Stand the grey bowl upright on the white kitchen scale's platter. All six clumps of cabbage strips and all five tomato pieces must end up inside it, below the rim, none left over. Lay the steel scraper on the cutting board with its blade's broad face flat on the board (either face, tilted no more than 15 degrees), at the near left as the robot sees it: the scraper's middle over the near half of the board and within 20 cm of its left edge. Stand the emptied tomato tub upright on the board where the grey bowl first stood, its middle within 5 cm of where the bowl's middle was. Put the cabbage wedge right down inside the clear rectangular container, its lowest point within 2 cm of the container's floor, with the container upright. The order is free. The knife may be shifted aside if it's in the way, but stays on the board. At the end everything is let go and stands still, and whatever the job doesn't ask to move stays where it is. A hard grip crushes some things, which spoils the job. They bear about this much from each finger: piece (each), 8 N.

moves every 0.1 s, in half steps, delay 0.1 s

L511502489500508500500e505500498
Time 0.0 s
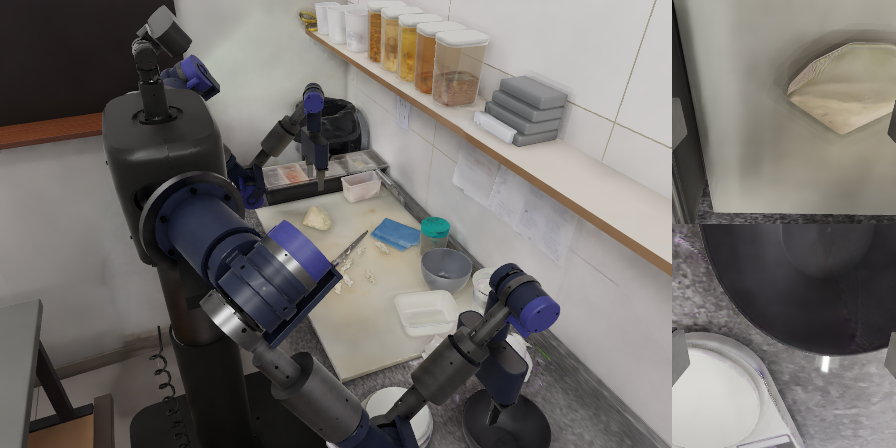C535 R567721400500600499541499409090e519706370 L479720619500600500539500408090e426706602

L543510459498528499500e518496488
L578520420498552499500e534492475
L607528377498574499500e549488464
L619532341496592498500e561482456
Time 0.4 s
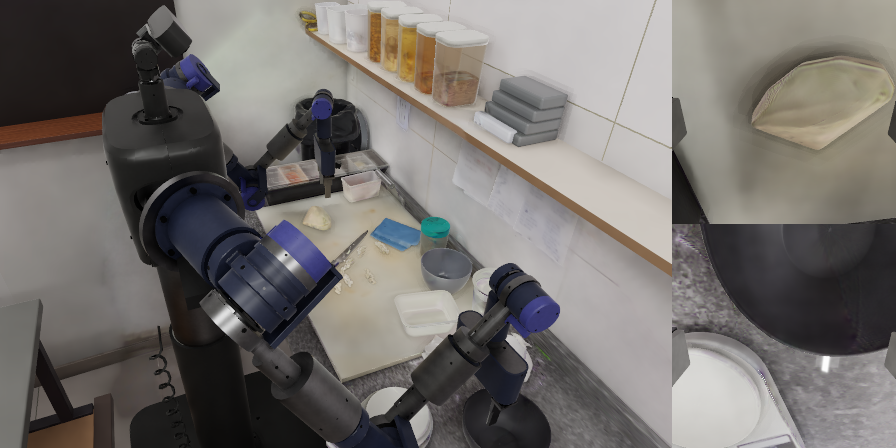C535 R567721400500600499541499409090e519706370 L497724600500600498496498400090e434703597

L617536315496600498500e567476448
L605538299499604497500e569472442
L584538295501602498500e566468440
L563538305503596499500e562466439
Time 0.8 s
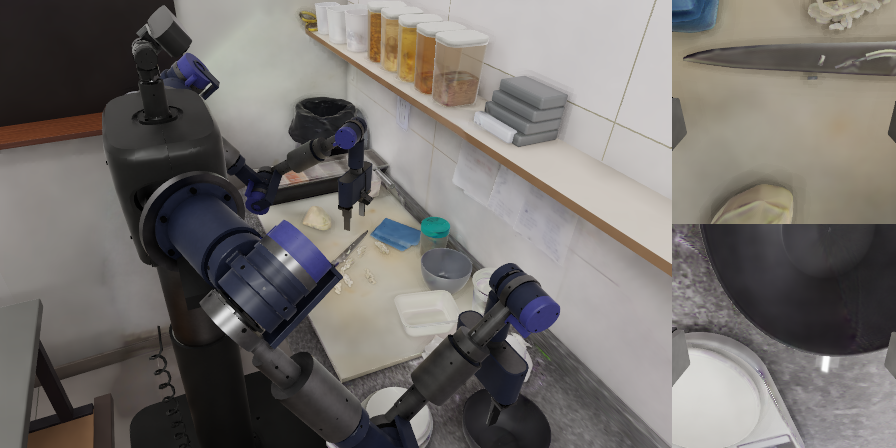C535 R567720400500600499541499409090e519706370 L517733559499600497429497430090e446698586

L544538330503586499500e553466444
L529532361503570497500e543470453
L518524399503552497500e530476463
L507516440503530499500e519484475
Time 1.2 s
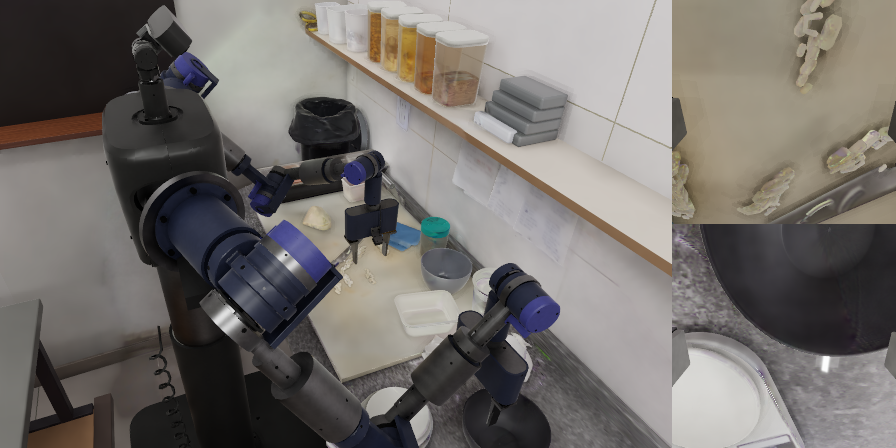C535 R567720400500600499541499409090e519706370 L523739533500600499405500469090e454693578

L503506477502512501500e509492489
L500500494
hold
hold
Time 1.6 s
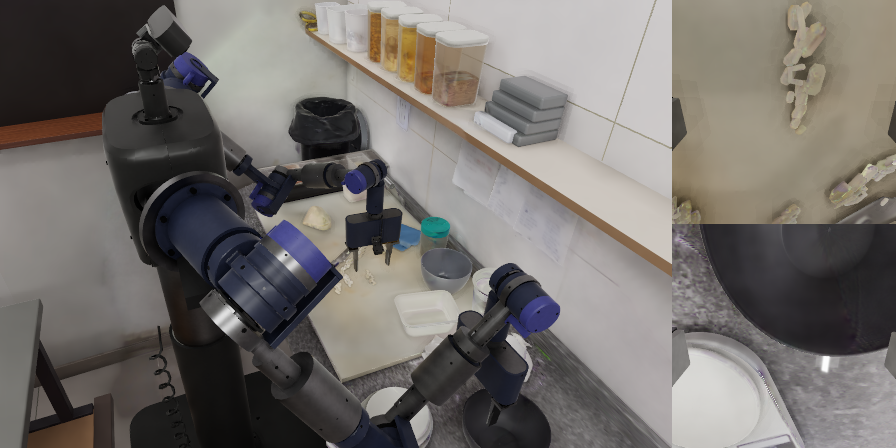C535 R567720400500600499541499409090e519706370 L523740531500600499404500472090e456692576

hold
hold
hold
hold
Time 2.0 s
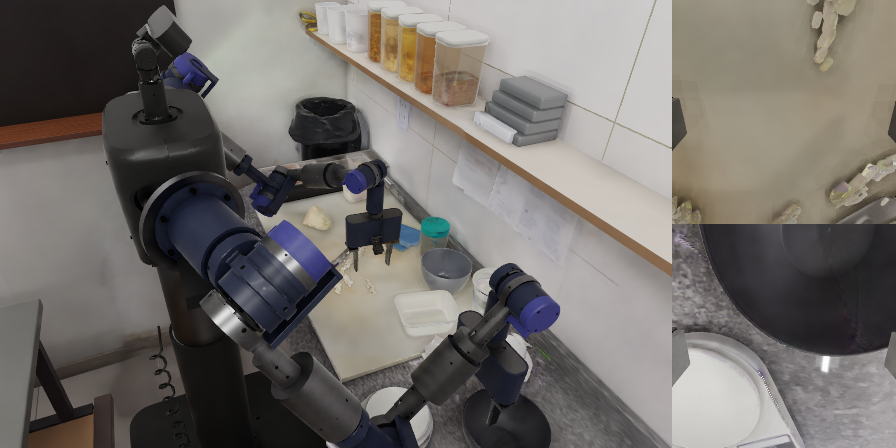C535 R567720400500600499541499409090e519706370 L523740531500600499404500472090e456692576

L499500497500500500460
L499502497500500500460
L500502496500500500473
L500500496500500500492
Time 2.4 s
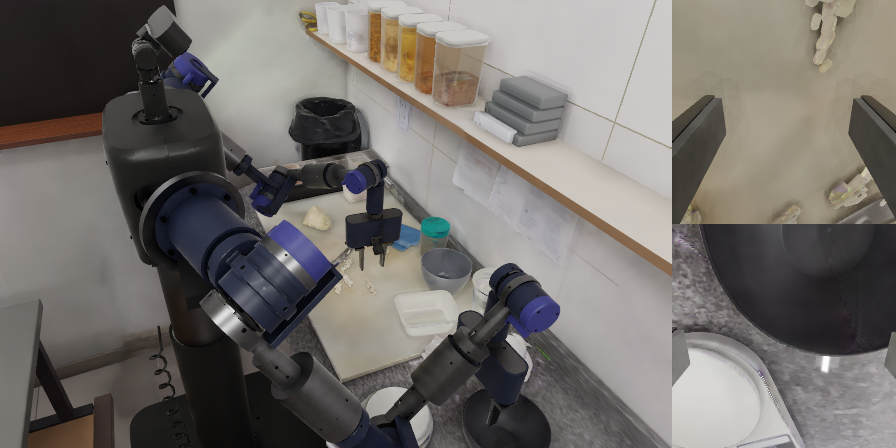C535 R567720400500600499541499409090e519706370 L523740531500600499404500472050e456692576

L499500493e507492509
L498502495e508492512
L501502498
L500502496
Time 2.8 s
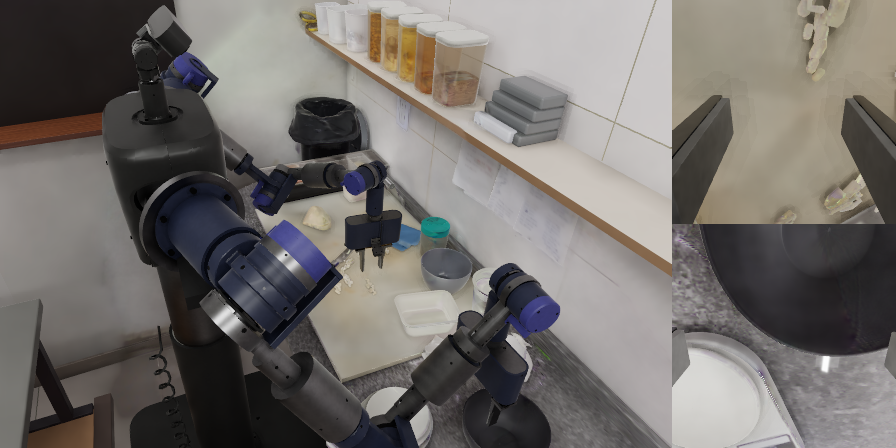C535 R567720400500600499541499409090e519706370 L523740529500600499404499473048e456691577

L499500493
L500500494
L500500496
L500502496e507492509
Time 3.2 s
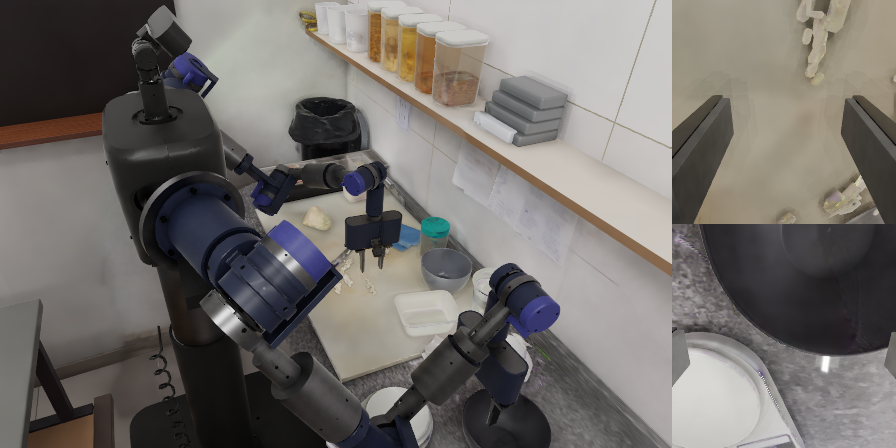C535 R567720400500600499541499409090e519706370 L523740528500600499404499473048e457690577

L500502496e508490512
L500500496
L498500495
L500500496
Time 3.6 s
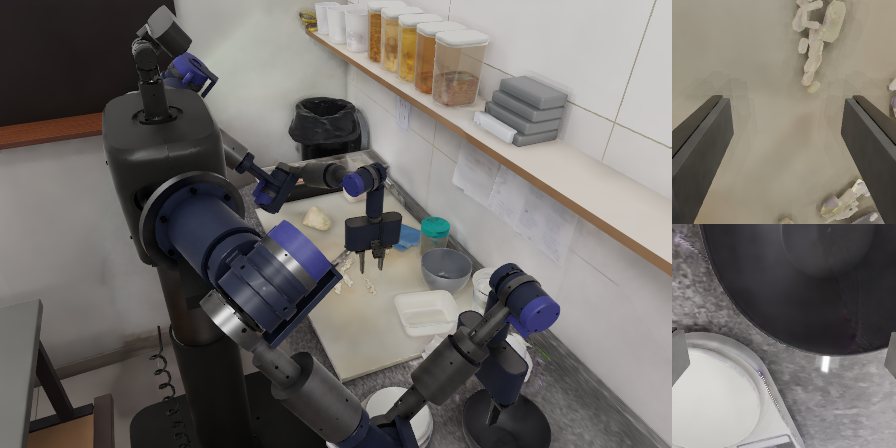C535 R567720400500600499541499409090e519706370 L523740528500600500404499472048e458690578

L500502496
L499502493
L499502493e508492508
L500500496e509490510
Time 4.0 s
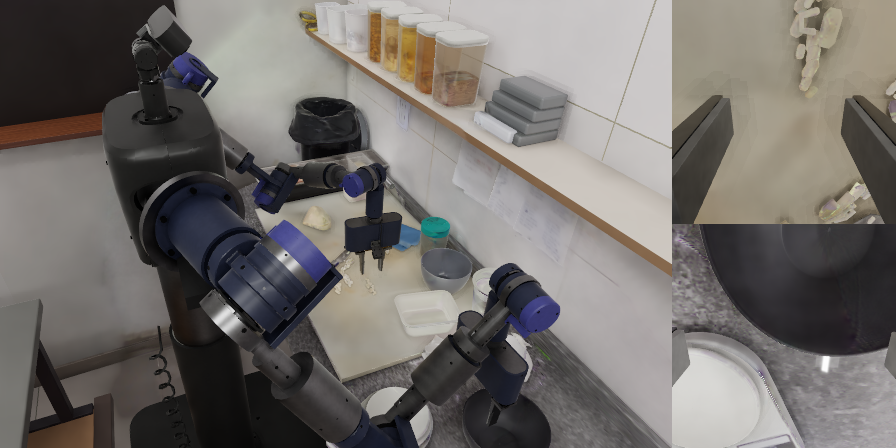C535 R567720400500600499541499409090e519706370 L522741526500600499404499473048e458689578

L501500498
L500500496
L499502493
L499502493
L500502496
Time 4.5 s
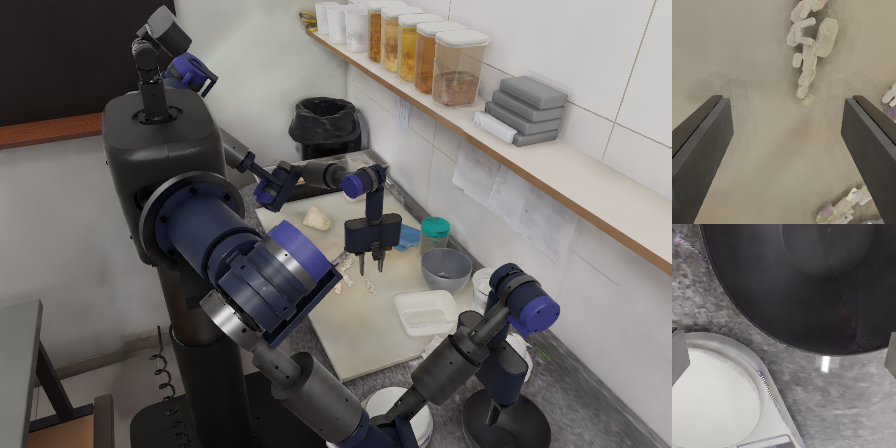C535 R567720400500600499541499409090e519706370 L522741526500600499404500473048e459689578

L500500496
L500500496e508492506
L499502493500502500500e508490508
L500502496
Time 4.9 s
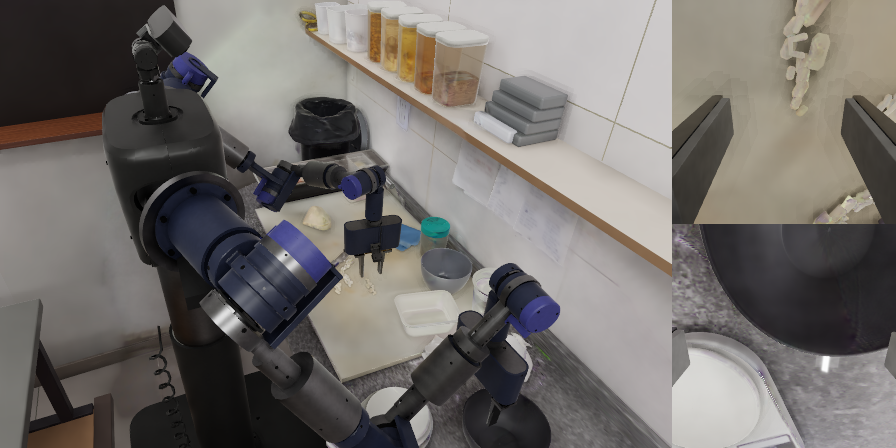C535 R567720400500600499541499409090e519706370 L522741524500600499404499473048e459688578

L500502496
L500500496
L499500493
L499502493
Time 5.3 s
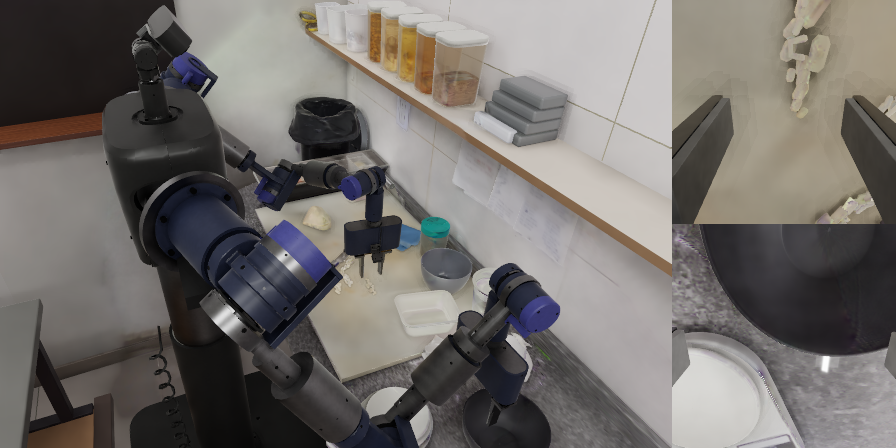C535 R567720400500600499541499409090e519706370 L522741524500600499404499473048e460688579

L500502496
L500502496
L498500495e508492506
L499500493e508490506
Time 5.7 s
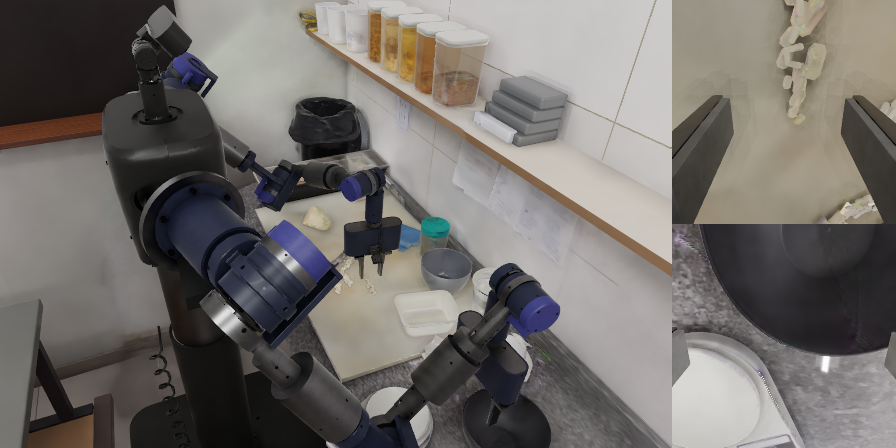C535 R567720400500600499541499409090e519706370 L522741522500600499404499474048e460687578

L502502496
L500502496
L498500495
L500502496
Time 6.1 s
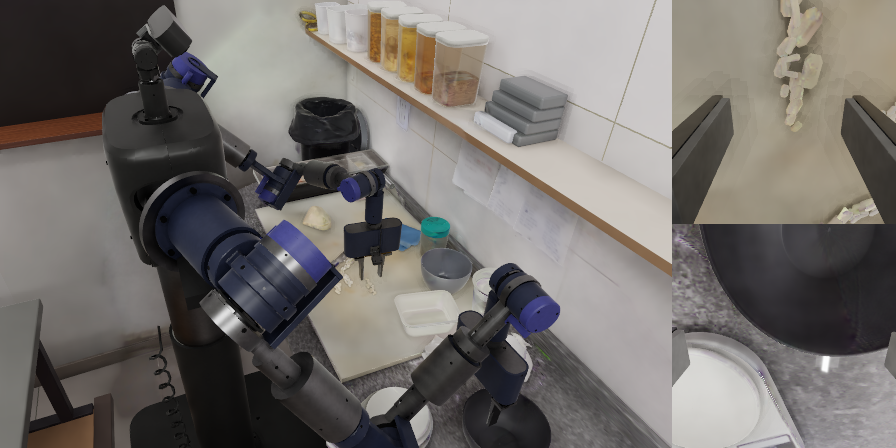C535 R567720400500600499541499409090e519706370 L522742522500600499404500473048e461687579

L501504498
L500506500
L500506500
L498506499e505492509
L498506499e507492509
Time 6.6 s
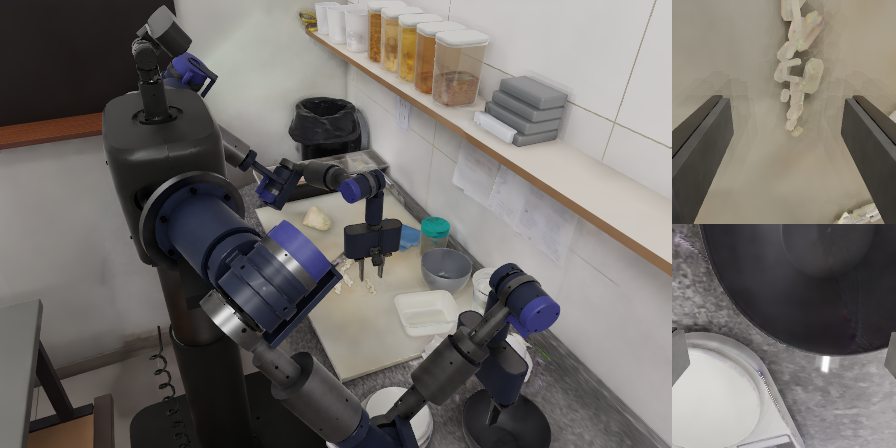C535 R567720400500600499541499409090e519706370 L521743521499600499404499474048e461686579

L502504501
L501504498
L500504500
L500506500
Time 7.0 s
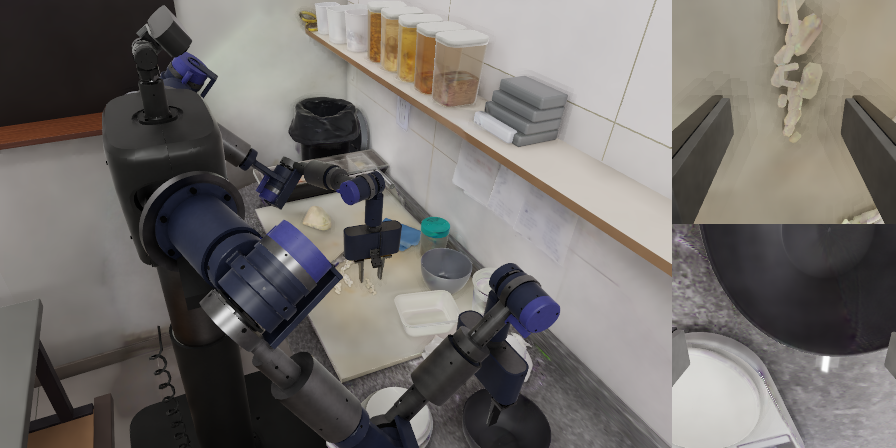C535 R567720400500600499541499409090e519706370 L522743521500600499404500474048e461686580

L500506500
hold
L498502499
L498504499
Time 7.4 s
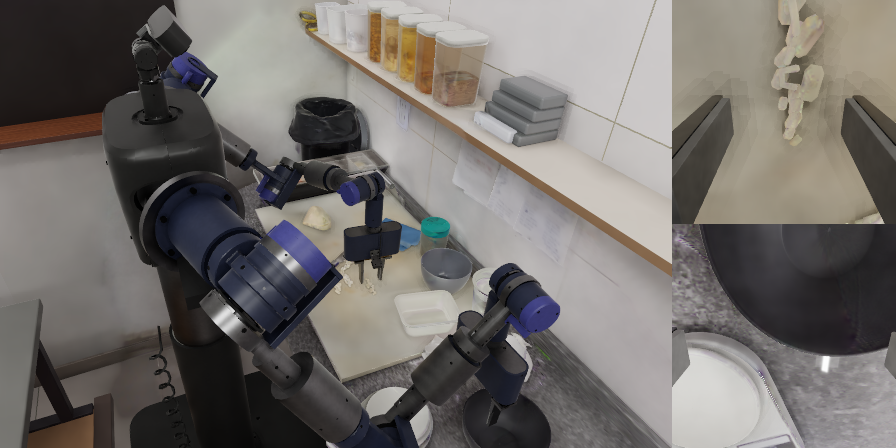C535 R567720400500600499541499409090e519706370 L522744521500600499404499473048e461686580

L501506498
L500506500
L500506500
L500506500e504494506
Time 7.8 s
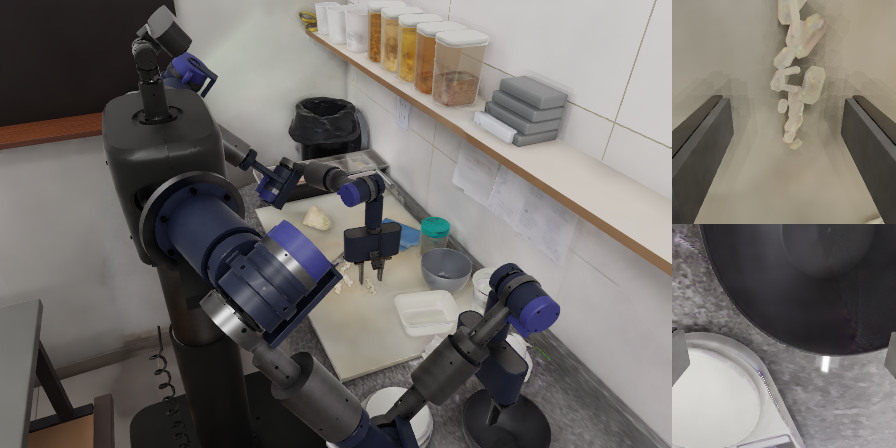C535 R567720400500600499541499409090e519706370 L522745521500600499404499473048e461686580

Le506492507
hold
L500504500
L500506500
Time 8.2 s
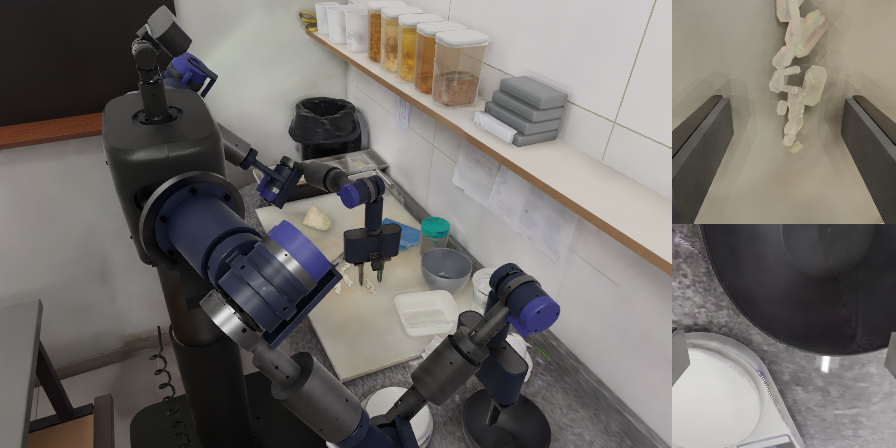C535 R567720400500600499541499409090e519706370 L522746521500600499404500474048e461686581

L500506500
L498504499
L498504499
L500506500
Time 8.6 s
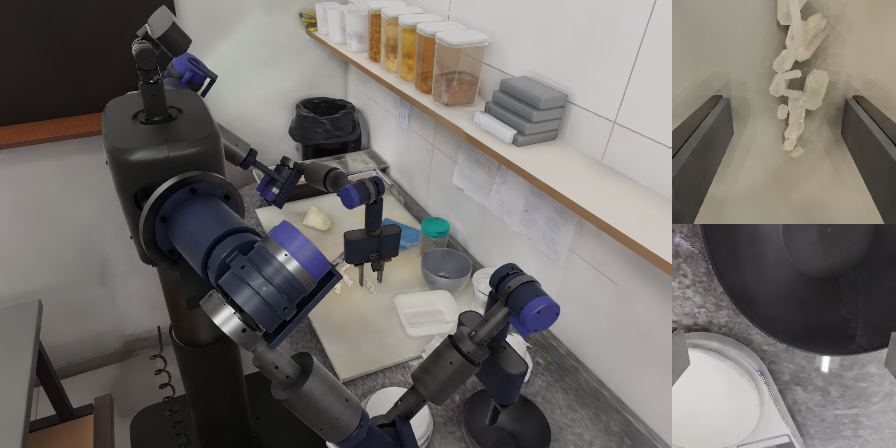C535 R567720400500600499541499409090e519706370 L522746521500600499404500474048e461686581

L500500500
L500500500
L499500502
L498498499
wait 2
L501500498
hold
L503500499500500500460
L500500500500500500460
L500500500500500500471
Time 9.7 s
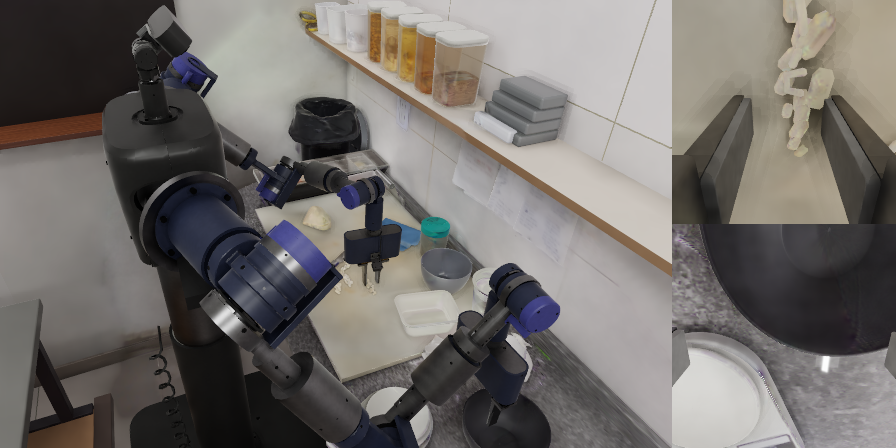C535 R567720400500600499541499409090e519706370 L522746521500600499404500473014e461686581

L500500500500500500486
L501500498500500500488
L501498498500500500488
L500498500500500500488
L520472499500506496490
L541444500499510491490
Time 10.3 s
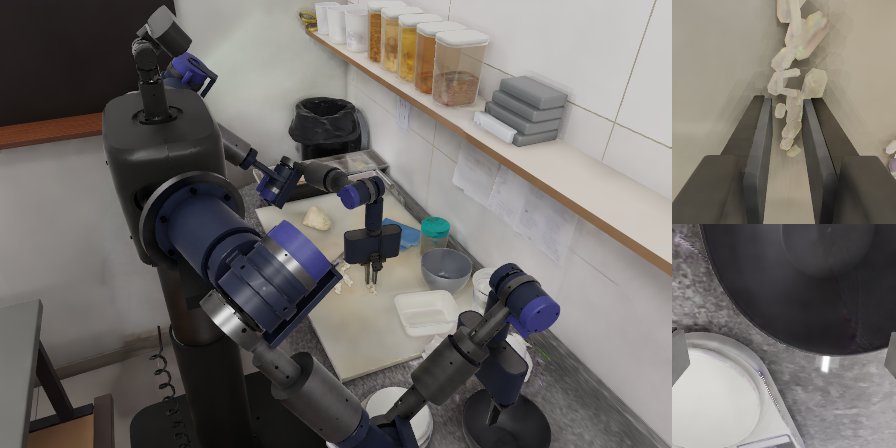C535 R567720400500600499541499409090e519706370 L523745522501600500403501475013e462684581

L564438498500514485490
L577442497499516482490
L581444499497518481490
L581446499497518481490
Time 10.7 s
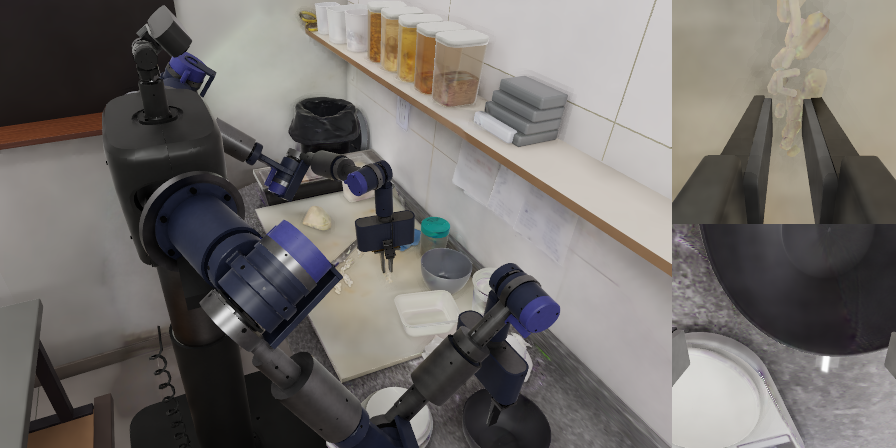C535 R567720400500600499541499409090e519706370 L540731521514599497402513489013e469676582

L581446497498516480490
L581446499499516480490
L580446500499518482490
L578446500499516482490
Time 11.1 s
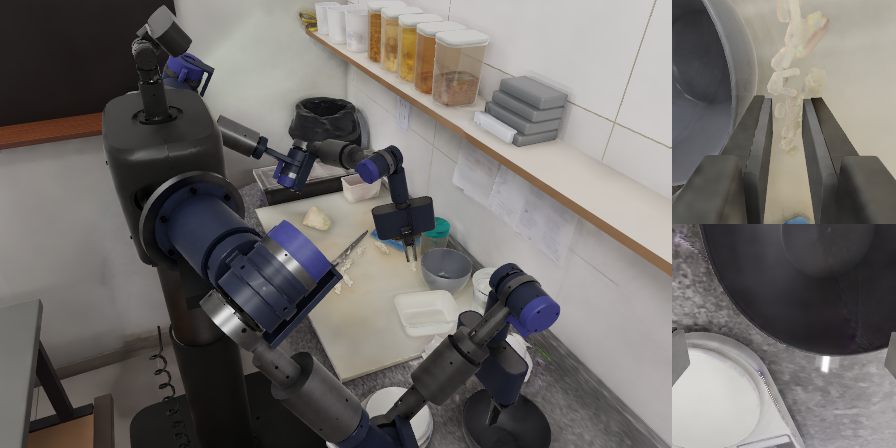C535 R567720400500600499541499409090e519706370 L554722520525597493403525500013e473671582

L544468499498508488490
L513490501
hold
hold
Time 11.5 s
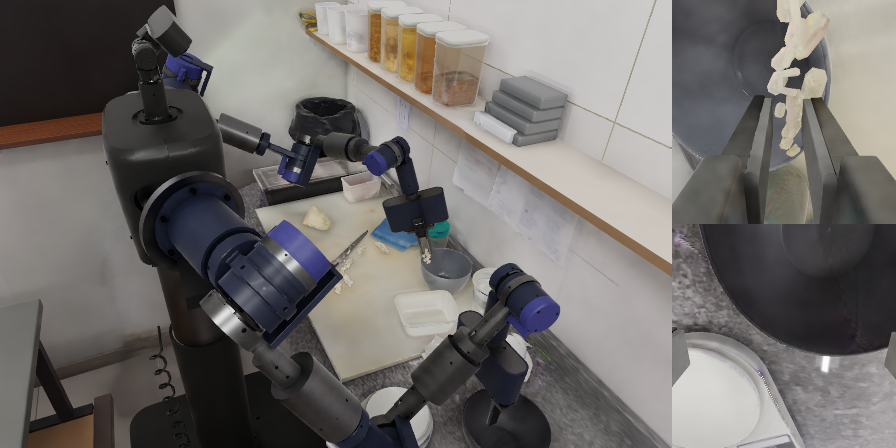C535 R567720400500600499541499409090e519706370 L560718520530595492405530503013e475667581

hold
L522494498e503500477
L563490500499498497490e505504435
L571506497e502508406
L542520493499500502490e499508419
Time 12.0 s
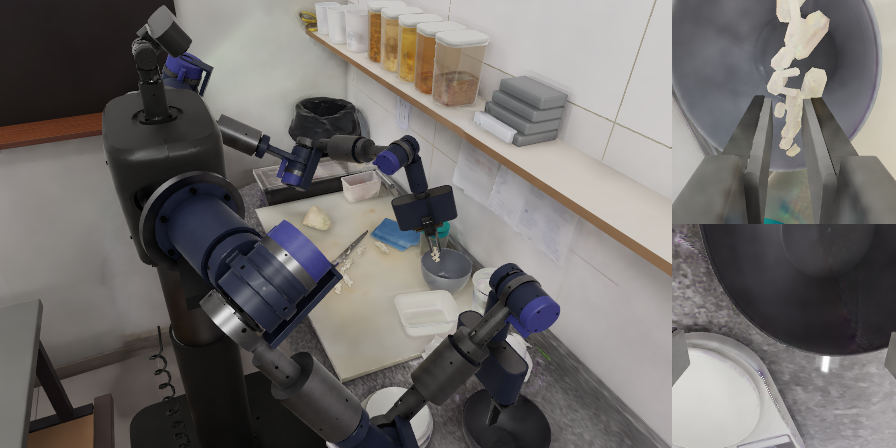C535 R567720400500600499541499409090e519706370 L571718521531595492405531502013e475668573

L512514492e500500459
L502502494
hold
hold
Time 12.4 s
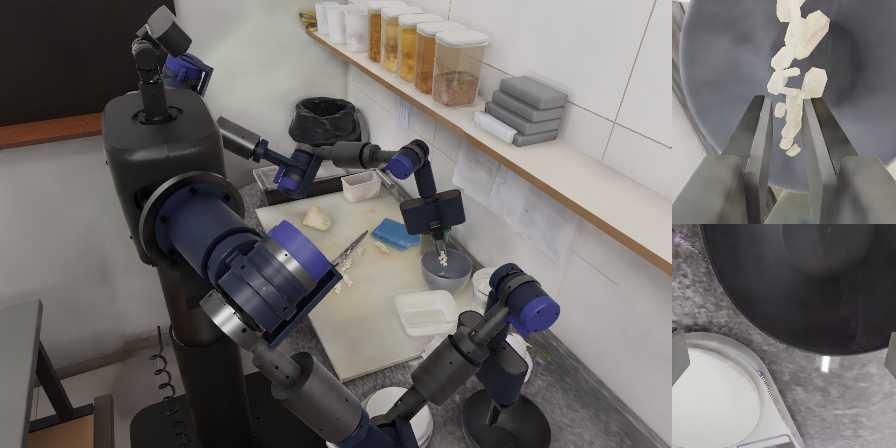C535 R567720400500600499541499409090e519706370 L572720520530595492405530503013e475669566

hold
L502508494
L505518489502502501490
L506522490
L506522492e506488502
L504524495e506490511
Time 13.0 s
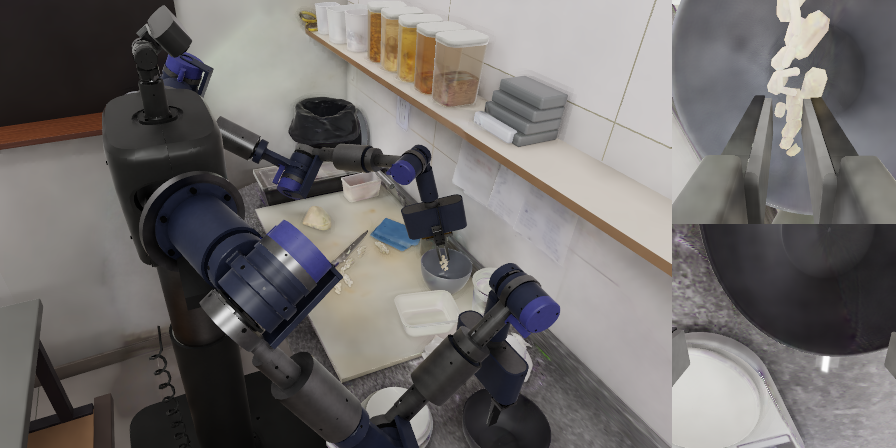C535 R567720400500600499541499409090e519706370 L573724518529595492405530504013e475668566

L505524498
L504524500
L503524499
L502524501
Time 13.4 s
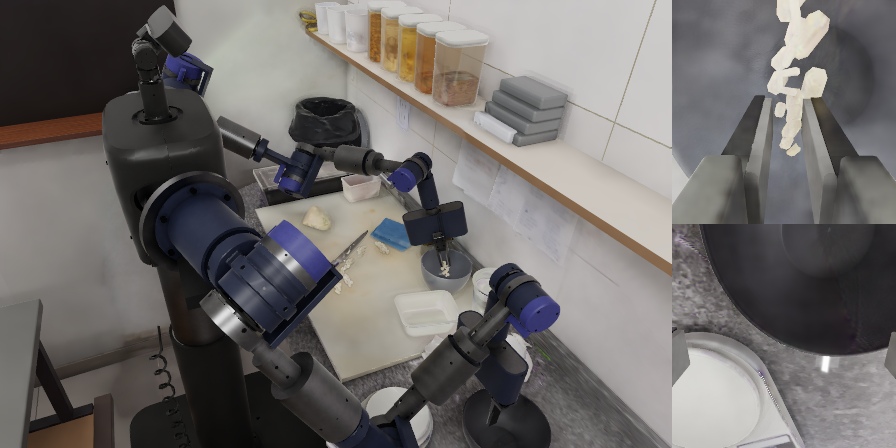C535 R567720400500600499541499409090e519706370 L574728518530595492405530503013e475668567

L502524501e503496508
L503526499e505492509
L502526501
L502524501
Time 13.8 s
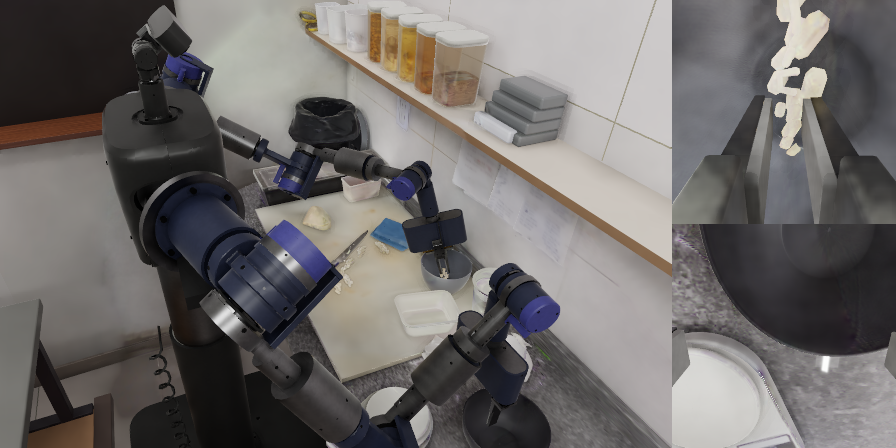C535 R567720400500600499541499409090e519706370 L574734517530595492405530504013e475668567

L504524500
L503526499
L503526499
L503514499500500500519e505492504
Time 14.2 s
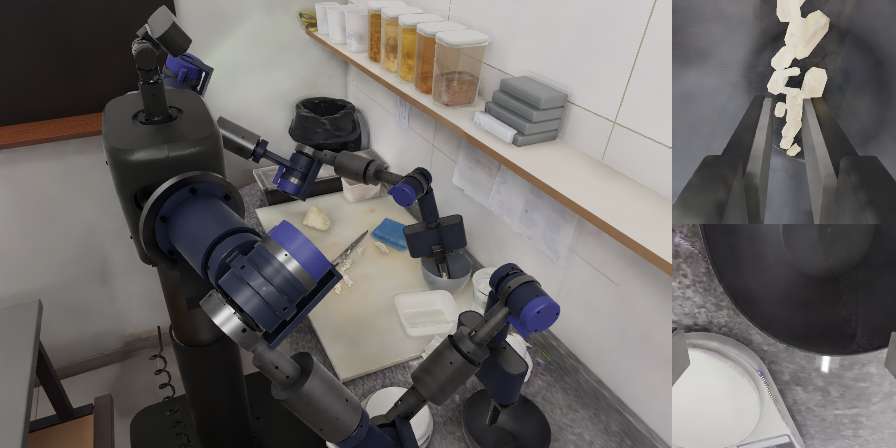C535 R567720400500600499541499409090e519706370 L575739518530595492405530503013e475668566

L501504498500500500519e506490507
L500500500500500500510
hold
hold
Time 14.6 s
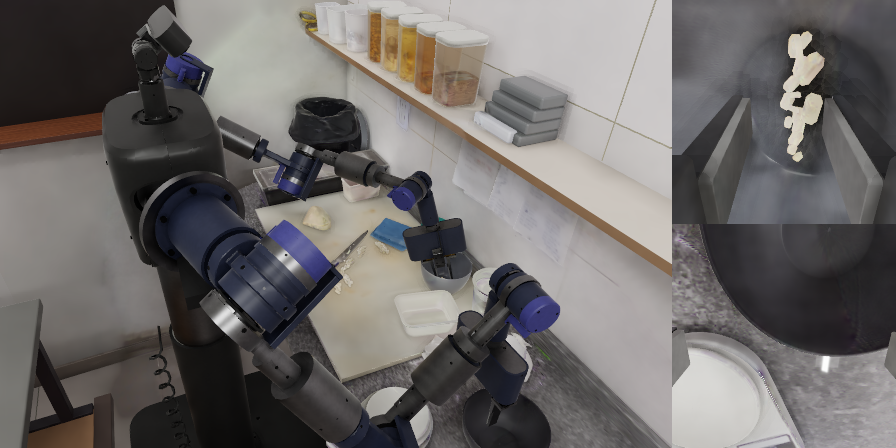C535 R567720400500600499541499409090e519706370 L575740517529595492405530504031e475667567

hold
L499456502
L499412502
L490396513500500500508
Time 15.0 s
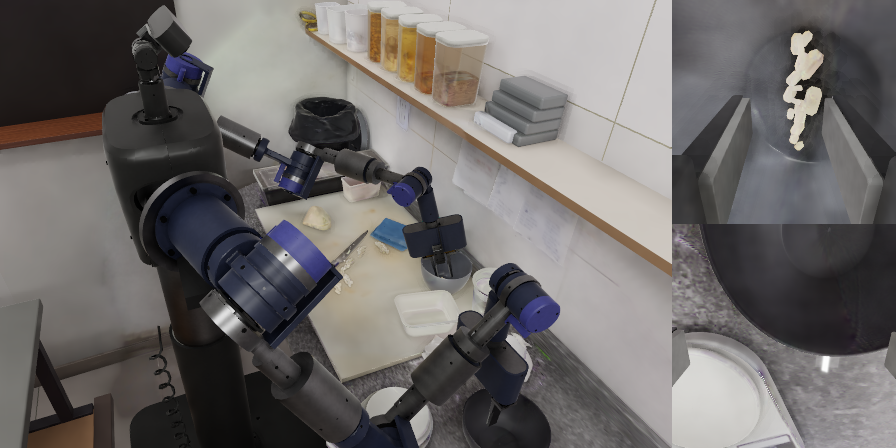C535 R567720400500600499541499409090e519706370 L574729518529595492405530504034e477665570

L478398528500500500509
L468408541500500500515
L462416545500500500512
L477454529e501492544
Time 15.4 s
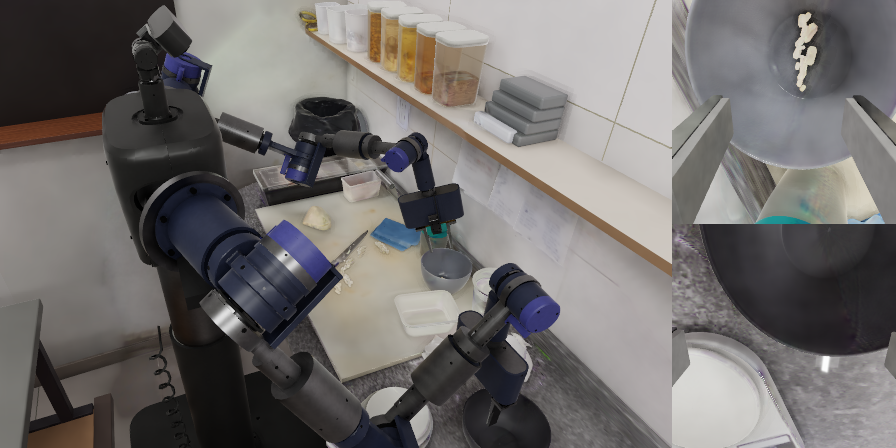C535 R567720400500600499541499409090e519706370 L568711525529595492404529504051e478663578

L494488510e502492520
hold
hold
hold
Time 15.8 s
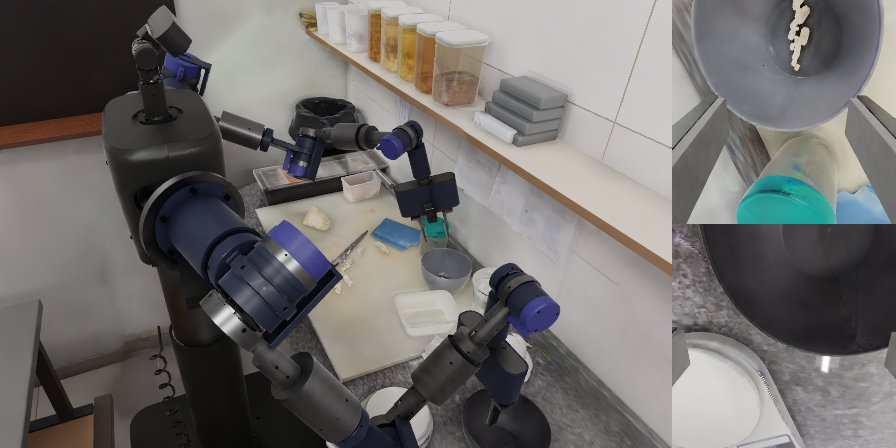C535 R567720400500600499541499409090e519706370 L567710526529595492404529504051e475665585

L467542543503498510500e483526525
L383626638508492534500e442576582
L308680709511490552500e402606622
L372612633508494534500e432566576
L416564578504496521500e456536545
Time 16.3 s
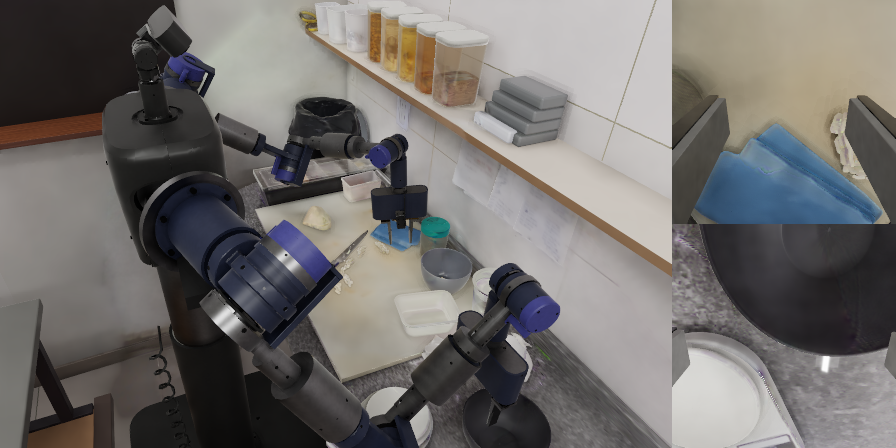C535 R567720400500600499541499409090e519706370 L539736556503600499400503500051e465676598

L454530537502498512500e477518523
L481514520
hold
hold
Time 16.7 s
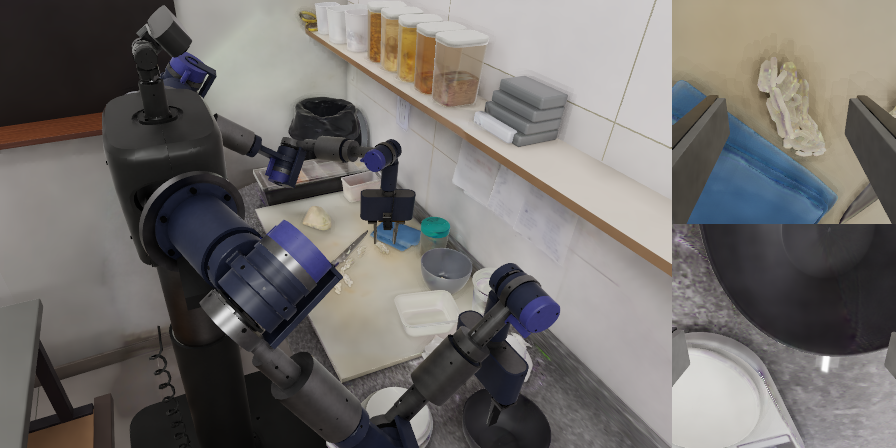C535 R567720400500600499541499409090e519706370 L535739560499600500400499499051e461679601

hold
L498504499500484500491
L496510500500468500491
L496512498501464498500
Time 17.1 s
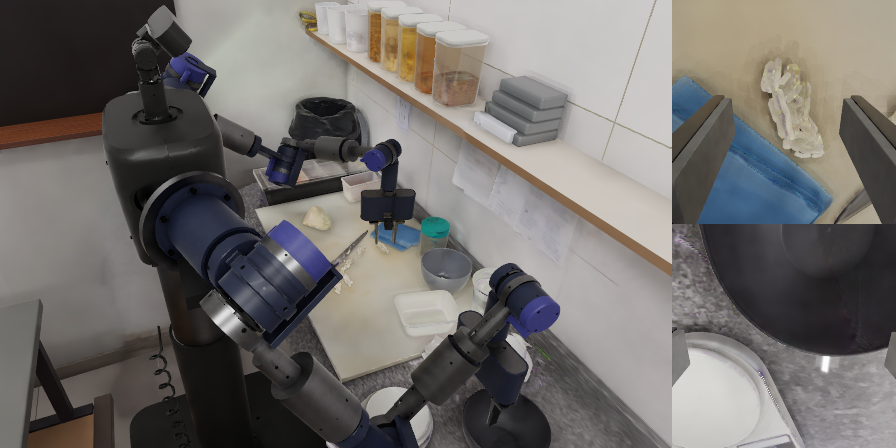C535 R567720400500600499541499409090e519706370 L535740560500600500401500483044e460680601

L496512498501464498500
L496518498500474500500
L498524499500484500500
L498526499500492500500
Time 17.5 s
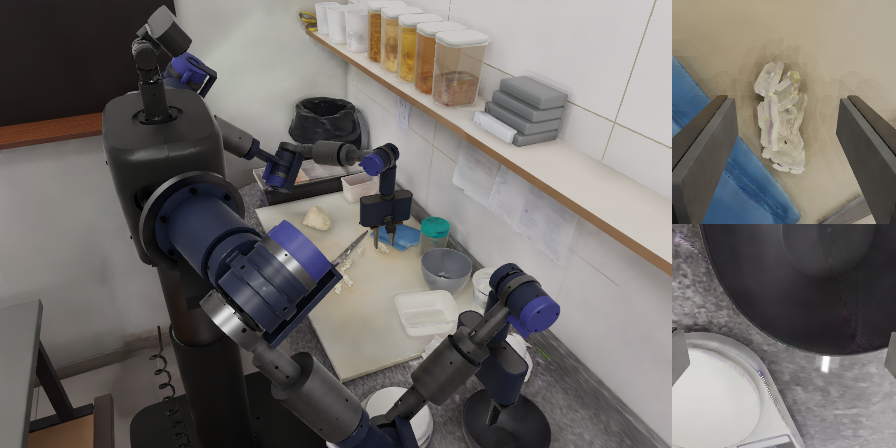C535 R567720400500600499541499409090e519706370 L534743560500600500405500467044e459683599

L498528499
L499516502500500500460
L499504502500500500460
L500500500500500500475
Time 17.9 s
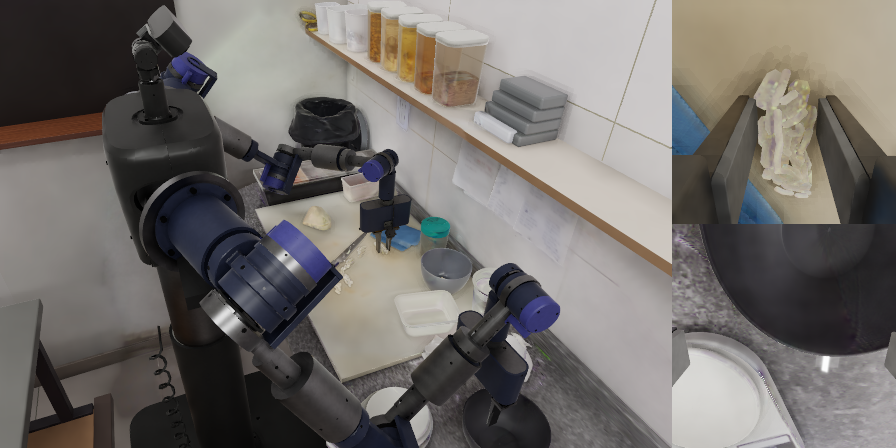C535 R567720400500600499541499409090e519706370 L534746560500600500406500466012e458684599

L501500498500500500489
L500500500500500500489
L500500500500500500489
L508472482501504498490
L513444462500506496490
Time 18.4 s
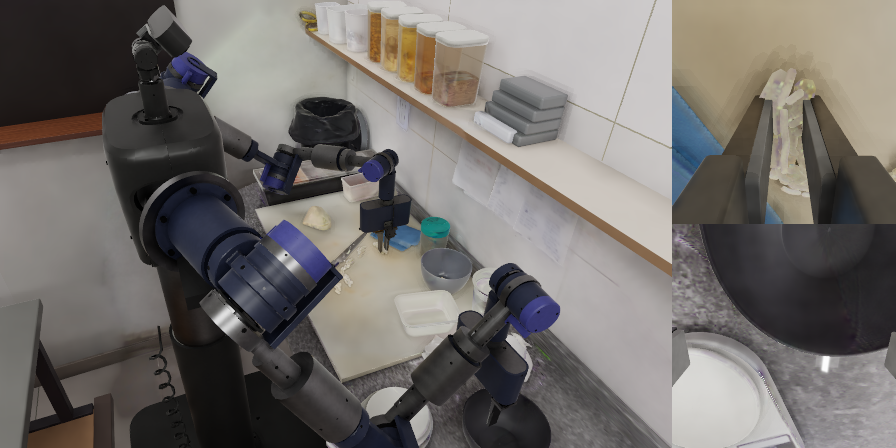C535 R567720400500600499541499409090e519706370 L535743558501600500405501468012e460683597

L524438443499508493490
L527444429499510493490
L528446423499510491490
L529446425499510491490
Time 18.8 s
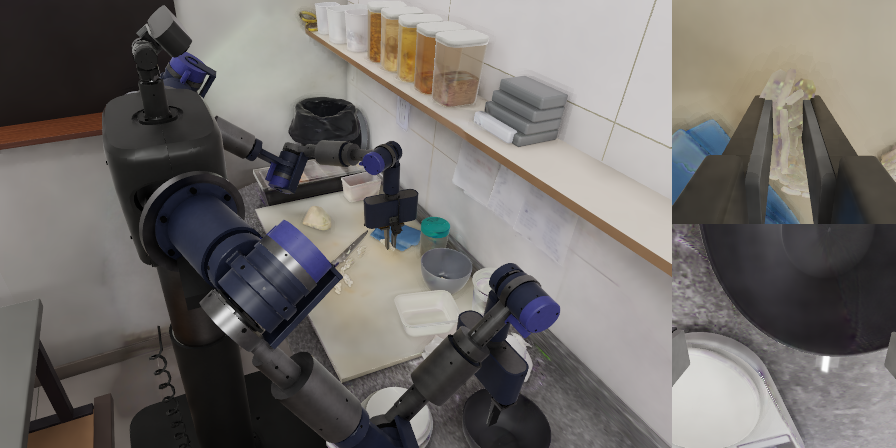C535 R567720400500600499541499409090e519706370 L540731543507600499404506474012e466678590

L529446425499510491490
L529446425499510491490
L526448426501510492490
L525448428501510492490
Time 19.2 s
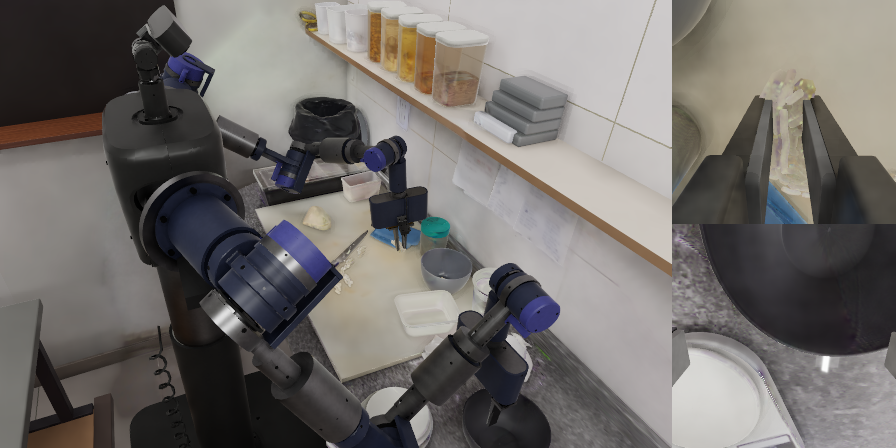C535 R567720400500600499541499409090e519706370 L546721528513599498402512481012e471673582

L516468457500506496490
L505490487
hold
hold
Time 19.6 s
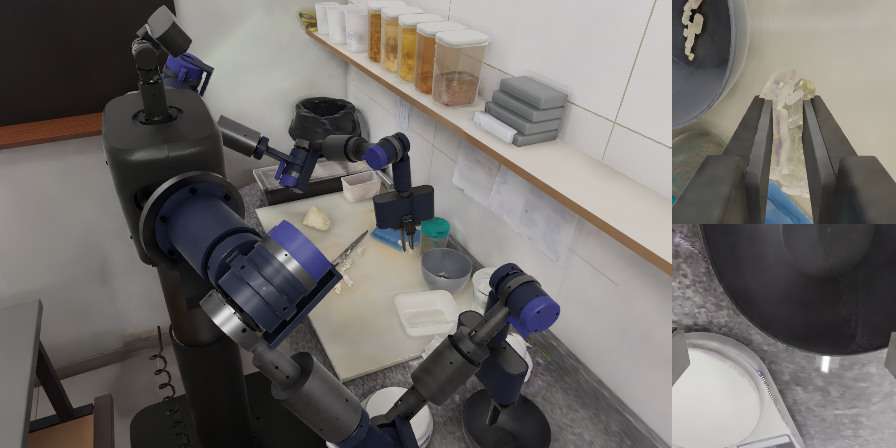C535 R567720400500600499541499409090e519706370 L547718524514599498402514483012e474670577

hold
L512498496499502497490e502498496
L543494490496504494490e506492481
L576492479496508490490e512486460
L596490472495512485490e514478445
L601492470496516483490e514476439
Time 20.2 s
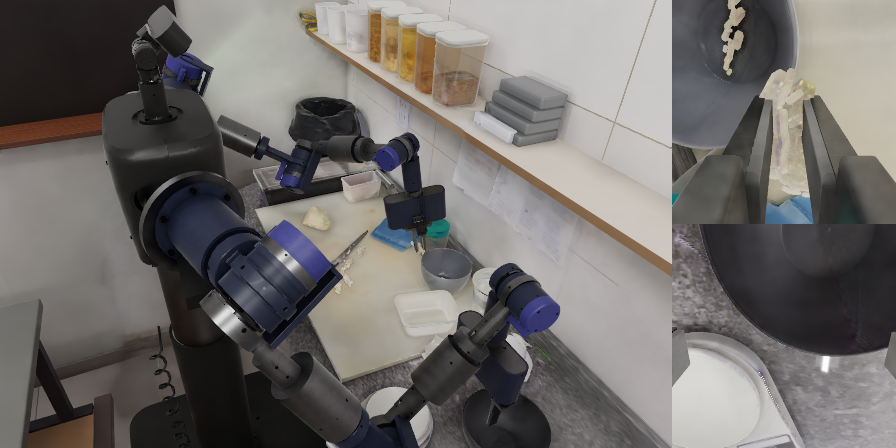C535 R567720400500600499541499409090e519706370 L561717521521598494403520489012e476667571

L594500472500518485490e513474436
L574508472503518488490e510474439
L553510476504514491490e505480450
L530506484502510494490e503488471
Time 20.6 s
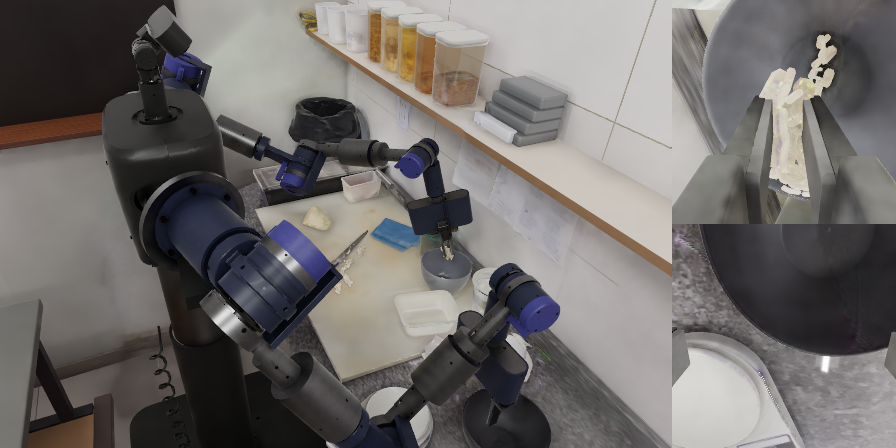C535 R567720400500600499541499409090e519706370 L577719517529595493404529501012e478663560

L510502491e500494489
hold
hold
hold
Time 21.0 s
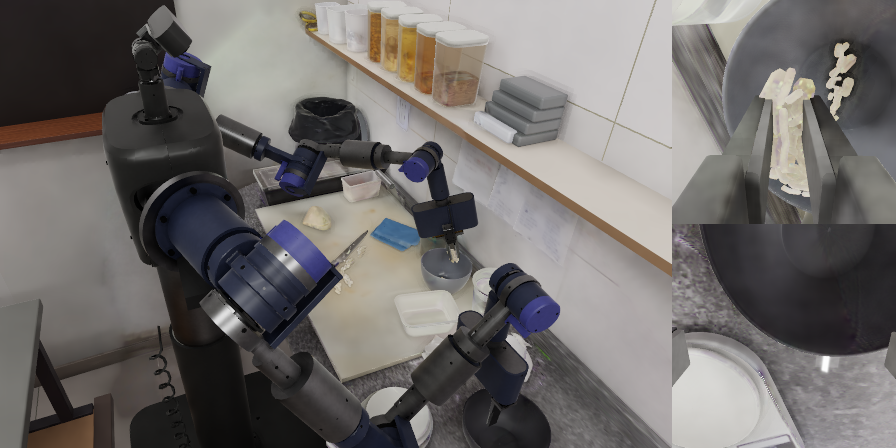C535 R567720400500600499541499409090e519706370 L579719516530595492405530503012e478662558

hold
L502512501
L499522502
L500526500
L500528500
L500528500e502500516
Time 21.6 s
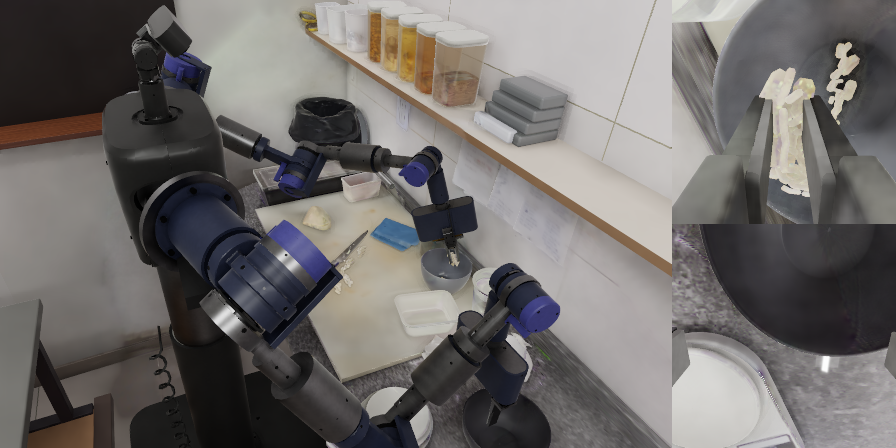C535 R567720400500600499541499409090e519706370 L579724515530595492405530503012e477663558

L500528500e503498519
L500528504
L499526502
L498528499
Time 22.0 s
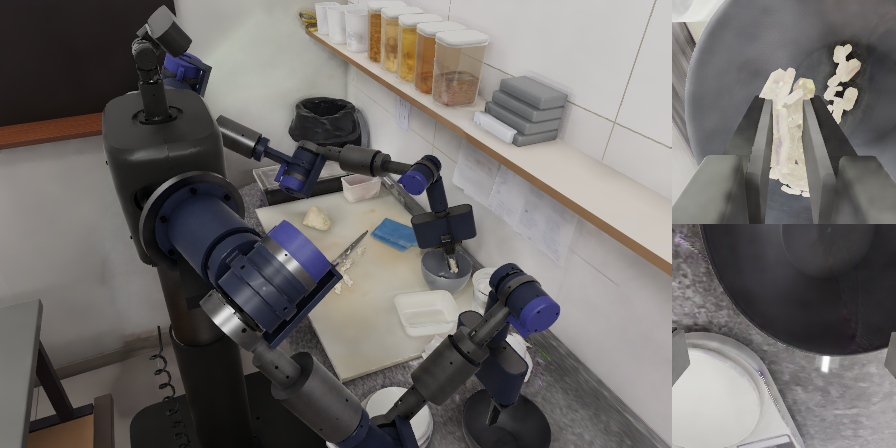C535 R567720400500600499541499409090e519706370 L579729515530595492405530504012e477663559

L500528500
L500528500e501498509
L498528499e502498512
L499528502
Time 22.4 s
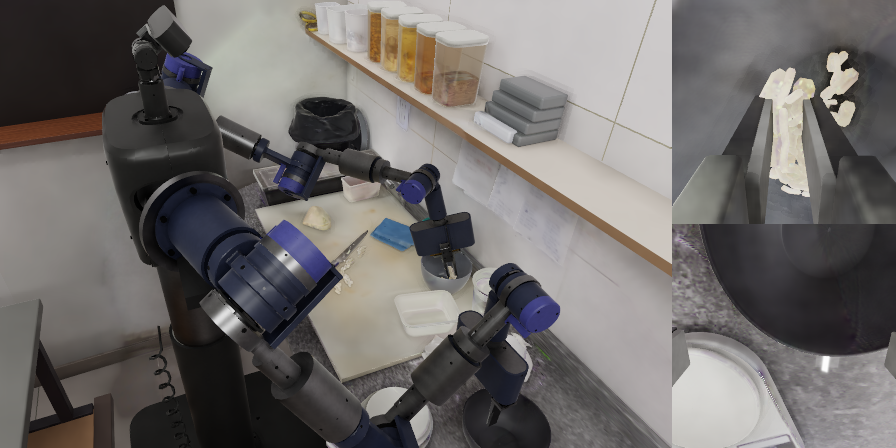C535 R567720400500600499541499409090e519706370 L579735515530595492405530504012e477664559

L502526501
L500516500500498500519
L500504500500498500519
L499500497500500500510
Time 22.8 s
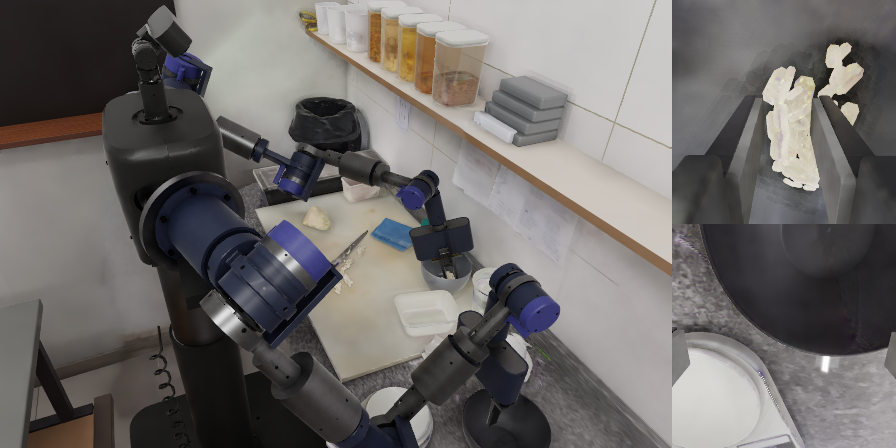C535 R567720400500600499541499409090e519706370 L579738516530595492405530503031e477664560

hold
hold
hold
L500458500
L500416500
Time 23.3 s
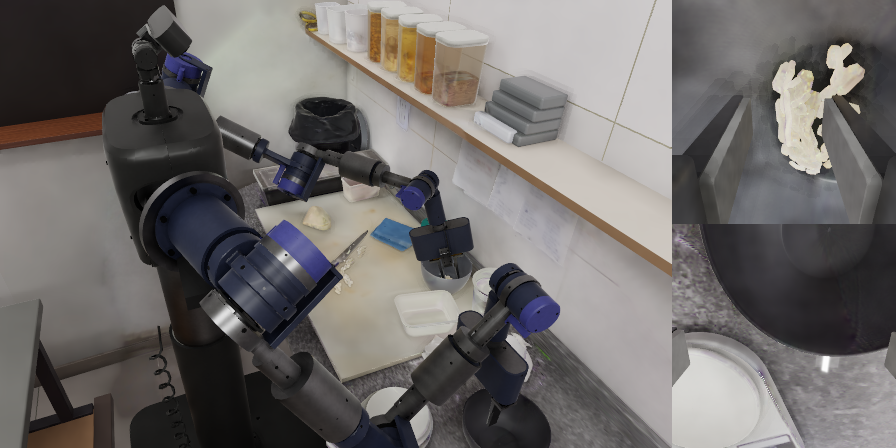C535 R567720400500600499541499409090e519706370 L578736515529595493404529503031e477664562

L477406503498500499507e511486552
L451414508500500500507e502504568
L433430511502500501513
L423442509500500500511
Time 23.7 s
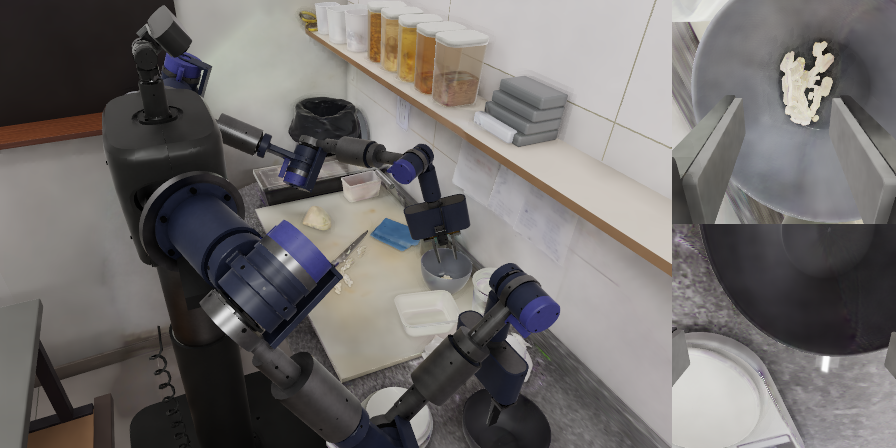C535 R567720400500600499541499409090e519706370 L568715516530595492405530503047e477664571

L453472509
L487494505
hold
hold
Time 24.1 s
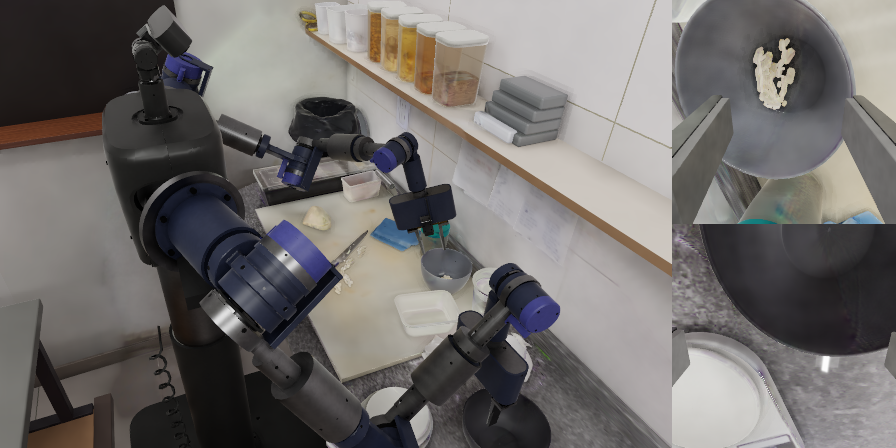C535 R567720400500600499541499409090e519706370 L564713517530595492405530503048e475668576

hold
L491506501502502501500e497506503
L461522501503508503500e487520512
L421542502505514509500e474540526
L384560504507522514500e462554534
L354568509510528517500e449564540
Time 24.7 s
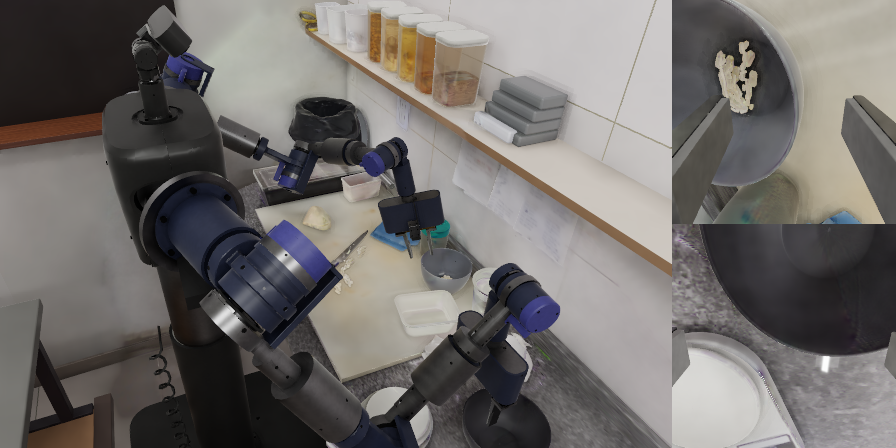C535 R567720400500600499541499409090e519706370 L545722517522597493404523516048e469676581

L330570514511530520500e439570544
L313568518511532520500e432570545
L311560524509534519500e426566548
L321546526508532518500e429556542
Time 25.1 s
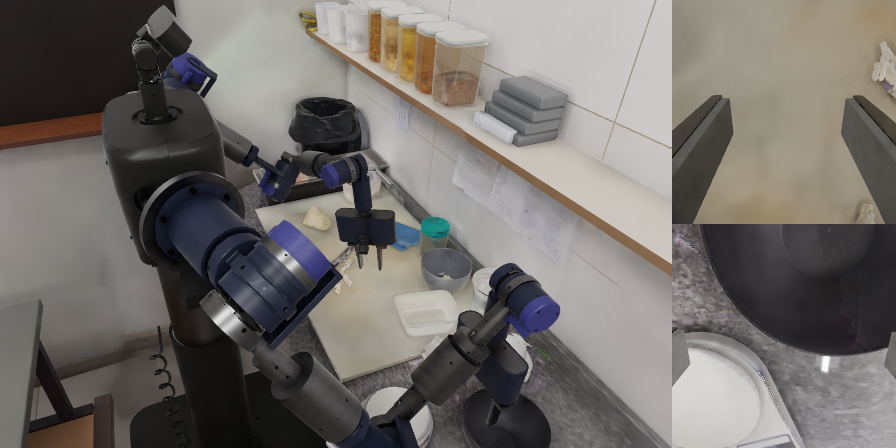C535 R567720400500600499541499409090e519706370 L512733520509600496408510537048e458687588

L342534526507528516500e436546534
L378522523505522513500e450532527
L427512515503514508500e470518516
L471506508e486508507
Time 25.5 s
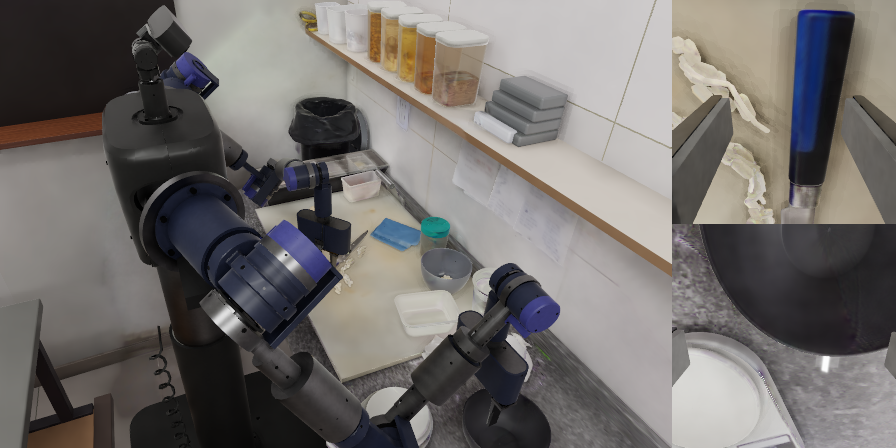C535 R567720400500600499541499409090e519706370 L486738525500600499415500552048e448694594

L493502501
hold
hold
hold
L499510502500500500493
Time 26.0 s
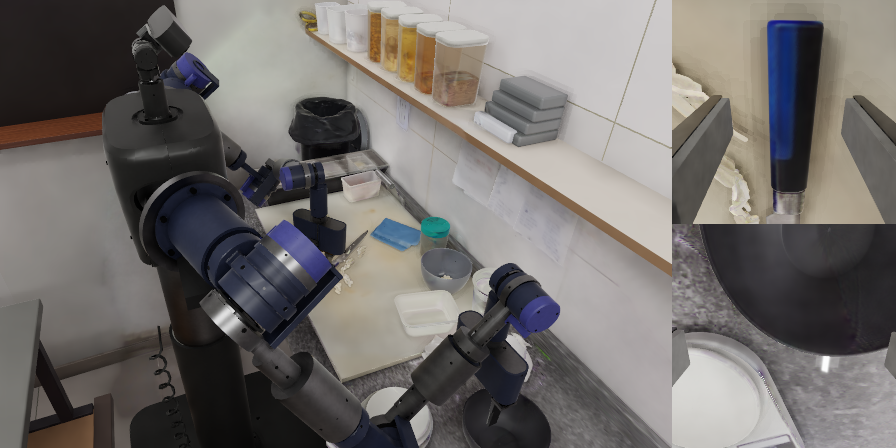C535 R567720400500600499541499409090e519706370 L485739525500600499415500553046e446695595

L499518502500502500493
L498522504
L498524504
L498524504
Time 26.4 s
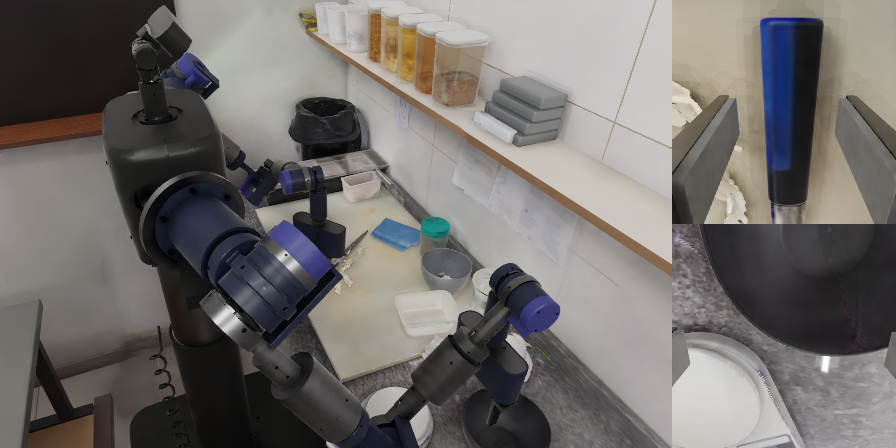C535 R567720400500600499541499409090e519706370 L485743526500600499415500553042e445696596

L498522504500502500500
L498512504500502500470
L499504502500500500470e492508494
L500500500500500500485e495506491
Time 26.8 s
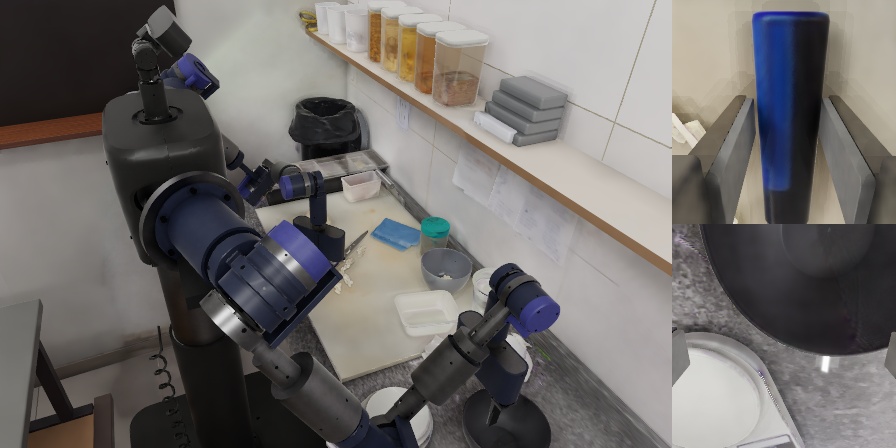C535 R567720400500600499541499409090e519706370 L485745526500600499416500554028e443697596

L500500500500500500485
L500500500500500500485
L497498503500486500490
L491494505500472500490
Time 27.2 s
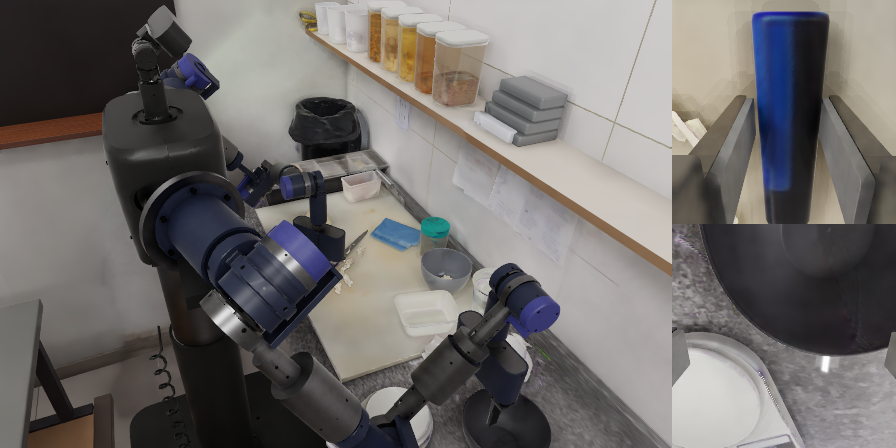C535 R567720400500600499541499409090e519706370 L484745527500600500412500548028e442698596

L489500506500468500490
L489504506500468500490
L494504504500482500514
L497502501500496500511
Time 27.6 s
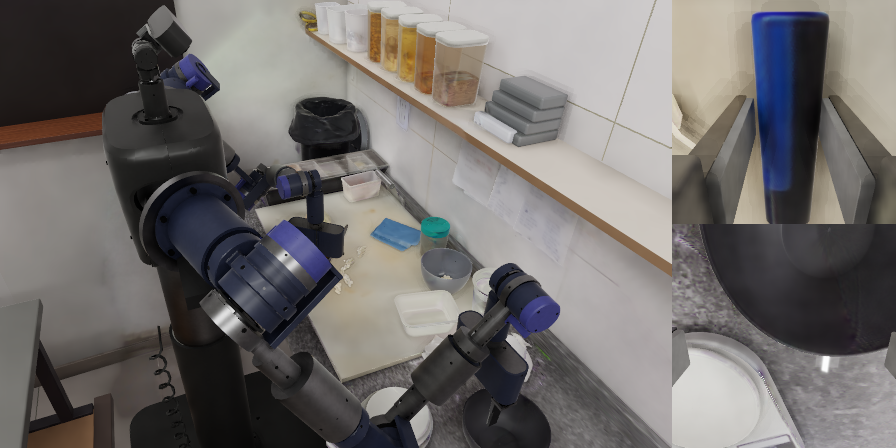C535 R567720400500600499541499409090e519706370 L483746528500600500405500532035e439700595

hold
hold
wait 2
L509476495500498500500
L516450493500494500500
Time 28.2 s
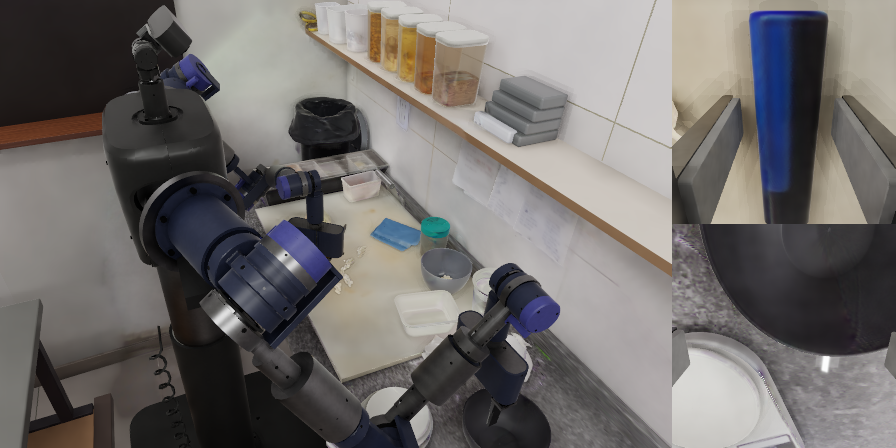C535 R567720400500600499541499409090e519706370 L484743528500600500405500531039e441700592

L532448485500486500512e529492456
L543458479500482500512e532492448
L527478483500488500500
L509492495
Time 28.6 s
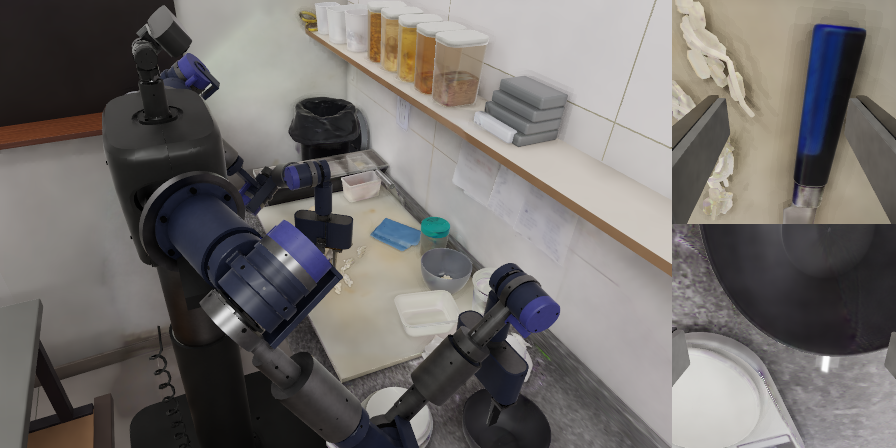C535 R567720400500600499541499409090e519706370 L490735524500600500402500522051e445698587

hold
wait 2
L513504495500488500500e505498493
L540512482500460500500e515494478
L559518472498442499500e523490466
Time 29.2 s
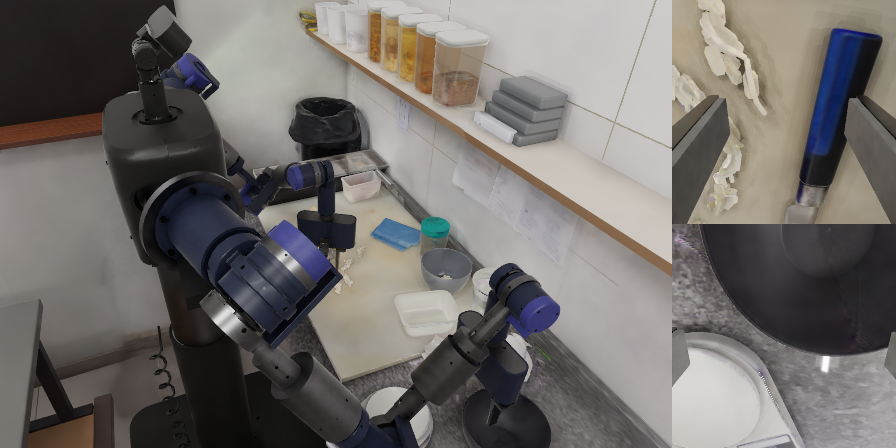C535 R567720400500600499541499409090e519706370 L493737523499600500400499508051e446698584

L549514477498452499500e518490471
L522506489500480500500e510494487
L505500498
hold
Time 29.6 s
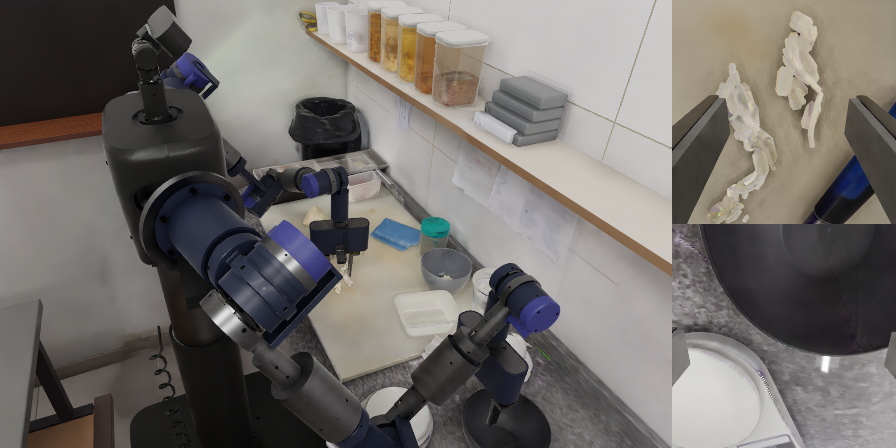C535 R567720400500600499541499409090e519706370 L499739520500600500401500487051e449697581

hold
hold
L506504507500492500485
L513506516500484500485
L516506519500480500494
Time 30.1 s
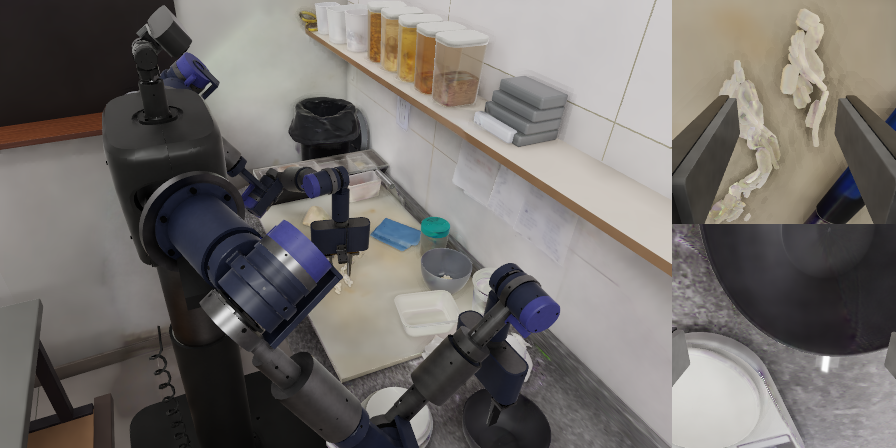C535 R567720400500600499541499409090e519706370 L501739522500600500402500480038e449697581

L516508519500480500500
L514510519500482500500
L514510519500484500500
L512516513500488500500
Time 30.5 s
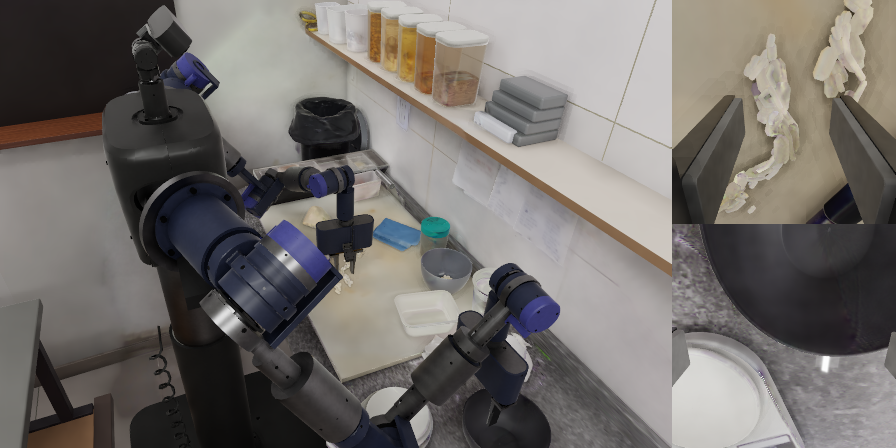C535 R567720400500600499541499409090e519706370 L504741525500600499405500468037e448697582

L508522508500492500500
L503524503
L501526503
L499516502500500500463
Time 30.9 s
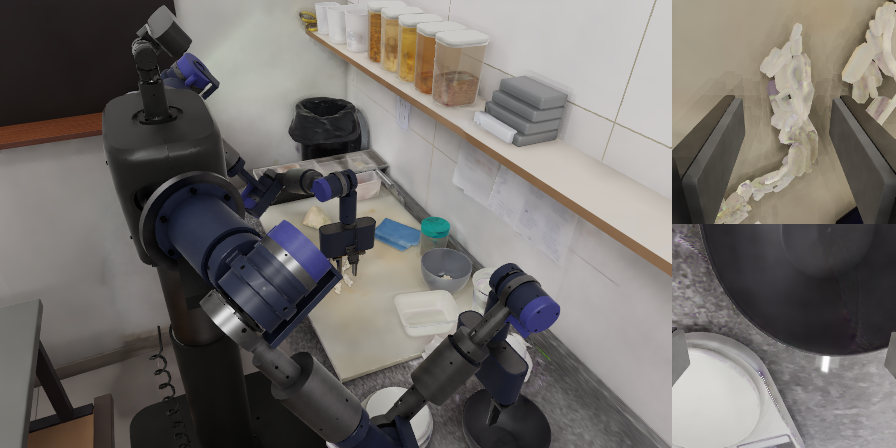C535 R567720400500600499541499409090e519706370 L505746526500600499406500465029e447698582

L498504499500500500463
L500500500500500500481
L500500500500500500493
L500500500500500500493
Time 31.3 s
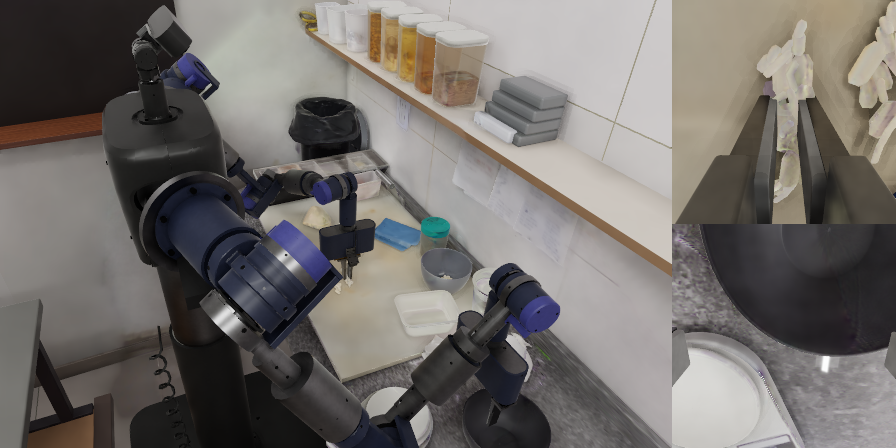C535 R567720400500600499541499409090e519706370 L505746526500600499406500465009e447697582

L500500500500500500493
L520472498501502498493
L540444497500504496493
L563436494499508493493
L575444492499510491493
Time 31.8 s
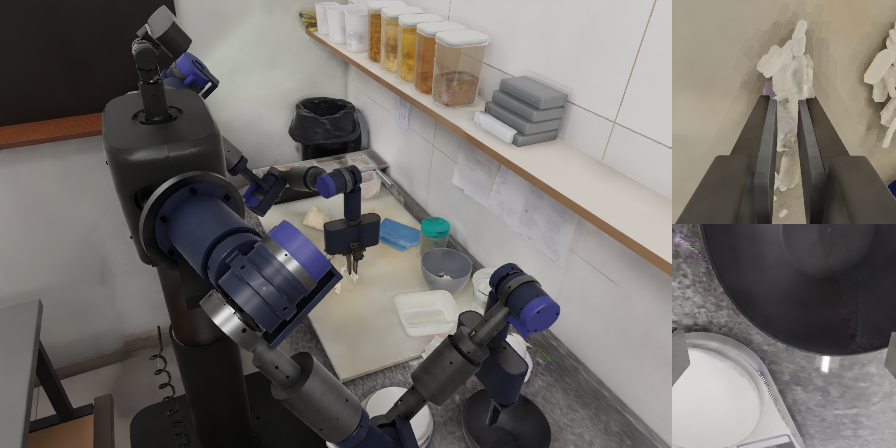C535 R567720400500600499541499409090e519706370 L512738526502600500405502468009e453693581

L581446492499510491493
L580446490499510491493
L582444490499510491493
L579444492499510491493e554438496
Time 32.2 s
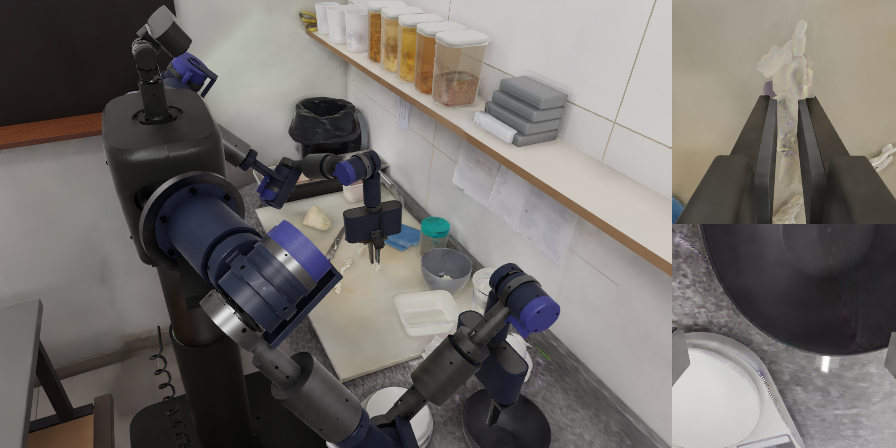C535 R567720400500600499541499409090e519706370 L529728524508600499403508476009e463683579

L577444491499510491493e551436497
L577446493501510492493
L545468497500504496493
L512490496
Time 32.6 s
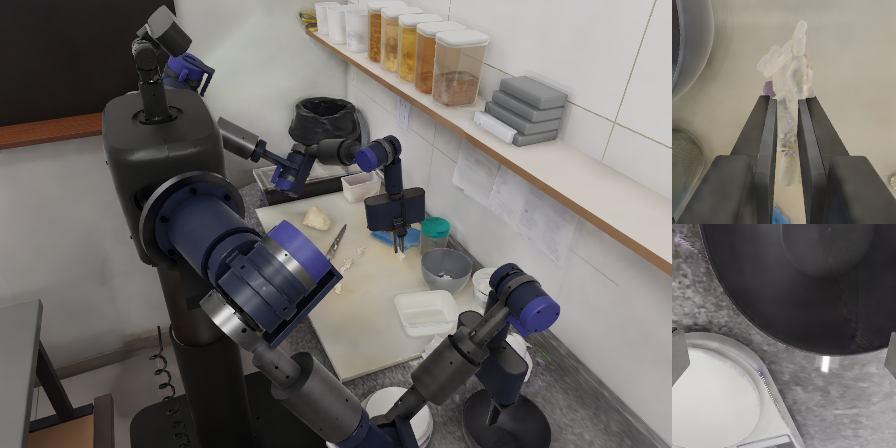C535 R567720400500600499541499409090e519706370 L543718523514599498403513481009e471674578

hold
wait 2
L518498499499502497493e502496494
L560496492497510492493e509490478
L602496484495516485493e514482460
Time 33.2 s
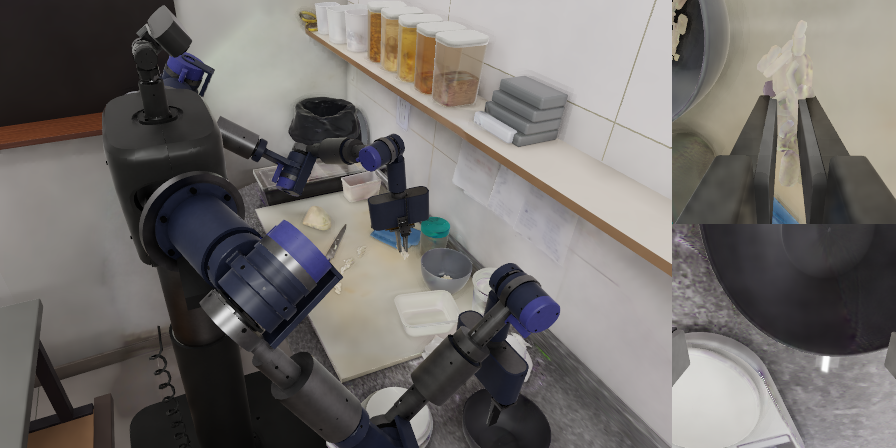C535 R567720400500600499541499409090e519706370 L548718522516599496402515485009e473672575

L623500484498520480493e517478449
L619504489499524480493e515476448
L594508491502522484493e511478453
L557506493502512490493e507486468
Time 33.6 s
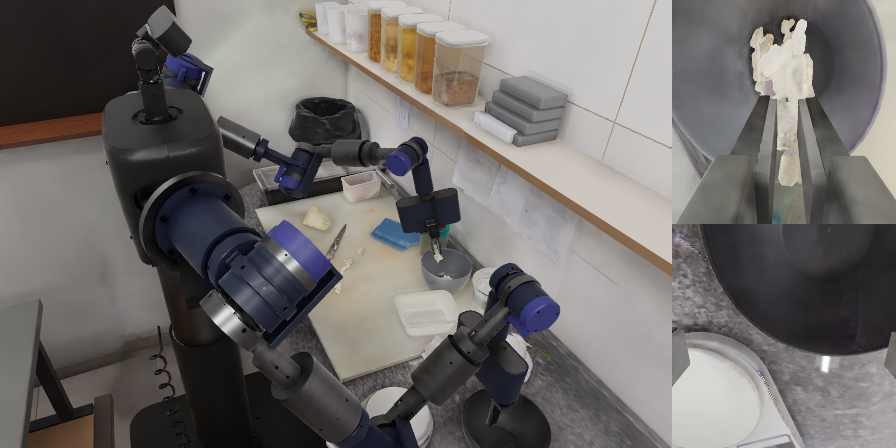C535 R567720400500600499541499409090e519706370 L573719520529596492404529502009e475668567

L521502496e503494486
hold
hold
hold
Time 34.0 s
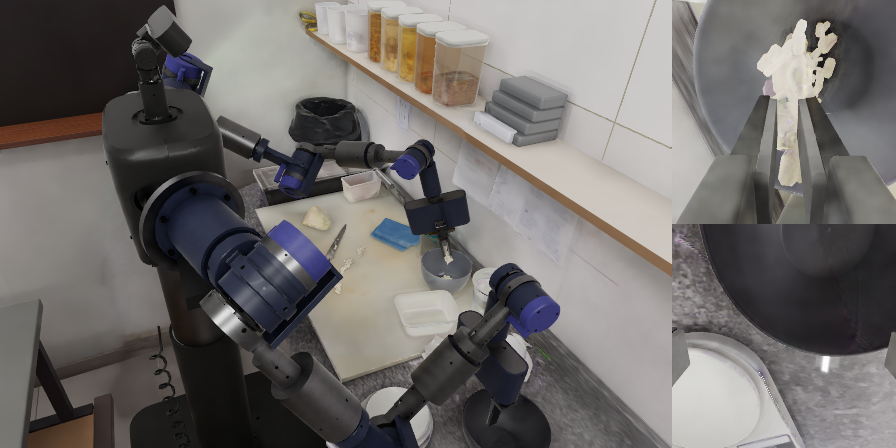C535 R567720400500600499541499409090e519706370 L575720520529595492405530502009e476667564

hold
L500512500
L500522500
L499526502
L499528502
L500528500e501498518
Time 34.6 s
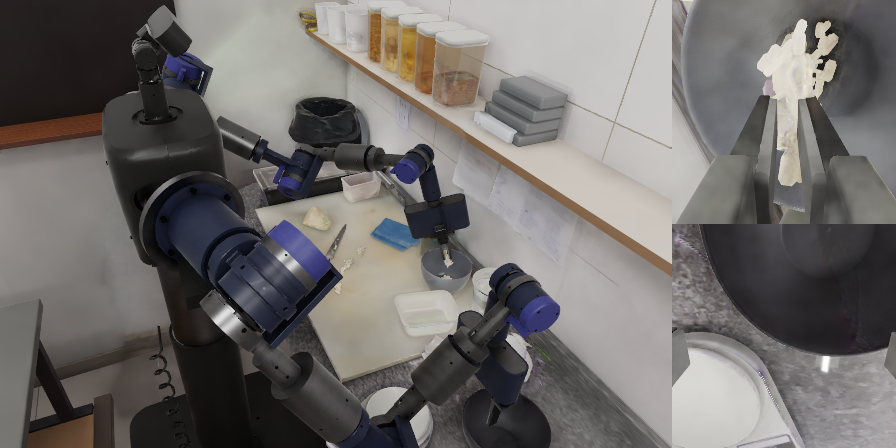C535 R567720400500600499541499409090e519706370 L574725519529595491405530503009e475668565

L500526500e502496520
L498526504
L499526502
L500528500
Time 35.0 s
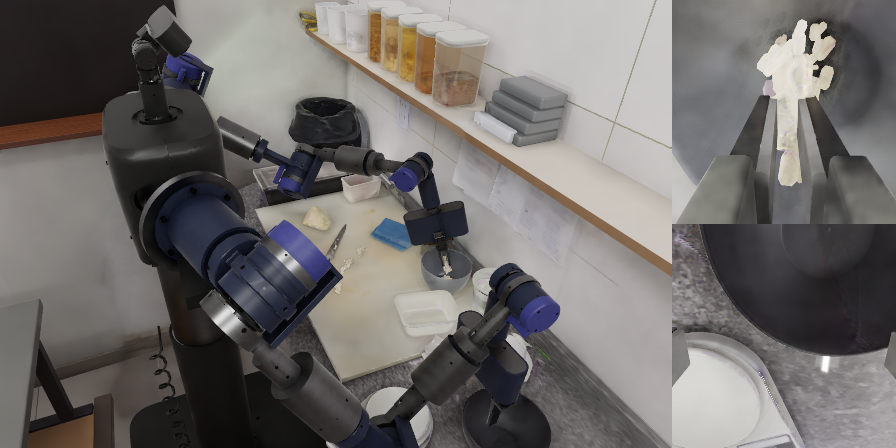C535 R567720400500600499541499409090e519706370 L574729519530595491405530503009e475668566

L500528500
L500528500e502498512
L498526499e503496514
L499526502503502499493
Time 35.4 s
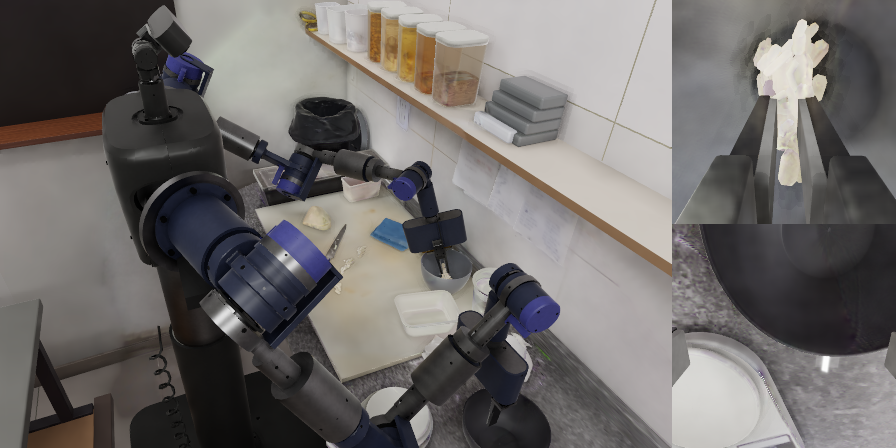C535 R567720400500600499541499409090e519706370 L574736519530595492405530503009e474669567

L499526502
L499516502500500500519
L500504500500500500519
L500500500500500500509
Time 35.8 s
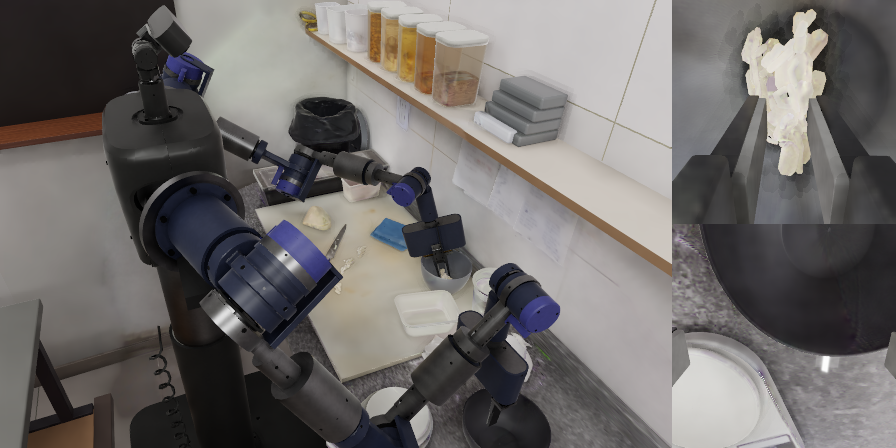C535 R567720400500600499541499409090e519706370 L574738520530595492405530503027e474670567

hold
hold
hold
L500458500
L498416499
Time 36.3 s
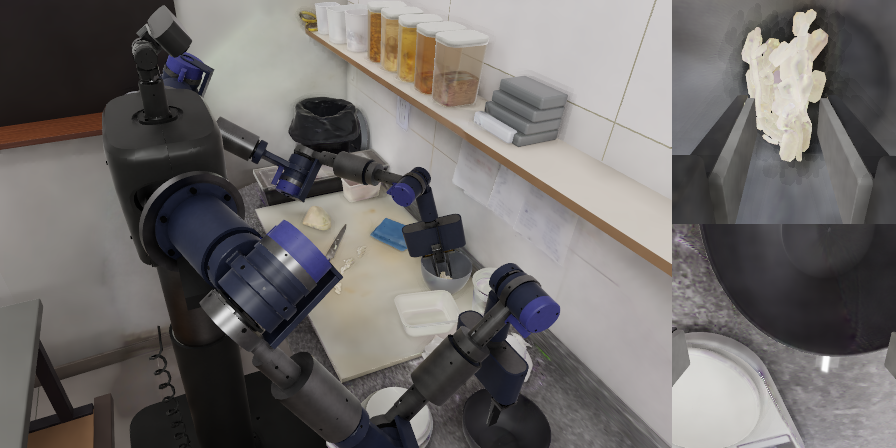C535 R567720400500600499541499409090e519706370 L574736520529595493405530504027e475669569

L481406514500500500510
L460414529500500500510e504492564
L446430543500500500518e492506577
L436444550500500500515
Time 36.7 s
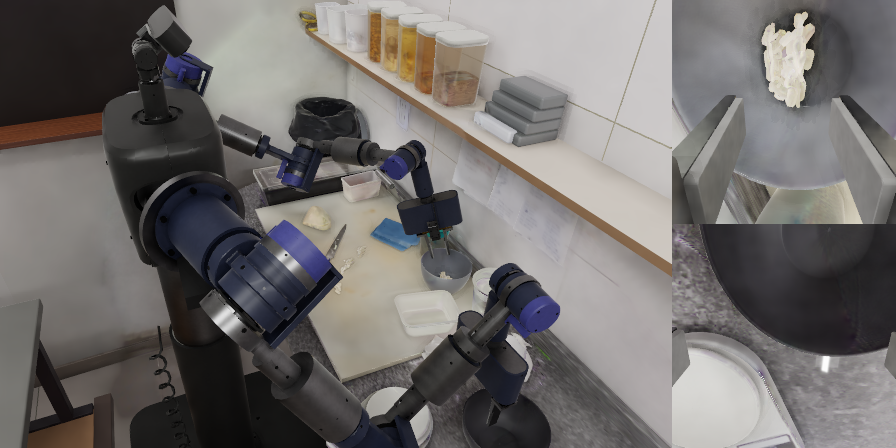C535 R567720400500600499541499409090e519706370 L567717524530595492405530504048e475668577

L461472532
L489496511
hold
hold
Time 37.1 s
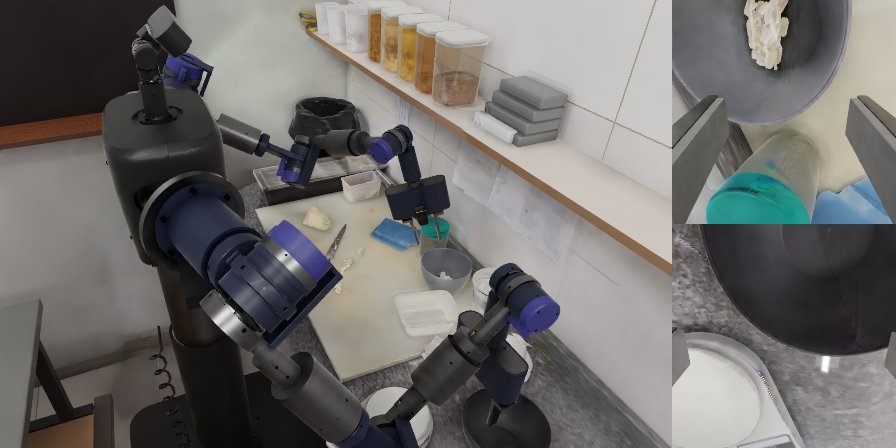C535 R567720400500600499541499409090e519706370 L562713529530595492405530503052e472671586

hold
L477518519502502505500e490512513
L415564565505504519500e461546549
L343608613509508532500e423576587
L300620638511510537500e396586606
L302600628511510537500e394572595
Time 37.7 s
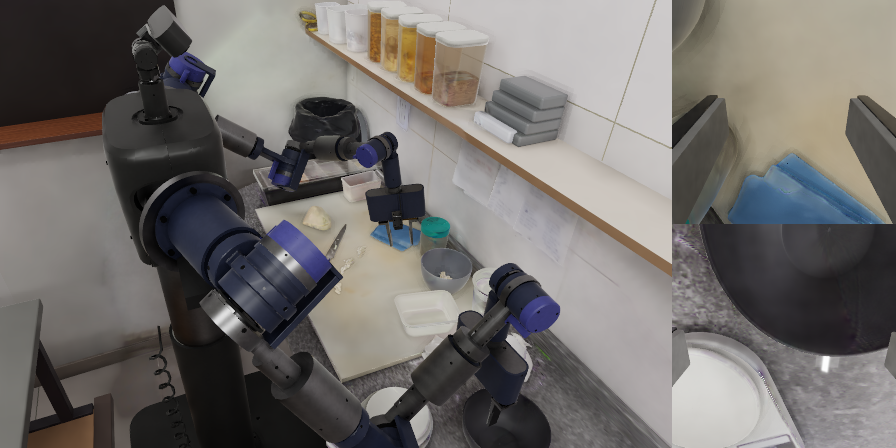C535 R567720400500600499541499409090e519706370 L529734551508600497401508511052e460682598

L360560587509508525500e425544562
L442524535504504510500e468516526
L489506506
hold
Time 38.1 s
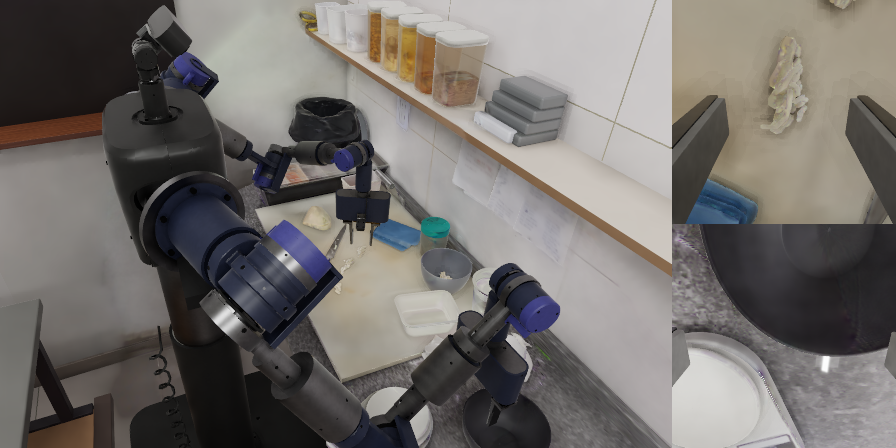C535 R567720400500600499541499409090e519706370 L516739559500600500401500514052e450688607

hold
hold
L500510500500504500493
L500520500500508500493
L499524502500508500500
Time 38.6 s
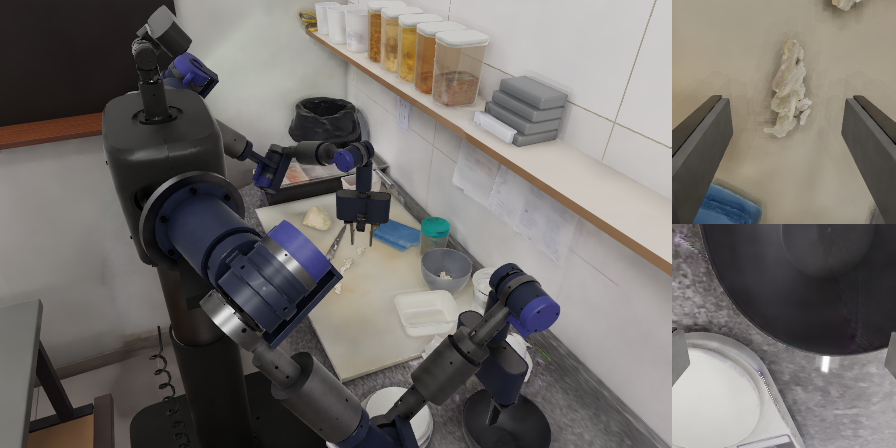C535 R567720400500600499541499409090e519706370 L517740558500600500401500517047e450688607

L497526501500508500500
L498526499500508500500
L498526499500508500500
L500514500500506500460
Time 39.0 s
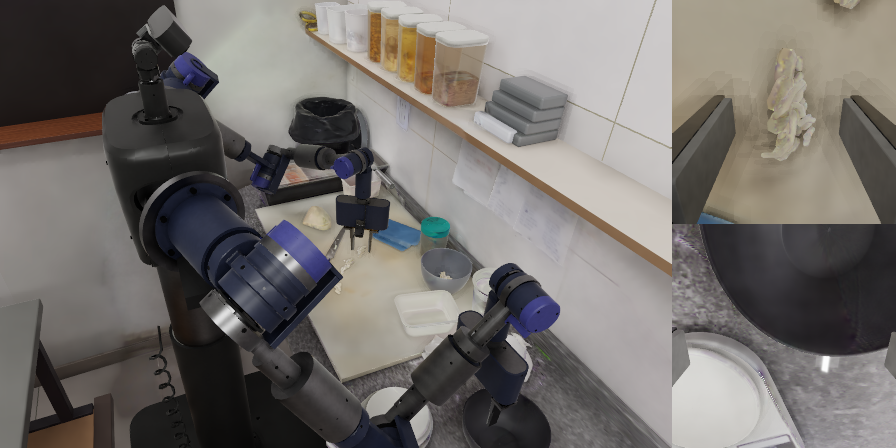C535 R567720400500600499541499409090e519706370 L516746558500600500403500523046e448689607

L499504502500502500460
L500500500500500500472
L500502500500500500482
L500500500500500500483
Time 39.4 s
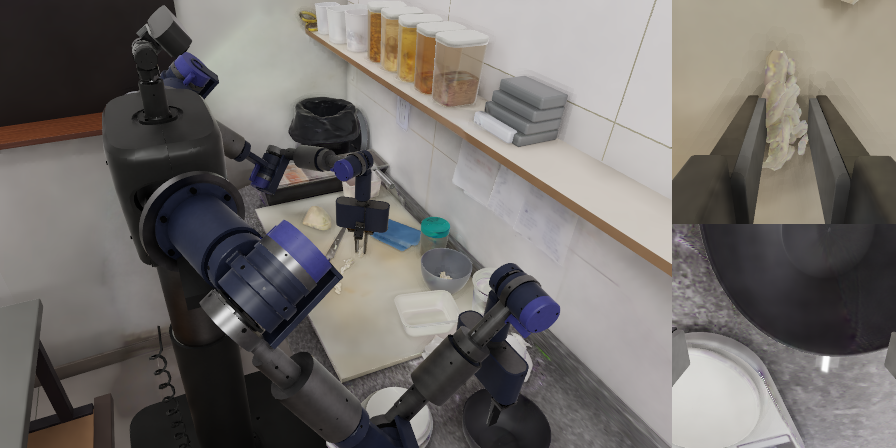C535 R567720400500600499541499409090e519706370 L516746558500600500403500524017e449688606

L500500500500500500484
L500500500500500500484
L509472482
L519444465
L534438445
L539442436
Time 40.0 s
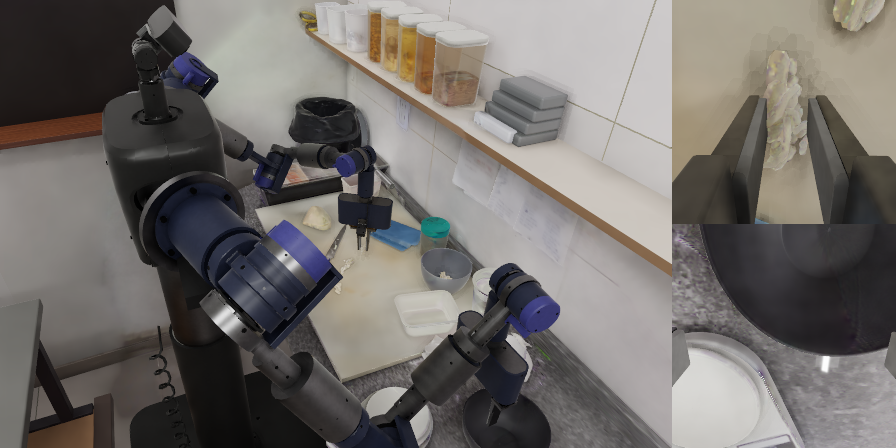C535 R567720400500600499541499409090e519706370 L520738552500600500403500524017e455686602

L540444430
L540446430
L540446430
L540444430
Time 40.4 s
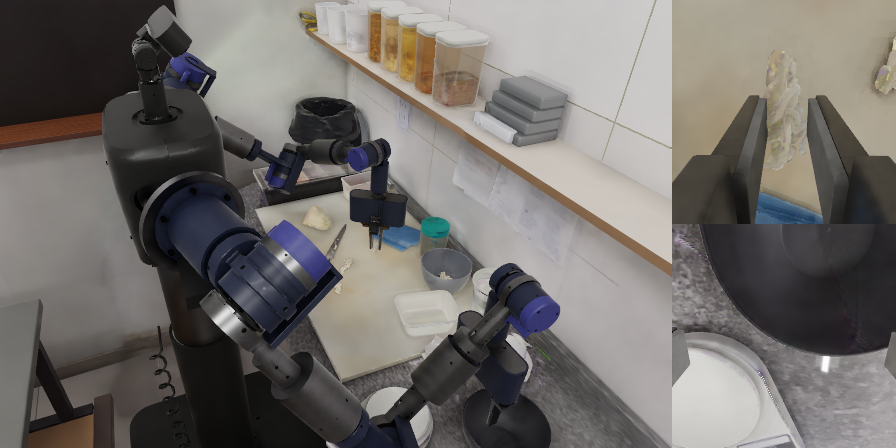C535 R567720400500600499541499409090e519706370 L528727538500600500403500524017e466678590

L539446432
L538448434
L523468460
L507490488
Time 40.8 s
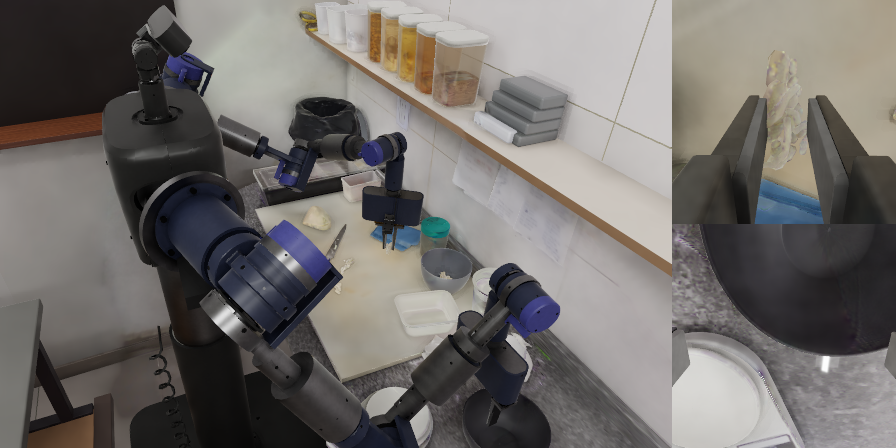C535 R567720400500600499541499409090e519706370 L535718525500600499403500525017e473671580

hold
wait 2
L525500493496498494490e501500492
L583502476491496481490e504498474
L641504467487496469490e507494451
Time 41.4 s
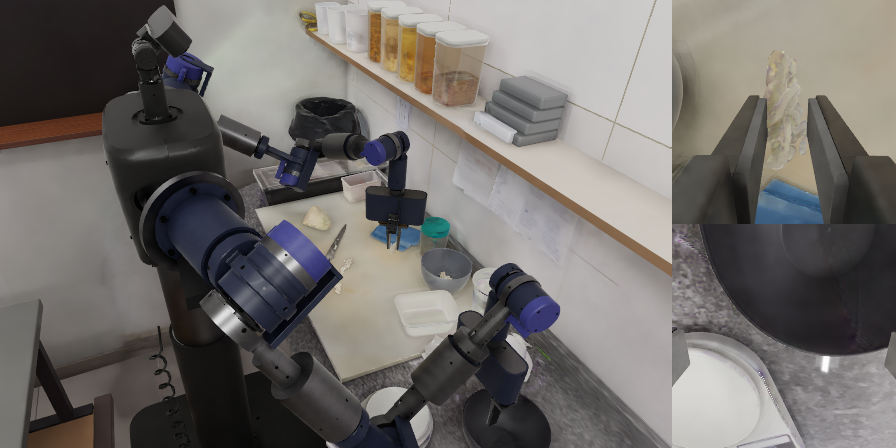C535 R567720400500600499541499409090e519706370 L543719524506600497403507523017e474669576

L664504470489500463490e506494438
L643504479495502465490e505494441
L591504488499502476490e501496461
L535502495501500492490e501498483
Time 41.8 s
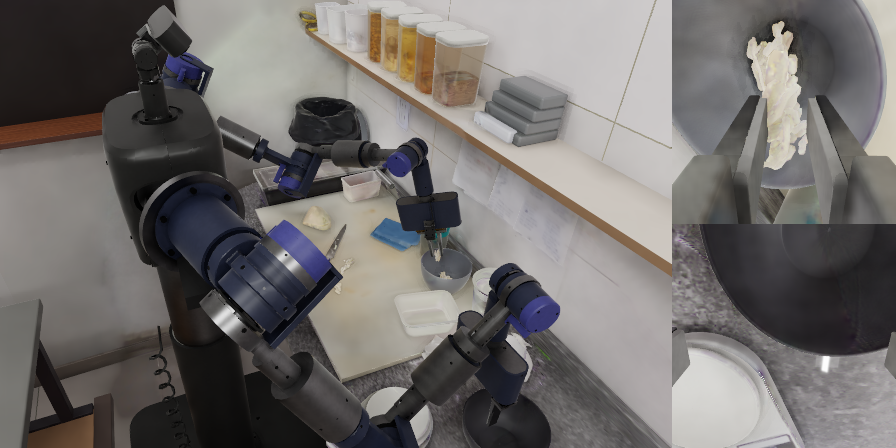C535 R567720400500600499541499409090e519706370 L571720520529595492407530523017e475669567

L505500498
hold
hold
hold
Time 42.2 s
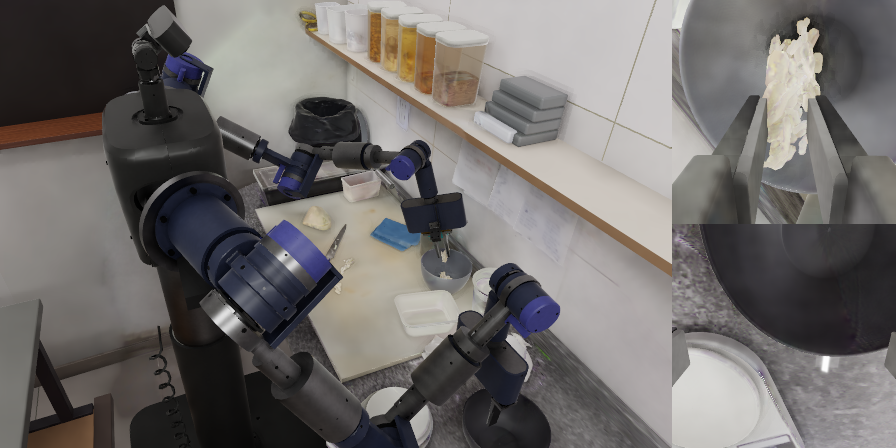C535 R567720400500600499541499409090e519706370 L572720520529595492407530523017e475669566

L500510500
L502520501
L502524501
L500524500e499502517
L500524500e501500520
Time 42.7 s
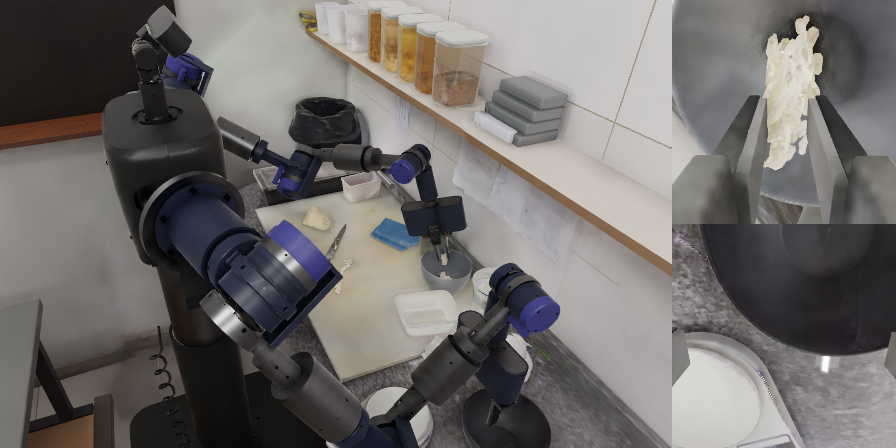C535 R567720400500600499541499409090e519706370 L572724519529595492407530523017e475669566

L501524503
L502524501
L500524500
L500524500e499502513
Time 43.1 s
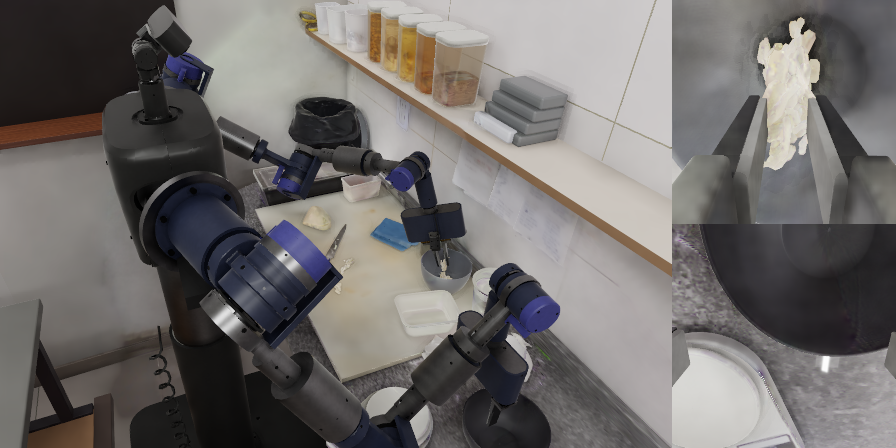C535 R567720400500600499541499409090e519706370 L572729519529595492407530522017e474669567

L500524500e500500515
L501522503
L502524501
L500524500
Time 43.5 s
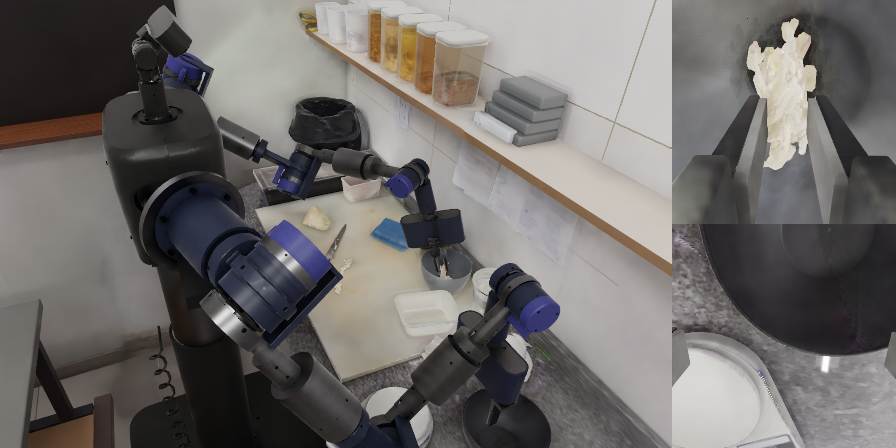C535 R567720400500600499541499409090e519706370 L573734520529595492407530522017e474670568

L500524500
L500514500500502500519e500498511
L500504500500502500519e502496512
L502500501501500498511
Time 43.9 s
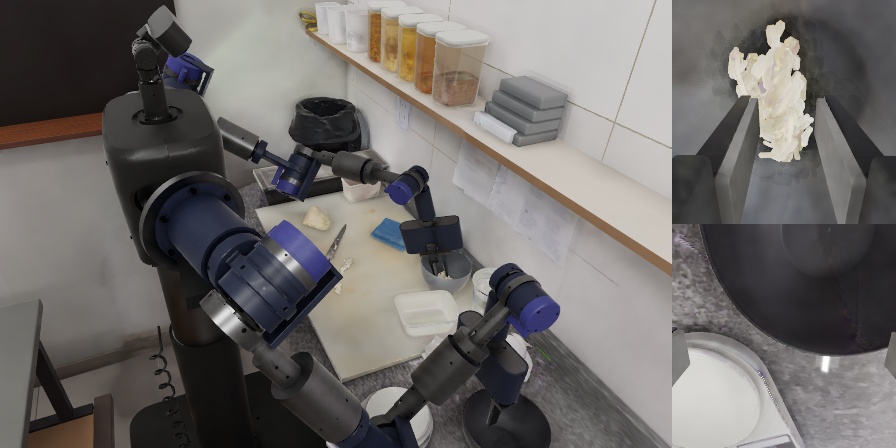C535 R567720400500600499541499409090e519706370 L572737519529595492408530524035e474670569

hold
hold
hold
L500458500
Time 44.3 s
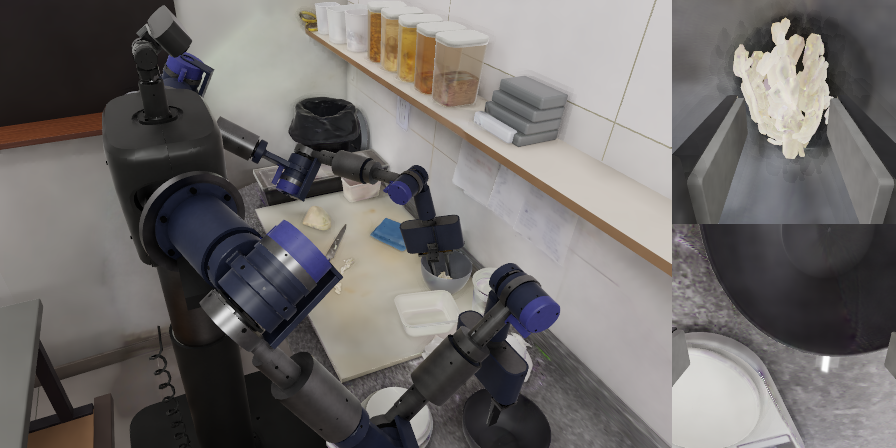C535 R567720400500600499541499409090e519706370 L572735519530595492408531523035e475669570

L500414500
L477406508498500499506
L455414516498500499506
L437432526500500500512e492508562
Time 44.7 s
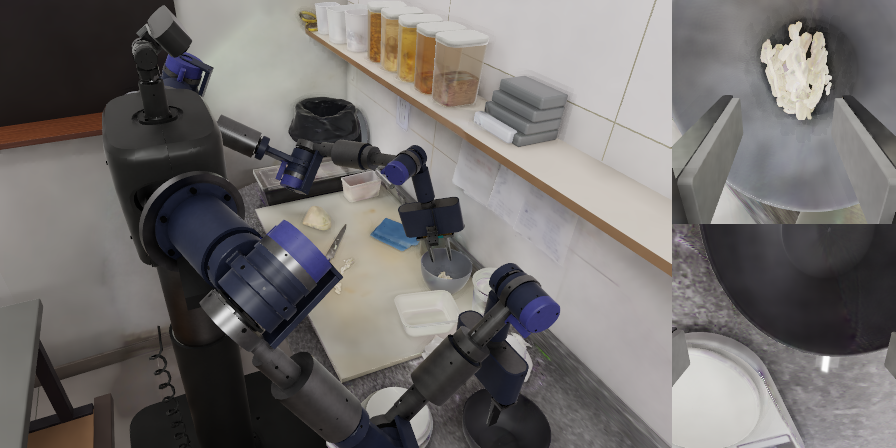C535 R567720400500600499541499409090e519706370 L566717521530595491408531523045e475668576

L427442526500500500510e486512561
L456470519
L488494508
hold
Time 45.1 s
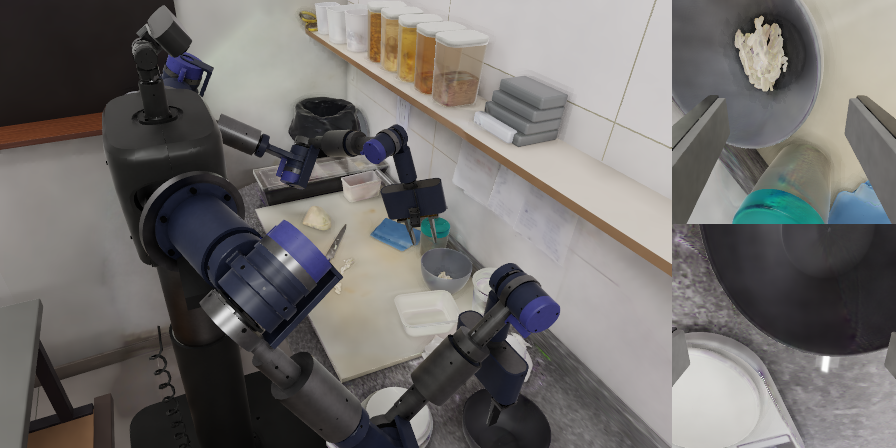C535 R567720400500600499541499409090e519706370 L559711524530595491408531523051e473670583

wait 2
L478516506503502503500e492510508
L425554525505508513500e469538528
L358594550509514525500e441568554
L308614566512520533500e417584570
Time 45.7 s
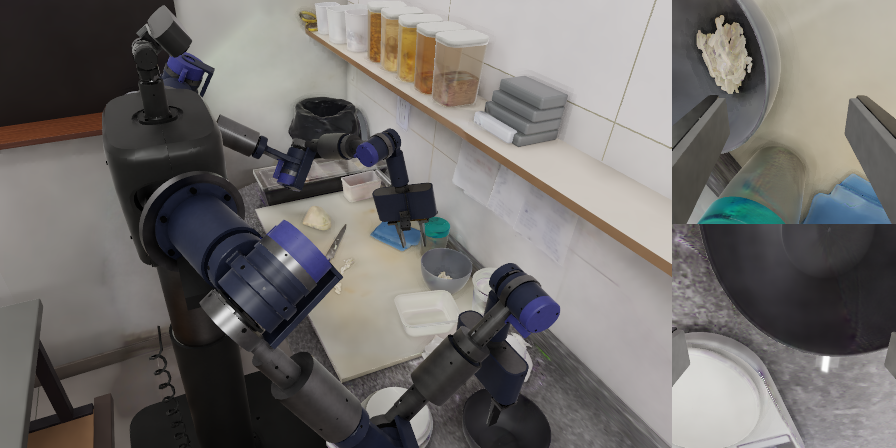C535 R567720400500600499541499409090e519706370 L538724531517598494407518531051e464679590

L292606570512522533500e406580571
L312582563510520528500e411566563
L374550543508512518500e438540539
L449522520503504508500e474516515
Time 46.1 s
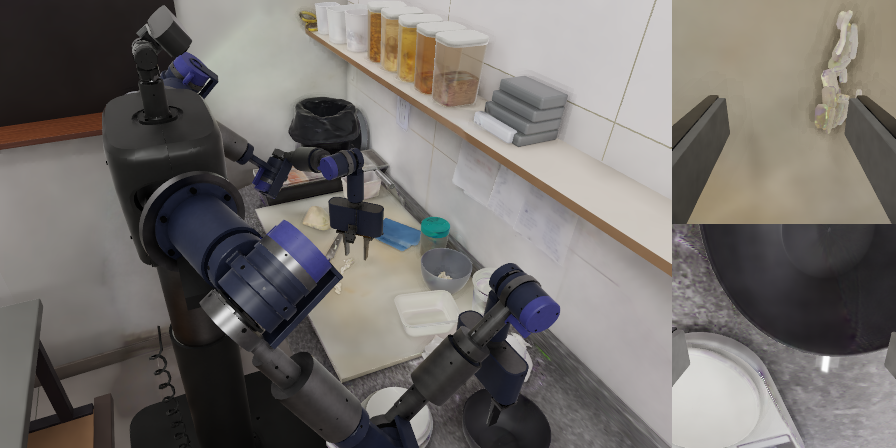C535 R567720400500600499541499409090e519706370 L506739542500600500410500543051e452689600

L490504504
hold
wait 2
L500512500500502500500
L499522497500506500500
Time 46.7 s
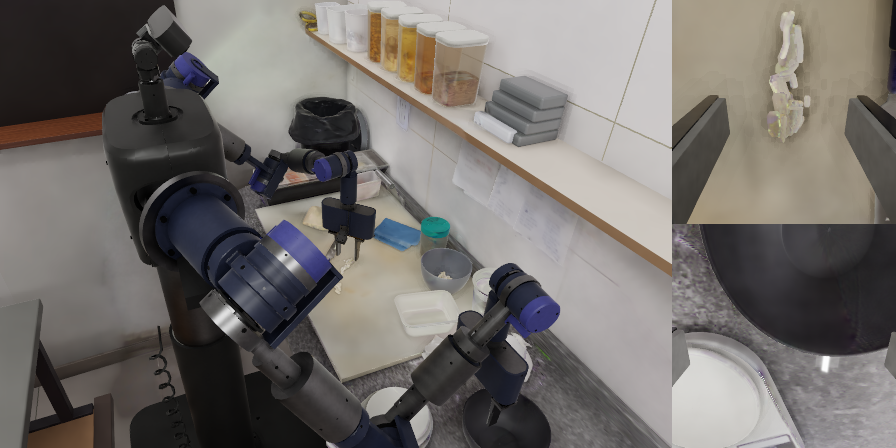C535 R567720400500600499541499409090e519706370 L506739542500600500410500543051e450691601

L496526498
L496524498500504500500
L496526498500506500500
L496526498500506500500
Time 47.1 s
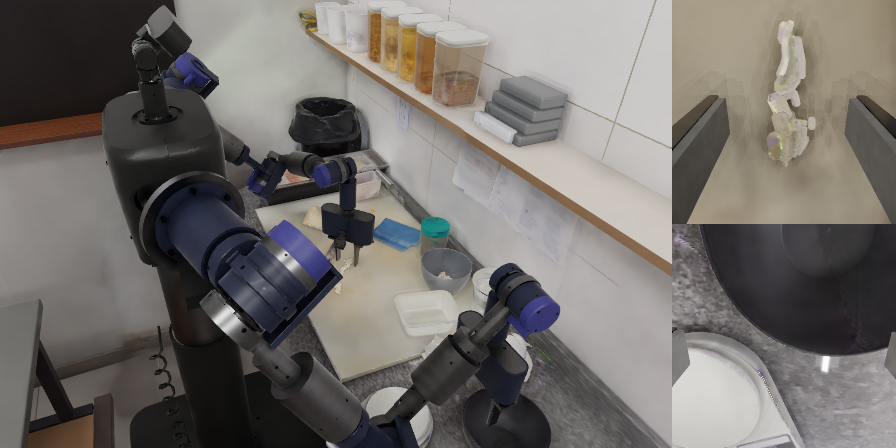C535 R567720400500600499541499409090e519706370 L505745541500600499412500548051e448692601

L496514498500502500460
L498504499500500500460
L500500500500500500466
L500500500500500500482
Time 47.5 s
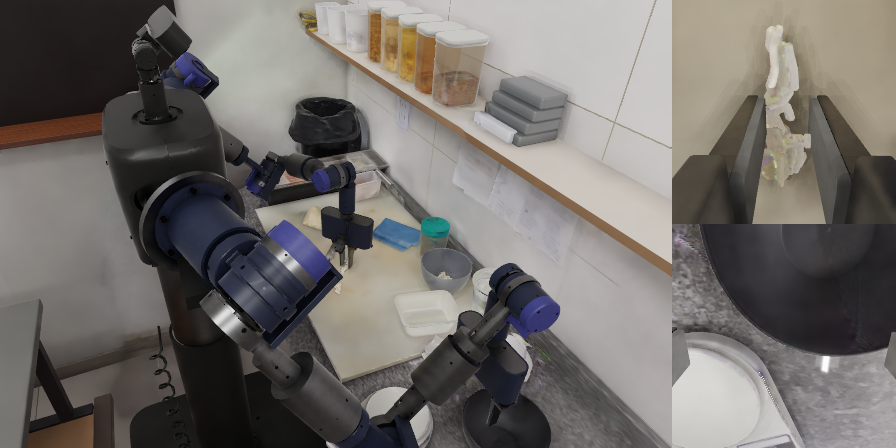C535 R567720400500600499541499409090e519706370 L505746541500600500412500548016e447692602

L500500500500500500485
L500500500500500500486
L500500500500500500487
L500500500500500500487
L520472493
L538444487
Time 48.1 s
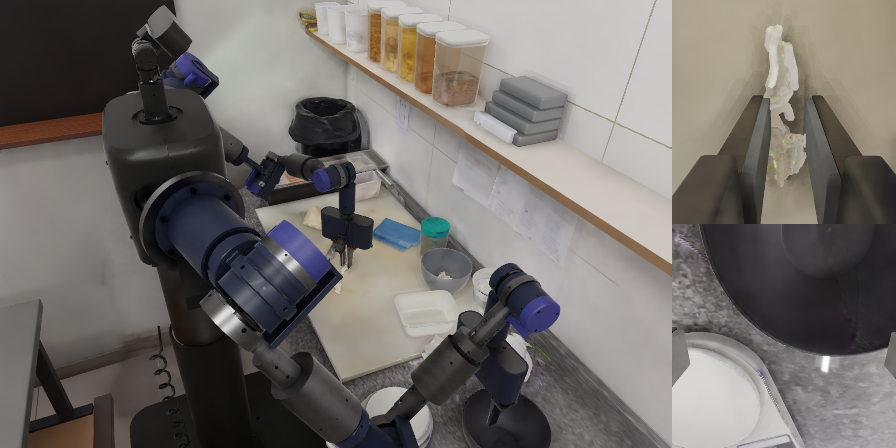C535 R567720400500600499541499409090e519706370 L507743541500600500412500548014e451689600

L560438481
L573444476
L576444473
L575444475
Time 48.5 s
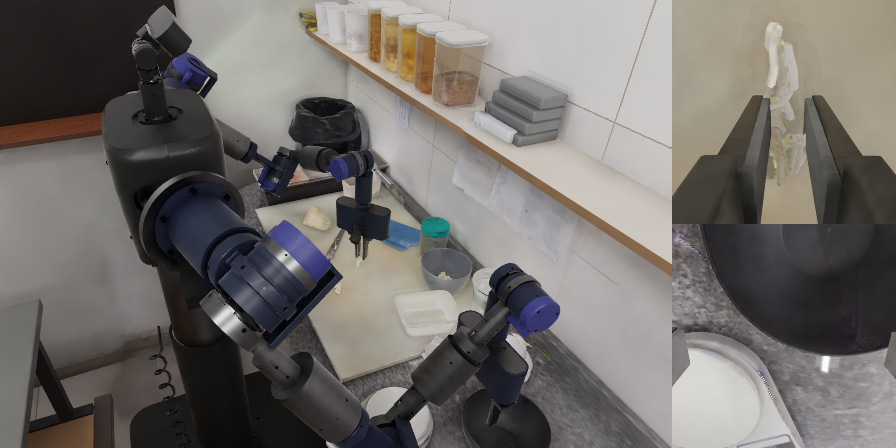C535 R567720400500600499541499409090e519706370 L521732536500600500412500548014e462681593

L575444475
L576444473
L574446472
L573446474
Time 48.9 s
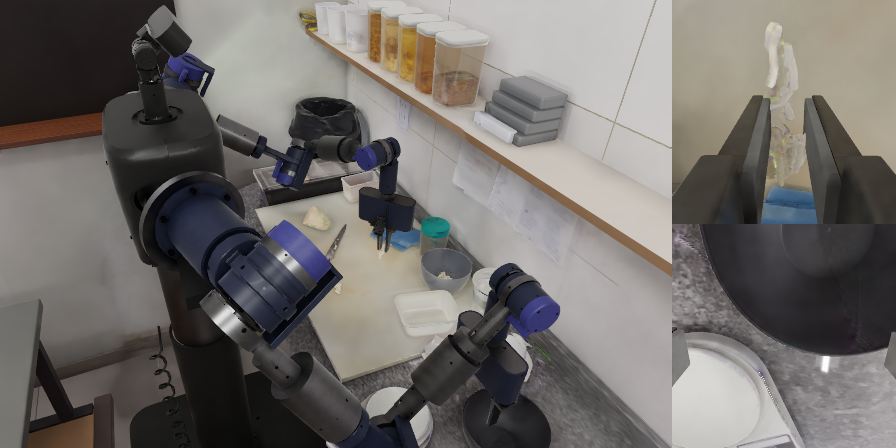C535 R567720400500600499541499409090e519706370 L535722532500600500412500548014e472671586

L543466485
L512488496
hold
hold
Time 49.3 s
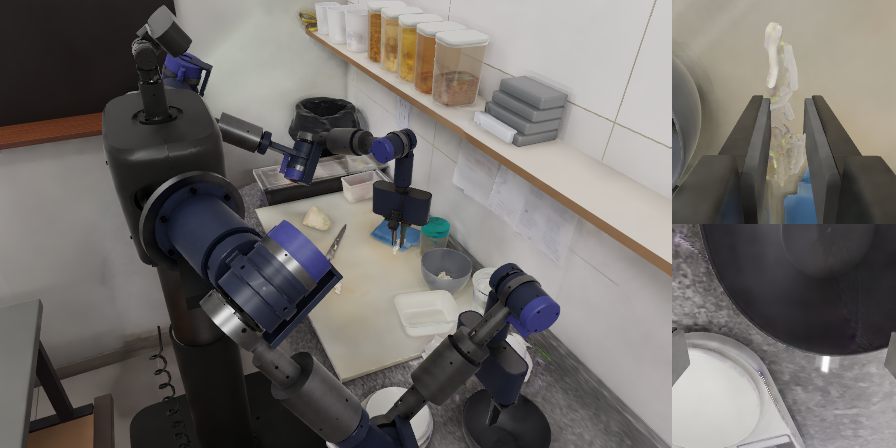C535 R567720400500600499541499409090e519706370 L541718529500600499412501548014e476665579

L519498491497500497490e503498488
L572496473493498486490e506496466
L624496456488496471490e508494438
L646498450488496465490e506494422
L637506455493498469490e505490415
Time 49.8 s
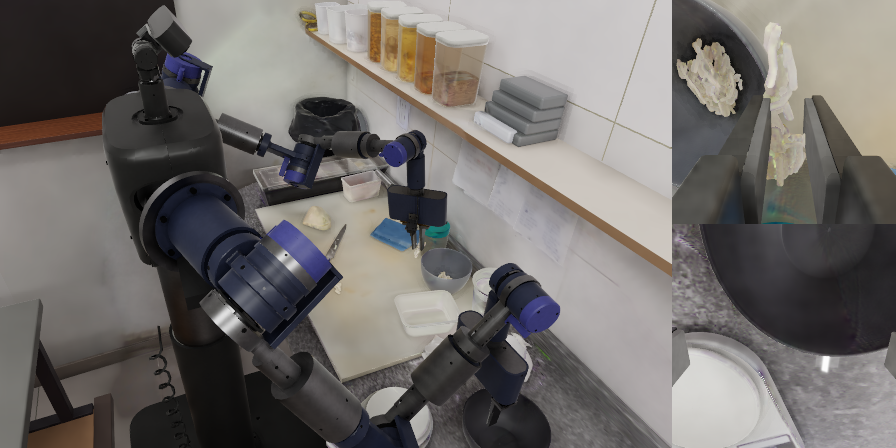C535 R567720400500600499541499409090e519706370 L563718523517598493413519546014e477664572

L607510462497502475490e503488425
L563508474501504483490e499494454
L522504488500502494490e499498482
L505500498
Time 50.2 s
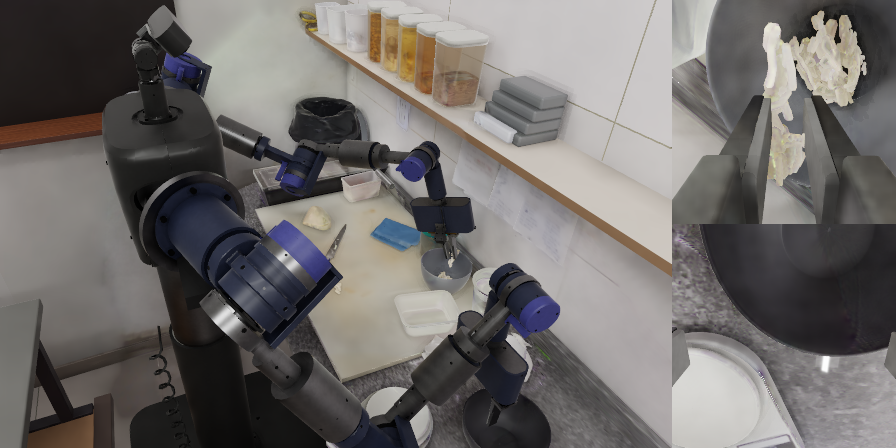C535 R567720400500600499541499409090e519706370 L578720517529595492417530547014e478663561

hold
hold
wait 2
L498512499
L500522500
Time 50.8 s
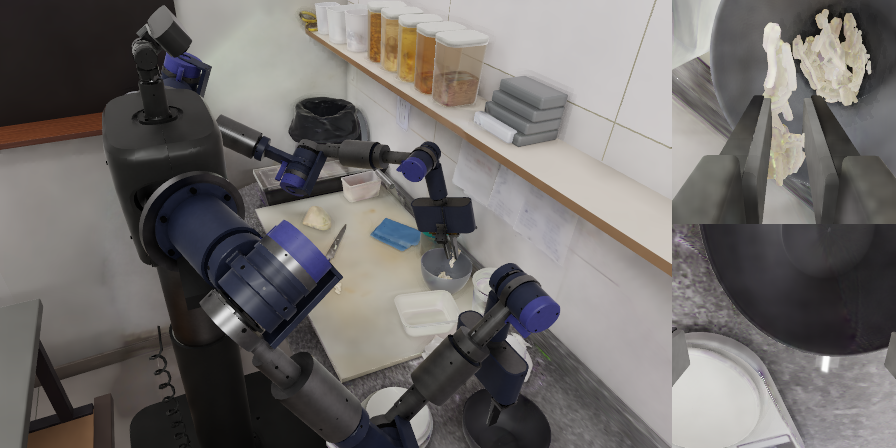C535 R567720400500600499541499409090e519706370 L578720517530595492417530547013e477663560

L499528502
L499528502
L500528500e500500515
L500528500e501498518
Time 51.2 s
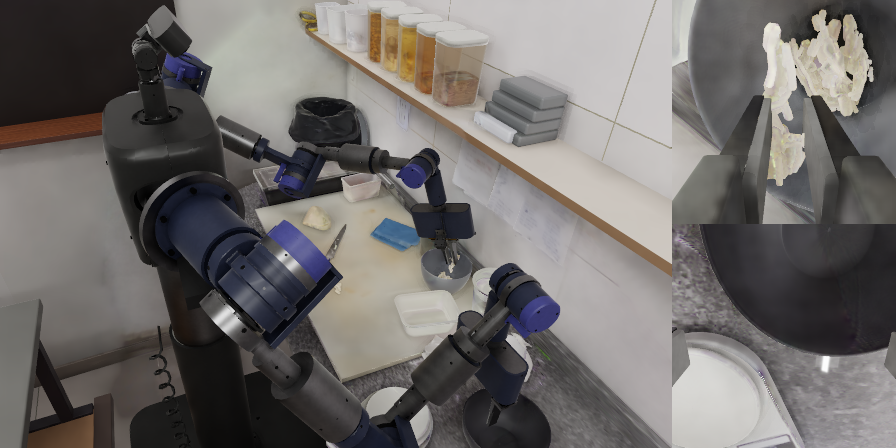C535 R567720400500600499541499409090e519706370 L578727516529595491417530547013e477665561

L499528502
L499528502
L499528502
L500526500
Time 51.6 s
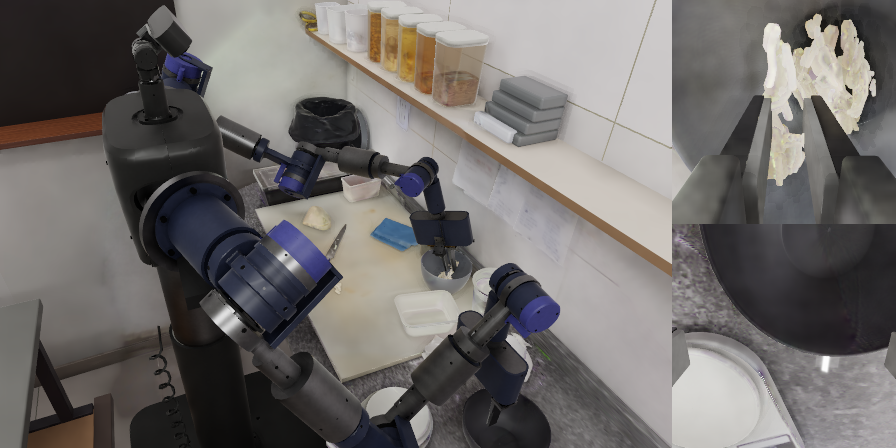C535 R567720400500600499541499409090e519706370 L578731517529595492417530547013e477665562

L500528500e500500511
L498528499e502498512
L499516502501500498519
L499504502500500500519
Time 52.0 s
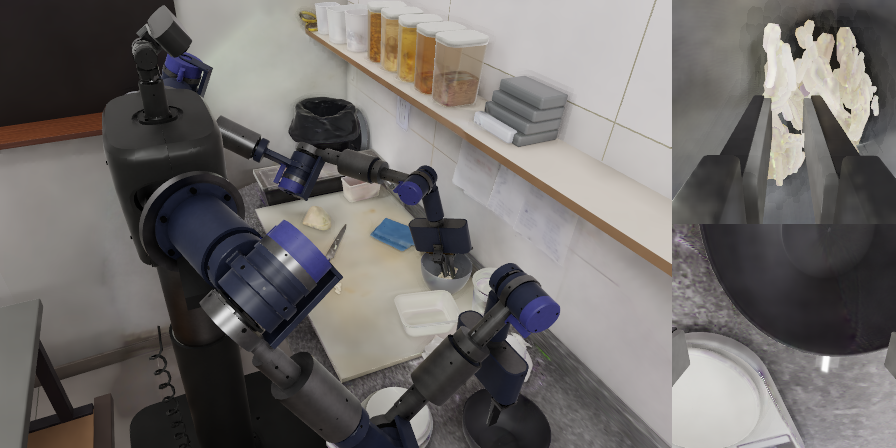C535 R567720400500600499541499409090e519706370 L577736517530595492417530547026e476665563

L499502502500500500510
hold
hold
hold
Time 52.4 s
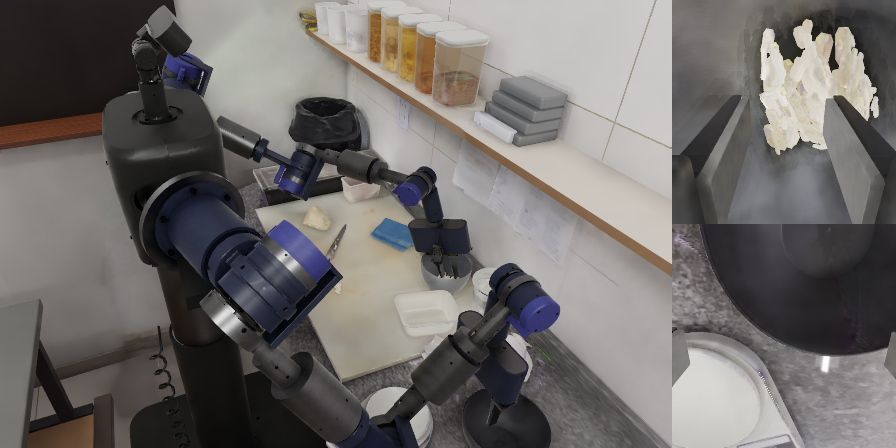C535 R567720400500600499541499409090e519706370 L577736517530595492417530547032e476665563

L500458500
L500414500
L478404502499496502508
L454414503499490502508
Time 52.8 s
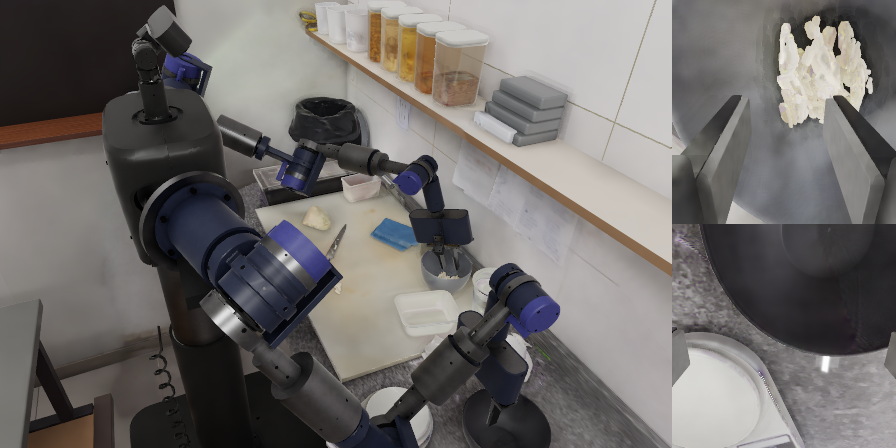C535 R567720400500600499541499409090e519706370 L575723517529595492416530546037e477664567

L434430503500488504515e498504547
L420444506500488504512e495508548
L452470506
L488494504
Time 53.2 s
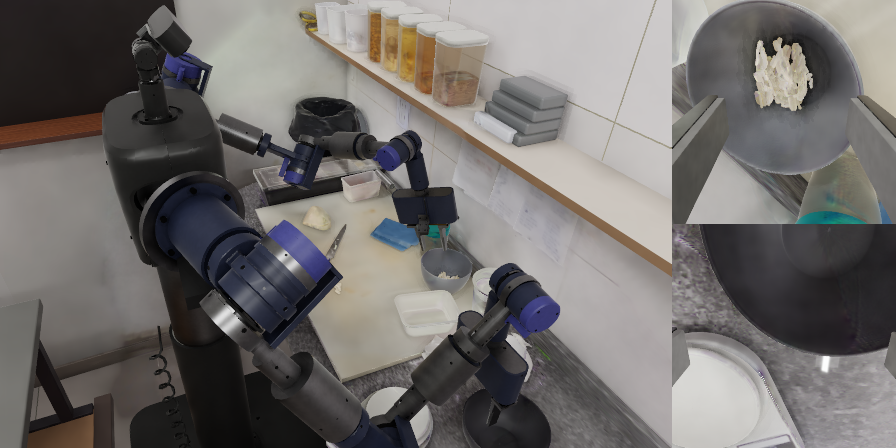C535 R567720400500600499541499409090e519706370 L562711517528596494412528539052e477664573

hold
hold
L490508498499498502500e496506498
L462528493500492506500e485528494
L425552488499482513500e468556489
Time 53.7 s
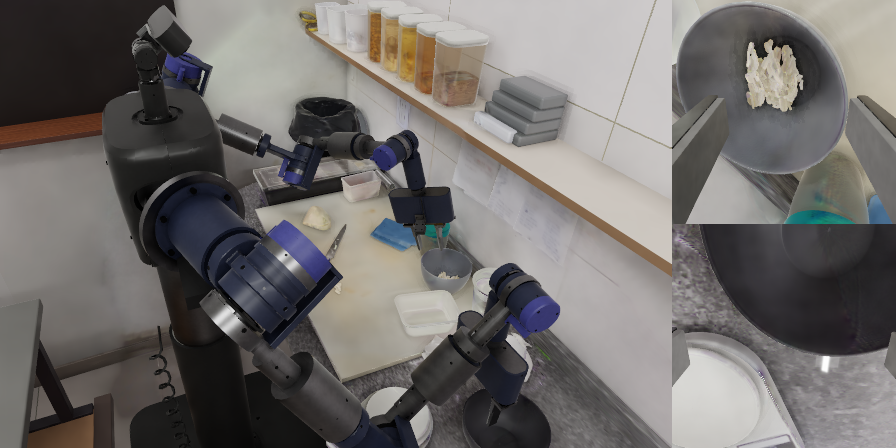C535 R567720400500600499541499409090e519706370 L557715517525597495410525535052e473671573

L392570488498474516500e450578486
L370576490497466518500e431594483
L354576496496460520500e416600478
L348568502496456520500e406598476
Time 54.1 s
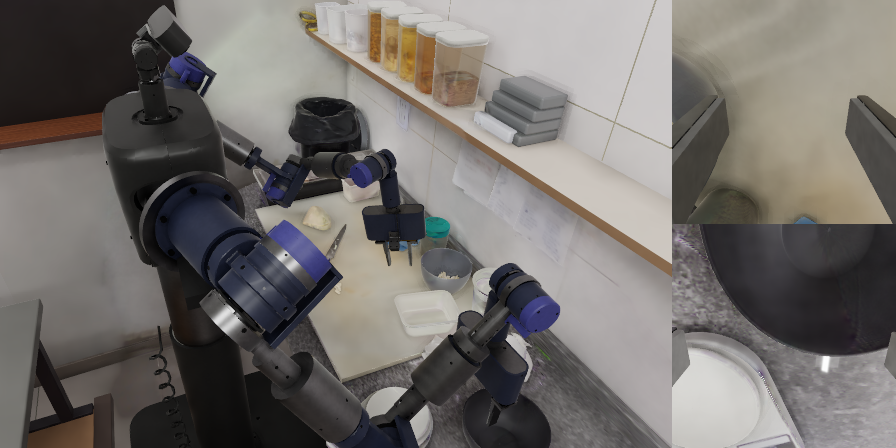C535 R567720400500600499541499409090e519706370 L534728516514599498402515513052e462684570

L349556509497454518500e402590475
L358544513499454517500e404576476
L378534517500458515500e414560478
L406522513500468511500e431542483
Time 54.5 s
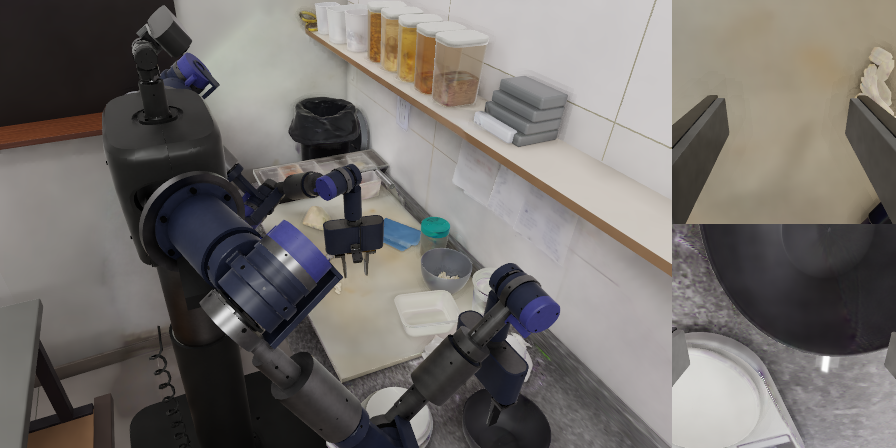C535 R567720400500600499541499409090e519706370 L503738519502600500403502476052e444700565

L444512509500482506500e456524491
L477506503498494504500e483510495
L495502502
hold
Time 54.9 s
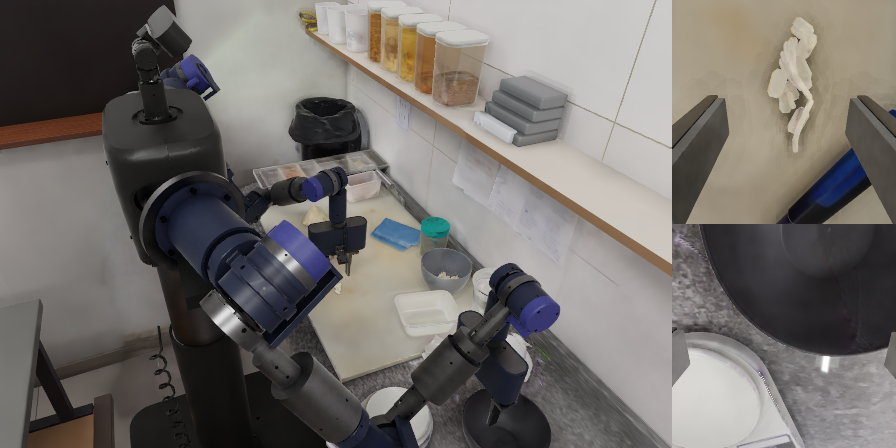C535 R567720400500600499541499409090e519706370 L498739520500600499404500471052e438704564

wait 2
L500510500
L500522500
L498526499502498501500
L497526501e505498530
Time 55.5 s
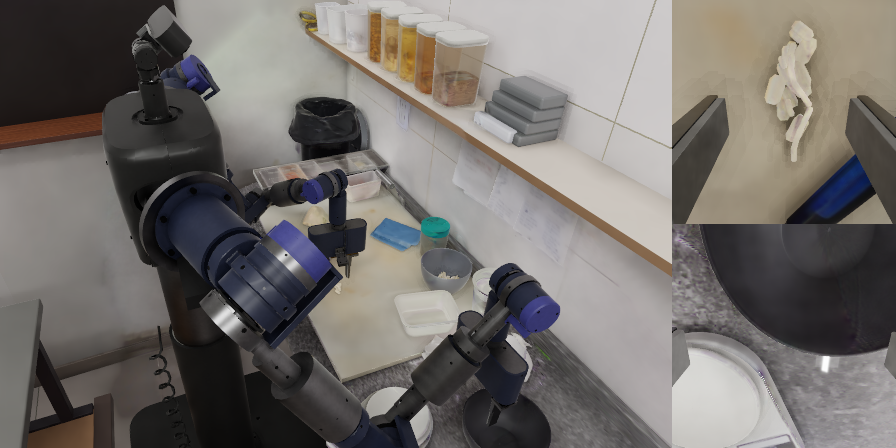C535 R567720400500600499541499409090e519706370 L498743519499600500405499470052e437704566

L498524499e509496536
L501524503
L500514500501500498460
L499504502501500498460
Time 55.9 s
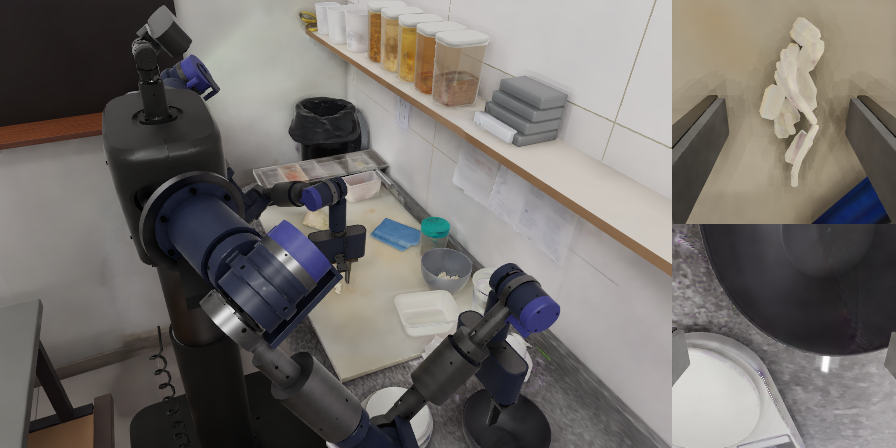C535 R567720400500600499541499409090e519706370 L498746519500600500405500470026e437705569

L499500502500500500466
L500500500500500500484
L500500500500500500491
L500500500500500500491
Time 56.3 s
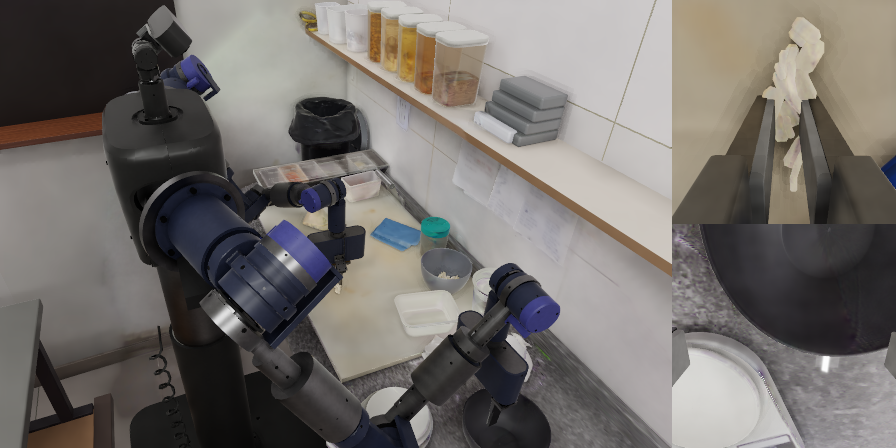C535 R567720400500600499541499409090e519706370 L497747519500600500405500470011e439704569

L500500500500500500491
L515464500499502497491
L532430500500506496491
L550416499499508493491e567458510
L559418498499510491491e573450517
L565418501500510489491
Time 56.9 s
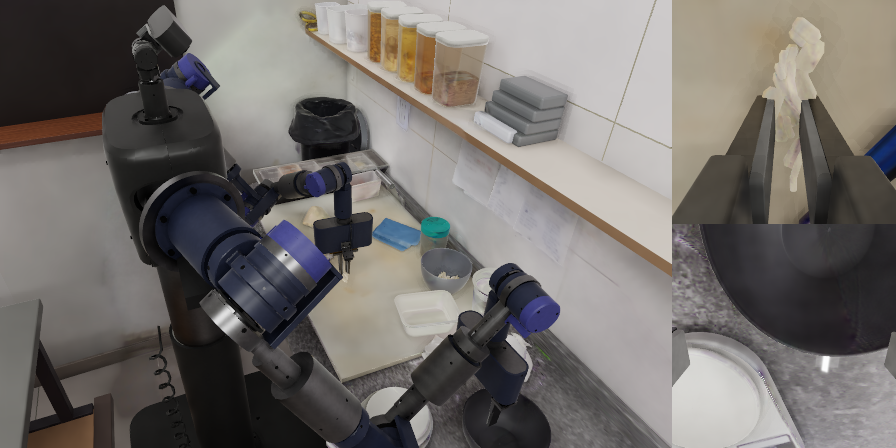C535 R567720400500600499541499409090e519706370 L508729519505600499403505476011e450696569

L563418500500510489491
L561418499500510489491
L561420499499510491491e562440517
L535454499498506495491e540460519
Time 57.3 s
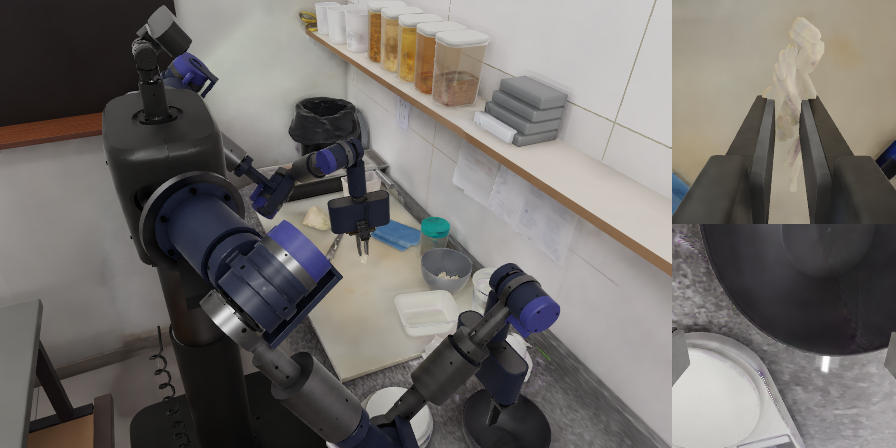C535 R567720400500600499541499409090e519706370 L519715519511599498402511483011e459689570

L512486503
hold
hold
L512502496e503496497
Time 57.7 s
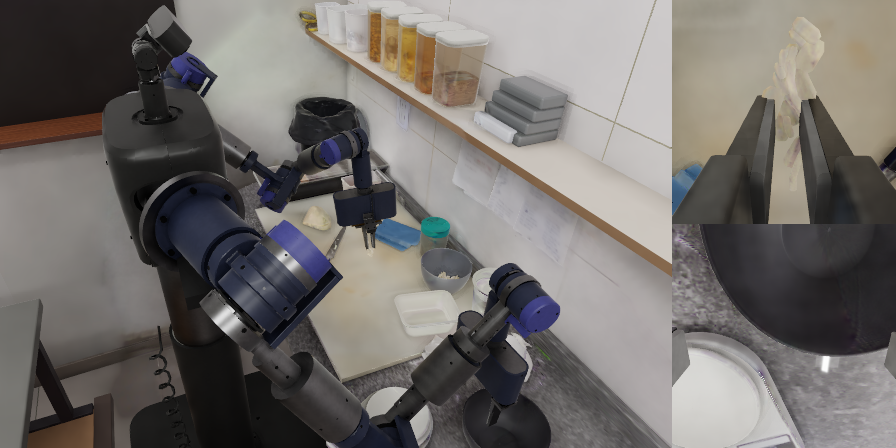C535 R567720400500600499541499409090e519706370 L520713519512599498402512484011e463684572

L543506490497504497491e511488494
L584510485497510492491e521476491
L617514483496512490491e529466486
L637514487496514488491e534458481
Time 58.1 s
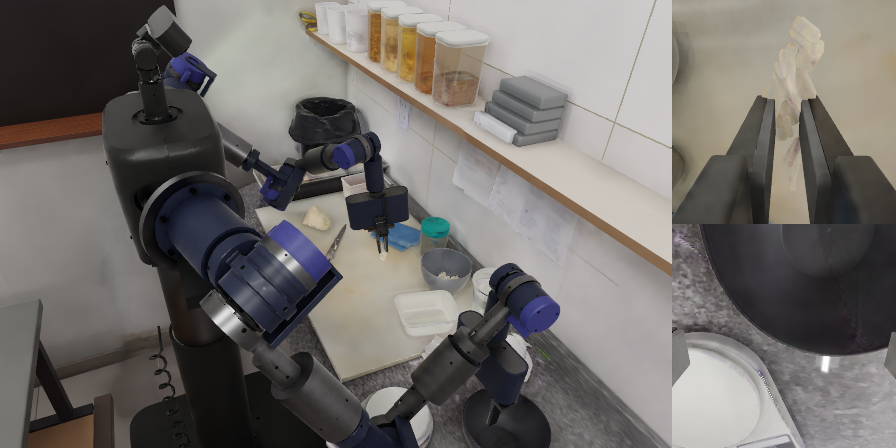C535 R567720400500600499541499409090e519706370 L536716517516599495402515490010e467680570

L644514497498514484491e534454481
L638514507499514482491e530456484
L619512515502512486491e526460485
L591508516503510488491e521466487
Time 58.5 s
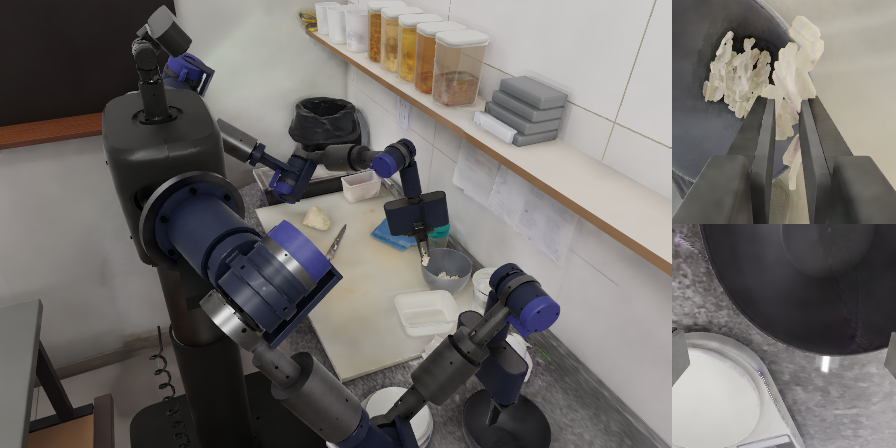C535 R567720400500600499541499409090e519706370 L566720518527596492404527501010e473672567

L554502511501506492491e512480492
L521500507e503494497
L504500502
hold
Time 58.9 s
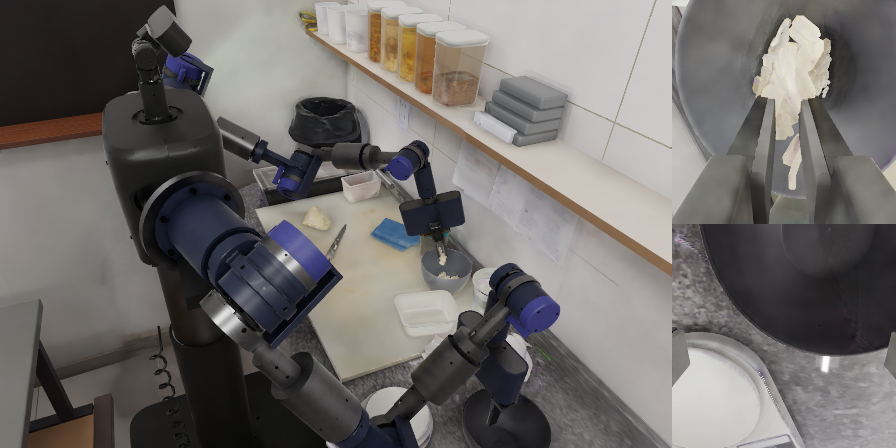C535 R567720400500600499541499409090e519706370 L571720519529595492405530503010e474669566

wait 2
L502512501
L502522501
L500526500
L500526500e500500515
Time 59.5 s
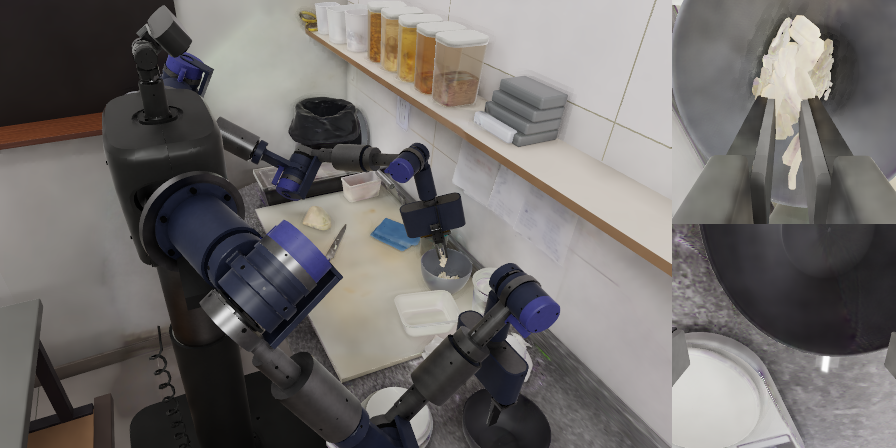C535 R567720400500600499541499409090e519706370 L571724519530595492405530503010e474670566

L500528500e501498518
L501528503
L502526501
L500526500
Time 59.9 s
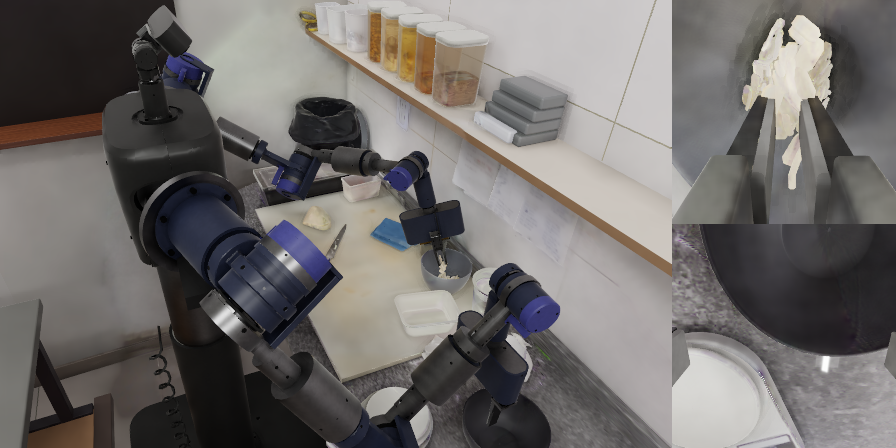C535 R567720400500600499541499409090e519706370 L572729519530595492405530503010e474670567

L500526500
L500528500e501498513
L500528500e502496516
L501526503
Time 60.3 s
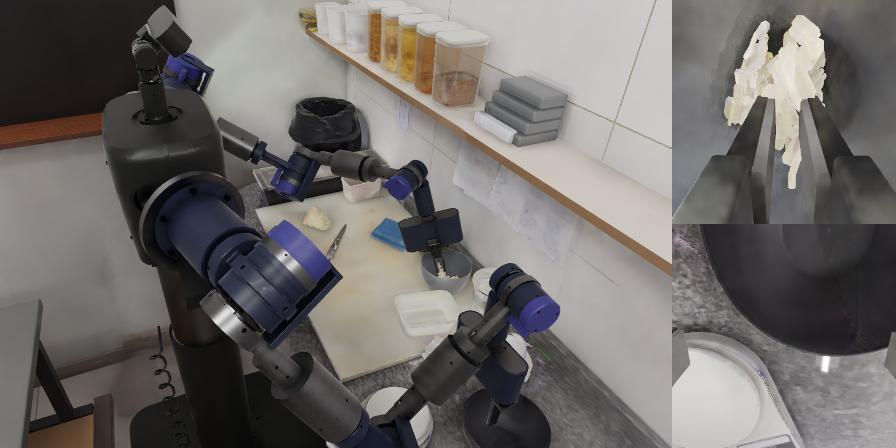C535 R567720400500600499541499409090e519706370 L572734518529595492405530503010e473671568

L500514500500500500519
L500504500500500500519
L500502500500500500510
hold
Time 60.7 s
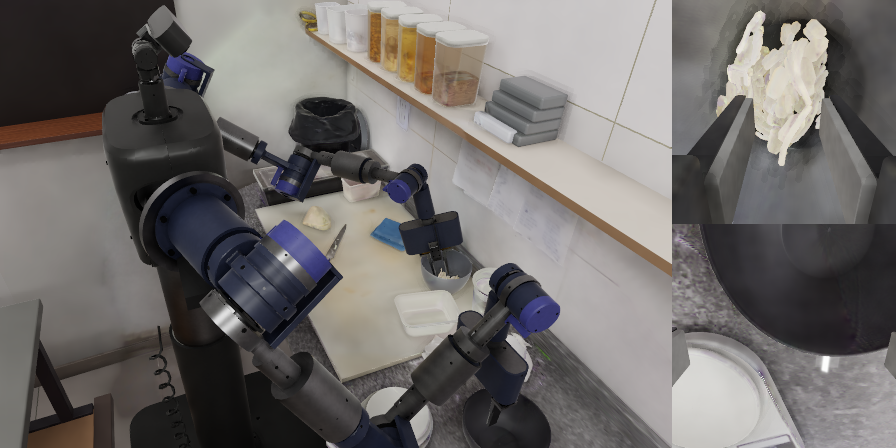C535 R567720400500600499541499409090e519706370 L572736519530595492405530503029e474671569

hold
hold
L500458500
L500418500
L488410513501500498513
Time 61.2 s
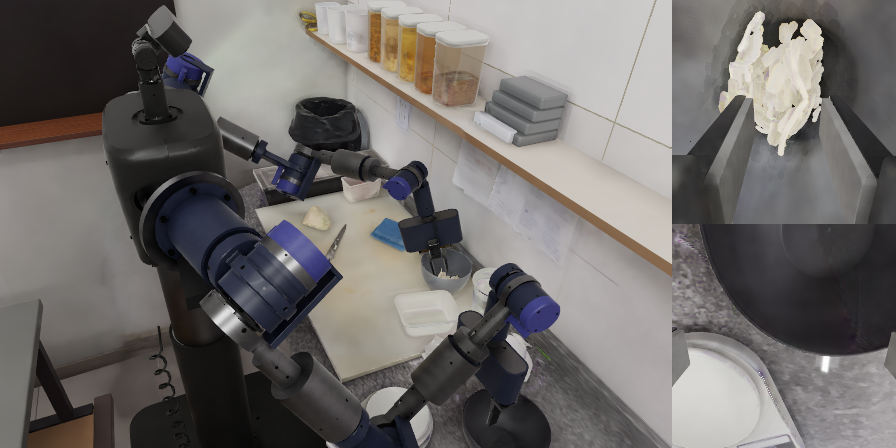C535 R567720400500600499541499409090e519706370 L571725519530595492405530504033e474669572

L473420528501500498513e507486552
L465440538500500500520e499496560
L464456541500500500516
L460464540500500500521
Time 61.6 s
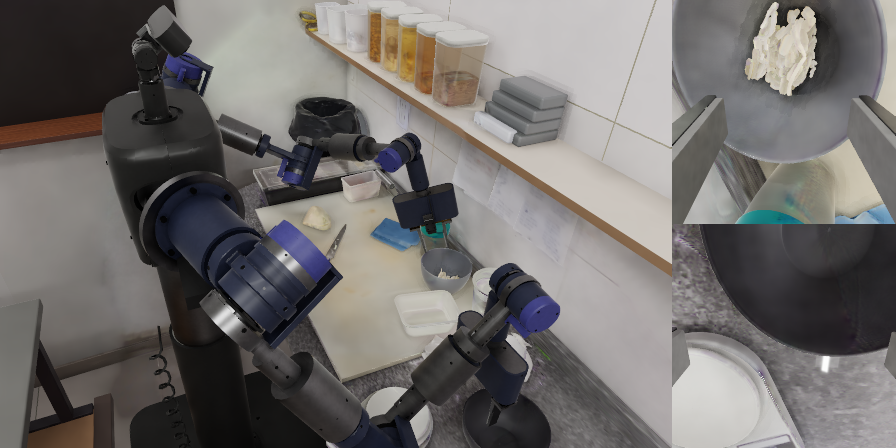C535 R567720400500600499541499409090e519706370 L564713526530595492405530504064e475668581

L460466540500500500516
L460464540500500500521
L460464540500500500516
L477480525500500500505
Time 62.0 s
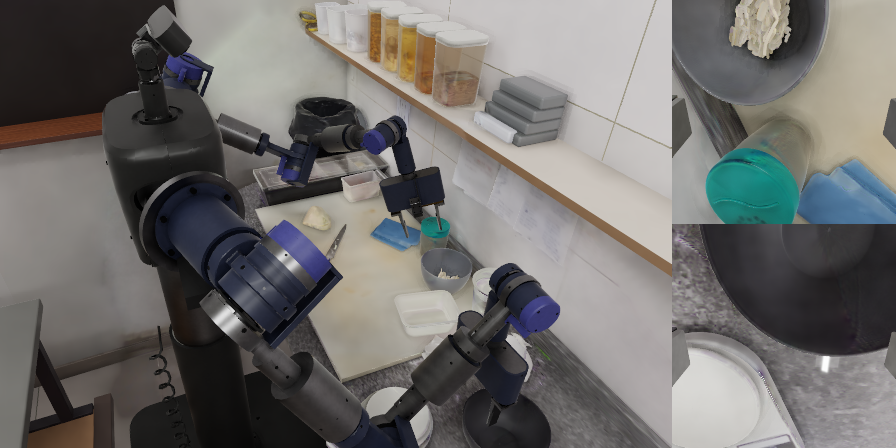C535 R567720400500600499541499409090e519706370 L556706533530595492405531504091e473670587

L492496508
hold
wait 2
L488510513497494503500e491512505
L452534547492478510500e464546520
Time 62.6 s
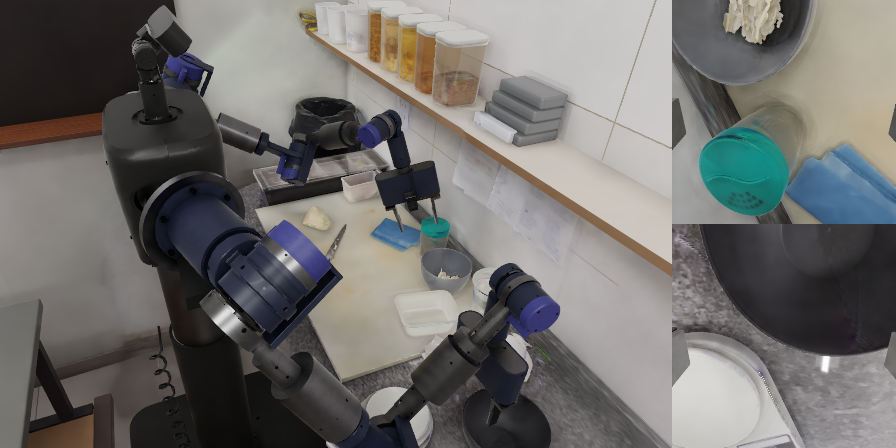C535 R567720400500600499541499409090e519706370 L553707536529595491404529499091e467676592

L407562594485458520500e426584539
L363582643485440526500e387608553
L325590679486424529500e355616559
L296588702492416531500e330608560
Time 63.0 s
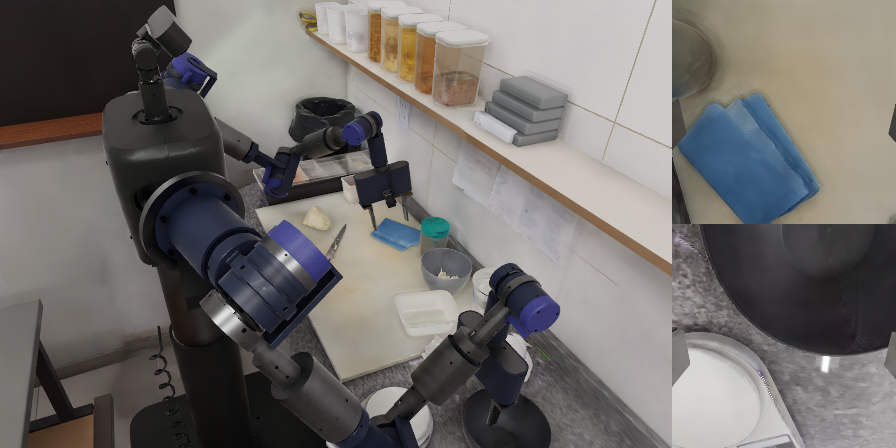C535 R567720400500600499541499409090e519706370 L528721562517598491410512459091e449690599

L280572704499414530500e324588555
L286550682505420526500e335562544
L318530642507438520500e365538533
L384514587506462511500e415518521
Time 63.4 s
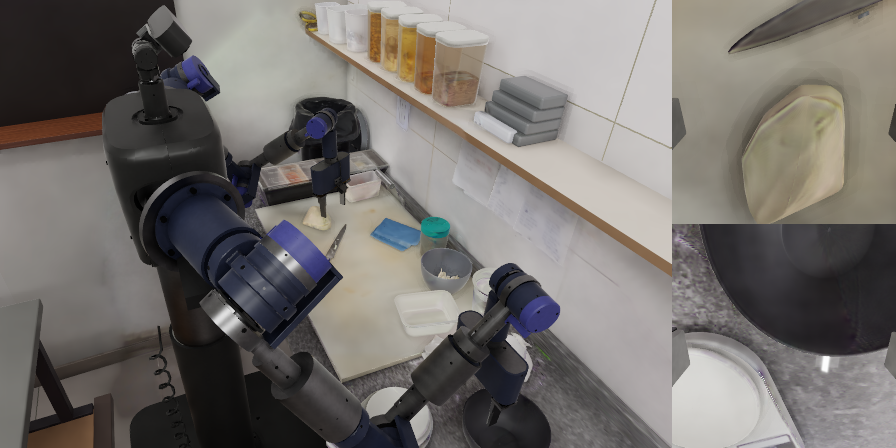C535 R567720400500600499541499409090e519706370 L486731600502600498446499416091e420705608

L454504533505486504500e466506508
L491502505
hold
hold
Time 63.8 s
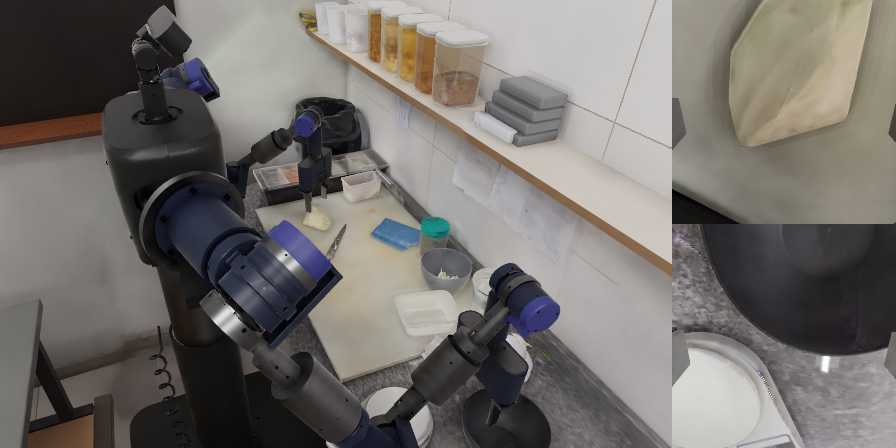C535 R567720400500600499541499409090e519706370 L480732604500600500451500413091e412706610

hold
L500508494498502499500
L501518487497506501500
L500524489
L502526496
L500528500
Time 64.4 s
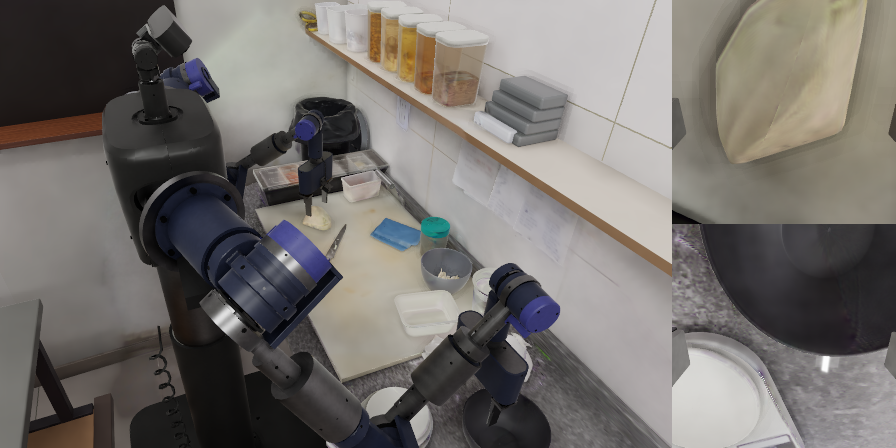C535 R567720400500600499541499409090e519706370 L481736602500600499449499414091e410707610

L498528499
L498528499
L500526500
L500526500e486508486
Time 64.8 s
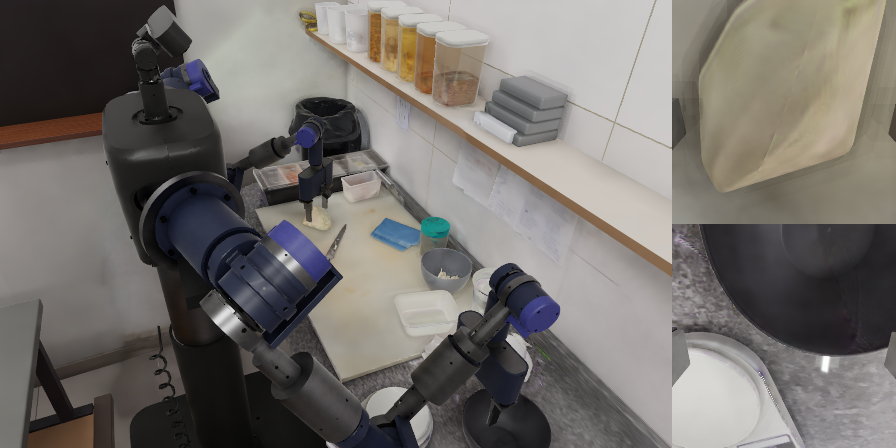C535 R567720400500600499541499409090e519706370 L481742602500600499449499414091e407708609

L500528500e486508486
L499518497500500500460
L498504499500500500460
L500500500500500500460
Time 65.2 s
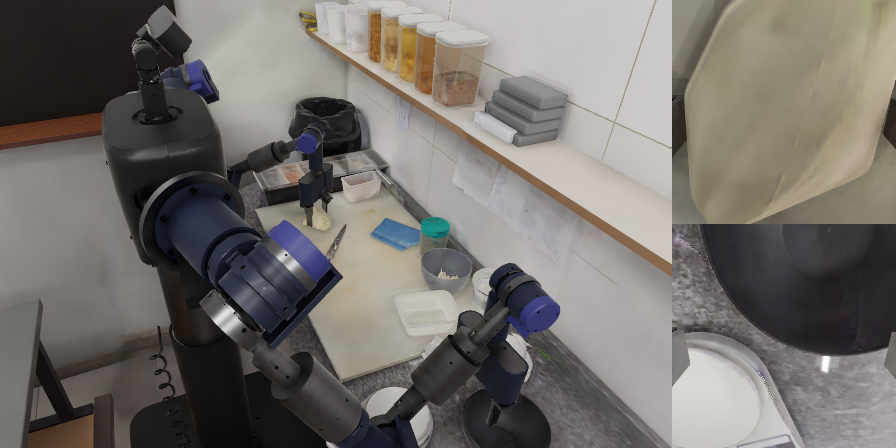C535 R567720400500600499541499409090e519706370 L481745602500600499449499414086e405709607

L500500500500500500460
L500500500500500500460
L501468483500498500490
L504436465500494500490
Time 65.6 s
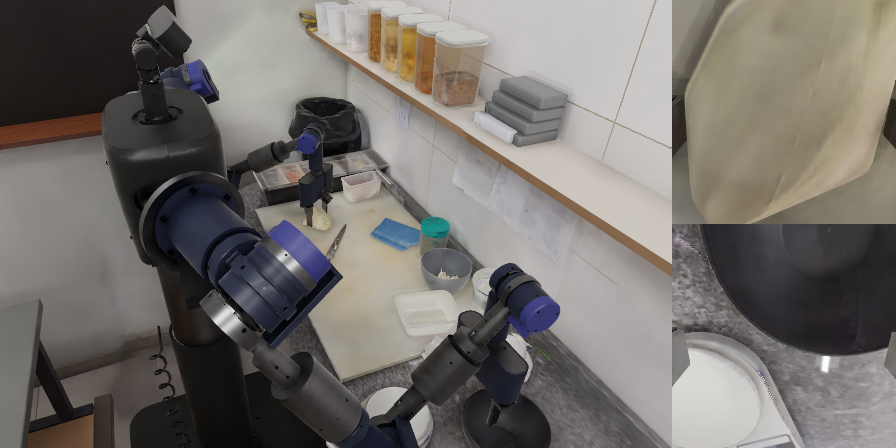C535 R567720400500600499541499409090e519706370 L480741600499600499450499413086e409709605

L512432440499490497490
L512442423497488497490
L513444417496488498490
L513444417496488498490
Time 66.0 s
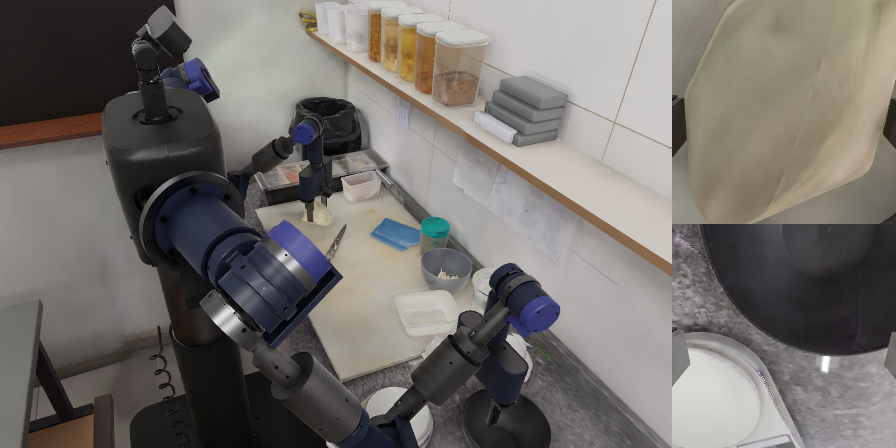C535 R567720400500600499541499409090e519706370 L482730586500600498458498409086e418709596

L514444419498488499490
L511446420498488499490
L508468454498448499490
L503492486497406501490
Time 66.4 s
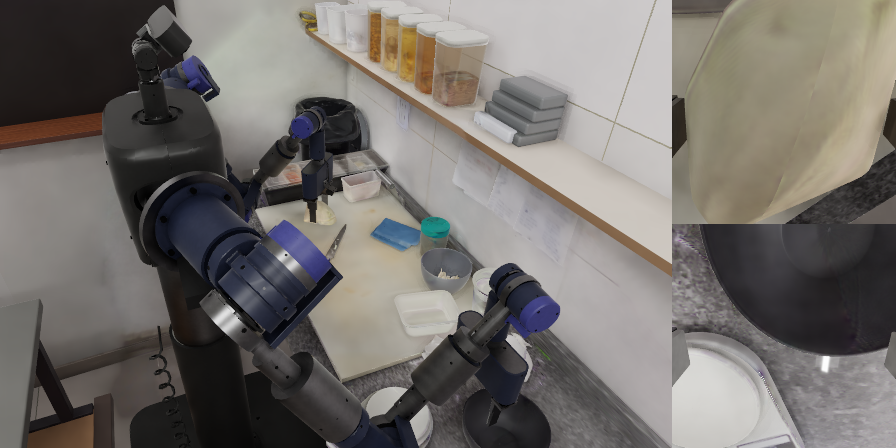C535 R567720400500600499541499409090e519706370 L484720572502600496488497401085e428709582

L501500498497440501490
L500500496499488502490
hold
hold
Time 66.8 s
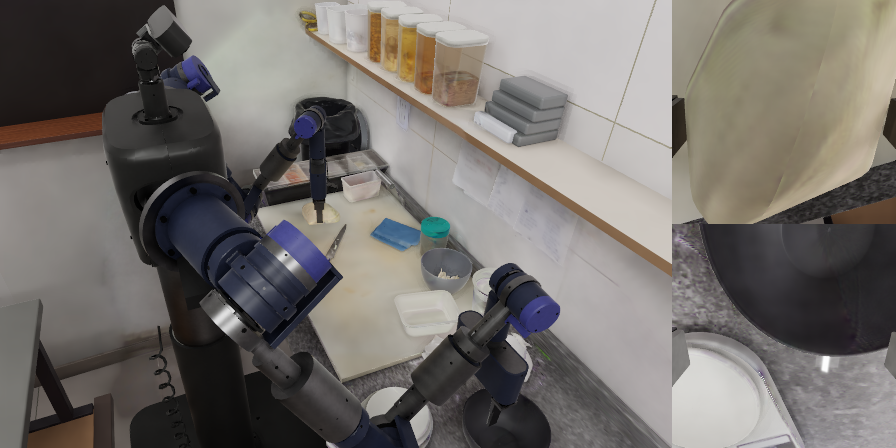C535 R567720400500600499541499409090e519706370 L484721572501600496505496400085e429709576

L506500496501498498490e501500498
L522502483499496497490e509496495
L544502462497494497490e522490489
L566502440495492496490e535484484
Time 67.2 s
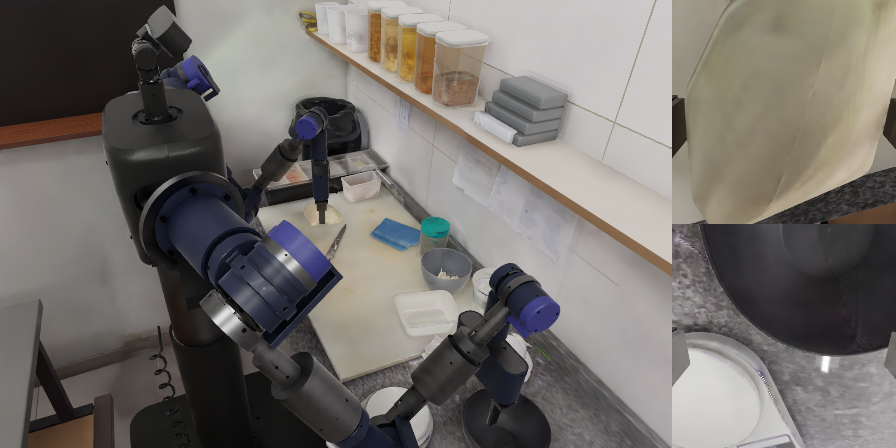C535 R567720400500600499541499409090e519706370 L489721568503600495508495400085e432708575

L580504421495490496490e543478479
L591504405495488496490e551474476
L597502391493484495490e557468472
L600502379493482495490e560462469
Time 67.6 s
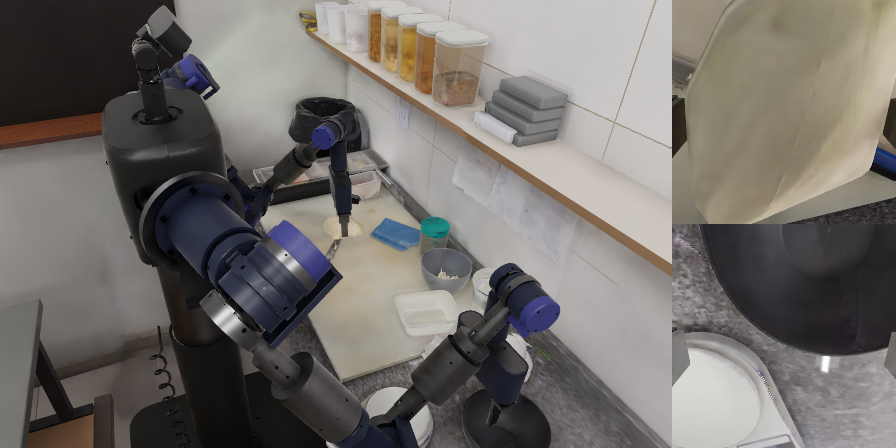C535 R567720400500600499541499409090e519706370 L510723546507599491520490403085e443702569

L600502368493480497490e563456463
L595502364493476497490e562452461
L589504363493474497490e559448462
L583506367493472497490e557446461
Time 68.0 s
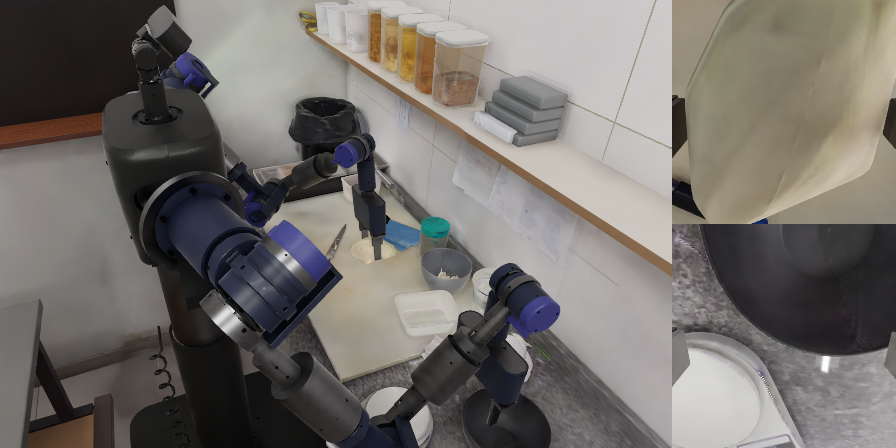C535 R567720400500600499541499409090e519706370 L527724521510599488536485408085e453693562

L574506377493470497490e554442459
L568506387494468498490e549442460
L563506398494468498490e545440460
L559506414495468496490e539444464
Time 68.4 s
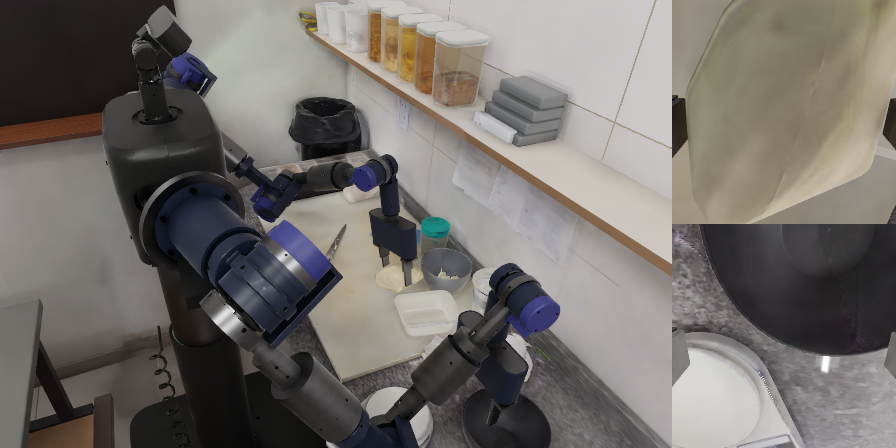C535 R567720400500600499541499409090e519706370 L544726495516598486559479422085e464681553

L555504430495468496490e532448465
L549504444497470497490e526452468
L542502457497474497490e522458472
L534500469497480497490e515466478
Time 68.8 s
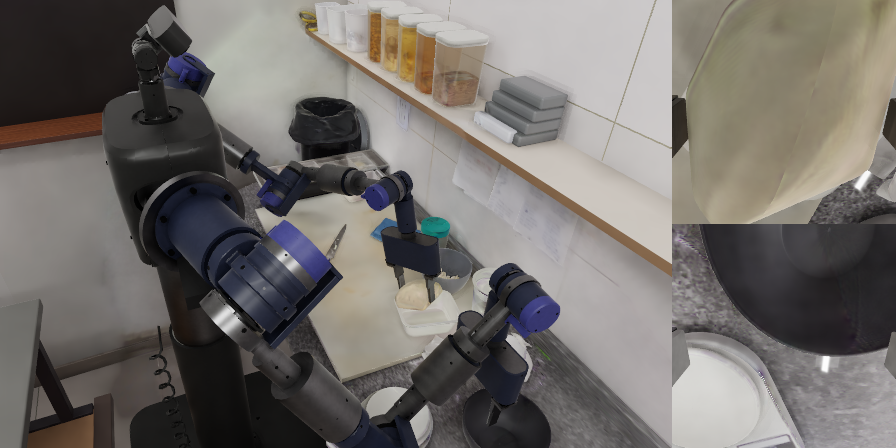C535 R567720400500600499541499409090e519706370 L553728484521597487574476437085e470671548

L527498481497484497490e511476485
L517498490499490497490e503488486
L506498496e496498488
Le494504489
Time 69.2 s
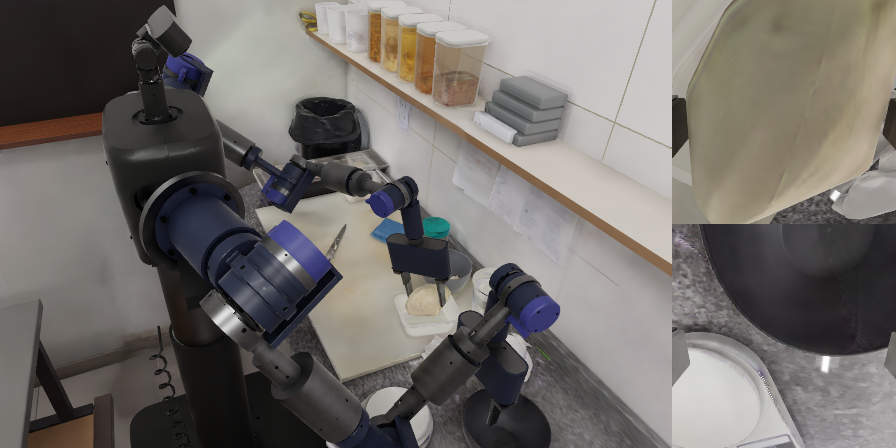C535 R567720400500600499541499409090e519706370 L556727482523597487577474442085e472668547

Le494506489
Le494506489
Le494506489
L502510501500504500490
L504518502501506498490
L503522503
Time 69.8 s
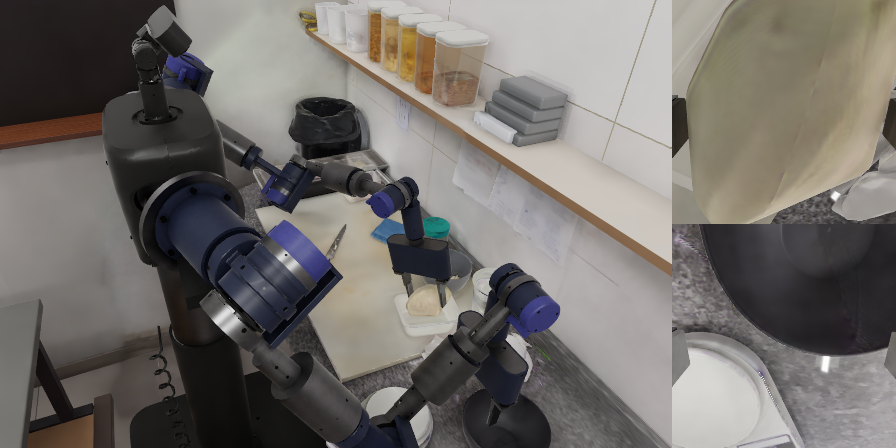C535 R567720400500600499541499409090e519706370 L556729482523596487576474441085e472667547

L501524503e510488517
L500524500e514484519
L502522505
L502522501
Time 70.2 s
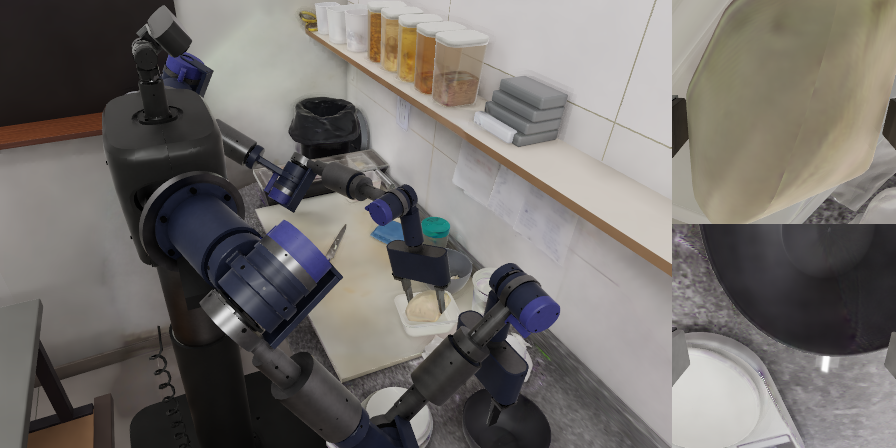C535 R567720400500600499541499409090e519706370 L557734482524596487576474440085e473667550

L500524500
L500524500e508490508
L500522500e511486511
L501522503
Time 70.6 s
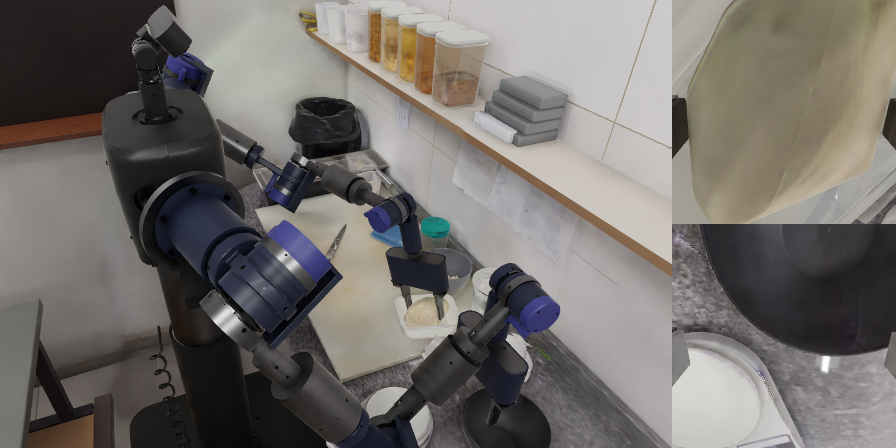C535 R567720400500600499541499409090e519706370 L556739481523596487575474440085e473667550

L501522503
L500512500502502501514
L500506500502502501506e506492502
L496504498e504494506
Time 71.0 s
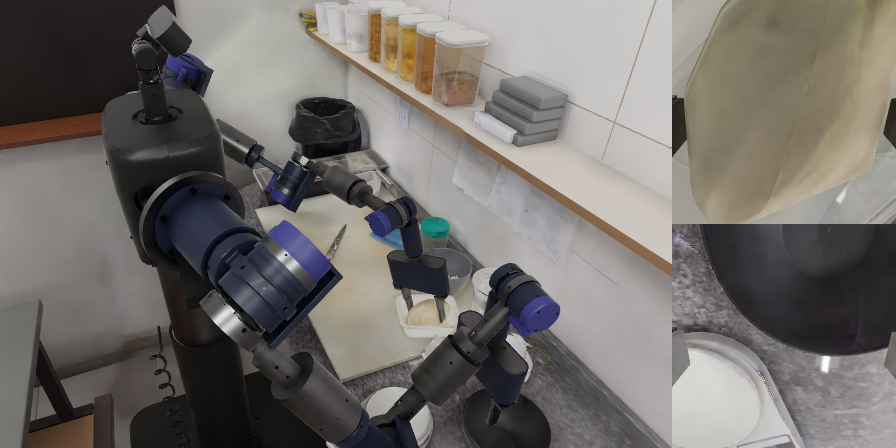C535 R567720400500600499541499409090e519706370 L556742481523597487575474439093e474666550

hold
hold
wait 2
L496464505
L491426507
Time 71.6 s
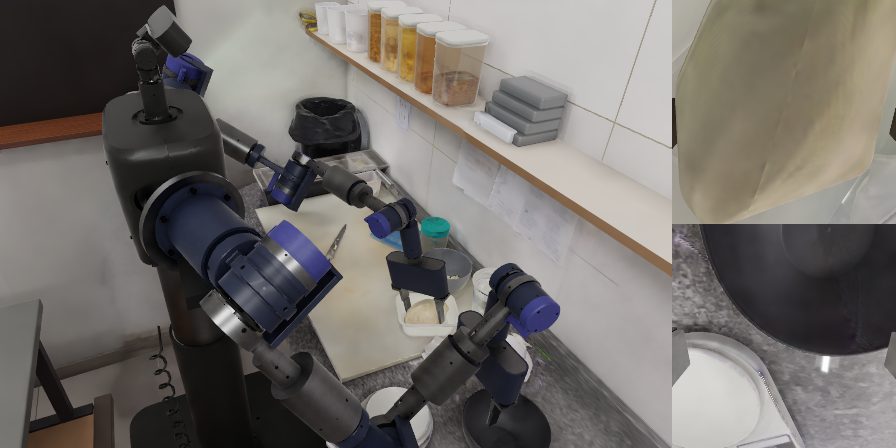C535 R567720400500600499541499409090e519706370 L556739482523597488575474439091e475665552

L486412518500502500491
L482414527503506499491
L479420541505510498483e525470566
L474424548505512498485e522466572
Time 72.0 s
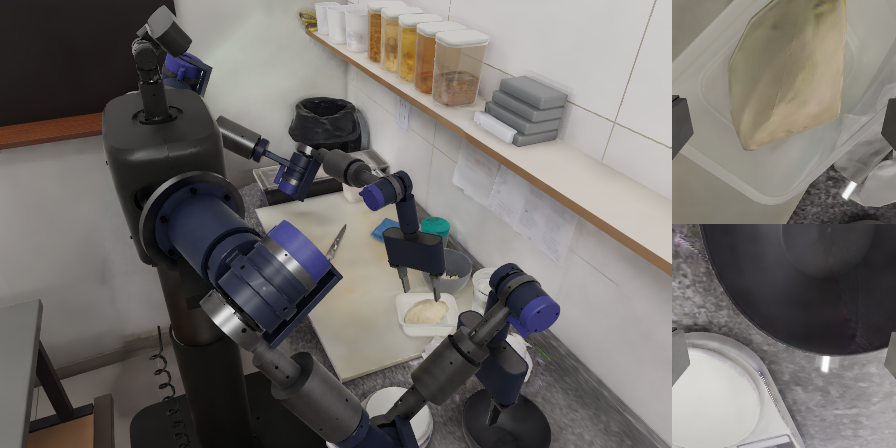C535 R567720400500600499541499409090e519706370 L552721487523597488572475436075e478661561

L476426553505512498481
L478428549505510498485
L486460529513550495494
L496490509521592491500
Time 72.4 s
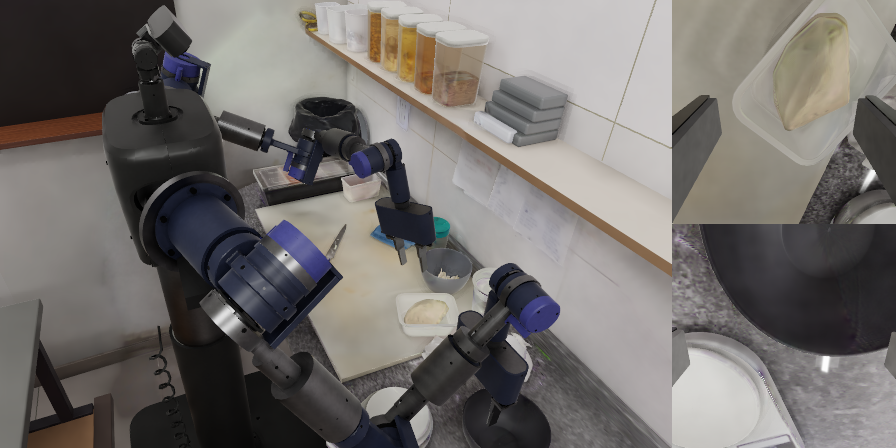C535 R567720400500600499541499409090e519706370 L547708496523597489547479414058e481655572

L501498503524602488500
L502498501524600488500
L500500500525600491500
L499500502525600491500
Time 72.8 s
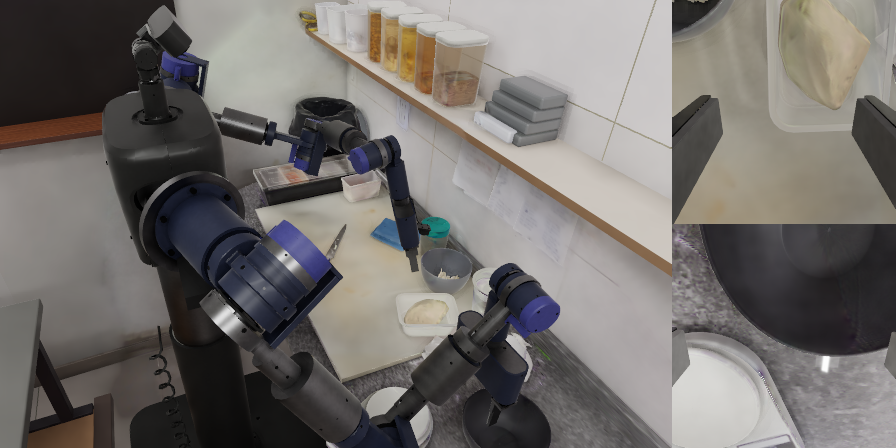C535 R567720400500600499541499409090e519706370 L547708495522597489481494402057e483650576

L502498501524600488500
L502500501524600488500
L499500502523602490500
L499500502523602490500
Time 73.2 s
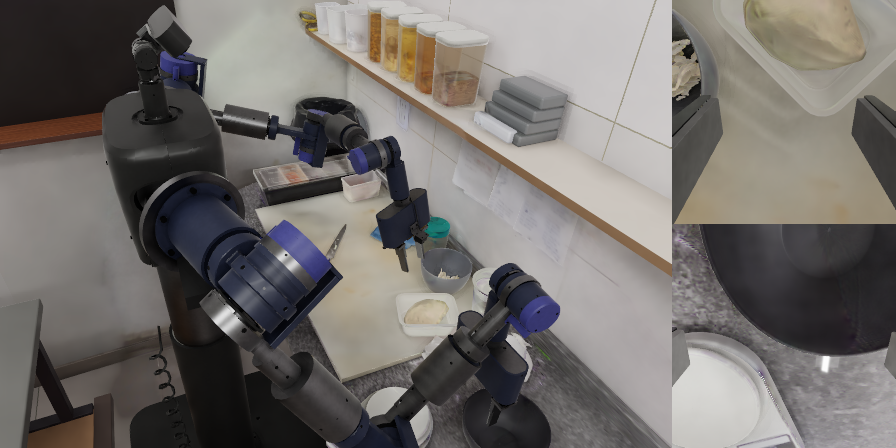C535 R567720400500600499541499409090e519706370 L547708495522597489413515454057e485644577

L501498503513556495500
L502498501503510499500
L500500500
hold
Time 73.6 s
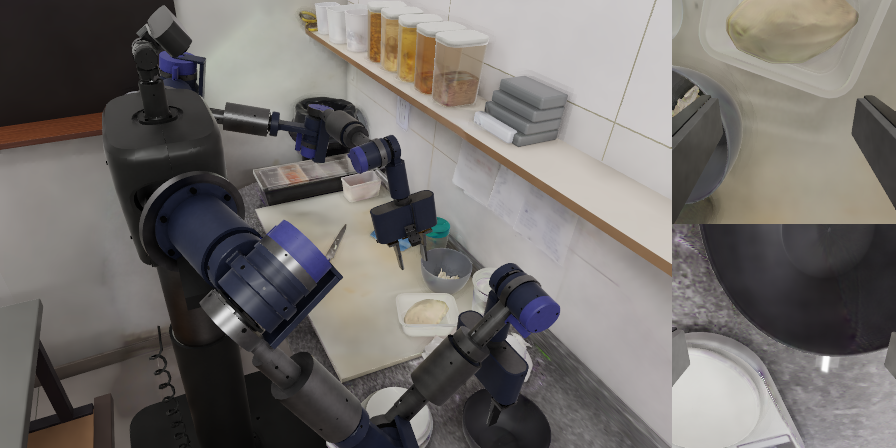C535 R567720400500600499541499409090e519706370 L547708496523597489407518468057e484644582

hold
L509504525501500498500e497508514
L535512594506498496500e486530550
L558524690513494495500e468558593
L560538780522490494500e444578631
L537548852530486495500e418584652
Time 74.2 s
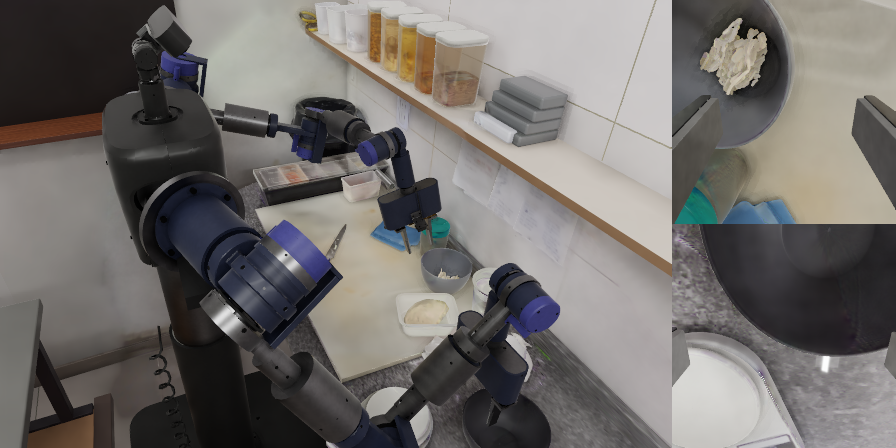C535 R567720400500600499541499409090e519706370 L558713541528596503409527467057e477653597

L509532724520488499500e444550594
L483528742523486501500e432544591
L454524833537486504500e399552619
L457518742526484504500e427534582
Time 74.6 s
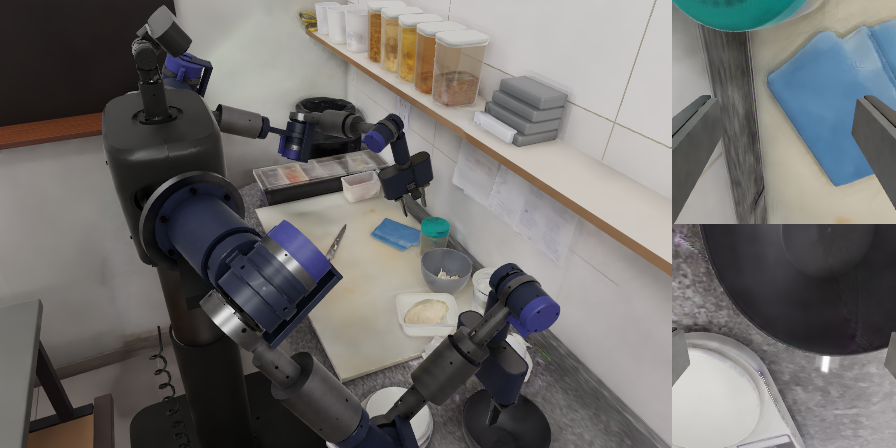C535 R567720400500600499541499409090e519706370 L555718595525594524412533465057e464663617

L442506699523486507500e434522566
L423496724529488510500e423522572
L430496681523488507500e433516557
L470498568507496503500e471506523
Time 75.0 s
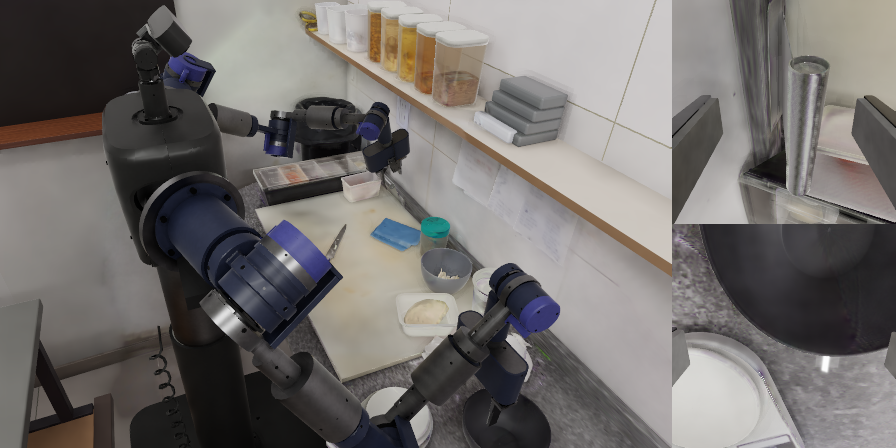C535 R567720400500600499541499409090e519706370 L541718635518590541413534463057e450667631

L493500512
hold
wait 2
L499508502495500511500
L499516502490500524500
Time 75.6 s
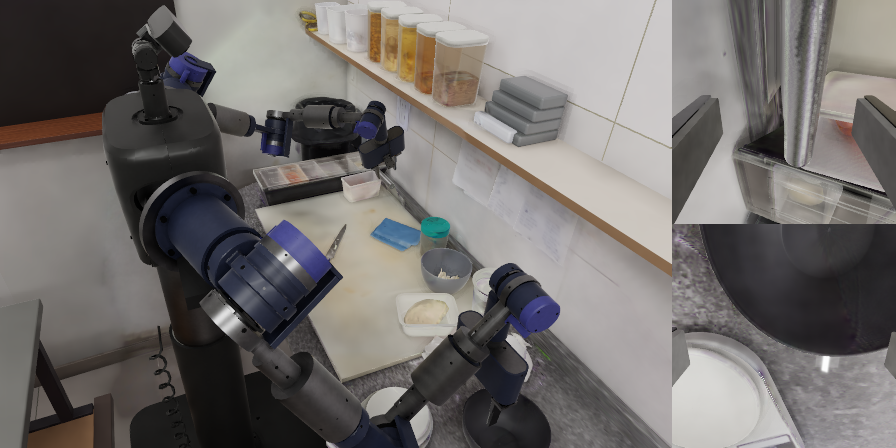C535 R567720400500600499541499409090e519706370 L541719636512591539411528463057e451667631

L499518502490500524500
L501518503492500520500
L500518504495500513494
L502518505496498505494
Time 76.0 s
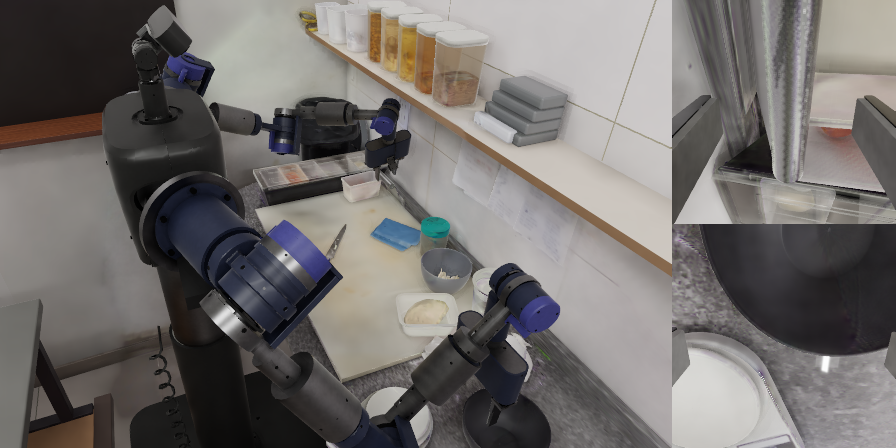C535 R567720400500600499541499409090e519706370 L541723636501594534409515462054e456664628

L499522508499498502494
L500520506
L500512504500500500460
L499504502500500500460
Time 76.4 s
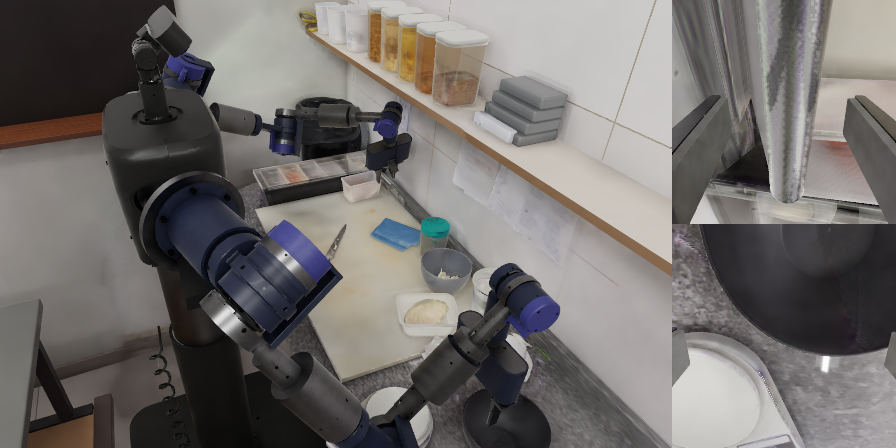C535 R567720400500600499541499409090e519706370 L541726637500594533409514461033e456664627

L500500500500502500468
L500500500500500500471
L500500500500500500471
L500500500500500500471
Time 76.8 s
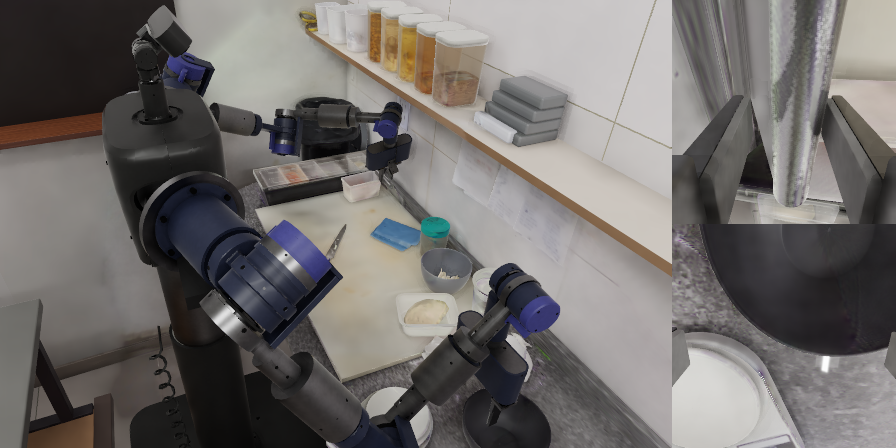C535 R567720400500600499541499409090e519706370 L541726638501594533409514461031e455665628

L494468493503500493490
L490434487506500485490
L490444483510500476490
L491466479512500470490
L489480478513502469490
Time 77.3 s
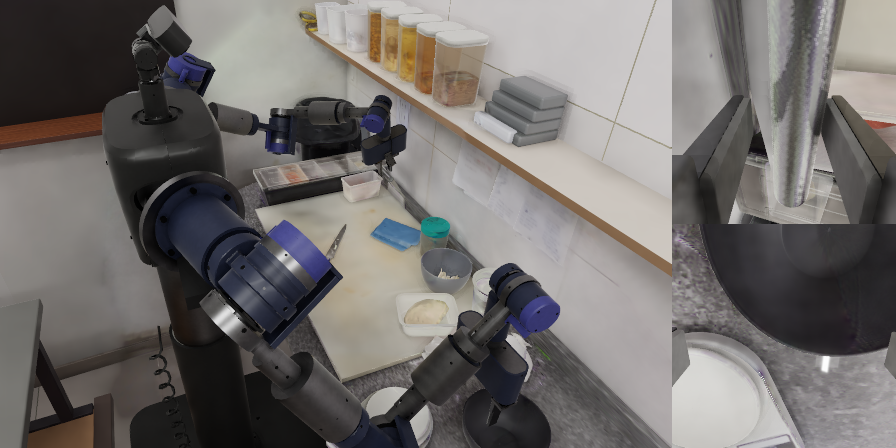C535 R567720400500600499541499409090e519706370 L539715633518590541413534464030e448668633

L491480479514500467490
L491480479516500467490
L490480477515502469490
L490480477513502469490
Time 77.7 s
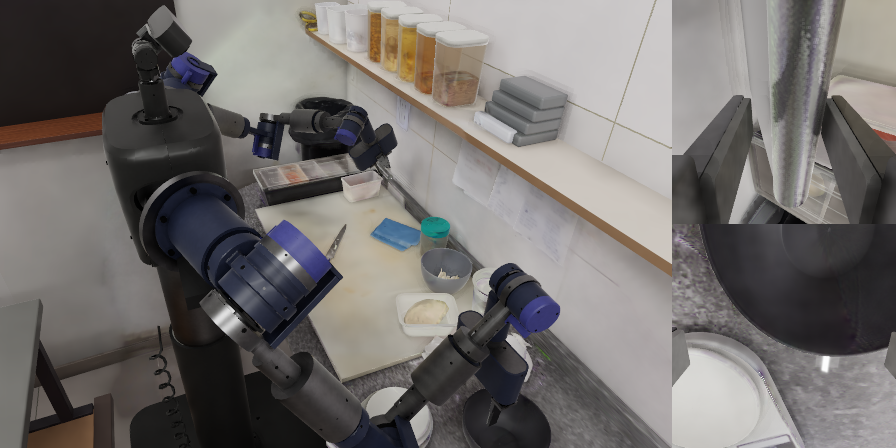C535 R567720400500600499541499409090e519706370 L538710628539578549425558468030e438674636

L490480477514500467490
L490480477514500467490
L490480477514500467490
L475470466509490482490
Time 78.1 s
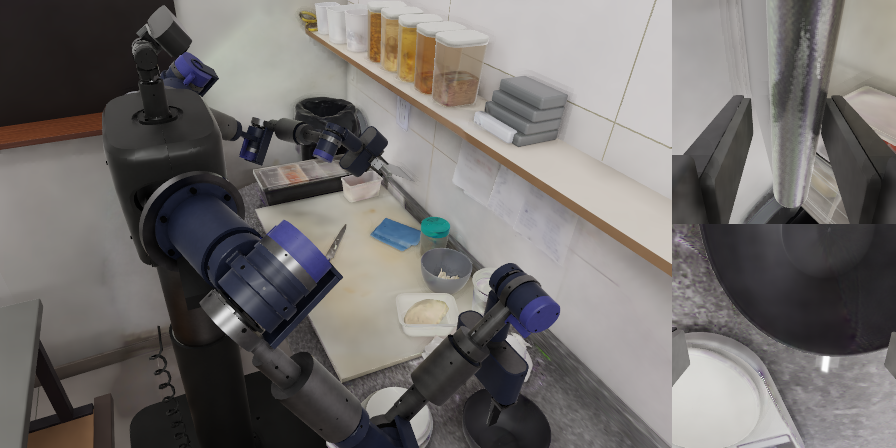C535 R567720400500600499541499409090e519706370 L536706624554563556440575474030e434678635

L459458453503480497490
L455448441501472498490
L451448441501470498490e567524415
L453448440503472499490e564520412
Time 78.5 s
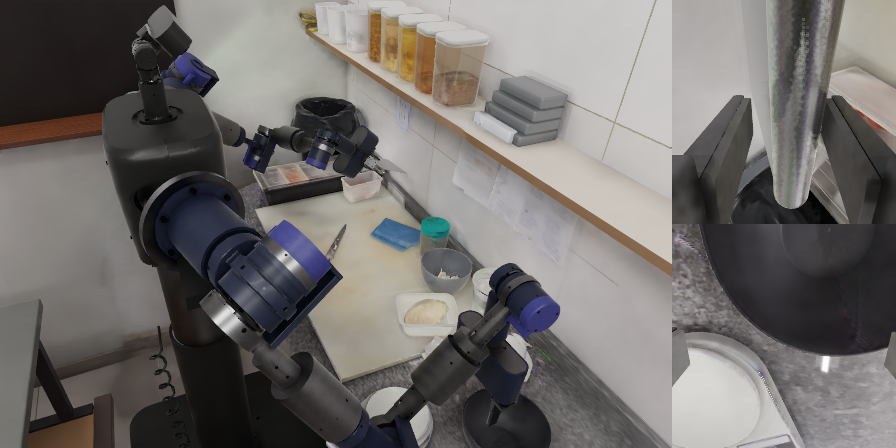C535 R567720400500600499541499409090e519706370 L525696612542560568448577464030e443682623

L453450442501472498490
L473470465501484498490
L496490488
hold
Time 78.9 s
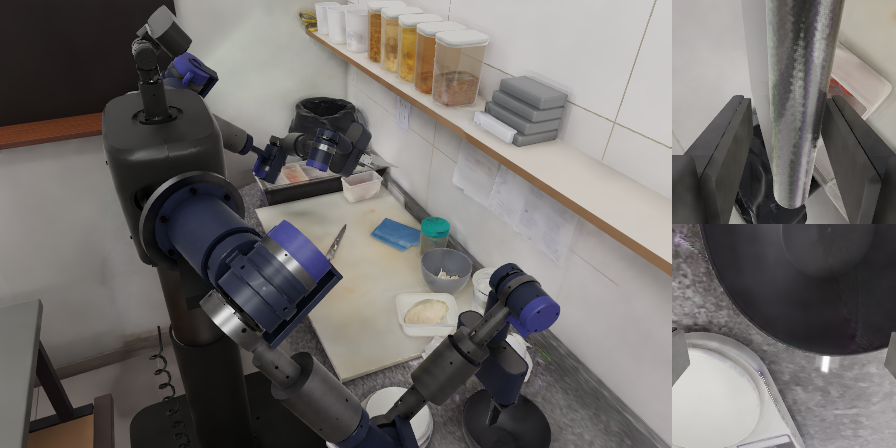C535 R567720400500600499541499409090e519706370 L520691606536560572452578459030e450683614

hold
hold
L491512501498494499490e495510491
L464546498494478498490e483532473
L430588493492458499490e463560448
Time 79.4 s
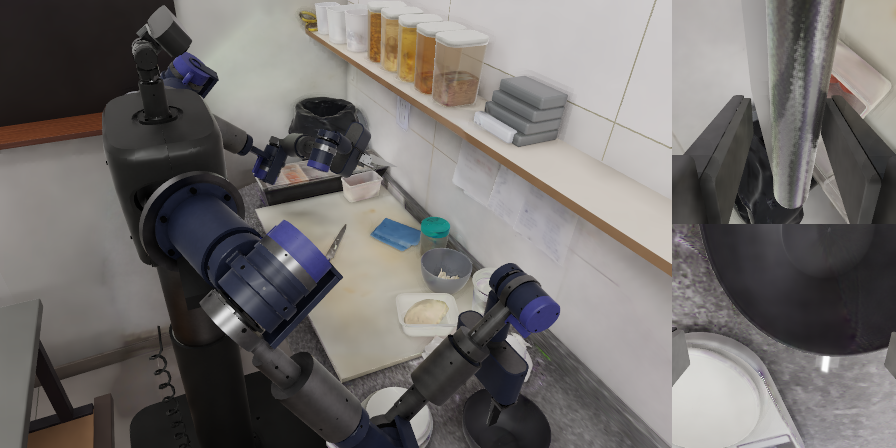C535 R567720400500600499541499409090e519706370 L515697607528561574459577452030e446689608

L394618484494446500490e444578427
L365628475497438501490e427584416
L350622466503438503490e417578412
L350602460509444504490e418566416
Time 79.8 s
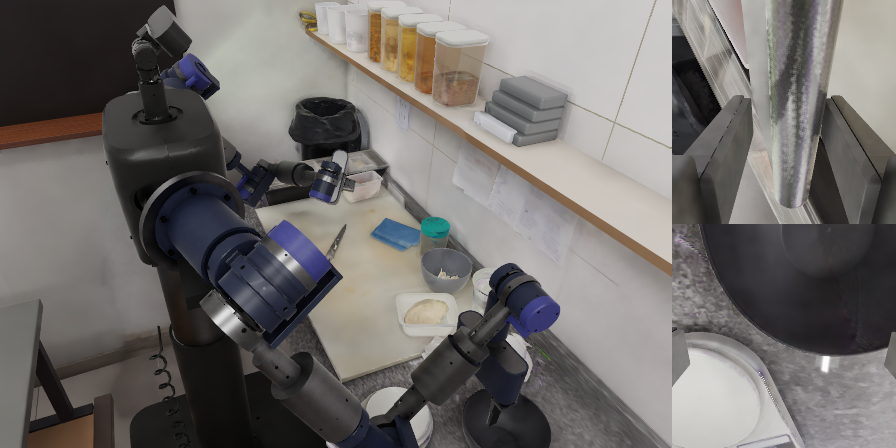C535 R567720400500600499541499409090e519706370 L487721601493561579485578439030e434702595

L373574463511456505490e429548432
L420542474507474505490e455528458
L468516489503492503490e481510483
L493504497
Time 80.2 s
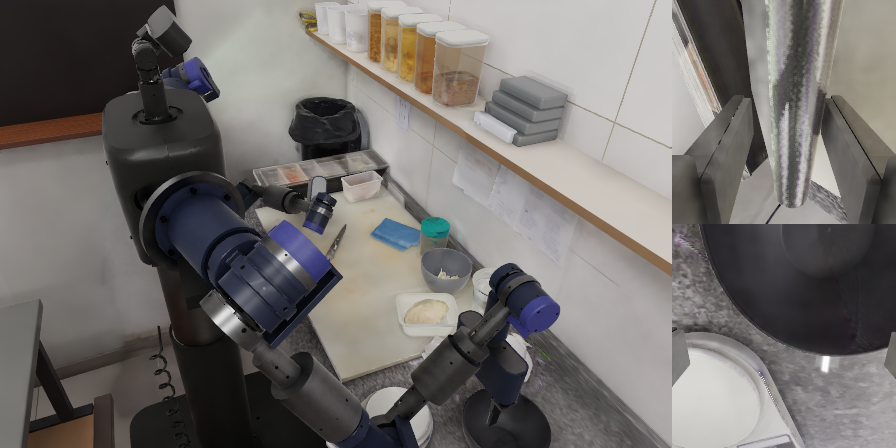C535 R567720400500600499541499409090e519706370 L474729597479557579492580441030e425709586

hold
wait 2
L500510500
L500518500
L500522500
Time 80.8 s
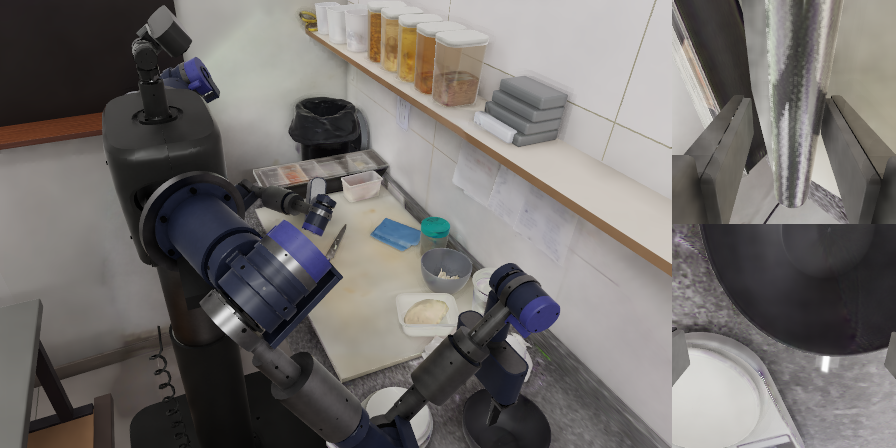C535 R567720400500600499541499409090e519706370 L473731597479557580492580441030e424709585

L500522500
L500522500498498499490e483508482
L499522502e480510481
L498524499
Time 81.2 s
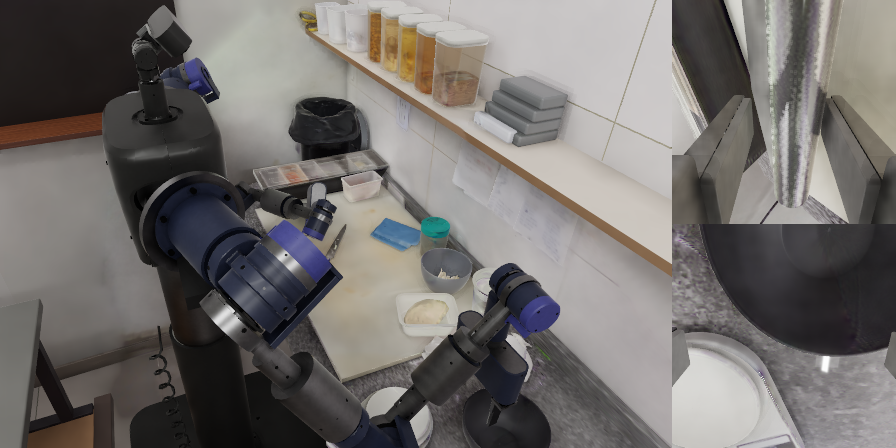C535 R567720400500600499541499409090e519706370 L474736597479557579493580440030e422710583

L498522499
L498508499500500500515
L500494500500500500515
L511462479499500497510
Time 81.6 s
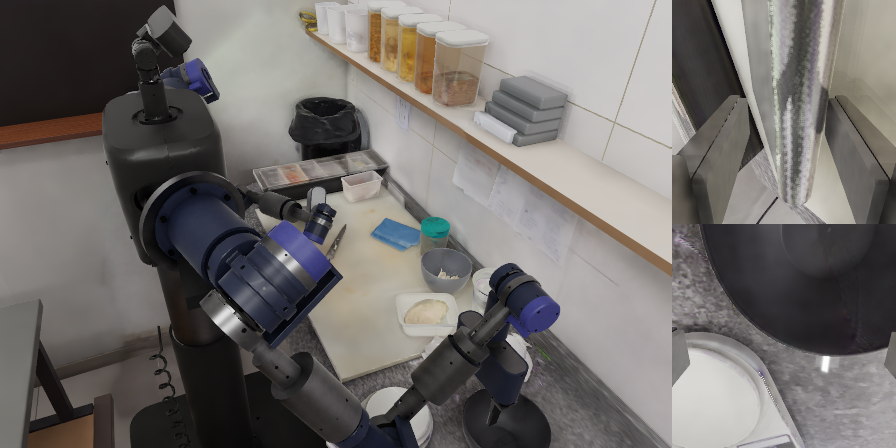C535 R567720400500600499541499409090e519706370 L473738597479557579493580440045e421711581

L519434458499500493500e532492464
L529428503491502481500e518494499
L528436557484502470500
L526440584486500466500
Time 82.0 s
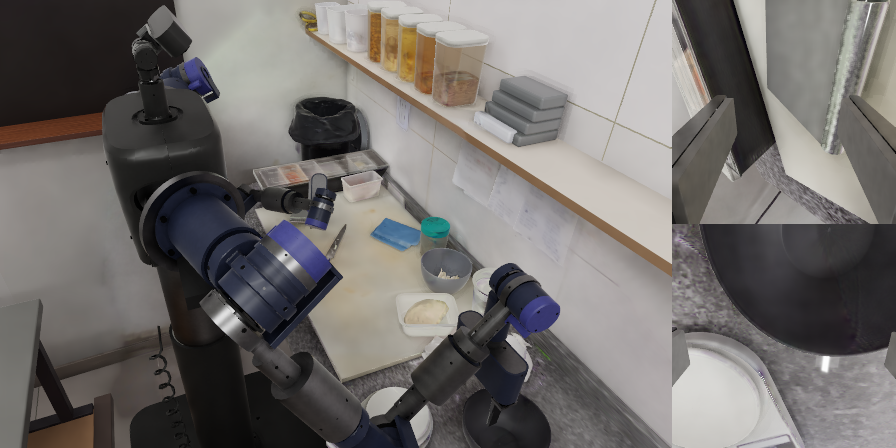C535 R567720400500600499541499409090e519706370 L478724598487565575503576435045e424710583

L525440586485502468500
L525442586485502468494
L524444583485502468494e485496541
L513468548492500482500e488502513
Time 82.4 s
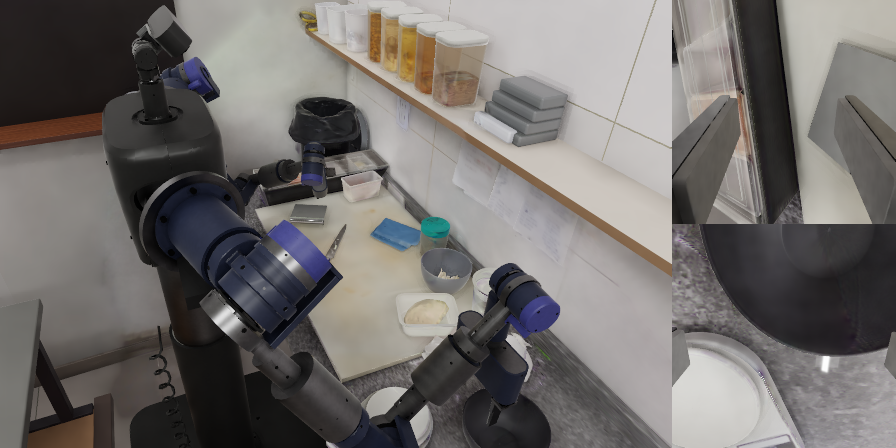C535 R567720400500600499541499409090e519706370 L484711616505573568518566427040e422708594

L503490514498498495500
hold
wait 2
L504504500499502497500e496502500
L517510507496502494500e490504503
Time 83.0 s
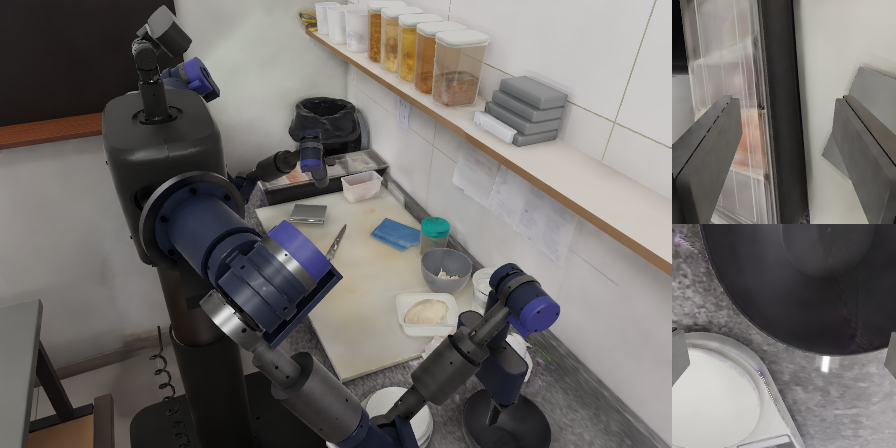C535 R567720400500600499541499409090e519706370 L485710618507574567520565427040e421709596

L531520515494504489500e483504504
L545528521492504484500e474508506
L555534525488504478500e466508508
L562536528485506472500e457510510
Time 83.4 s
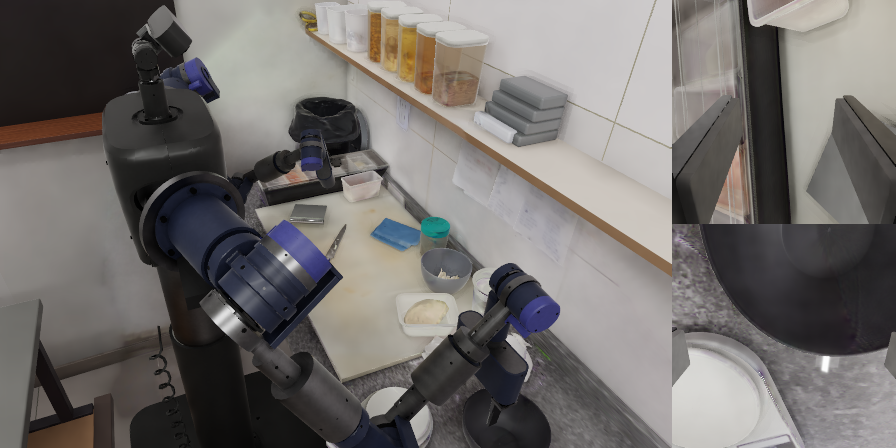C535 R567720400500600499541499409090e519706370 L494716622519577561526556422040e416710597

L563536530484506470500e452510511
L565534531481504466500e451508510
L562528532480502464500e451508510
L557520534480500464500e451506508
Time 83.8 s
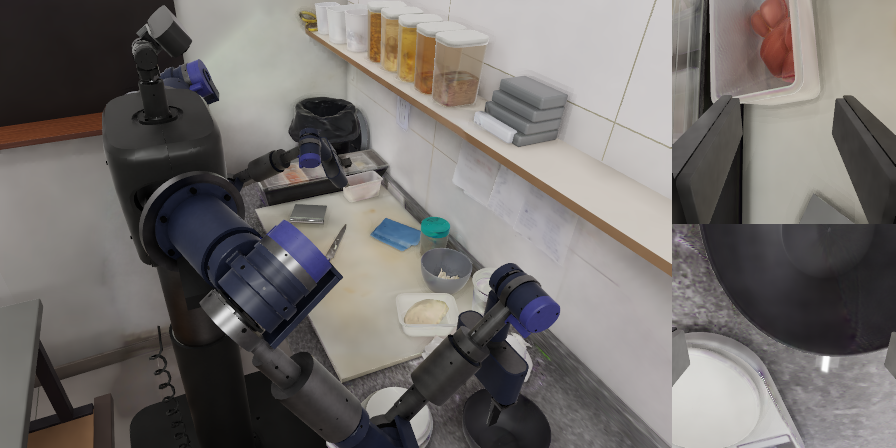C535 R567720400500600499541499409090e519706370 L508722628540577550535538414040e407711599

L549512533481500466500e455504510
L543502533483498467500e458502508
L535496532486498471500e463502506
L525494528488498476500e468502504
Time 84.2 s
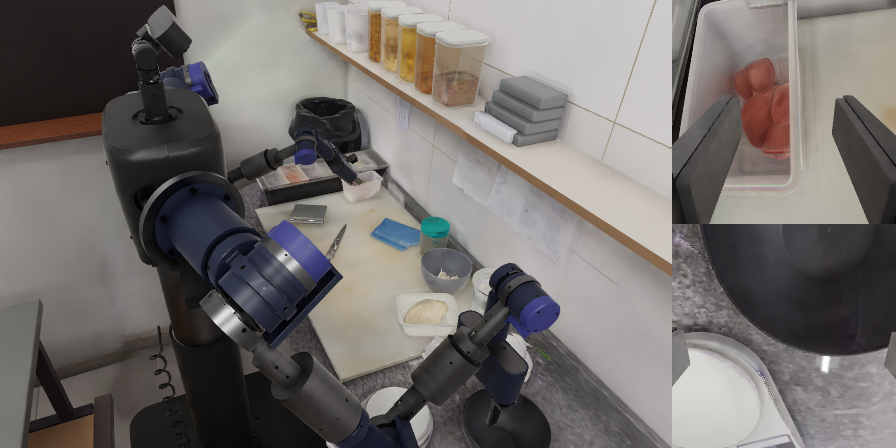C535 R567720400500600499541499409090e519706370 L518722635558570542543517411040e398712600

L517494522491498481500e475500503
L508496512496498490500e484500502
L502500505e493500501
hold
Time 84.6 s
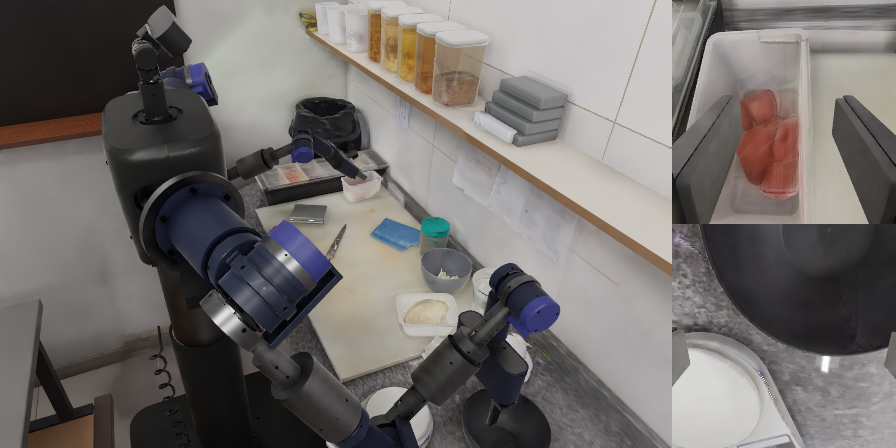C535 R567720400500600499541499409090e519706370 L520722638563567540545510411040e394712601

hold
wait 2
L498510499498502499500
L498522499
L498528499500502500500
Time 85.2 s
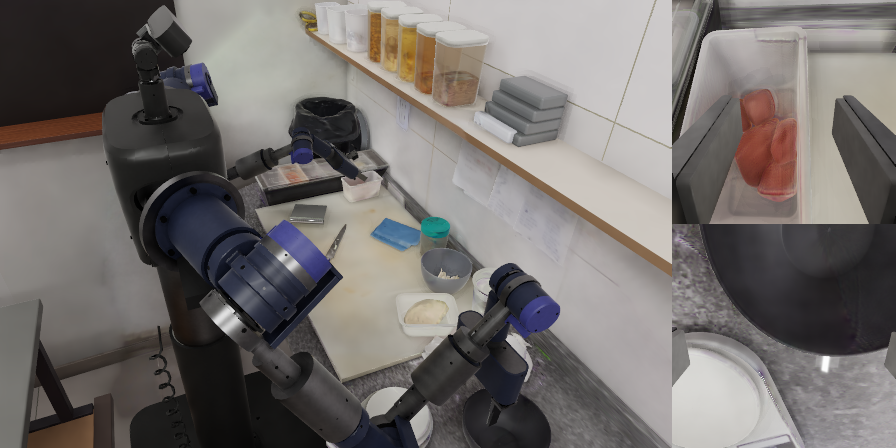C535 R567720400500600499541499409090e519706370 L520724638564566539544509411040e392712601

L499528497500504500500
L496528498
L496528498500502500500
L498528499500504500495
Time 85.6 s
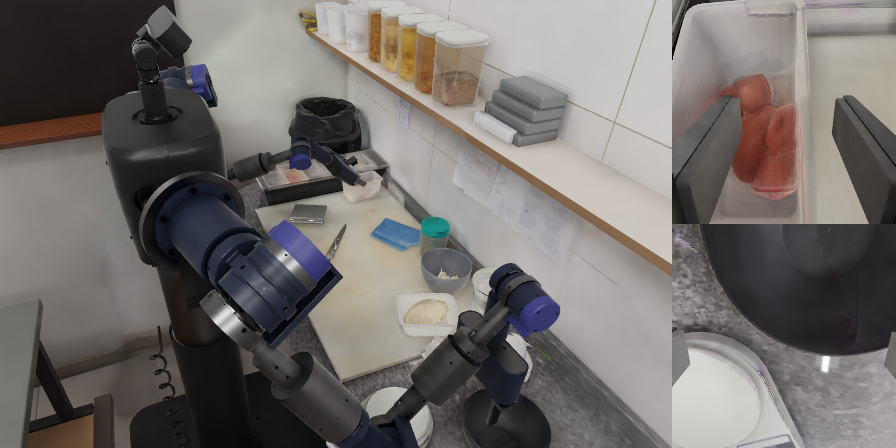C535 R567720400500600499541499409090e519706370 L520730638565566537542509410039e389713600

L498528499500504500495
L498516499500502500463
L498504499500500500464
L500500500500500500482
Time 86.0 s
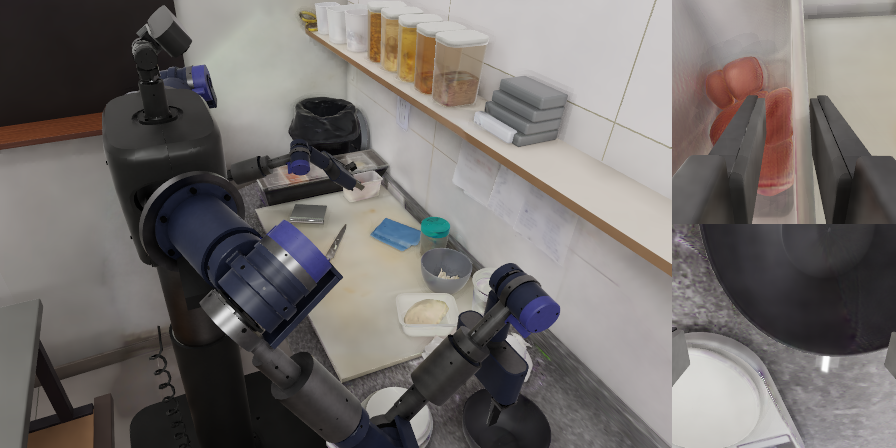C535 R567720400500600499541499409090e519706370 L520733637565566536541509409004e387713600

hold
hold
hold
L505470478504502502498
L510440459506506500498
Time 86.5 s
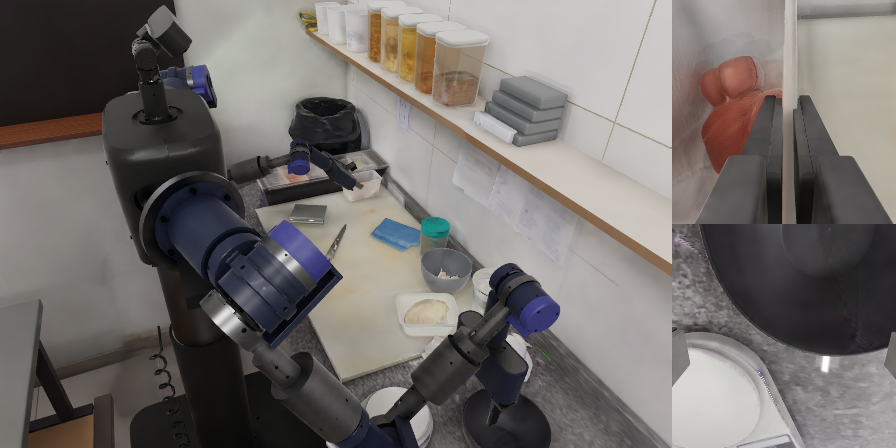C535 R567720400500600499541499409090e519706370 L519731637564567537541510410004e388713600

L523434440511512500498
L524444430514514502498
L529446423514514502498
L529446423514514502498
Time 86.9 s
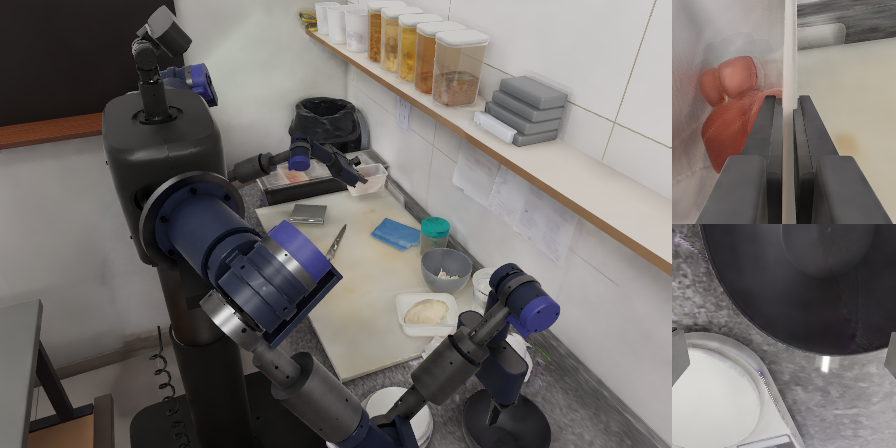C535 R567720400500600499541499409090e519706370 L525717620568564537531520407004e397713598

L529444425514516502498
L529444425515516500498
L529444425515514500498
L529446425514514502498e560496471
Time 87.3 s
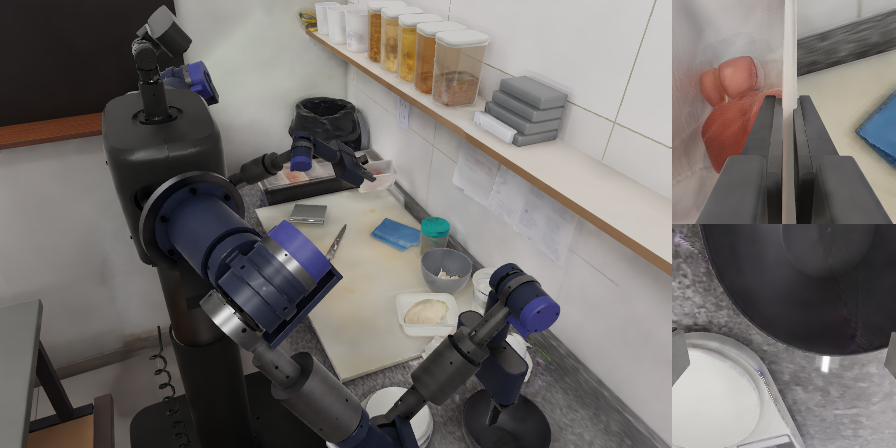C535 R567720400500600499541499409090e519706370 L531706605571561536521531407004e408712595

L530444426514516502498
L528446427514516502498
L518468457509508499498
L505490487
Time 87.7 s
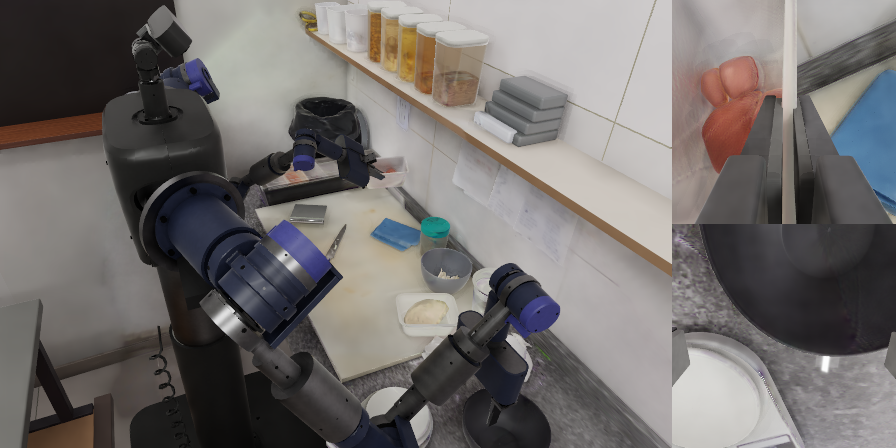C535 R567720400500600499541499409090e519706370 L535698593574558534512539409004e417711592

hold
hold
hold
L511500483504504502498e511496500
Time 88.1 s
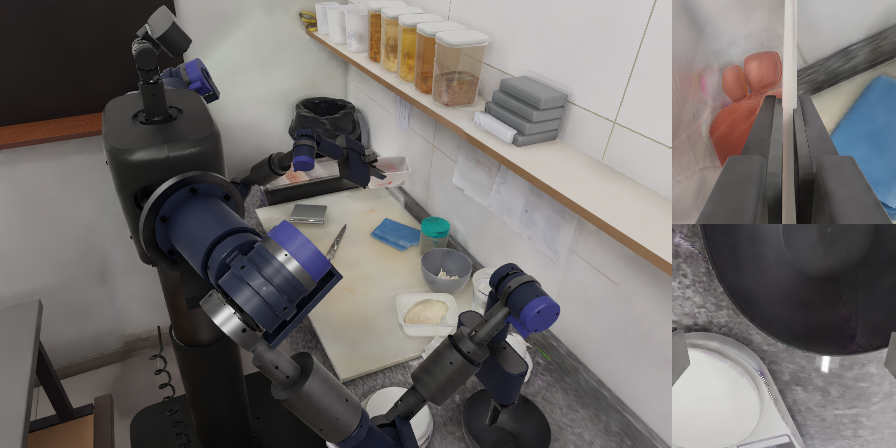C535 R567720400500600499541499409090e519706370 L535698593574558535512539409004e420710591

L536500435512518503498e532490500
L560498375522532505498e556480499
L573502333533544505498e577470497
L572508314542550504498e588460497
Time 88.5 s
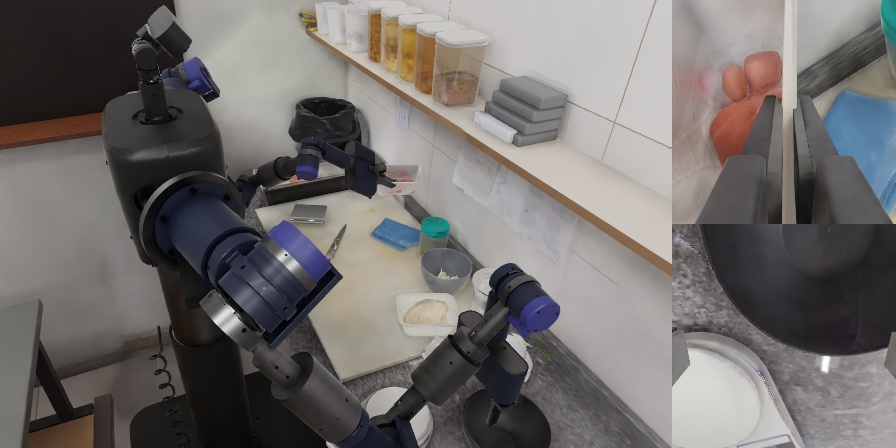C535 R567720400500600499541499409090e519706370 L545699571578556528493552415004e428706591

L560518317549550503498e590454496
L547526340551544502498e586452492
L535530372549536501498e575454490
L526526411540528502498e558462491
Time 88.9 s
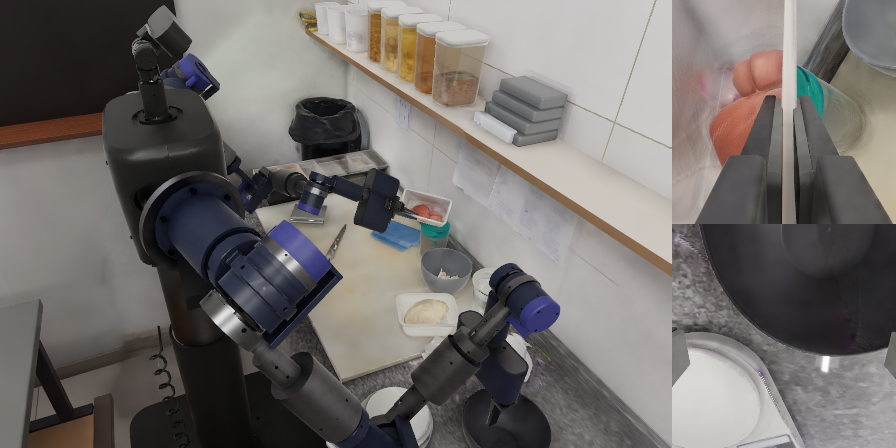C535 R567720400500600499541499409090e519706370 L556705537585549520468577445004e443699590

L515516452524516499498e534476497
L507504483509506499498e513490499
hold
hold
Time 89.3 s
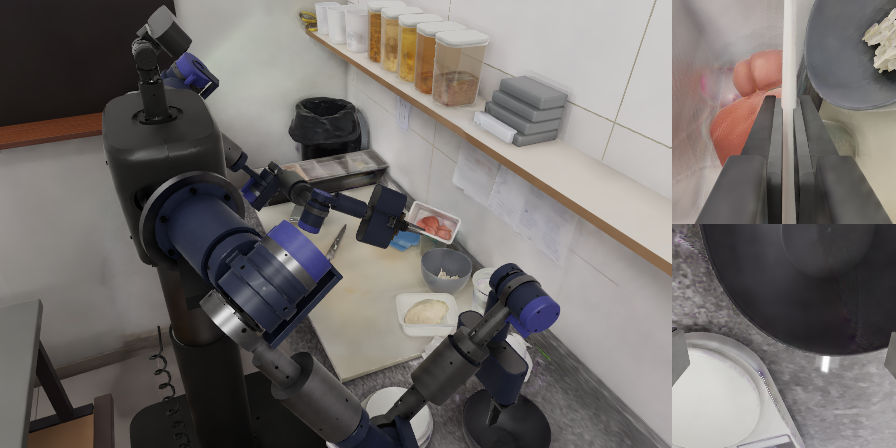C535 R567720400500600499541499409090e519706370 L557707530586548519464583457004e449695589

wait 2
L500508500
L498516499
L500518500
L500520500
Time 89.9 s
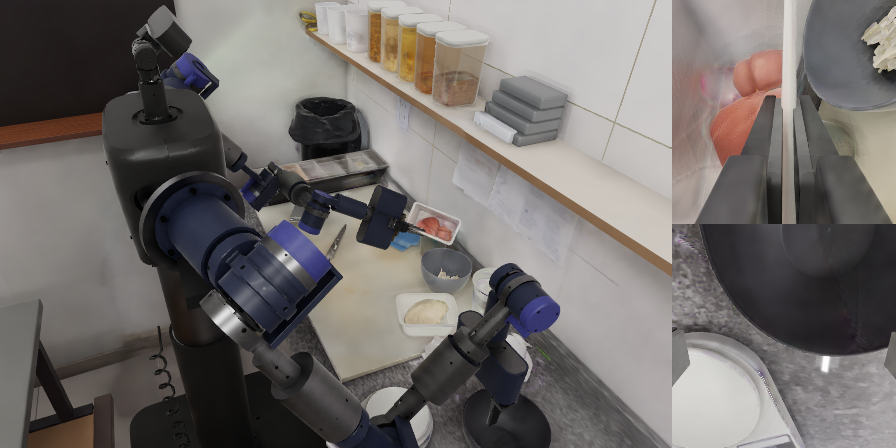C535 R567720400500600499541499409090e519706370 L558710530586547519464583457004e449694590

L506514502513508499498
L510508506529514499498
L511506509535516499498
L513506505535516499498
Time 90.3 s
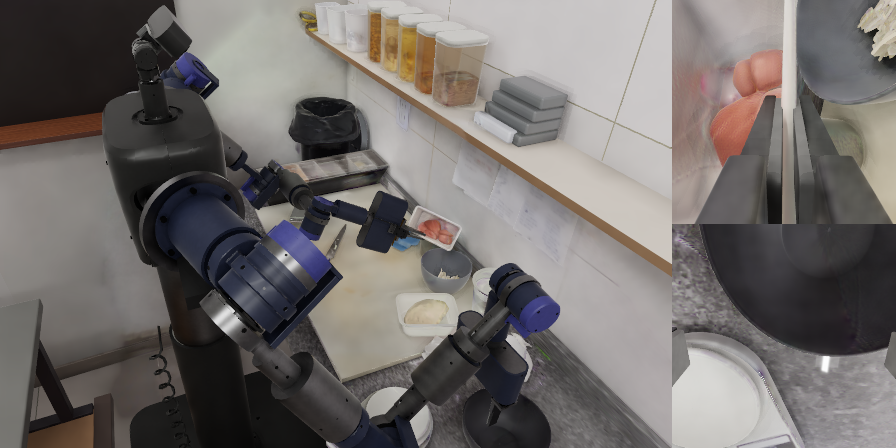C535 R567720400500600499541499409090e519706370 L559712531588544519461588474004e450693592

L514504503534516501498
L514502503534516501498
L513504501535514499498
L513508501535514499498
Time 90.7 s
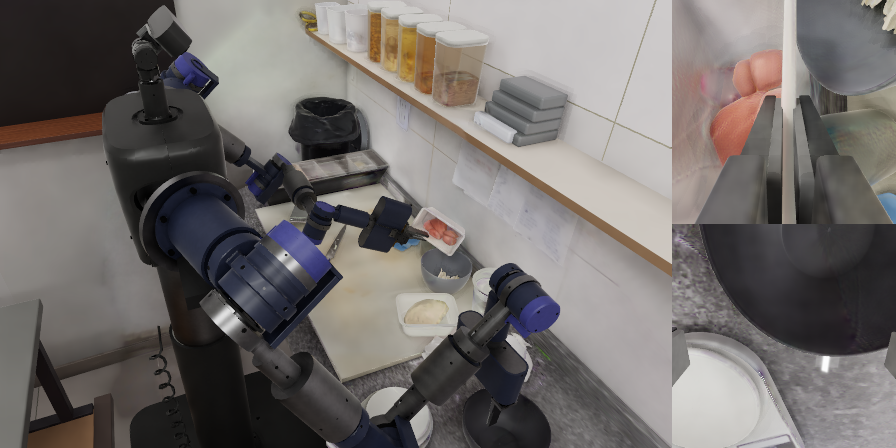C535 R567720400500600499541499409090e519706370 L562713532590539520459591502004e453690595

L512508498535514499498
L510508497535512499498
L509506493535512499498
L509506493535512499498
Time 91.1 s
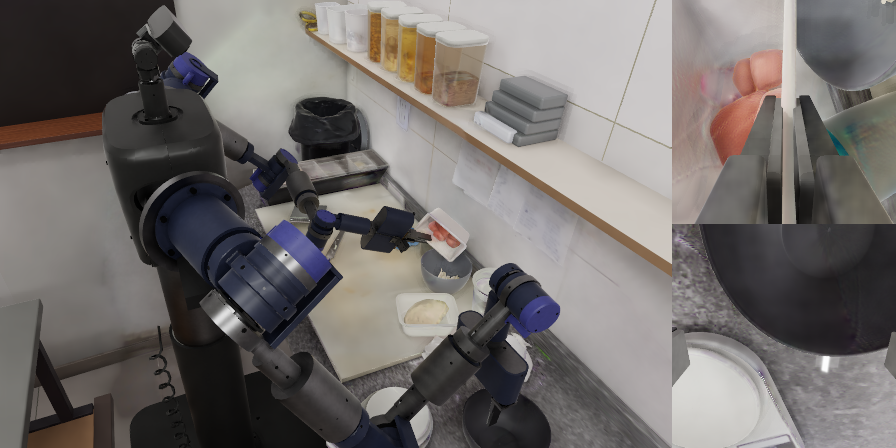C535 R567720400500600499541499409090e519706370 L564715531592534520461587530004e457686595

L509504493537512500498
L508504492537512500498
L506500492537510500498
L504498491537510500498
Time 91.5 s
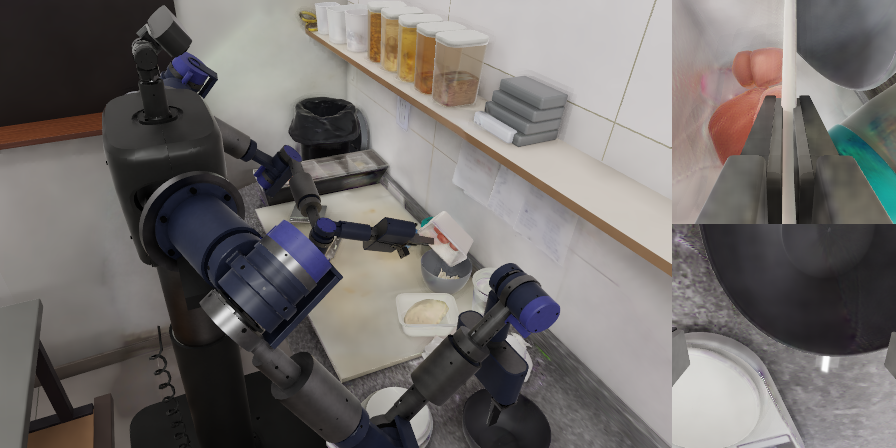C535 R567720400500600499541499409090e519706370 L565716530593529521464575556004e460683594

L502496490534510501498
L502498490534510501498
L502496490536510502498
L502494490536508502498
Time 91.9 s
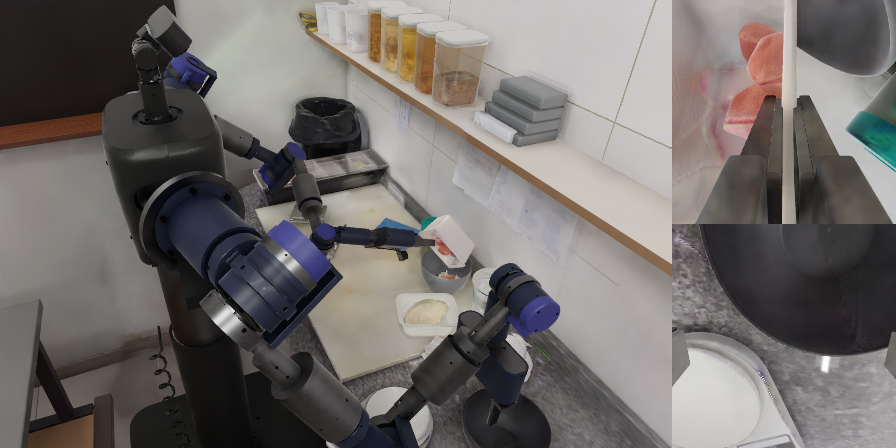C535 R567720400500600499541499409090e519706370 L566716528595524521469556577004e463680592

L502492490536508502498
L502492490536508502498
L501492492536506502498
L500492489536506502498
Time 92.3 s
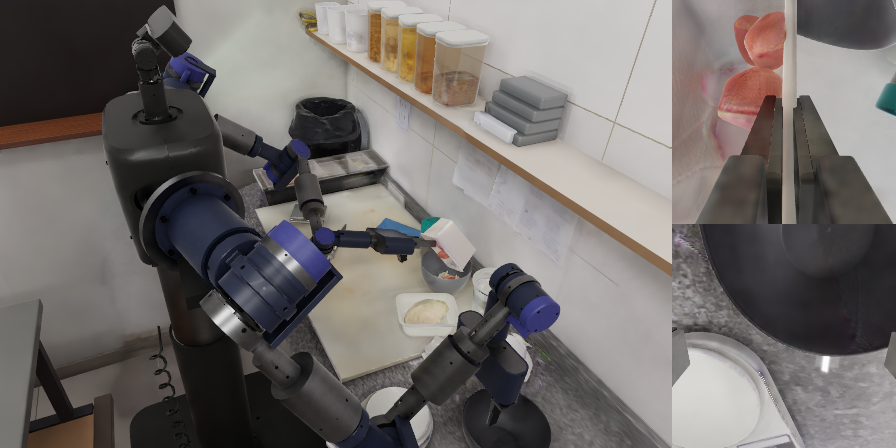C535 R567720400500600499541499409090e519706370 L566714525596519521473530592004e467676590

L501490487535508504498
L502490490537508504498
L502490490537506504498
L501490487535506504498
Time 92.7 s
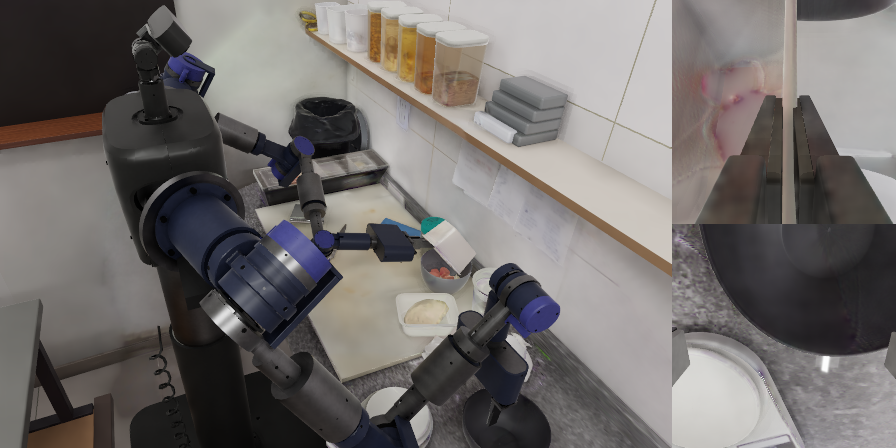C535 R567720400500600499541499409090e519706370 L566712523596517521478502598004e471672587

L501490487535506504498
L503492488534504506498
L503488486534504506498
L502484484536506506498
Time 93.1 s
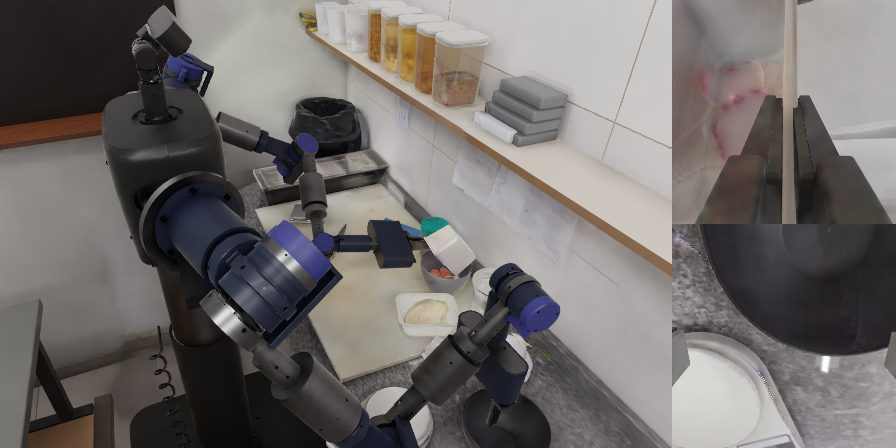C535 R567720400500600499541499409090e519706370 L567710521596515522482479596004e473669585

L502490490521504502498
L501496498
hold
hold
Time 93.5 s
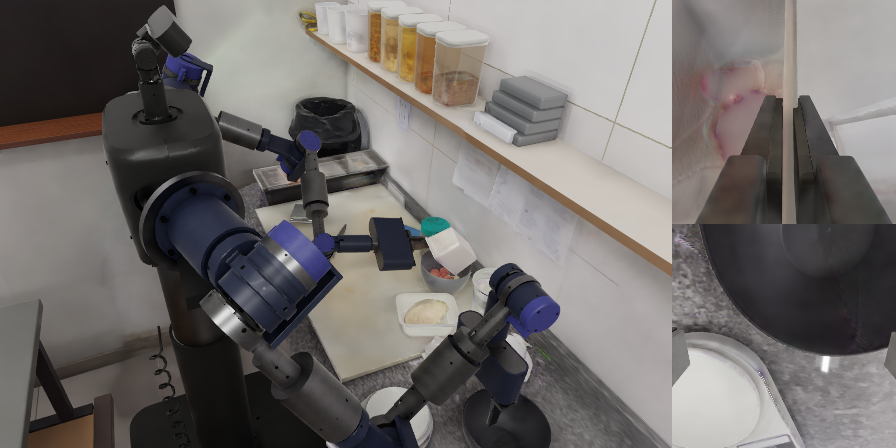C535 R567720400500600499541499409090e519706370 L566708520597515521484471594004e475666585

hold
L487466505491498501498
L475432513485496500498
L462434523475494498498
L452452528468492498498
L448462531468492500498
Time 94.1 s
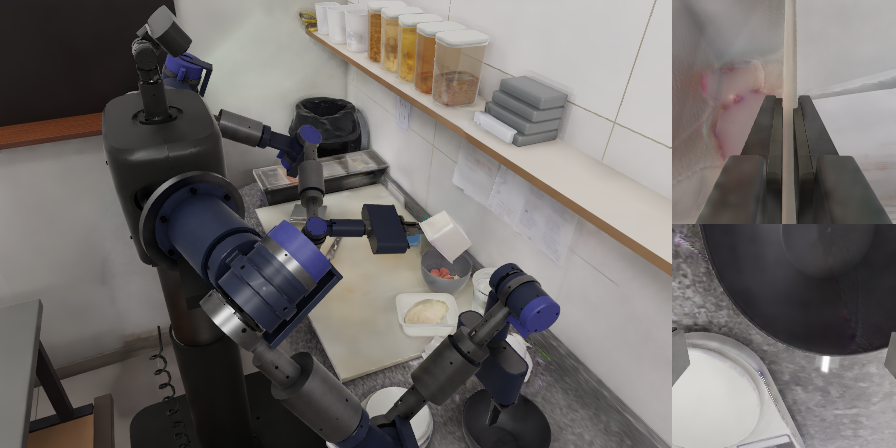C535 R567720400500600499541499409090e519706370 L558696524596518523479489597004e474666591

L448462531468492500498
L447462530468492500498
L447462528468492500498
L471480518437486489498
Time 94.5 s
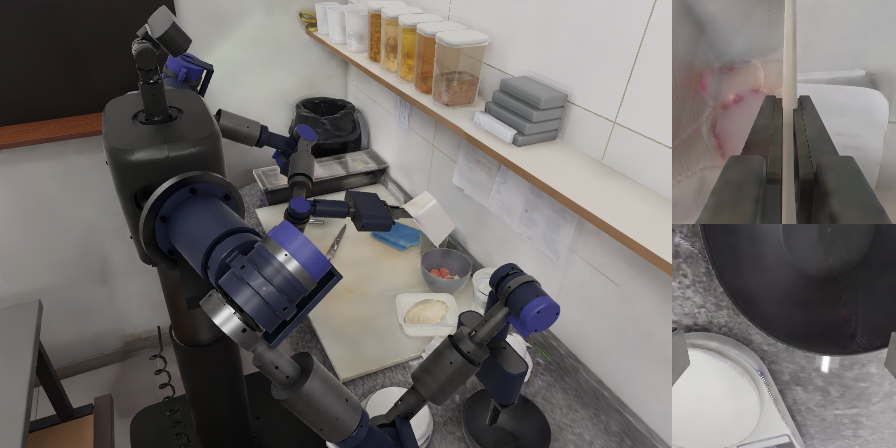C535 R567720400500600499541499409090e519706370 L548688529595522523474510596004e469670597

L493496506410480478498
L497504501403478477498
L497504501403478477498e437578485
L498504499401478477498e435578480
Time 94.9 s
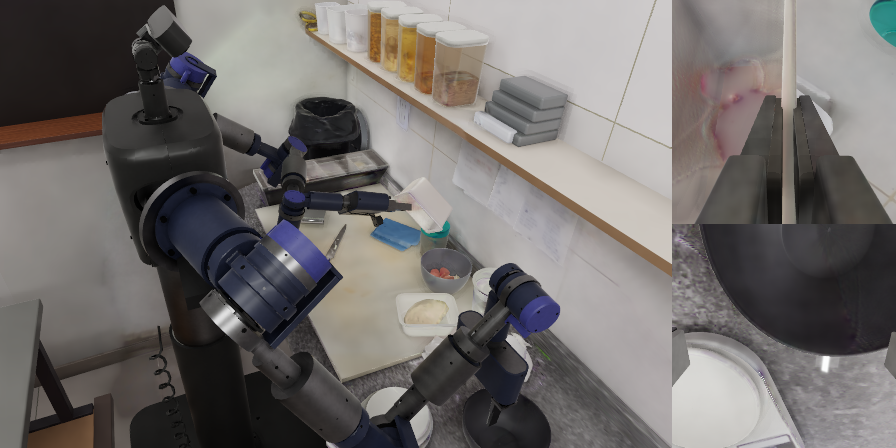C535 R567720400500600499541499409090e519706370 L547687530595522523469574560004e460681597

L497506501401478479498
L497504501401478477498
L498504499403476477498
L498504499403478477498
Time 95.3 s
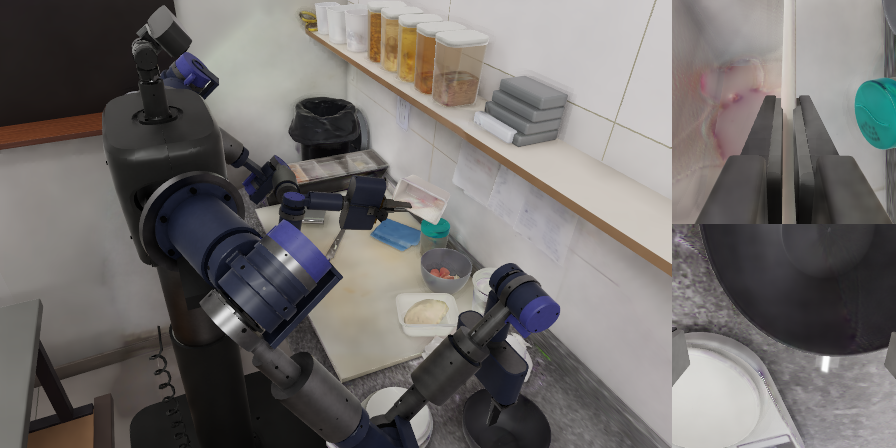C535 R567720400500600499541499409090e519706370 L547687530595522523484596477004e447695591

L498504499401478477498
L499504502444488488498
L498504499490498498498
hold
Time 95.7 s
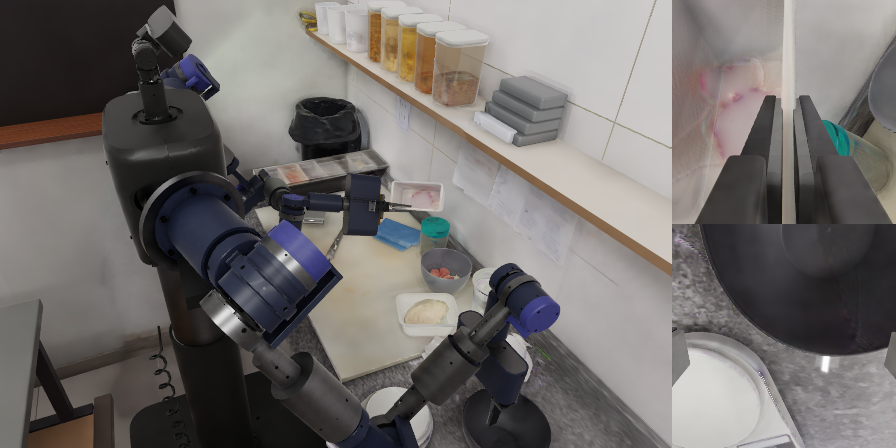C535 R567720400500600499541499409090e519706370 L547688529595522522494584445004e440701587

hold
hold
L498506504492496503498e495504491
L492522510471488508498e481514477
L480544518447478513498e462528461
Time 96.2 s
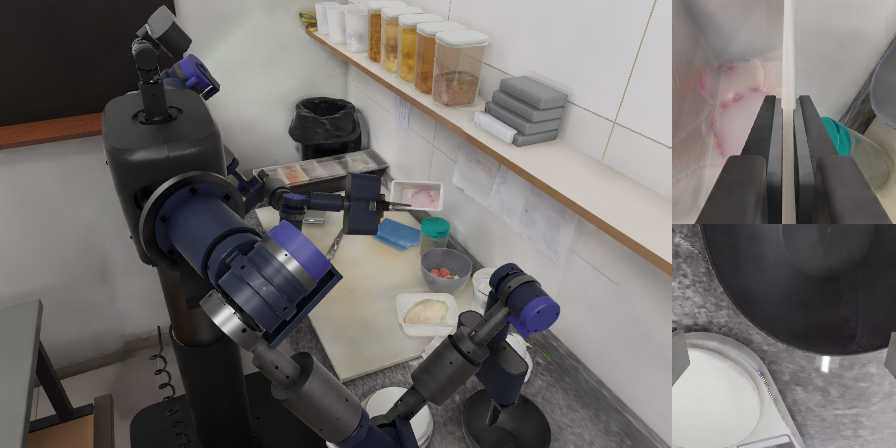C535 R567720400500600499541499409090e519706370 L546689531594526524494578438004e438703585

L469568524430468517498e447536446
L457586526421460519498e435538437
L445598523421456524498e432534435
L442594519430458523498e435526438
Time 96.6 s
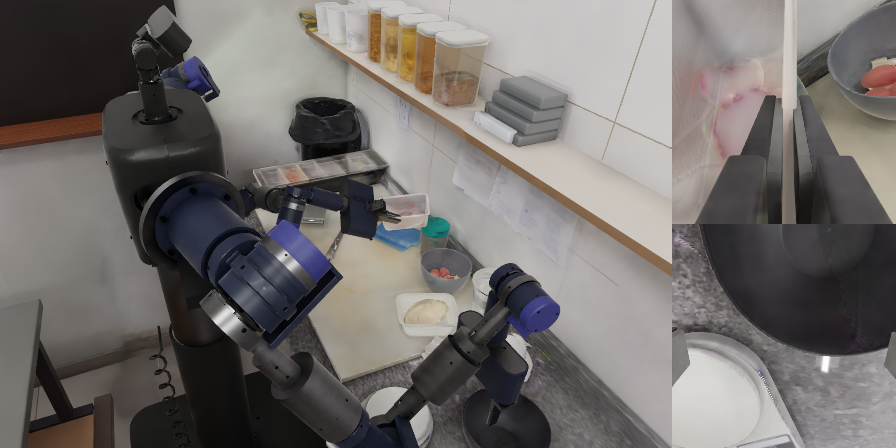C535 R567720400500600499541499409090e519706370 L537708537579556527513528405004e426709573

L450578512447464519498e445520449
L465552505467476512498e466510467
L485520500487492505498e486504488
L496504500
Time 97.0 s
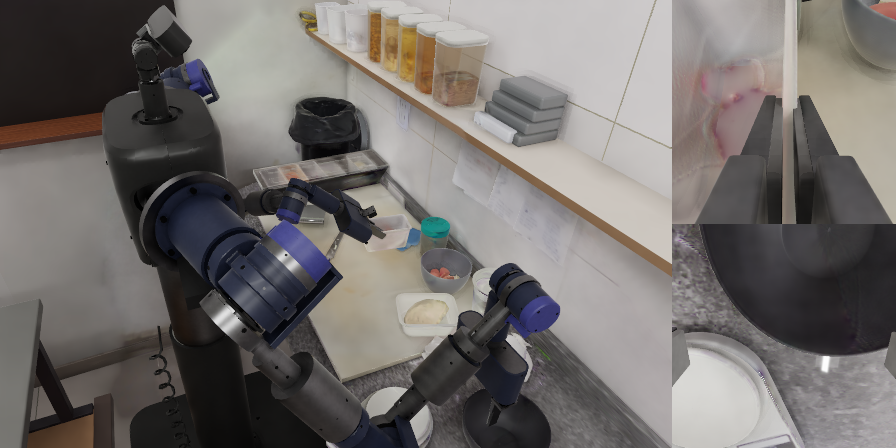C535 R567720400500600499541499409090e519706370 L531717538571566525525509404004e420712566

hold
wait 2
R505504515501502498500e500500511
R518514555505510498500e497502538
R532524606509520495500e493500575
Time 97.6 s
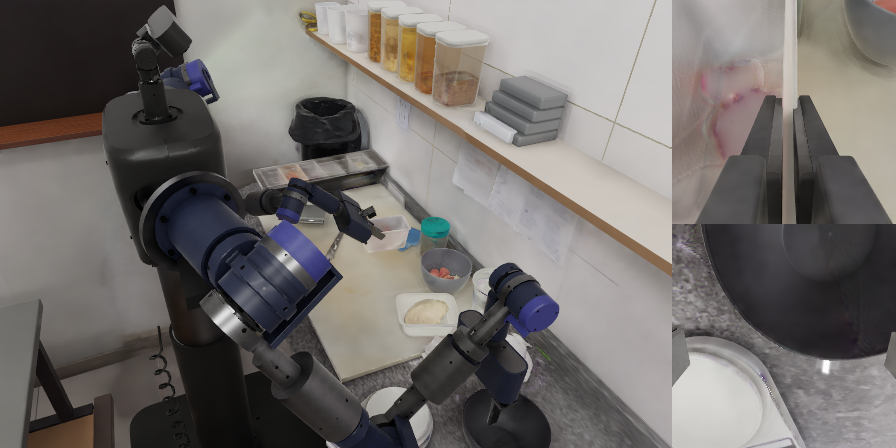C535 R569722404501600501537500407090e518706375 L531717538571566524525509404004e419712566

R541530658512526492500e488496608
R541528701513526490500e483488631
R531518729514526486500e477476644
R518500745514524482500e470466648
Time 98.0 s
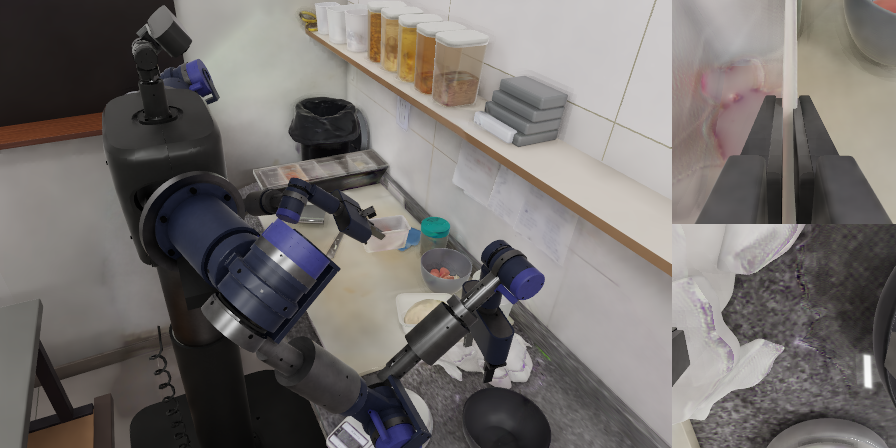C535 R578728443510599509517507402090e515703398 L531717538571566524525509404004e419712566

R505484744515520480500e466456642
R491468732515516480500e463452626
R479460699515512480500e464454602
R478462653511508483500e469462576
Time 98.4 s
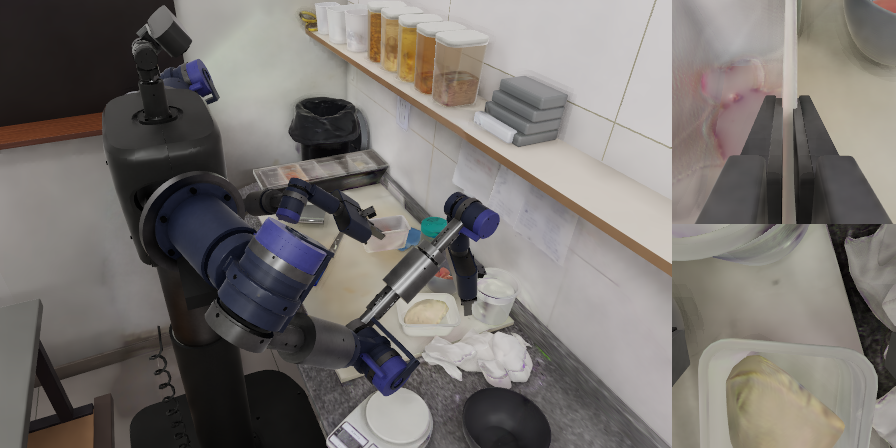C535 R576722494527595517504517401090e508695423 L531717538571566524524509403004e419712566

R483474593506502490500e479476545
R492488536e491490518
R498498506
hold
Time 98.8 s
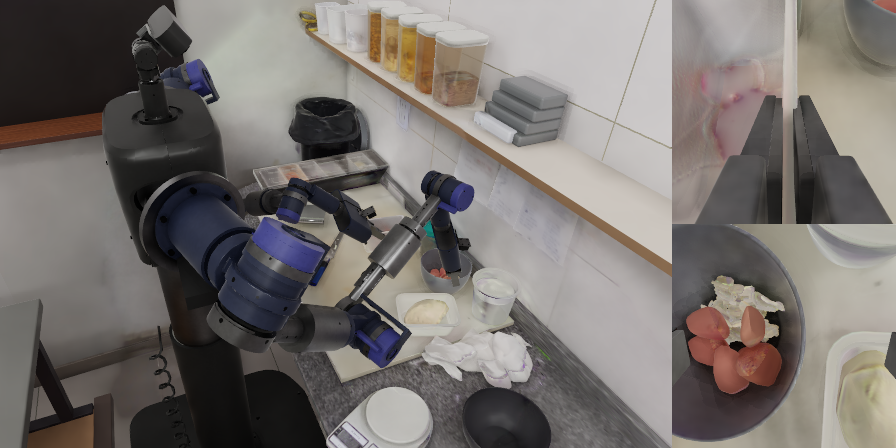C535 R574719502530594519505518402090e505691430 L531717538571566524524509403004e419712566

hold
hold
R503504499500502500485
R504508500500502500485
R504510500500500500479
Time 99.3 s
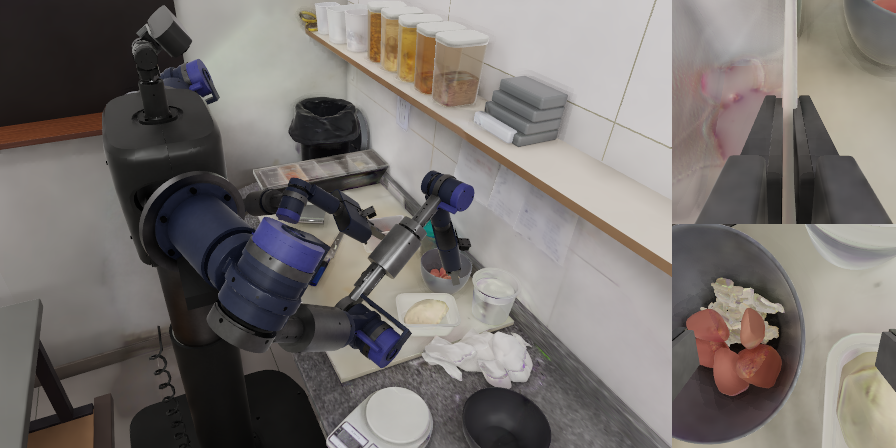C535 R575720502530593519504518402072e506692429 L531717538571566524524509403004e419712566

R503510499500500500483e521506481
R503512499500500500478e524508478
R505514498500500500482
R504516500500500500482
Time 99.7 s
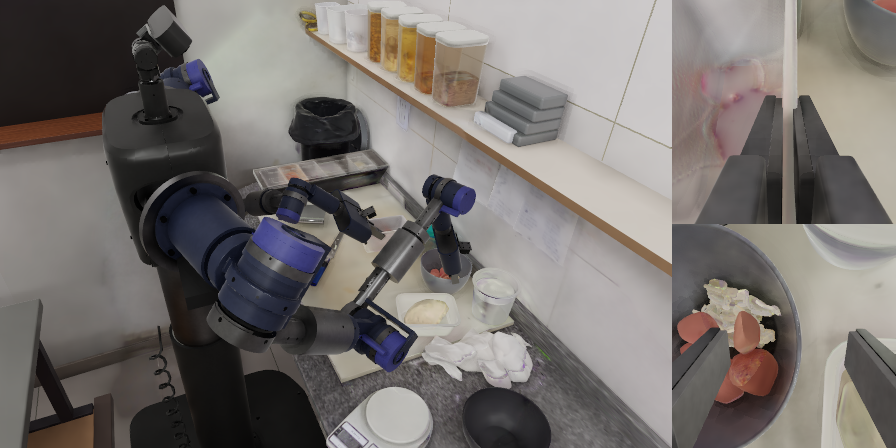C535 R576723502530593519504518402044e507693426 L531717538571566524524509403004e419712566

R502520501500500500486
R500524500500500500491
R500524500500500500495e510510480
R500524500500500500495e514510477
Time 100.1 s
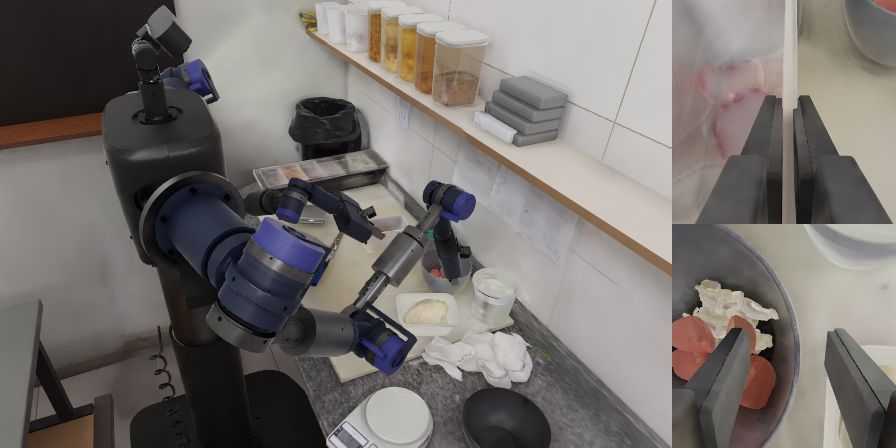C535 R576727502530593519503519402033e507694425 L531717538571566524524509403004e419712566

R501524498500500500495
R501514498500500500469
R500504500500500500471
R500500500500500500488
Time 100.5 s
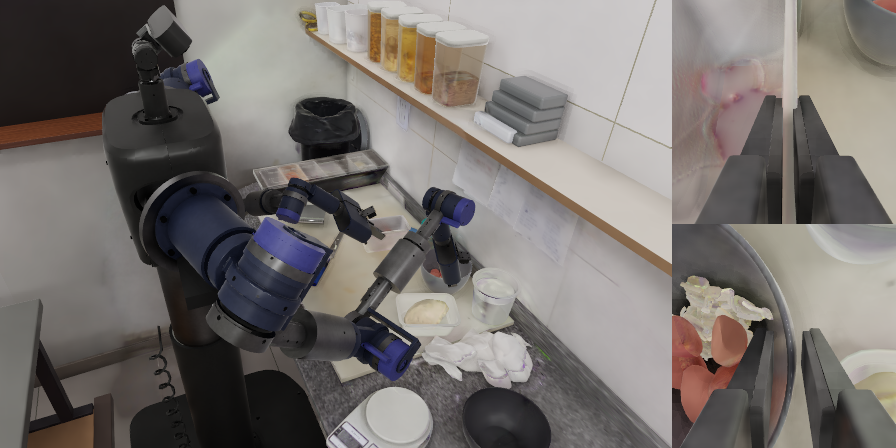C535 R576730502530593519503519402007e509695423 L531717538571566524524509403004e419712566

R500500500500500500494
R500498500500500500494
R500500500500500500494
R485466494500490500494
R469432487500480500494
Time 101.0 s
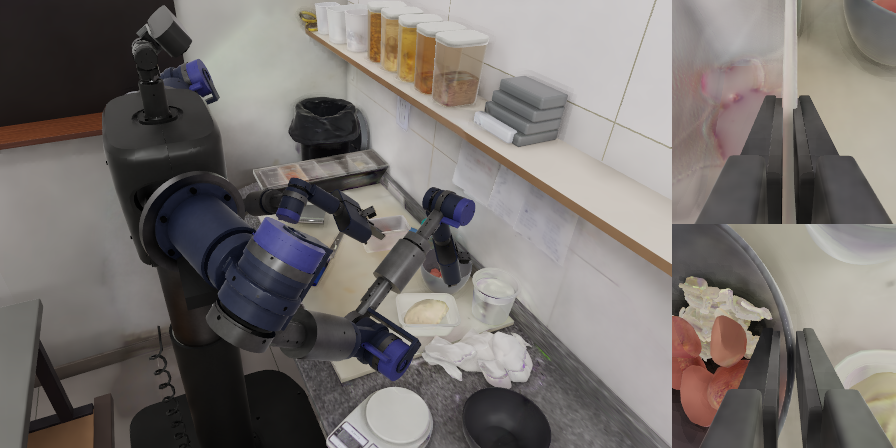C535 R575728501529594519506518402007e509695423 L531717538571566524524509403004e419712566

R456420482500474500494
R450420479500470500494
R446420478502468501494e525496487
R447420476503468499494e528492490
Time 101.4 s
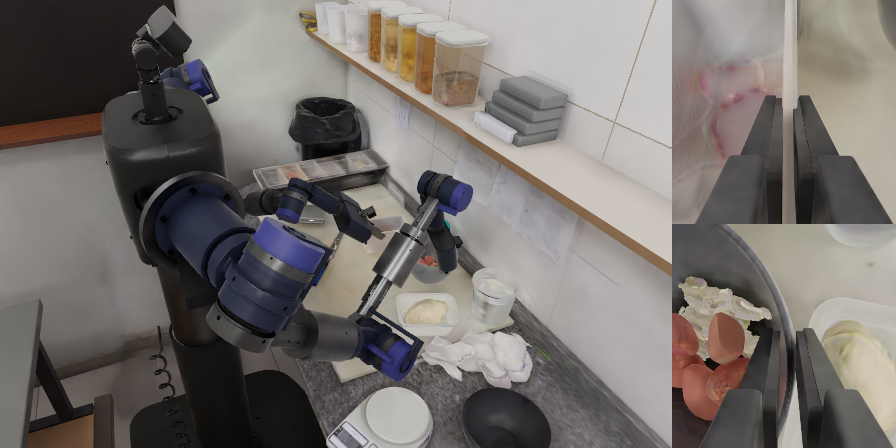C535 R564711497524594525527519406007e512694422 L531717538571566524524509403004e419712566

R450422475501468498494
R451426478500468500494
R472456489495454491494
R494486498488438482494
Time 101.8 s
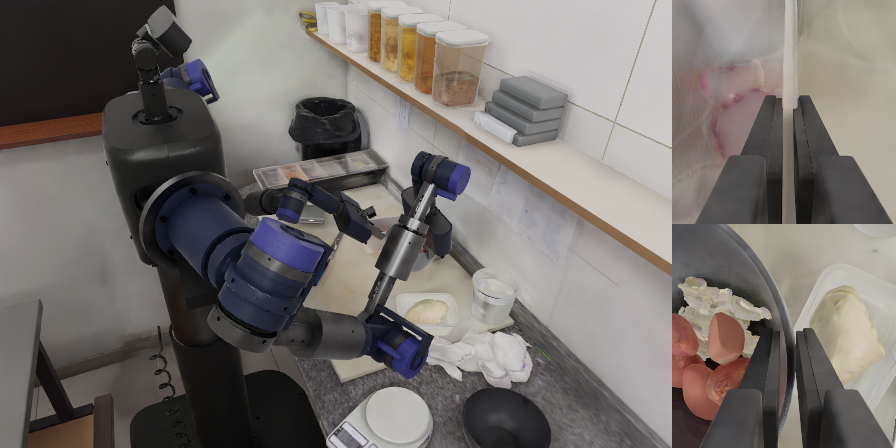C535 R555697493519593531554516417007e518692420 L531717538571566524524509403004e419712566

R503498499487434479494
R503500499488436478494
R503500499493464486494
R500500500497492497494
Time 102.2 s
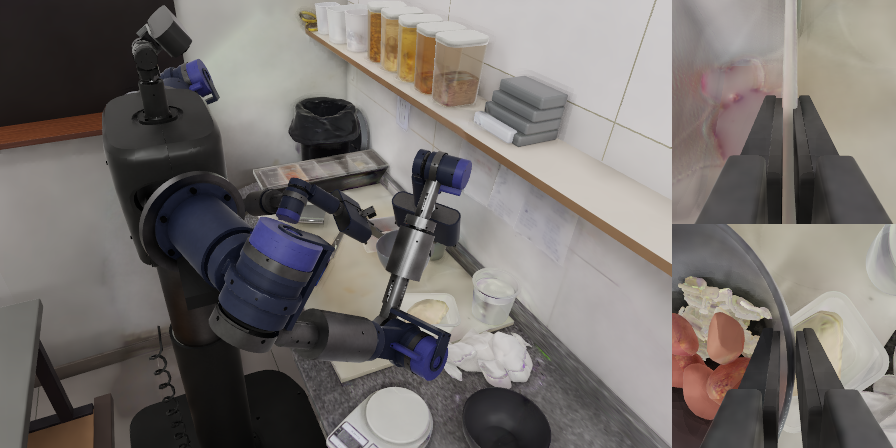C535 R556698492519593530584500446007e524691416 L531717538571566524524509403004e419712566

hold
hold
hold
R501508483500498504494e499508487
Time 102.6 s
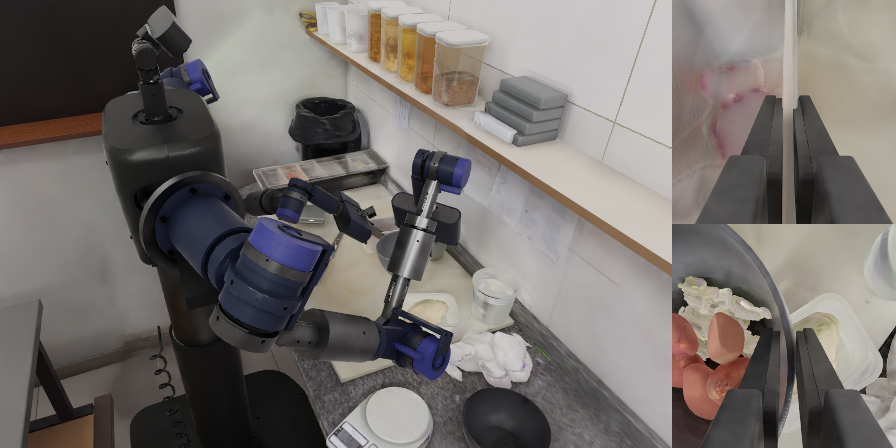C535 R555698492519593530584501446007e525692412 L531717538571566524524509403004e419712566

R502534436500492515494e495530448
R502564373503486525494e489556400
R499578318504482528494e478570355
R494572277505478524495e468568325
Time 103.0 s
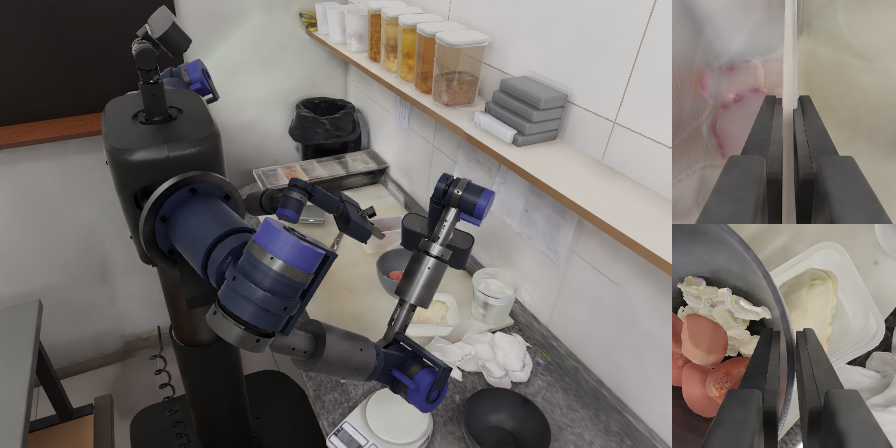C535 R555709463499594534589516458007e521700392 L531717538571566524524509403004e419712566

R486554256507476516495e458552308
R478534255504476506494e453532305
R473514281501478498494e456510324
R473500329498480495495e464496362
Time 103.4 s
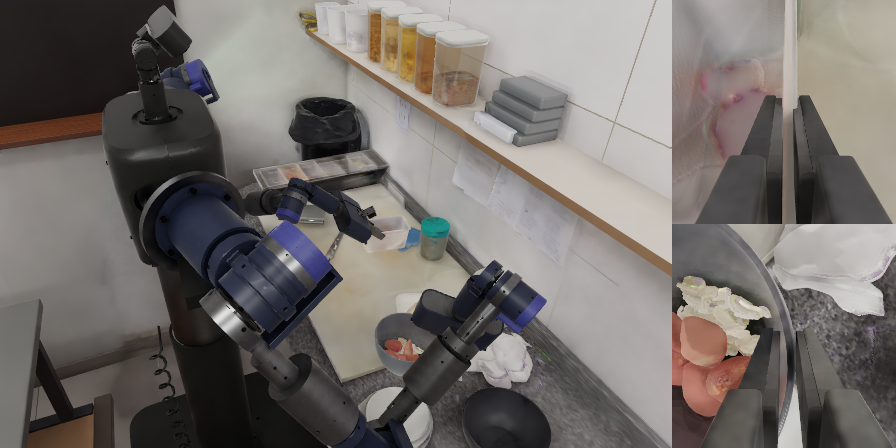C535 R551715417490593535595520475007e514707361 L531717538571566524524509403004e419712566

R480494397497488497494e478492417
R491498459e491496468
R499500493
hold
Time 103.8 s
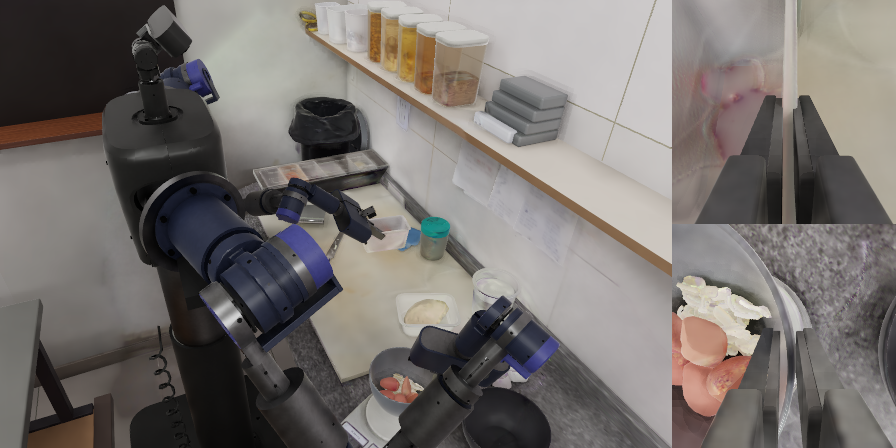C535 R549715408490593534596518478007e511706349 L531717538571566524524509403004e420712566

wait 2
L508502490e508498497
L528508468500502500498e527490492
L553516440500506500498e552482489
L573520418498508499498e573470485
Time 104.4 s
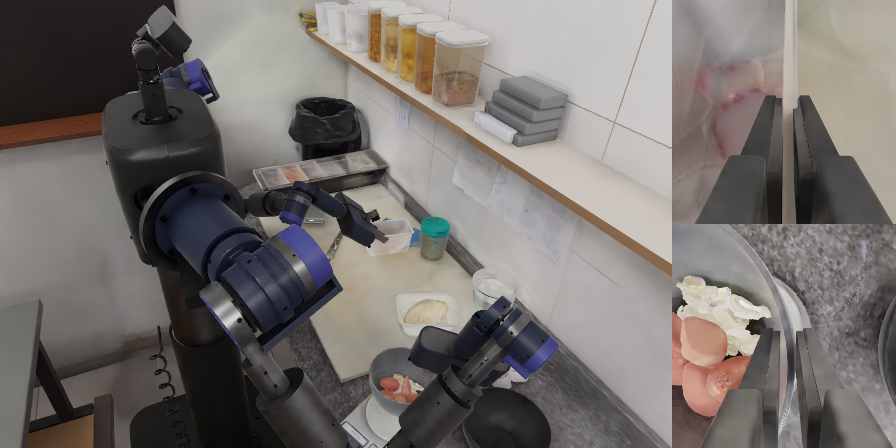C535 R549715408490593534596518478007e511706349 L538720530571567522522509403004e428708564

L586524412500508500498e586460479
L593524415e594450476
L593520426e595440474
L591514447500498500498e589436474
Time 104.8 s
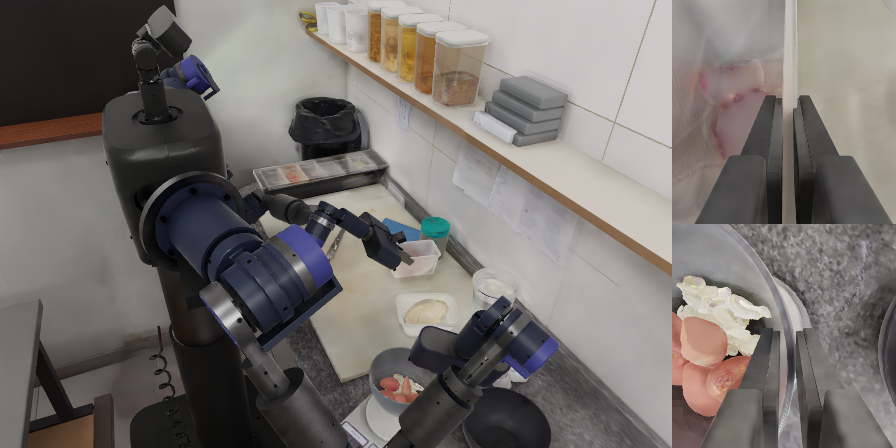C535 R549714408490593534596518478007e511706349 L557726514571568521520509402004e445698559

L585508466502494501498e580436474
L575500481503494499498e566442477
L557494493502494496498e547456485
L535496499e527472492
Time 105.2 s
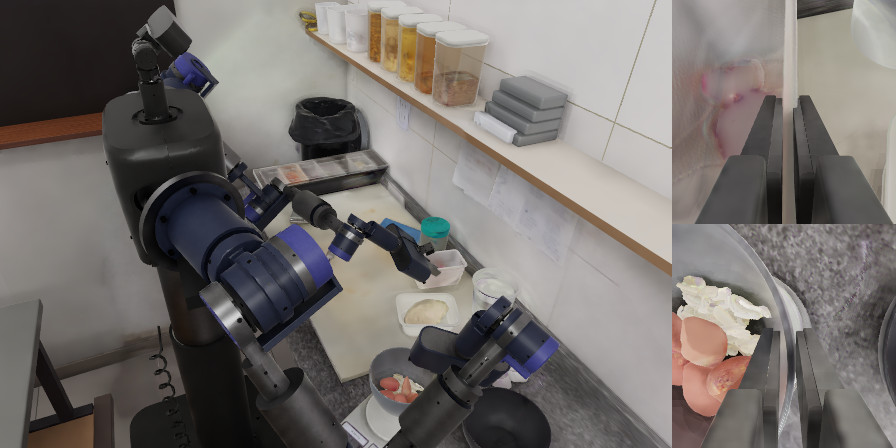C535 R549714408490593534596518478007e511706349 L570727510570567524524510404004e456689556

L515498500e510488496
hold
hold
hold
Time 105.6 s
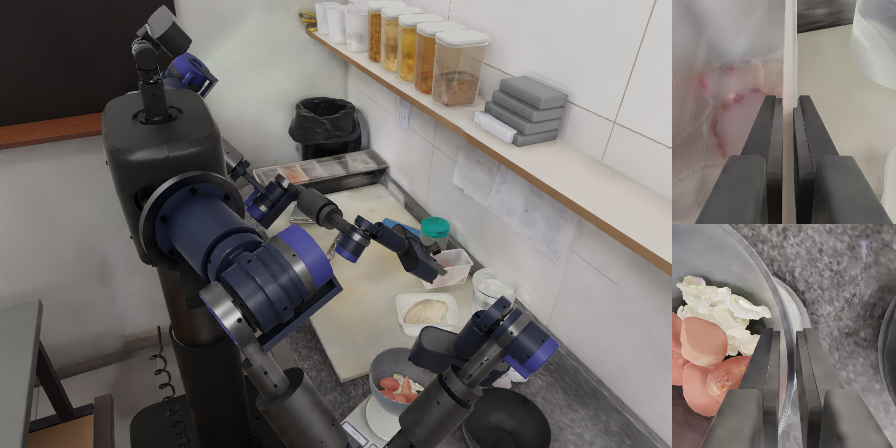C535 R549715408490593534596518478007e511707349 L572727510570567525525510404004e458687555

hold
R501510498 L500504500
R500518500 L500510500
R498522499 L498514499
R498522499e484500476 L497514501e515488517
R498524499e485500474 L499514502e519484521
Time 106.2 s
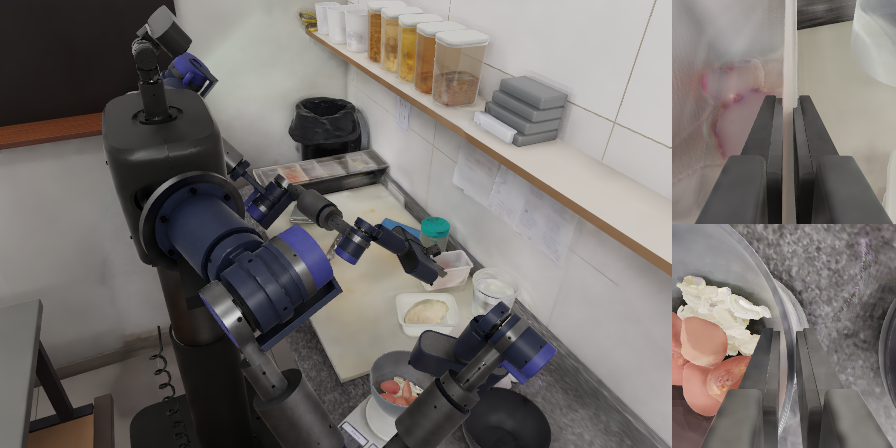C535 R549718408490593535596518478007e508707347 L571729509570567524524509403004e459687556

R499524497 L503510503
R498522499 L502512501
R498522499 L500512500
R500514500500498500527 L500508500500500500530e510492508
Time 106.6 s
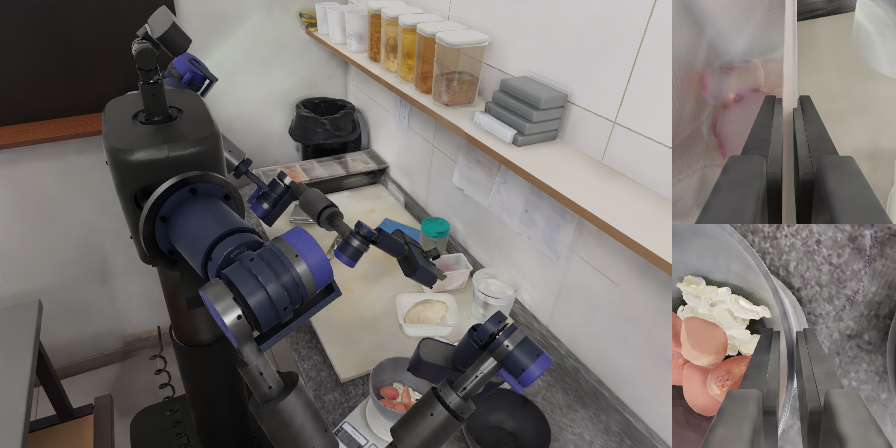C535 R549723408491593534596518478007e506707344 L572731510570567524524509404004e461685558

R500504500500498500527 L500504500500500500530e511490509
R500500500500500500515 L501500503500500500516
hold
hold
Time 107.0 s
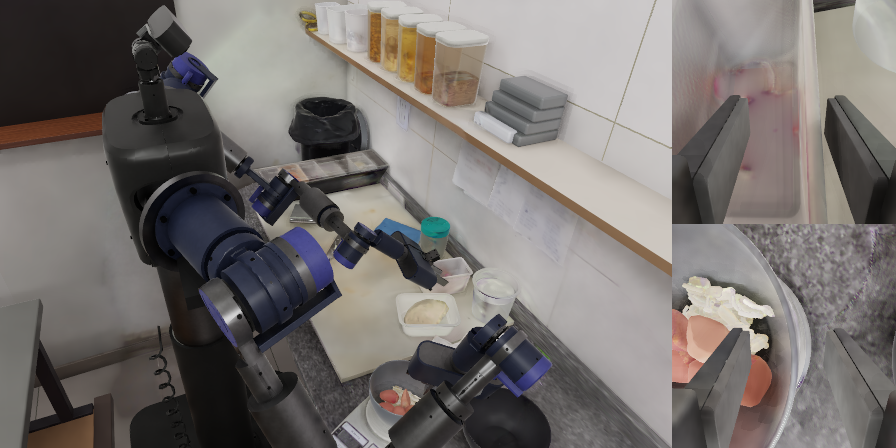C535 R549723408490593534596518479033e506707344 L571732509570567524524509403033e461685559

hold
R500474494 L483472495
R503448488 L466446488
R506438481 L454440490
R504438476 L449440492e509492519
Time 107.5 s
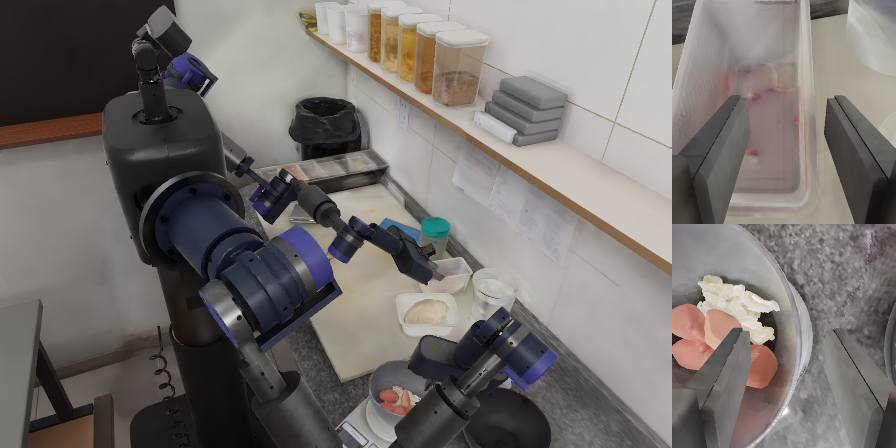C535 R549714405489593534596519479033e511704343 L564722507571567524524509403033e462685561

R500440468e542472476 L444444494e513490521
R498442462e538468461 L444444499
R496444457 L442446498
R495444459 L441446495
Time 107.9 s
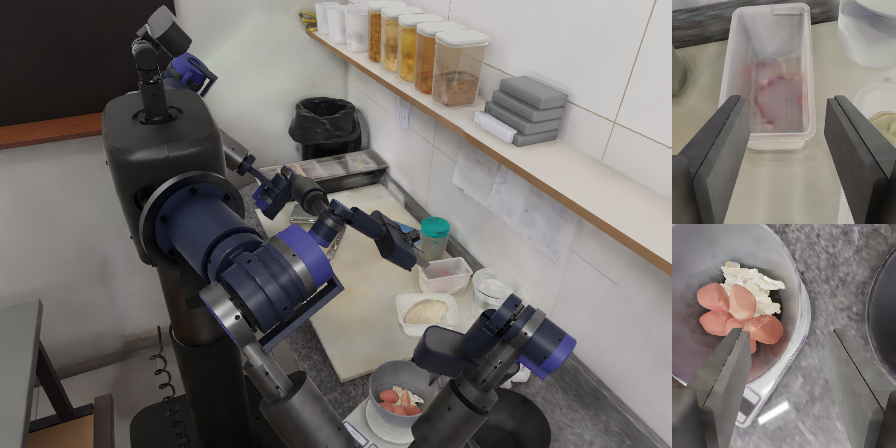C535 R548703398489593534596519479033e518700339 L553711506571567524524509403033e463684563

R496446462e531462456 L441448495
R498448462e530456443 L443448496e516484504
R499470476 L468470498e517482507
R499492493 L496490500
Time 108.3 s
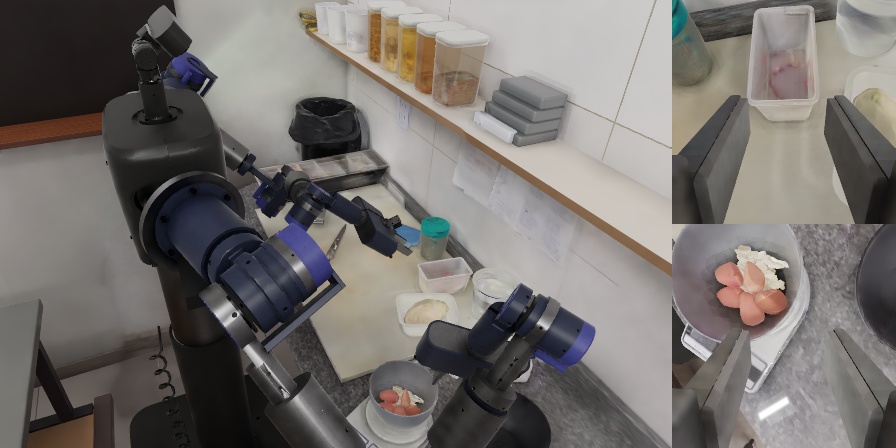C535 R548694391490593534596518479033e524694333 L543701506571567524524509403033e463683563

hold
hold
hold
hold
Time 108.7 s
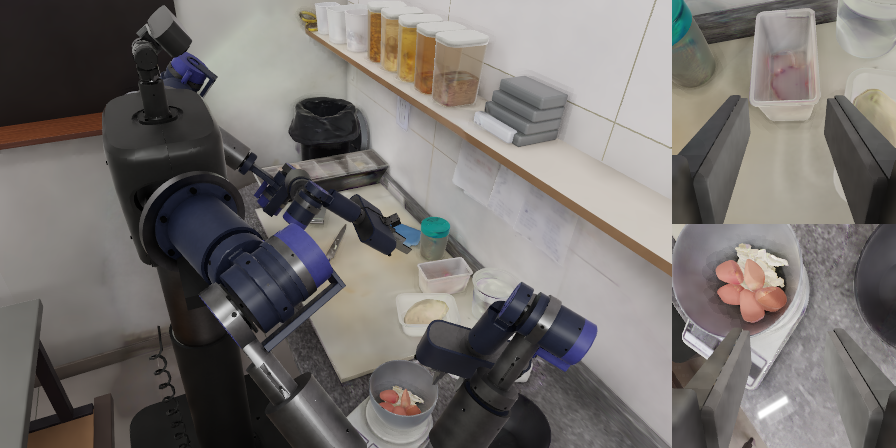C535 R548694391490593534596518479033e524693333 L543702506571567524524509403033e464683563

hold
hold
hold
hold
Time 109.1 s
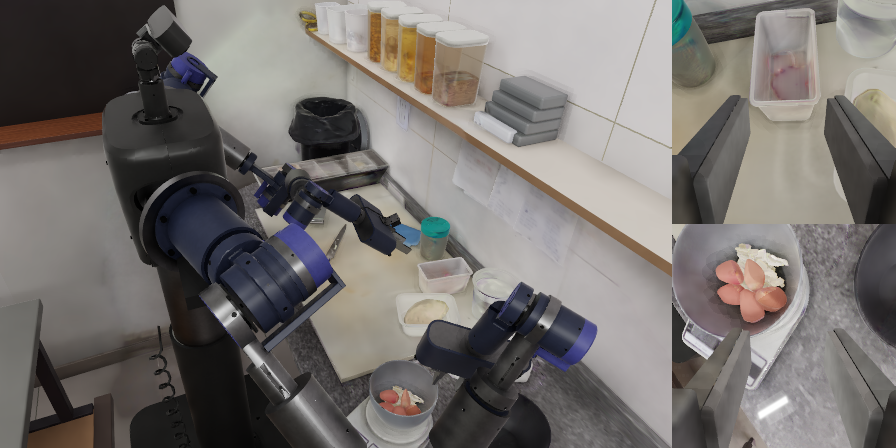C535 R548694391490593534596518479033e524693333 L543702506571567524524509403033e464683563

hold
hold
hold
hold
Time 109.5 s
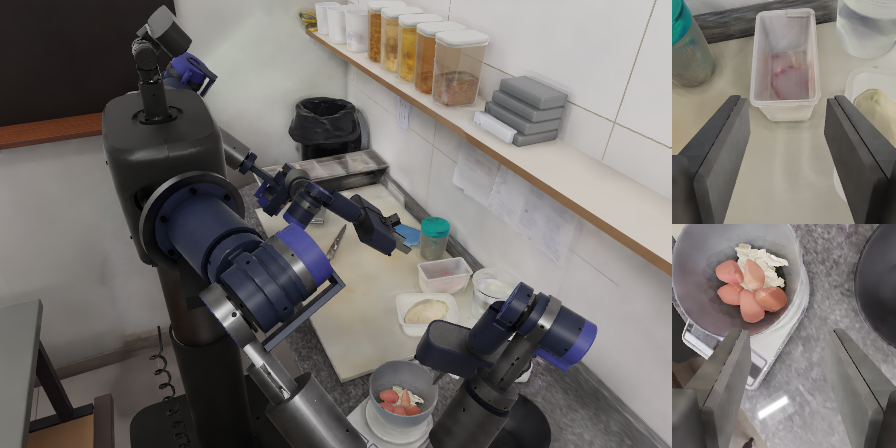C535 R548694391490593534596518479033e524693333 L543702506571567524524509403033e464683563

done
